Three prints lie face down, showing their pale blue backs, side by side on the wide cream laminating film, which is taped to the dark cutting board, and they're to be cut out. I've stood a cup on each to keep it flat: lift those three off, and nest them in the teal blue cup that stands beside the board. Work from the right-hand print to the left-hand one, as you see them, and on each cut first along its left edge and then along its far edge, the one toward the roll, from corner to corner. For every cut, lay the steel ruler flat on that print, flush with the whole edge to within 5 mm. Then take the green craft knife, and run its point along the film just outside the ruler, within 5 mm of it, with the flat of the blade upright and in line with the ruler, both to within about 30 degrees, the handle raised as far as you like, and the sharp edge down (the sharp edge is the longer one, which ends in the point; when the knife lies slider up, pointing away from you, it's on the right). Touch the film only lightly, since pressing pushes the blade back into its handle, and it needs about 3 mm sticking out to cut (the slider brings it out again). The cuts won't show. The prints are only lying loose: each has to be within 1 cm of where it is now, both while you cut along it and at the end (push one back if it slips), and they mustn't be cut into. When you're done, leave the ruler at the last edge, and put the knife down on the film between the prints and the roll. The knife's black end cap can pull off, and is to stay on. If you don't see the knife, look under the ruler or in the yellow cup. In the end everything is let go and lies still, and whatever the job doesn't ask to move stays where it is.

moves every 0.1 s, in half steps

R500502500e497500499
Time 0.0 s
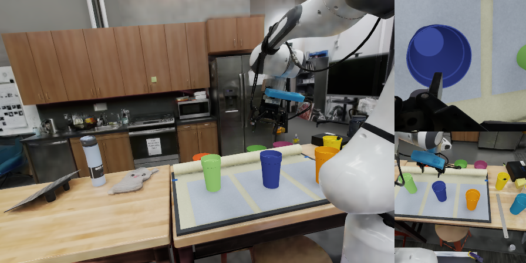C514 R562565440475596488404474496088e585472331

R496506500504498494500e491500495
R493514499508494488500e482500488
R491524500512492482500e470498481
R493534499517488475500e458500475
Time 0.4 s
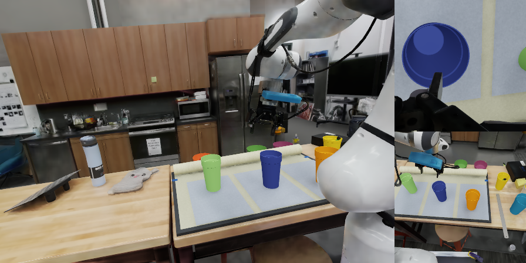C514 R559567440479597490403478492088e582472331

R498544495519486470500e450500470
R503548492520484465500e443502466
R510552487520484465500e438504464
R516552486518484466500e436506465
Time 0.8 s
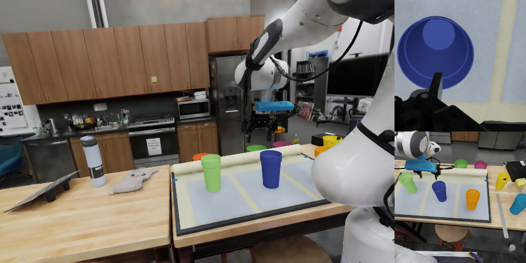C514 R557575440494600496402493483088e575472329

R520548487514484468500e438508468
R525540487511486471500e447508473
R525526491510490478500e459506476
R524510496509494485500e473504479
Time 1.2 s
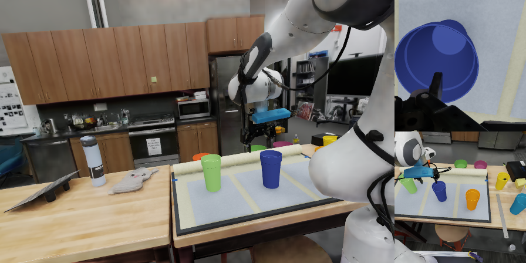C514 R557582438505600499403505478088e569472328

R523500498507496490500
R521494502508496492500
R519492503506496493500
R517494504506498493500
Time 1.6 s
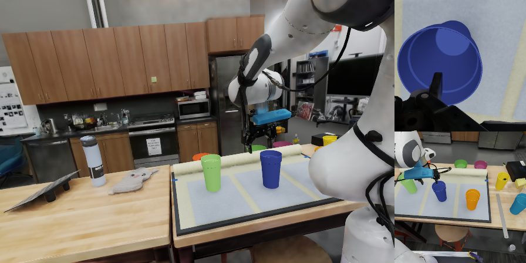C514 R558582438507600500403507477088e568472327

R516494502504498494500
R512494501505498496500
R509496500
R504498500
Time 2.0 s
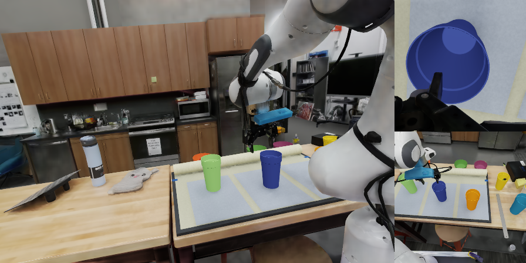C514 R560581438509600502403509477088e567473325

hold
hold
hold
hold
hold
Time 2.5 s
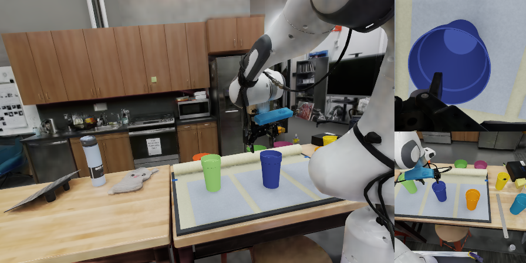C514 R560581438509600503403510476088e567473325

R498510501498500501460
R498518501498500501460
R498528501498500501460
R496534502498500501461
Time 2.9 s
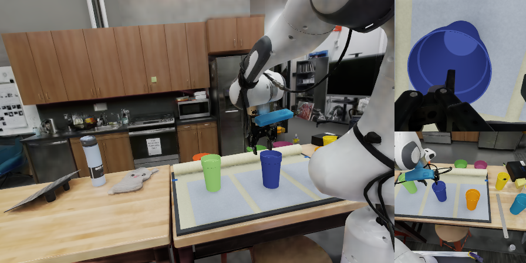C514 R560583437510599503403510476061e567473325

R495538504498500501470
R495540504498502501479
R493540505498502501488
R493542505
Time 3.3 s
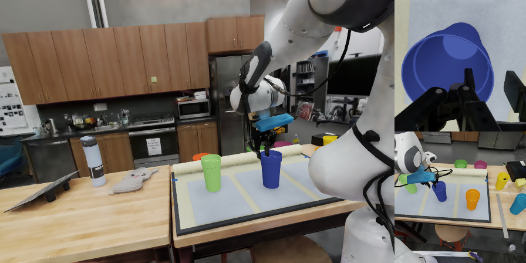C514 R560588437510599503404511475035e567473327

R493532505
R493522505
R493512505499506503464
R493508505499506503464
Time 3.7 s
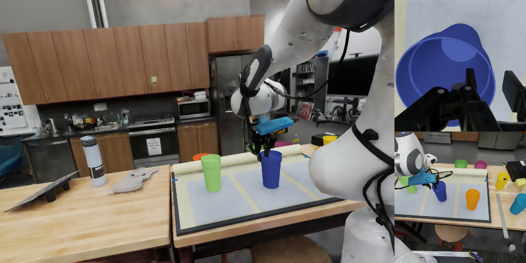C514 R560590437510599503404510475028e568472329

R493506505499504503467
R493504503498502501477
R495502504498502501486
R495498504
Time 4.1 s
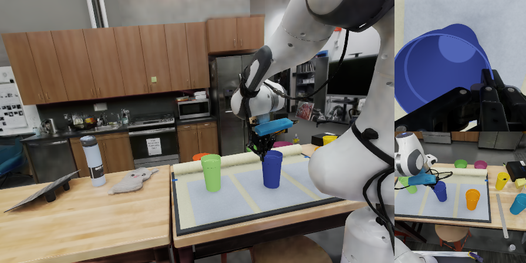C514 R560591437510599503403510477003e568472330

R495498502
R496498502
hold
hold
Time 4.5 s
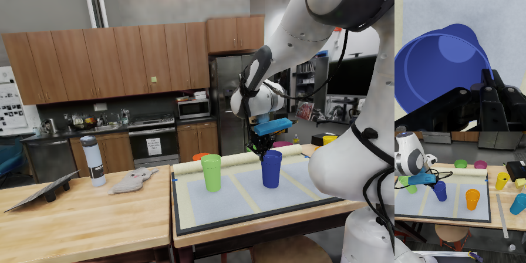C514 R560591438509600503403510477003e568472331

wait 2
R500498496
R500490496
R500480496
R500454496
R501428497
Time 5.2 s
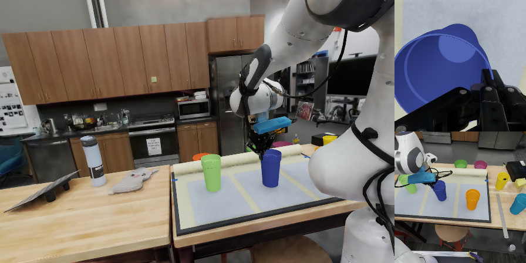C514 R559589438509600501403509477003e568472330

R520394496
R537370495
R568356492
R588350492503496503497
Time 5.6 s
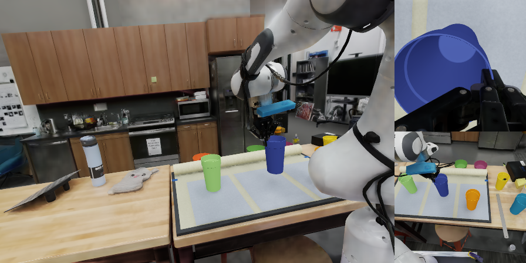C514 R566573440511599501403511478003e567473324

R603354490504496505497
R610358491502496505497
R621386493502494504497
R634410496502494504497
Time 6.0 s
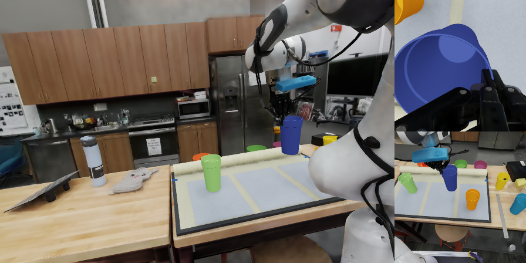C514 R583553440510599502403510479003e568473319

R650448499501494502497
R662476501498494501497
R669496502498494501497
R672506508498494501497
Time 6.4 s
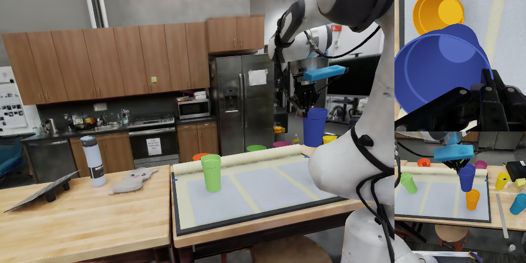C514 R608549438510599502403510480003e570473322

R672508514499492503497
R673508520503492501497
R675506526503492501497
R678506527504492500497
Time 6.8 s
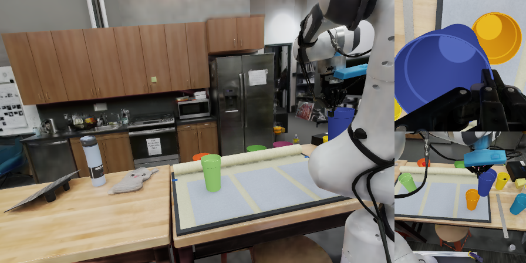C514 R634551438510600500403509479003e577472330

R678504527504492500497
R680504528504492500497
R680504528504492500497
R681502530504492498497
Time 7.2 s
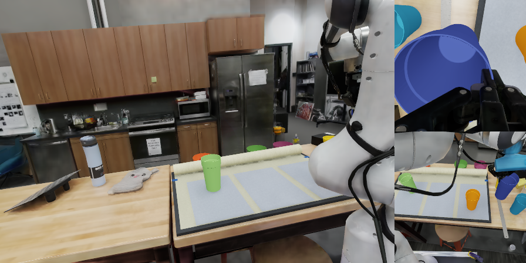C514 R660552439509600500403509479003e587473340

R682502531504492498497
R682502531504492498497
R655500530504492498497
R628496527504494498497
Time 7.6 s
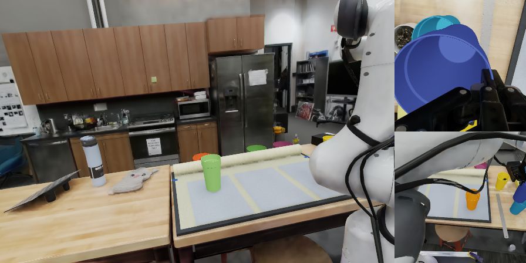C514 R685554440510600501403510479003e598476350

R577492525503494501497
R537488521503492501497
R512484517503492501497
R500482511503492501497
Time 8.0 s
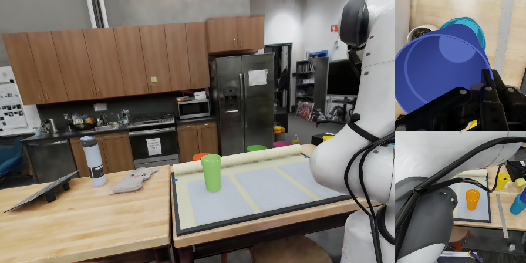C514 R692555442510599501403510479003e603479354

R497482508503492503497
R496484506503492503497
R496488506503494503497
R495494504
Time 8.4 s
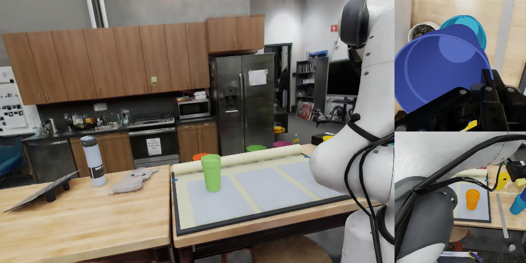C514 R692553443510599501403510476003e603479354

R495498502
hold
hold
hold
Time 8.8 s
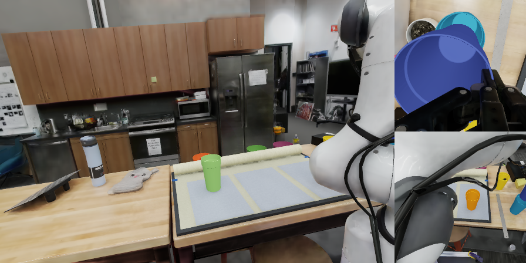C514 R692553443509600502403509476003e604479354

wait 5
R500506500
R500512500
R502532499
R504550500
R507576501
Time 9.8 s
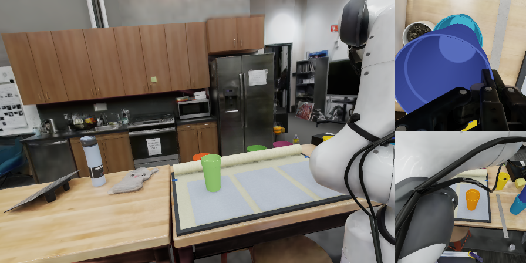C514 R692556442508600501403508476003e604479355

R511594506
R510608509
R510614507
R508584508
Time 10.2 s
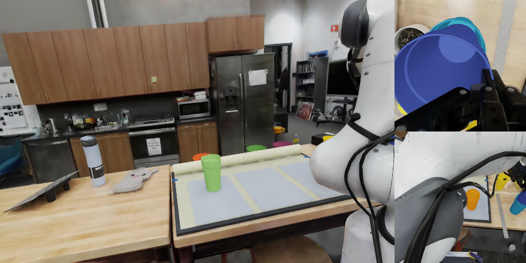C514 R692570443507600501403507476003e606481357

R507550506
R507524506505502496497
R507512506504502494497
R506522504504502494497
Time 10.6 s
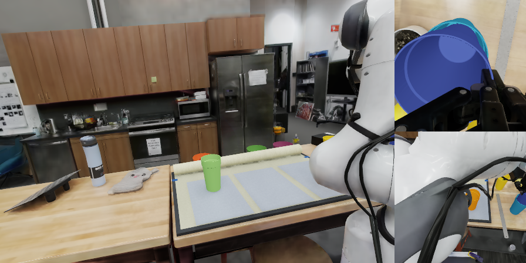C514 R692575443507600501403507476003e607481358

R506536504505502496497
R503550503505502496497
R506560504
R504558505
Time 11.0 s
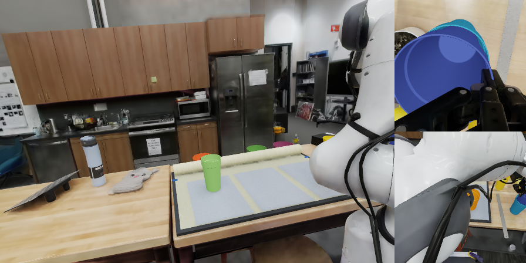C514 R692580442508600501403508476003e607482358

R504554505
R502538505503502497521
R500522504503502497521
R501512506505502496519
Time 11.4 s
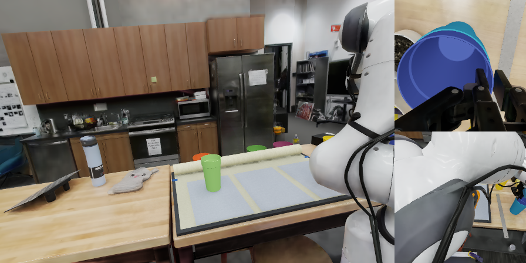C514 R692585442507600501403507476018e609483359

R502508505504502494510
R501508506505502496500
R500508504
R500508504
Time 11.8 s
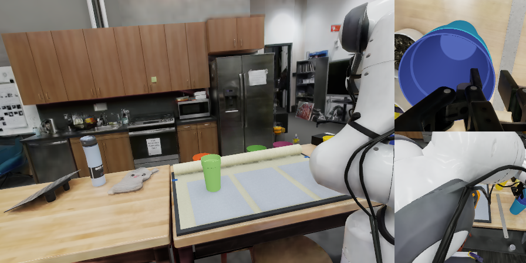C514 R693585443508600502403508476024e609483359

R499506503
R498504501
hold
R497496499
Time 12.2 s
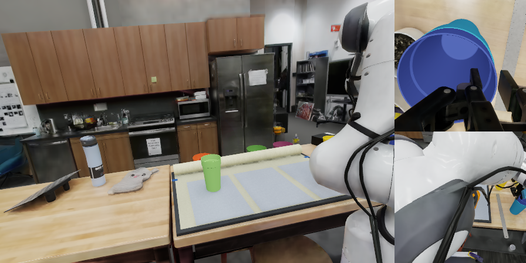C514 R693587443509600503403509476024e609483359

R497496499
R499494498
R498496496
R500496496
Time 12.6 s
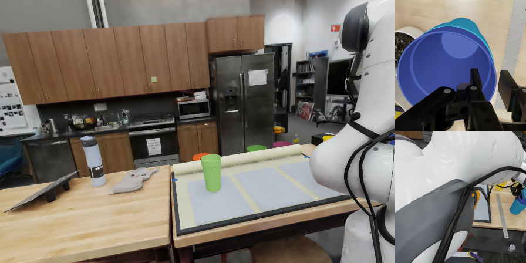C514 R692586443509600503403510477024e608482359

hold
hold
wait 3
R500492500
R500482500
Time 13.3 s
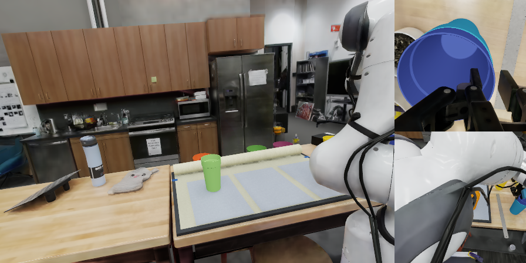C514 R692586443509600503403510477024e608482359

R500452500
R499426498
R494396496
R491376495
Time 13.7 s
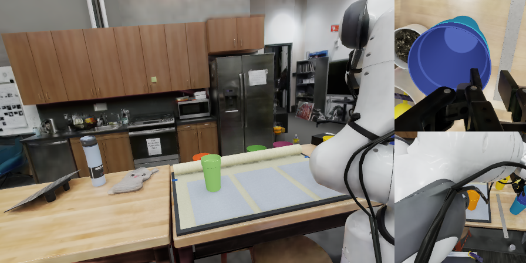C514 R692576443510599504403511477024e605480356

R446406491496500502512
R402444486496500502512
R358484480496500502509
R332510471
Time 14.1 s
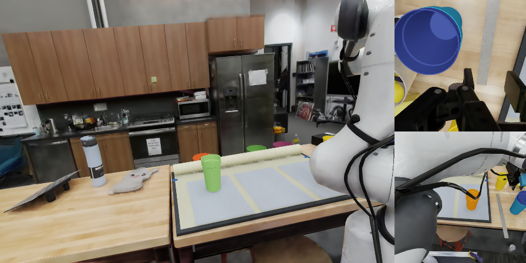C514 R679567443509600504403509477036e598476350

R320520463
R321518461
R325518459
R327516460
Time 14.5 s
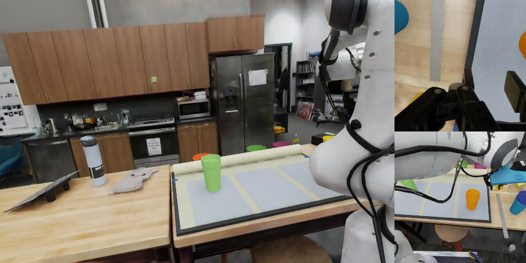C514 R652570439508600501403508476036e586473340

R337518462
R346520467
R368530473
R385538481
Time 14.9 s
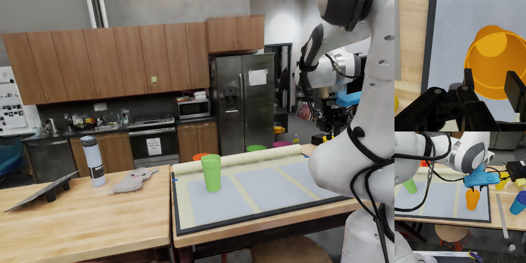C514 R629574434510599500404510476036e576472330

R404546485
R415552491505502502500
R445536498504502505500
R467518504504502505500
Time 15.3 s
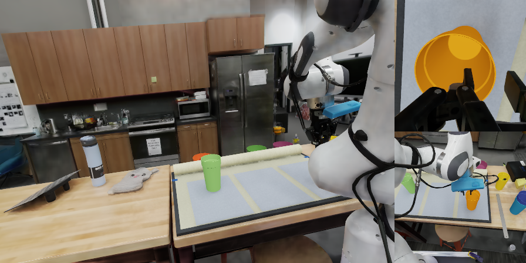C514 R618582431511599500404511476036e573472327

R484502509504502505500
R492494512506502504500
R490494513506502504500
R492494512506502504500
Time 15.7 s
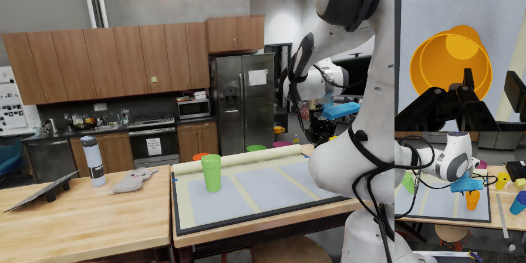C514 R617582431511599501403511476036e572472326

R493494510
R494496507
R497498503
hold
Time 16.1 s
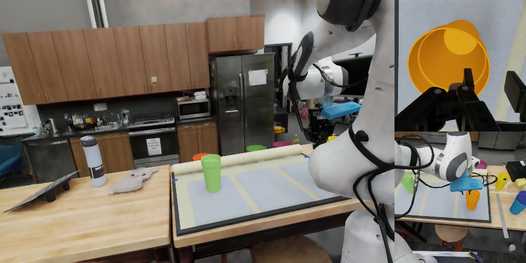C514 R616581432510599503403510477036e573472326

hold
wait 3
R500504500
R500508500
R500518500
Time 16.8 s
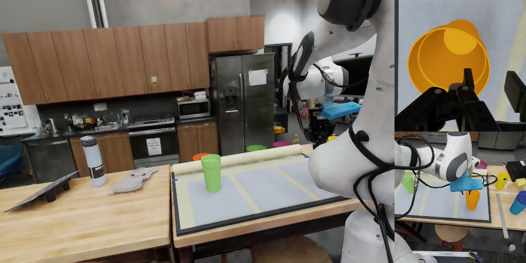C514 R616582432510600503403510477036e573472326

R499528503
R499540503
R499548503
R500550504
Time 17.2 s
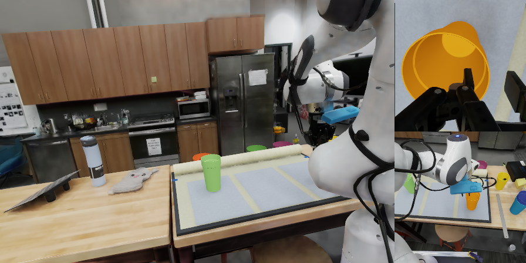C514 R616586432509599504403510477036e573472327

R500550504
R501536506
R501524506
R501512506497500499464
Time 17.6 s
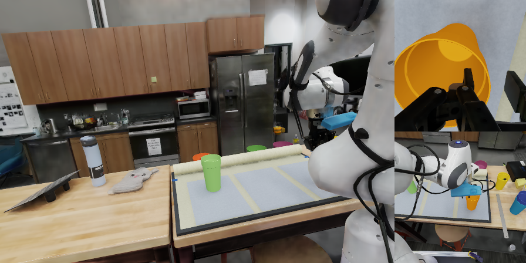C514 R616590432509600503403509477035e575472329

R501508506497500499464
R501506506497500499467
R502506505497500499476
R503504507499500498486
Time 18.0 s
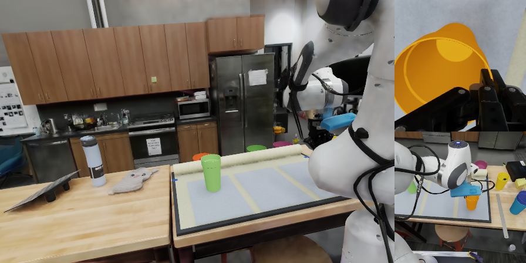C514 R616591432508600503403509477004e575472330

R505502507499500498495
R506502504
R506500504
R505500502
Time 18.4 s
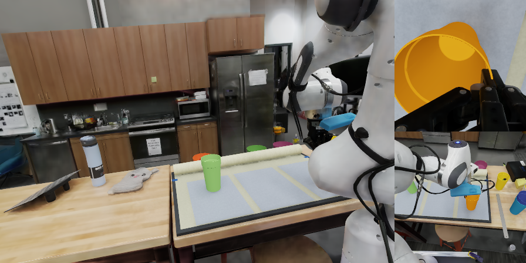C514 R616591432509600503403509477003e575472331

R504500500
R504500498
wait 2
R501490497
R501480497
R501450497
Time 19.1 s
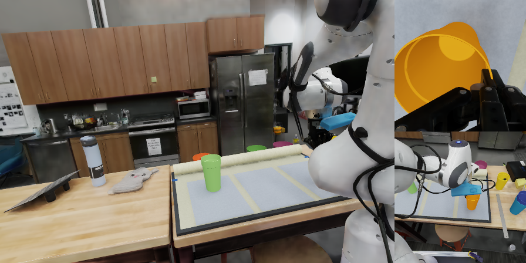C514 R616591433509600503403510477003e575472331

R498420496
R527390497
R556368497
R598362499
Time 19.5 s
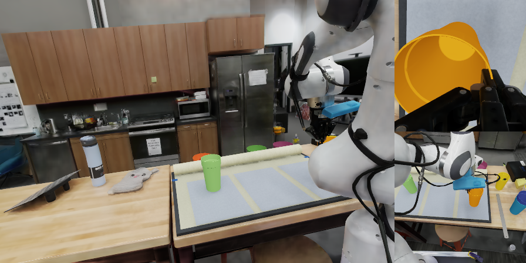C514 R621578435510599503403511478003e574472329

R625366502
R641374503
R644380509497494503497
R645388517495494504497
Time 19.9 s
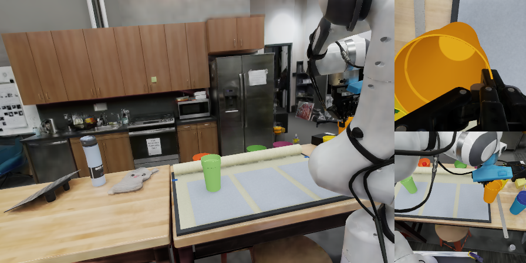C514 R643560435512599504403512480003e578472330

R644394524495494504497
R651416530493494505497
R656434532494492507497
R666462534496492506497
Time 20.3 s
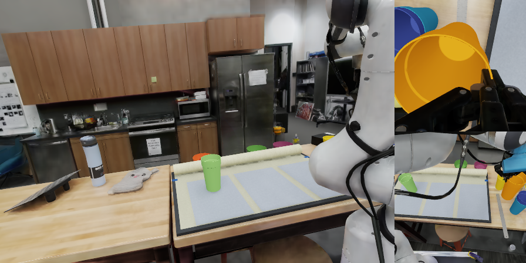C514 R667548438512599504403513480003e587473339

R672480534496492506497
R647490531496494506497
R618492531496494506497
R567486527498492505497
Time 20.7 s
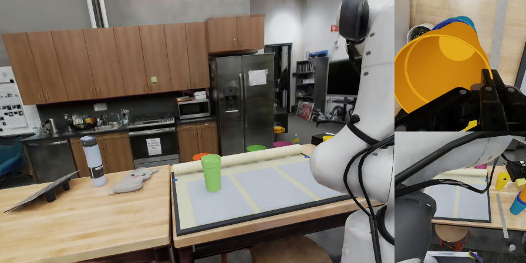C514 R690549440512599503403512480003e600477350

R525480522498492505497
R498474514500492504497
R486472508500492504497
R483472505500492504497
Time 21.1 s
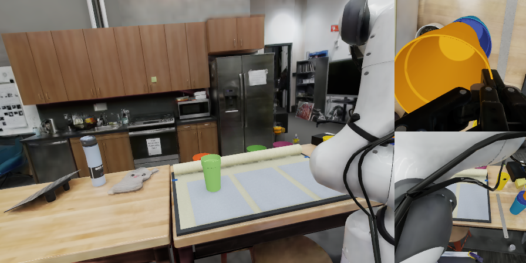C514 R694549442512599502403512479003e604479354

R482476504500492504497
R483480505500494504497
R485488505
R490496502
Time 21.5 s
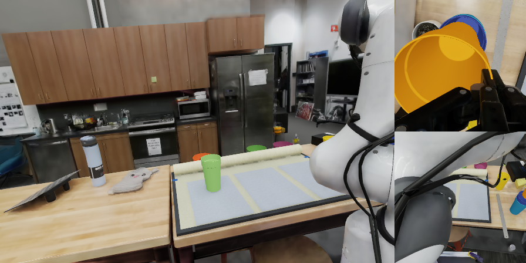C514 R692546443510599501403510476003e603479354

R496500500
hold
hold
hold
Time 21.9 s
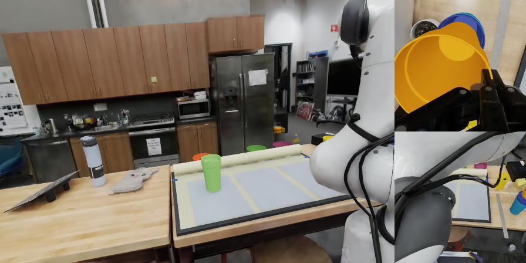C514 R692546443509600502403510476003e603479354

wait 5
R499508498
R500514500
R503534501
R503550503
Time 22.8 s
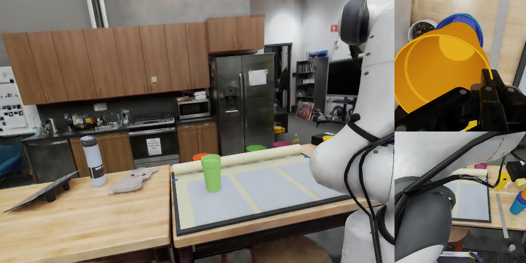C514 R691548442509600501403509476003e603479354

R507576506
R510594509
R510608509
R510614509
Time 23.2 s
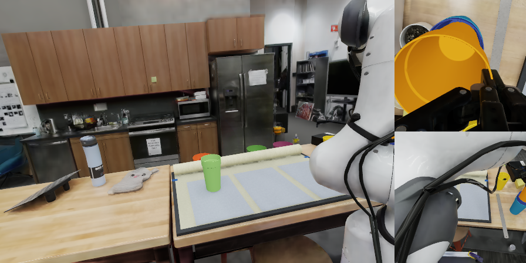C514 R692561442508600500403508475003e605480355

R510582507505502496497
R509548505505502496497
R506522504505502496497
R506510504505502496497
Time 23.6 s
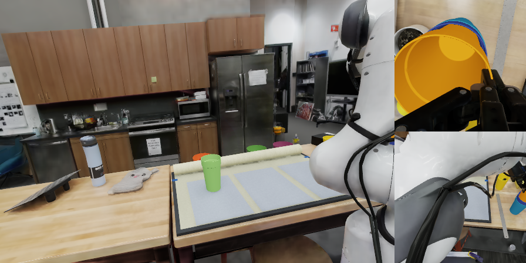C514 R692569442508600500403507475003e606480357

R507520506505502496497
R504534505505502496497
R504548505505502496497
R504556505505502496497
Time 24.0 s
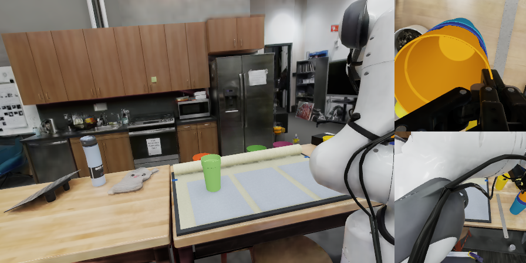C514 R692573442508600501403508475003e606481357

R507556506
R507552506
R504536505503502497521
R503522503503502497521
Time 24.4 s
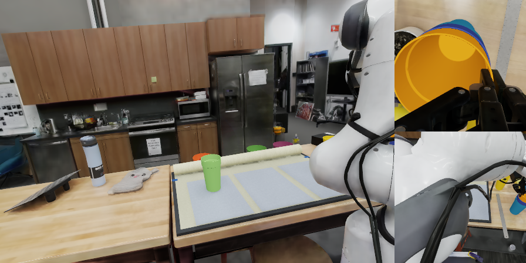C514 R692579442508600501403508475010e607481358

R503510503503502497519
R504506505505502496510
R504506505505502496500
R504506505505502496500
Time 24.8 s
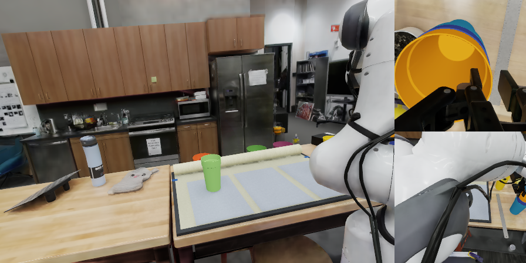C514 R692579442508600501403508475024e607481358

R504506505505502496500
R503506501
hold
hold
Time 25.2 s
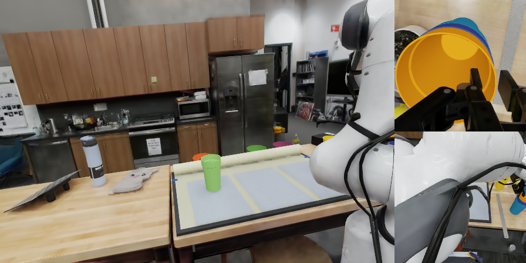C514 R692581443509600503403510476024e607481358

R499496498
R499494498
R497494499
R497496499
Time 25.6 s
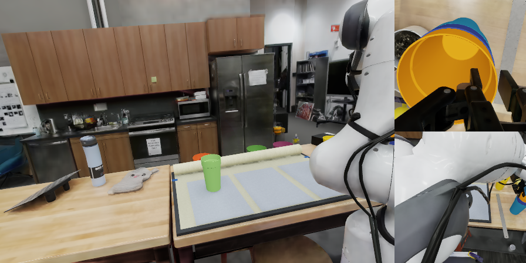C514 R693580443510599503403510476024e607481358

R497498499
hold
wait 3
R499490498
R499478498
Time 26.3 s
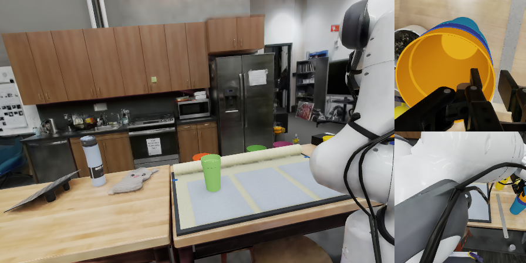C514 R692580443510599503403510476024e606481357

R499446498
R498416496
R488390497496500502512
R479374498496500502512
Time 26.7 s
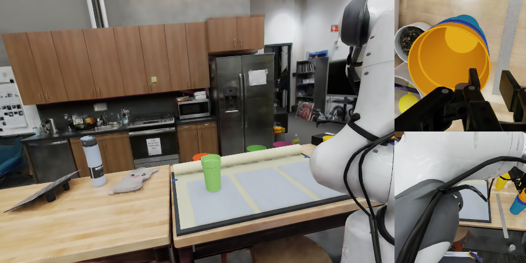C514 R691569443510599504403511476031e604479354

R428410499496500502509
R380450500
R338490499
R313512493
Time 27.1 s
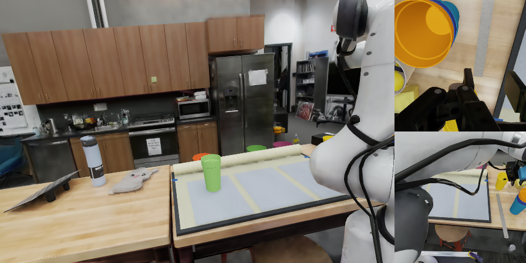C514 R675560445509599504403510477036e596475349

R306516485
R310514481
R317512482
R320510483
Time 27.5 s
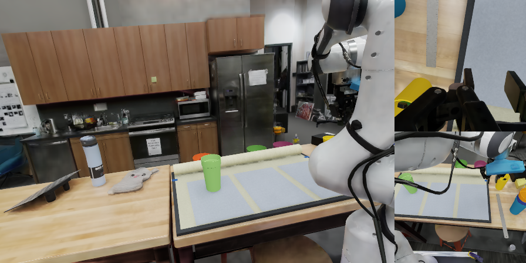C514 R646563444508600501403508476036e584472340

R322510487
R321510489
R320510494
R318510495
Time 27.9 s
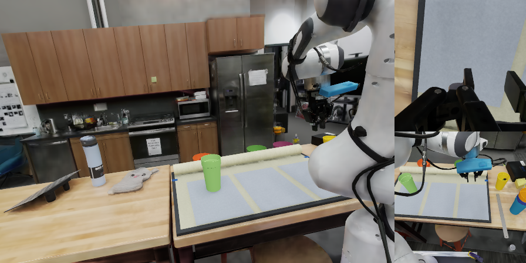C514 R618565443511599500404511476036e575472332

R317510497505502502500
R316508500504502505500
R317508502504502505500
R318506504504502505500
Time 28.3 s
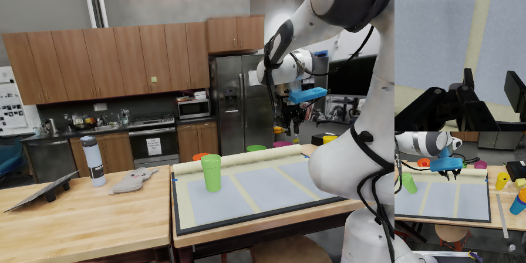C514 R590567442511599501404511476036e570472326

R316506504
R314506505
R313506506
R312504509
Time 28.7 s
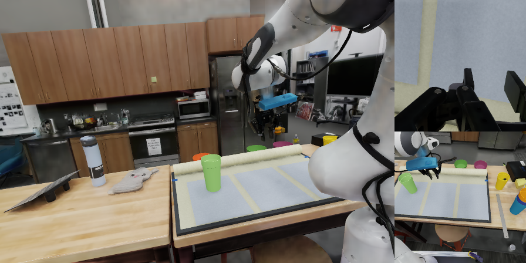C514 R563570441512599502404513477036e567473325

R309502512501500506500
R303502519500500509500
R300504522498500510500
R300506527498500510500
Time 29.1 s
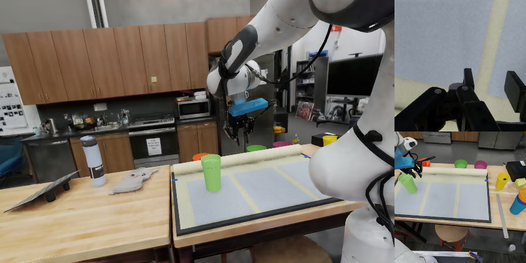C514 R536571439513599504404513477036e566473328

R305510529497500508500
R312512530495500509500
R332524530495500509500
R351534528493500510500
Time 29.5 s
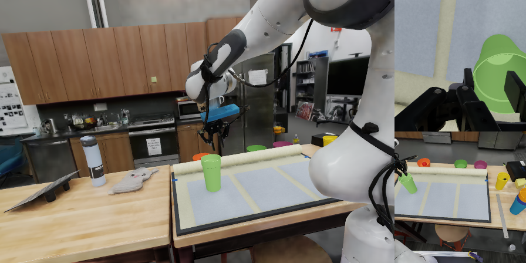C514 R512574440513599506404514477036e567474340

R375548529491500510500
R388558528491500510500
R417544525492500508500
R442528523492500508500
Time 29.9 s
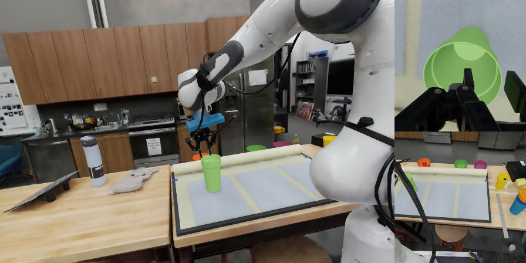C514 R499581440512599504404512476036e570476354

R464510522494500507500
R477498521
R482494519
R484494518
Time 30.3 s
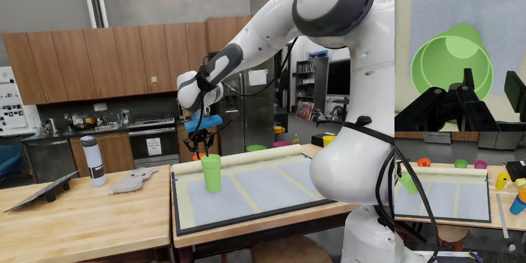C514 R497582442510599503403510476036e571478359

R488496512
R492500508
R499502503
hold
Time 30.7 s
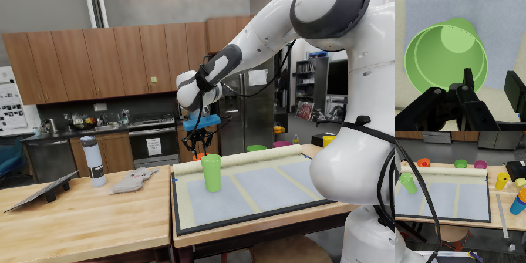C514 R495582443508600503403508476036e571479361

R504500498
R503498497
R503496497
R503496497
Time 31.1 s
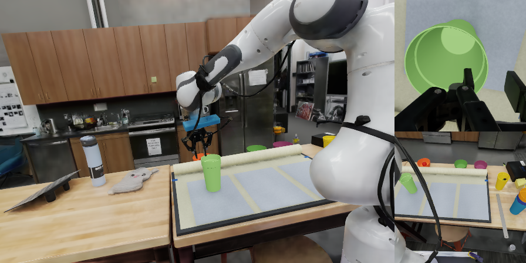C514 R495582443509600502403509476036e571479361

R504498498
R504498498
R504498498
R504498498
R504498498
R504498498
R504498498
R504498498
R504498498
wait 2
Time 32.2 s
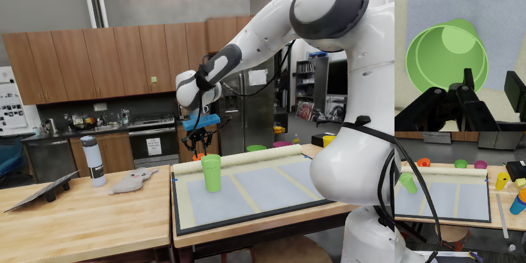C514 R495581443509600502403509476036e571479361

hold
R502504499
R502504499
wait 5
R500504500
R500506500
R498516501
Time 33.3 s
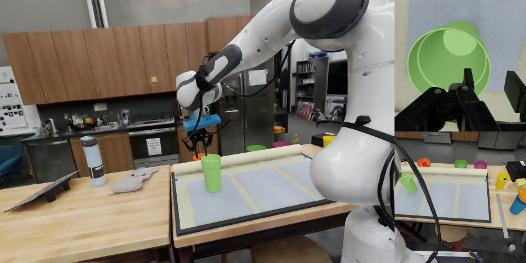C514 R496582443510600502403510476036e571479361

R499526503
R495536504
R492546508
R489550509
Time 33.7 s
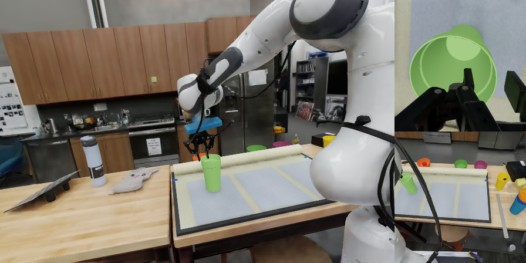C514 R498585442511599502403511477036e571479361

R484552509
R482540508
R480528509
R480518509502500504464
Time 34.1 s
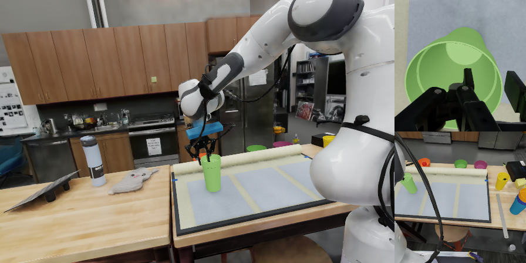C514 R498590442511599501403511477035e571480364

R480512509502500504464
R477512508502498504467
R480512509502498504476
R482510508502498504485
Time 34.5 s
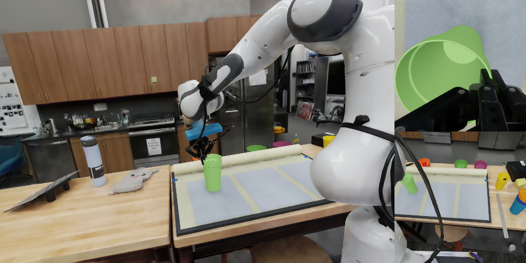C514 R497590443510599502403511477004e571480364

R488508507501500502495
R492504506
R491504504
R493504503
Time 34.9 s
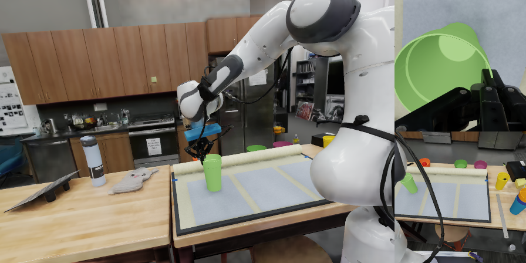C514 R496591443510599503403511477003e571480365

R494504501
R496504500
R497504497
R497504497
R497494497
R497484497
R497456497
R498426496
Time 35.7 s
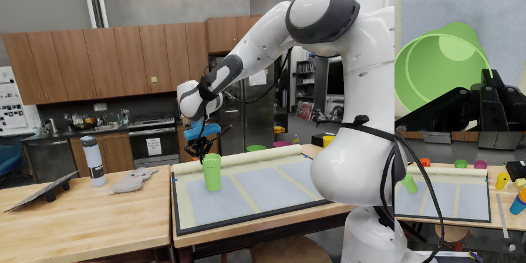C514 R495589444509600504403510477003e571480365

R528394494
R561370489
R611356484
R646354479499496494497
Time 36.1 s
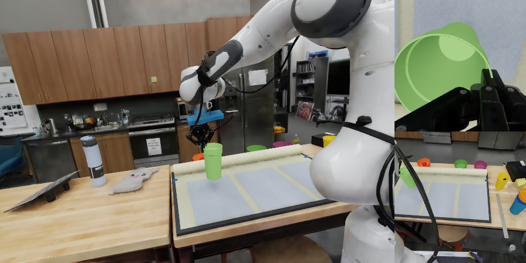C514 R500575447506600502403506478001e571477357

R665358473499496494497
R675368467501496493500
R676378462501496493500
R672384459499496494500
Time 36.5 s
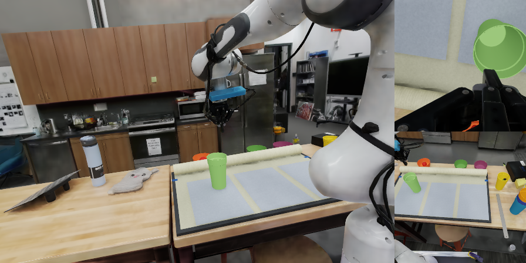C514 R524556449507600503403508478000e569473340

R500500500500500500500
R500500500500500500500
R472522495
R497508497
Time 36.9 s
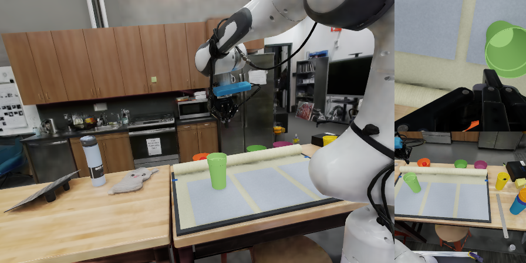C514 R526554449507600503403508478000e568473336

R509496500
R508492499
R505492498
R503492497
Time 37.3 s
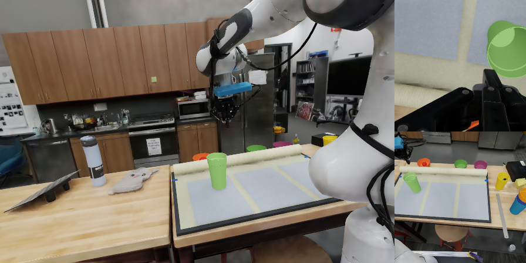C514 R526554449507600503403508478000e569473337

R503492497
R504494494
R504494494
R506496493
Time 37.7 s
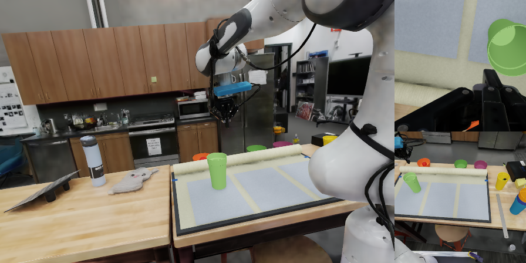C514 R526554449508600504403508478000e568473337

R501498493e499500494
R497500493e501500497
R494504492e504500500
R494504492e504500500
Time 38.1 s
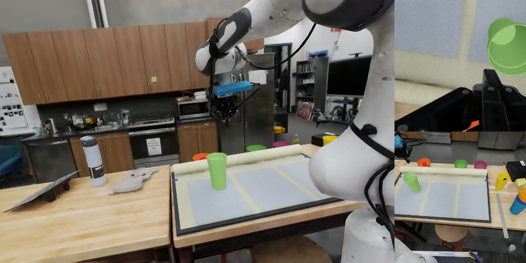C514 R526553449508600504403509478000e568473336

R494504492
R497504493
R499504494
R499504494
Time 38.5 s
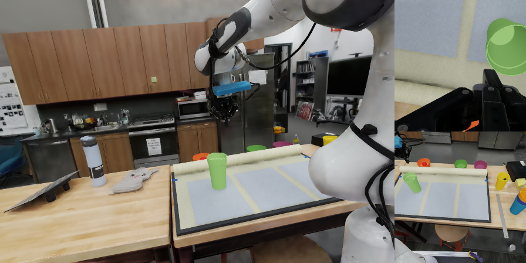C514 R526553449508600504403508478000e568473336

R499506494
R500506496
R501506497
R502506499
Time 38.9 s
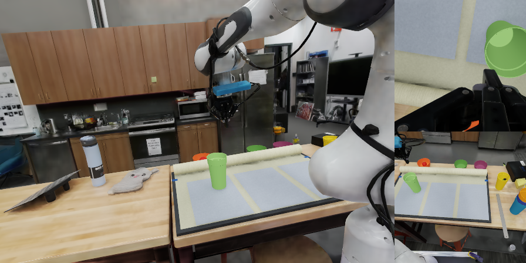C514 R526553448508600504403508477000e568473336

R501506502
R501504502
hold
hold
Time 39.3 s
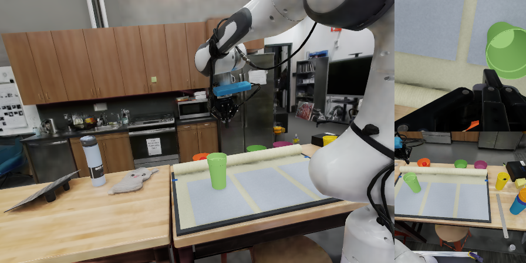C514 R526554448508600503403509477000e568473336

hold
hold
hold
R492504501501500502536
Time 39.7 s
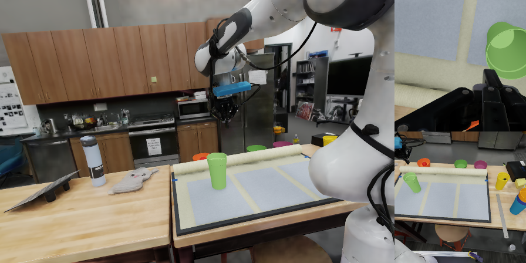C514 R526554448508600503403509478001e568473337

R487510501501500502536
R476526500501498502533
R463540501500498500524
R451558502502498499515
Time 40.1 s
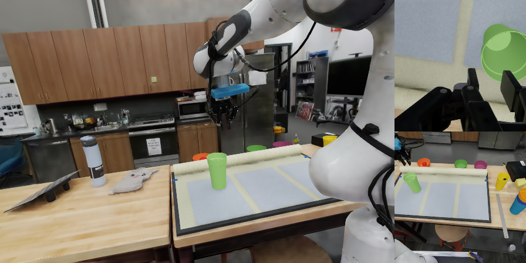C514 R523557447509600502403509477033e569473338

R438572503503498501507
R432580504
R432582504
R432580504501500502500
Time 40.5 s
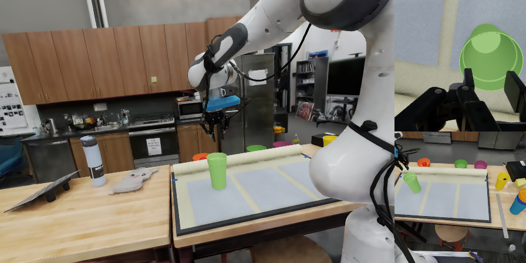C514 R515568446510599502403510477036e570474345

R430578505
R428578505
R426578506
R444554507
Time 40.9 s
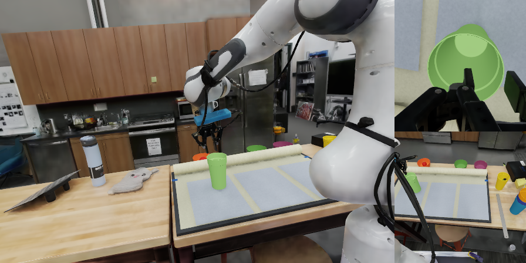C514 R506579445511599502403511477036e571476354

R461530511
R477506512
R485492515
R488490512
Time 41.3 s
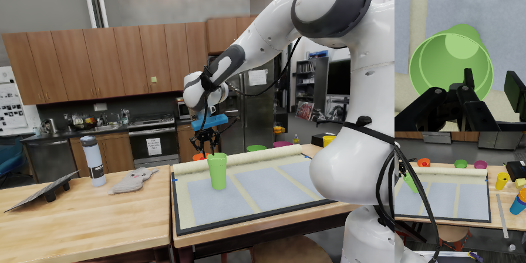C514 R504583446510599502403510477036e571478359

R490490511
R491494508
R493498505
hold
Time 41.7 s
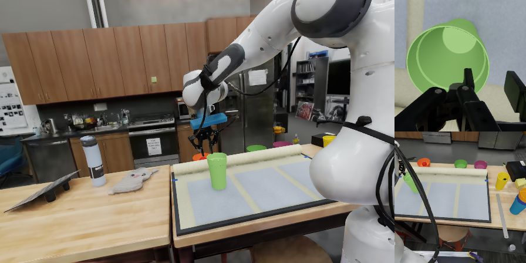C514 R502581447509600503403509477036e571478359

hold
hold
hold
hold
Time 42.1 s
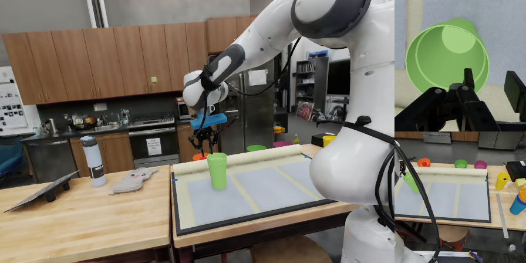C514 R502582447508600503403509477036e572478359

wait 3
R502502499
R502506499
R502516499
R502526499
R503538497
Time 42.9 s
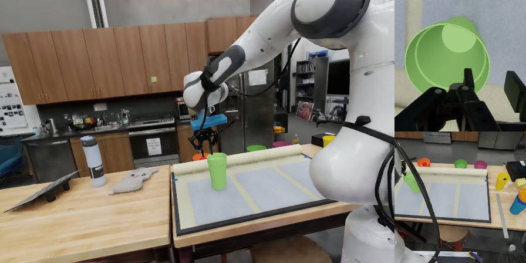C514 R502583447508600503403509477036e572478360

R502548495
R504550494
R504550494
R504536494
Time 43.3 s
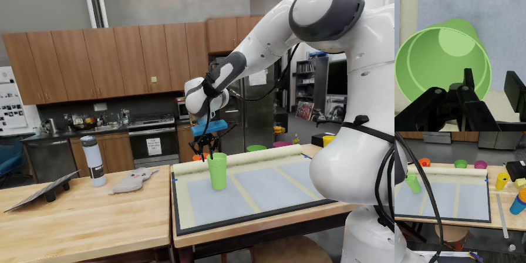C514 R502589447508600502403508477036e573480363

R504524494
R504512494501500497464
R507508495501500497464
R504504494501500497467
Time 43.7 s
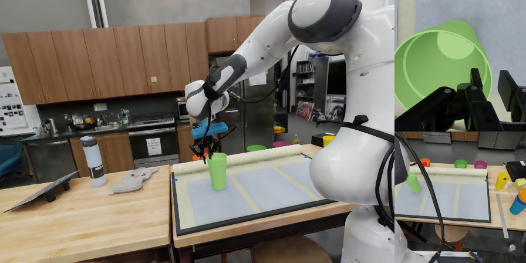C514 R502591447508600502403508477019e573480365

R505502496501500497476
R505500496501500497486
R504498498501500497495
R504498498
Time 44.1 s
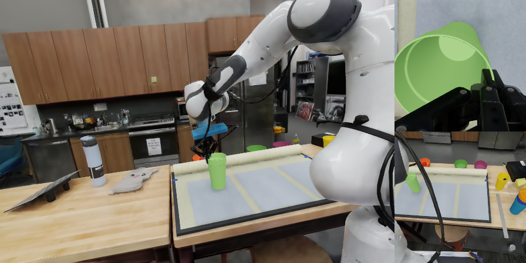C514 R502591447509600502403509477003e572480364

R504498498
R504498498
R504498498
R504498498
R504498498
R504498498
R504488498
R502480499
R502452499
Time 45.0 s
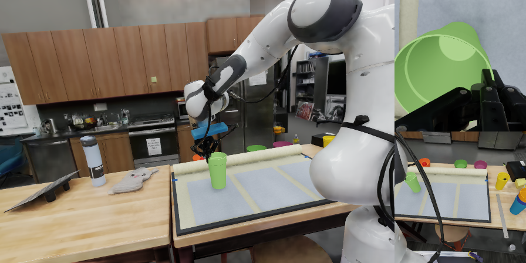C514 R502590447510599503403510477003e572479363

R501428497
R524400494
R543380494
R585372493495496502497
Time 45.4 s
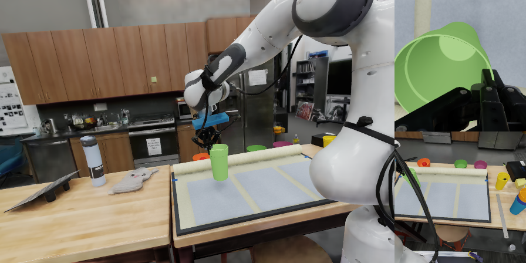C514 R506579447510599504403511478003e571477355

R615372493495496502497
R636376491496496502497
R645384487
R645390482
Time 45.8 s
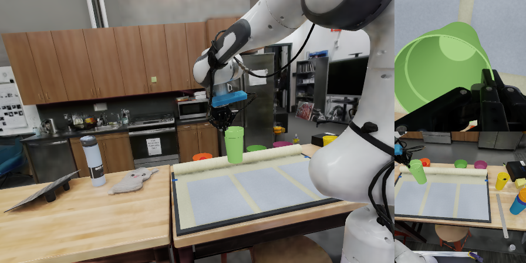C514 R526560448510599504403511479003e569473339

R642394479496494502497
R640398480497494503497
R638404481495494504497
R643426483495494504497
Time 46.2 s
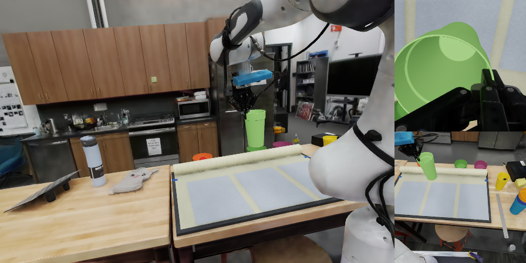C514 R549544447512599505403513479003e568473327

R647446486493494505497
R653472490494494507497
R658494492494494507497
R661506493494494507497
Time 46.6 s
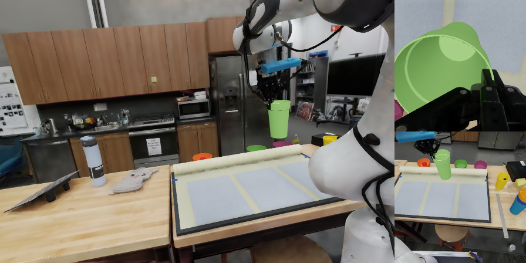C514 R574538445511599504403512480003e568473323

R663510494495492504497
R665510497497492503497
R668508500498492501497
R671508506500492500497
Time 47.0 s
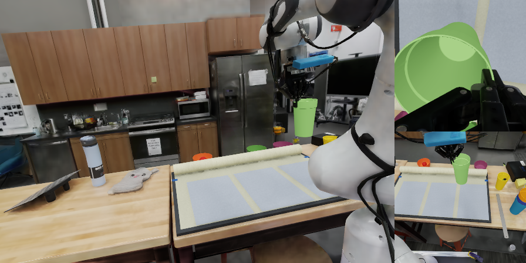C514 R600538443509600503403510480003e571472323

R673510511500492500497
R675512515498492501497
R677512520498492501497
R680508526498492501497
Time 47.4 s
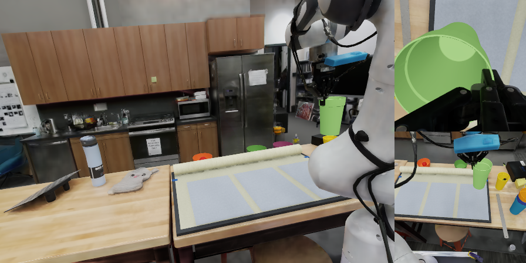C514 R626539440510599503403510480003e574472326

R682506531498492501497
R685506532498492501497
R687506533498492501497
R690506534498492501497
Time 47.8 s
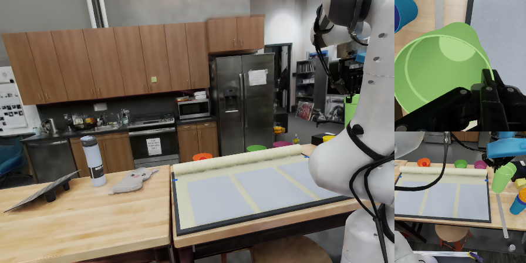C514 R652539439510599503403510480003e582472334

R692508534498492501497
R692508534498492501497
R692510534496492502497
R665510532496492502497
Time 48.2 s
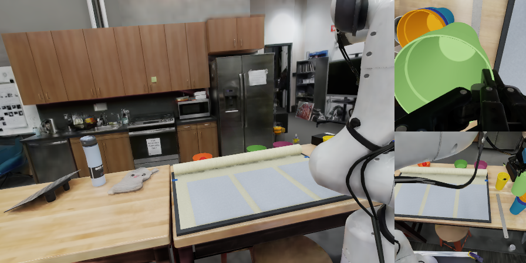C514 R678539439511599504403511480003e593474344

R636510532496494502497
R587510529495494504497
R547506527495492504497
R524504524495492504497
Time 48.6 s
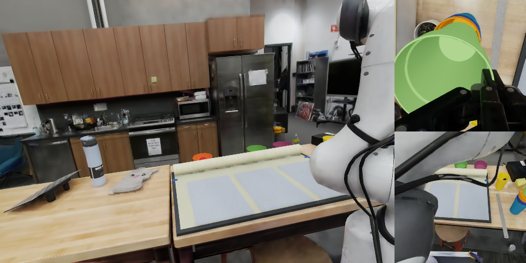C514 R690539441511599504403512480003e600477351

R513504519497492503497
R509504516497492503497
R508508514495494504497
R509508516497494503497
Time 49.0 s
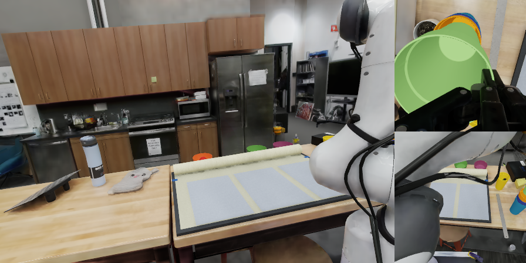C514 R690540441510599502403511478003e601478352

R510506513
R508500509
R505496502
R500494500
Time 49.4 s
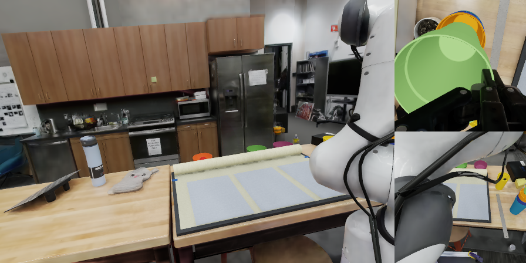C514 R692540443510600502403510476003e604479354

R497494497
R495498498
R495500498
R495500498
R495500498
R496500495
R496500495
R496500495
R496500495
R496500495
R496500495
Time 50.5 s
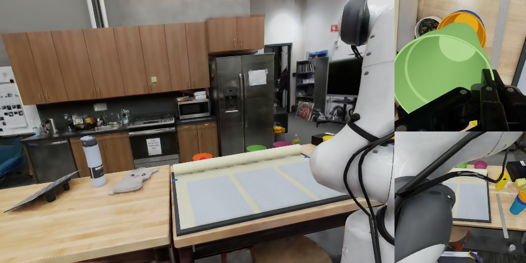C514 R692540443510599502403510476003e603479354

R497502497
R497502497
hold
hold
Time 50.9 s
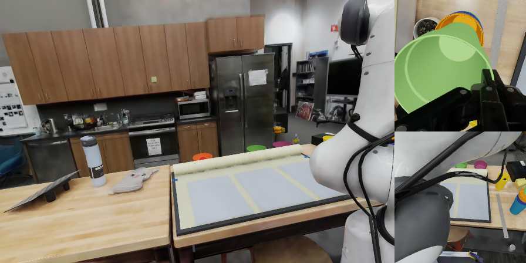C514 R691540443510600502403510476003e603479354

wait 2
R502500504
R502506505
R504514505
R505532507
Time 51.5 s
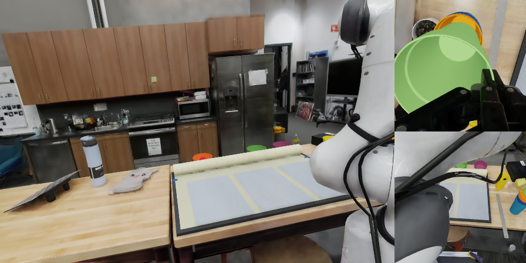C514 R691541442509600502403509476003e603478353

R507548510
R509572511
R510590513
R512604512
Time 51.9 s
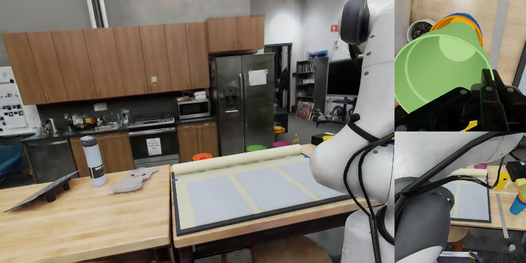C514 R691550442509600502403509475003e603479354

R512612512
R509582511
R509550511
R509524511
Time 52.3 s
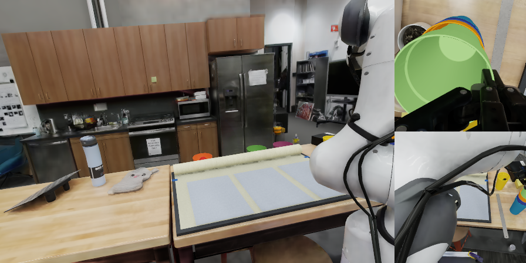C514 R691562442508600501403509475003e604479355

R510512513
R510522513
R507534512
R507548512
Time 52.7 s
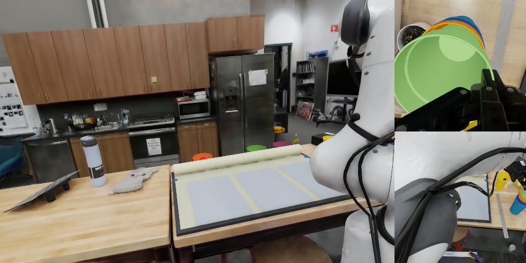C514 R691564442509600502404509475003e604479355

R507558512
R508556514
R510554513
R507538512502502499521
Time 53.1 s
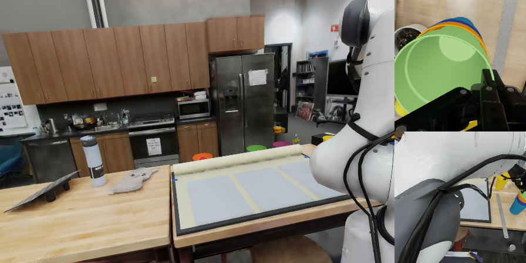C514 R691571442509600502404509475004e605480355

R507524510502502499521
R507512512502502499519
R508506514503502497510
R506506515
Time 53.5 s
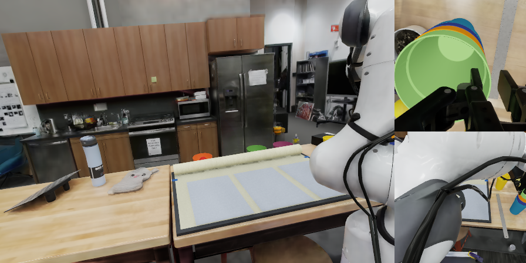C514 R691573442509600502403509475024e605480356

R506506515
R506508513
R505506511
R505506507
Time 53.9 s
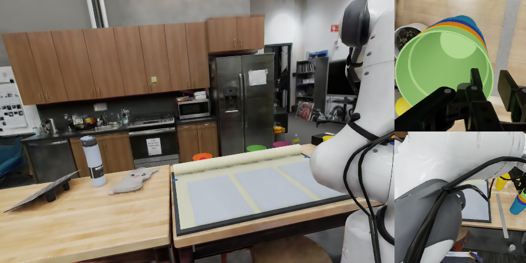C514 R691573443510600503403510476024e605480356

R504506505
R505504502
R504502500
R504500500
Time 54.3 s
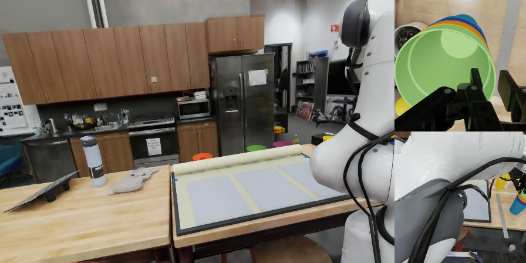C514 R692574443510599503403510477024e606480356

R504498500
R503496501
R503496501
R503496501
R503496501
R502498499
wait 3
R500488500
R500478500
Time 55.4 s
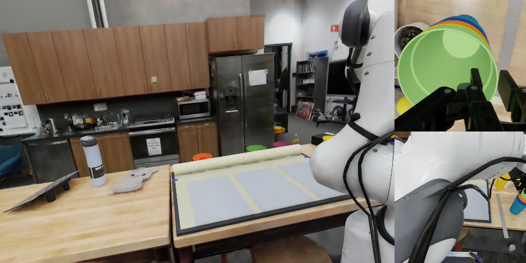C514 R692573444510599503403511476024e606480356

R499446498
R496420495
R486420458496500506518
R476430421495502509518
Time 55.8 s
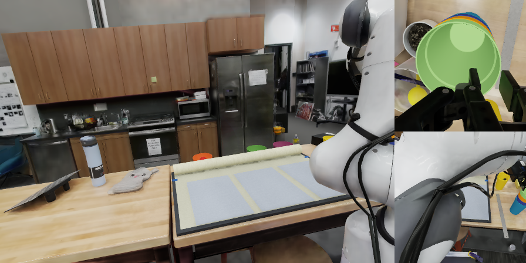C514 R693564443511599503403511477031e605479355

R465466371495502513515
R456498336496500517506
R448542328497498519500
R442570338500498520500
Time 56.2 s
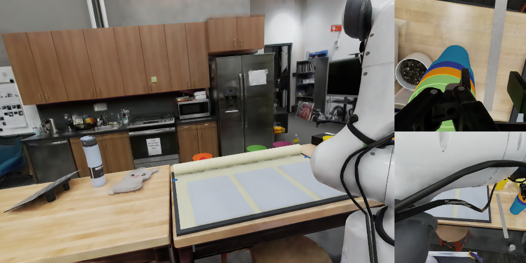C514 R693564423506600498402505480042e600476347

R443608376502496514500
R451638414505496511500
R459664446507496506500
R466680463507496506500
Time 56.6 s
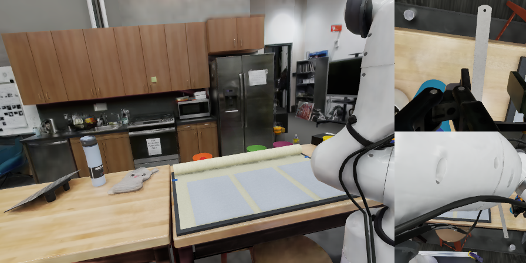C514 R689583410502600497402501479042e599475344

R476686471506496504500
R483688472506496504500
R490664478506498504500
R492642482506498504500
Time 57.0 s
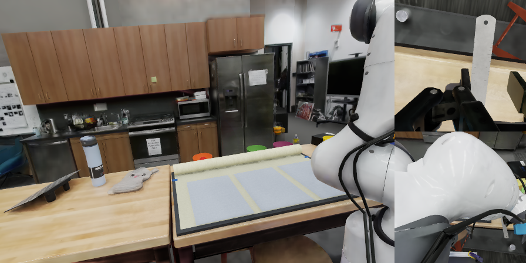C514 R687609407501600498402501479042e606479350

R495612489505498502500
R495592493505498502500
R493558494
R493532494
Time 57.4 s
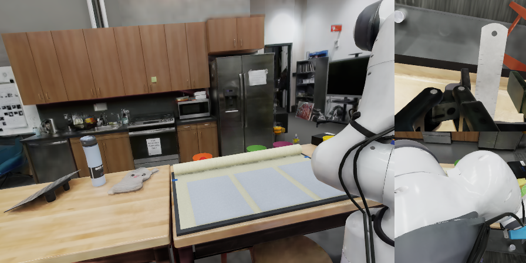C514 R687623406501600498402500479042e613483355

R493512494
R494500496
R494498496
R494498496
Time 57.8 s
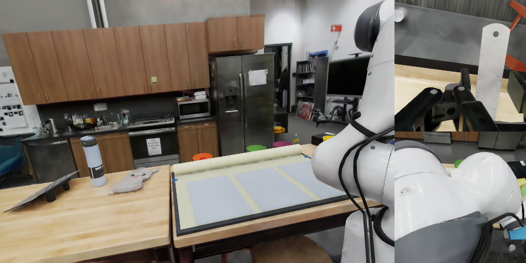C514 R687624407500600499402500478042e614483355

R493498494
R494498492
R494498492
R495496493
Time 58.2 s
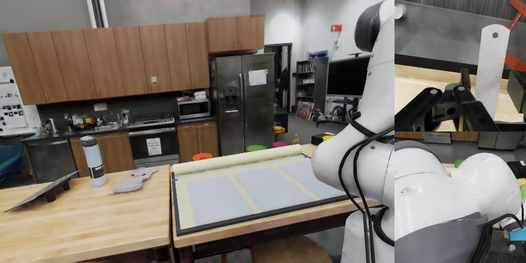C514 R687624406500600500402500478042e614483355

R496494495
R497494497
R497494499
hold
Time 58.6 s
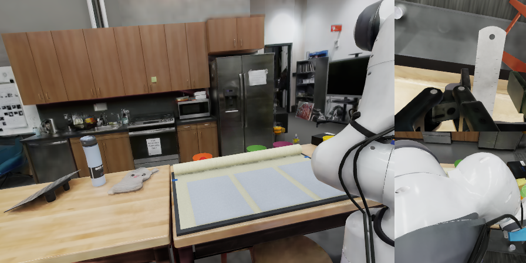C514 R686623406500600500402500478042e613483355

hold
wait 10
R501512502
R503522501
R503530501
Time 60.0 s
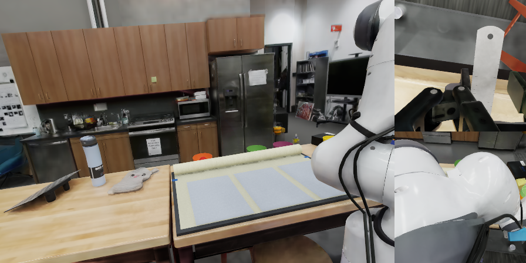C514 R686624405500600500403500478042e613483355

R503536501
R503530503
R506522504
R507514506502502499460
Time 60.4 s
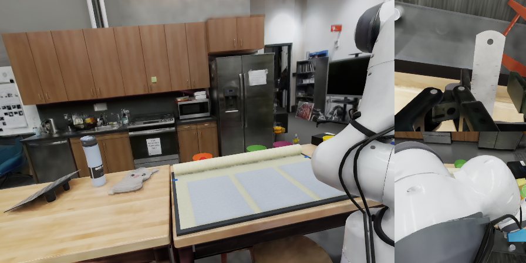C514 R686627405500600499403499478040e614484356

R507508506502502499460
R507506506502500499462
R507506506502500499471
R507506506502500499474
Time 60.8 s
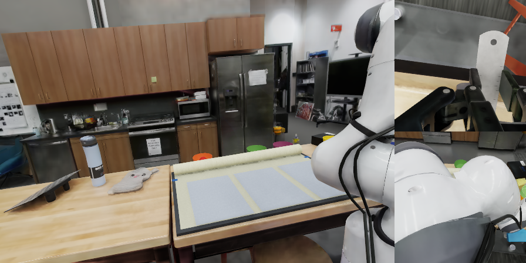C514 R686627405500600500402500478025e614484356

R504506505500500500474
R503506503500500500474
R503506503
R503506503
R502506504
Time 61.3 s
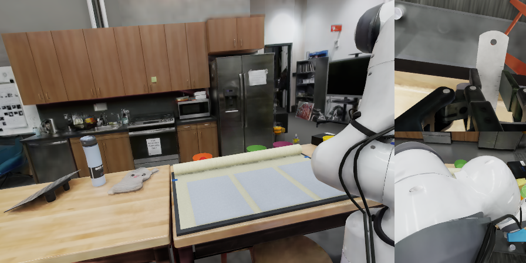C514 R686627406500600500402500478025e615484356

R501506502
R500500500
R498494501
R498478501
R498460501
R497438499
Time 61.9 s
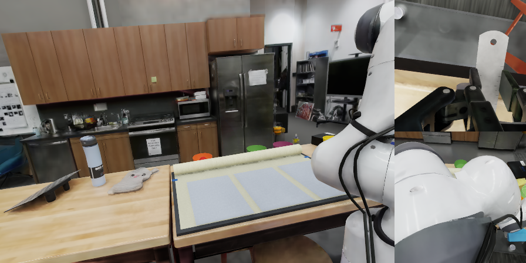C514 R687626406501600501402501478025e614484356

R495418498
R489424494
R487438490
R484456488
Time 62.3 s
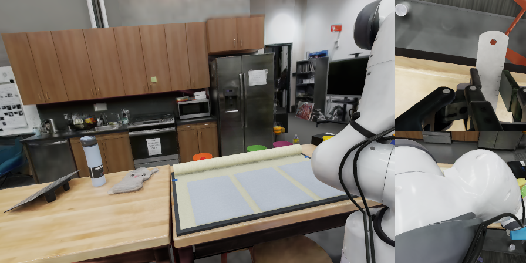C514 R688620407501600502402502478025e612482354

R483470486
R483478486
R483478486
R485478487
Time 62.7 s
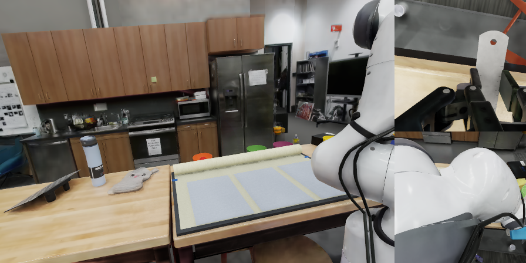C514 R687619407500600501402500478025e611481353

R491480489
R493488490
R496496491
R499502494
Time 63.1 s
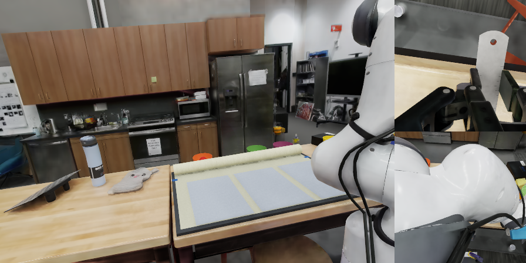C514 R686616406500600500403500478025e609480352

R501506497
R503506501
R503504503
R504504505
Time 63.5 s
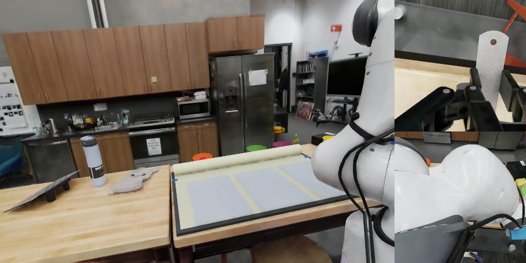C514 R685616405500600500402500478025e609480351

R504504505
R504504505
R504504505
R504504505
R506504504
R506504504
R505504502
R506502504
R506502504
R504502505
R503500503
hold
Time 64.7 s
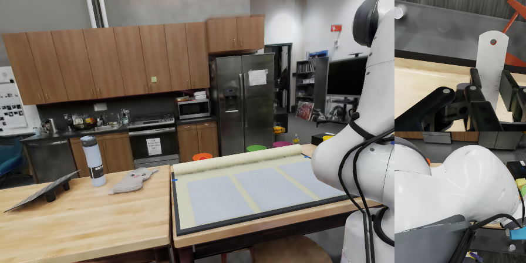C514 R686617406500600500402500478025e609480352

hold
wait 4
R489500500
R477500502
R445500504
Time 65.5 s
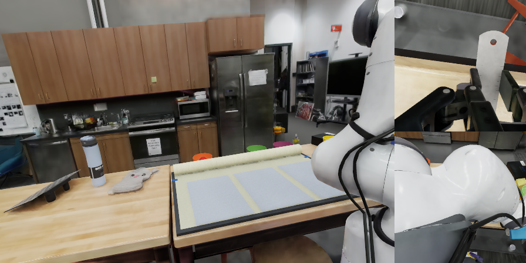C514 R685617406500600500402500478025e609480352

R415498507
R374496507500504500490
R346488507
R328480506
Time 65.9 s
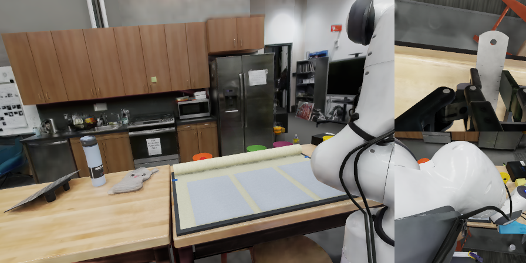C514 R671619410498600499402498480025e604478351

R321476500501504497490
R321476496502506495490
R325478494502506495490
R326480491503506497490
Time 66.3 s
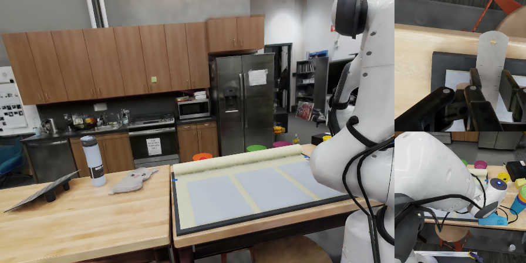C514 R646618414499600499402499481025e593474346

R328480492503506497490
R331482493503506497490
R332482495504506498490
R354492492504506498490
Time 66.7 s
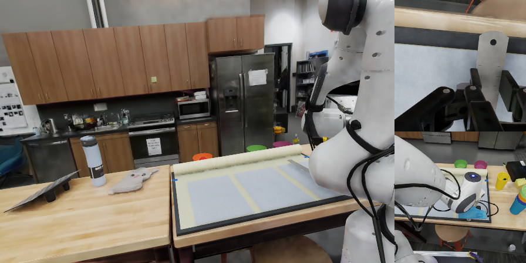C514 R622617416500600498402499482025e584472341

R380502490504506500490
R417518486504506500490
R443530486504506500490
R467526484503506501490
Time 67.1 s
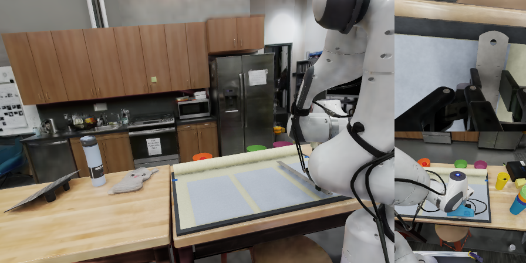C514 R610619416501600499401501483025e580472339

R478518485
R486512489
R490506491
R490506491
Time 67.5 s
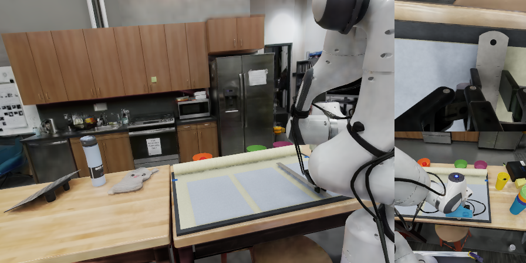C514 R609620416501600499401501484025e580472340

R490504491
R490504491
R492502492
R498500495
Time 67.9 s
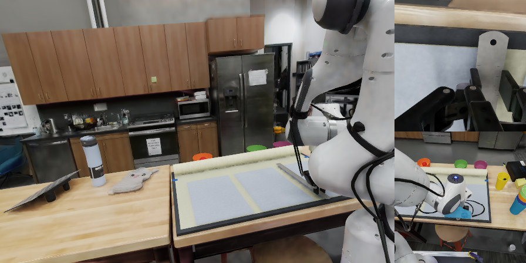C514 R607621415500600500401500485025e580472340

hold
R504496498
R503496501
R503496501
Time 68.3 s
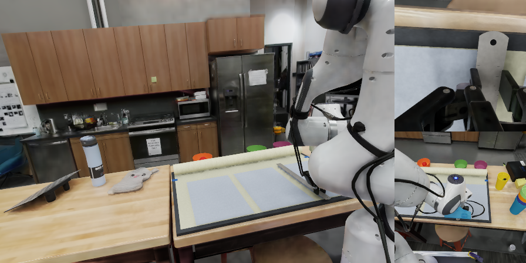C514 R607621415500600500401500486025e580472340

R502496499
R502496499
hold
hold
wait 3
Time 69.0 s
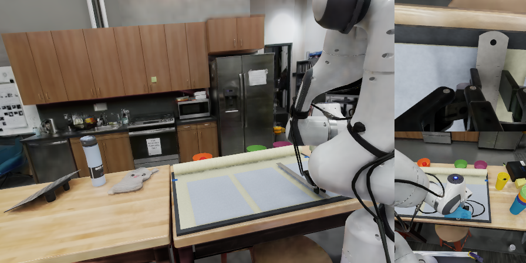C514 R608620415500600500401500485025e580472339

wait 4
R500504500
R499508503
R499512503500498500490
R500516504
R500516504
R501514506
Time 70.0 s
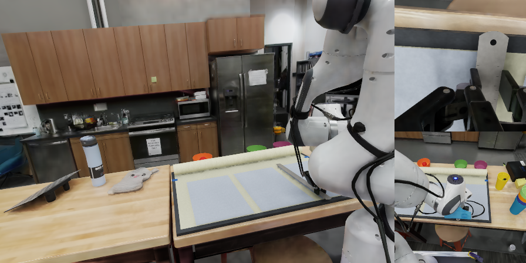C514 R607621414500600500401500485025e580472340

R501514506
R500514509
R500514509
R500512509
R501512506
R500510504
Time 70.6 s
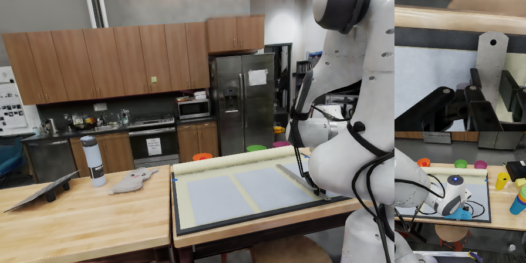C514 R607622414500600500401500485025e580472341

R500506504
R502502505
R502498505
R502498504
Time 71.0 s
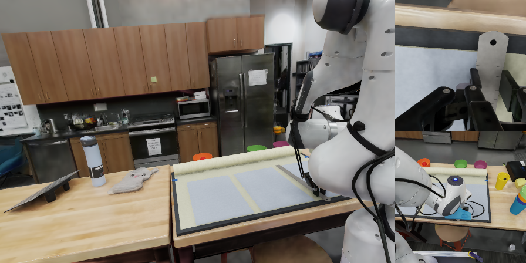C514 R607623415500600500401500484025e581472342

R502498504
hold
hold
hold
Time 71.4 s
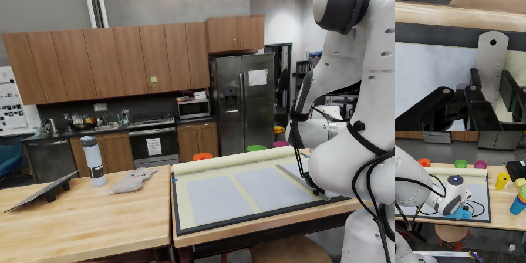C514 R607623415500600501401500484025e581473342

hold
hold
hold
hold
hold
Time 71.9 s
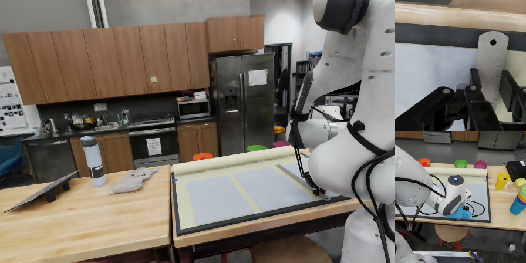C514 R608623415500600500401500484025e581473342

hold
R499498498500500500514
R499498498500500500511
R499498498500500500511
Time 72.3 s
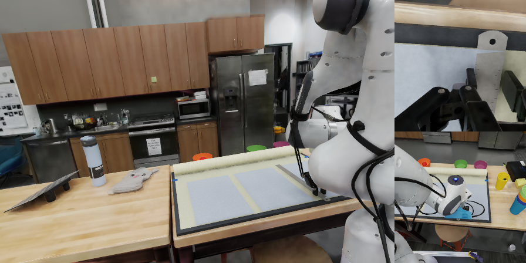C514 R608623415500600500401500484034e581473342

hold
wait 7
R499494498
R499488498
R499472498
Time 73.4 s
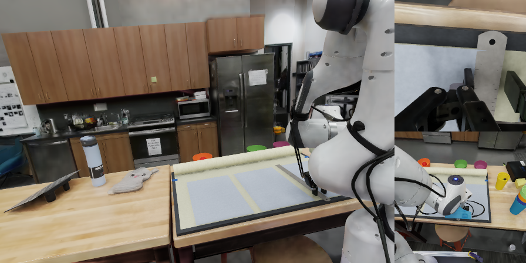C514 R608622415500600500401500484036e581472341

R499456498
R498438501
R498424501
R496440502
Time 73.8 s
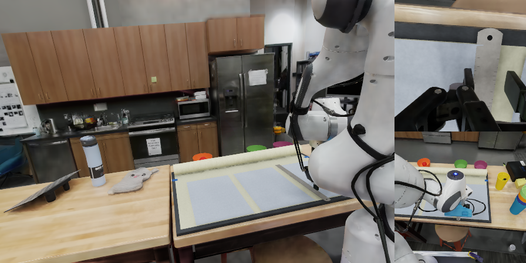C514 R608615415501600499401501485036e577472335

R494460501
R491482500
R489496500
R491504500
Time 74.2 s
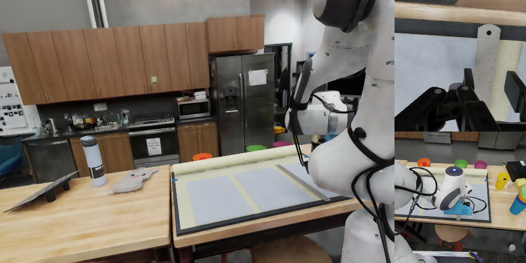C514 R609611415502600500401502485036e574472331

R491504500
R493504499
R495504498
R497504499
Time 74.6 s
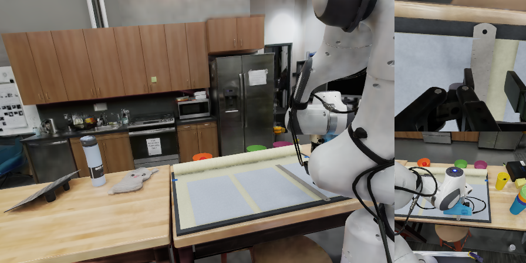C514 R608611415500600500401500485036e574472330

hold
hold
hold
hold
R508492508500506500494
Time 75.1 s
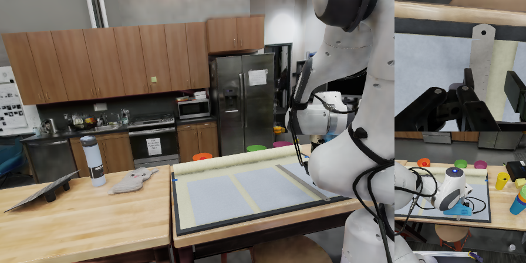C514 R607611415500600500401500484035e574472330

R513482514500510500494
R529454531500528500500
R545430548500544500500
R567414567497568499500
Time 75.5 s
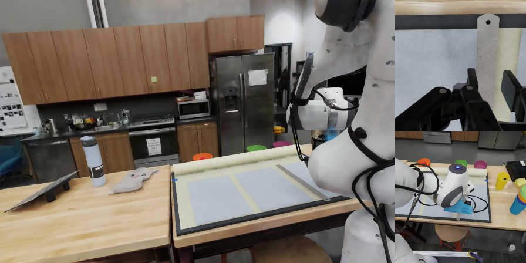C514 R610606419499600501400499497030e574472331

R583408579497584497500
R592424586495602498500
R597446591492612497500
R599468596490620498500
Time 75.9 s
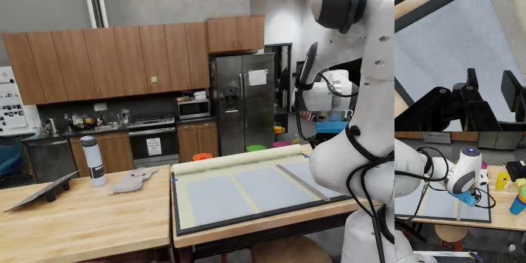C514 R622594430500600503411499545030e576472334

R599480601490624498500
R601484604491626500500
R601484604491626500500
R601482604493626499500
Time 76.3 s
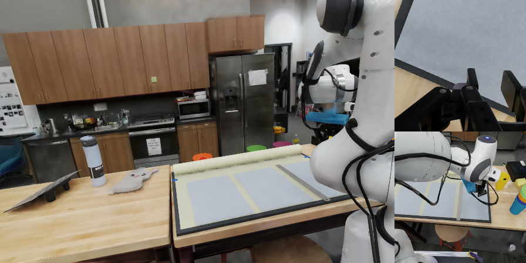C514 R635590442501600501454500589030e586473345

R603480605492626497500
R603480605492626497500
R603478605494628496500
R607480604494628496500
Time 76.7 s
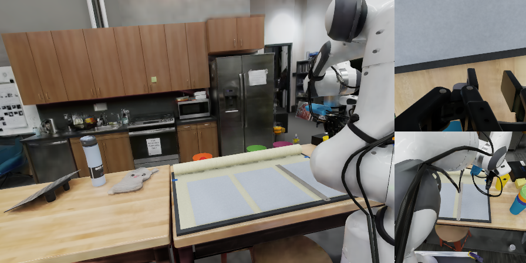C514 R648586456501600499515501599030e598478356

R607480604493628494500
R606480606493628494500
R605480609495628493500
R601486606494618492500
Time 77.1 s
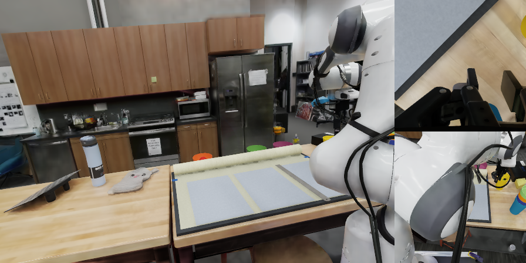C514 R661582469501600497570501571030e607486367

R597490602494610492500
R586506591495584493500
R575520585495560493500
R555522561493538494500
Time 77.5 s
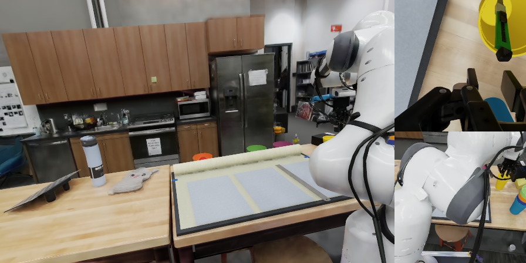C514 R671582480501600496592501540030e613496377

R539516540494524496500
R528508523496514495500
R523498512496510495500
R519494505496508495500
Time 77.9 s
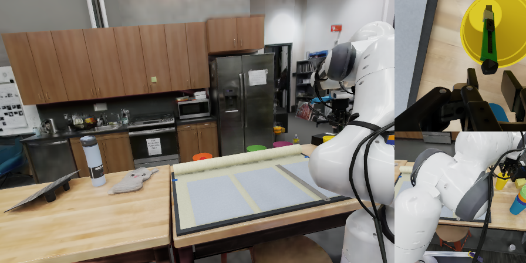C514 R673584484500600495594501535030e616502382

R519494503496508495500
R515496504498506495500
R511500504
R504502505
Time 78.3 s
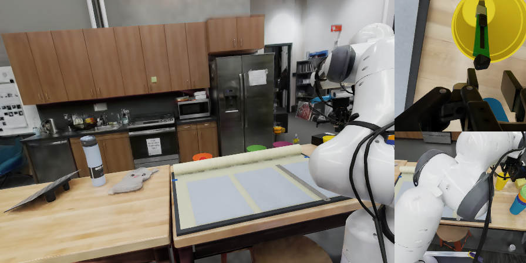C514 R675583484502600494595500532030e616503383

hold
hold
hold
hold
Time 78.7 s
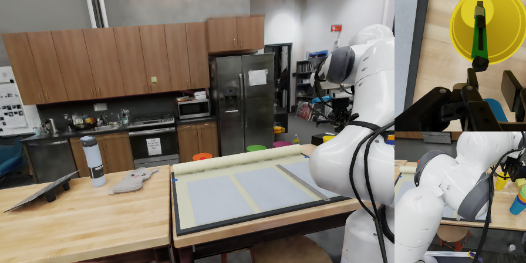C514 R675584484503600494595499532030e616504384

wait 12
R498504501498504501500
R498508505496508500500
R496524515488518499500
R496538530483528496500
R500554539483528496500
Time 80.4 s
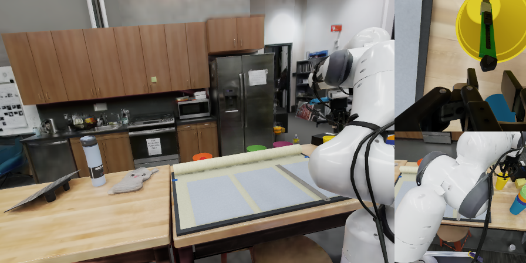C514 R673585484502599488597502525030e616507386

R504568544487524495500
R510574537491516495500
R514572527496510495500
R515548520498508496500
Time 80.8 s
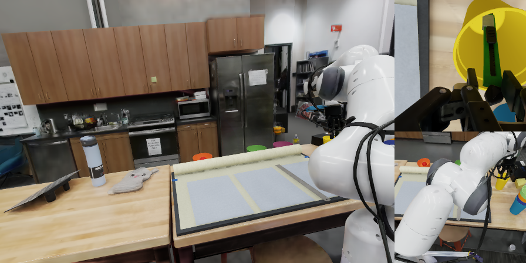C514 R672595487501598482598502518030e617517392

R515526515501506497500
R514510516
R511504515
R510504513
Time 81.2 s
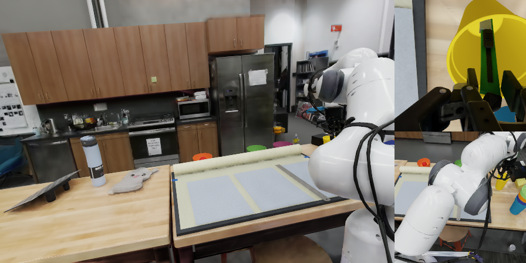C514 R673596488501598482599502517030e618519393

R509506511
R507508510
R504508509
R501506506
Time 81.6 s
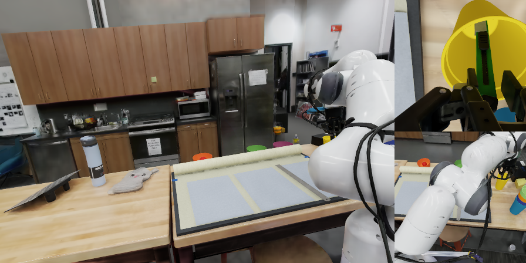C514 R674597489502598483599500516030e618520394

R499502503
hold
hold
R499496498
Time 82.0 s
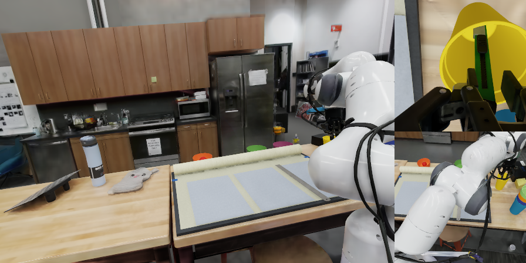C514 R674597489503598483599500515030e618521394

R498498496
R497500497
R497500497
R497500497
R497500497
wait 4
R499510498
R500520500
R502528499
R503536501
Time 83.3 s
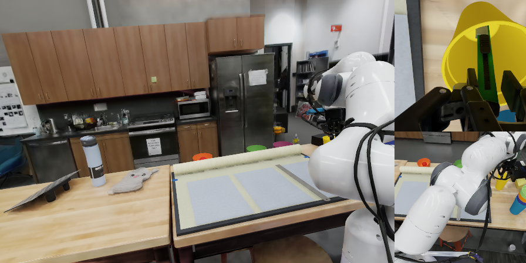C514 R673599489502598482599501515030e618521394

R503536503
R505536507
R506526508
R507518510
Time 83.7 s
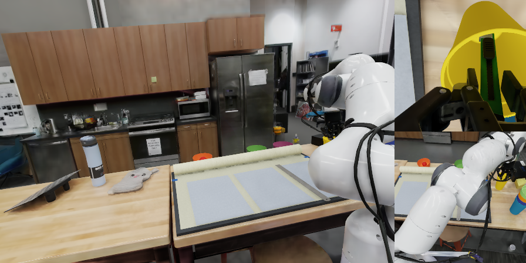C514 R673602488501598481599502515030e618522395

R508512509505500498470
R508510509505500498470
R507510510505500498473
R506510508504500498481
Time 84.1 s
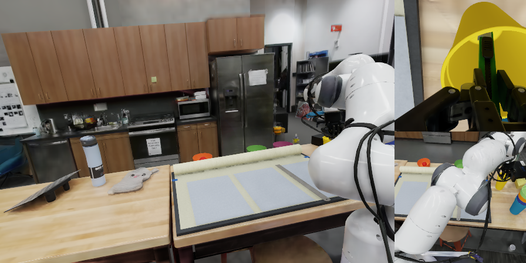C514 R673602488502598481599501515018e618523395

R505510507504500498482
R504508505502500499482
R502506504
R501506502
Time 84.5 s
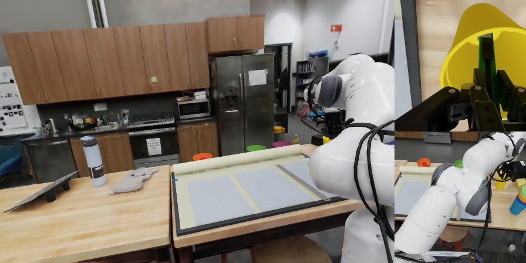C514 R674603489502598482599501516018e618523395

R500506500
R500506500
R500504500
hold
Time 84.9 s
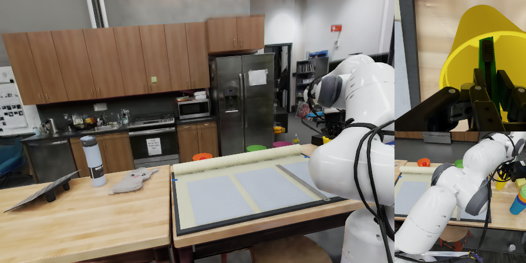C514 R674603489502598483599500516018e618523395

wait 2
R501494497
R501488497
R499472498
R499456498
R499432498
R498410495
R495386485505498502490e489440474
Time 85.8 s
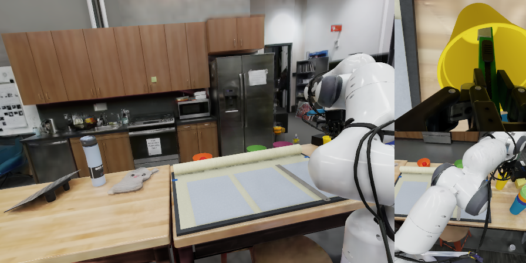C514 R675599490502599484599500515018e618521394

R491368475510498502490
R487356460512498503490
R485350446515496504490
R475358439517492508490
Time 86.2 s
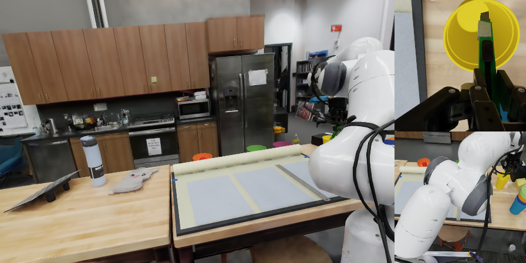C514 R675581488501600491599500513018e617511389

R464368439519488509490
R414412453514468522490
R368452468510448533490
R333494482509434540490
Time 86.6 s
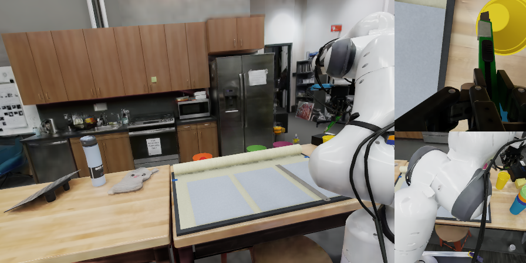C514 R665569485490599499596510527018e614499380

R321518489510428543490
R322534489513426545490
R328538486516426546490
R335542487522428545490
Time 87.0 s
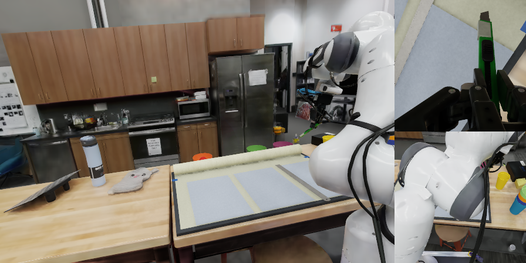C514 R638576486466594498576529558018e613497378

R338546490527432543490
R342550493532434543490
R343554495534436542490
R343558497538440542490
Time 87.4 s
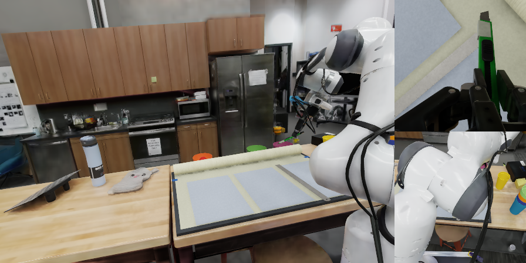C514 R614586486446584497547533582018e613497378

R344562503541442543490
R347564504543444544490
R347564506546446545490
R350564507551450545490
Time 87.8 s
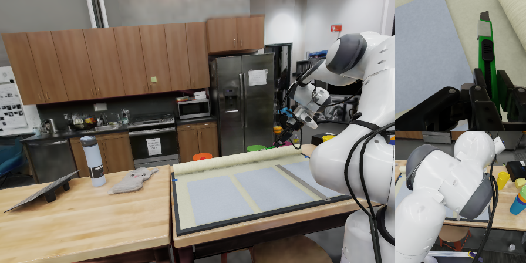C514 R590597487429571496516522596018e616501382

R351562509551454545490
R381560507542464536490
R408556505534472527490
R443550503522482516490
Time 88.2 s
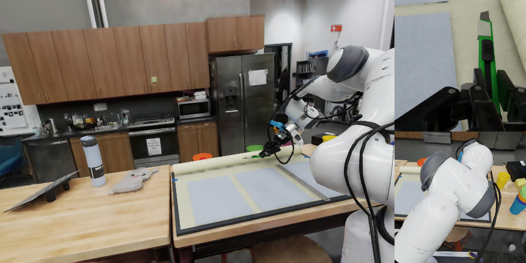C514 R572609487419558495498505600018e619510386

R464544503515490509490
R475542502511494504490
R478542501508494503490
R480526500507494501490
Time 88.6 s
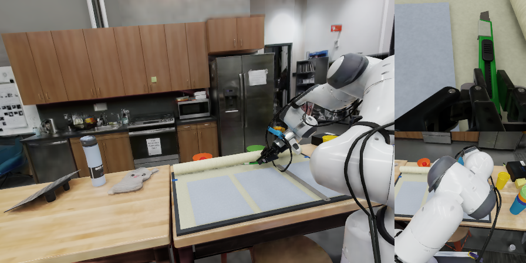C514 R570617487417556496497502600018e621515389

R483510501506494499490e487502510
R488498503506494499490e485494506
R491490504505494498490
R495488502505494498490
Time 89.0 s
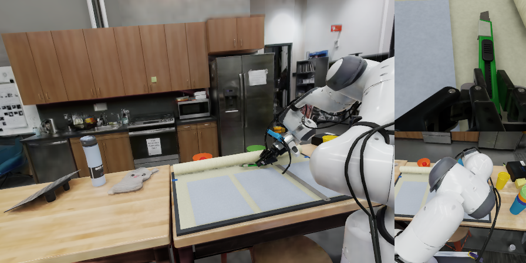C514 R568619487416554496496502600018e621516390

R497488503505494496490
R499486503505494496490
R501488502503496497490
R500490500
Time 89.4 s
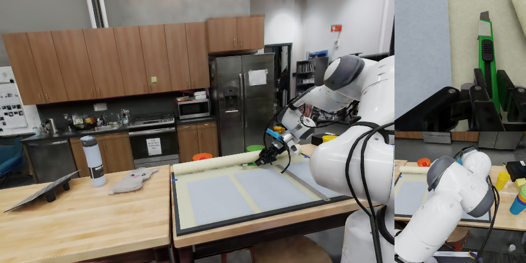C514 R568618488417556496495500600018e620515390

R501494497
R502498495
R501500493
R499500494
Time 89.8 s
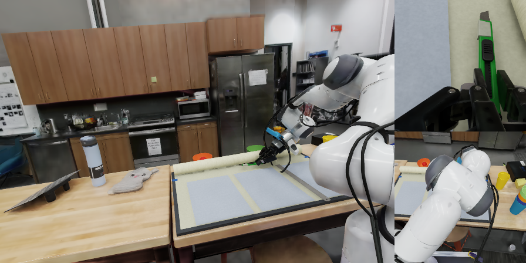C514 R568618488418557496494499600018e619514390

R498500495
R498500496
hold
hold
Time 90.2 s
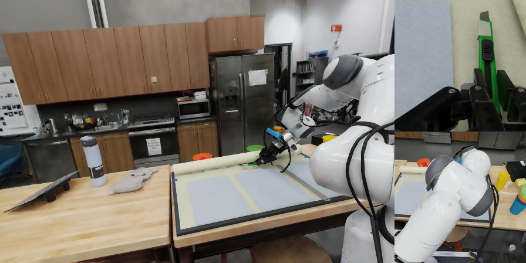C514 R568618487417556495494500600018e619515390

hold
R500510500499500498490
R500520500500500496490
R500526500
R498530501
R498528501500500496514
R497524503502500495513
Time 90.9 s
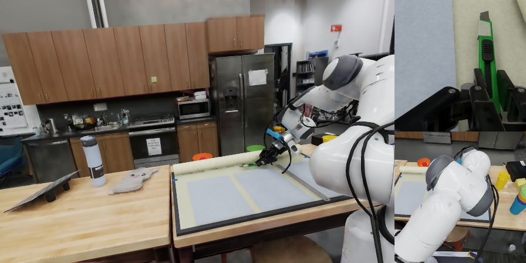C514 R568619486417556494494501600022e619515390

R498522505502500495513
R498520505502500495505
R501520506
R501520506
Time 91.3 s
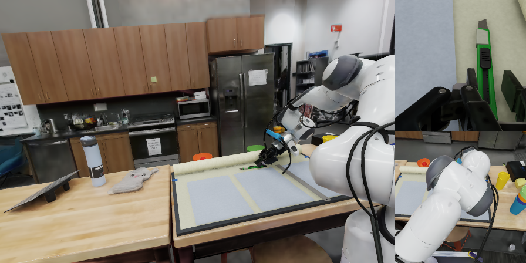C514 R568620487418556494494500600031e619515390

R501518506
R500514504
R501510502
R503504501
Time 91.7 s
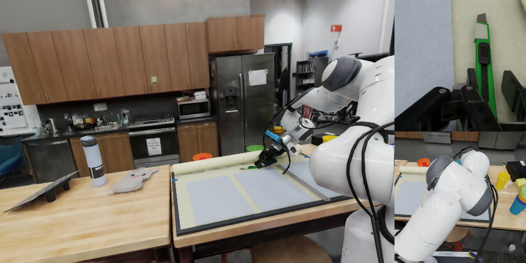C514 R567621487418558495494500600031e619516391

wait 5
R503494501
R503488501
R503470501
R500452500499502498500
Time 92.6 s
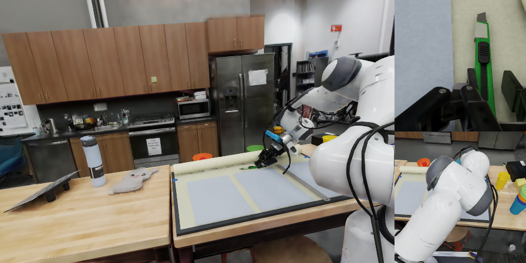C514 R568621487419558495493499600031e618515391

R495446498501502478469
R487444495502502460469
R477452488501502438472
R469460479501502423482
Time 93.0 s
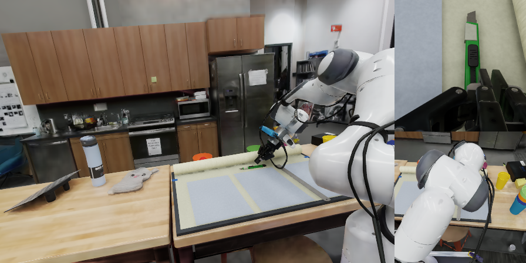C514 R567617490431572497493498600004e612508389

R470468472500502415491
R475472467501504412500
R483476466504504415500
R490478467505506417500
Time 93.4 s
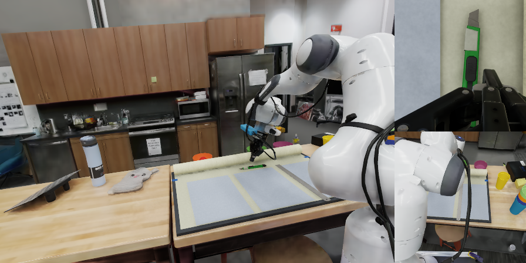C514 R562615490469595498490499600000e595497387

R497490469504506430500
R501500471504508444500
R507520475502508464500
R515534478500508480500
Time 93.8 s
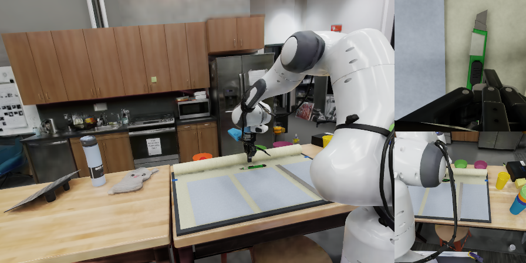C514 R559616488498600501490499599000e584494385

R518528481499506492500
R516520486498506496500
R510510489497506499500
R504506489498506501500
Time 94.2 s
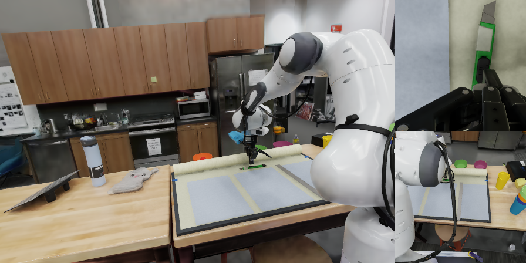C514 R561618487500600501490499600000e583494385

R500504489
R500504489
R500504489
R500502491
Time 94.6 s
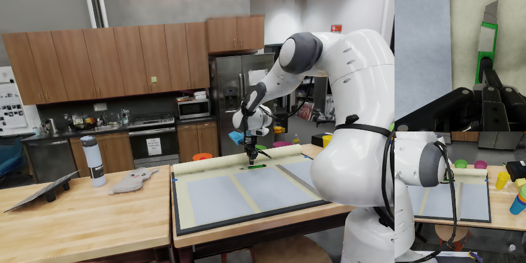C514 R561619487500600501492499600000e583494385

R499500494
R498498496
R497496497
R497496497
R497496497
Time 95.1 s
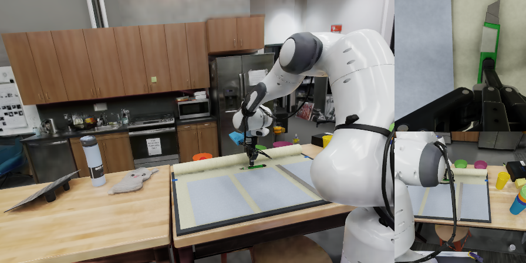C514 R561619486500600500493500600000e583494385

R499496498
R499496498
R499496498
R501496497
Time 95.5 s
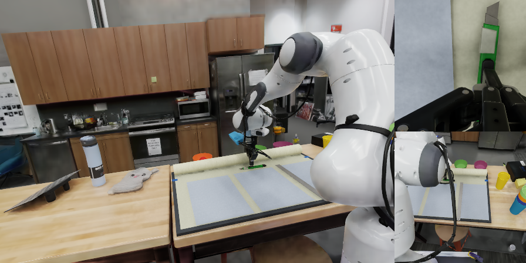C514 R561619486500600500493500600000e583494385

hold
hold
hold
hold
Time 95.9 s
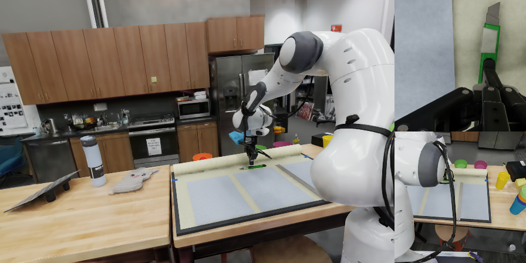C514 R561618486500600500493500600000e583494385

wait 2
R502508504500494500500
R501514506500490500500
R501526508500490500500
R501536508500494500500
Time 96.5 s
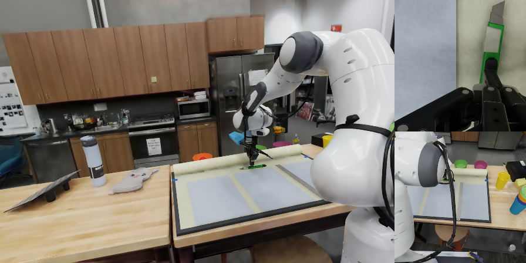C514 R562619486500600500490500600000e583494385

R500546509
R499552512
R499544512
R499544512
R494544511
R487544510
R482544510
R478544510
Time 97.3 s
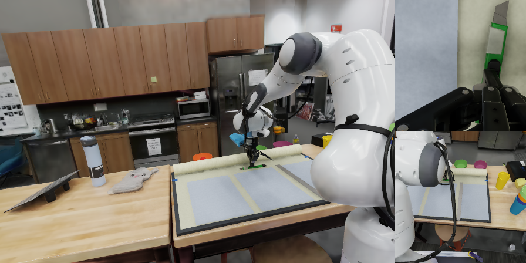C514 R562621485500600500490500599000e583494386

R473544508
R468544507
R467544506
R467544506
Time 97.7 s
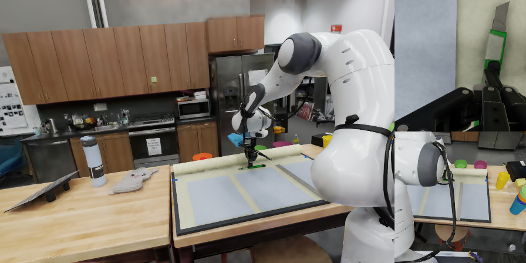C514 R559620486500600501488499599000e582494386

R474544505
R480544504
R490532507
R496522506
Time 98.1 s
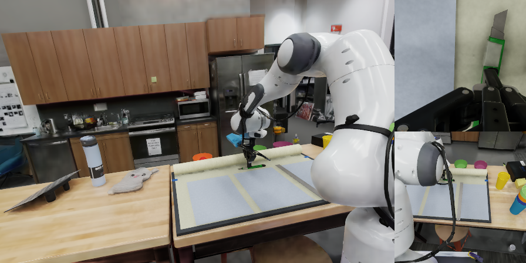C514 R558620486500600501488499599000e582494385

R501510508
R506500508
R508486508
R510472507
R510474507
R506478504
R503488501
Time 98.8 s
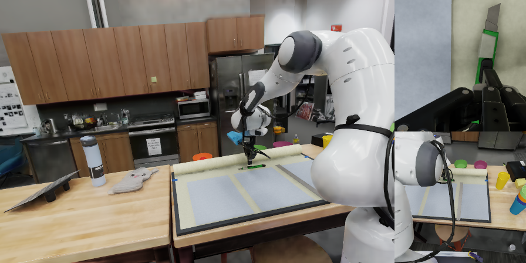C514 R559618487500600503488497599000e582493384

R502494499
hold
hold
R498498505
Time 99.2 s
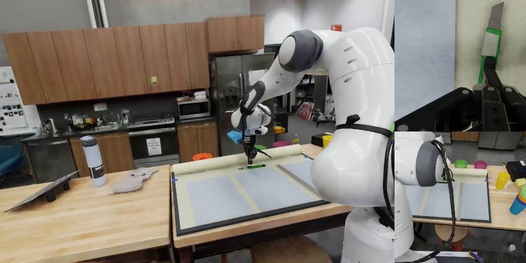C514 R559617486500600501489499599000e582493384

R498500505
R498504505
R498506505
R498508505
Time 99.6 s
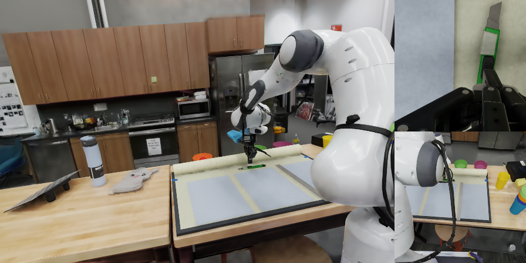C514 R559616486500600500489500599000e582493384

R497508503
R499506503
R499504503
hold
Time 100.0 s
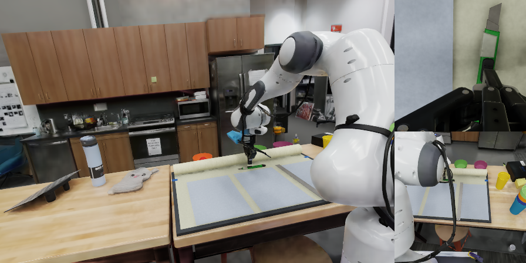C514 R559617486500600500489500599000e582494385

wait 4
R502494499
R502488499
R500478500500500511536
R497470497499500522536
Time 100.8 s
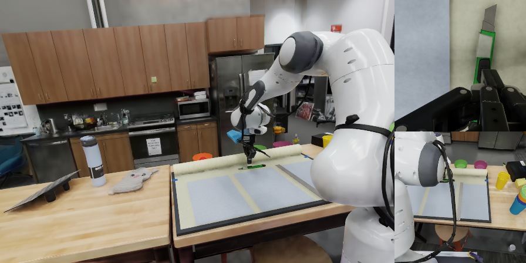C514 R558616487498600500490499599007e584494385

R491468495495502559533
R490466491495504588524
R494472492495504603515
R496484491496506605507
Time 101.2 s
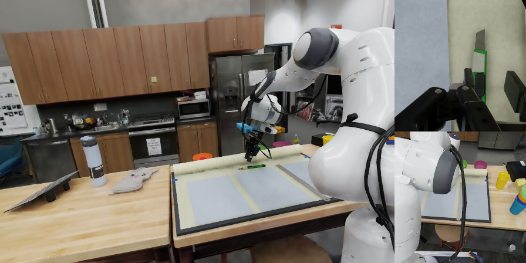C514 R556611486458591498495500600036e595495384

R488508492496504591500
R477524497497502578500
R469542505500500555500
R466554506501500537500
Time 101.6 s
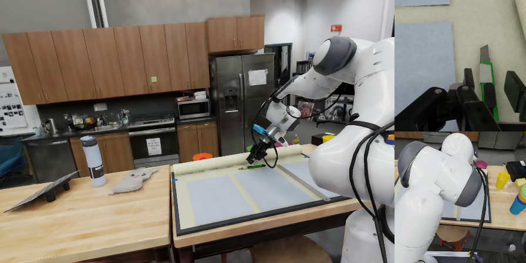C514 R556614485428570497497501600036e609502387

R471542508503498521500
R478524505503498512500
R488506507504500505500
R496498506
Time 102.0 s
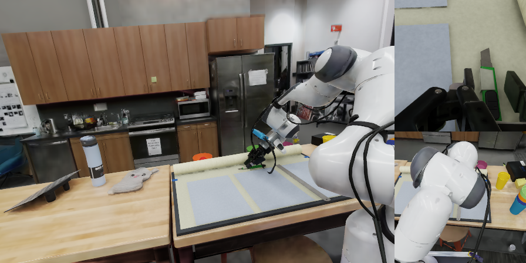C514 R553618485424565496497501600036e611508390

hold
hold
R501504497
R503504497
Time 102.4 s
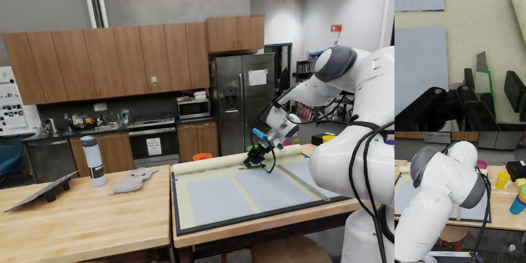C514 R552618486423564497497500600036e611508390

R503506497
R502506495
R502506495
R502506495
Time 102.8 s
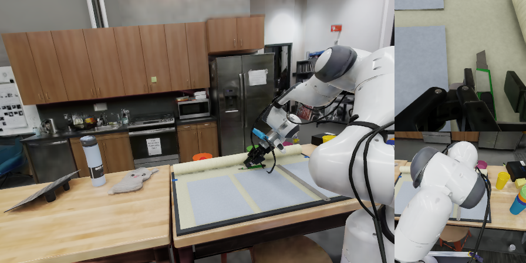C514 R553618486423564498497500600036e611508390

R500504496
hold
hold
hold
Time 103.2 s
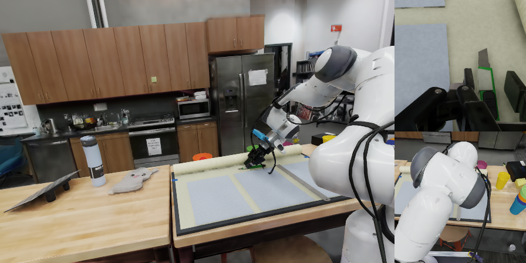C514 R553619486423564498497500600036e611508390

hold
hold
hold
hold
hold
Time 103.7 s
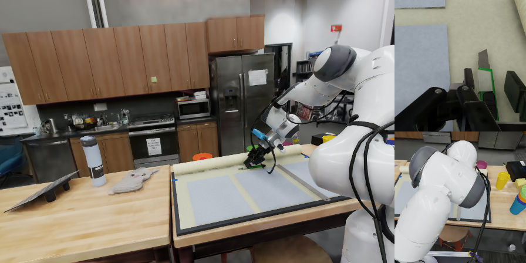C514 R553618486424565498497499600036e611507389

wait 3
R501510502499498503500
R502518505
R501524506
R499528507
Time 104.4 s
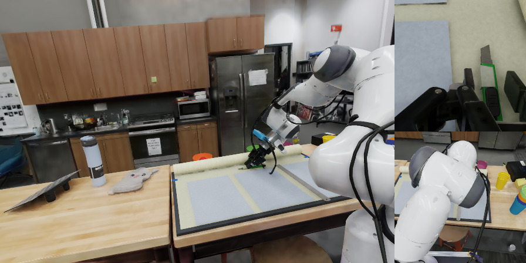C514 R553620485424565498497500600036e611507390

R497524508
R496520511
R497514512
R497512512
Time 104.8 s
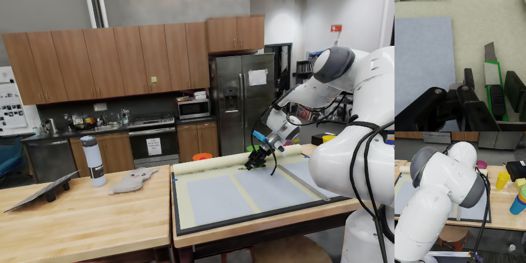C514 R553621485424565497496501600036e611508390

R498510514
R498510514
R498508514501498502464
R497508512501498502464
R497504508500498500467
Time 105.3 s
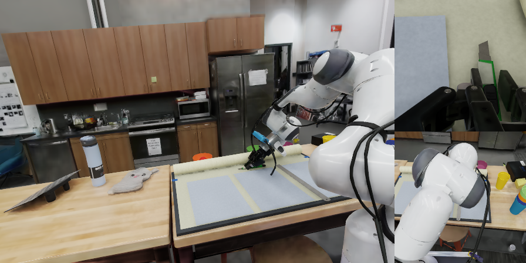C514 R553622486423564498497500600021e611510391

R498506501500498500476
R499506498500498500482
R499506498499498498482
R499506498499498498482
R499506498
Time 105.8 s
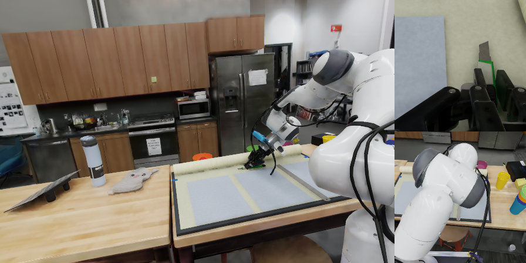C514 R553622487423564497496499600018e611510391

R499506498
R501506497
R501506497
R500498496
R500492496
R500470496
R499446494
R515430469495496489490
R533416442489492481490
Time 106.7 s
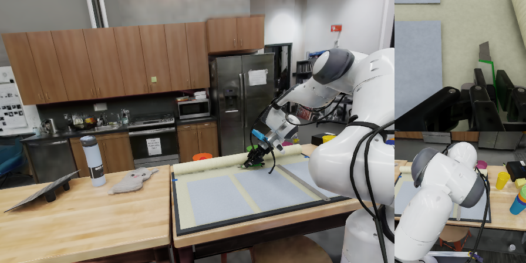C514 R553618487424565497495498600018e610508390

R565422395480486461490
R589434354474482446490
R604446325469480435490
R610454312468480431490
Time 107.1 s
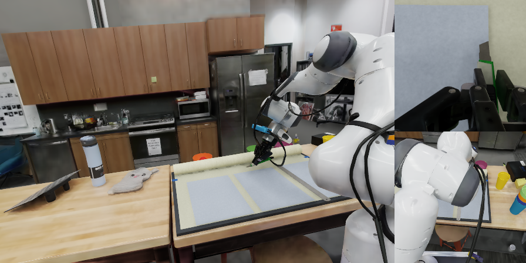C514 R564612473441579483485510598018e605497382

R610458308467480429490
R610460308467480429490
R608462308465478430490
R609464310465480430490
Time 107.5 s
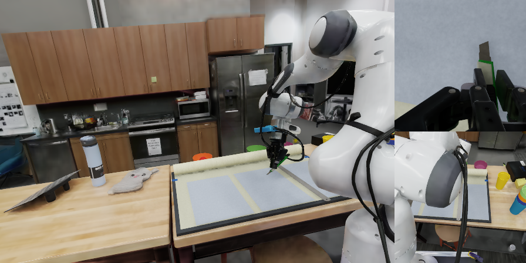C514 R579609450473589464478531592018e597486373

R608466313463480431490
R608466313464480433490
R609468315462480434490
R609468315461480436490
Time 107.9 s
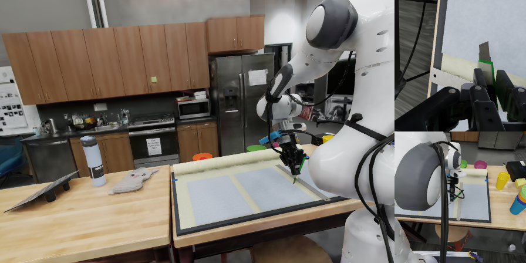C514 R594607427508584446479554581018e591481366

R601474327463482442490
R594478336467484445490
R571496373479490461490
R550514404487496475490
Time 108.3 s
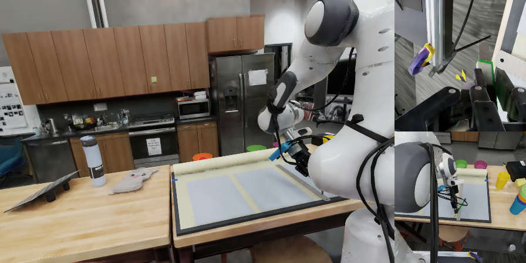C514 R606608409531570436486570570018e589480363

R530518434494500485490
R520522456498502490490
R511516471501502493490
R508510479
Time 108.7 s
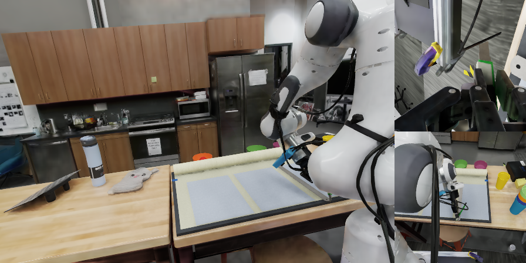C514 R608611404534568435488572568018e589480364

R506504480
R507500482
R507498482
R507498482
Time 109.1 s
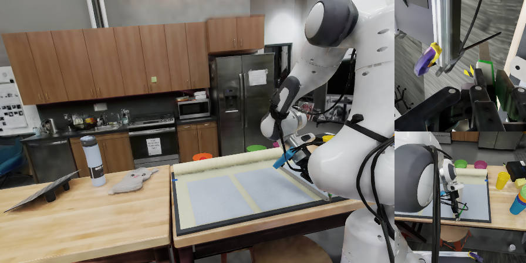C514 R609611404534568435489572568018e590480364

R505498482
R505496487
R503494492
R503492497
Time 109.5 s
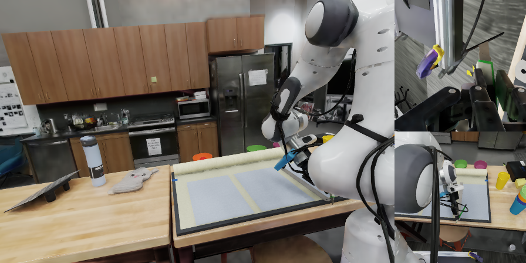C514 R609612402534567434490572569018e589480364

R502492499
R502494499
hold
hold
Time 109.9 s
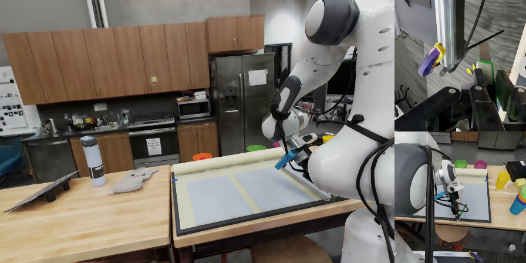C514 R609611402535567435491572569018e589479362

hold
hold
hold
hold
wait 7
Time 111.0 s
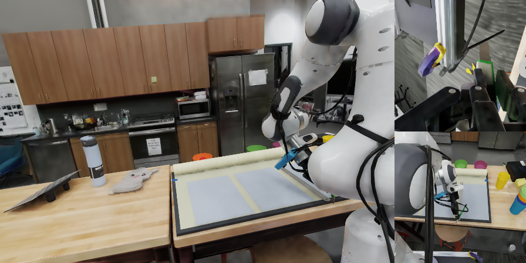C514 R609611402535567435490572569018e589479362

R496506511497496499490
R494510520498494496490
R491514530497488493490
R489514540497486488490
R488516547496484486490
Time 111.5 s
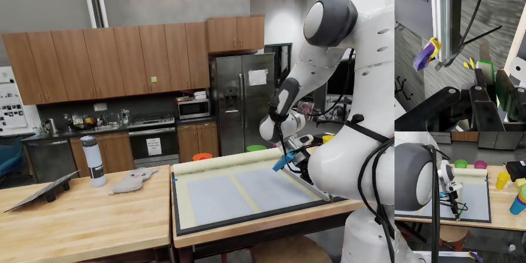C514 R608613405540567437487572568018e589480365

R486516548495486483490
R491508534495492485490
R495502524494498487490
R499496513496500491490
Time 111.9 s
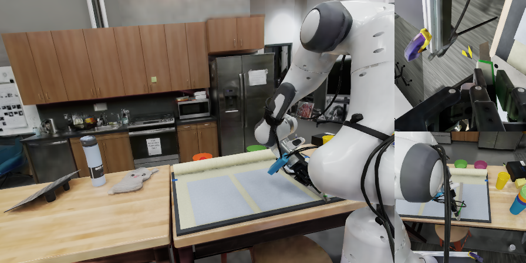C514 R607615409545565439485573566018e589483370

R504492509496502491490
R505490507499502492490
R505490507499502492490
R501494513499500492490
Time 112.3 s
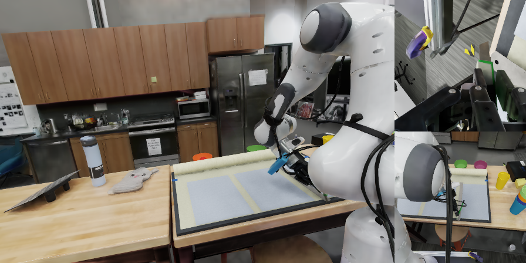C514 R607614409547563438487574566018e590483371

R496502517499498494490
R491508519500496496490
R490514522499494498490
R491512524499492498490
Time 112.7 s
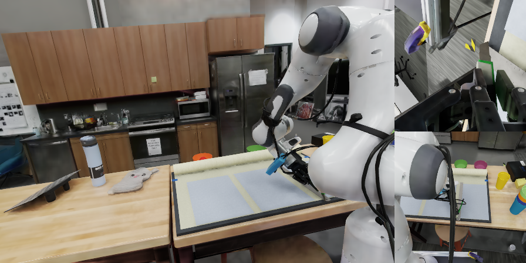C514 R607615412549563439487574566018e590485373

R490508526499492498490
R488506533501490497490
R487504541504490498490
R485504550504486498490
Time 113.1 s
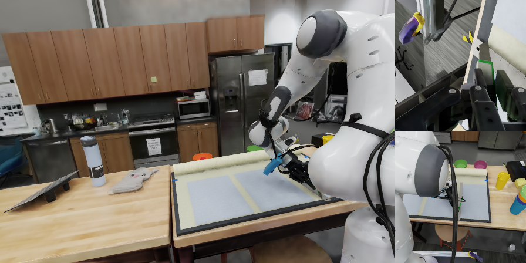C514 R605615417553562442484574565018e589486375

R483504560504484498490
R482504565503482497490
R480504568503480497490
R480504568501480497490
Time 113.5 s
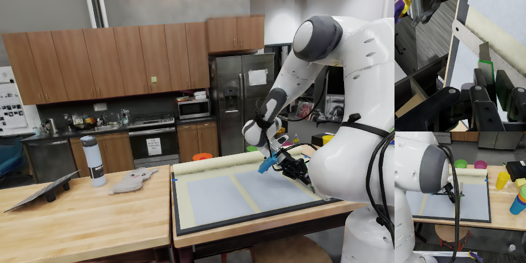C514 R603615426560562449480573566018e588489378

R479504566502480499490
R481504565502480499490
R481502567502478499490
R481502567502478499490
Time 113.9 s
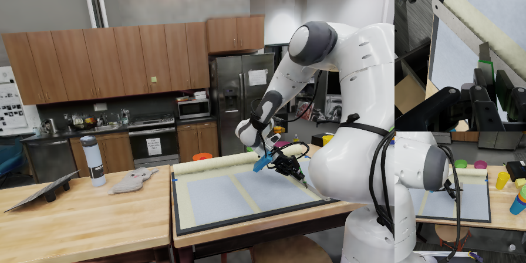C514 R601615436566562457475571566018e587491382

R481502567500476500490
R481504567500476500490
R481504567498476501490
R481504567498478501490
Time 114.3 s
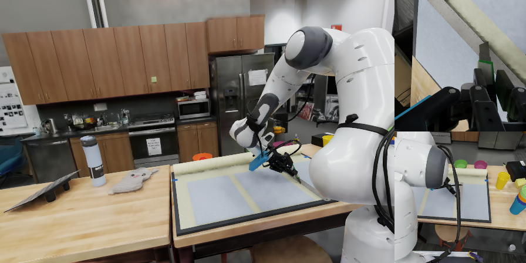C514 R598615445571562466469570565018e585494385

R481504567499478503490
R483504566502486504490
R486504567503492507490
R489504568506496508490
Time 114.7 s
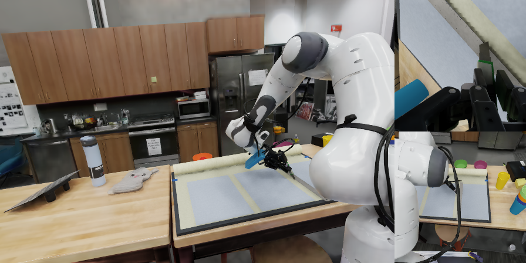C514 R596614454572563472466568565018e585496387

R489504570507496510490
R490504572507498510490
R490506572507498510490
R489506575507496510490
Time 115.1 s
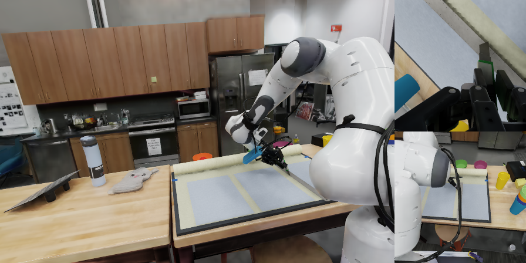C514 R595614463570566474465564569018e585499390

R489508575508496509490
R487506575509496511490
R488506577509496511490
R489506579509496511490
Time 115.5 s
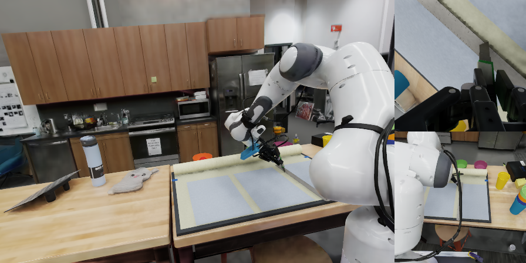C514 R594613472568570477464559572018e585503393

R489506579509496511490
R487506580511496510490
R487508580511496510490
R487508574508496509490
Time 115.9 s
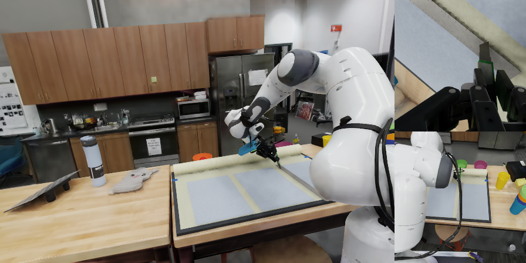C514 R593613481565573480464554576018e585506396

R488508567508494509490
R488508558506494508490
R490506552506494508490
R488494542503492507490
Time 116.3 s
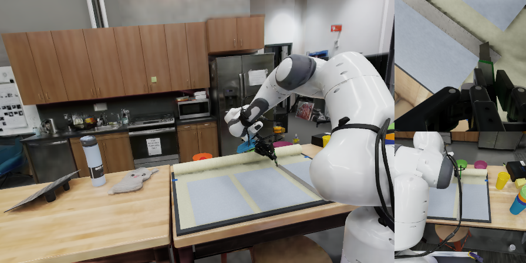C514 R593613487564575481464550578018e585509398

R484482533502492505490
R485476526502492504490
R487474519500492504490
R485464511500494509490
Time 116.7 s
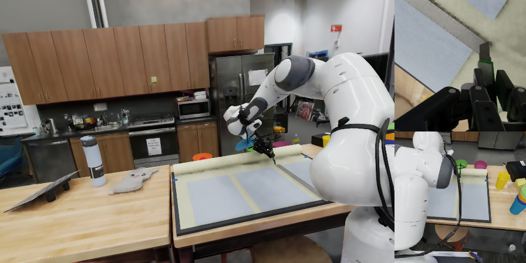C514 R591611490563576483463549579018e584509398

R483454505502498514490
R453454497510510543490
R421456489519522573490
R402460486524532594490
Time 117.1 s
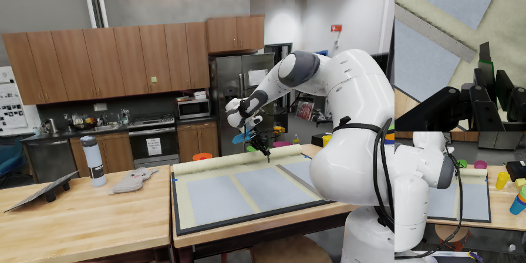C514 R583608491545588483461536585018e588506395

R399464479527538602490
R398478473524542603490
R394494468519542603490
R391514465511544604490
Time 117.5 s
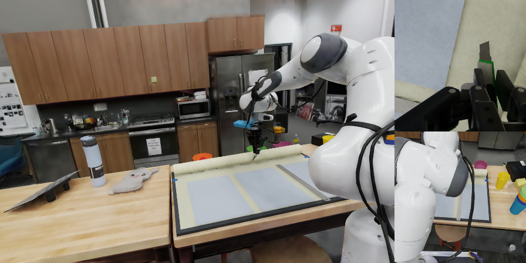C514 R567605490489599488470508595018e600500388

R391530467506544604490
R391540471500544605490e598534483
R390550478497544606490e611570499
R407556488495534583490
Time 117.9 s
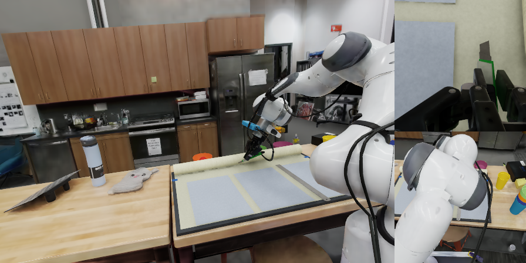C514 R552610485439579493490501599018e613504385

R427558497499526562490
R447556504503518536490
R457552506504512520490
R472532506504508509490
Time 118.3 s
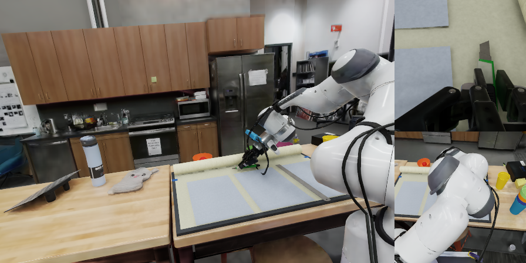C514 R544620484424565496497502600018e622515388

R485514505505506502490
R492500506506504499490
R497496508505504498490
R499496507505504498490
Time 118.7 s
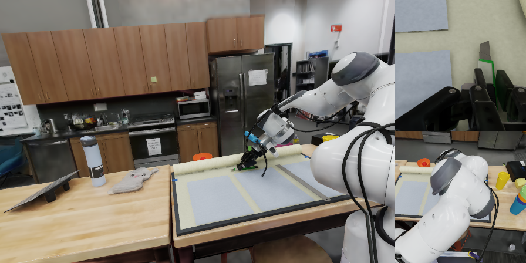C514 R542621484423563497497502600018e622517389

R502498505505504498490
R502500504505504498490
hold
R501500493
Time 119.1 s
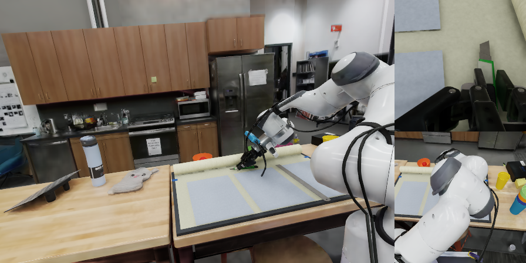C514 R542621485422563500499499600018e622517389

R503500492
R503498492
R505498496
R505500498
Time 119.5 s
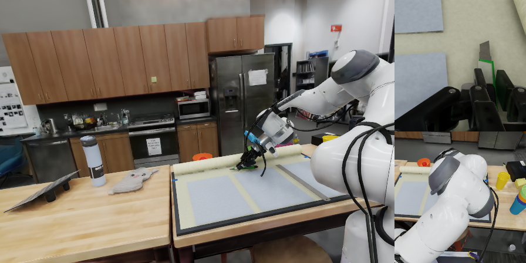C514 R542620485423564500499499600018e622515389

R505502498
R504504498
R502504499
hold
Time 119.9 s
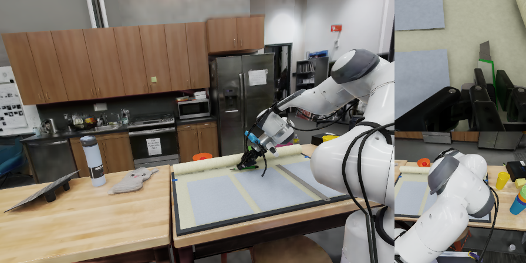C514 R542620484424565500499499600018e622515388

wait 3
R498504501
R498506501
R498510501
R498512501
R497512503498500501516
R495510504498500501516
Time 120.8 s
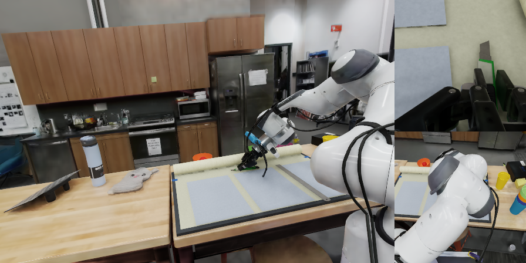C514 R543621484424565500499500600021e622515388

R493508505501500502516
R493506505501500502508
R496506506
R496506506
R496506506
R496506506
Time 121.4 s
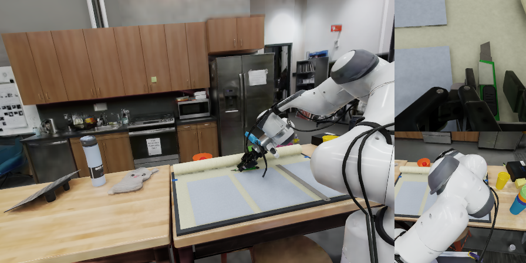C514 R543622484424565499499500600034e622515389

R496504506
R498504505
R498504505
R498496505
R498490505
R500470504
R499450503
R531446480511474491506
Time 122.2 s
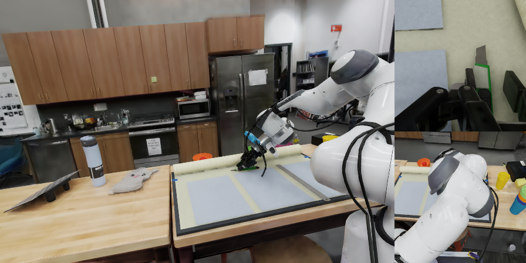C514 R542620485423564500499498600035e622515388

R563446455522450480506
R605458425531424467505
R631464410539410459500
R641472399541402454500
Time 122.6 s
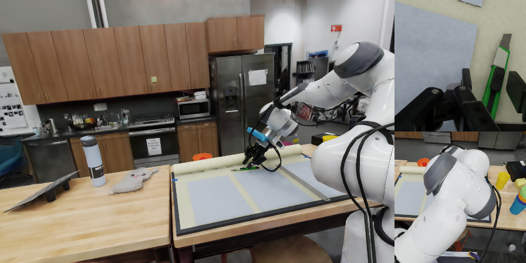C514 R553616479434574489464482592040e621509384

R643476393542398451500
R642480385542396451500
R642482381543396448500
R644482375542396447500e434376394
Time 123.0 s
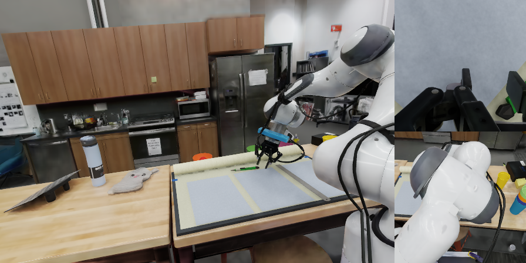C514 R571615469458589483421474556040e620499376

R648484374543398444500e415370380
R649488376545400443500
R650492375545402443500
R632512383533422451500
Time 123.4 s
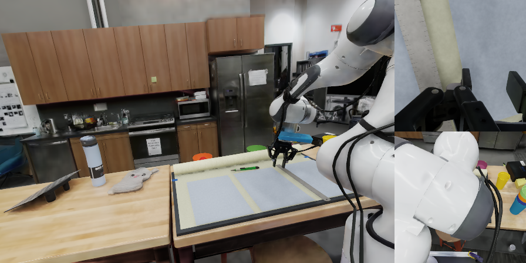C514 R589612459483598495402483505040e613486363

R616532392522442455500
R588552413510466467500
R564562432503480477500
R543546453500490485500
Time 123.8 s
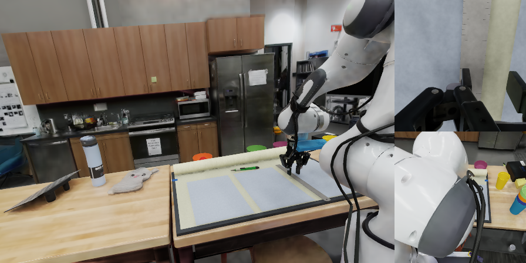C514 R600619449496600500401496486040e607481356

R528528468500496489500
R513514481499498494500
R509506485499498494500
R509506485499500494500
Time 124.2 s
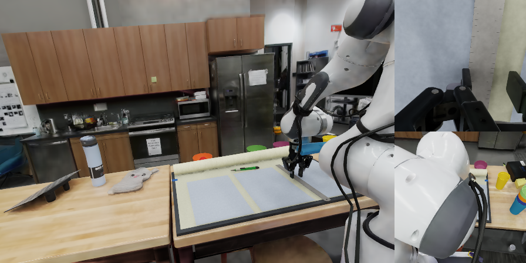C514 R601621447497600500401498484040e608481357

R511506484499500494500
R511504486
R508502488
R508500492
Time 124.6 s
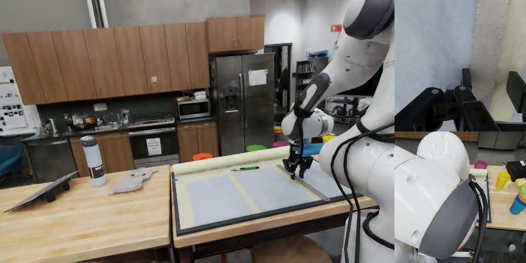C514 R602622446499600500401499484040e608481357

R507498495
R507496497
R505496498
R504496498
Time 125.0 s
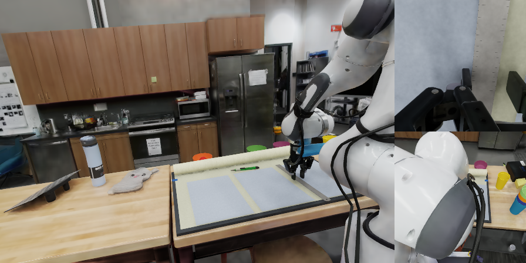C514 R603622446500600500401500485040e607481356

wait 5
R496500502
R496500502
hold
R498508501
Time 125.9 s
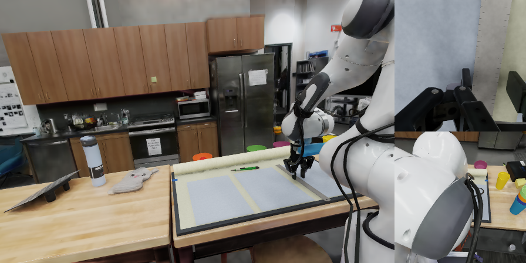C514 R603621445501600500401501485040e606481356

R498514501
R498520501
R499524503
R495522504
R493518505
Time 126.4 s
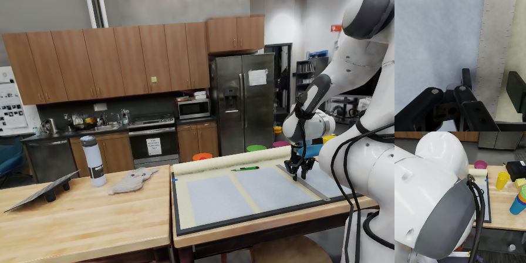C514 R603623445501600500401501485040e607481357

R493514505
R494512507
R494512507499500503460
R494512507499500503460
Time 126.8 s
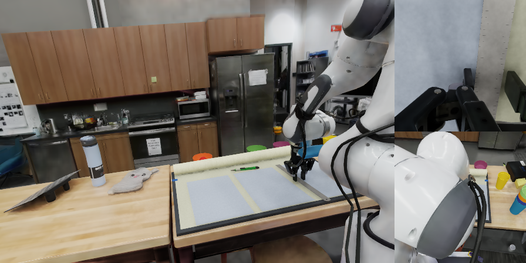C514 R604623445501600500401501485033e607481357

R494510507499500503463
R490512502499500503472
R493512499497500503475
R493512499498500505475
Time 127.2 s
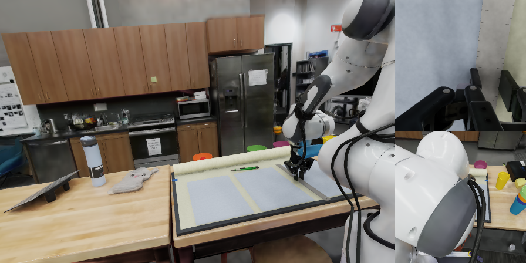C514 R604623446502600501401502485025e607481357

R493512499498500505475
R493512499
R493512499
R493512499
R493512499
R493506499
R493498499
R493478499
R493456499
R500444509497514503490
R512440517496528500490
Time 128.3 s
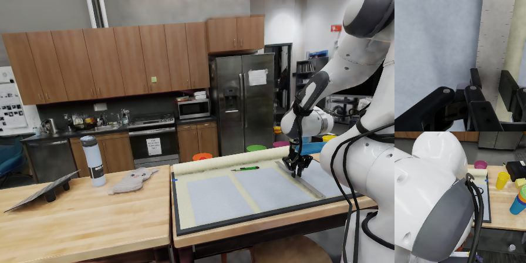C514 R602619448498600502401498490025e606480356

R522452534494554496490
R521466552494576496490
R518478566495592498490
R517486573494598501490
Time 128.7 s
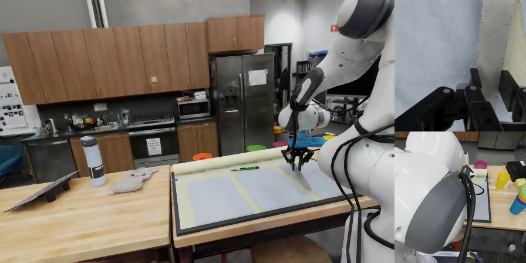C514 R605614455501600503404500527025e604480358

R515492579495600502490
R516498580493600505490
R518502582493602505490
R518504582493602505490
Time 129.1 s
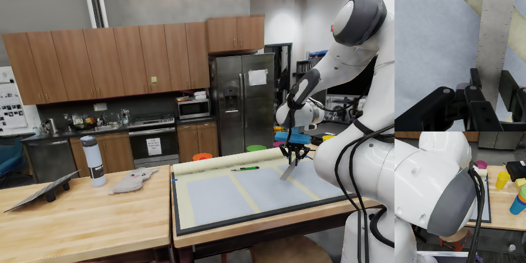C514 R607613466501600504430498572025e606484364

R517504584493600503490
R517504582493600503490
R513514575493582503490
R514522566493566503490
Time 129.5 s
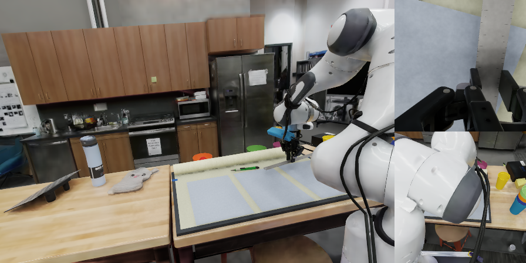C514 R609614476500600503471497596025e608489372

R513536553493542503490
R512548543494524501490e513550555
R508538529494512501490e508538542
R504524520494506501490
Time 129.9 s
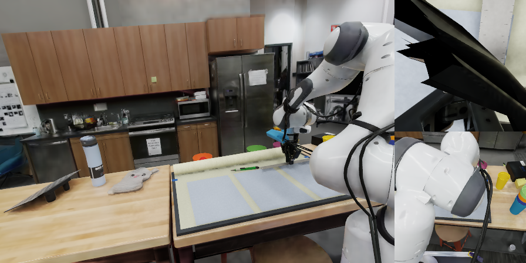C514 R610620481500600502484498599025e610494377

R502508514
R503498512
R503496507
R504496505
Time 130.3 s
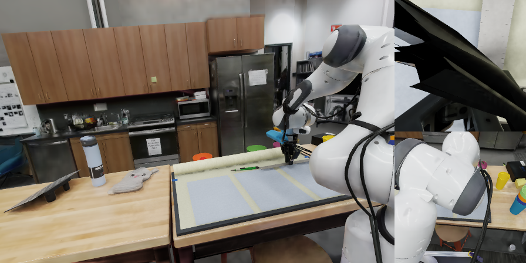C514 R610620483500600502485498599025e610495379

hold
hold
hold
hold
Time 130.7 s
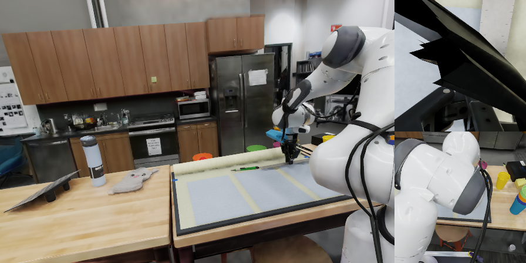C514 R610620483500600500485500599025e610496379

hold
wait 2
R499506498
R499514498
R497514499
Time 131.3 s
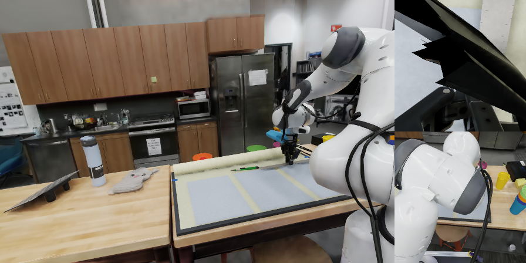C514 R610621483500600500485500599025e610496380

R498512501
R499506503
R500502504
R502500504502500499514
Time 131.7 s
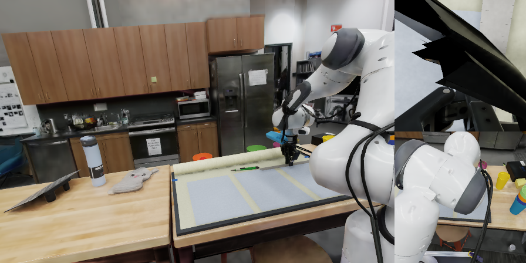C514 R610622482500600499485501599025e611497380

R502500504502500499511
R502500504502500499511
hold
hold
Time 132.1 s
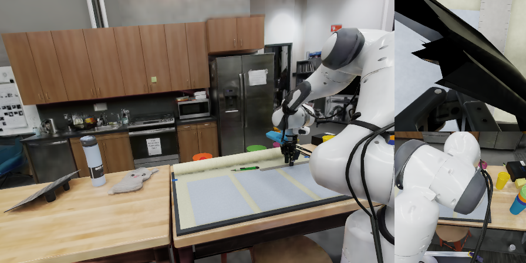C514 R610622483500600499485501599036e611497380

hold
hold
hold
hold
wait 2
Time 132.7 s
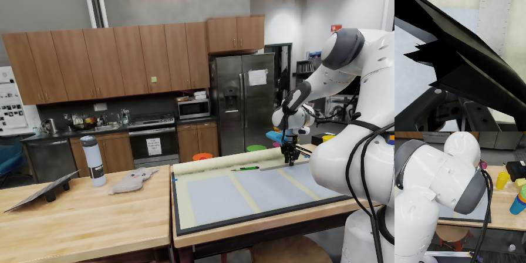C514 R610622483500600500485500599036e611497380

R499492498
R499482498
R499458498
R499434498
R498438495
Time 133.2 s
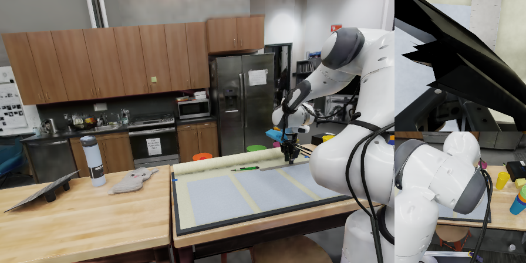C514 R611619485501600502485498599036e610496380

R496448486
R495466478
R496478476495500502500
R497486479495498502500
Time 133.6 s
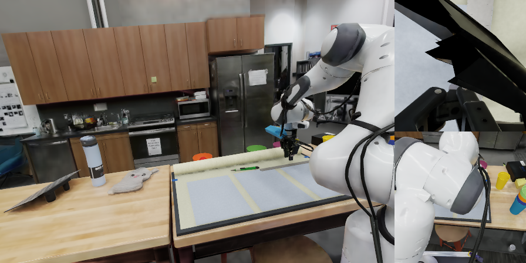C514 R611614485501600501486499599036e609494378

R497492484
R499498487
R499500492
R498502495
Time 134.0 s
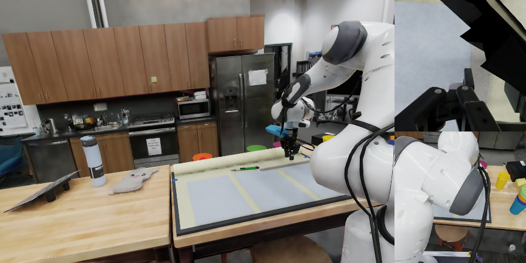C514 R610614483500600500485500599036e609494377

hold
hold
hold
R502498504
R502500504
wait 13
R486500502501502506500
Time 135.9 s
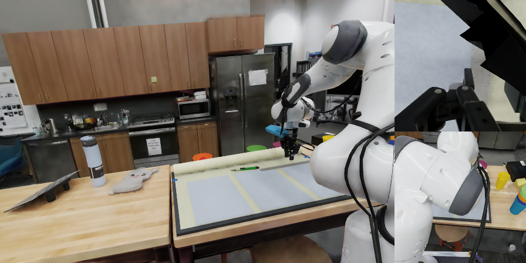C514 R610614483500600500485500599036e609493377

R470500502499502513500
R426498502498504531500
R390496503497506547500
R350496502495508563500
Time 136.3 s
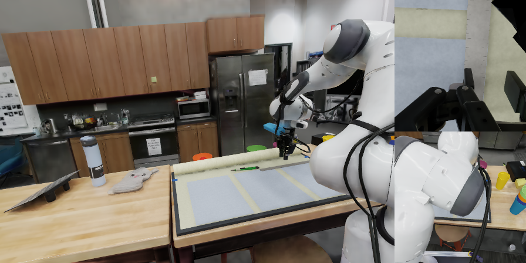C514 R600612483485599501488498599036e610494377

R326498502491508574500
R313498502490508581500
R306496502490508585500
R305494503490508587500
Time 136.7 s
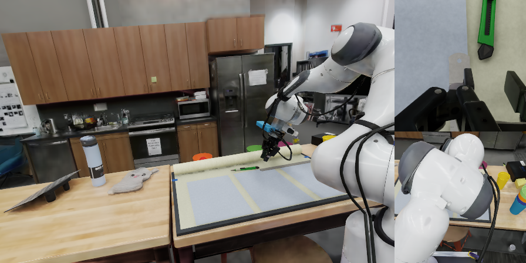C514 R573611483450586500494497600036e616499379

R304490506491508589500e572596538
R330504507492508576500e560600541
R359516512494506562500
R399538514496504541500
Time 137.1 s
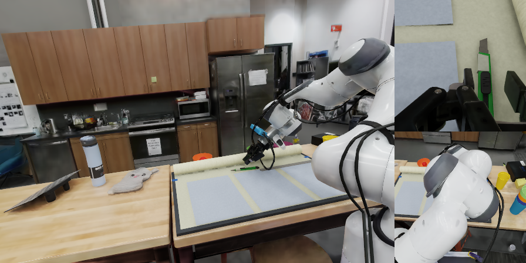C514 R549613483423564499498499600036e624510383

R428552514498504525500
R455540517499502513500
R471522519500502509500
R484506518
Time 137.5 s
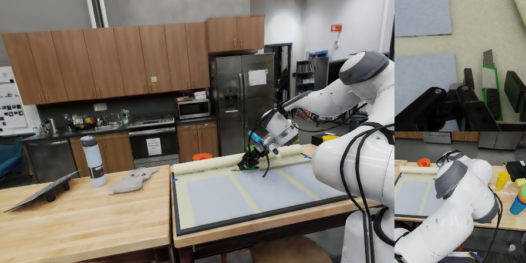C514 R543619482419558499499500600036e626518387

R490498517
R491496515
R490498513
R489498509
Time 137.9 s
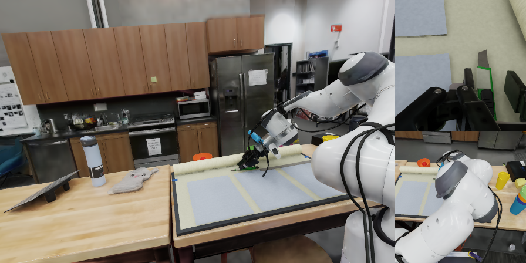C514 R543618484419558500499499600036e626518387

R490500507
R495502502
hold
hold
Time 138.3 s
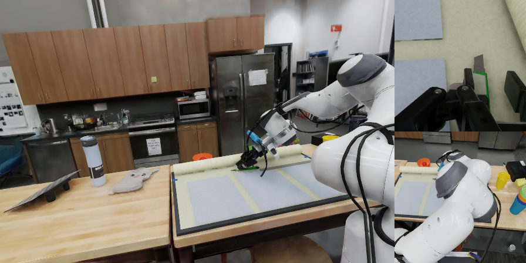C514 R541618485418557500499499600036e626519388

R503500497
R503498497
R502498495
R502498495
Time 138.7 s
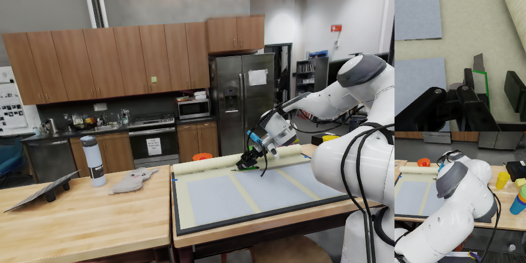C514 R541619485418557500500499600036e626520388

R502498495
R503498497
hold
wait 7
R505510496499496498500
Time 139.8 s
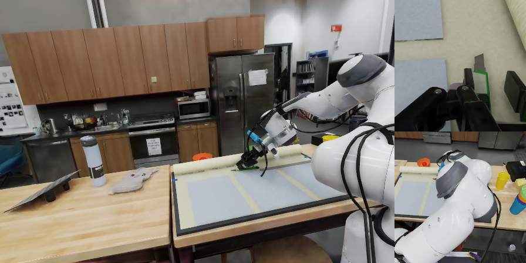C514 R542618485418557499499500600036e626520388

R505520496499492498500
R505526496500492500500
R501528502502492499500
R495524504504494498500
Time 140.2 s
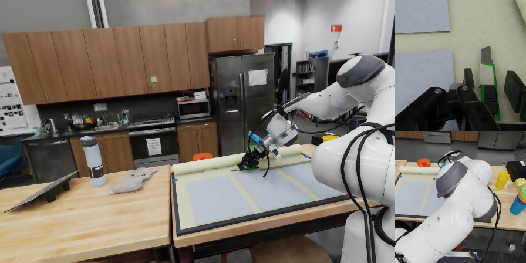C514 R543620483418557497497502600036e626520388

R492518508504494500500
R490516507504494500500
R492514508505496502500
R492514508505496502500
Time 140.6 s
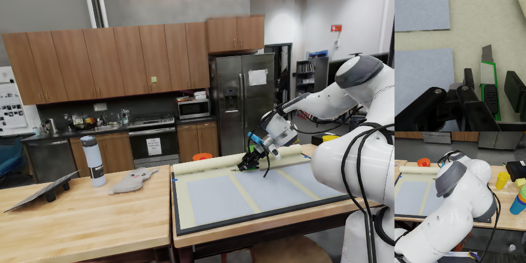C514 R543621483419558496496502600036e625520389

R492514508505496502500
R492512508505496502464
R492510506503498503464
R495508502501500502467
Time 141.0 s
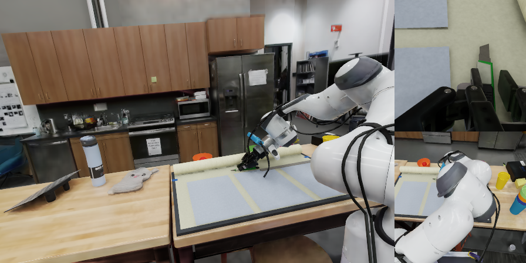C514 R543621484418558496495500600021e625521390

R496508500500500500476
R497508499500500500482
R497508499500500500482
R497508499500500500482
R497508499
R497508499
R497508499
R497508499
R497502499
R497494499
R497472499
R497450497
R524430500512494488490
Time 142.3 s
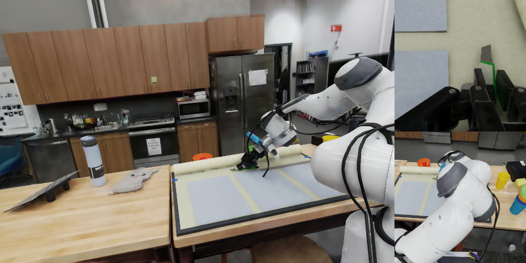C514 R542620485418557496494499600018e625521389

R555416502524486474490
R610420502543470453490
R650428499557458436490
R673438496561448425490
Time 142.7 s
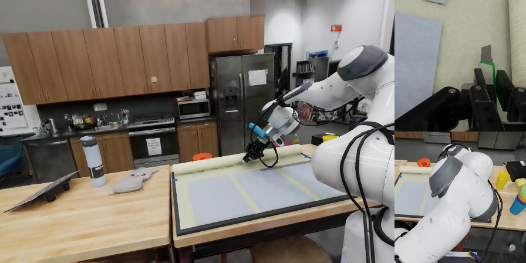C514 R556611490431573500478479595018e623512385

R680446491560440419490
R681458484554434413490e430382435
R680466482548430411490e424394442
R679470485541428410490
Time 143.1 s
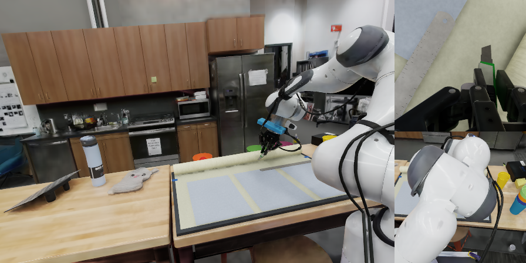C514 R583607492464593506438472573018e618500378

R676470493536426408490
R674474498530424408490
R668478500523422409490
R667482501514422408490
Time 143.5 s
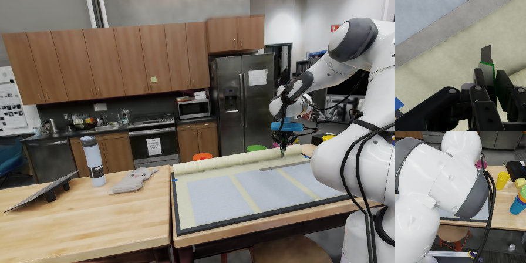C514 R610605494507599514408501540018e612494376

R664486500505422408490
R660488502495424408490
R655488504488426409490
R642490505483432416490
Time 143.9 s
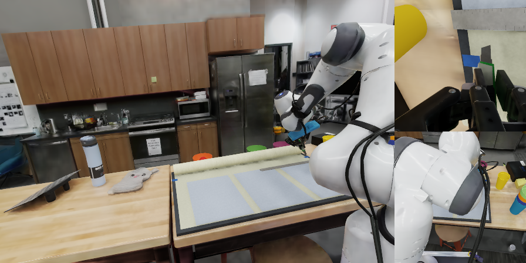C514 R638605495548585521412548503018e609494378

R631494510481440423490
R591514508485460452490
R556536508491476474490
R523544507494488492490
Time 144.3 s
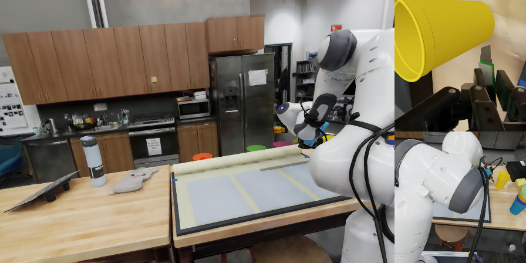C514 R654607496565571526430570483018e609496381

R504542509497494499490
R493528510
R491514508
R490504507
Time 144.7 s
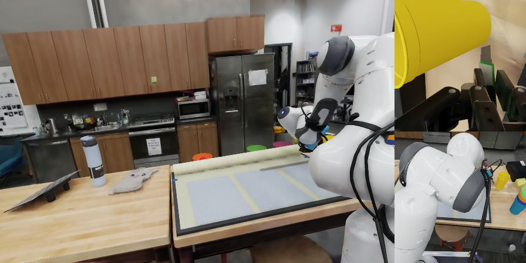C514 R654612497565571526431570481018e610499383

R490500502
R491500500
R493500499
R493500499
R495500498
R495500498
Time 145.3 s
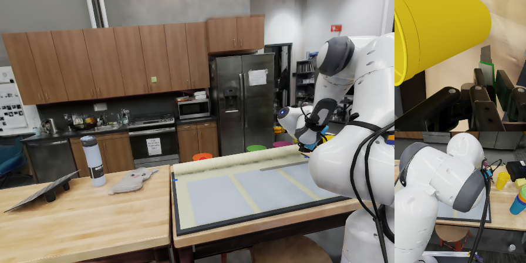C514 R654612497565571527431570481018e610500383

R495500498
R495500498
R496500495
R498500495
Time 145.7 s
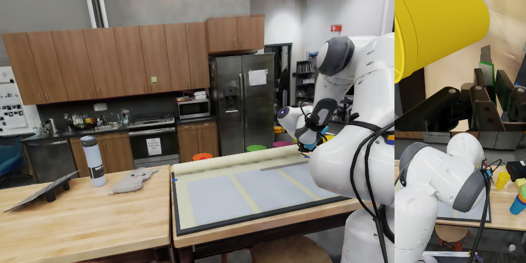C514 R653612497565571527431570482018e610499383

R499500494
R499500494
R500500496
R500498496
R501498497
R501496497
R501496497
R501496497
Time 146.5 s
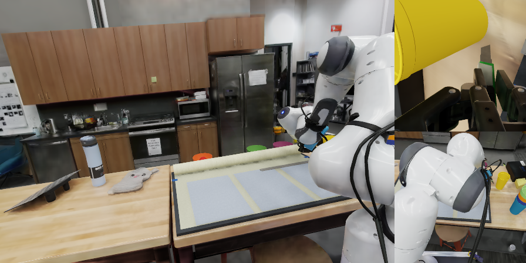C514 R653612497564572527431569481018e610499383

hold
hold
hold
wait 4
R492502497503498501490
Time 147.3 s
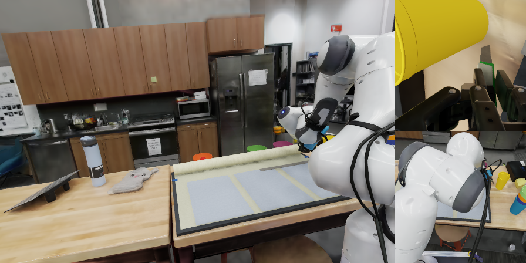C514 R653612497564572527430569481018e610499383

R483504496504498500490
R475506493509496500490
R470508491511494500490
R467508490512494501490
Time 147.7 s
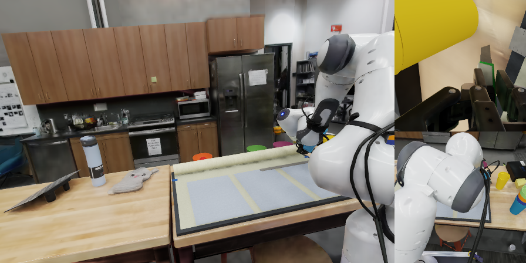C514 R650613496563571531430569483018e610498382

R467506488512494501490
R479502492509496500490
R489498494505496498490
R497494499
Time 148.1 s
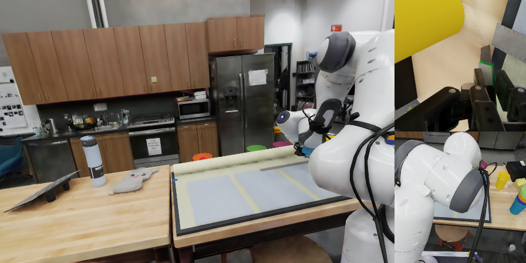C514 R646614495561571535430569483018e609497381

R501494502
R503494503
R503496503
R496500502
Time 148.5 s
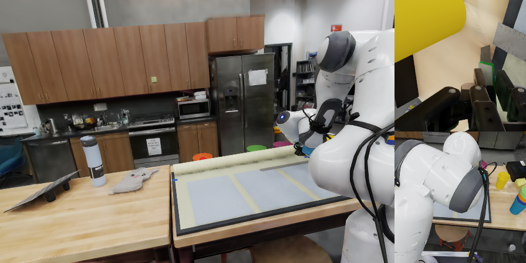C514 R646614495562570536430570484018e609497381

R491506500
R483510496
R478512494501498502490
R474510496
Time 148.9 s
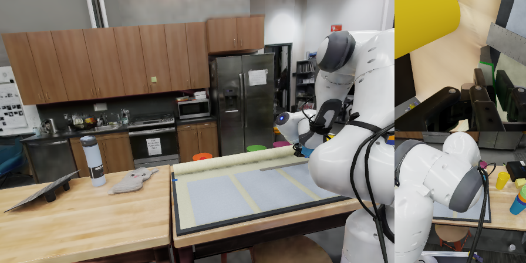C514 R644615494561570537430570483018e608496381

R470508496
R458508494
R451508493501498502490
R441508491501496502490
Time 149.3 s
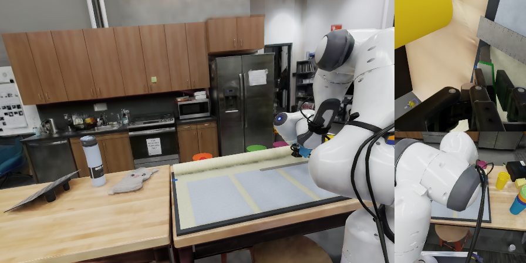C514 R640615494560570538430569483018e607495381

R436508489501496502490
R431506487502496504490
R428506486
R429504483500496504490
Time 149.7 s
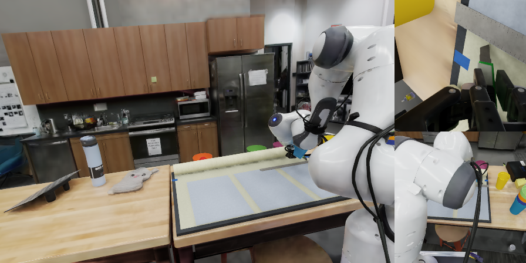C514 R631615493558571540429568482018e604494380

R429504483
R431504482501496502490
R432504484
R432502484501496502490
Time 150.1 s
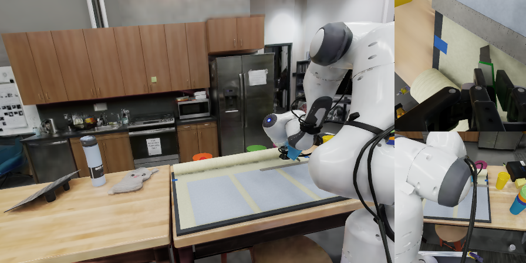C514 R621615491555571543428567481018e601492379

R432502484
R434502485501498502490
R434502485502498504490
R436502484502498504490
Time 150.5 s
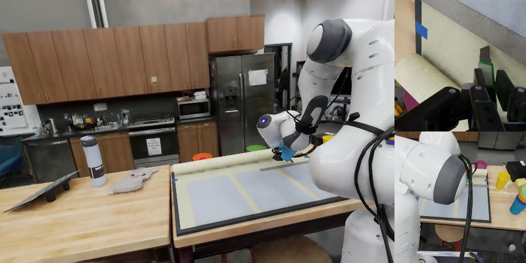C514 R611615489553572545427566479018e599490378

R436500484502498504490
R434500485502498504490
R433500488502498504490
R433500488502498505490
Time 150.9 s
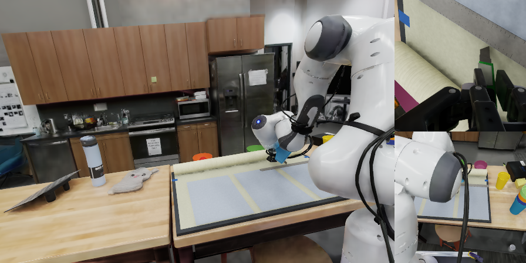C514 R601615487550573547426564478018e596489377

R433500488502498505490
R435500487502498505490
R435498487501496506490
R441498489
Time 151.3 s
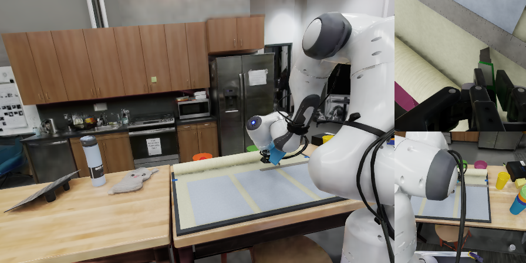C514 R592615485546574549425562477018e594488376

R448498490500498504490
R457498493
R464498494502500504490
R473486499
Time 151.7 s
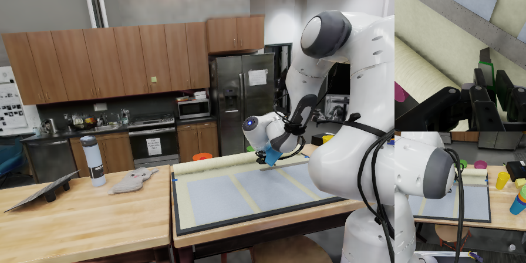C514 R587615484544574551424561476018e593487375

R480472504
R485466506
R491464504
R490458502497506508490
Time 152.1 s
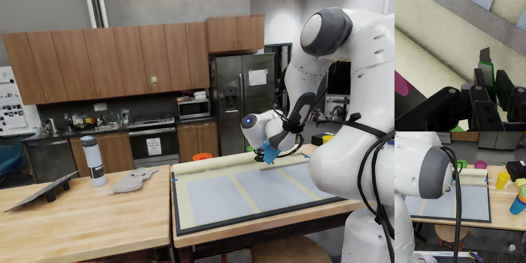C514 R585611485544574551423560478018e592486374

R487452501498508514490
R471456499497524543490
R461460500499540566490
R452468499496552585490
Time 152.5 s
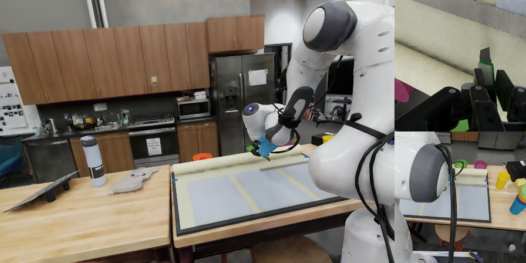C514 R580606485532583546409540491018e592483370

R448474501493558593490
R444482503487564595490
R442486502482566593490
R436494504475568592490e552518508
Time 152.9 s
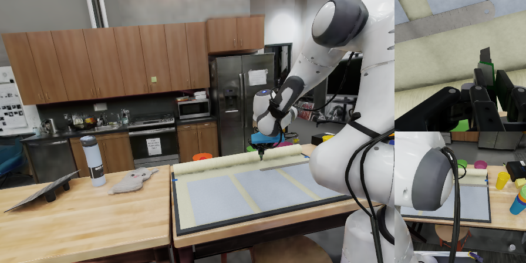C514 R573602484504594534403495524018e596482367

R431502506471568594490e570530520
R425512509462568593490
R424518511456566594490
R422522517447566593490
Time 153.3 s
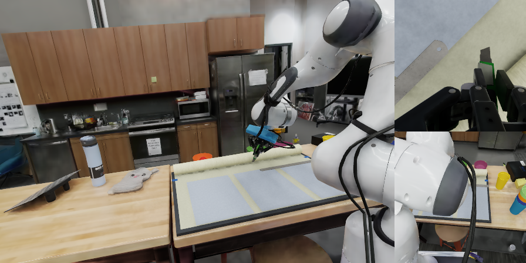C514 R565604482475594523428466560018e603486369

R418522523441566594490
R415524524434564593490
R411524526427562593490
R411524526422558591490
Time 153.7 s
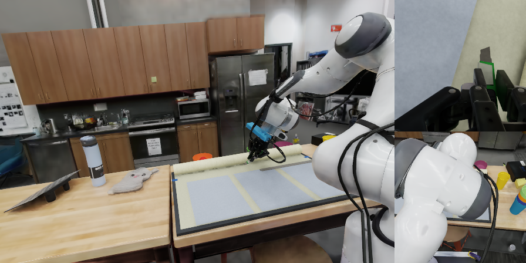C514 R556610481446583510468469590018e615496376

R414524527419556588490
R423528528432542574490
R430534529445532559490
R438540527466518541490e515592559
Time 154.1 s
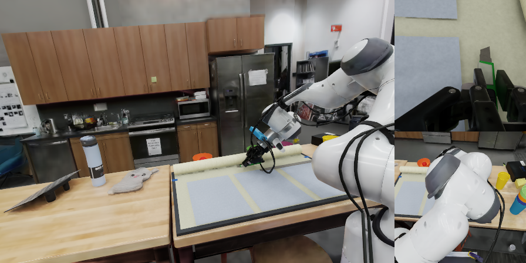C514 R548616481424565502496493600018e624510383

R443542525480508529490
R456526524488502518490
R467506523493500514490
R477494523495502513490
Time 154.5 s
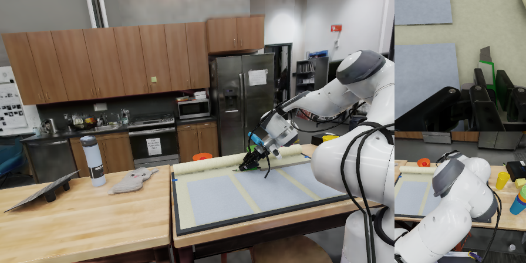C514 R544621482421561500499498600018e625516387

R484492518496502511490
R485492515496500511490
R485492515496500511490
R486494513496500511490
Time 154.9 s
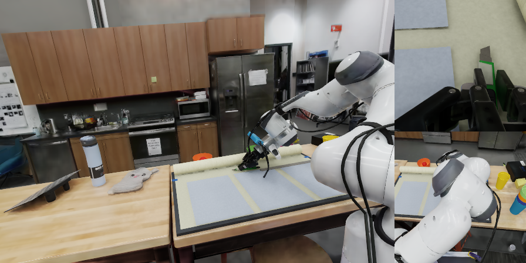C514 R543620484420560500500499600018e624517388

R489496509497500508490
R493500505
hold
hold
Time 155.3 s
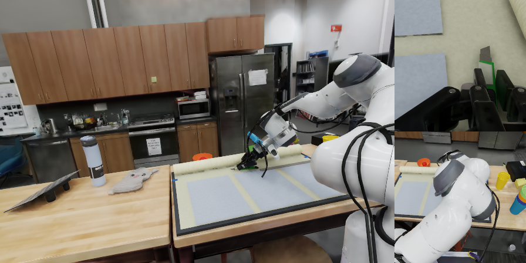C514 R542620485418557499500501600018e624519389

hold
hold
hold
hold
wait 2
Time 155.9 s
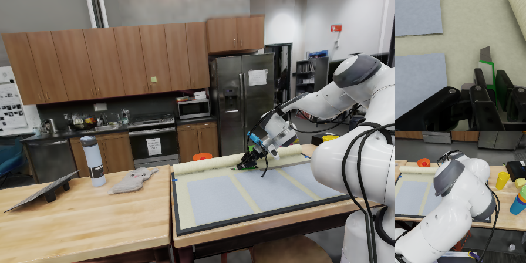C514 R542620485418557499500500600018e624519389

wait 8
R503502497
R503506497
R501510497
R501512497
R501512497502500499516
R501510497502500499516
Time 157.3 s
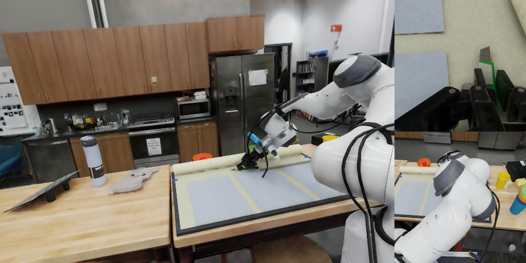C514 R542621484418557499499500600022e624519389

R500510500500500500516
R501508502500500500508
R499504503
R499504503
R499504503
R499504503
R499504503
R499504503
R499504503
R499496503
R499488503
R503466503501500497506
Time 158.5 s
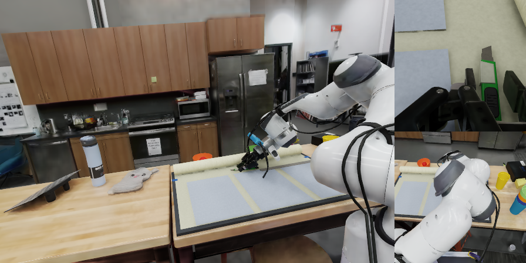C514 R542621484418557499499500600035e624519389

R508444503500500496506
R564442500503498472505
R621446497503494448500
R671456491503492427500
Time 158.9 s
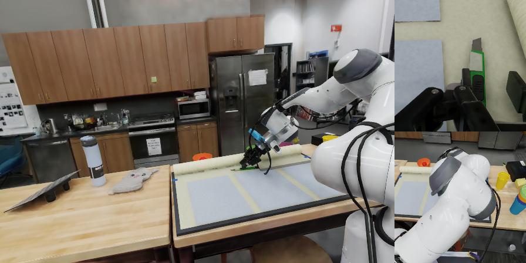C514 R550618487425566501497496600040e622513387

R696464479500492415500
R704468476499492409500
R700470473498492407500
R697472470500492406500
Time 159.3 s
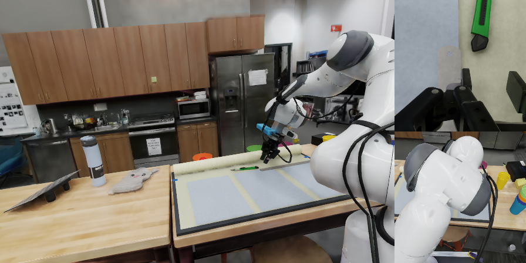C514 R581615487459591500490495599040e614500381

R692474470501492408500
R664490471500496426500
R635506474500498441500
R591532479500500465500e479492503
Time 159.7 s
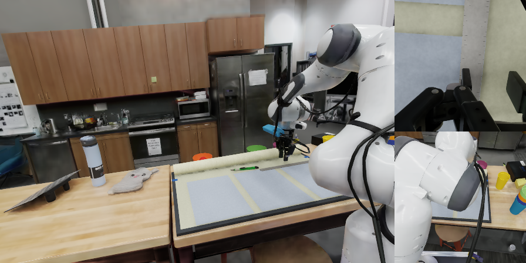C514 R605615484493600500485499599040e607494379

R562552486502502479500
R533542490501502488500
R514526496501502493500
R504512498
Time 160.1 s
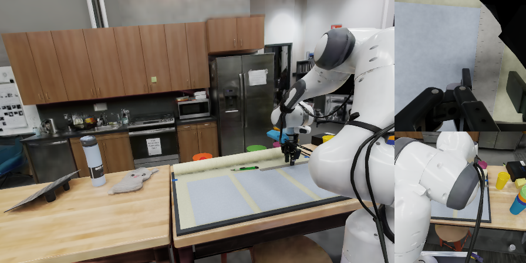C514 R611621483498600500485500599040e606495381

hold
hold
hold
hold
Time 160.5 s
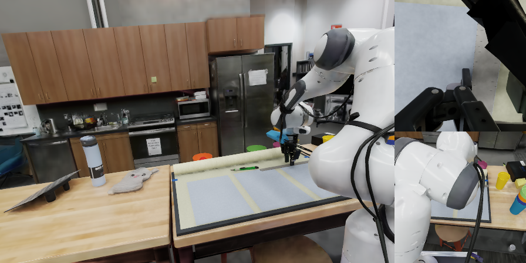C514 R611621483500600500485500599040e606495381

hold
hold
hold
hold
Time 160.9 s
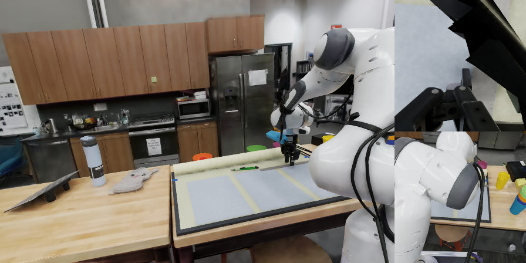C514 R611622483500600500486500599040e606495381

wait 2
R500504500
R501512502
R501516502
R499520503
R498518505
R496514506
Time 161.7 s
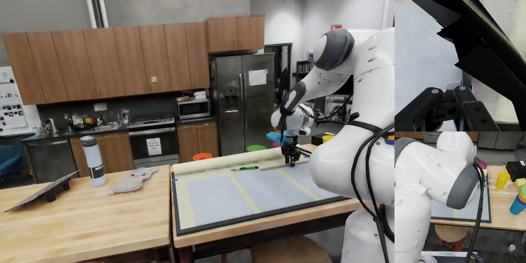C514 R611623482501600500486500599040e606496381

R496512506
R499510507
R498510505501500502460
R498510505501500502460
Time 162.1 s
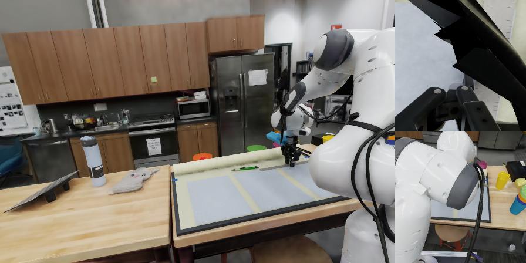C514 R611623483501600500486500599032e606496381

R498510505499500503463
R498512505499500503472
R498512505499500503475
R498512505499500503475
R498512505499500503475
R498512505
R498512505
R498512505
R498512505
R498504505
R497498503
R497476503
R497454503
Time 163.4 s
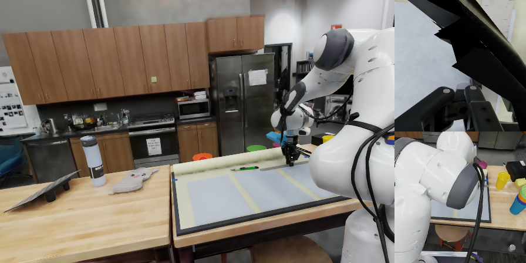C514 R611623483501600501486499599025e606495381

R474442485499484503490
R451430467499468503490
R410438430496440502490
R381448397496418500490
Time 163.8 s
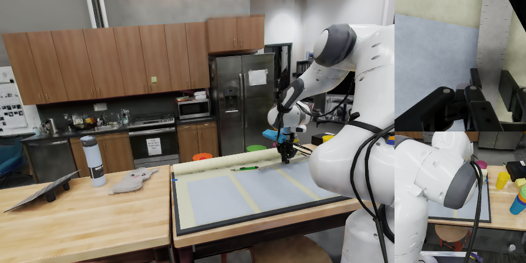C514 R603618482500600502469498595025e604492378

R363462372495404498490
R357468364497398499490
R363474362499398498490
R370476363501396497490
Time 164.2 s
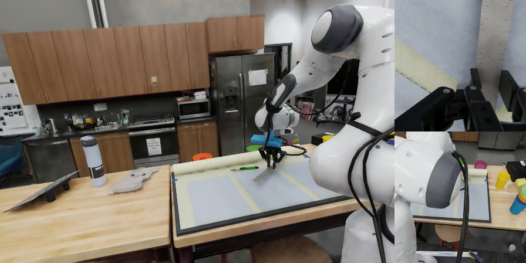C514 R578617467498600500426498568025e597485371

R378478366500396496490
R381478369502396495490
R383480372502396495490
R386480375503396492490
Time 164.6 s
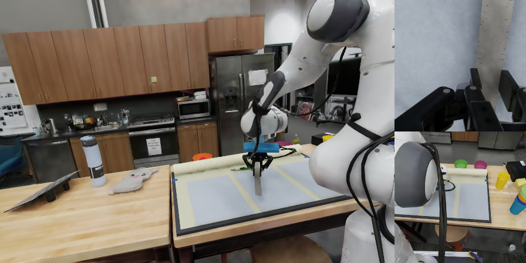C514 R555616450496600499402496521025e588479363

R409492393503414492490
R433504412505432491490
R466522438503458492490
R484536459502476495490
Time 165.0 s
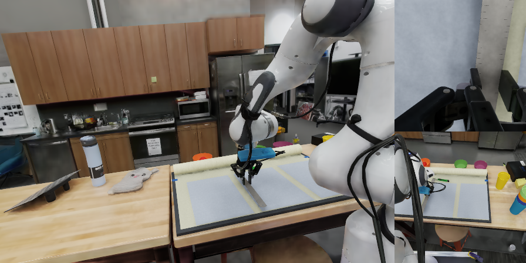C514 R542617437498600499401498489025e581477357

R502528479502488495490
R507518490501494497490
R505510498
R506502499
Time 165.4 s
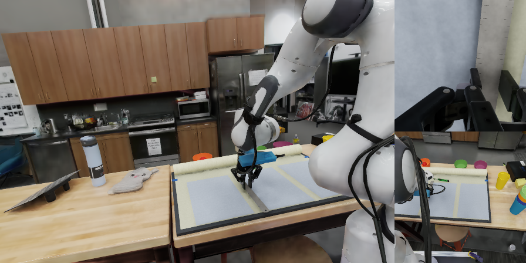C514 R541621435499600500401499485025e582477359

R504500500
R504498500
R504498500
R504498500
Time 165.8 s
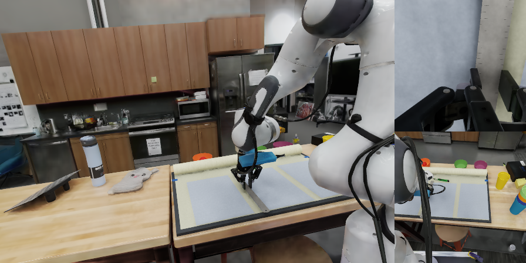C514 R542621436499600500401499485025e582477359

R504498500
R504498500
R504498500
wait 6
R502506499
R501514497
R499514498
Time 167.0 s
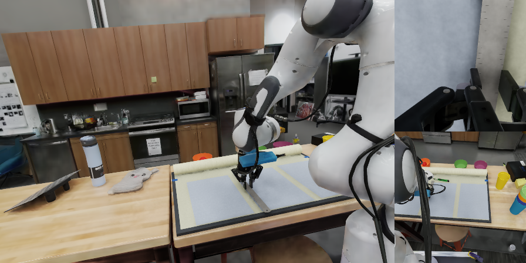C514 R543621436501600501401501485025e582477359

R497514497
R492512497
R492510497
R490510498498500505514
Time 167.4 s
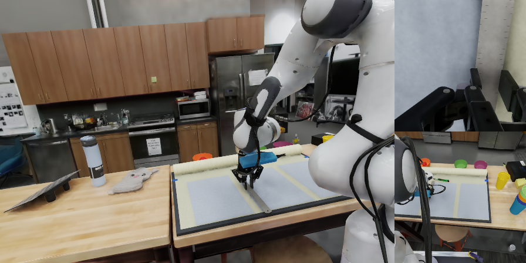C514 R543621436502600501401502485025e582477359

R491510500498500505511
R491510500498500505511
R493508499
R496506500
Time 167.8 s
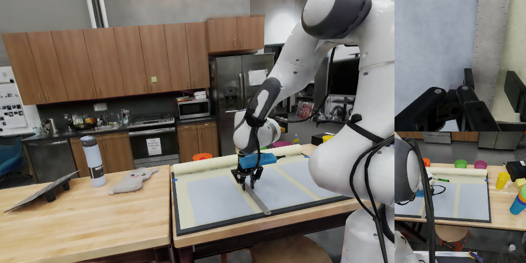C514 R542622435500600500401500485036e582478360

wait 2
R502498504
R502496504
R502496504
R502496504
R502488504
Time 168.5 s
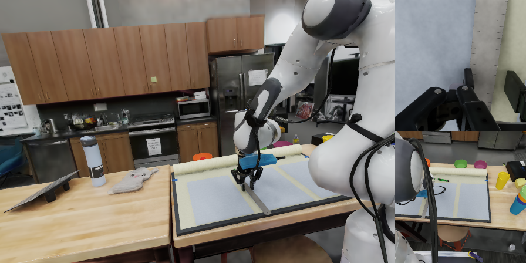C514 R542623435500600500401500485036e583478361

R503478503
R503456501
R503434497
R506440493
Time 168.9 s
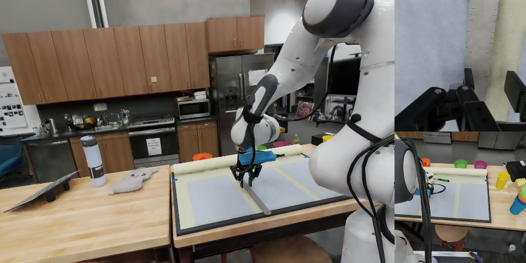C514 R541618437496600500401496486036e581477358

R512454488499498492500
R513474485498498490500
R512486484497498493500
R512494482496498495500
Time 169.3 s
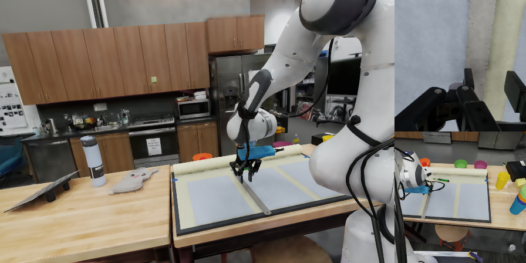C514 R541614438499600502401499485036e577475353

R510496483
R509496485
R506498489
R503498492
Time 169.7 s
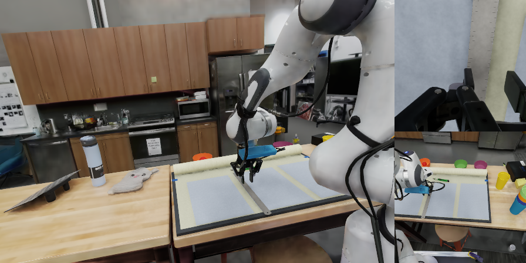C514 R542614436500600500401499485036e576475351

R502500495
hold
hold
hold
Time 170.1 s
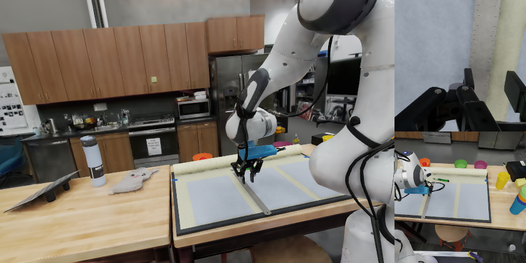C514 R542614435501600500401501484036e575475350

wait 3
R497500503
R497500503
R497500503
R497500503
R497500503
R497500503
R497500503
R497500503
R497500503
R498500510495508504500
R498500516492514508500
R497500534483534516500
R497500547473552523500
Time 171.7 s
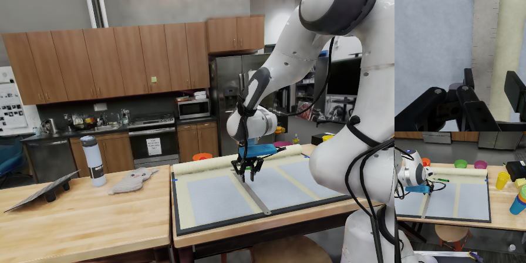C514 R543613438497600498400497492036e578476354

R492498567460572533500
R488498582451586543500
R485500594447596548500
R483502599444600551500
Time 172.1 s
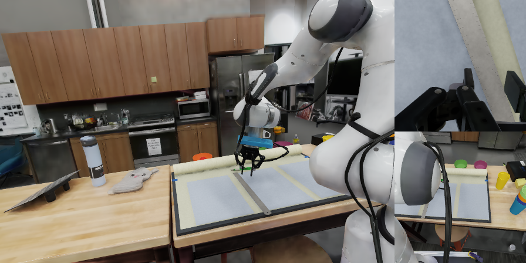C514 R544611449475595484408482535036e591482366

R481502600441600550500
R478500599441600550500
R477498602441598550500
R479494601440598548500
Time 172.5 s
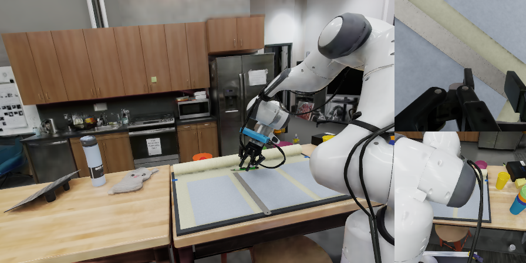C514 R544611464443580483444477579036e606493378

R480496598441594545500
R483498595443590545500
R483510582453572536500
R487524574462558528500e522560540
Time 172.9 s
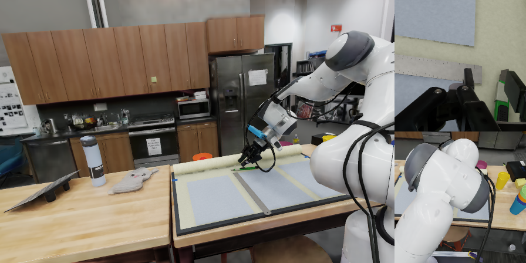C514 R544611477421561495486490599036e614503384

R485546559474538516500e509558544
R484560548481522506500
R482550534487512501500
R480534524490508498500
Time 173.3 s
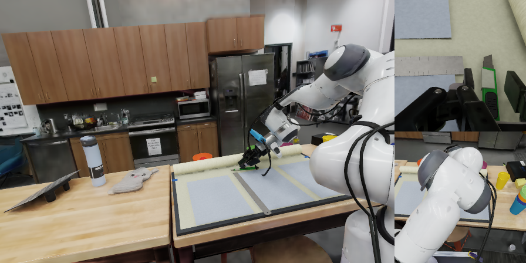C514 R544617483417556499497497600036e617510388

R483520516492506497500
R487510510493504494500
R490508507493504494500
R491508504493504494500
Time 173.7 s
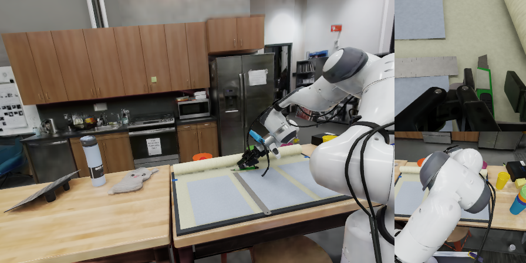C514 R543617484417555500499498600036e617512390

R492510501495502493500
R494508501
R499504498
R504502498
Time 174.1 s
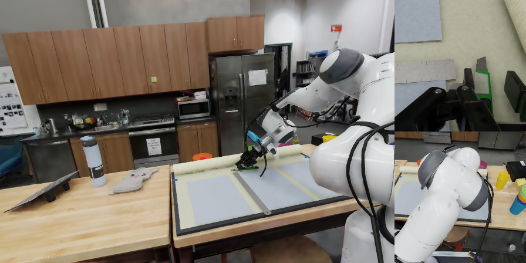C514 R541618485418557500500500600036e615512391

R507500497
R507500497
R505498496
R502498495
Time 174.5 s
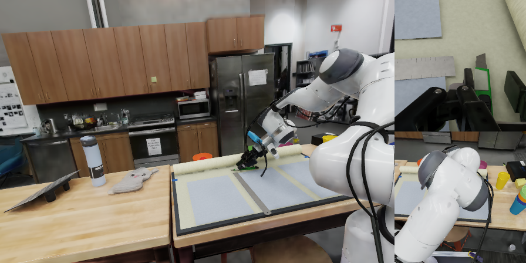C514 R542619485418557500500500600036e615512391

R500496496
R500496496
R500496496
R500498496
R499498494
R499498494
R499500494
R499500494
R499500494
R500498496
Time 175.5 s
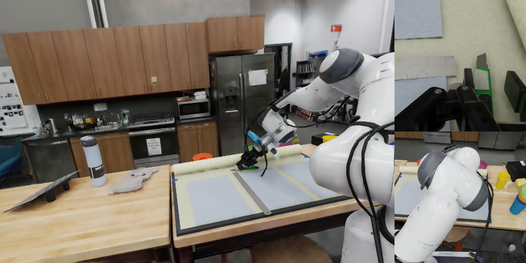C514 R542619485418558500499500600036e615511390

R500498496
hold
hold
hold
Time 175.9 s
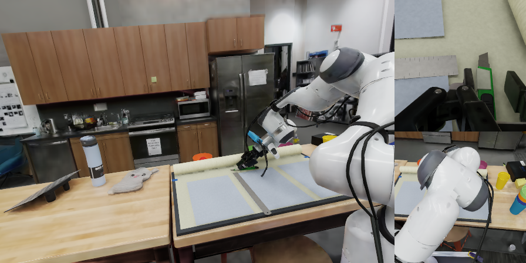C514 R542619484418558499499500600036e615511390

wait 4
R498510501
R498520501
R498526501
R500530504
R501528506
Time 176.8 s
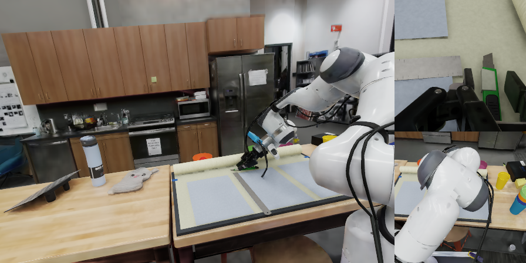C514 R542619483418558499499501600036e615511390

R500526509
R500522511
R499520512
R499520512
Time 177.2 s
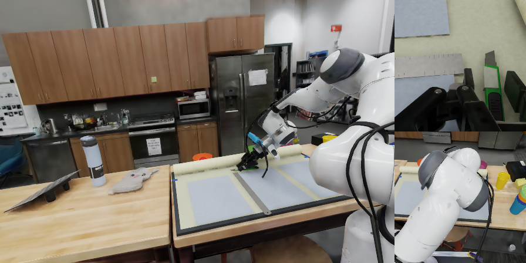C514 R542620483418558498499501600036e615512390

R499518513
R499514513503500501464
R498508514503500501464
R499508512503500501467
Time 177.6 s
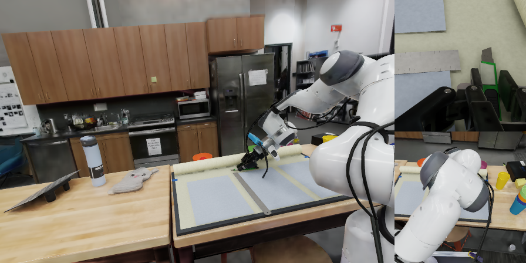C514 R542621484418557499499500600021e616513391

R497508503500500500476
R498508501500500500482
R497508499500500500482
R497508499500500500482
R498508501
R498508501
R498508501
R497508499
R497500499
R497492499
R499470498
R499446498
R500428465497492484490
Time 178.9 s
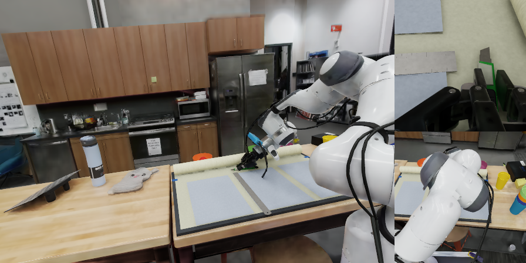C514 R542620485418557499499499600018e615512391

R503414431492486466490
R505416373481474443490
R510424325474468422490
R516436294469462409490
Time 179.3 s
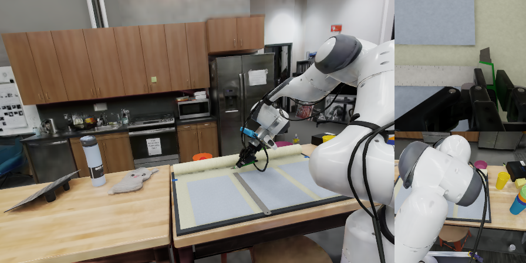C514 R540613473433573485485506599018e606500385

R525444279468462403490
R535452277465462402490
R542458278464462404490
R547468283459462407490
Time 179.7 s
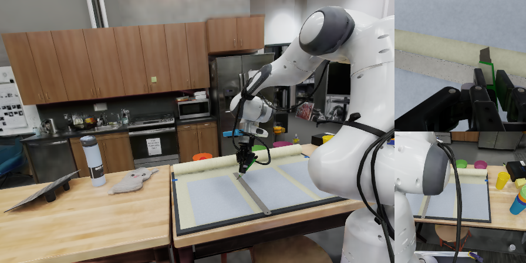C514 R540608444478589460470533590018e589486375

R544476288456462410490
R542482293453464414490
R539486300450464417490
R535492312451468423490
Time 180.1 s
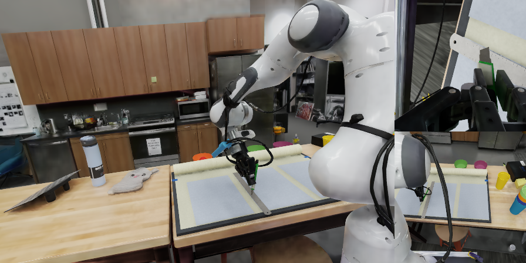C514 R543606415526577441472564571018e579485373

R528498326450470430490
R523518370463482451490
R520532411477492468490
R521534449488500483490
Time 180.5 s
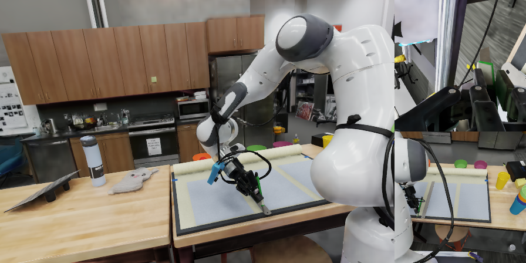C514 R543611396549558435481580557018e574490380

R523526472493504490490
R520512485497504493490
R515500489499504494490
R509494492
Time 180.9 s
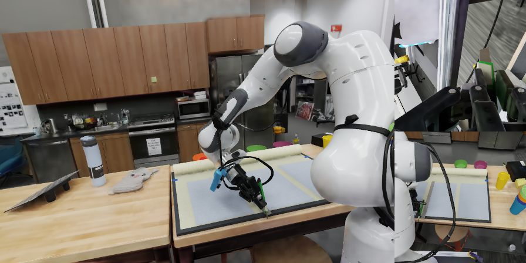C514 R545614394550555433483582554018e575493384

R508490492
R508490492
R508490492
R508490492
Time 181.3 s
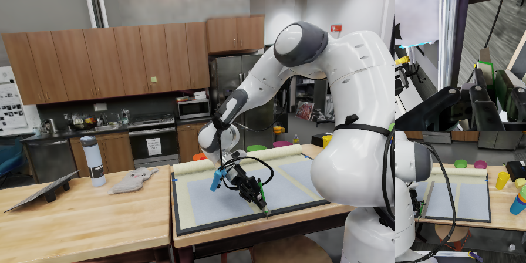C514 R545615394550555433484582555018e575493384

R508490492
R508490492
R508490492
R506490493
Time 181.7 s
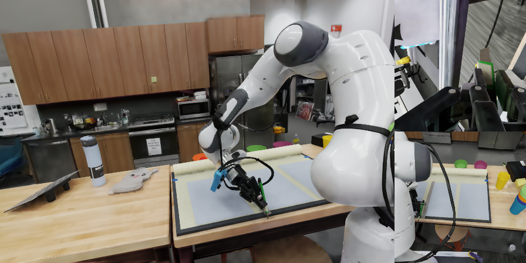C514 R546614394550555433485582555018e575493383

R505490496
R503490497
R499492498
R498496496
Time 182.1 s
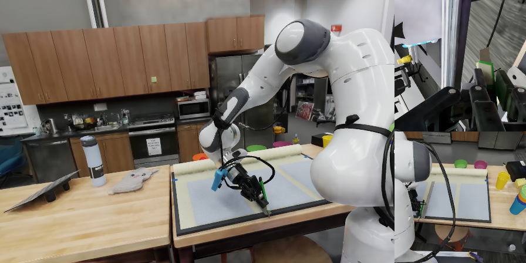C514 R547613394550555433485582556018e575492383

R497498497
R497500497
hold
hold
hold
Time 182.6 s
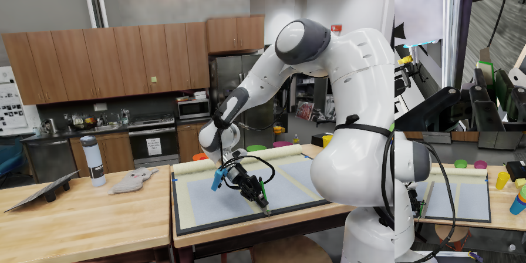C514 R546613393550555433486582556018e575492382

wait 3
R496502511500496500490
R495504519503494497490
R491506530505490496490
R488510538508486492490
R487514545510484489490
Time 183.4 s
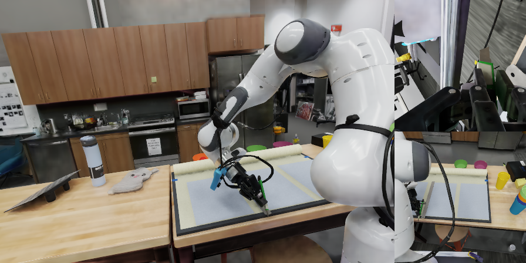C514 R546613395552555435485581557018e574492382

R485518546510484489490
R488518538509488490490
R493518529505492491490
R497518523503496492490
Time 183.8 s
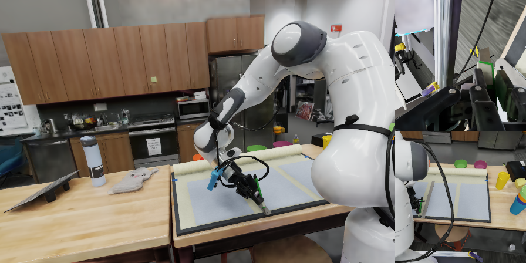C514 R544613398556556439483580558018e572493383

R498516521503498492490
R499516518504498494490
R497514519504498494490
R495516519504496494490
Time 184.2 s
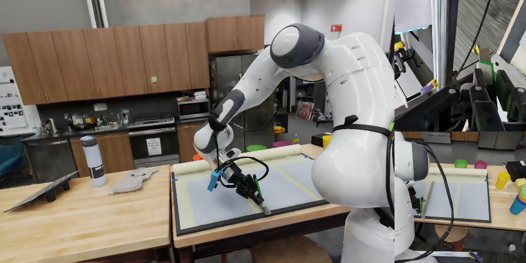C514 R545614400558556440484579559018e572494385

R494514520
R494514520502498499490
R493512523
R494508527503498501490
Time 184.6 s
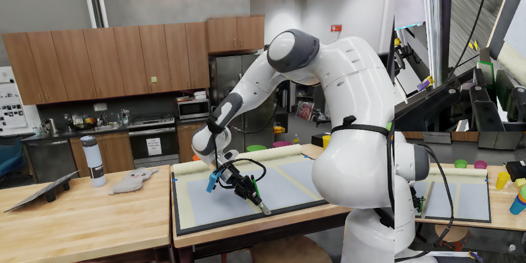C514 R544616402559556441485579559018e571496387

R495504528505498502490
R494504536506496504490
R492504541506496504490
R489504551507496506490
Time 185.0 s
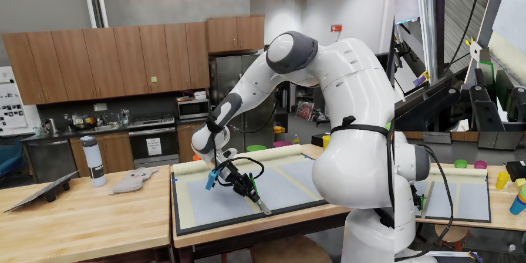C514 R543616407559557443484577561018e571497388

R488502558507494506490
R488502562507494506490
R488502567507492506490
R488502567506492508490
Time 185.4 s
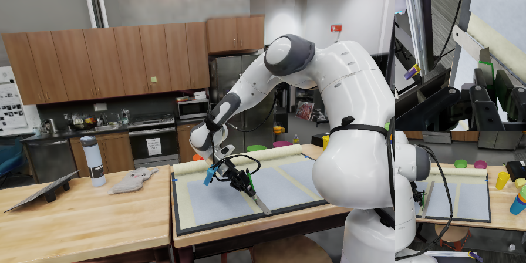C514 R542615415560560447482574565018e570499389

R486502567506492508490
R486502567506492508490
R486502567506492508490
R485502566506490508490
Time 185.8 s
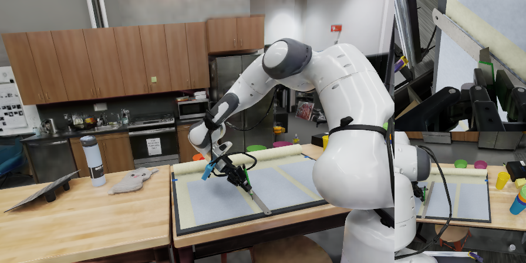C514 R541615424560564452479571568018e569501391

R485500566506490508490
R486500567504490509490
R486500567504492509490
R486500567504492509490
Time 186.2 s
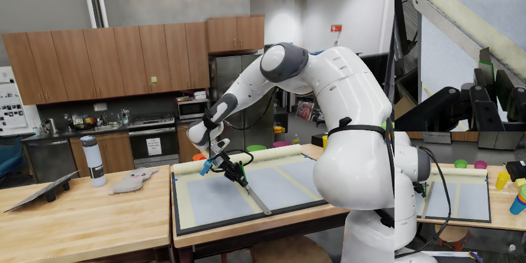C514 R539615433560567456476567570018e568503392

R486500567503492507490
R484500568505490507490
R484500568505490507490
R481498567506490508490
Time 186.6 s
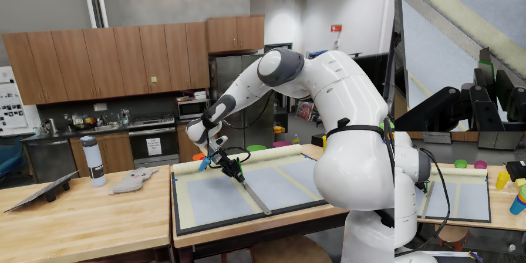C514 R538615442560570460473564572018e566506394

R484498568504490509490
R484498568504490509490
R485498570504490509490
R484498568504490509490
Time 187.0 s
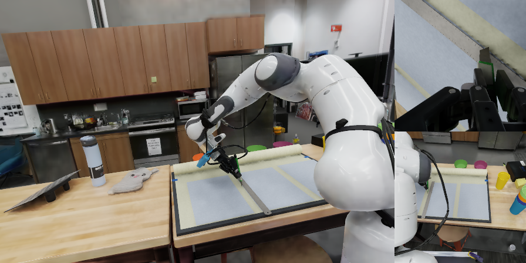C514 R536614451559573464470561574018e565509396

R482498569505490507490
R482496569505490507490
R482496569503488507490
R482496569504488509490
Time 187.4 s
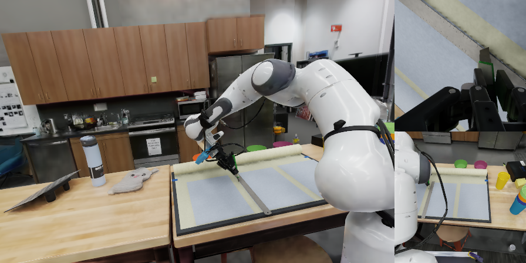C514 R535614460559575469466557575018e563513398

R483496571504490509490
R483496571504490509490
R484496573504490509490
R484496573506490508490
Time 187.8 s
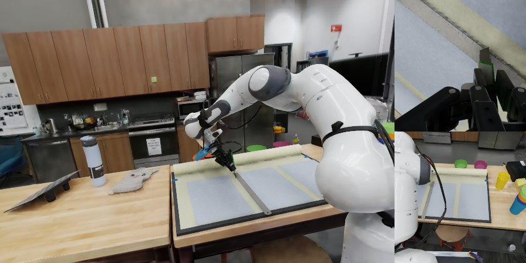C514 R534614469558577473463554576018e561516399

R484494573506488508490
R483494566504490509490
R483494560503490507490
R486496552503490507490
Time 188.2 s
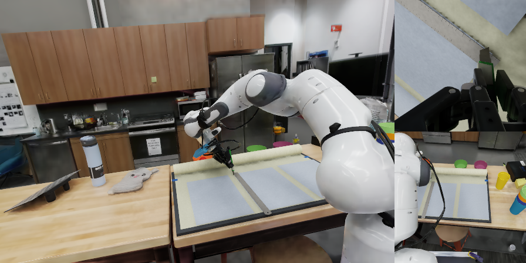C514 R533614477557579477460551577018e559520401

R487496545502490505490
R485482535501492506490
R483470527500492504490
R485448520498494505490
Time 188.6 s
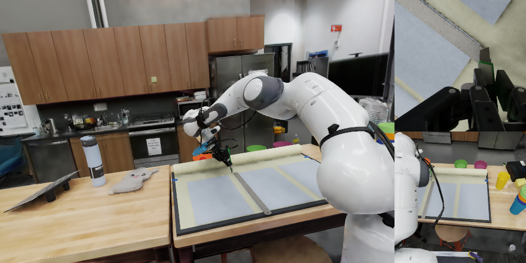C514 R531612480556580478459549577018e558523401

R489432516497494503490
R492444512498494505490
R493460510498494505490
R493474505498494505490
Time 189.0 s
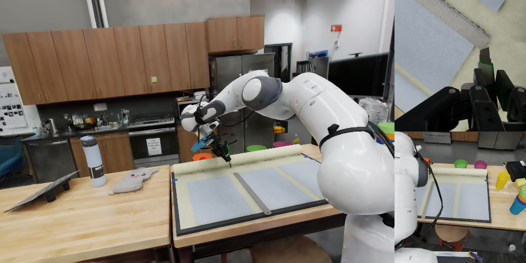C514 R531607482556580479459549577018e556523401

R495482502498494505490
R495484502498494505490
R495484502498494505490
R495484502500494504490
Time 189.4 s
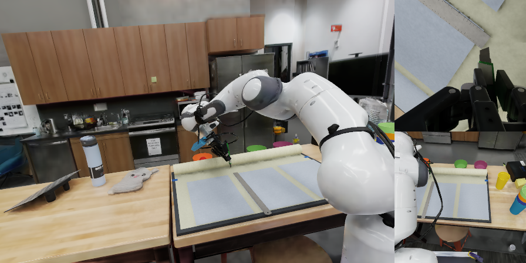C514 R531606482556580479458550576018e556523401

R496486500
R495492498
R497498497
R498504496
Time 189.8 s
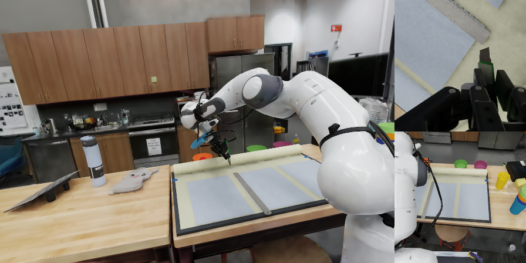C514 R530603482555581480456549575018e556521400

R500508496
R501508497
R502506499
hold
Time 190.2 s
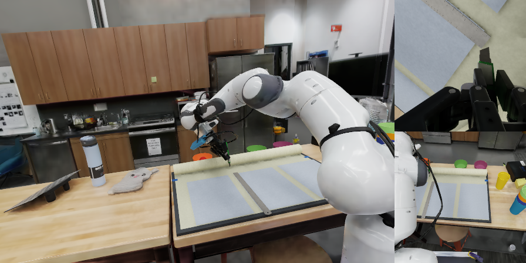C514 R530605482556581480456549575018e557521400

R505500502
R503498503
hold
hold
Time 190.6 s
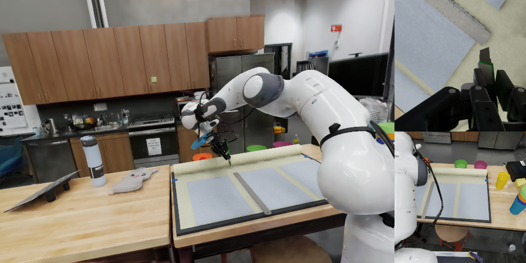C514 R530604482555581480456549575018e557521400

hold
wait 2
R492502497502506505490
R486500498504508514490
R469498494511518535490
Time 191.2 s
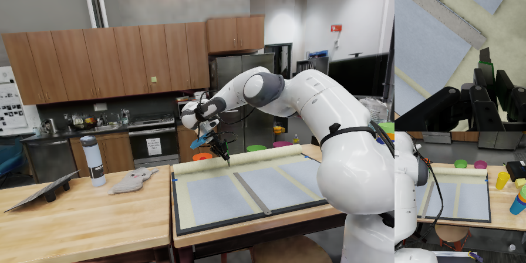C514 R528605482551584480456546577018e559519400

R457494493517524554490
R444488487520536576490
R441482480522544589490
R438490473518550595490
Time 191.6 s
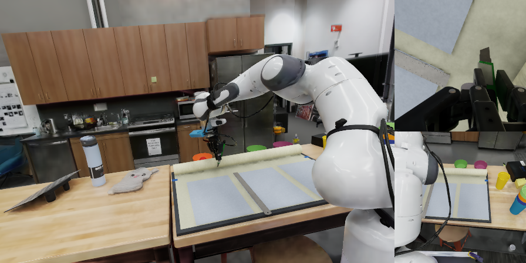C514 R516605484509598484458519589018e573509397

R438500464513552595490
R432520460505552596490
R426534461500550598490
R420542467493544604490
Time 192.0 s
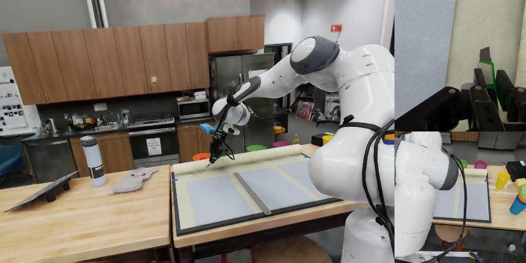C514 R506607480456589492481500598018e593504393

R415544476490540607490
R419546490492530591490
R424544505495522572490
R433540516499512548490
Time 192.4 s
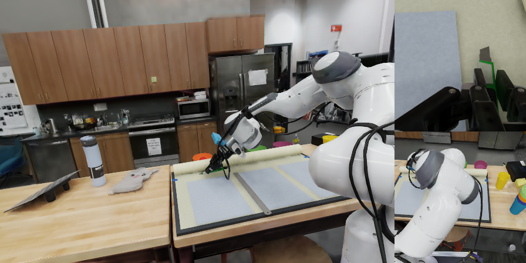C514 R498617474425566498498501600018e610517396

R439536520503504531490
R453516523504500520490
R466498528506500513490
R477492528506498508490
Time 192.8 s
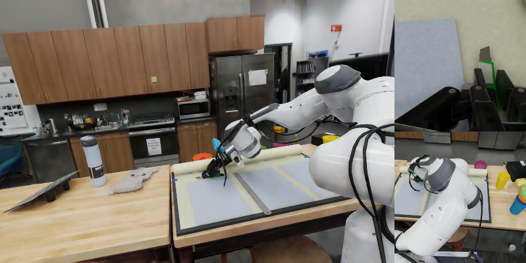C514 R494621473420559499500502600018e613526399

R482492528505498507490
R482492528505498507490
R482492528505498507490
R483494525504498505490
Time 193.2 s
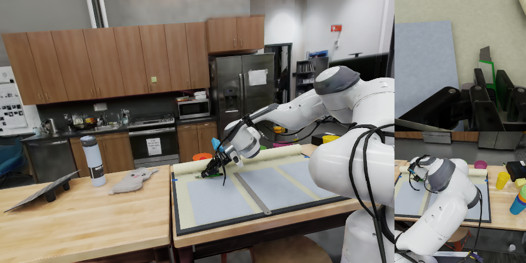C514 R493621475419559499500501600018e612527400

R488496516
R493498510
hold
hold
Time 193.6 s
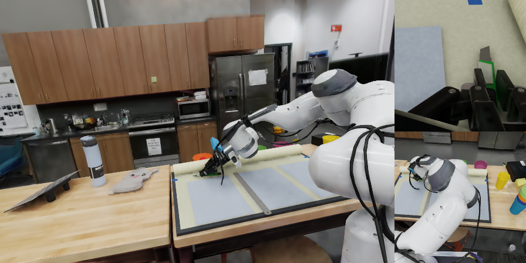C514 R491621478418557500500499600018e611529401

R504498494
R504498494
R504498494
R505498496
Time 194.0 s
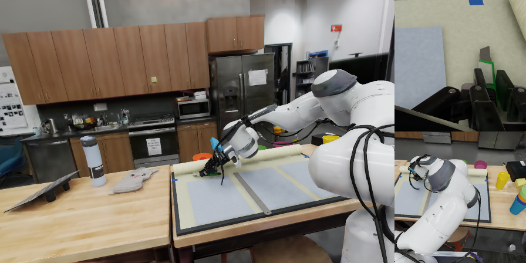C514 R491621477418557500499500600018e611529401

R505498496
R505498498
R505498498
R505498498
R504498498
R503498497
R503500497
R503500497
R503500497
R503500497
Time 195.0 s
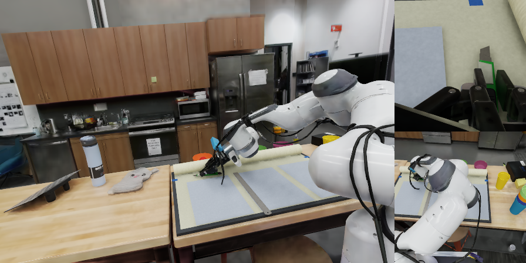C514 R491620477418557499499500600018e612529401

R500502496
R500502496
R500504496
R501502497
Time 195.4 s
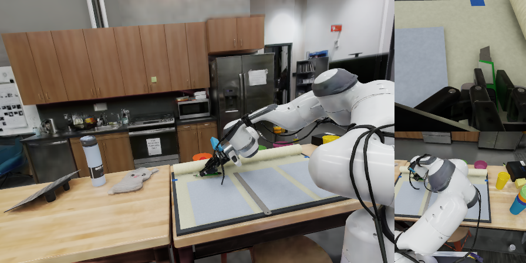C514 R491620477418557499499500600018e612529401

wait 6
R501506502
R501510502
R501512502
R498514501
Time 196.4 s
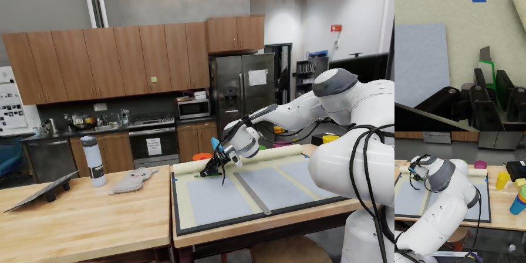C514 R492621477418558499499500600018e612529401

R496510502501500502516
R495508502501500502516
R495508502501500502516
R495506502501500502509
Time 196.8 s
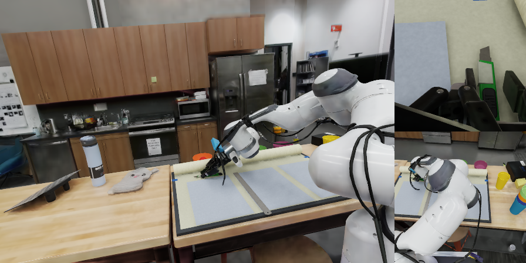C514 R492621477418558499499500600034e612529401

R493506503
R493506503
R493506503
R493506503
R493504503
R493504503
R493504503
R493498503
R495490504
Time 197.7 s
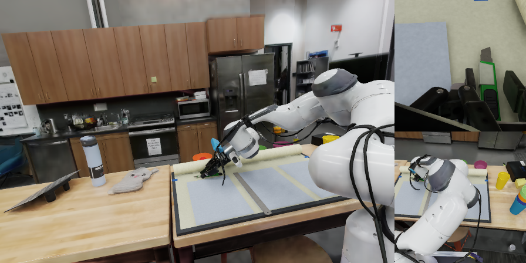C514 R492621476418558499499500600034e612529401

R497470503
R500452504503500501500
R527446482515476489506
R559448461527452477506
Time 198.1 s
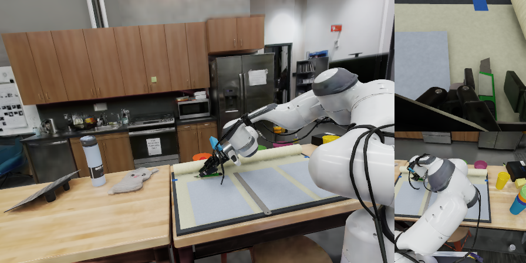C514 R491618475419558497493496600038e611527400

R595460434539426463500
R620468419545412454500
R631474410550406450500
R634480402551404447500
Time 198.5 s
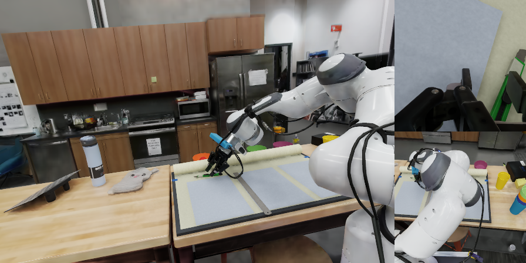C514 R503615467435573481452479585040e612516395

R633484396553402446500
R636486392554400444500
R640488390554400444500
R643490389555400441500
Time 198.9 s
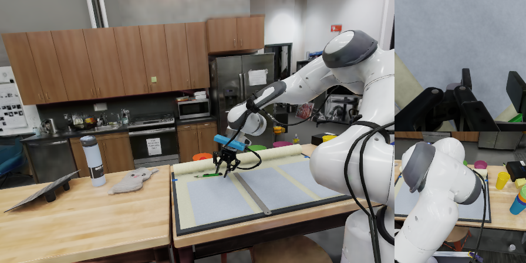C514 R517614455462590480414474543040e610502385

R647494392553404442500
R649498393553406442500
R634514408544426450500e415380362
R621534423535444456500e415404387
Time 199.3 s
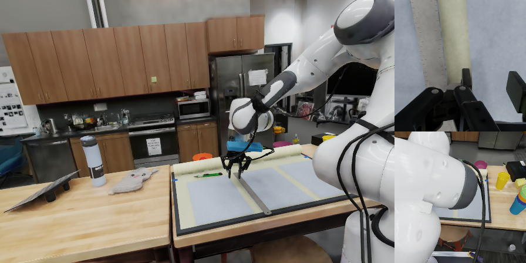C514 R531612442487599493401487497040e606488371

R601558440522466466500
R581568456514480476500
R559550474509490485500
R540530487505496491500
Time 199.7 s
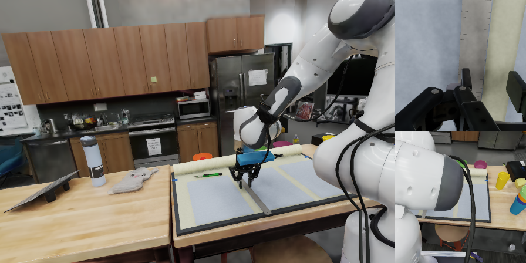C514 R540620436497600498401497486040e600483366

R526512495504498494500
R520502500504498494500
R517502499504498494500
R519502498504498494500
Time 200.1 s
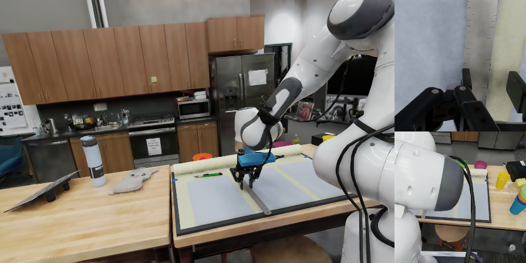C514 R541621436497600499401497486040e600483366

R519502498504498494500
R514502498502498495500
R510500498
R506500499
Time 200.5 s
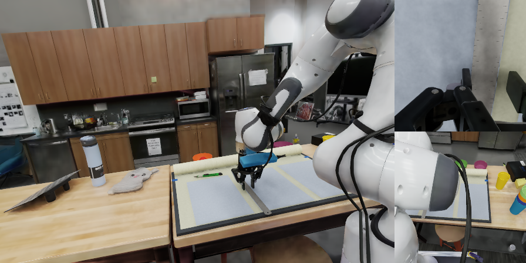C514 R543621436500600500401500485040e598482365

hold
hold
hold
hold
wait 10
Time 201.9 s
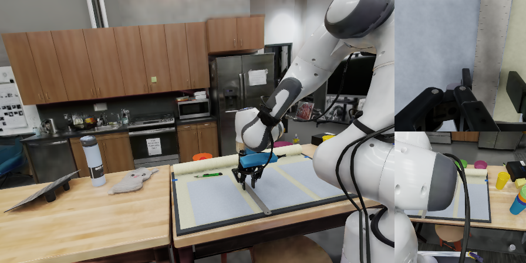C514 R543621436500600500401500485040e598482364

hold
hold
hold
hold
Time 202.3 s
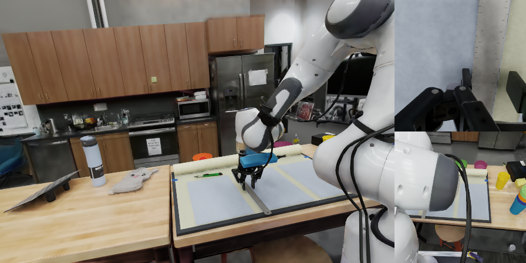C514 R543622435500600499401500485040e598482365

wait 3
R496504502
R496512502
R496516502
R495520502
R493514503
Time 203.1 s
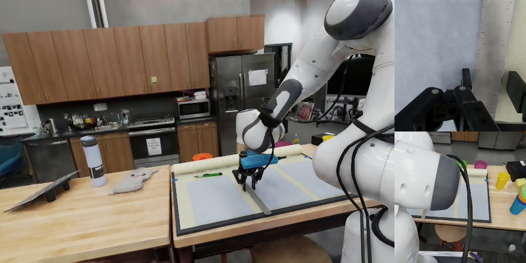C514 R543623436500600499401500484040e599482366

R493510503
R493510499
R495510498
R495510498502502499460
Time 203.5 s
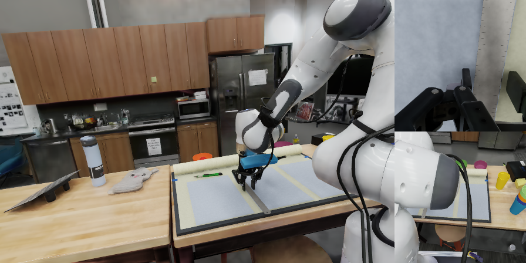C514 R543623436500600500401500484039e598482366

R495510498502502499460
R494512496500502500463
R495510489500502500472
R495510489500502500475
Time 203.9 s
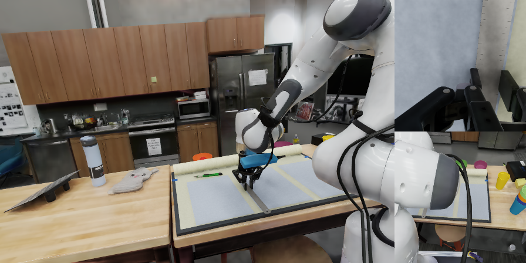C514 R543623437500600500401500484025e598482366

R495510489500502500475
R495510489500502500475
R495510489
R495510489
R495510489
R495510489
R496502491
R496496491
R498474490
R498454490
R508446503499518498490
R525450513498532495490
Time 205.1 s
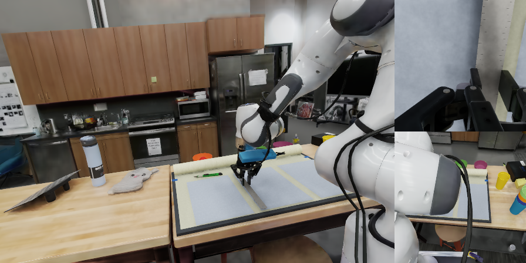C514 R541617438495600501401495488025e599481363

R539468533496558491490
R545480552495580489490
R545488568495596489490
R542490576495602489490
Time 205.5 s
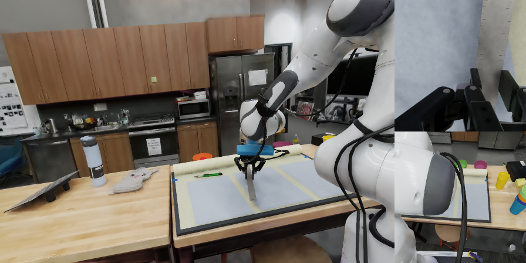C514 R548615446496600501403496525025e597481363

R536490578496606491490
R533490580497606493490
R529492577496608495490
R526494578495608498490
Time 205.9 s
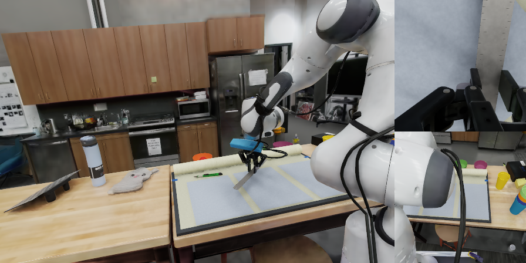C514 R554613459499600503429497570025e596483367

R526498578493606499490
R524500579494606501490
R518512571494590501490
R514522562494572501490
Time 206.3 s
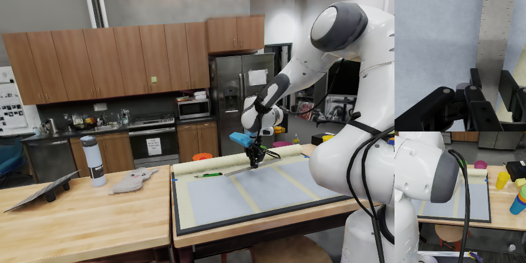C514 R560614470499600503469497595025e597487374

R507536545493546499490
R503546536493528499490e499540553
R497538523494514496490e495530539
R494522516496508495490
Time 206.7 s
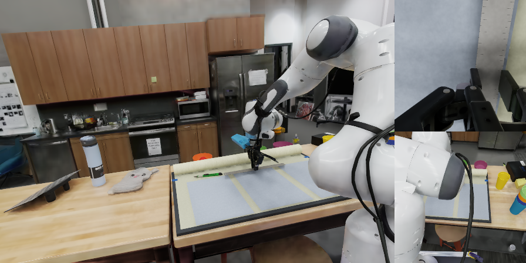C514 R562620474498600501483499598025e598491379

R491508510498506495490
R492498508499506494490
R495494504499506494490
R497494503499504494490
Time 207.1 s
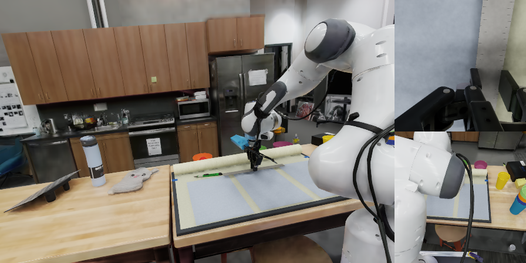C514 R561620475498600501484499599025e597492381

R498496501498504495490
hold
hold
hold
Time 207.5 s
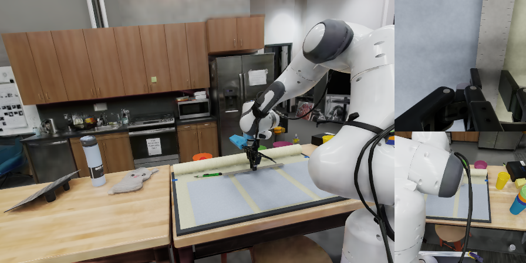C514 R560620476500600500485500599025e597492381

hold
hold
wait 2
R497508499
R497516499
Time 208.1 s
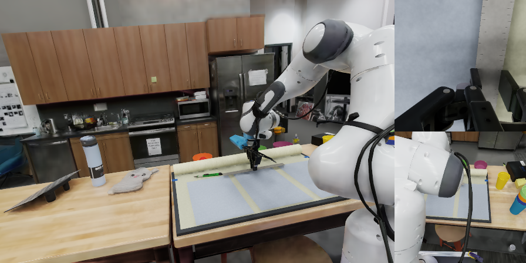C514 R561620476501600500485500599025e597492381

R497516499
R497514499
R496508502
R497504503
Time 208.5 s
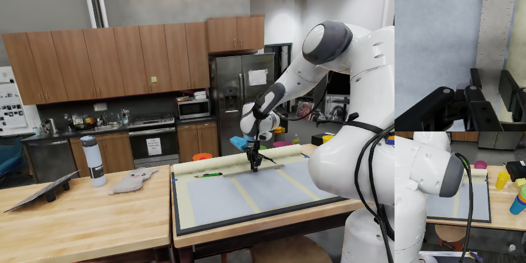C514 R561622475501600499485501599025e597493382

R497502503503500501514
R495502504503500501511
R495502504503500501511
R495502504
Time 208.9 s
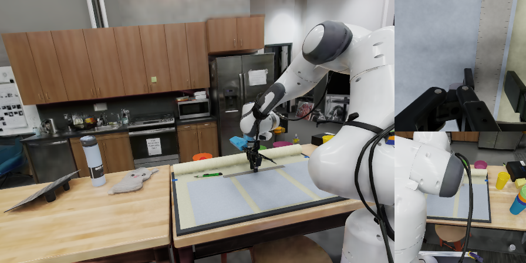C514 R561622475501600499485501599036e597493382

R497502503
R499502503
hold
hold
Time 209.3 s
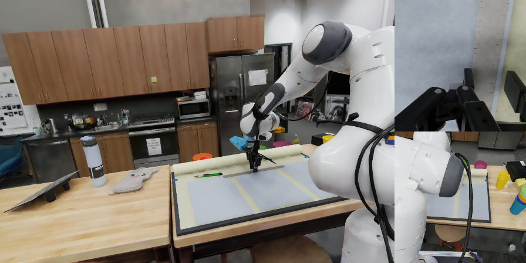C514 R561622476501600500485500599036e597493382

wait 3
R501490497
R501482497
R501456497
R501432497
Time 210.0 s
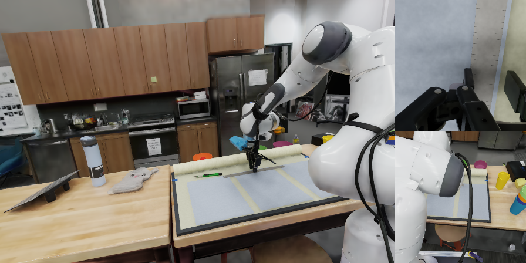C514 R560621476500600501485499599036e597493382

R500434496
R504446489
R506464484494498501500
R506478480492498501500
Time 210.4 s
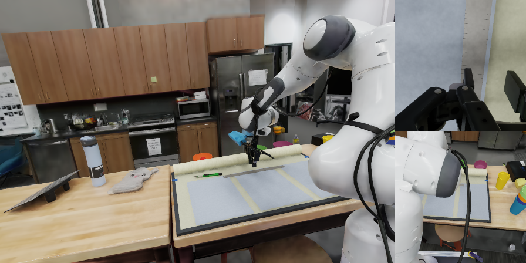C514 R560615477500600502486498599036e596490379

R506486484494498501500
R504492489
R501498493
R499500494
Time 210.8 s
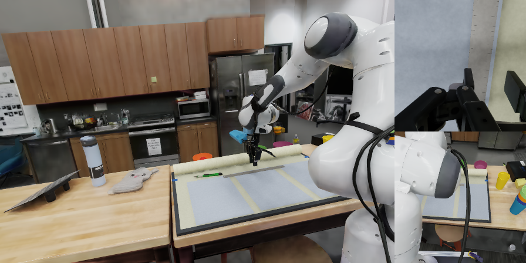C514 R561613476500600500485500599036e596490378

hold
hold
hold
hold
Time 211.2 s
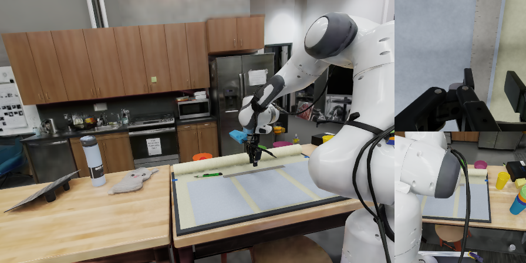C514 R561613475500600500485500599036e596490378

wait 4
R499508503
R499516503
R500536504
R501554506
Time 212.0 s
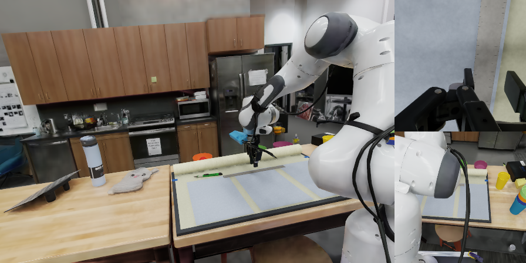C514 R561614474500600499485501599036e596489378

R500550511
R496542517
R493538518
R492538521
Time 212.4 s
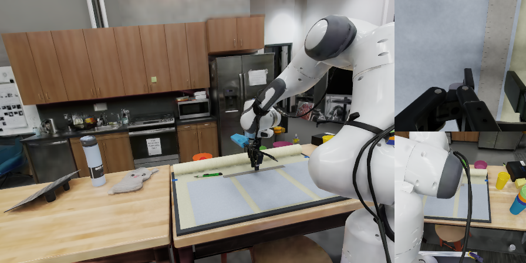C514 R562618473500600498485502599036e597491379

R494540520
R494542520
R494536520
R494530520
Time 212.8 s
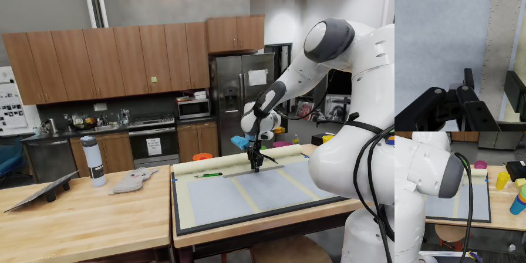C514 R562621473500600498484502599036e597492381

R492524521
R492520521
R493516518504502500464
R494512516503502501464
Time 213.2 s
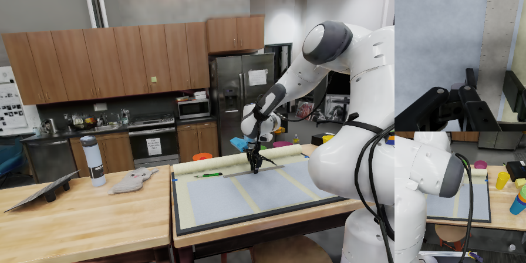C514 R561623474500600500485500599029e597493382

R499506512501502502467
R500508509500500500474
R499508507500500500474
R500508504500500500474
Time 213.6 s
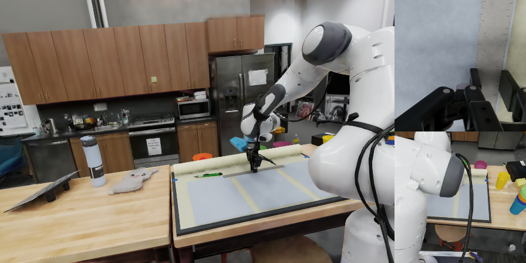C514 R561623476500600501485499599025e597493382

R501508502
R500508500
R500508500
R500508500
R500508500
R500508500
R500508500
R500508500
R500508500
R500508500
R500508500
R500508500
R501506497
R502506495
R503506492
R503506492
R503506492
R503506492
R503500492
R503496492
R502490490
R502486490
R502486490
R502486490
R502486490
R502486490
R502486490
R504486489
R504488489
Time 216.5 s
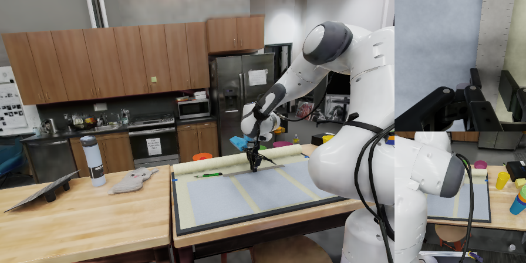C514 R561622476500600501486499599025e597493382

R504490489
R504494489
R502498490
R502500495
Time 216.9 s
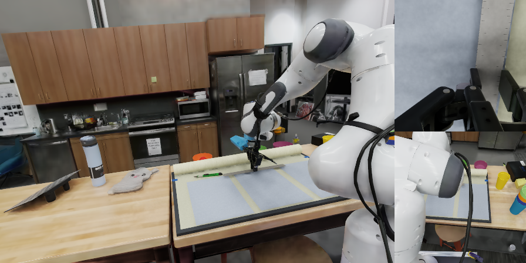C514 R561621475500600501486499599025e597492381

hold
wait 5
R493500510
R488500518500498500490
R488500518
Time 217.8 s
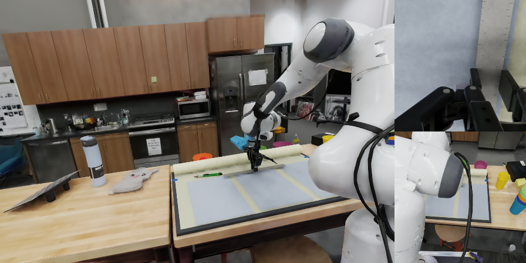C514 R561621475500600501485500599025e597492381

R488502516
R489508514
R490514513
R490516513
R492516512
R492514512
R492514512
R493514514
R493514514
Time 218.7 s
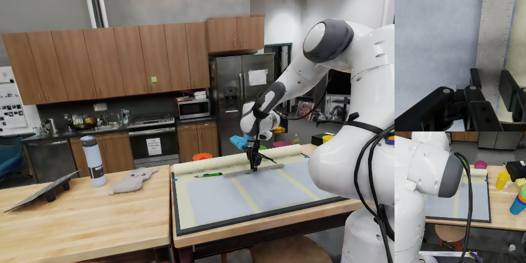C514 R560621475500600500485500599025e597492381

R493512514
R497510512
R500506509
R502502505
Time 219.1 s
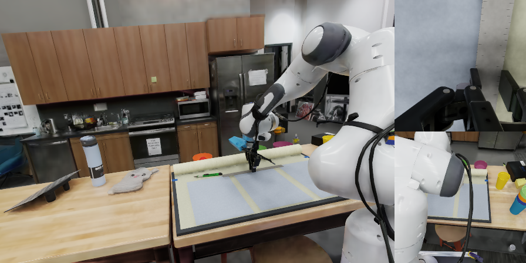C514 R559622476500600500484500599025e597494383

R503500503
R502498499
R501498497
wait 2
R501498497
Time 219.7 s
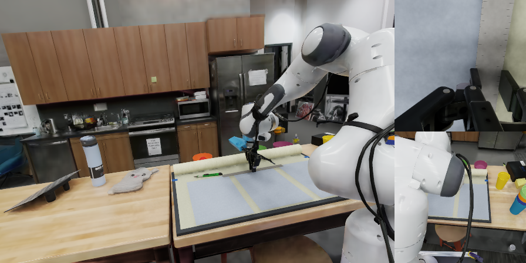C514 R560622477500600500484500599025e597494383

R501498497
R501498497
R501498497
R501498497
R501498497
R501498497
R501498497
R501498497
R501498497
R501498497
R501498497
R501498497
R501498497
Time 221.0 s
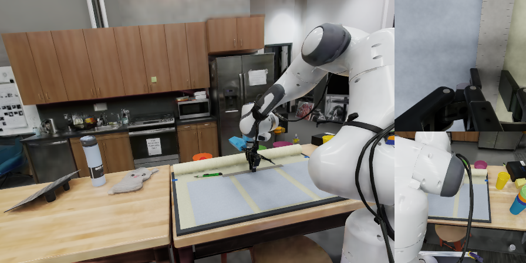C514 R560622477500600500484500599025e597494383

R501498497500500500514
R501498497500500500511
R501498497500500500511
hold
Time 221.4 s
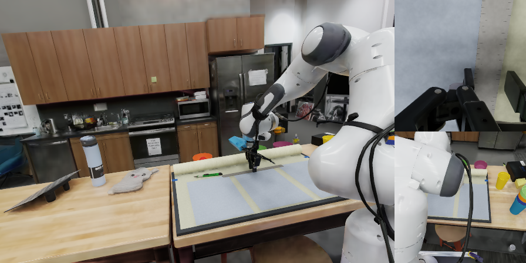C514 R560622477501600501484499599036e597494383

hold
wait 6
R500492500
R500482500
R500458500
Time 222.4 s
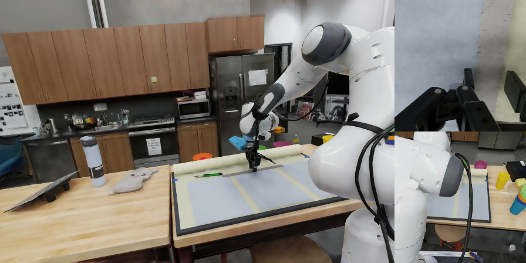C514 R560621477501600501484499599036e596493382

R497436499
R497444497
R497460497
R498480496
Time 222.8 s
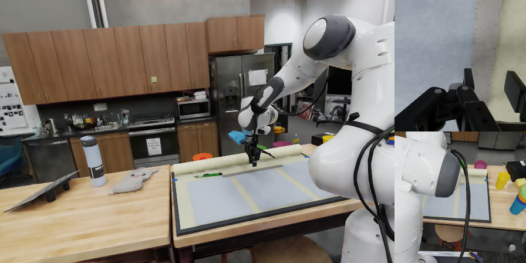C514 R560614477502600502486499599036e595490379

R498494495497496503500
R496500495496496506500
R497500497498496505500
hold
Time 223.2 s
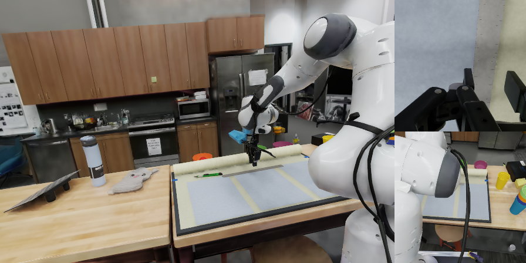C514 R560613476500600500485500599036e595490378

hold
hold
hold
hold
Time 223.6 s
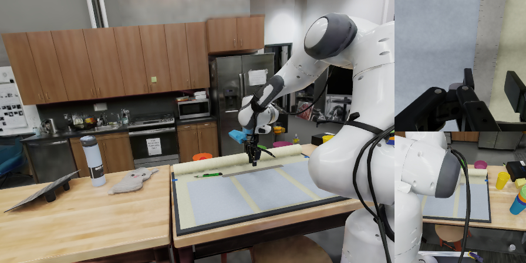C514 R560613476500600500484500599036e596490378

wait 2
R486500502499502507500
R470500502499502512500
R427498504498504529500
R391498504496506545500
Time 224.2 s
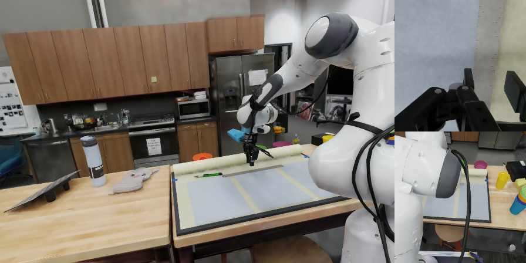C514 R554612475492600498485500599036e597490379

R351498509498508564500
R327500515496512576500
R315500516497514582500
R309502518496514585500
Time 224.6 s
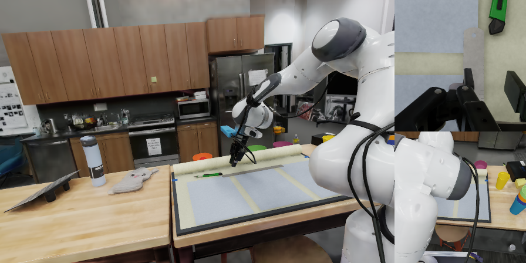C514 R529610474459591497490499600036e603496383

R305500518495514588500
R303498519494514590500e574650583
R330512520494514577500e555654581
R357526522495512563500
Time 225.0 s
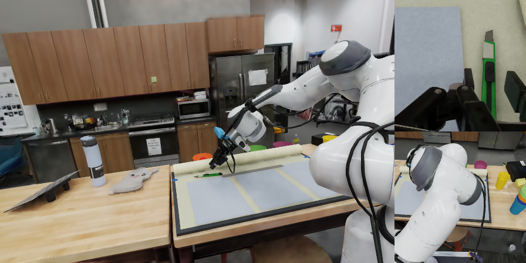C514 R503610474427569497495499600036e611512392

R398548525496510541500
R424564527498508525500
R450554526499506513500
R469538524501506506500
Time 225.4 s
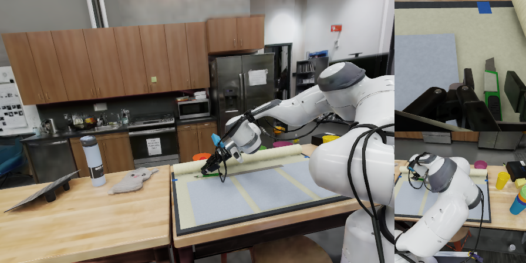C514 R493615474418557498497500600036e614525398

R482524523
R490518522
R493516518
R492516517
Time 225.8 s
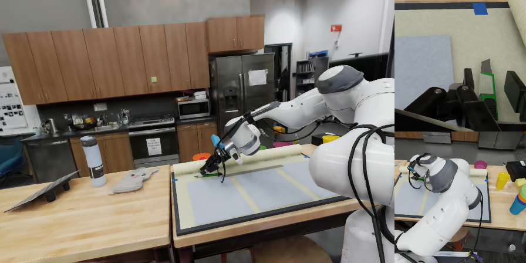C514 R492616476418557499498500600036e614527399

R492516512
R493516510
R498510505
R502506504
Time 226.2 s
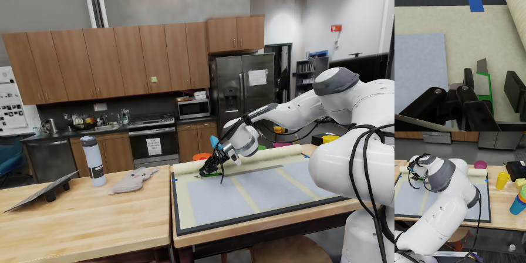C514 R491618477418557500499499600036e612528400

hold
R504498498
R503498497
R503498497
R503498497
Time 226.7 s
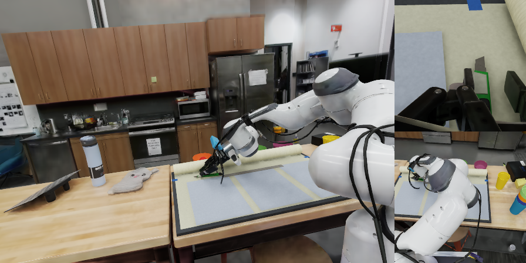C514 R491618477418557500499499600036e612529400

R503498497
R503498497
R501498497
R501498497
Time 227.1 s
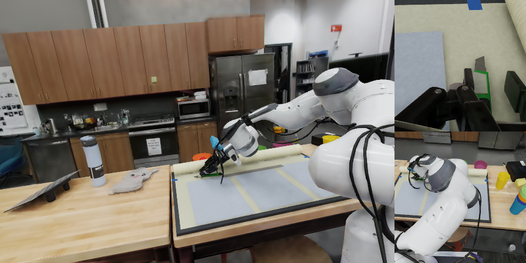C514 R491618477418557500500499600036e612529400

R501498497
R501498497
R500498496
R500498496
R500498496
R500498496
R502506495498496501500
R505516496498492501500
R504522498498492501500
R504528500500494500500
R502524505
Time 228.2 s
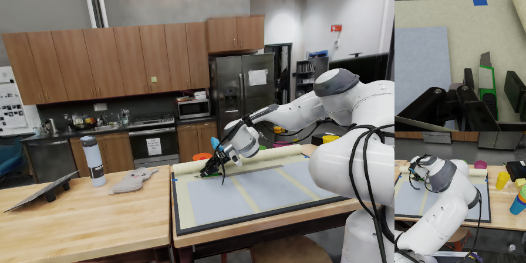C514 R492620476418558498498500600036e612529400

R501518506
R500512509
R500510509
R500508511
R500508511
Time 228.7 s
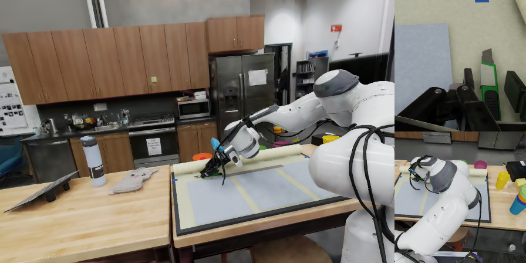C514 R492621476418558498498500600036e613530401

R500508509501496502464
R496508506501496502464
R495506504500498500467
R495506502500498500476
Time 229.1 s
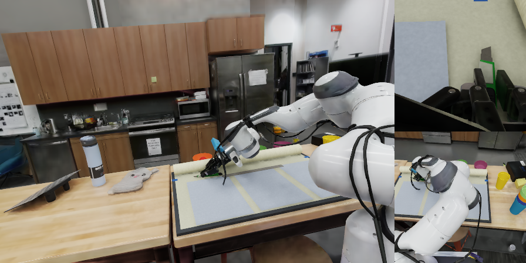C514 R492621477418557497496500600018e613531401

R496506500500500500482
R496506500500500500482
R497506499500500500482
R497506499
R497506499
R497506499
R499506498
R499498498
R499490498
R498466496
R500442496
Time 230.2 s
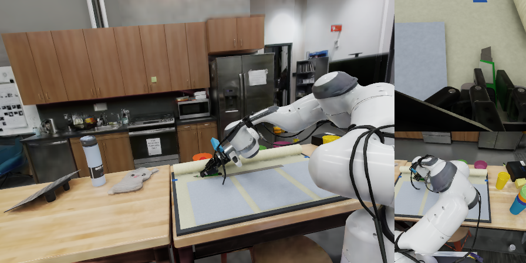C514 R492621477418557497496500600018e612530401

R528424499515490485490
R559412500531482471490
R608418503552468449490
R643428498566456432490
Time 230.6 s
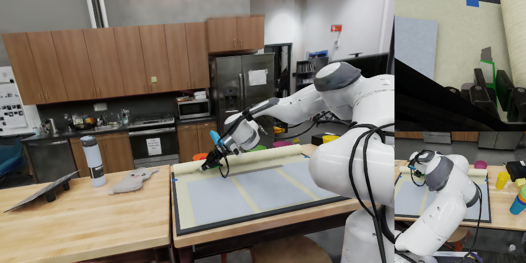C514 R497612481424565500485483597018e611522398

R668442489570446417490
R681456484571442408490e434312389
R684466482565436404490
R685468484559434402490
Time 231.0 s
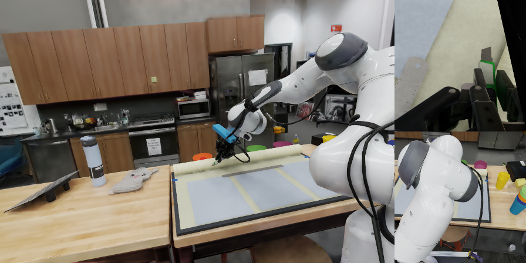C514 R519606484453588510447463577018e606502387

R683472485552430399490
R681474488545428399490
R676478488536426399490
R672480490529426398490
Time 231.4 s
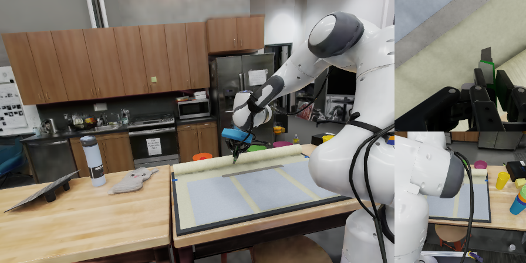C514 R544604486493597522411484542018e597490379

R670486489518426396490
R665488488511426395490
R662490490500430395490
R658492492494432396490
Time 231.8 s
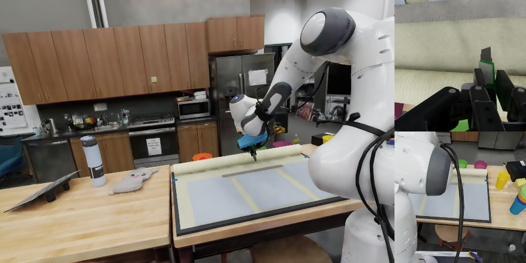C514 R568605488534588532406533506018e591487376

R647496492487438401490
R636500492485444406490
R600520489487462436490
R567540488490476463490
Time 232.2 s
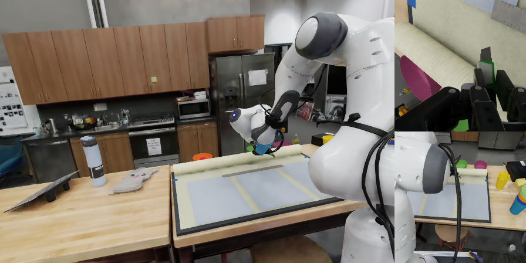C514 R588605490560569540430570483018e589488378

R534548487493488484490
R516548486494492492490e499514518
R502534486497496497490e496508511
R495518489
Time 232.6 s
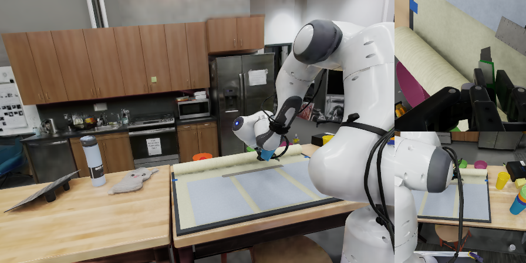C514 R592611489562567540435573478018e590491381

R492508492
R495504493
R497504493
R497504493
R497504493
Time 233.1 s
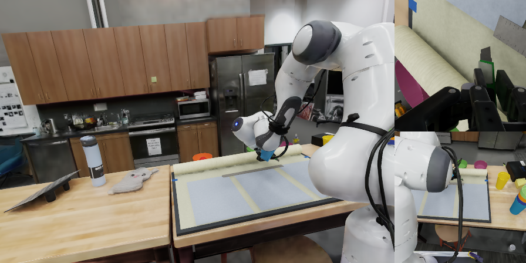C514 R592611489562567540436573478018e590491381

R496504491
R496504491
R496504491
R496502495
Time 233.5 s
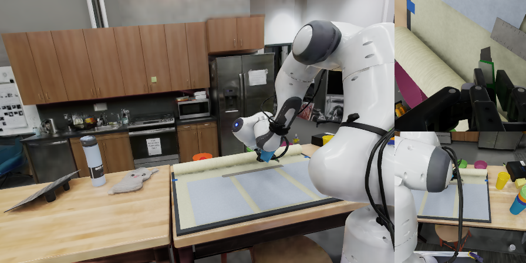C514 R592612488562567540435573478018e590491381

R497500497
hold
R499496498
R502496499
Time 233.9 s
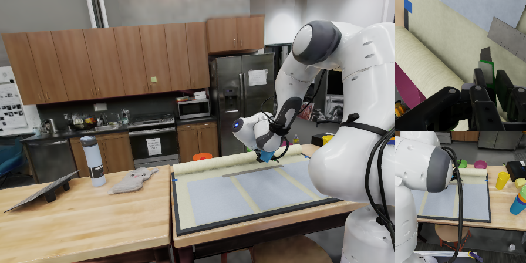C514 R591612488561568541435573478018e590491381

R502496499
R504496498
R502496499
R502496499
R501496497
hold
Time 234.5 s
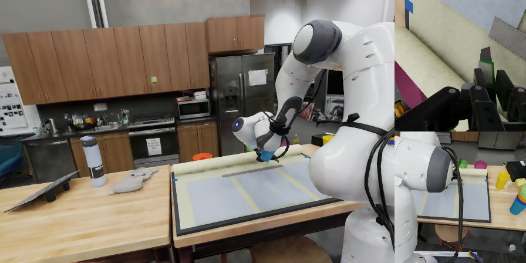C514 R591612488561568541435573478018e590491381

hold
hold
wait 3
R491502500497500499490
R482504499
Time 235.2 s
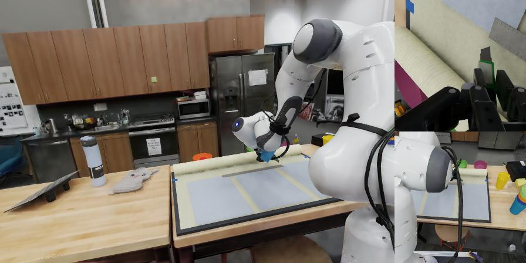C514 R591612488561567541435573478018e590490380

R473508499494500496490
R468512497491500495490
R465516496489500494490
R464520494486502493490
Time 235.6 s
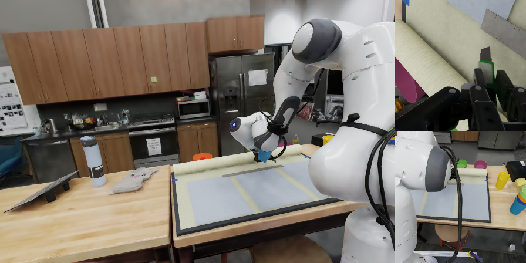C514 R587612488561568542436573476018e589490380

R474520496487502495490
R485518500489504496490
R495516502491504495490
R500514504491506495490
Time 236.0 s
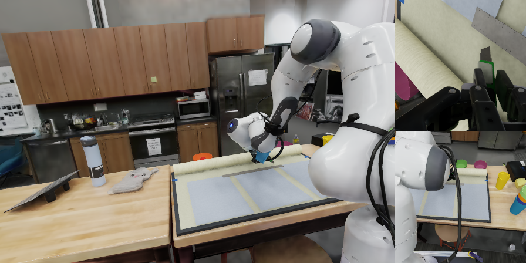C514 R584612487561568541436573474018e588491381

R500514504492506497490
R498514505492504497490
R490516507495504498490
R485516505
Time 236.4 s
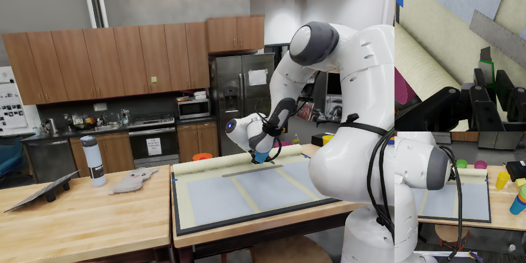C514 R584614487562568538437573473018e588492382

R479516503
R478516499
R477512497502500499490
R473512494
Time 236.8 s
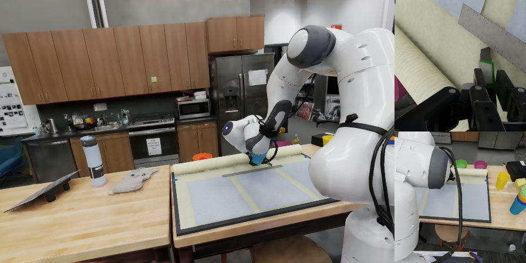C514 R581616486563568538438573472018e587493384

R469506494
R462506493505500502490
R450506491506500504490
R442506488506502504490
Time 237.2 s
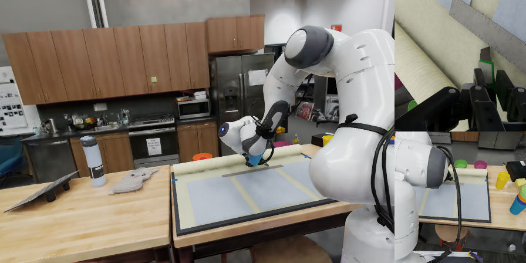C514 R575616486562568539438573471018e585494385

R437506486506502504490
R434506485506502504490
R433506486506502504490
R433506488506502504490
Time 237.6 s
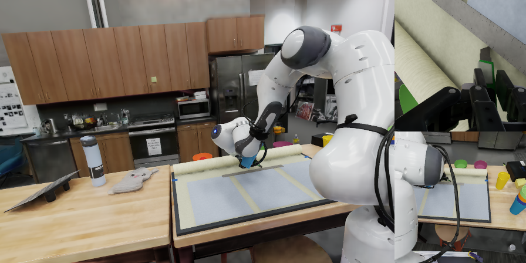C514 R566616484561567541438573471018e582494385

R435506487506502504490
R435506487506502504490
R436506489504502505490
R436506489504502505490
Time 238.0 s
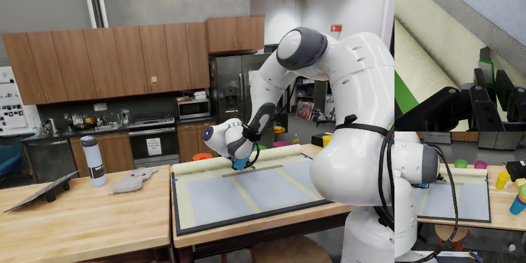C514 R556616482560567543439573471018e578495386

R436504489505500507490
R435504487505498507490
R435504487503498507490
R437504486503496507490
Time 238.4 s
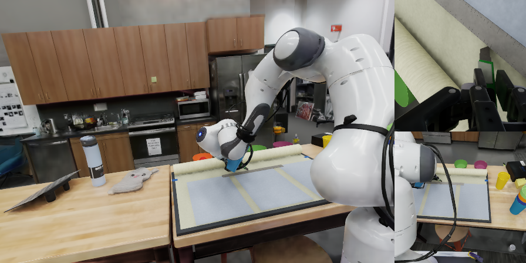C514 R546616480557568546438572470018e576495386

R435504487503496507490
R437504486503496507490
R435504487503496507490
R435504487503496507490
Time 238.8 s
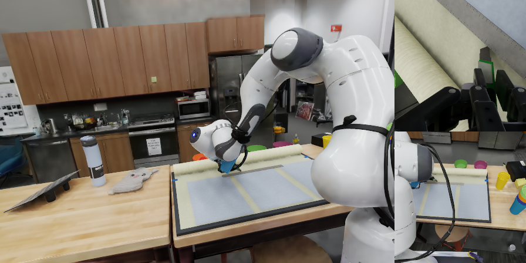C514 R537615478554569548438571467018e573496387

R435504487503496507490
R436504489501496508490
R443504490501498506490
R450504491502498505490
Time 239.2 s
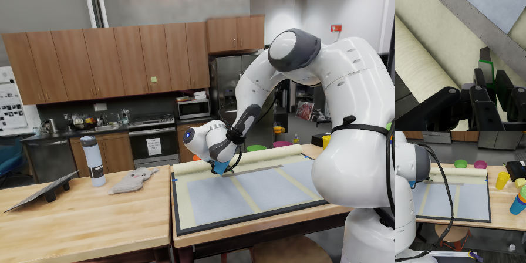C514 R528615477550570550438570464018e571496387

R460506494
R467506495502500504490
R476492500
R482480504
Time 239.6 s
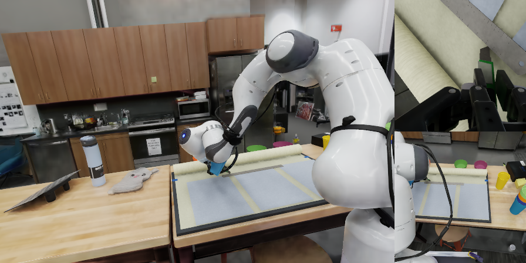C514 R523615476549571551438569463018e570497387

R489472505
R495468504
R497460503495496493490
R501450502490490487490
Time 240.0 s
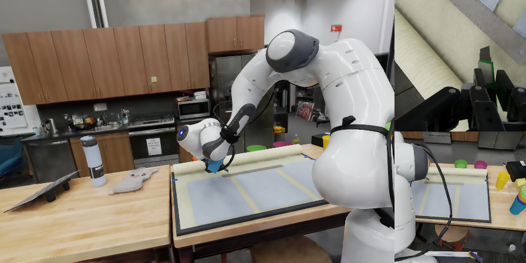C514 R521612477549572550438569462018e569497387

R495452504469472464490
R491460504450456446490
R483474505433446433490
R473492508424442431490
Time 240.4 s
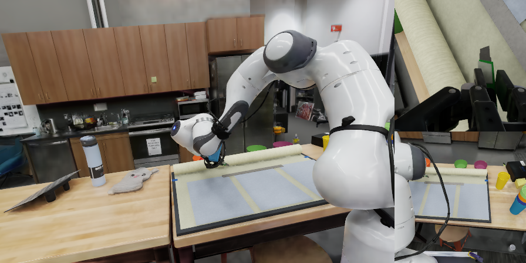C514 R521606476558568544469569434018e566499388

R468512512417442430490
R468524516413444431490
R469534520407446434490
R470540522405448437490
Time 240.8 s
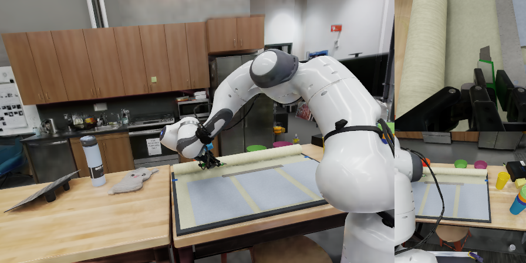C514 R517608476570562534515535407018e557510394

R471546524424462451490
R471552524443474464490
R472556525467486480490
R473556527484494489490
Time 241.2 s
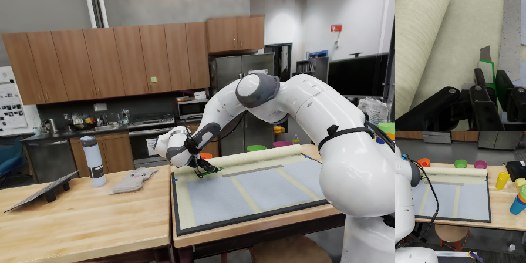C514 R513617477577559526532501405018e549523398

R480534529
R488512527
R492494527505500498490
R493488525508498499490
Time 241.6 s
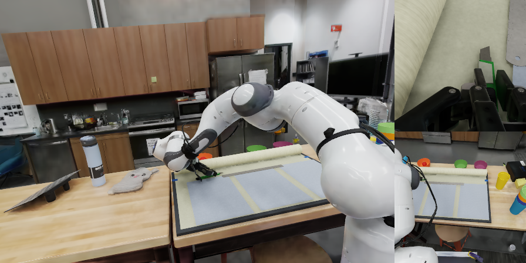C514 R511621477577559524532497405018e546528398

R497488523508498499490
R498488521508498499490
R497490519508498499490
R497494512
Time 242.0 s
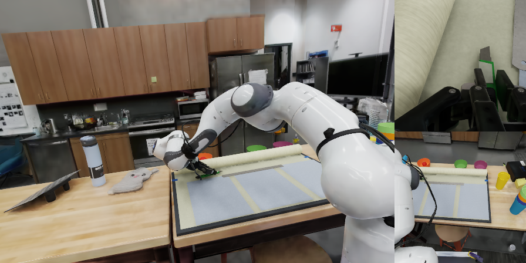C514 R511620479577558526532499405018e545529398

R497498508
hold
hold
hold
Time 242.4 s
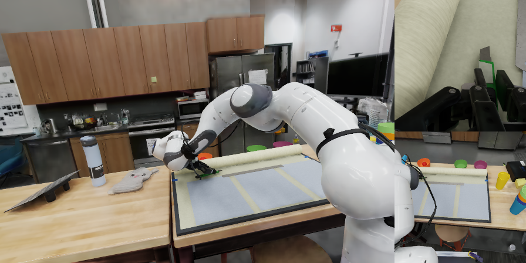C514 R511619480578557527533500406018e545529398

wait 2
R499504498
R499508498
R499512498
R500514500
R500512500500500500516
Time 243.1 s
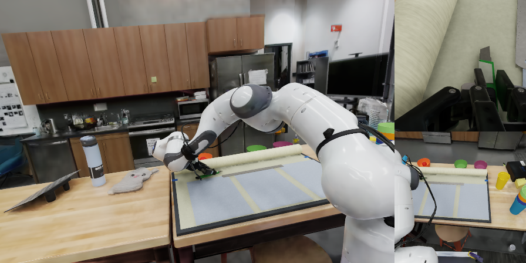C514 R511621480578557527532500405018e545529398

R498508501500500500516
R499504503501500502516
R496502502501500502508
hold
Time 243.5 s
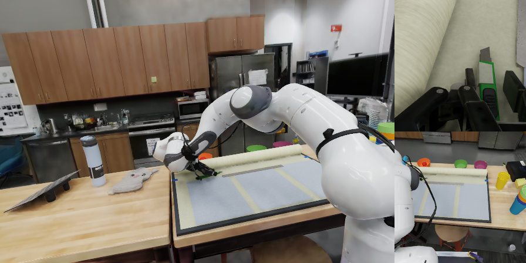C514 R511621480578557527532500405034e544530398

hold
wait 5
R502494499
R502484499
R506462499499500503506
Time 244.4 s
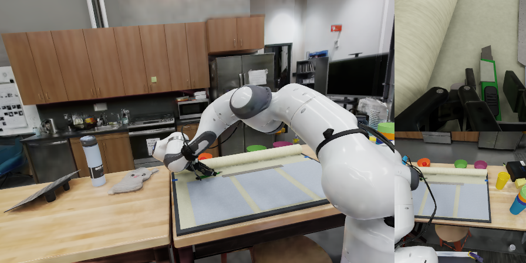C514 R511621480577557527532501405034e545529399

R510440498497500503506
R560442493490504533505
R614450485482510563500
R669460478473514588500
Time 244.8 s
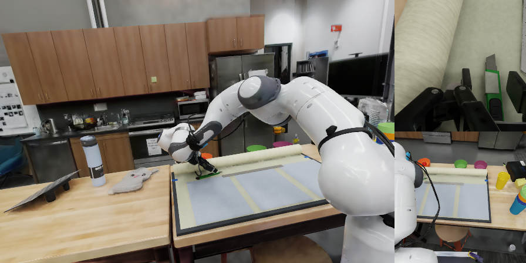C514 R514617483566572522529503404040e556522399

R707462468472514595500
R672468455480508568500
R664480435480506568500
R645492423478506573500
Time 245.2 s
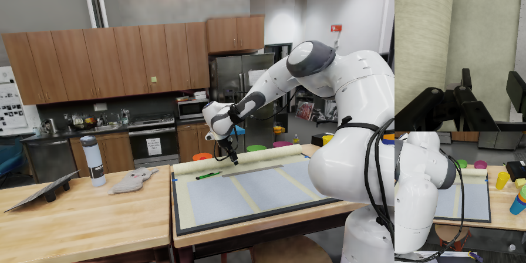C514 R541613485530595509518503402040e591505394

R623508426478504569500e645440408
R618516441485504559500e625464421
R585538450491500534500
R543554453495496518500
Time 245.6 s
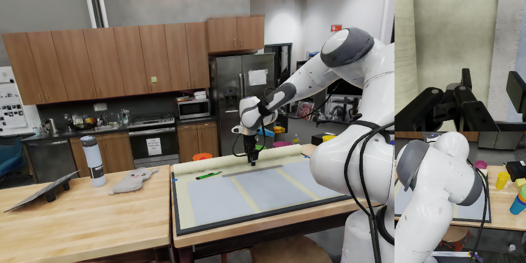C514 R562617482502600502512502401040e610501385

R500542456494492507500
R482526464495492504500
R483510472496492502500
R491502480498492501500
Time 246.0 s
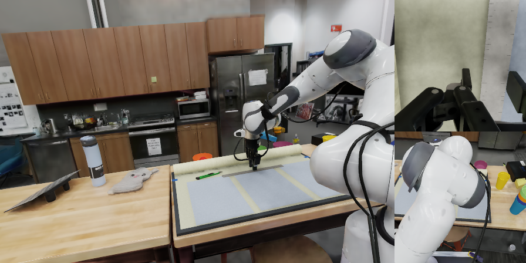C514 R561621479500600501513501401040e612503385

R496502480497494499500
R496502480497494499500
R498500481
R498498486
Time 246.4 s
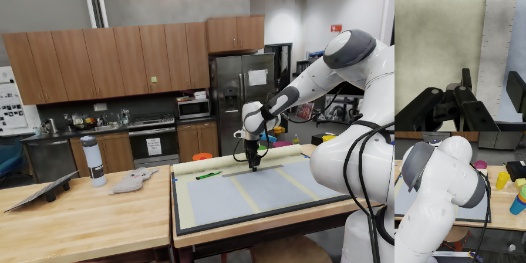C514 R560622478500600500515500401040e612502385

R500496489
R504494494
R505492496
R505494498
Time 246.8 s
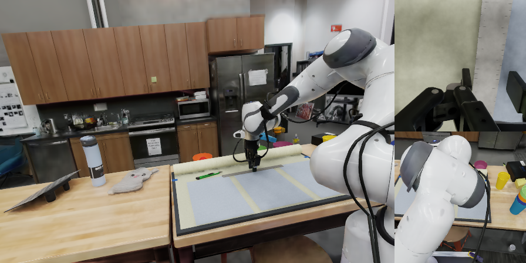C514 R560621477500600499516499401040e611502385

R504496498
hold
hold
hold
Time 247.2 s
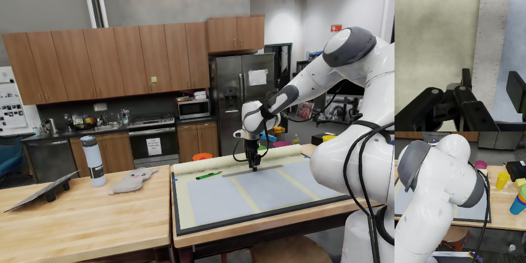C514 R560621477501600500516500401040e611501384

hold
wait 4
R498508501
R499514498
R499518498
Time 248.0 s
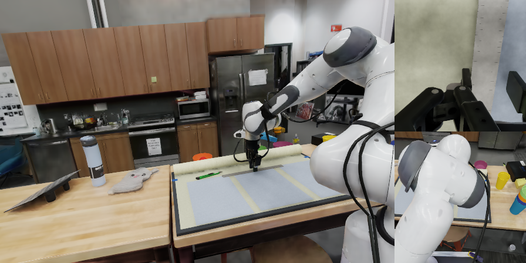C514 R561621476500600500515499401040e611501384

R497522499
R496516502
R495512502
R493510505
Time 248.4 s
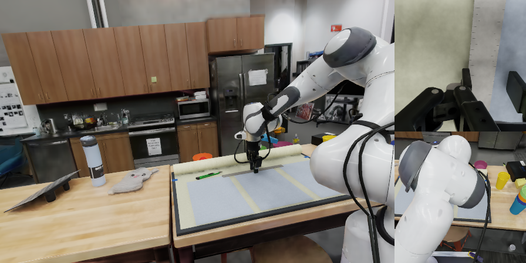C514 R561623476500600499515499401040e611501384

R493508505
R494508507502500499460
R494508507502500499460
R494508507502500499463
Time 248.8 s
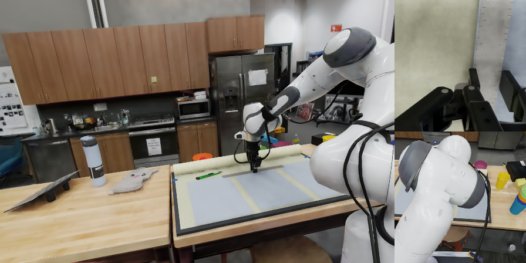C514 R561623476500600500516500401026e611501384

R495508504502500499472
R497508503500500500475
R497508503500502500475
R497508503500502500475
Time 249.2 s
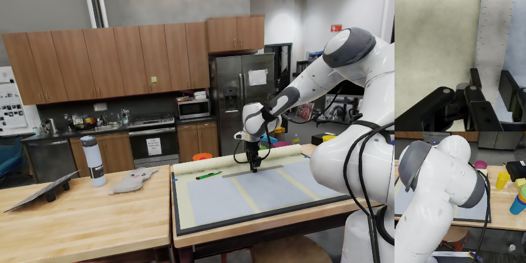C514 R561623476501600500516500401025e611501384

R497508503
R497508503
R497508503
R496508502
R496502502
R496494502
R497476503
R497456503
R479442492499512503490
R464430477498524501490
R428440444497550499490
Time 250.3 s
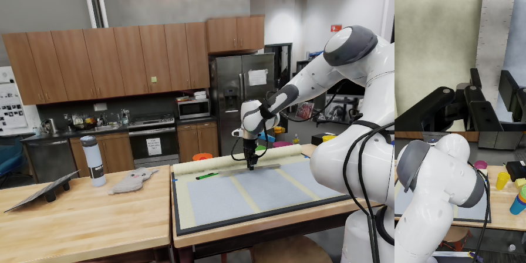C514 R556618477498600502510502400025e610500383

R399454415496570495490
R378468392495582493490
R367476386497588493490
R368478388499590494490
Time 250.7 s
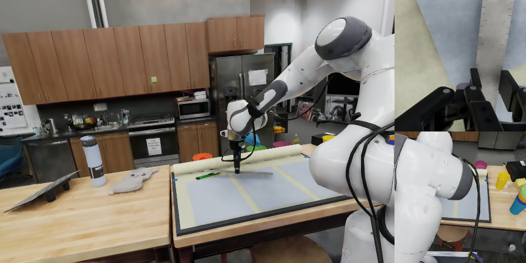C514 R534616463497600499471498404025e601494382

R374478392501594493490
R380480396501594493490
R383482398500594491490
R382482401501594493490
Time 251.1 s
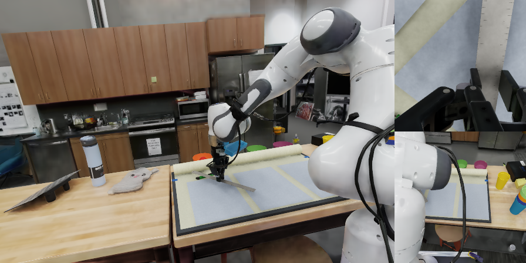C514 R512615448497600499432497427025e588489379

R379482404501596493490e399464455
R378482405501596493490
R376482408502596495490
R400492426502578495490
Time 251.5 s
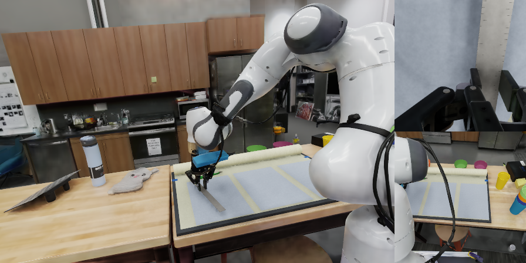C514 R490616432498600499407498464025e575487377

R424502446503560497490
R455516472501538497490
R476530491501522497490
R491524504501512497490
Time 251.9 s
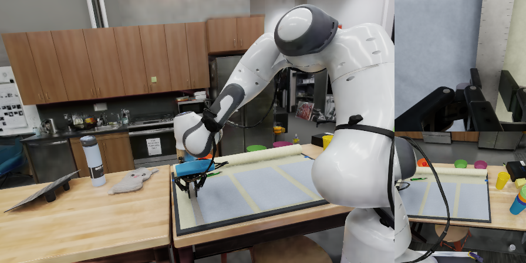C514 R482618425499600500402499482025e568488376

R494516507499506498490
R495514509
R495514509
R495510509
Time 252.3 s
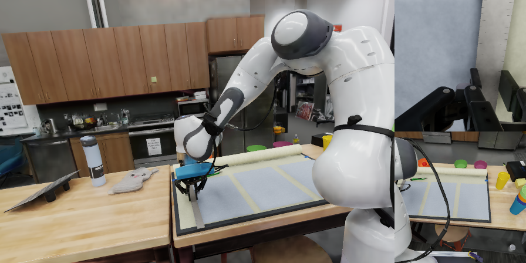C514 R482621425500600500401500484025e568489378

R494506507
R494500507
R494496507
R496496506
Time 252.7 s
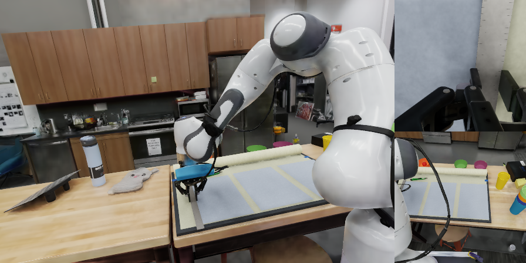C514 R482622426499600500401499484025e567490379

R498496505
hold
hold
hold
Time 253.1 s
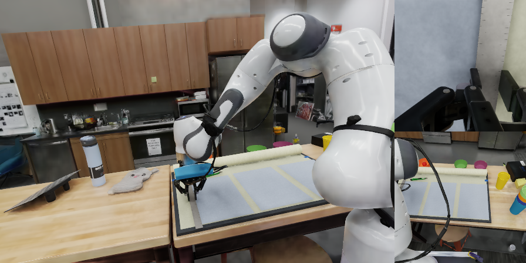C514 R481622426499600500401499485025e567490379

R504500498
R504500498
hold
hold
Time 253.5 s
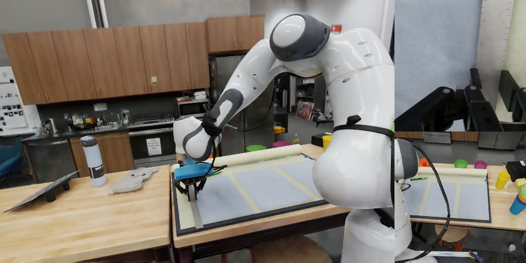C514 R481622426500600500401500485025e567490379

hold
hold
hold
R500500500500500500514
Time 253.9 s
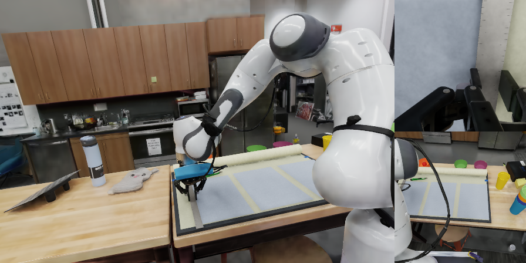C514 R481622426500600500401500485025e567490379

R500500500500500500511
R500500500500500500511
hold
hold
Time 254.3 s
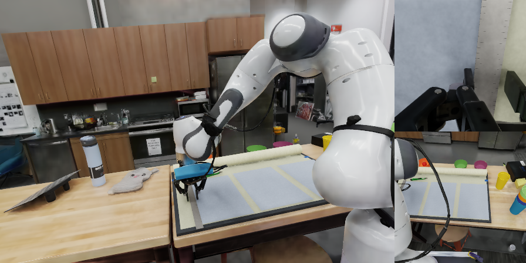C514 R481622426500600500401500485036e567490379

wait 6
R500490500
R500480500
R500456500
R502434499
R505440498
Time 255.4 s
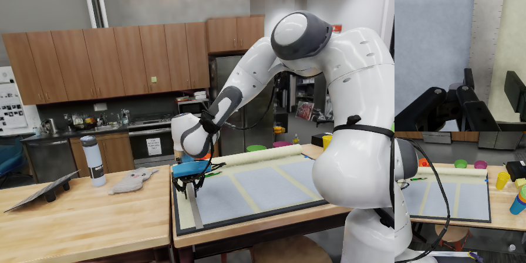C514 R480618427500600500401500485036e568490379

R512454497
R515472495
R515484494
R515490494
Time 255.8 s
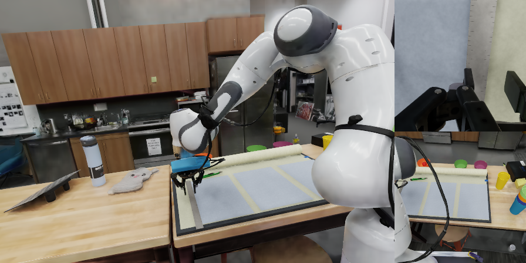C514 R480615427500600501401500486036e568488376

R515490494
R515490494
R513492494
R510494493
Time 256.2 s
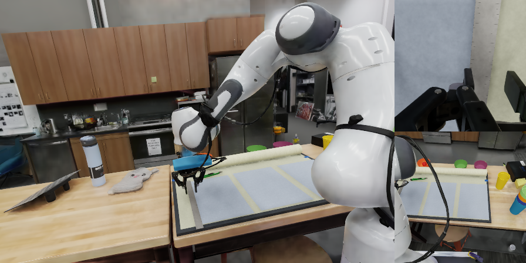C514 R481613427500600499401500485036e569487375

R505498496
hold
hold
R496502502
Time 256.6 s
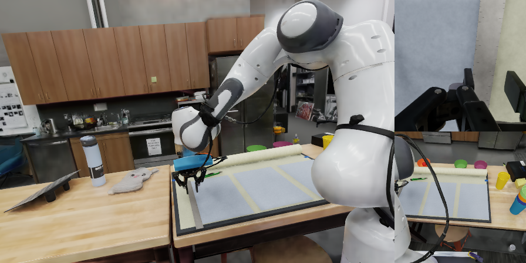C514 R482613426501600500401501484036e569486374

R496502502
R496502502
R496502502
R496502502
R496502502
R496502502
R496502502
R495502502
R495502502
R496502502
R496502502
R498502501
R498504501
Re479492483
Re459484461
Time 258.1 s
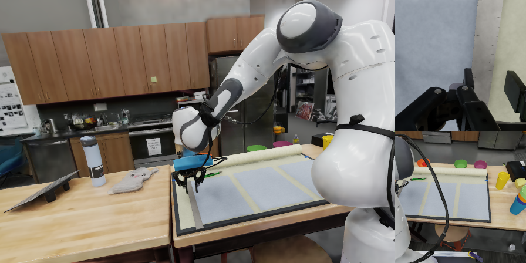C514 R482614426499600499401499485036e568486373

Re446480447
R498488501
R498476501505498498500
R501478502
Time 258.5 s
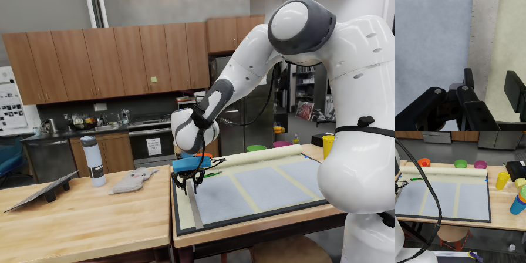C514 R480614426499600500401499485036e562484369

R510490502
R515506500
R513514494
R506514493
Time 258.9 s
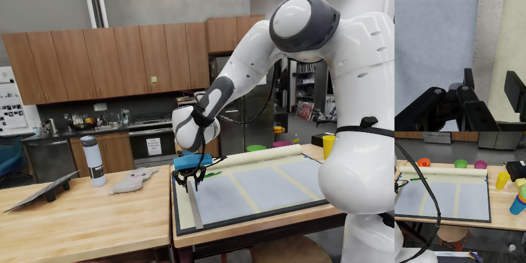C514 R482613427500600501401500485036e562483367

R499508492
R493504494
R493502499
R496502500
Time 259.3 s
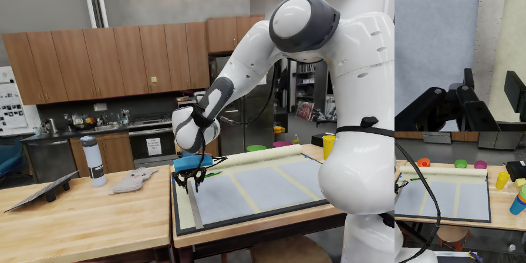C514 R482613426500600500401500485036e562483367

R496502502
R496502502
R496502502
R496502502
R496502502
R497500503
R497500503
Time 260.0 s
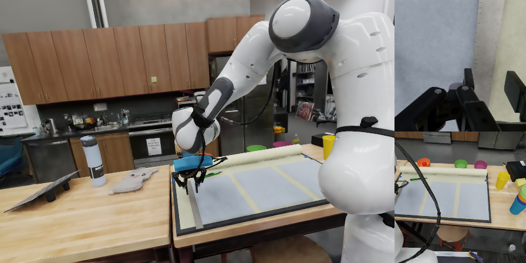C514 R482613426500600500401500485036e562483367

R497498503
hold
hold
hold
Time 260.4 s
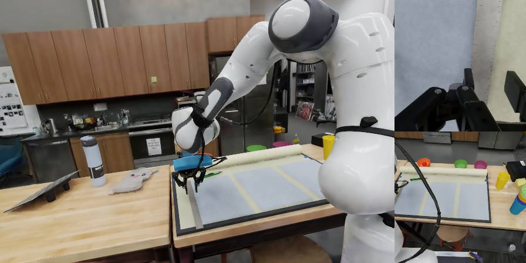C514 R481613426500600500401500485036e562484368

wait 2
R505500507498494496500
R508498514496486491500
R521498537489466479500
R530496559483450470500
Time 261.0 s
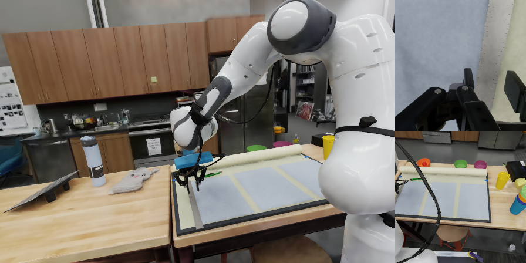C514 R484612427507600496403506476036e561485370

R538498586475430458500
R545500607469416450500
R543506619464406444500
R541510624463404440500
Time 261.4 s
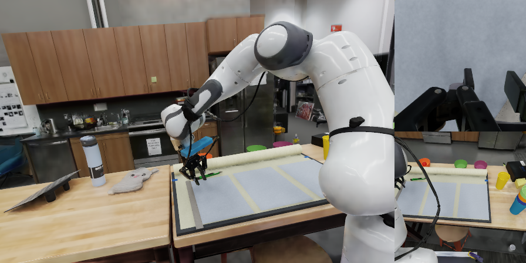C514 R494609440535593489425521438036e556495380

R535514624463402440500
R533512625464402439500
R534508627464402437500
R536502626464402437500
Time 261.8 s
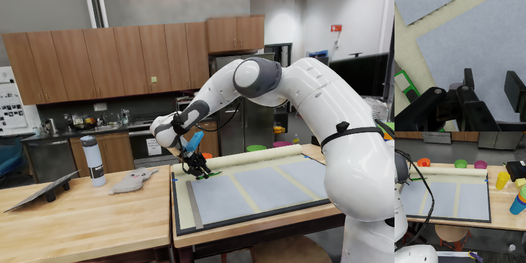C514 R503610456566575498473522406036e545511389

R535498624466404438500
R534494623467406440500
R530502607474422450500
R523512592480438461500
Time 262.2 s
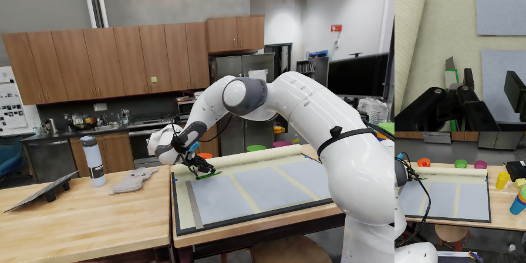C514 R510612472581556519519506402036e538521391

R514530571489460474500
R504546559494474487500
R491538545500484496500
R483522536502486499500
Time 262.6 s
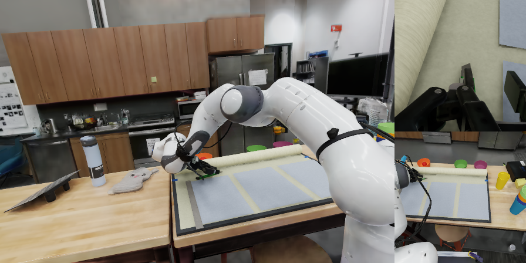C514 R515617477583550523527498404036e537526393

R478508529503488501500
R475498527505488502500
R475496527505488502500
R476498524505488502500
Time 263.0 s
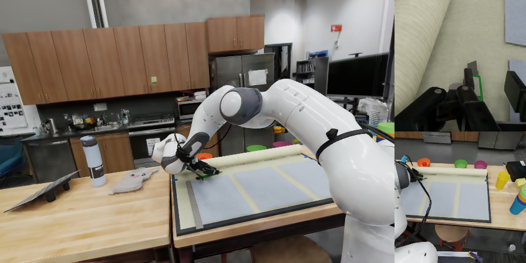C514 R513618478583550525529499404036e537527393

R482498519504490500500
R490500511502494499500
R496500506
R500502504
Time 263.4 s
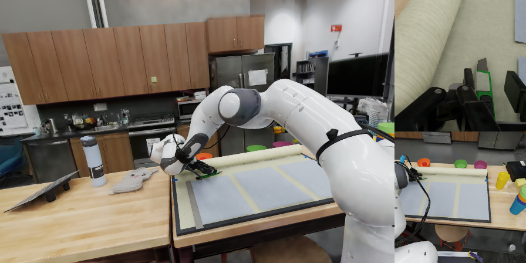C514 R511617480582550528533500405036e535527392

R502502504
hold
hold
hold
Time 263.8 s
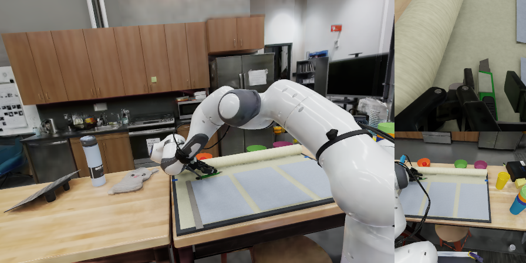C514 R512618480582550528533500405036e535528392

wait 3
R502510499
R502520499500498500500
R503526501
R503526501
R503518501
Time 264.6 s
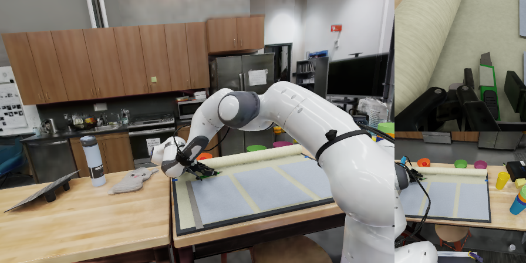C514 R512621480582550529534499406036e535529392

R503510501
R501504502
hold
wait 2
R503504501503500501464
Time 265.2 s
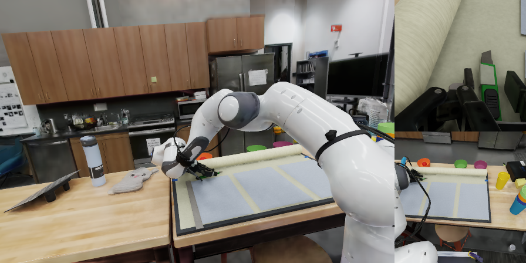C514 R512621480582550529534499406035e535530393

R503504501503500501464
R502504499501502502467
R503504497501502502476
R502504495501502502482
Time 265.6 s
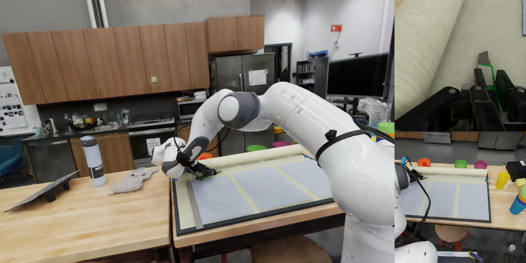C514 R512621481582549530534500406018e535530393

R502504495501502502482
R502504495498502501482
R502504495
R502504495
R502504495
R502504495
R502496495
R502488495
R504464494
R503442492
R482422488503496521490
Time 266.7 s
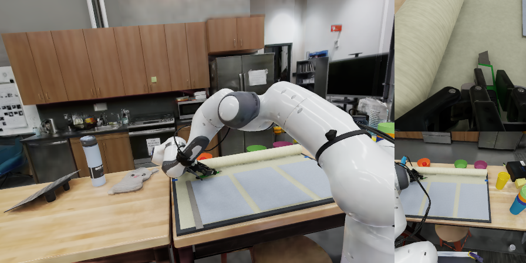C514 R511620481581550530534501406018e536528392

R461408482507492541490
R431410473512484571490
R418414462517480593490
R416422452520478605490
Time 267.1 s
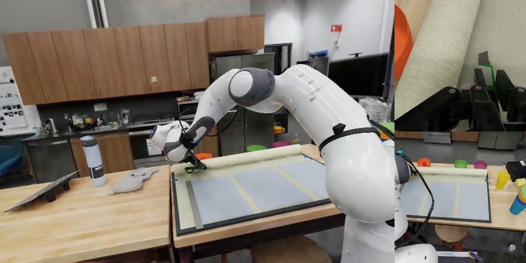C514 R496612483554575538536521409018e546513390

R421432441522476609490
R445450435518480590490
R464468433514484572490
R470478437512486558490
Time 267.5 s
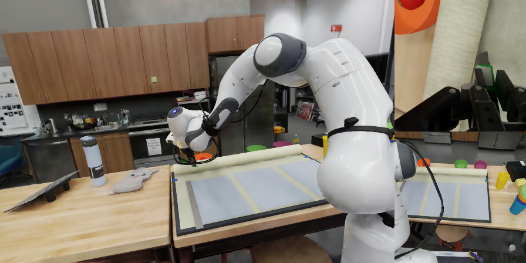C514 R483606480508587549526545415018e561497385

R463480446514486553490
R462482453515488548490
R465482461513488545490
R468484468511488541490
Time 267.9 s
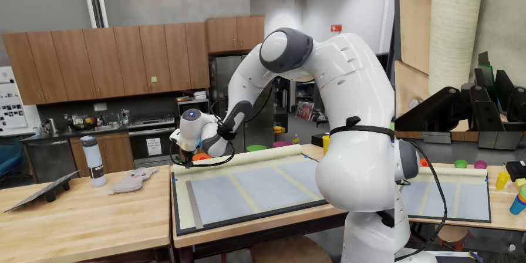C514 R475605476481582553516556419018e565494384

R468484472511488541490
R470502476509492526490
R471524478506494515490
R471532484504496505490
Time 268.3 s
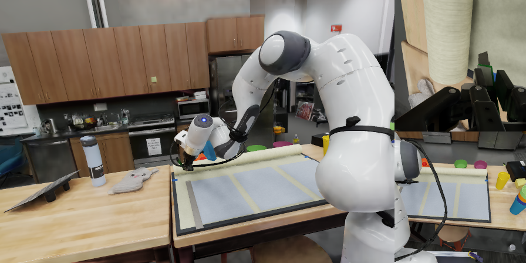C514 R472607472468577555509560421018e565495385

R472532491505494502490
R478520501504494500490
R485508506506496499490
R491496508505496498490
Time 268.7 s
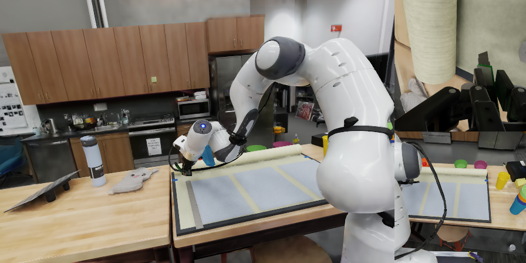C514 R470612471467577554508560420018e563498387

R490490507507496497490
R492490506507494497490
R491490504507494497490
R495492502505496498490
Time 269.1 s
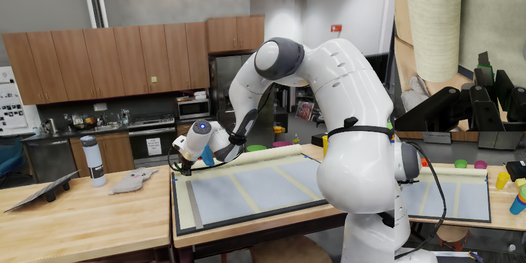C514 R469611472467576555510561421018e563498387

R496494502
R501496502
R503496501
R504498500
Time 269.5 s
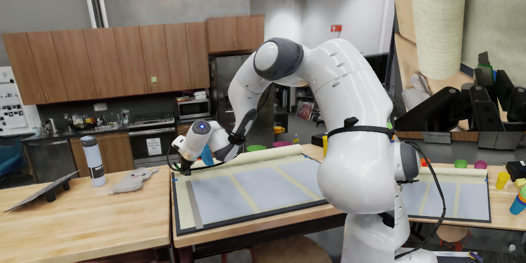C514 R469611472467576556511562422018e562498386

R504498498
hold
hold
hold
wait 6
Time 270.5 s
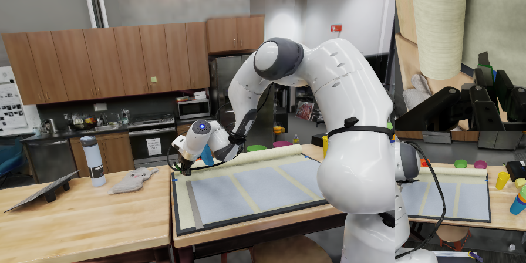C514 R469610472467576556511562422018e562498386

hold
hold
hold
hold
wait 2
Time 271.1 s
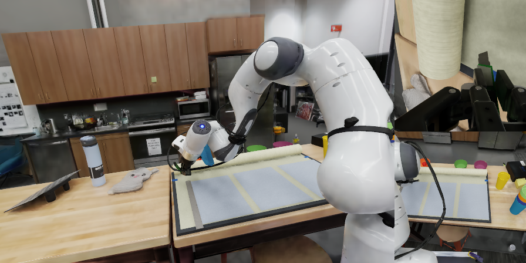C514 R469610472467576556511562422018e562498386

hold
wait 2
R501504493504500498490
R502510484505502496490
R501514473508502494490
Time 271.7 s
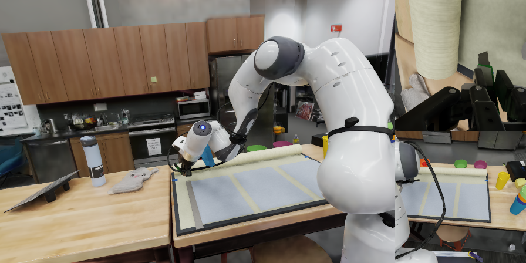C514 R470611470467576557511563423018e562497386

R499516468511502491490
R497514464513502490490
R496512462515502489490
R498506475510502493490
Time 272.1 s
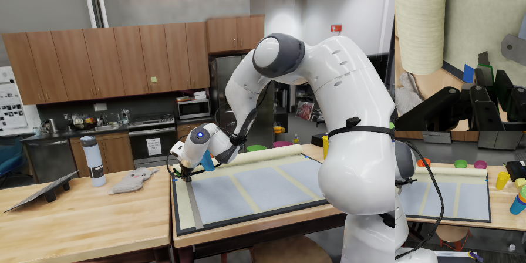C514 R470614465471574561514566426018e560496384

R498500486507502495490
R501496497
R502496504
hold
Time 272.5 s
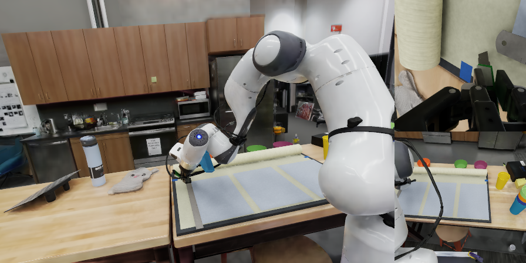C514 R469614464472573562514567427018e560495383

hold
R499504494
R501506487
R500510480502498499490
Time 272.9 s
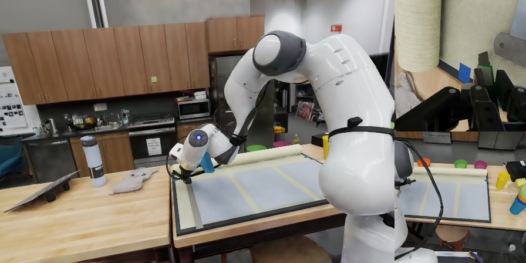C514 R470615463472573562514567427018e560495383

R501512478
R501510473
R502510471502498499490
R505510461502496499490
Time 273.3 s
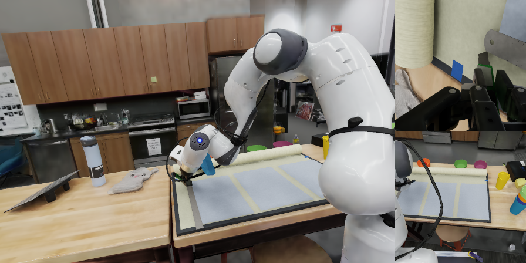C514 R470615460472572563515568429018e560494382

R506510454
R510508443502496499490
R512508433502494499490
R513508426503494497490
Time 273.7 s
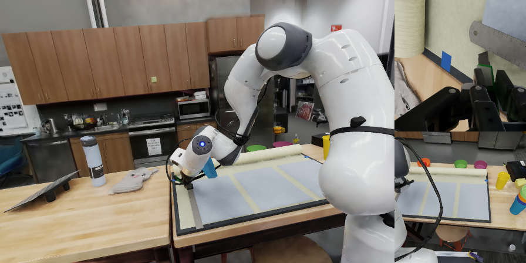C514 R471616454470571564517570430018e560492379

R515508424503494497490
R515508424503494497490
R515508424502494499490
R515508424502494499490
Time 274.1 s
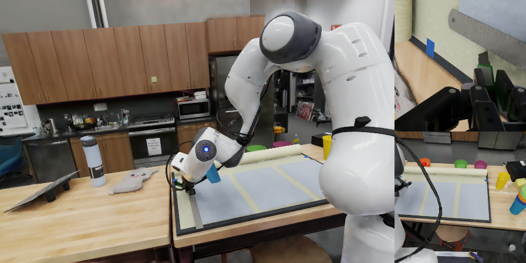C514 R473616444469570565520571433018e560488374

R515508424502494499490
R515508424501494497490
R512506423501494497490
R512506423501494497490
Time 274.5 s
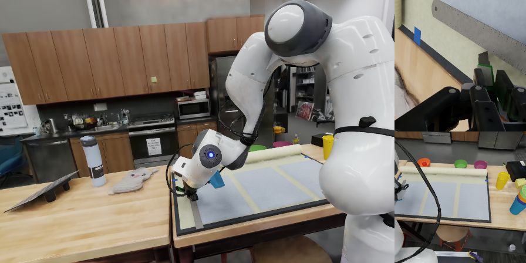C514 R474616435468569565523572435018e561485369

R512506423502494499490
R512506423502494499490
R512506423502494499490
R512504423502492499490
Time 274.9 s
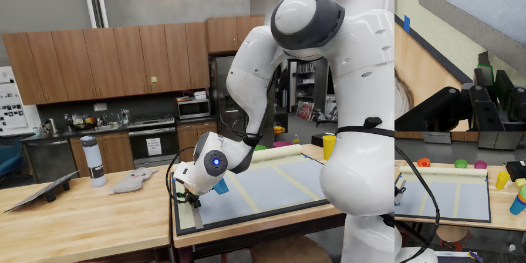C514 R476616425467568565525573437018e561482363

R513504425500492500490
R513504425499490503490
R512504427497490503490
R512504427497490503490
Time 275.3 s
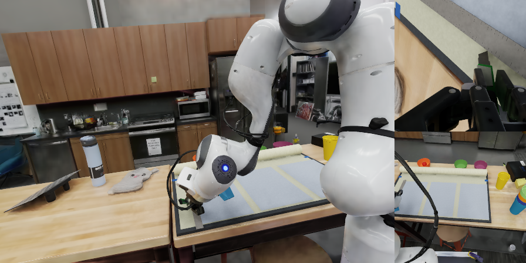C514 R478616415464567564527574438018e561479358

R511504425495490504490
R510504423495488504490
R512504423495488504490
R512504423495488502490
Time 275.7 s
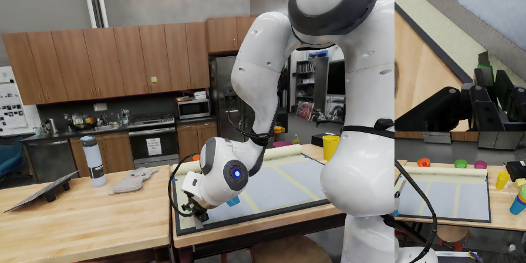C514 R480616406459567563529574440018e562477352

R511502421493488503490
R511502421493488503490
R510502419493488503490
R512502418493488503490
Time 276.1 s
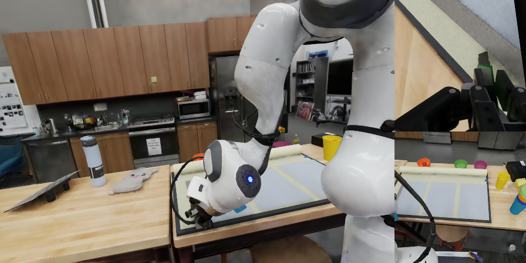C514 R481616397455566560530575441018e562475346

R512502418493488503490
R512502418492488501490
R510504419492488501490
R509504426492488501490
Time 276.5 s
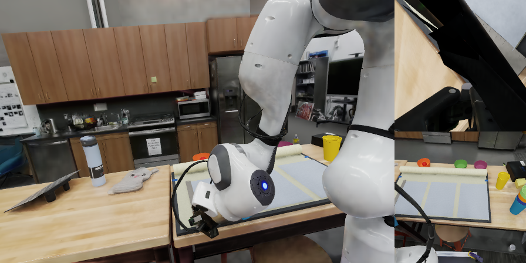C514 R483616388451566558532575442018e563474339

R508504433492490501490
R506504443492492501490
R503504448491492500490
R497492458493494499490
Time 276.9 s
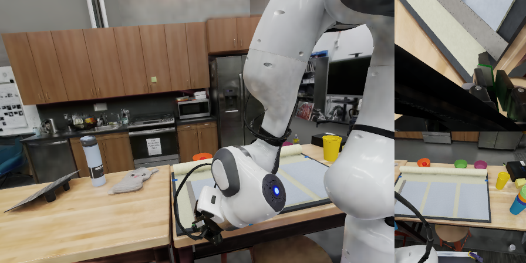C514 R485616382449565556533575442018e565473334

R493478464493494499490
R490458472493496499490
R489436481496498500490
R487442486
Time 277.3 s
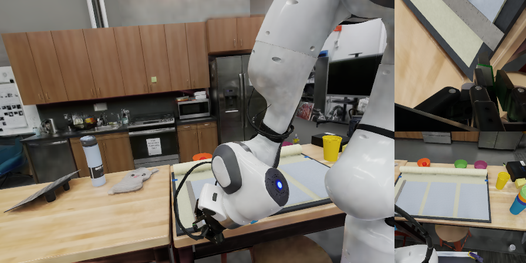C514 R485613379449567554534574442018e567473328

R486454489
R486470489
R488486488494500501490
R490494487493500499490
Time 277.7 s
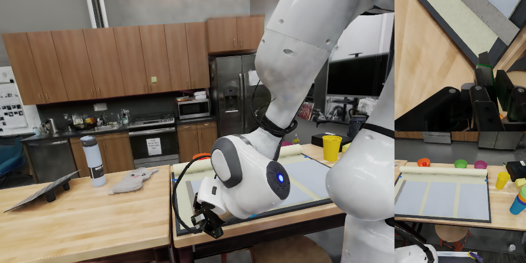C514 R485608379448565555534575443018e570473321

R492498486492500497490
R489496490493500499490
R489494494
R490494498
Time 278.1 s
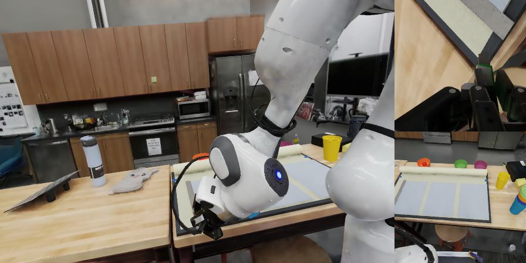C514 R484608378448567553534573440018e570473321

R494496501
hold
hold
hold
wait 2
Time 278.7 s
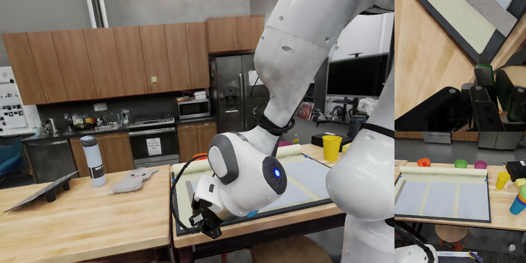C514 R483608378448567552534573440018e570473321

hold
R499502513
R497502528
R489502568
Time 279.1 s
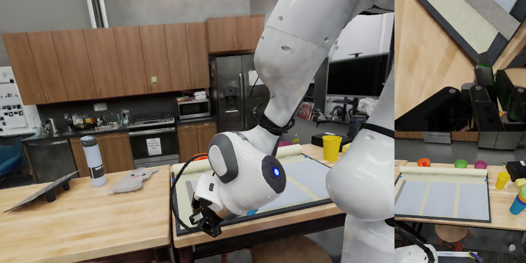C514 R484607380448567553534573441018e570473323

R480504603
R477508641498498496490
R478518665495500493490
R498524645489504485490
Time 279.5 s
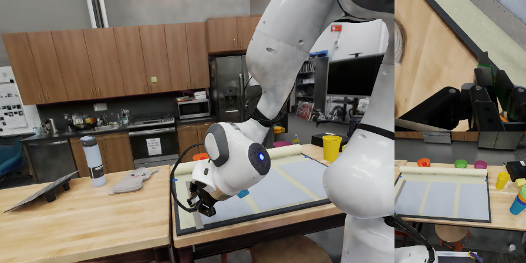C514 R482604399450566556534574442018e568473332

R516528615485506480490
R528526588483506477490
R534518572484508479490
R536512561486508478490
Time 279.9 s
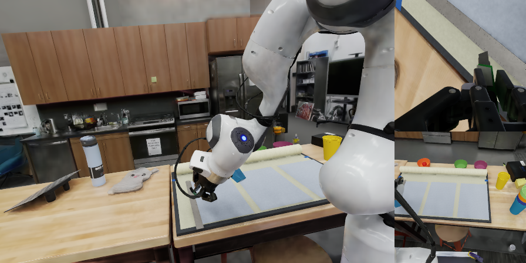C514 R487605413461575554539566436018e567474344

R539510553489508479490
R542512547490506478490
R545514543490506478490
R553516540490508478490
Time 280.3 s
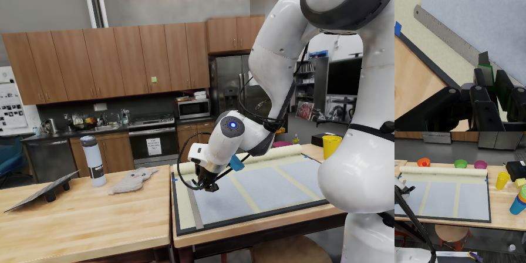C514 R492603422471580552542560432018e569474346

R557520536490508478490
R569520537489510474490
R580518543489512470490
R591518547490516463490
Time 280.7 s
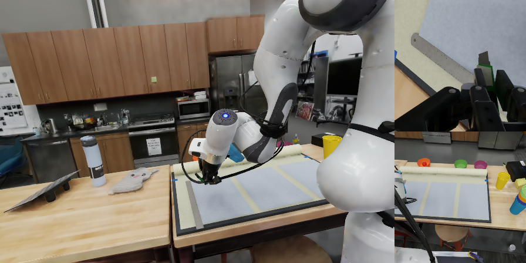C514 R498603430481585549544552427018e570474347

R598516549491516460490
R620514565491520449490
R640514585489526439490
R651516604488530433490
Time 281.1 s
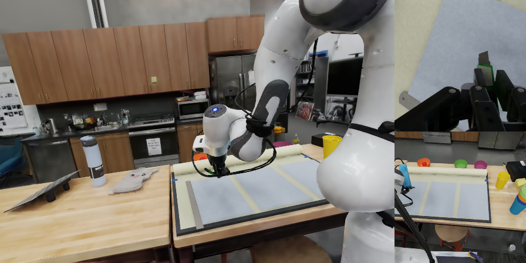C514 R514603442507588547546539420018e570474348

R648520614487530431490
R645536620487530431490
R640550624485532432490
R638558629487532431490
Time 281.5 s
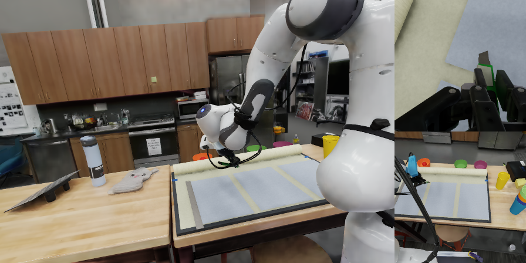C514 R537602459542582540543521412018e569479359

R636562635491530430490
R633562638495530428490
R628560638498528426490
R605564620499524437490
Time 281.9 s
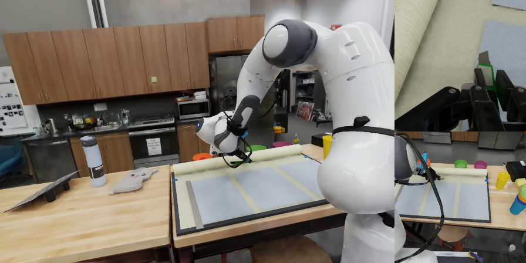C514 R558608477570565530534506406018e566491379

R584566601500518450490
R555570570500512465490
R536566547502508475490
R521546528501504482490
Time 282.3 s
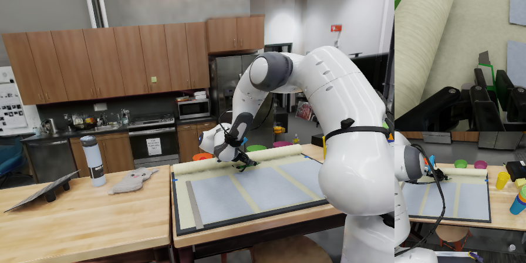C514 R566618487580555525530500404018e562504392

R511524515502502486490
R508508508503502488490
R506498504503502488490
R507498501503502488490
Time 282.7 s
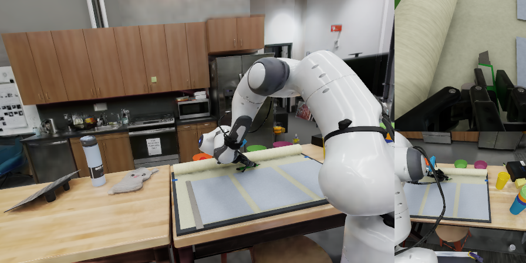C514 R566619489580554525529500404018e561507393

R508500499503502488490
R508506499502502490490
R505508498502502495490
R502506499
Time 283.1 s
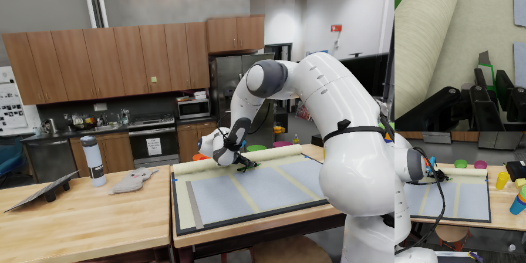C514 R567620488583550525529499404018e560508394

hold
hold
hold
hold
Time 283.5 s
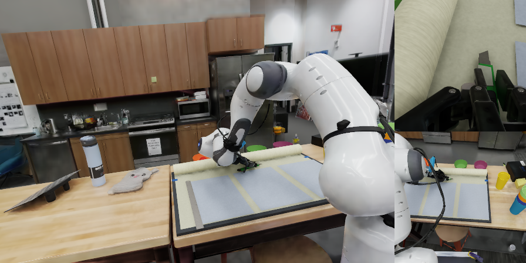C514 R567620489583550525529500404018e560509395

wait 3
R503498497
R504498498
R504498498
R504498498
R504498498
hold
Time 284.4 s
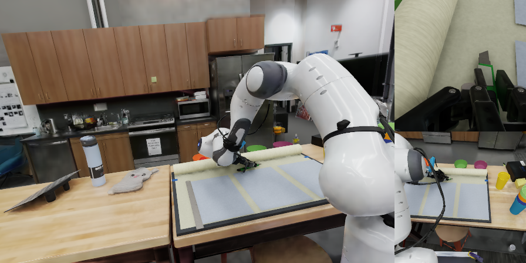C514 R567620489583550525529500404018e560509395

hold
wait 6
R500502496
R501502497
hold
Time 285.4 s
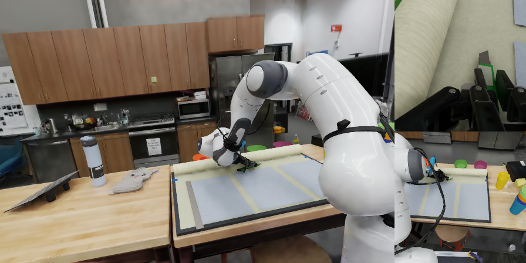C514 R567620489583550525528500404018e560509394

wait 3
R500504500
R500508500
R498512501
R498514501
R499514503500500500517
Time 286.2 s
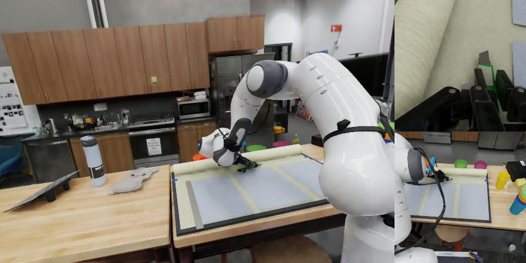C514 R568620488583550524529499404018e561509394

R497512503502500499517
R498512505503500501517
R498510505503500501509
R498510505
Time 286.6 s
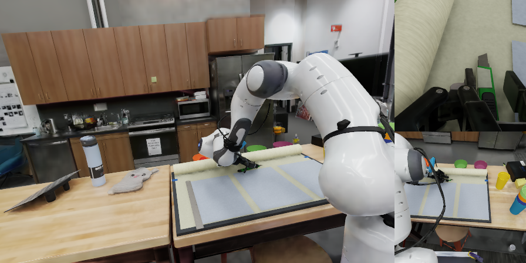C514 R568620488583550524529499404035e561509394

R498510505
R498510505
R498510505
R498508505
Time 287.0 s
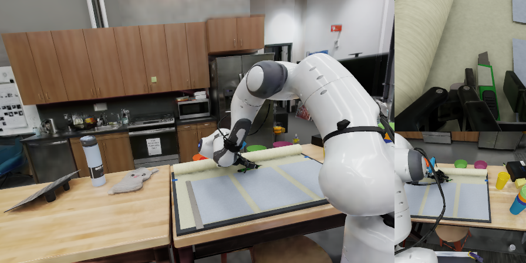C514 R568621488583550525528500404035e560509395

R498506505
R498502505
R500492504
R500486504
R497464503
R496442502501502502500
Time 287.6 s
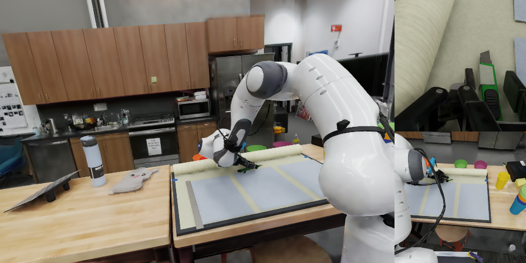C514 R567621488583550525529501404035e560509394

R456440469509524516506
R416446432516546530506
R377458399523566542500
R355466380525576546500
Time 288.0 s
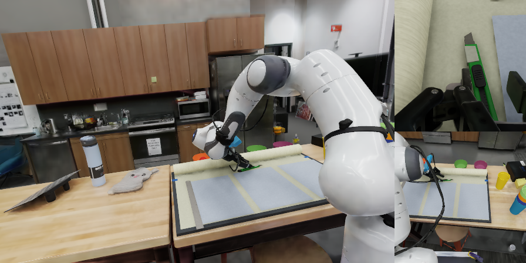C514 R556616481577562514507514401041e560505392

R350472374527582547500
R352476373525584548500
R357476373525584548500
R358476375526584550500
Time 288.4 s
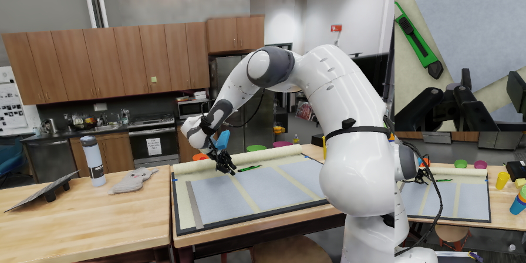C514 R532615465561579496462524411041e558501388

R357478377529582551500
R360480371530582553500
R365480367529582551500
R370478363529582551500
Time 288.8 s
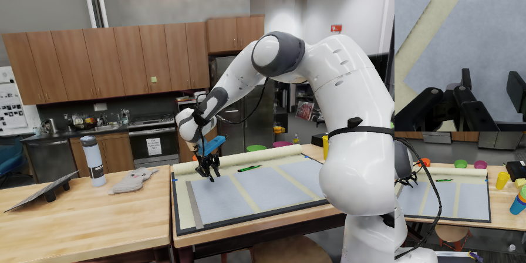C514 R507615450532594491423520439041e559494381

R374476363529582551500
R378478361529582551500
R407492379521566539500
R434510396517552528500
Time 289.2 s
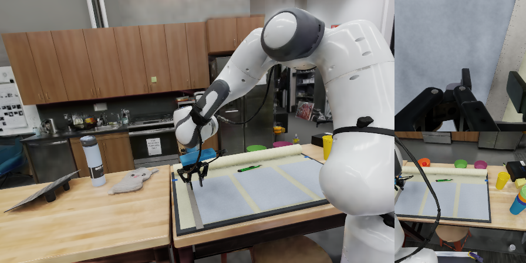C514 R485615435505600498403504474041e560487372

R464532424508532514500
R480550443503518507500
R495538465501508502500
R503524481
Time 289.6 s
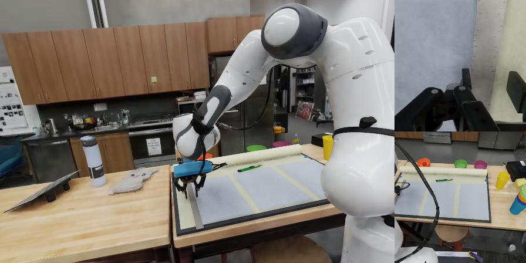C514 R481620427499600500401499484041e559486370

R505512491
R504504494
R504502494
R503502492
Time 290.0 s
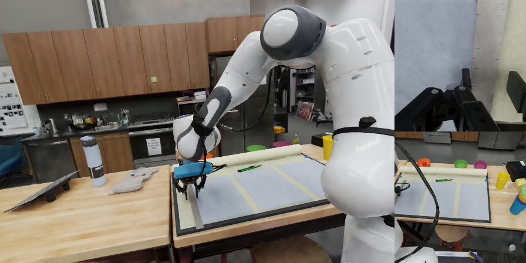C514 R481621427499600500401499485041e559486371

R503502492
R504500494
R505500496
R505498498
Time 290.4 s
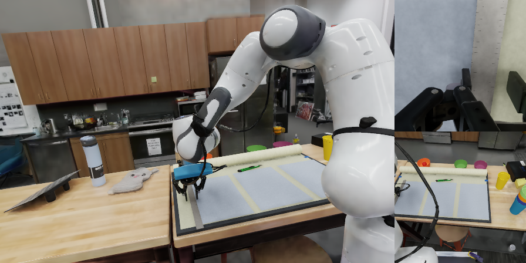C514 R481621426500600500401500485041e558486371

R504498500
R504496500
R503496501
R502496499
R502496499
R502496499
R502496499
R502496499
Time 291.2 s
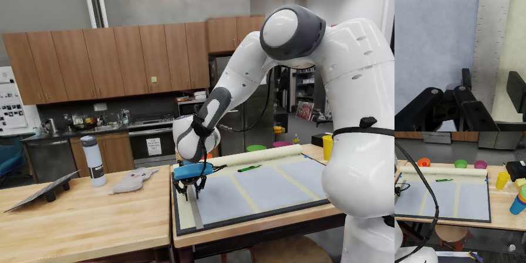C514 R481621426500600500401500485041e558486370

hold
hold
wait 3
R504508498
R505514496
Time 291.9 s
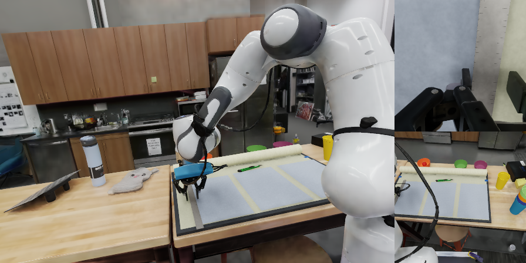C514 R481621426500600500401500485041e558486370

R505518496
R502520499
R499516503
R495514504
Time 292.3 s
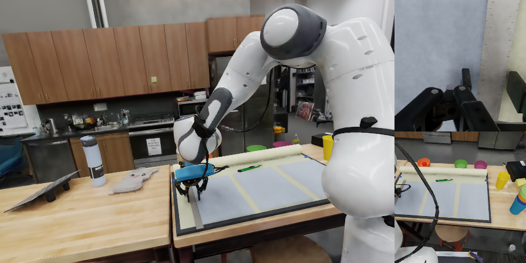C514 R483622425501600500401501484041e559486370

R492512506
R492510506
R491510504500500504460
R491510504500500504460
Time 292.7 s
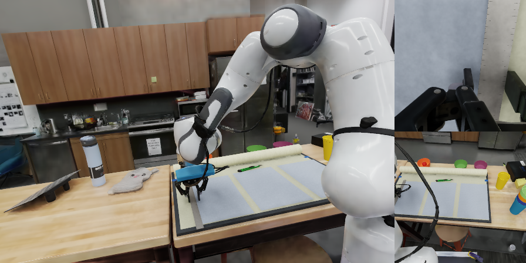C514 R483622425501600500401501484032e559486370

R491510504499500503463
R493510503499500503472
R495510502499500503475
R495510502498500501475
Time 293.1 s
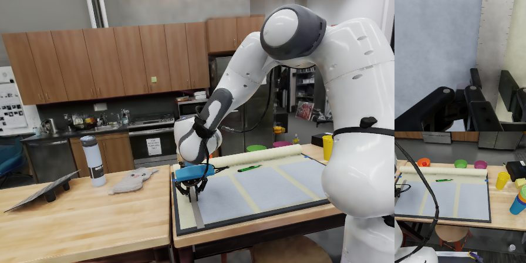C514 R482622425500600501401500485025e559486370

R496510502498500501475
R496510502
R496510502
R496510502
R496510502
R496504502
R496496502
R496476502
R497454503
R503442516498482501490
R512430527497466499490
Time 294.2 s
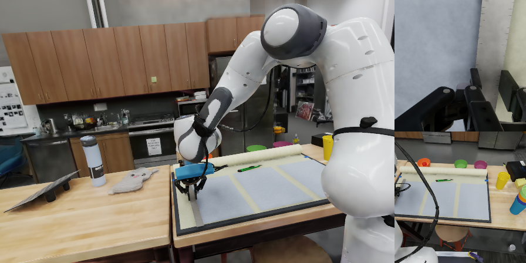C514 R481620427499600501402499481025e559486370

R527438547497440497490
R538450562497420497490
R542464571497408497490
R544474575496400495490
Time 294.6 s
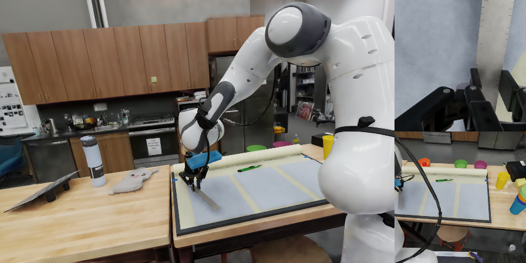C514 R487615437499600503416500446025e563486371

R538482577496396495490
R535486579496394495490
R532488582496394495490
R530488583494394496490
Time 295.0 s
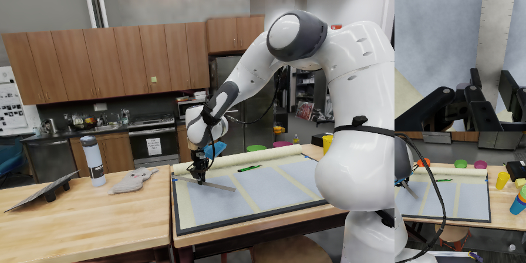C514 R493615449499600503453502412025e567488377

R531488585494394496490
R529486586495394498490
R525494576495412498490
R518504566495428498490
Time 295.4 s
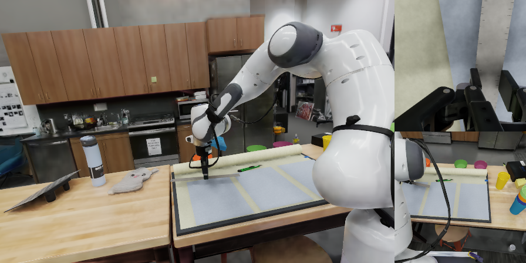C514 R499616460500600502499502400025e570493383

R511518550495454498490
R505528537496472500490
R500518524496484500490
R498504516497490499490
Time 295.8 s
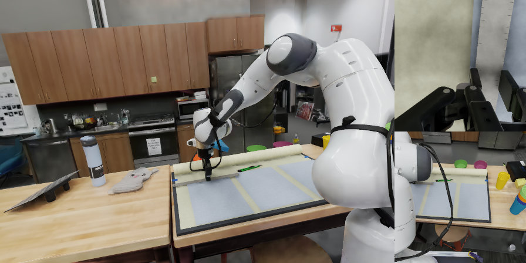C514 R500622465500600501513501401025e572498389

R498498514497494499490
R499496512
R500496509
R500496509
R500496509
R500496509
R500496509
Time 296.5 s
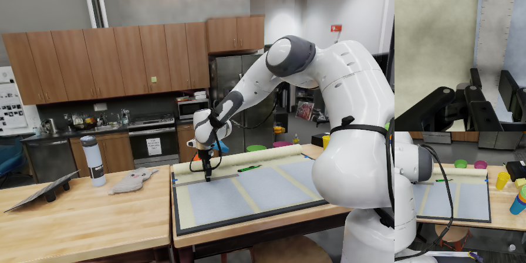C514 R500623465499600501513501401025e572499390

R500496509
R501496506
R502496504
R500496500
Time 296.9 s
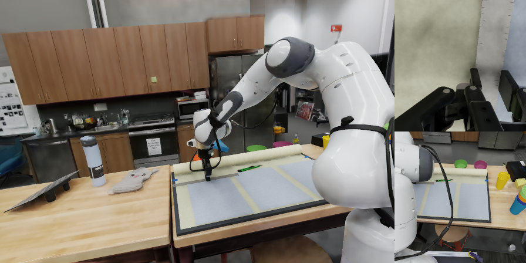C514 R500623467500600500514500401025e572500390

R499496498
R500496496
R500496496
R500496496
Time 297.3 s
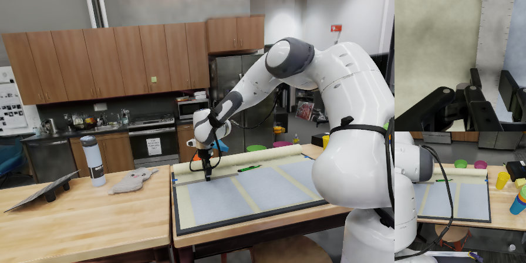C514 R500622467500600500515500401025e572500390

R500496496
R501496497
R499496498
hold
hold
hold
hold
hold
R503496501
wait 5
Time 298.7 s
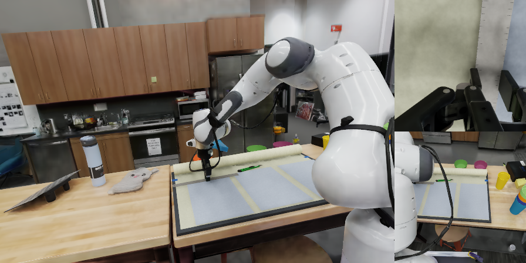C514 R500622466500600500515499401025e572500390

R503496501502500499514
R503498501502500499511
R502498499500500500511
hold
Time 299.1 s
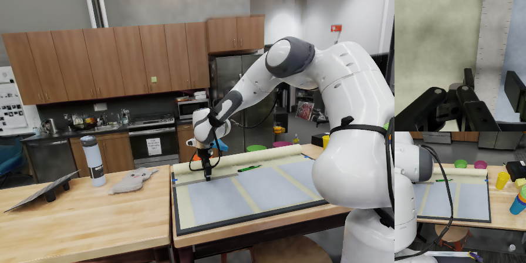C514 R500622467500600500515500401036e572500390

hold
R501504497
R501504497
R501504497
R501504497
R501504497
R501504497
R501494497
R499482498
R499458498
R499434498
R499440498
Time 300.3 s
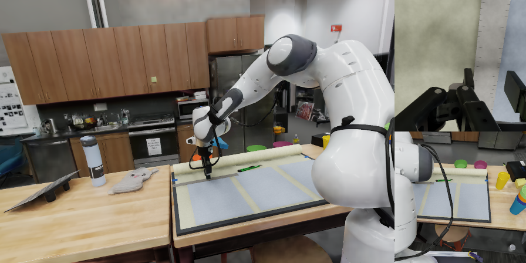C514 R500618467501600500515500401036e572498389

R498454496
R498474496
R495488493
R495494493
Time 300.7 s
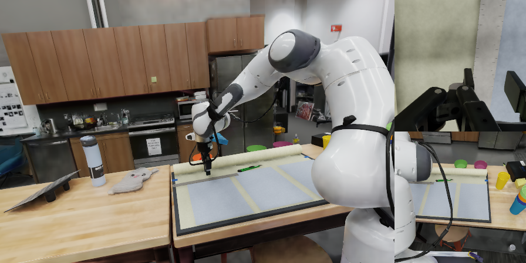C514 R501614467501600501515501401036e572496387

R495494493
R496494495
R497494499
R500494500
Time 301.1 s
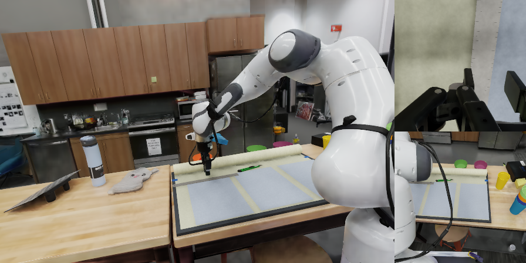C514 R500614466500600500515500401036e572496387

R500496500
hold
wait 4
R511500504502500495500
R523500507503498492500
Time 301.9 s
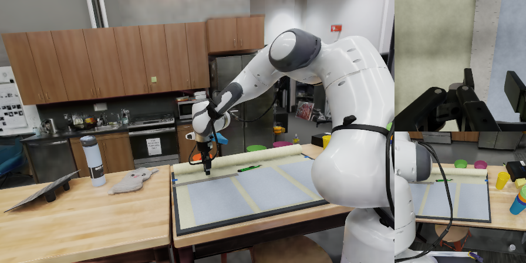C514 R501613466501600499515499401036e572496387

R555498520507496477500
R587496534511494465500
R622494549516492447500
R641490558518492437500
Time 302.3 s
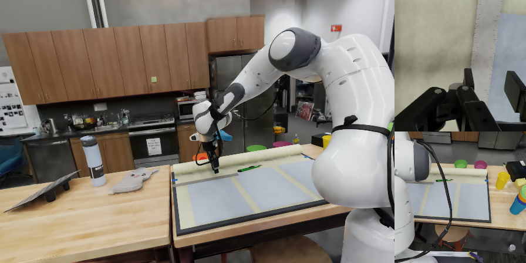C514 R514613469517598502519499402036e572495386

R651488565522492431500
R652488567523494429500
R652488568523492429500
R651488569523492429500
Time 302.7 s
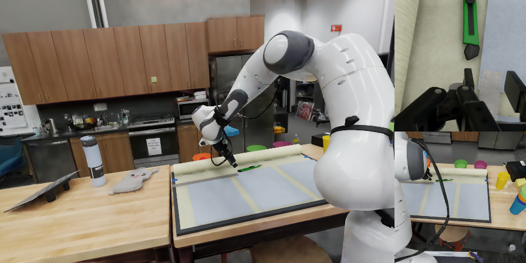C514 R539611476551586511524498403036e569495386

R647492571524492430500
R642498571524492430500
R611520563520492445500
R581542554515494460500
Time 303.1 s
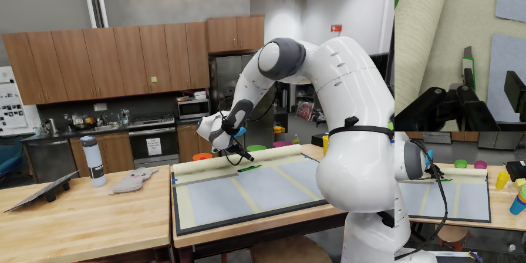C514 R562609483574564519527497404036e566498387

R547562543512496477500
R528570538510496487500
R507556532510498493500
R496540530510496498500
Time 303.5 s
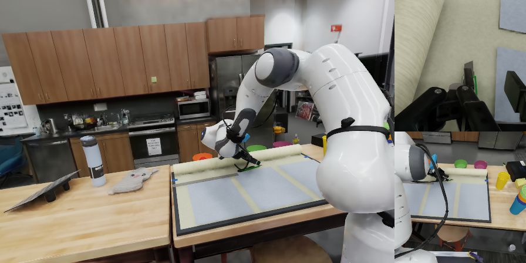C514 R569615485579559520527496404036e566502391

R486526528510496498500
R483516527511496500500
R483516527509496500500
R487516525508496499500
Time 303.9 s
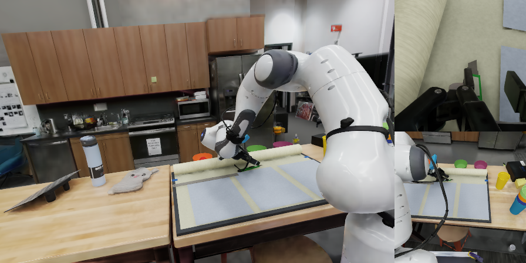C514 R569616486579558521527498404036e565503392

R487518521506496499500
R491518515
R496514511
R499506507
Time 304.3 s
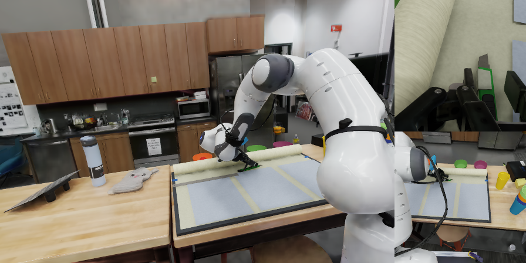C514 R567618488579557523529500404036e564505393

hold
R500496500
R501496497
R500496496
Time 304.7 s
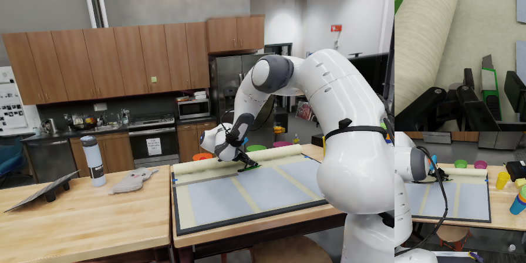C514 R567618489579557524529500404036e564506393

R500498496
R500498496
R500498496
R500498496
R500498496
R500498496
R500498496
R500498496
R500498496
R500498496
R500498496
R503498492500494500500
R505498491500488500500
R506496493500488500500
R507496497500492500500
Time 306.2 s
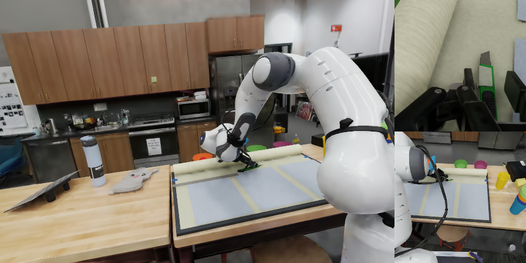C514 R567619488577558526532500405036e565504392

R509504500
R508516503
R506522504
R507526506
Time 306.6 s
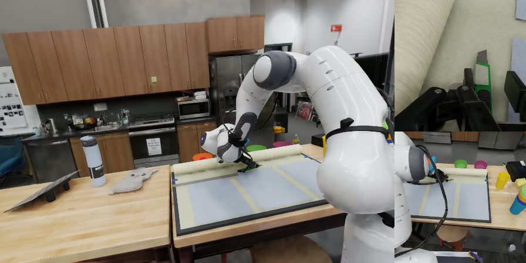C514 R567619487577558527533499406036e565504392

R506522508
R507520510
R505518511
R505516511
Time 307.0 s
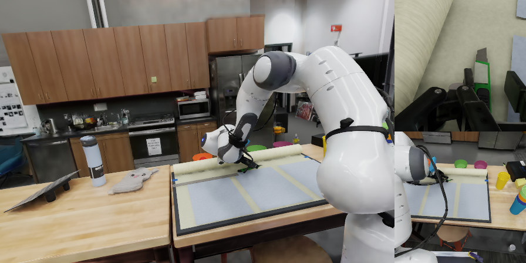C514 R567621487577558527534499406036e565504392

R505514511
R502510510
R500508509503502501464
R499506507503502501464
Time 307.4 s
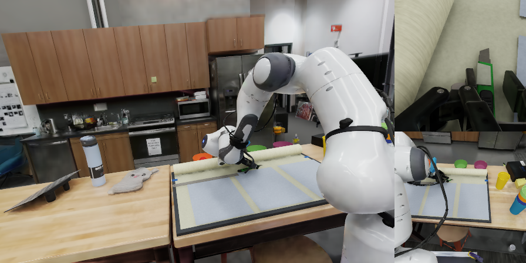C514 R568621488577557528534500406028e565505393

R498504505500502500467
R496506502500500500476
R498506501500500500482
R497506499498500501482
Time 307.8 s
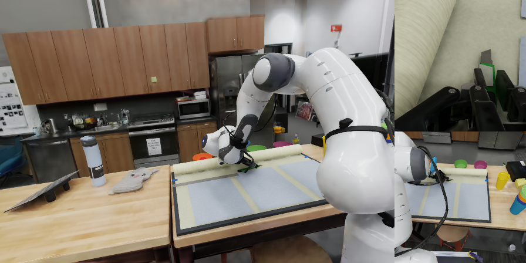C514 R568621488577557528534501406018e565505393

R497506499498500501482
R497506499
R497506499
R497506499
R497506499
R497496499
R497488499
R497462499
R497436497
R478422490520512511490
R460414478539524520490
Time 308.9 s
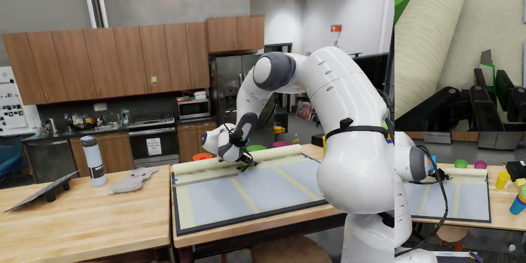C514 R567617490576557529531507405018e565504392

R435422461564540535490
R418434449581548545490
R409444437589556553490
R408450431590560556490
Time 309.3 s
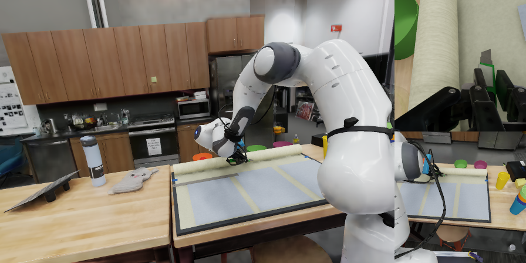C514 R554611488570561536502549413018e563498387

R413450431590562561490
R416450432591564563490
R421454434585562563490
R424456437579560561490
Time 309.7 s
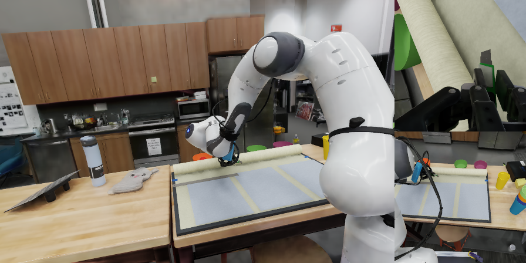C514 R539608483562564544458576450018e561494382

R443480444556542543490
R459502452533526525490
R481516462516512511490
R497524473508504503490
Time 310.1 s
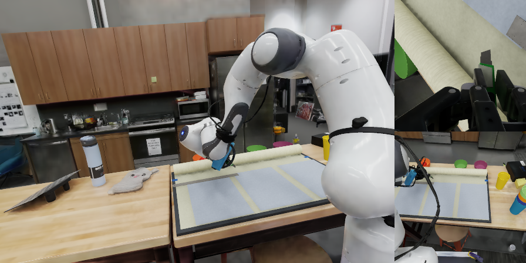C514 R531610478559565547441575471018e558493380

R504516483
R508504488
R507494490
R507486490
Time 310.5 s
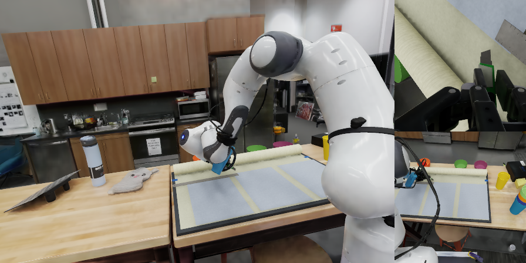C514 R531613477559565547440575472018e558494381

R505484491
R505484491
R505484491
R506484489
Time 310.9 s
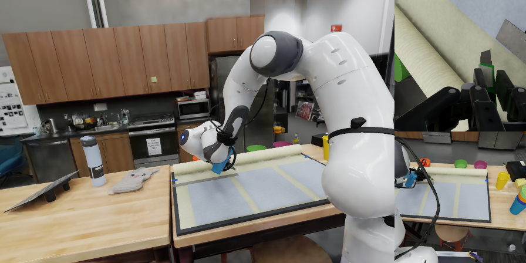C514 R531613477559565548440575472018e558494381

R507486490
R505488491
R505492496
R501496497
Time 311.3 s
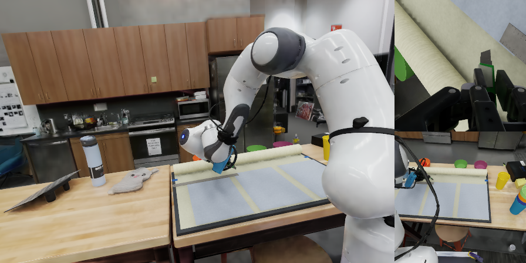C514 R532611476560564549441576472018e558493379

hold
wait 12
R492510501497502499490
R485516500496504500490
R476520500493504499490
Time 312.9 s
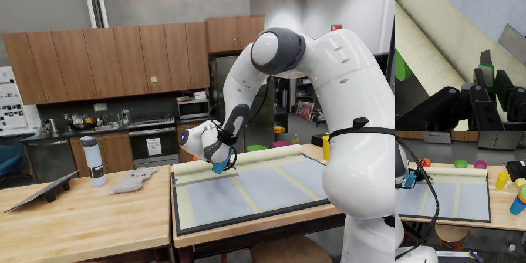C514 R531612476559564548441576472018e558493379

R469522498490506498490
R466522497489508496490
R464522498487508495490
R471514499489506494490
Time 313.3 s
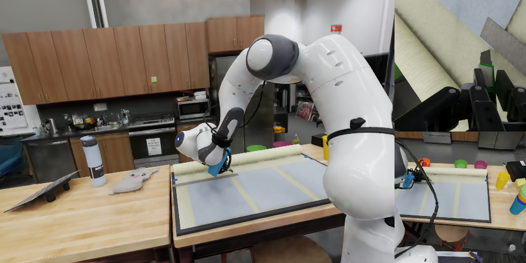C514 R527615475560565546441575471018e555496382

R483508501489506496490
R492504501492504497490
R498500501492504497490
R500498500494502496490
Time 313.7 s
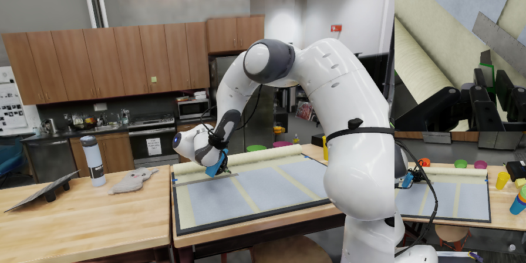C514 R525616476561566544441575470018e554498383

R501496497494502496490
R494500496
R488504497
R481510497498498501490
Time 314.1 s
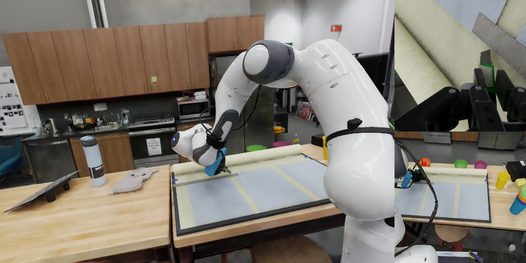C514 R524616475562566542442575469018e553499383

R479514496
R476512495
R472510497499496503490
R463510495499494503490
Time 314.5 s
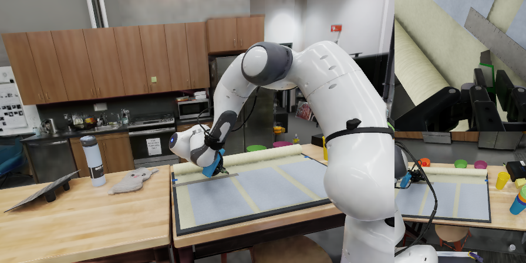C514 R521616475561566543442575468018e552500384

R457510493499494503490
R448510490499492503490
R439510490500492504490
R433510488498490505490
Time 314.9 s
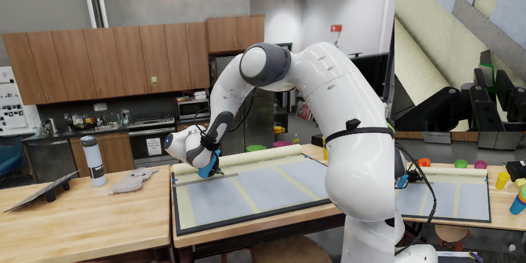C514 R514616474559567545442574466018e550500384

R431510487498490505490
R431510487497490503490
R432510489497490503490
R432508489497492503490
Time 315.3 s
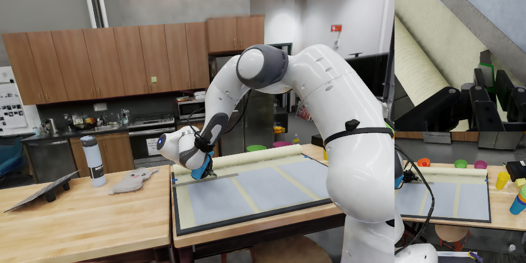C514 R504616472555568547443573462018e548502383

R432508489498492505490
R432508489498492505490
R432508489498492505490
R432508490499494507490
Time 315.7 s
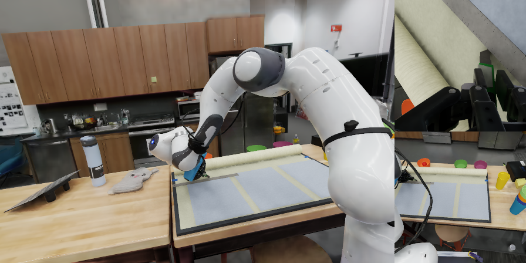C514 R495616470552570549442571460018e545504383

R432508490501496508490
R432506490501498508490
R432506490502498510490
R432506489502500510490
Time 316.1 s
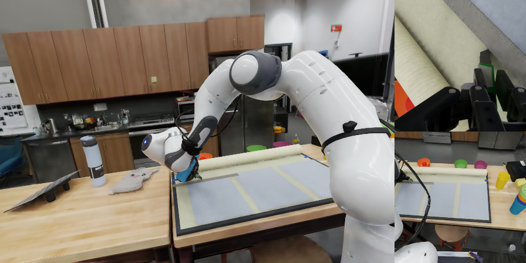C514 R485616469548572551441569458018e542506383

R432506490503500512490
R432506490503502512490
R432506490505502511490
R432506490506502513490
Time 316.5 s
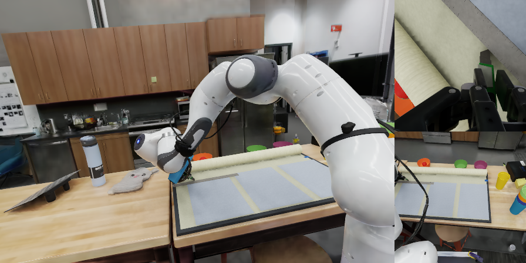C514 R476616467544573552439567458018e539508383

R432504489506502513490
R439504490505502511490
R444504492505502511490
R455504496504504509490
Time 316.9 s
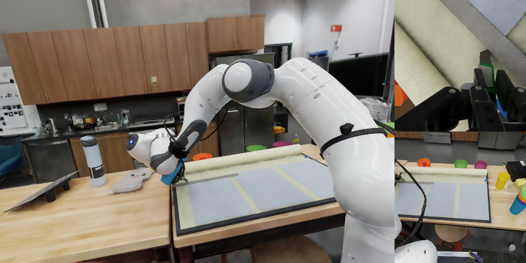C514 R468615465541574553436565458018e536510382

R462506497504504509490
R472492501503504507490
R478480505502504505490
R485474505
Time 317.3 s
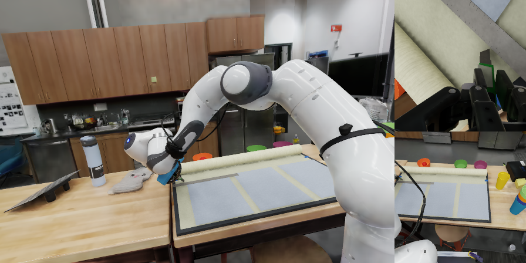C514 R465614466539575553434563459018e535511382

R490470502
R503462503502506510490
R514450502501510517490
R555448511500528546490
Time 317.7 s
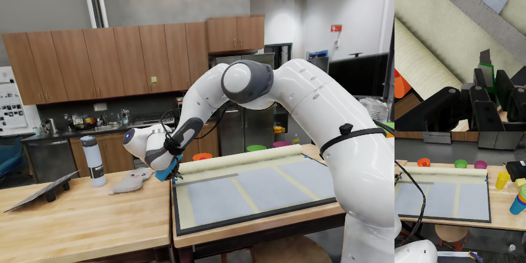C514 R464611467538577551430560461018e537509382

R589448518500546574490
R623454522497560593490
R650456517493570599490
R657462503489576599490
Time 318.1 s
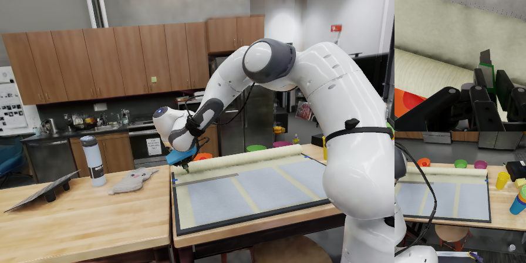C514 R477605475513591540403521485018e554498383

R651468490483578595490
R642478481474582590490
R638484481467582589490
R634494487460582583490
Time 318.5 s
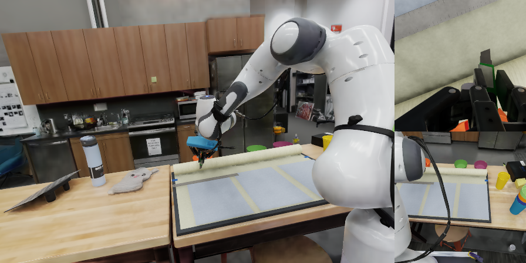C514 R497603478481595525407474528018e574490380

R635502495454580579490
R633514500447578574490
R626524508443576573490
R619538513435572570490
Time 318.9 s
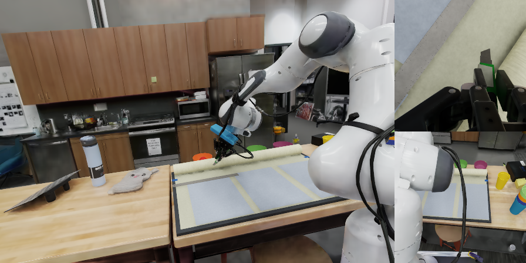C514 R518604479453587512442459570018e594491380

R614546515426568570490
R607546521419562569490
R602542529412560567490
R584544531422550556490
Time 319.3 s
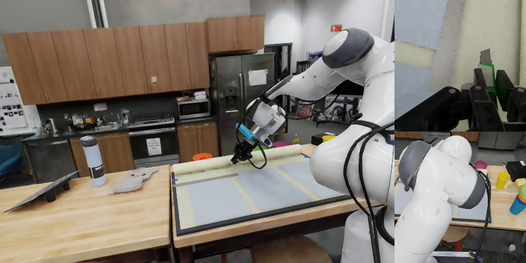C514 R537610481428570499478479595018e613503384

R570552530436540543490
R543560523457524526490
R524564516473514512490
R508544508484508503490
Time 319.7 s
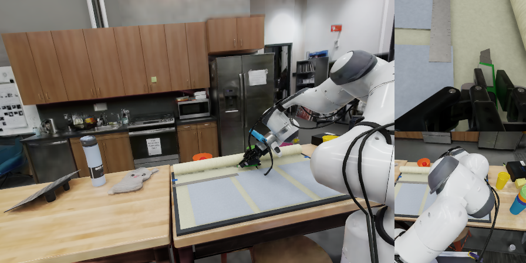C514 R546618485417556497493495600018e622516389

R501528502488504499490
R499514498489502496490
R503508497490502493490
R504508494490502493490
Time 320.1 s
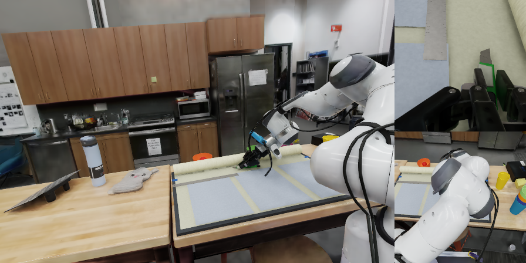C514 R545619486416555497494496600018e622518390

R506510493490502493490
R507510490492500492490
R508508492495500493490
R506506493498498495490
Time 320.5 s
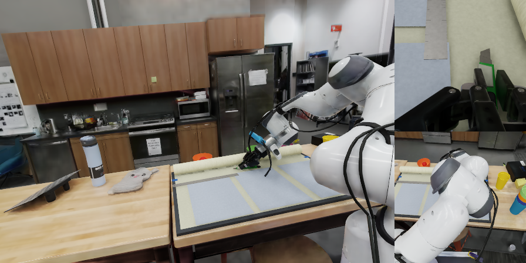C514 R545620486417556496495500600018e622518391

R507502495
R507500495
R505500496
hold
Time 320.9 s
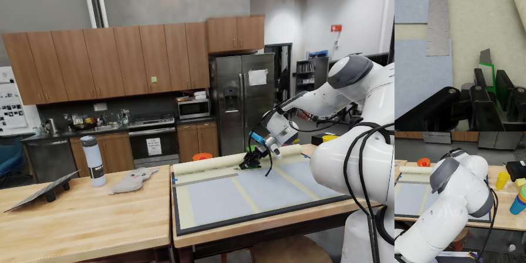C514 R546620485418557495494500600018e621518391

hold
R497500497
R497500497
hold
hold
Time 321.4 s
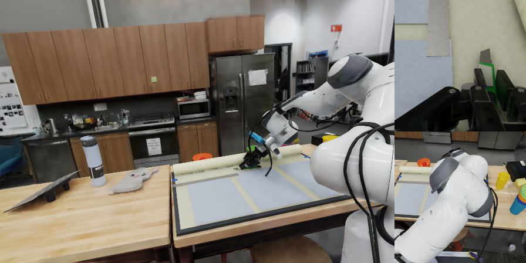C514 R545620485418557495494500600018e621518391

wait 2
R501504497
R501508497
R501510497
R500512500
R500510500502500499516
R500510500502500499516
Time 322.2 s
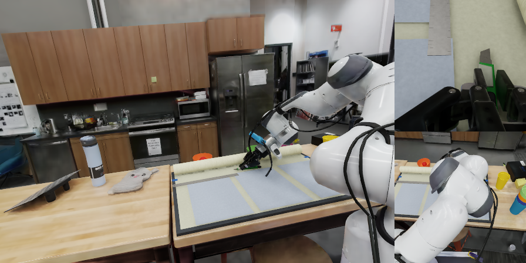C514 R546621485418557494493500600022e621518391

R500510500502500499516
R498510501502500499508
R499508503
R499506503
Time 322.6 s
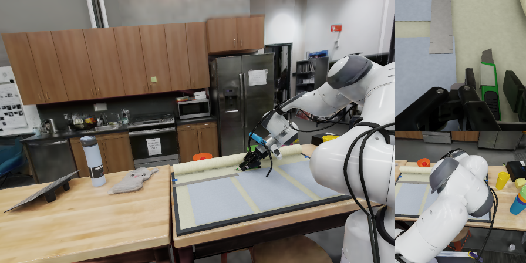C514 R546621484418557494493501600034e621518391

R498506505
R500504504
R500504504
R500504504
R500504504
R500496504
R499488503
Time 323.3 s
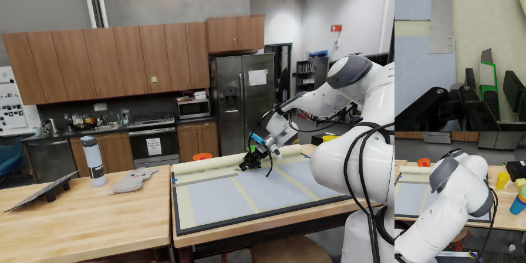C514 R546621484418558494493500600034e621518391

R498462501500502500526
R499436498500502500526
R504386474500502500523
R509342450498502501514
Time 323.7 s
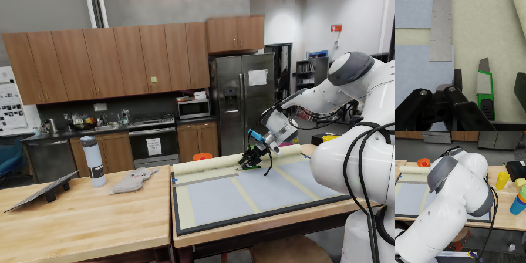C514 R545615485419558495493498600057e620514388

R514312428496504502505
R520304402494502501500
R517360409490502498500
R514420428489502496500
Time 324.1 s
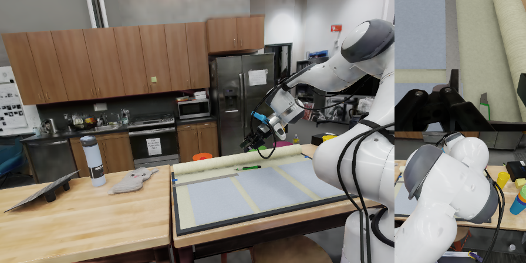C514 R547591478418558497493496600060e619498376

R504466450490502498500
R496484467490500502500
R494486476492502506500
R497482484492502508500
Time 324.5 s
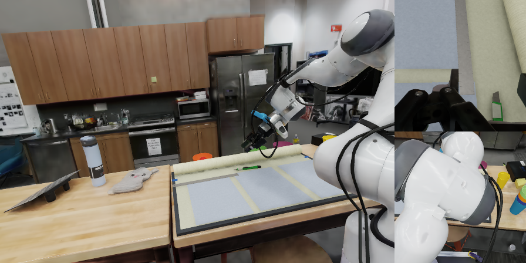C514 R547590474420559496493498600060e616494372

R500480489494502507500
R501482493
R500486496
R497492497
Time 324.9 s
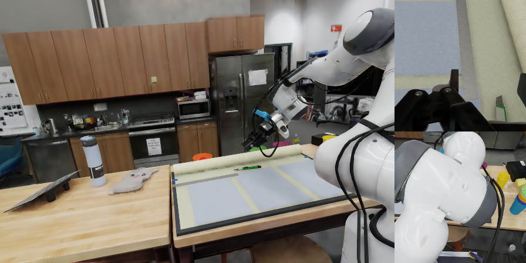C514 R548588473418557495494500600060e617493371

R497498499
hold
hold
hold
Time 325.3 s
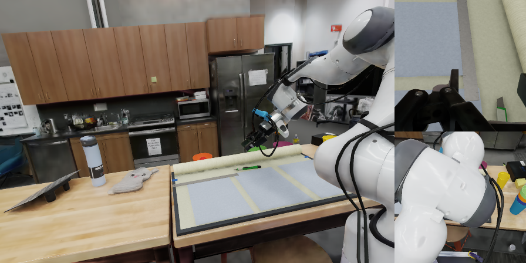C514 R547587472418557495494500600060e616493371

hold
hold
hold
hold
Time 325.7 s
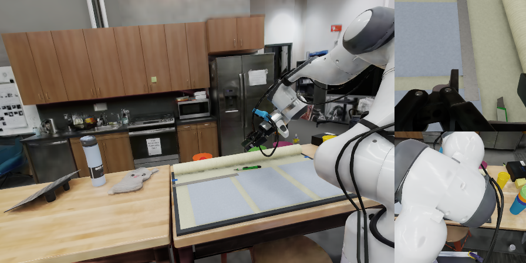C514 R547588472418557495494500600060e616493371

hold
hold
hold
hold
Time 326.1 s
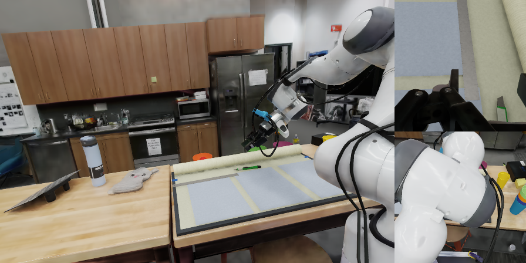C514 R548588472418557495494500600060e616493371

hold
hold
hold
hold
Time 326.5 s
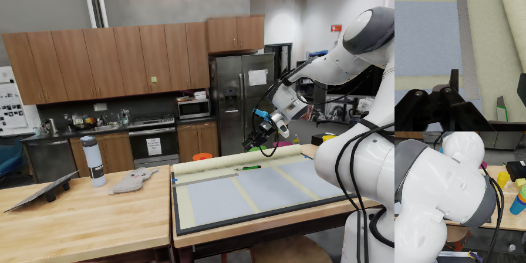C514 R548588472418557495494500600060e617493371

done
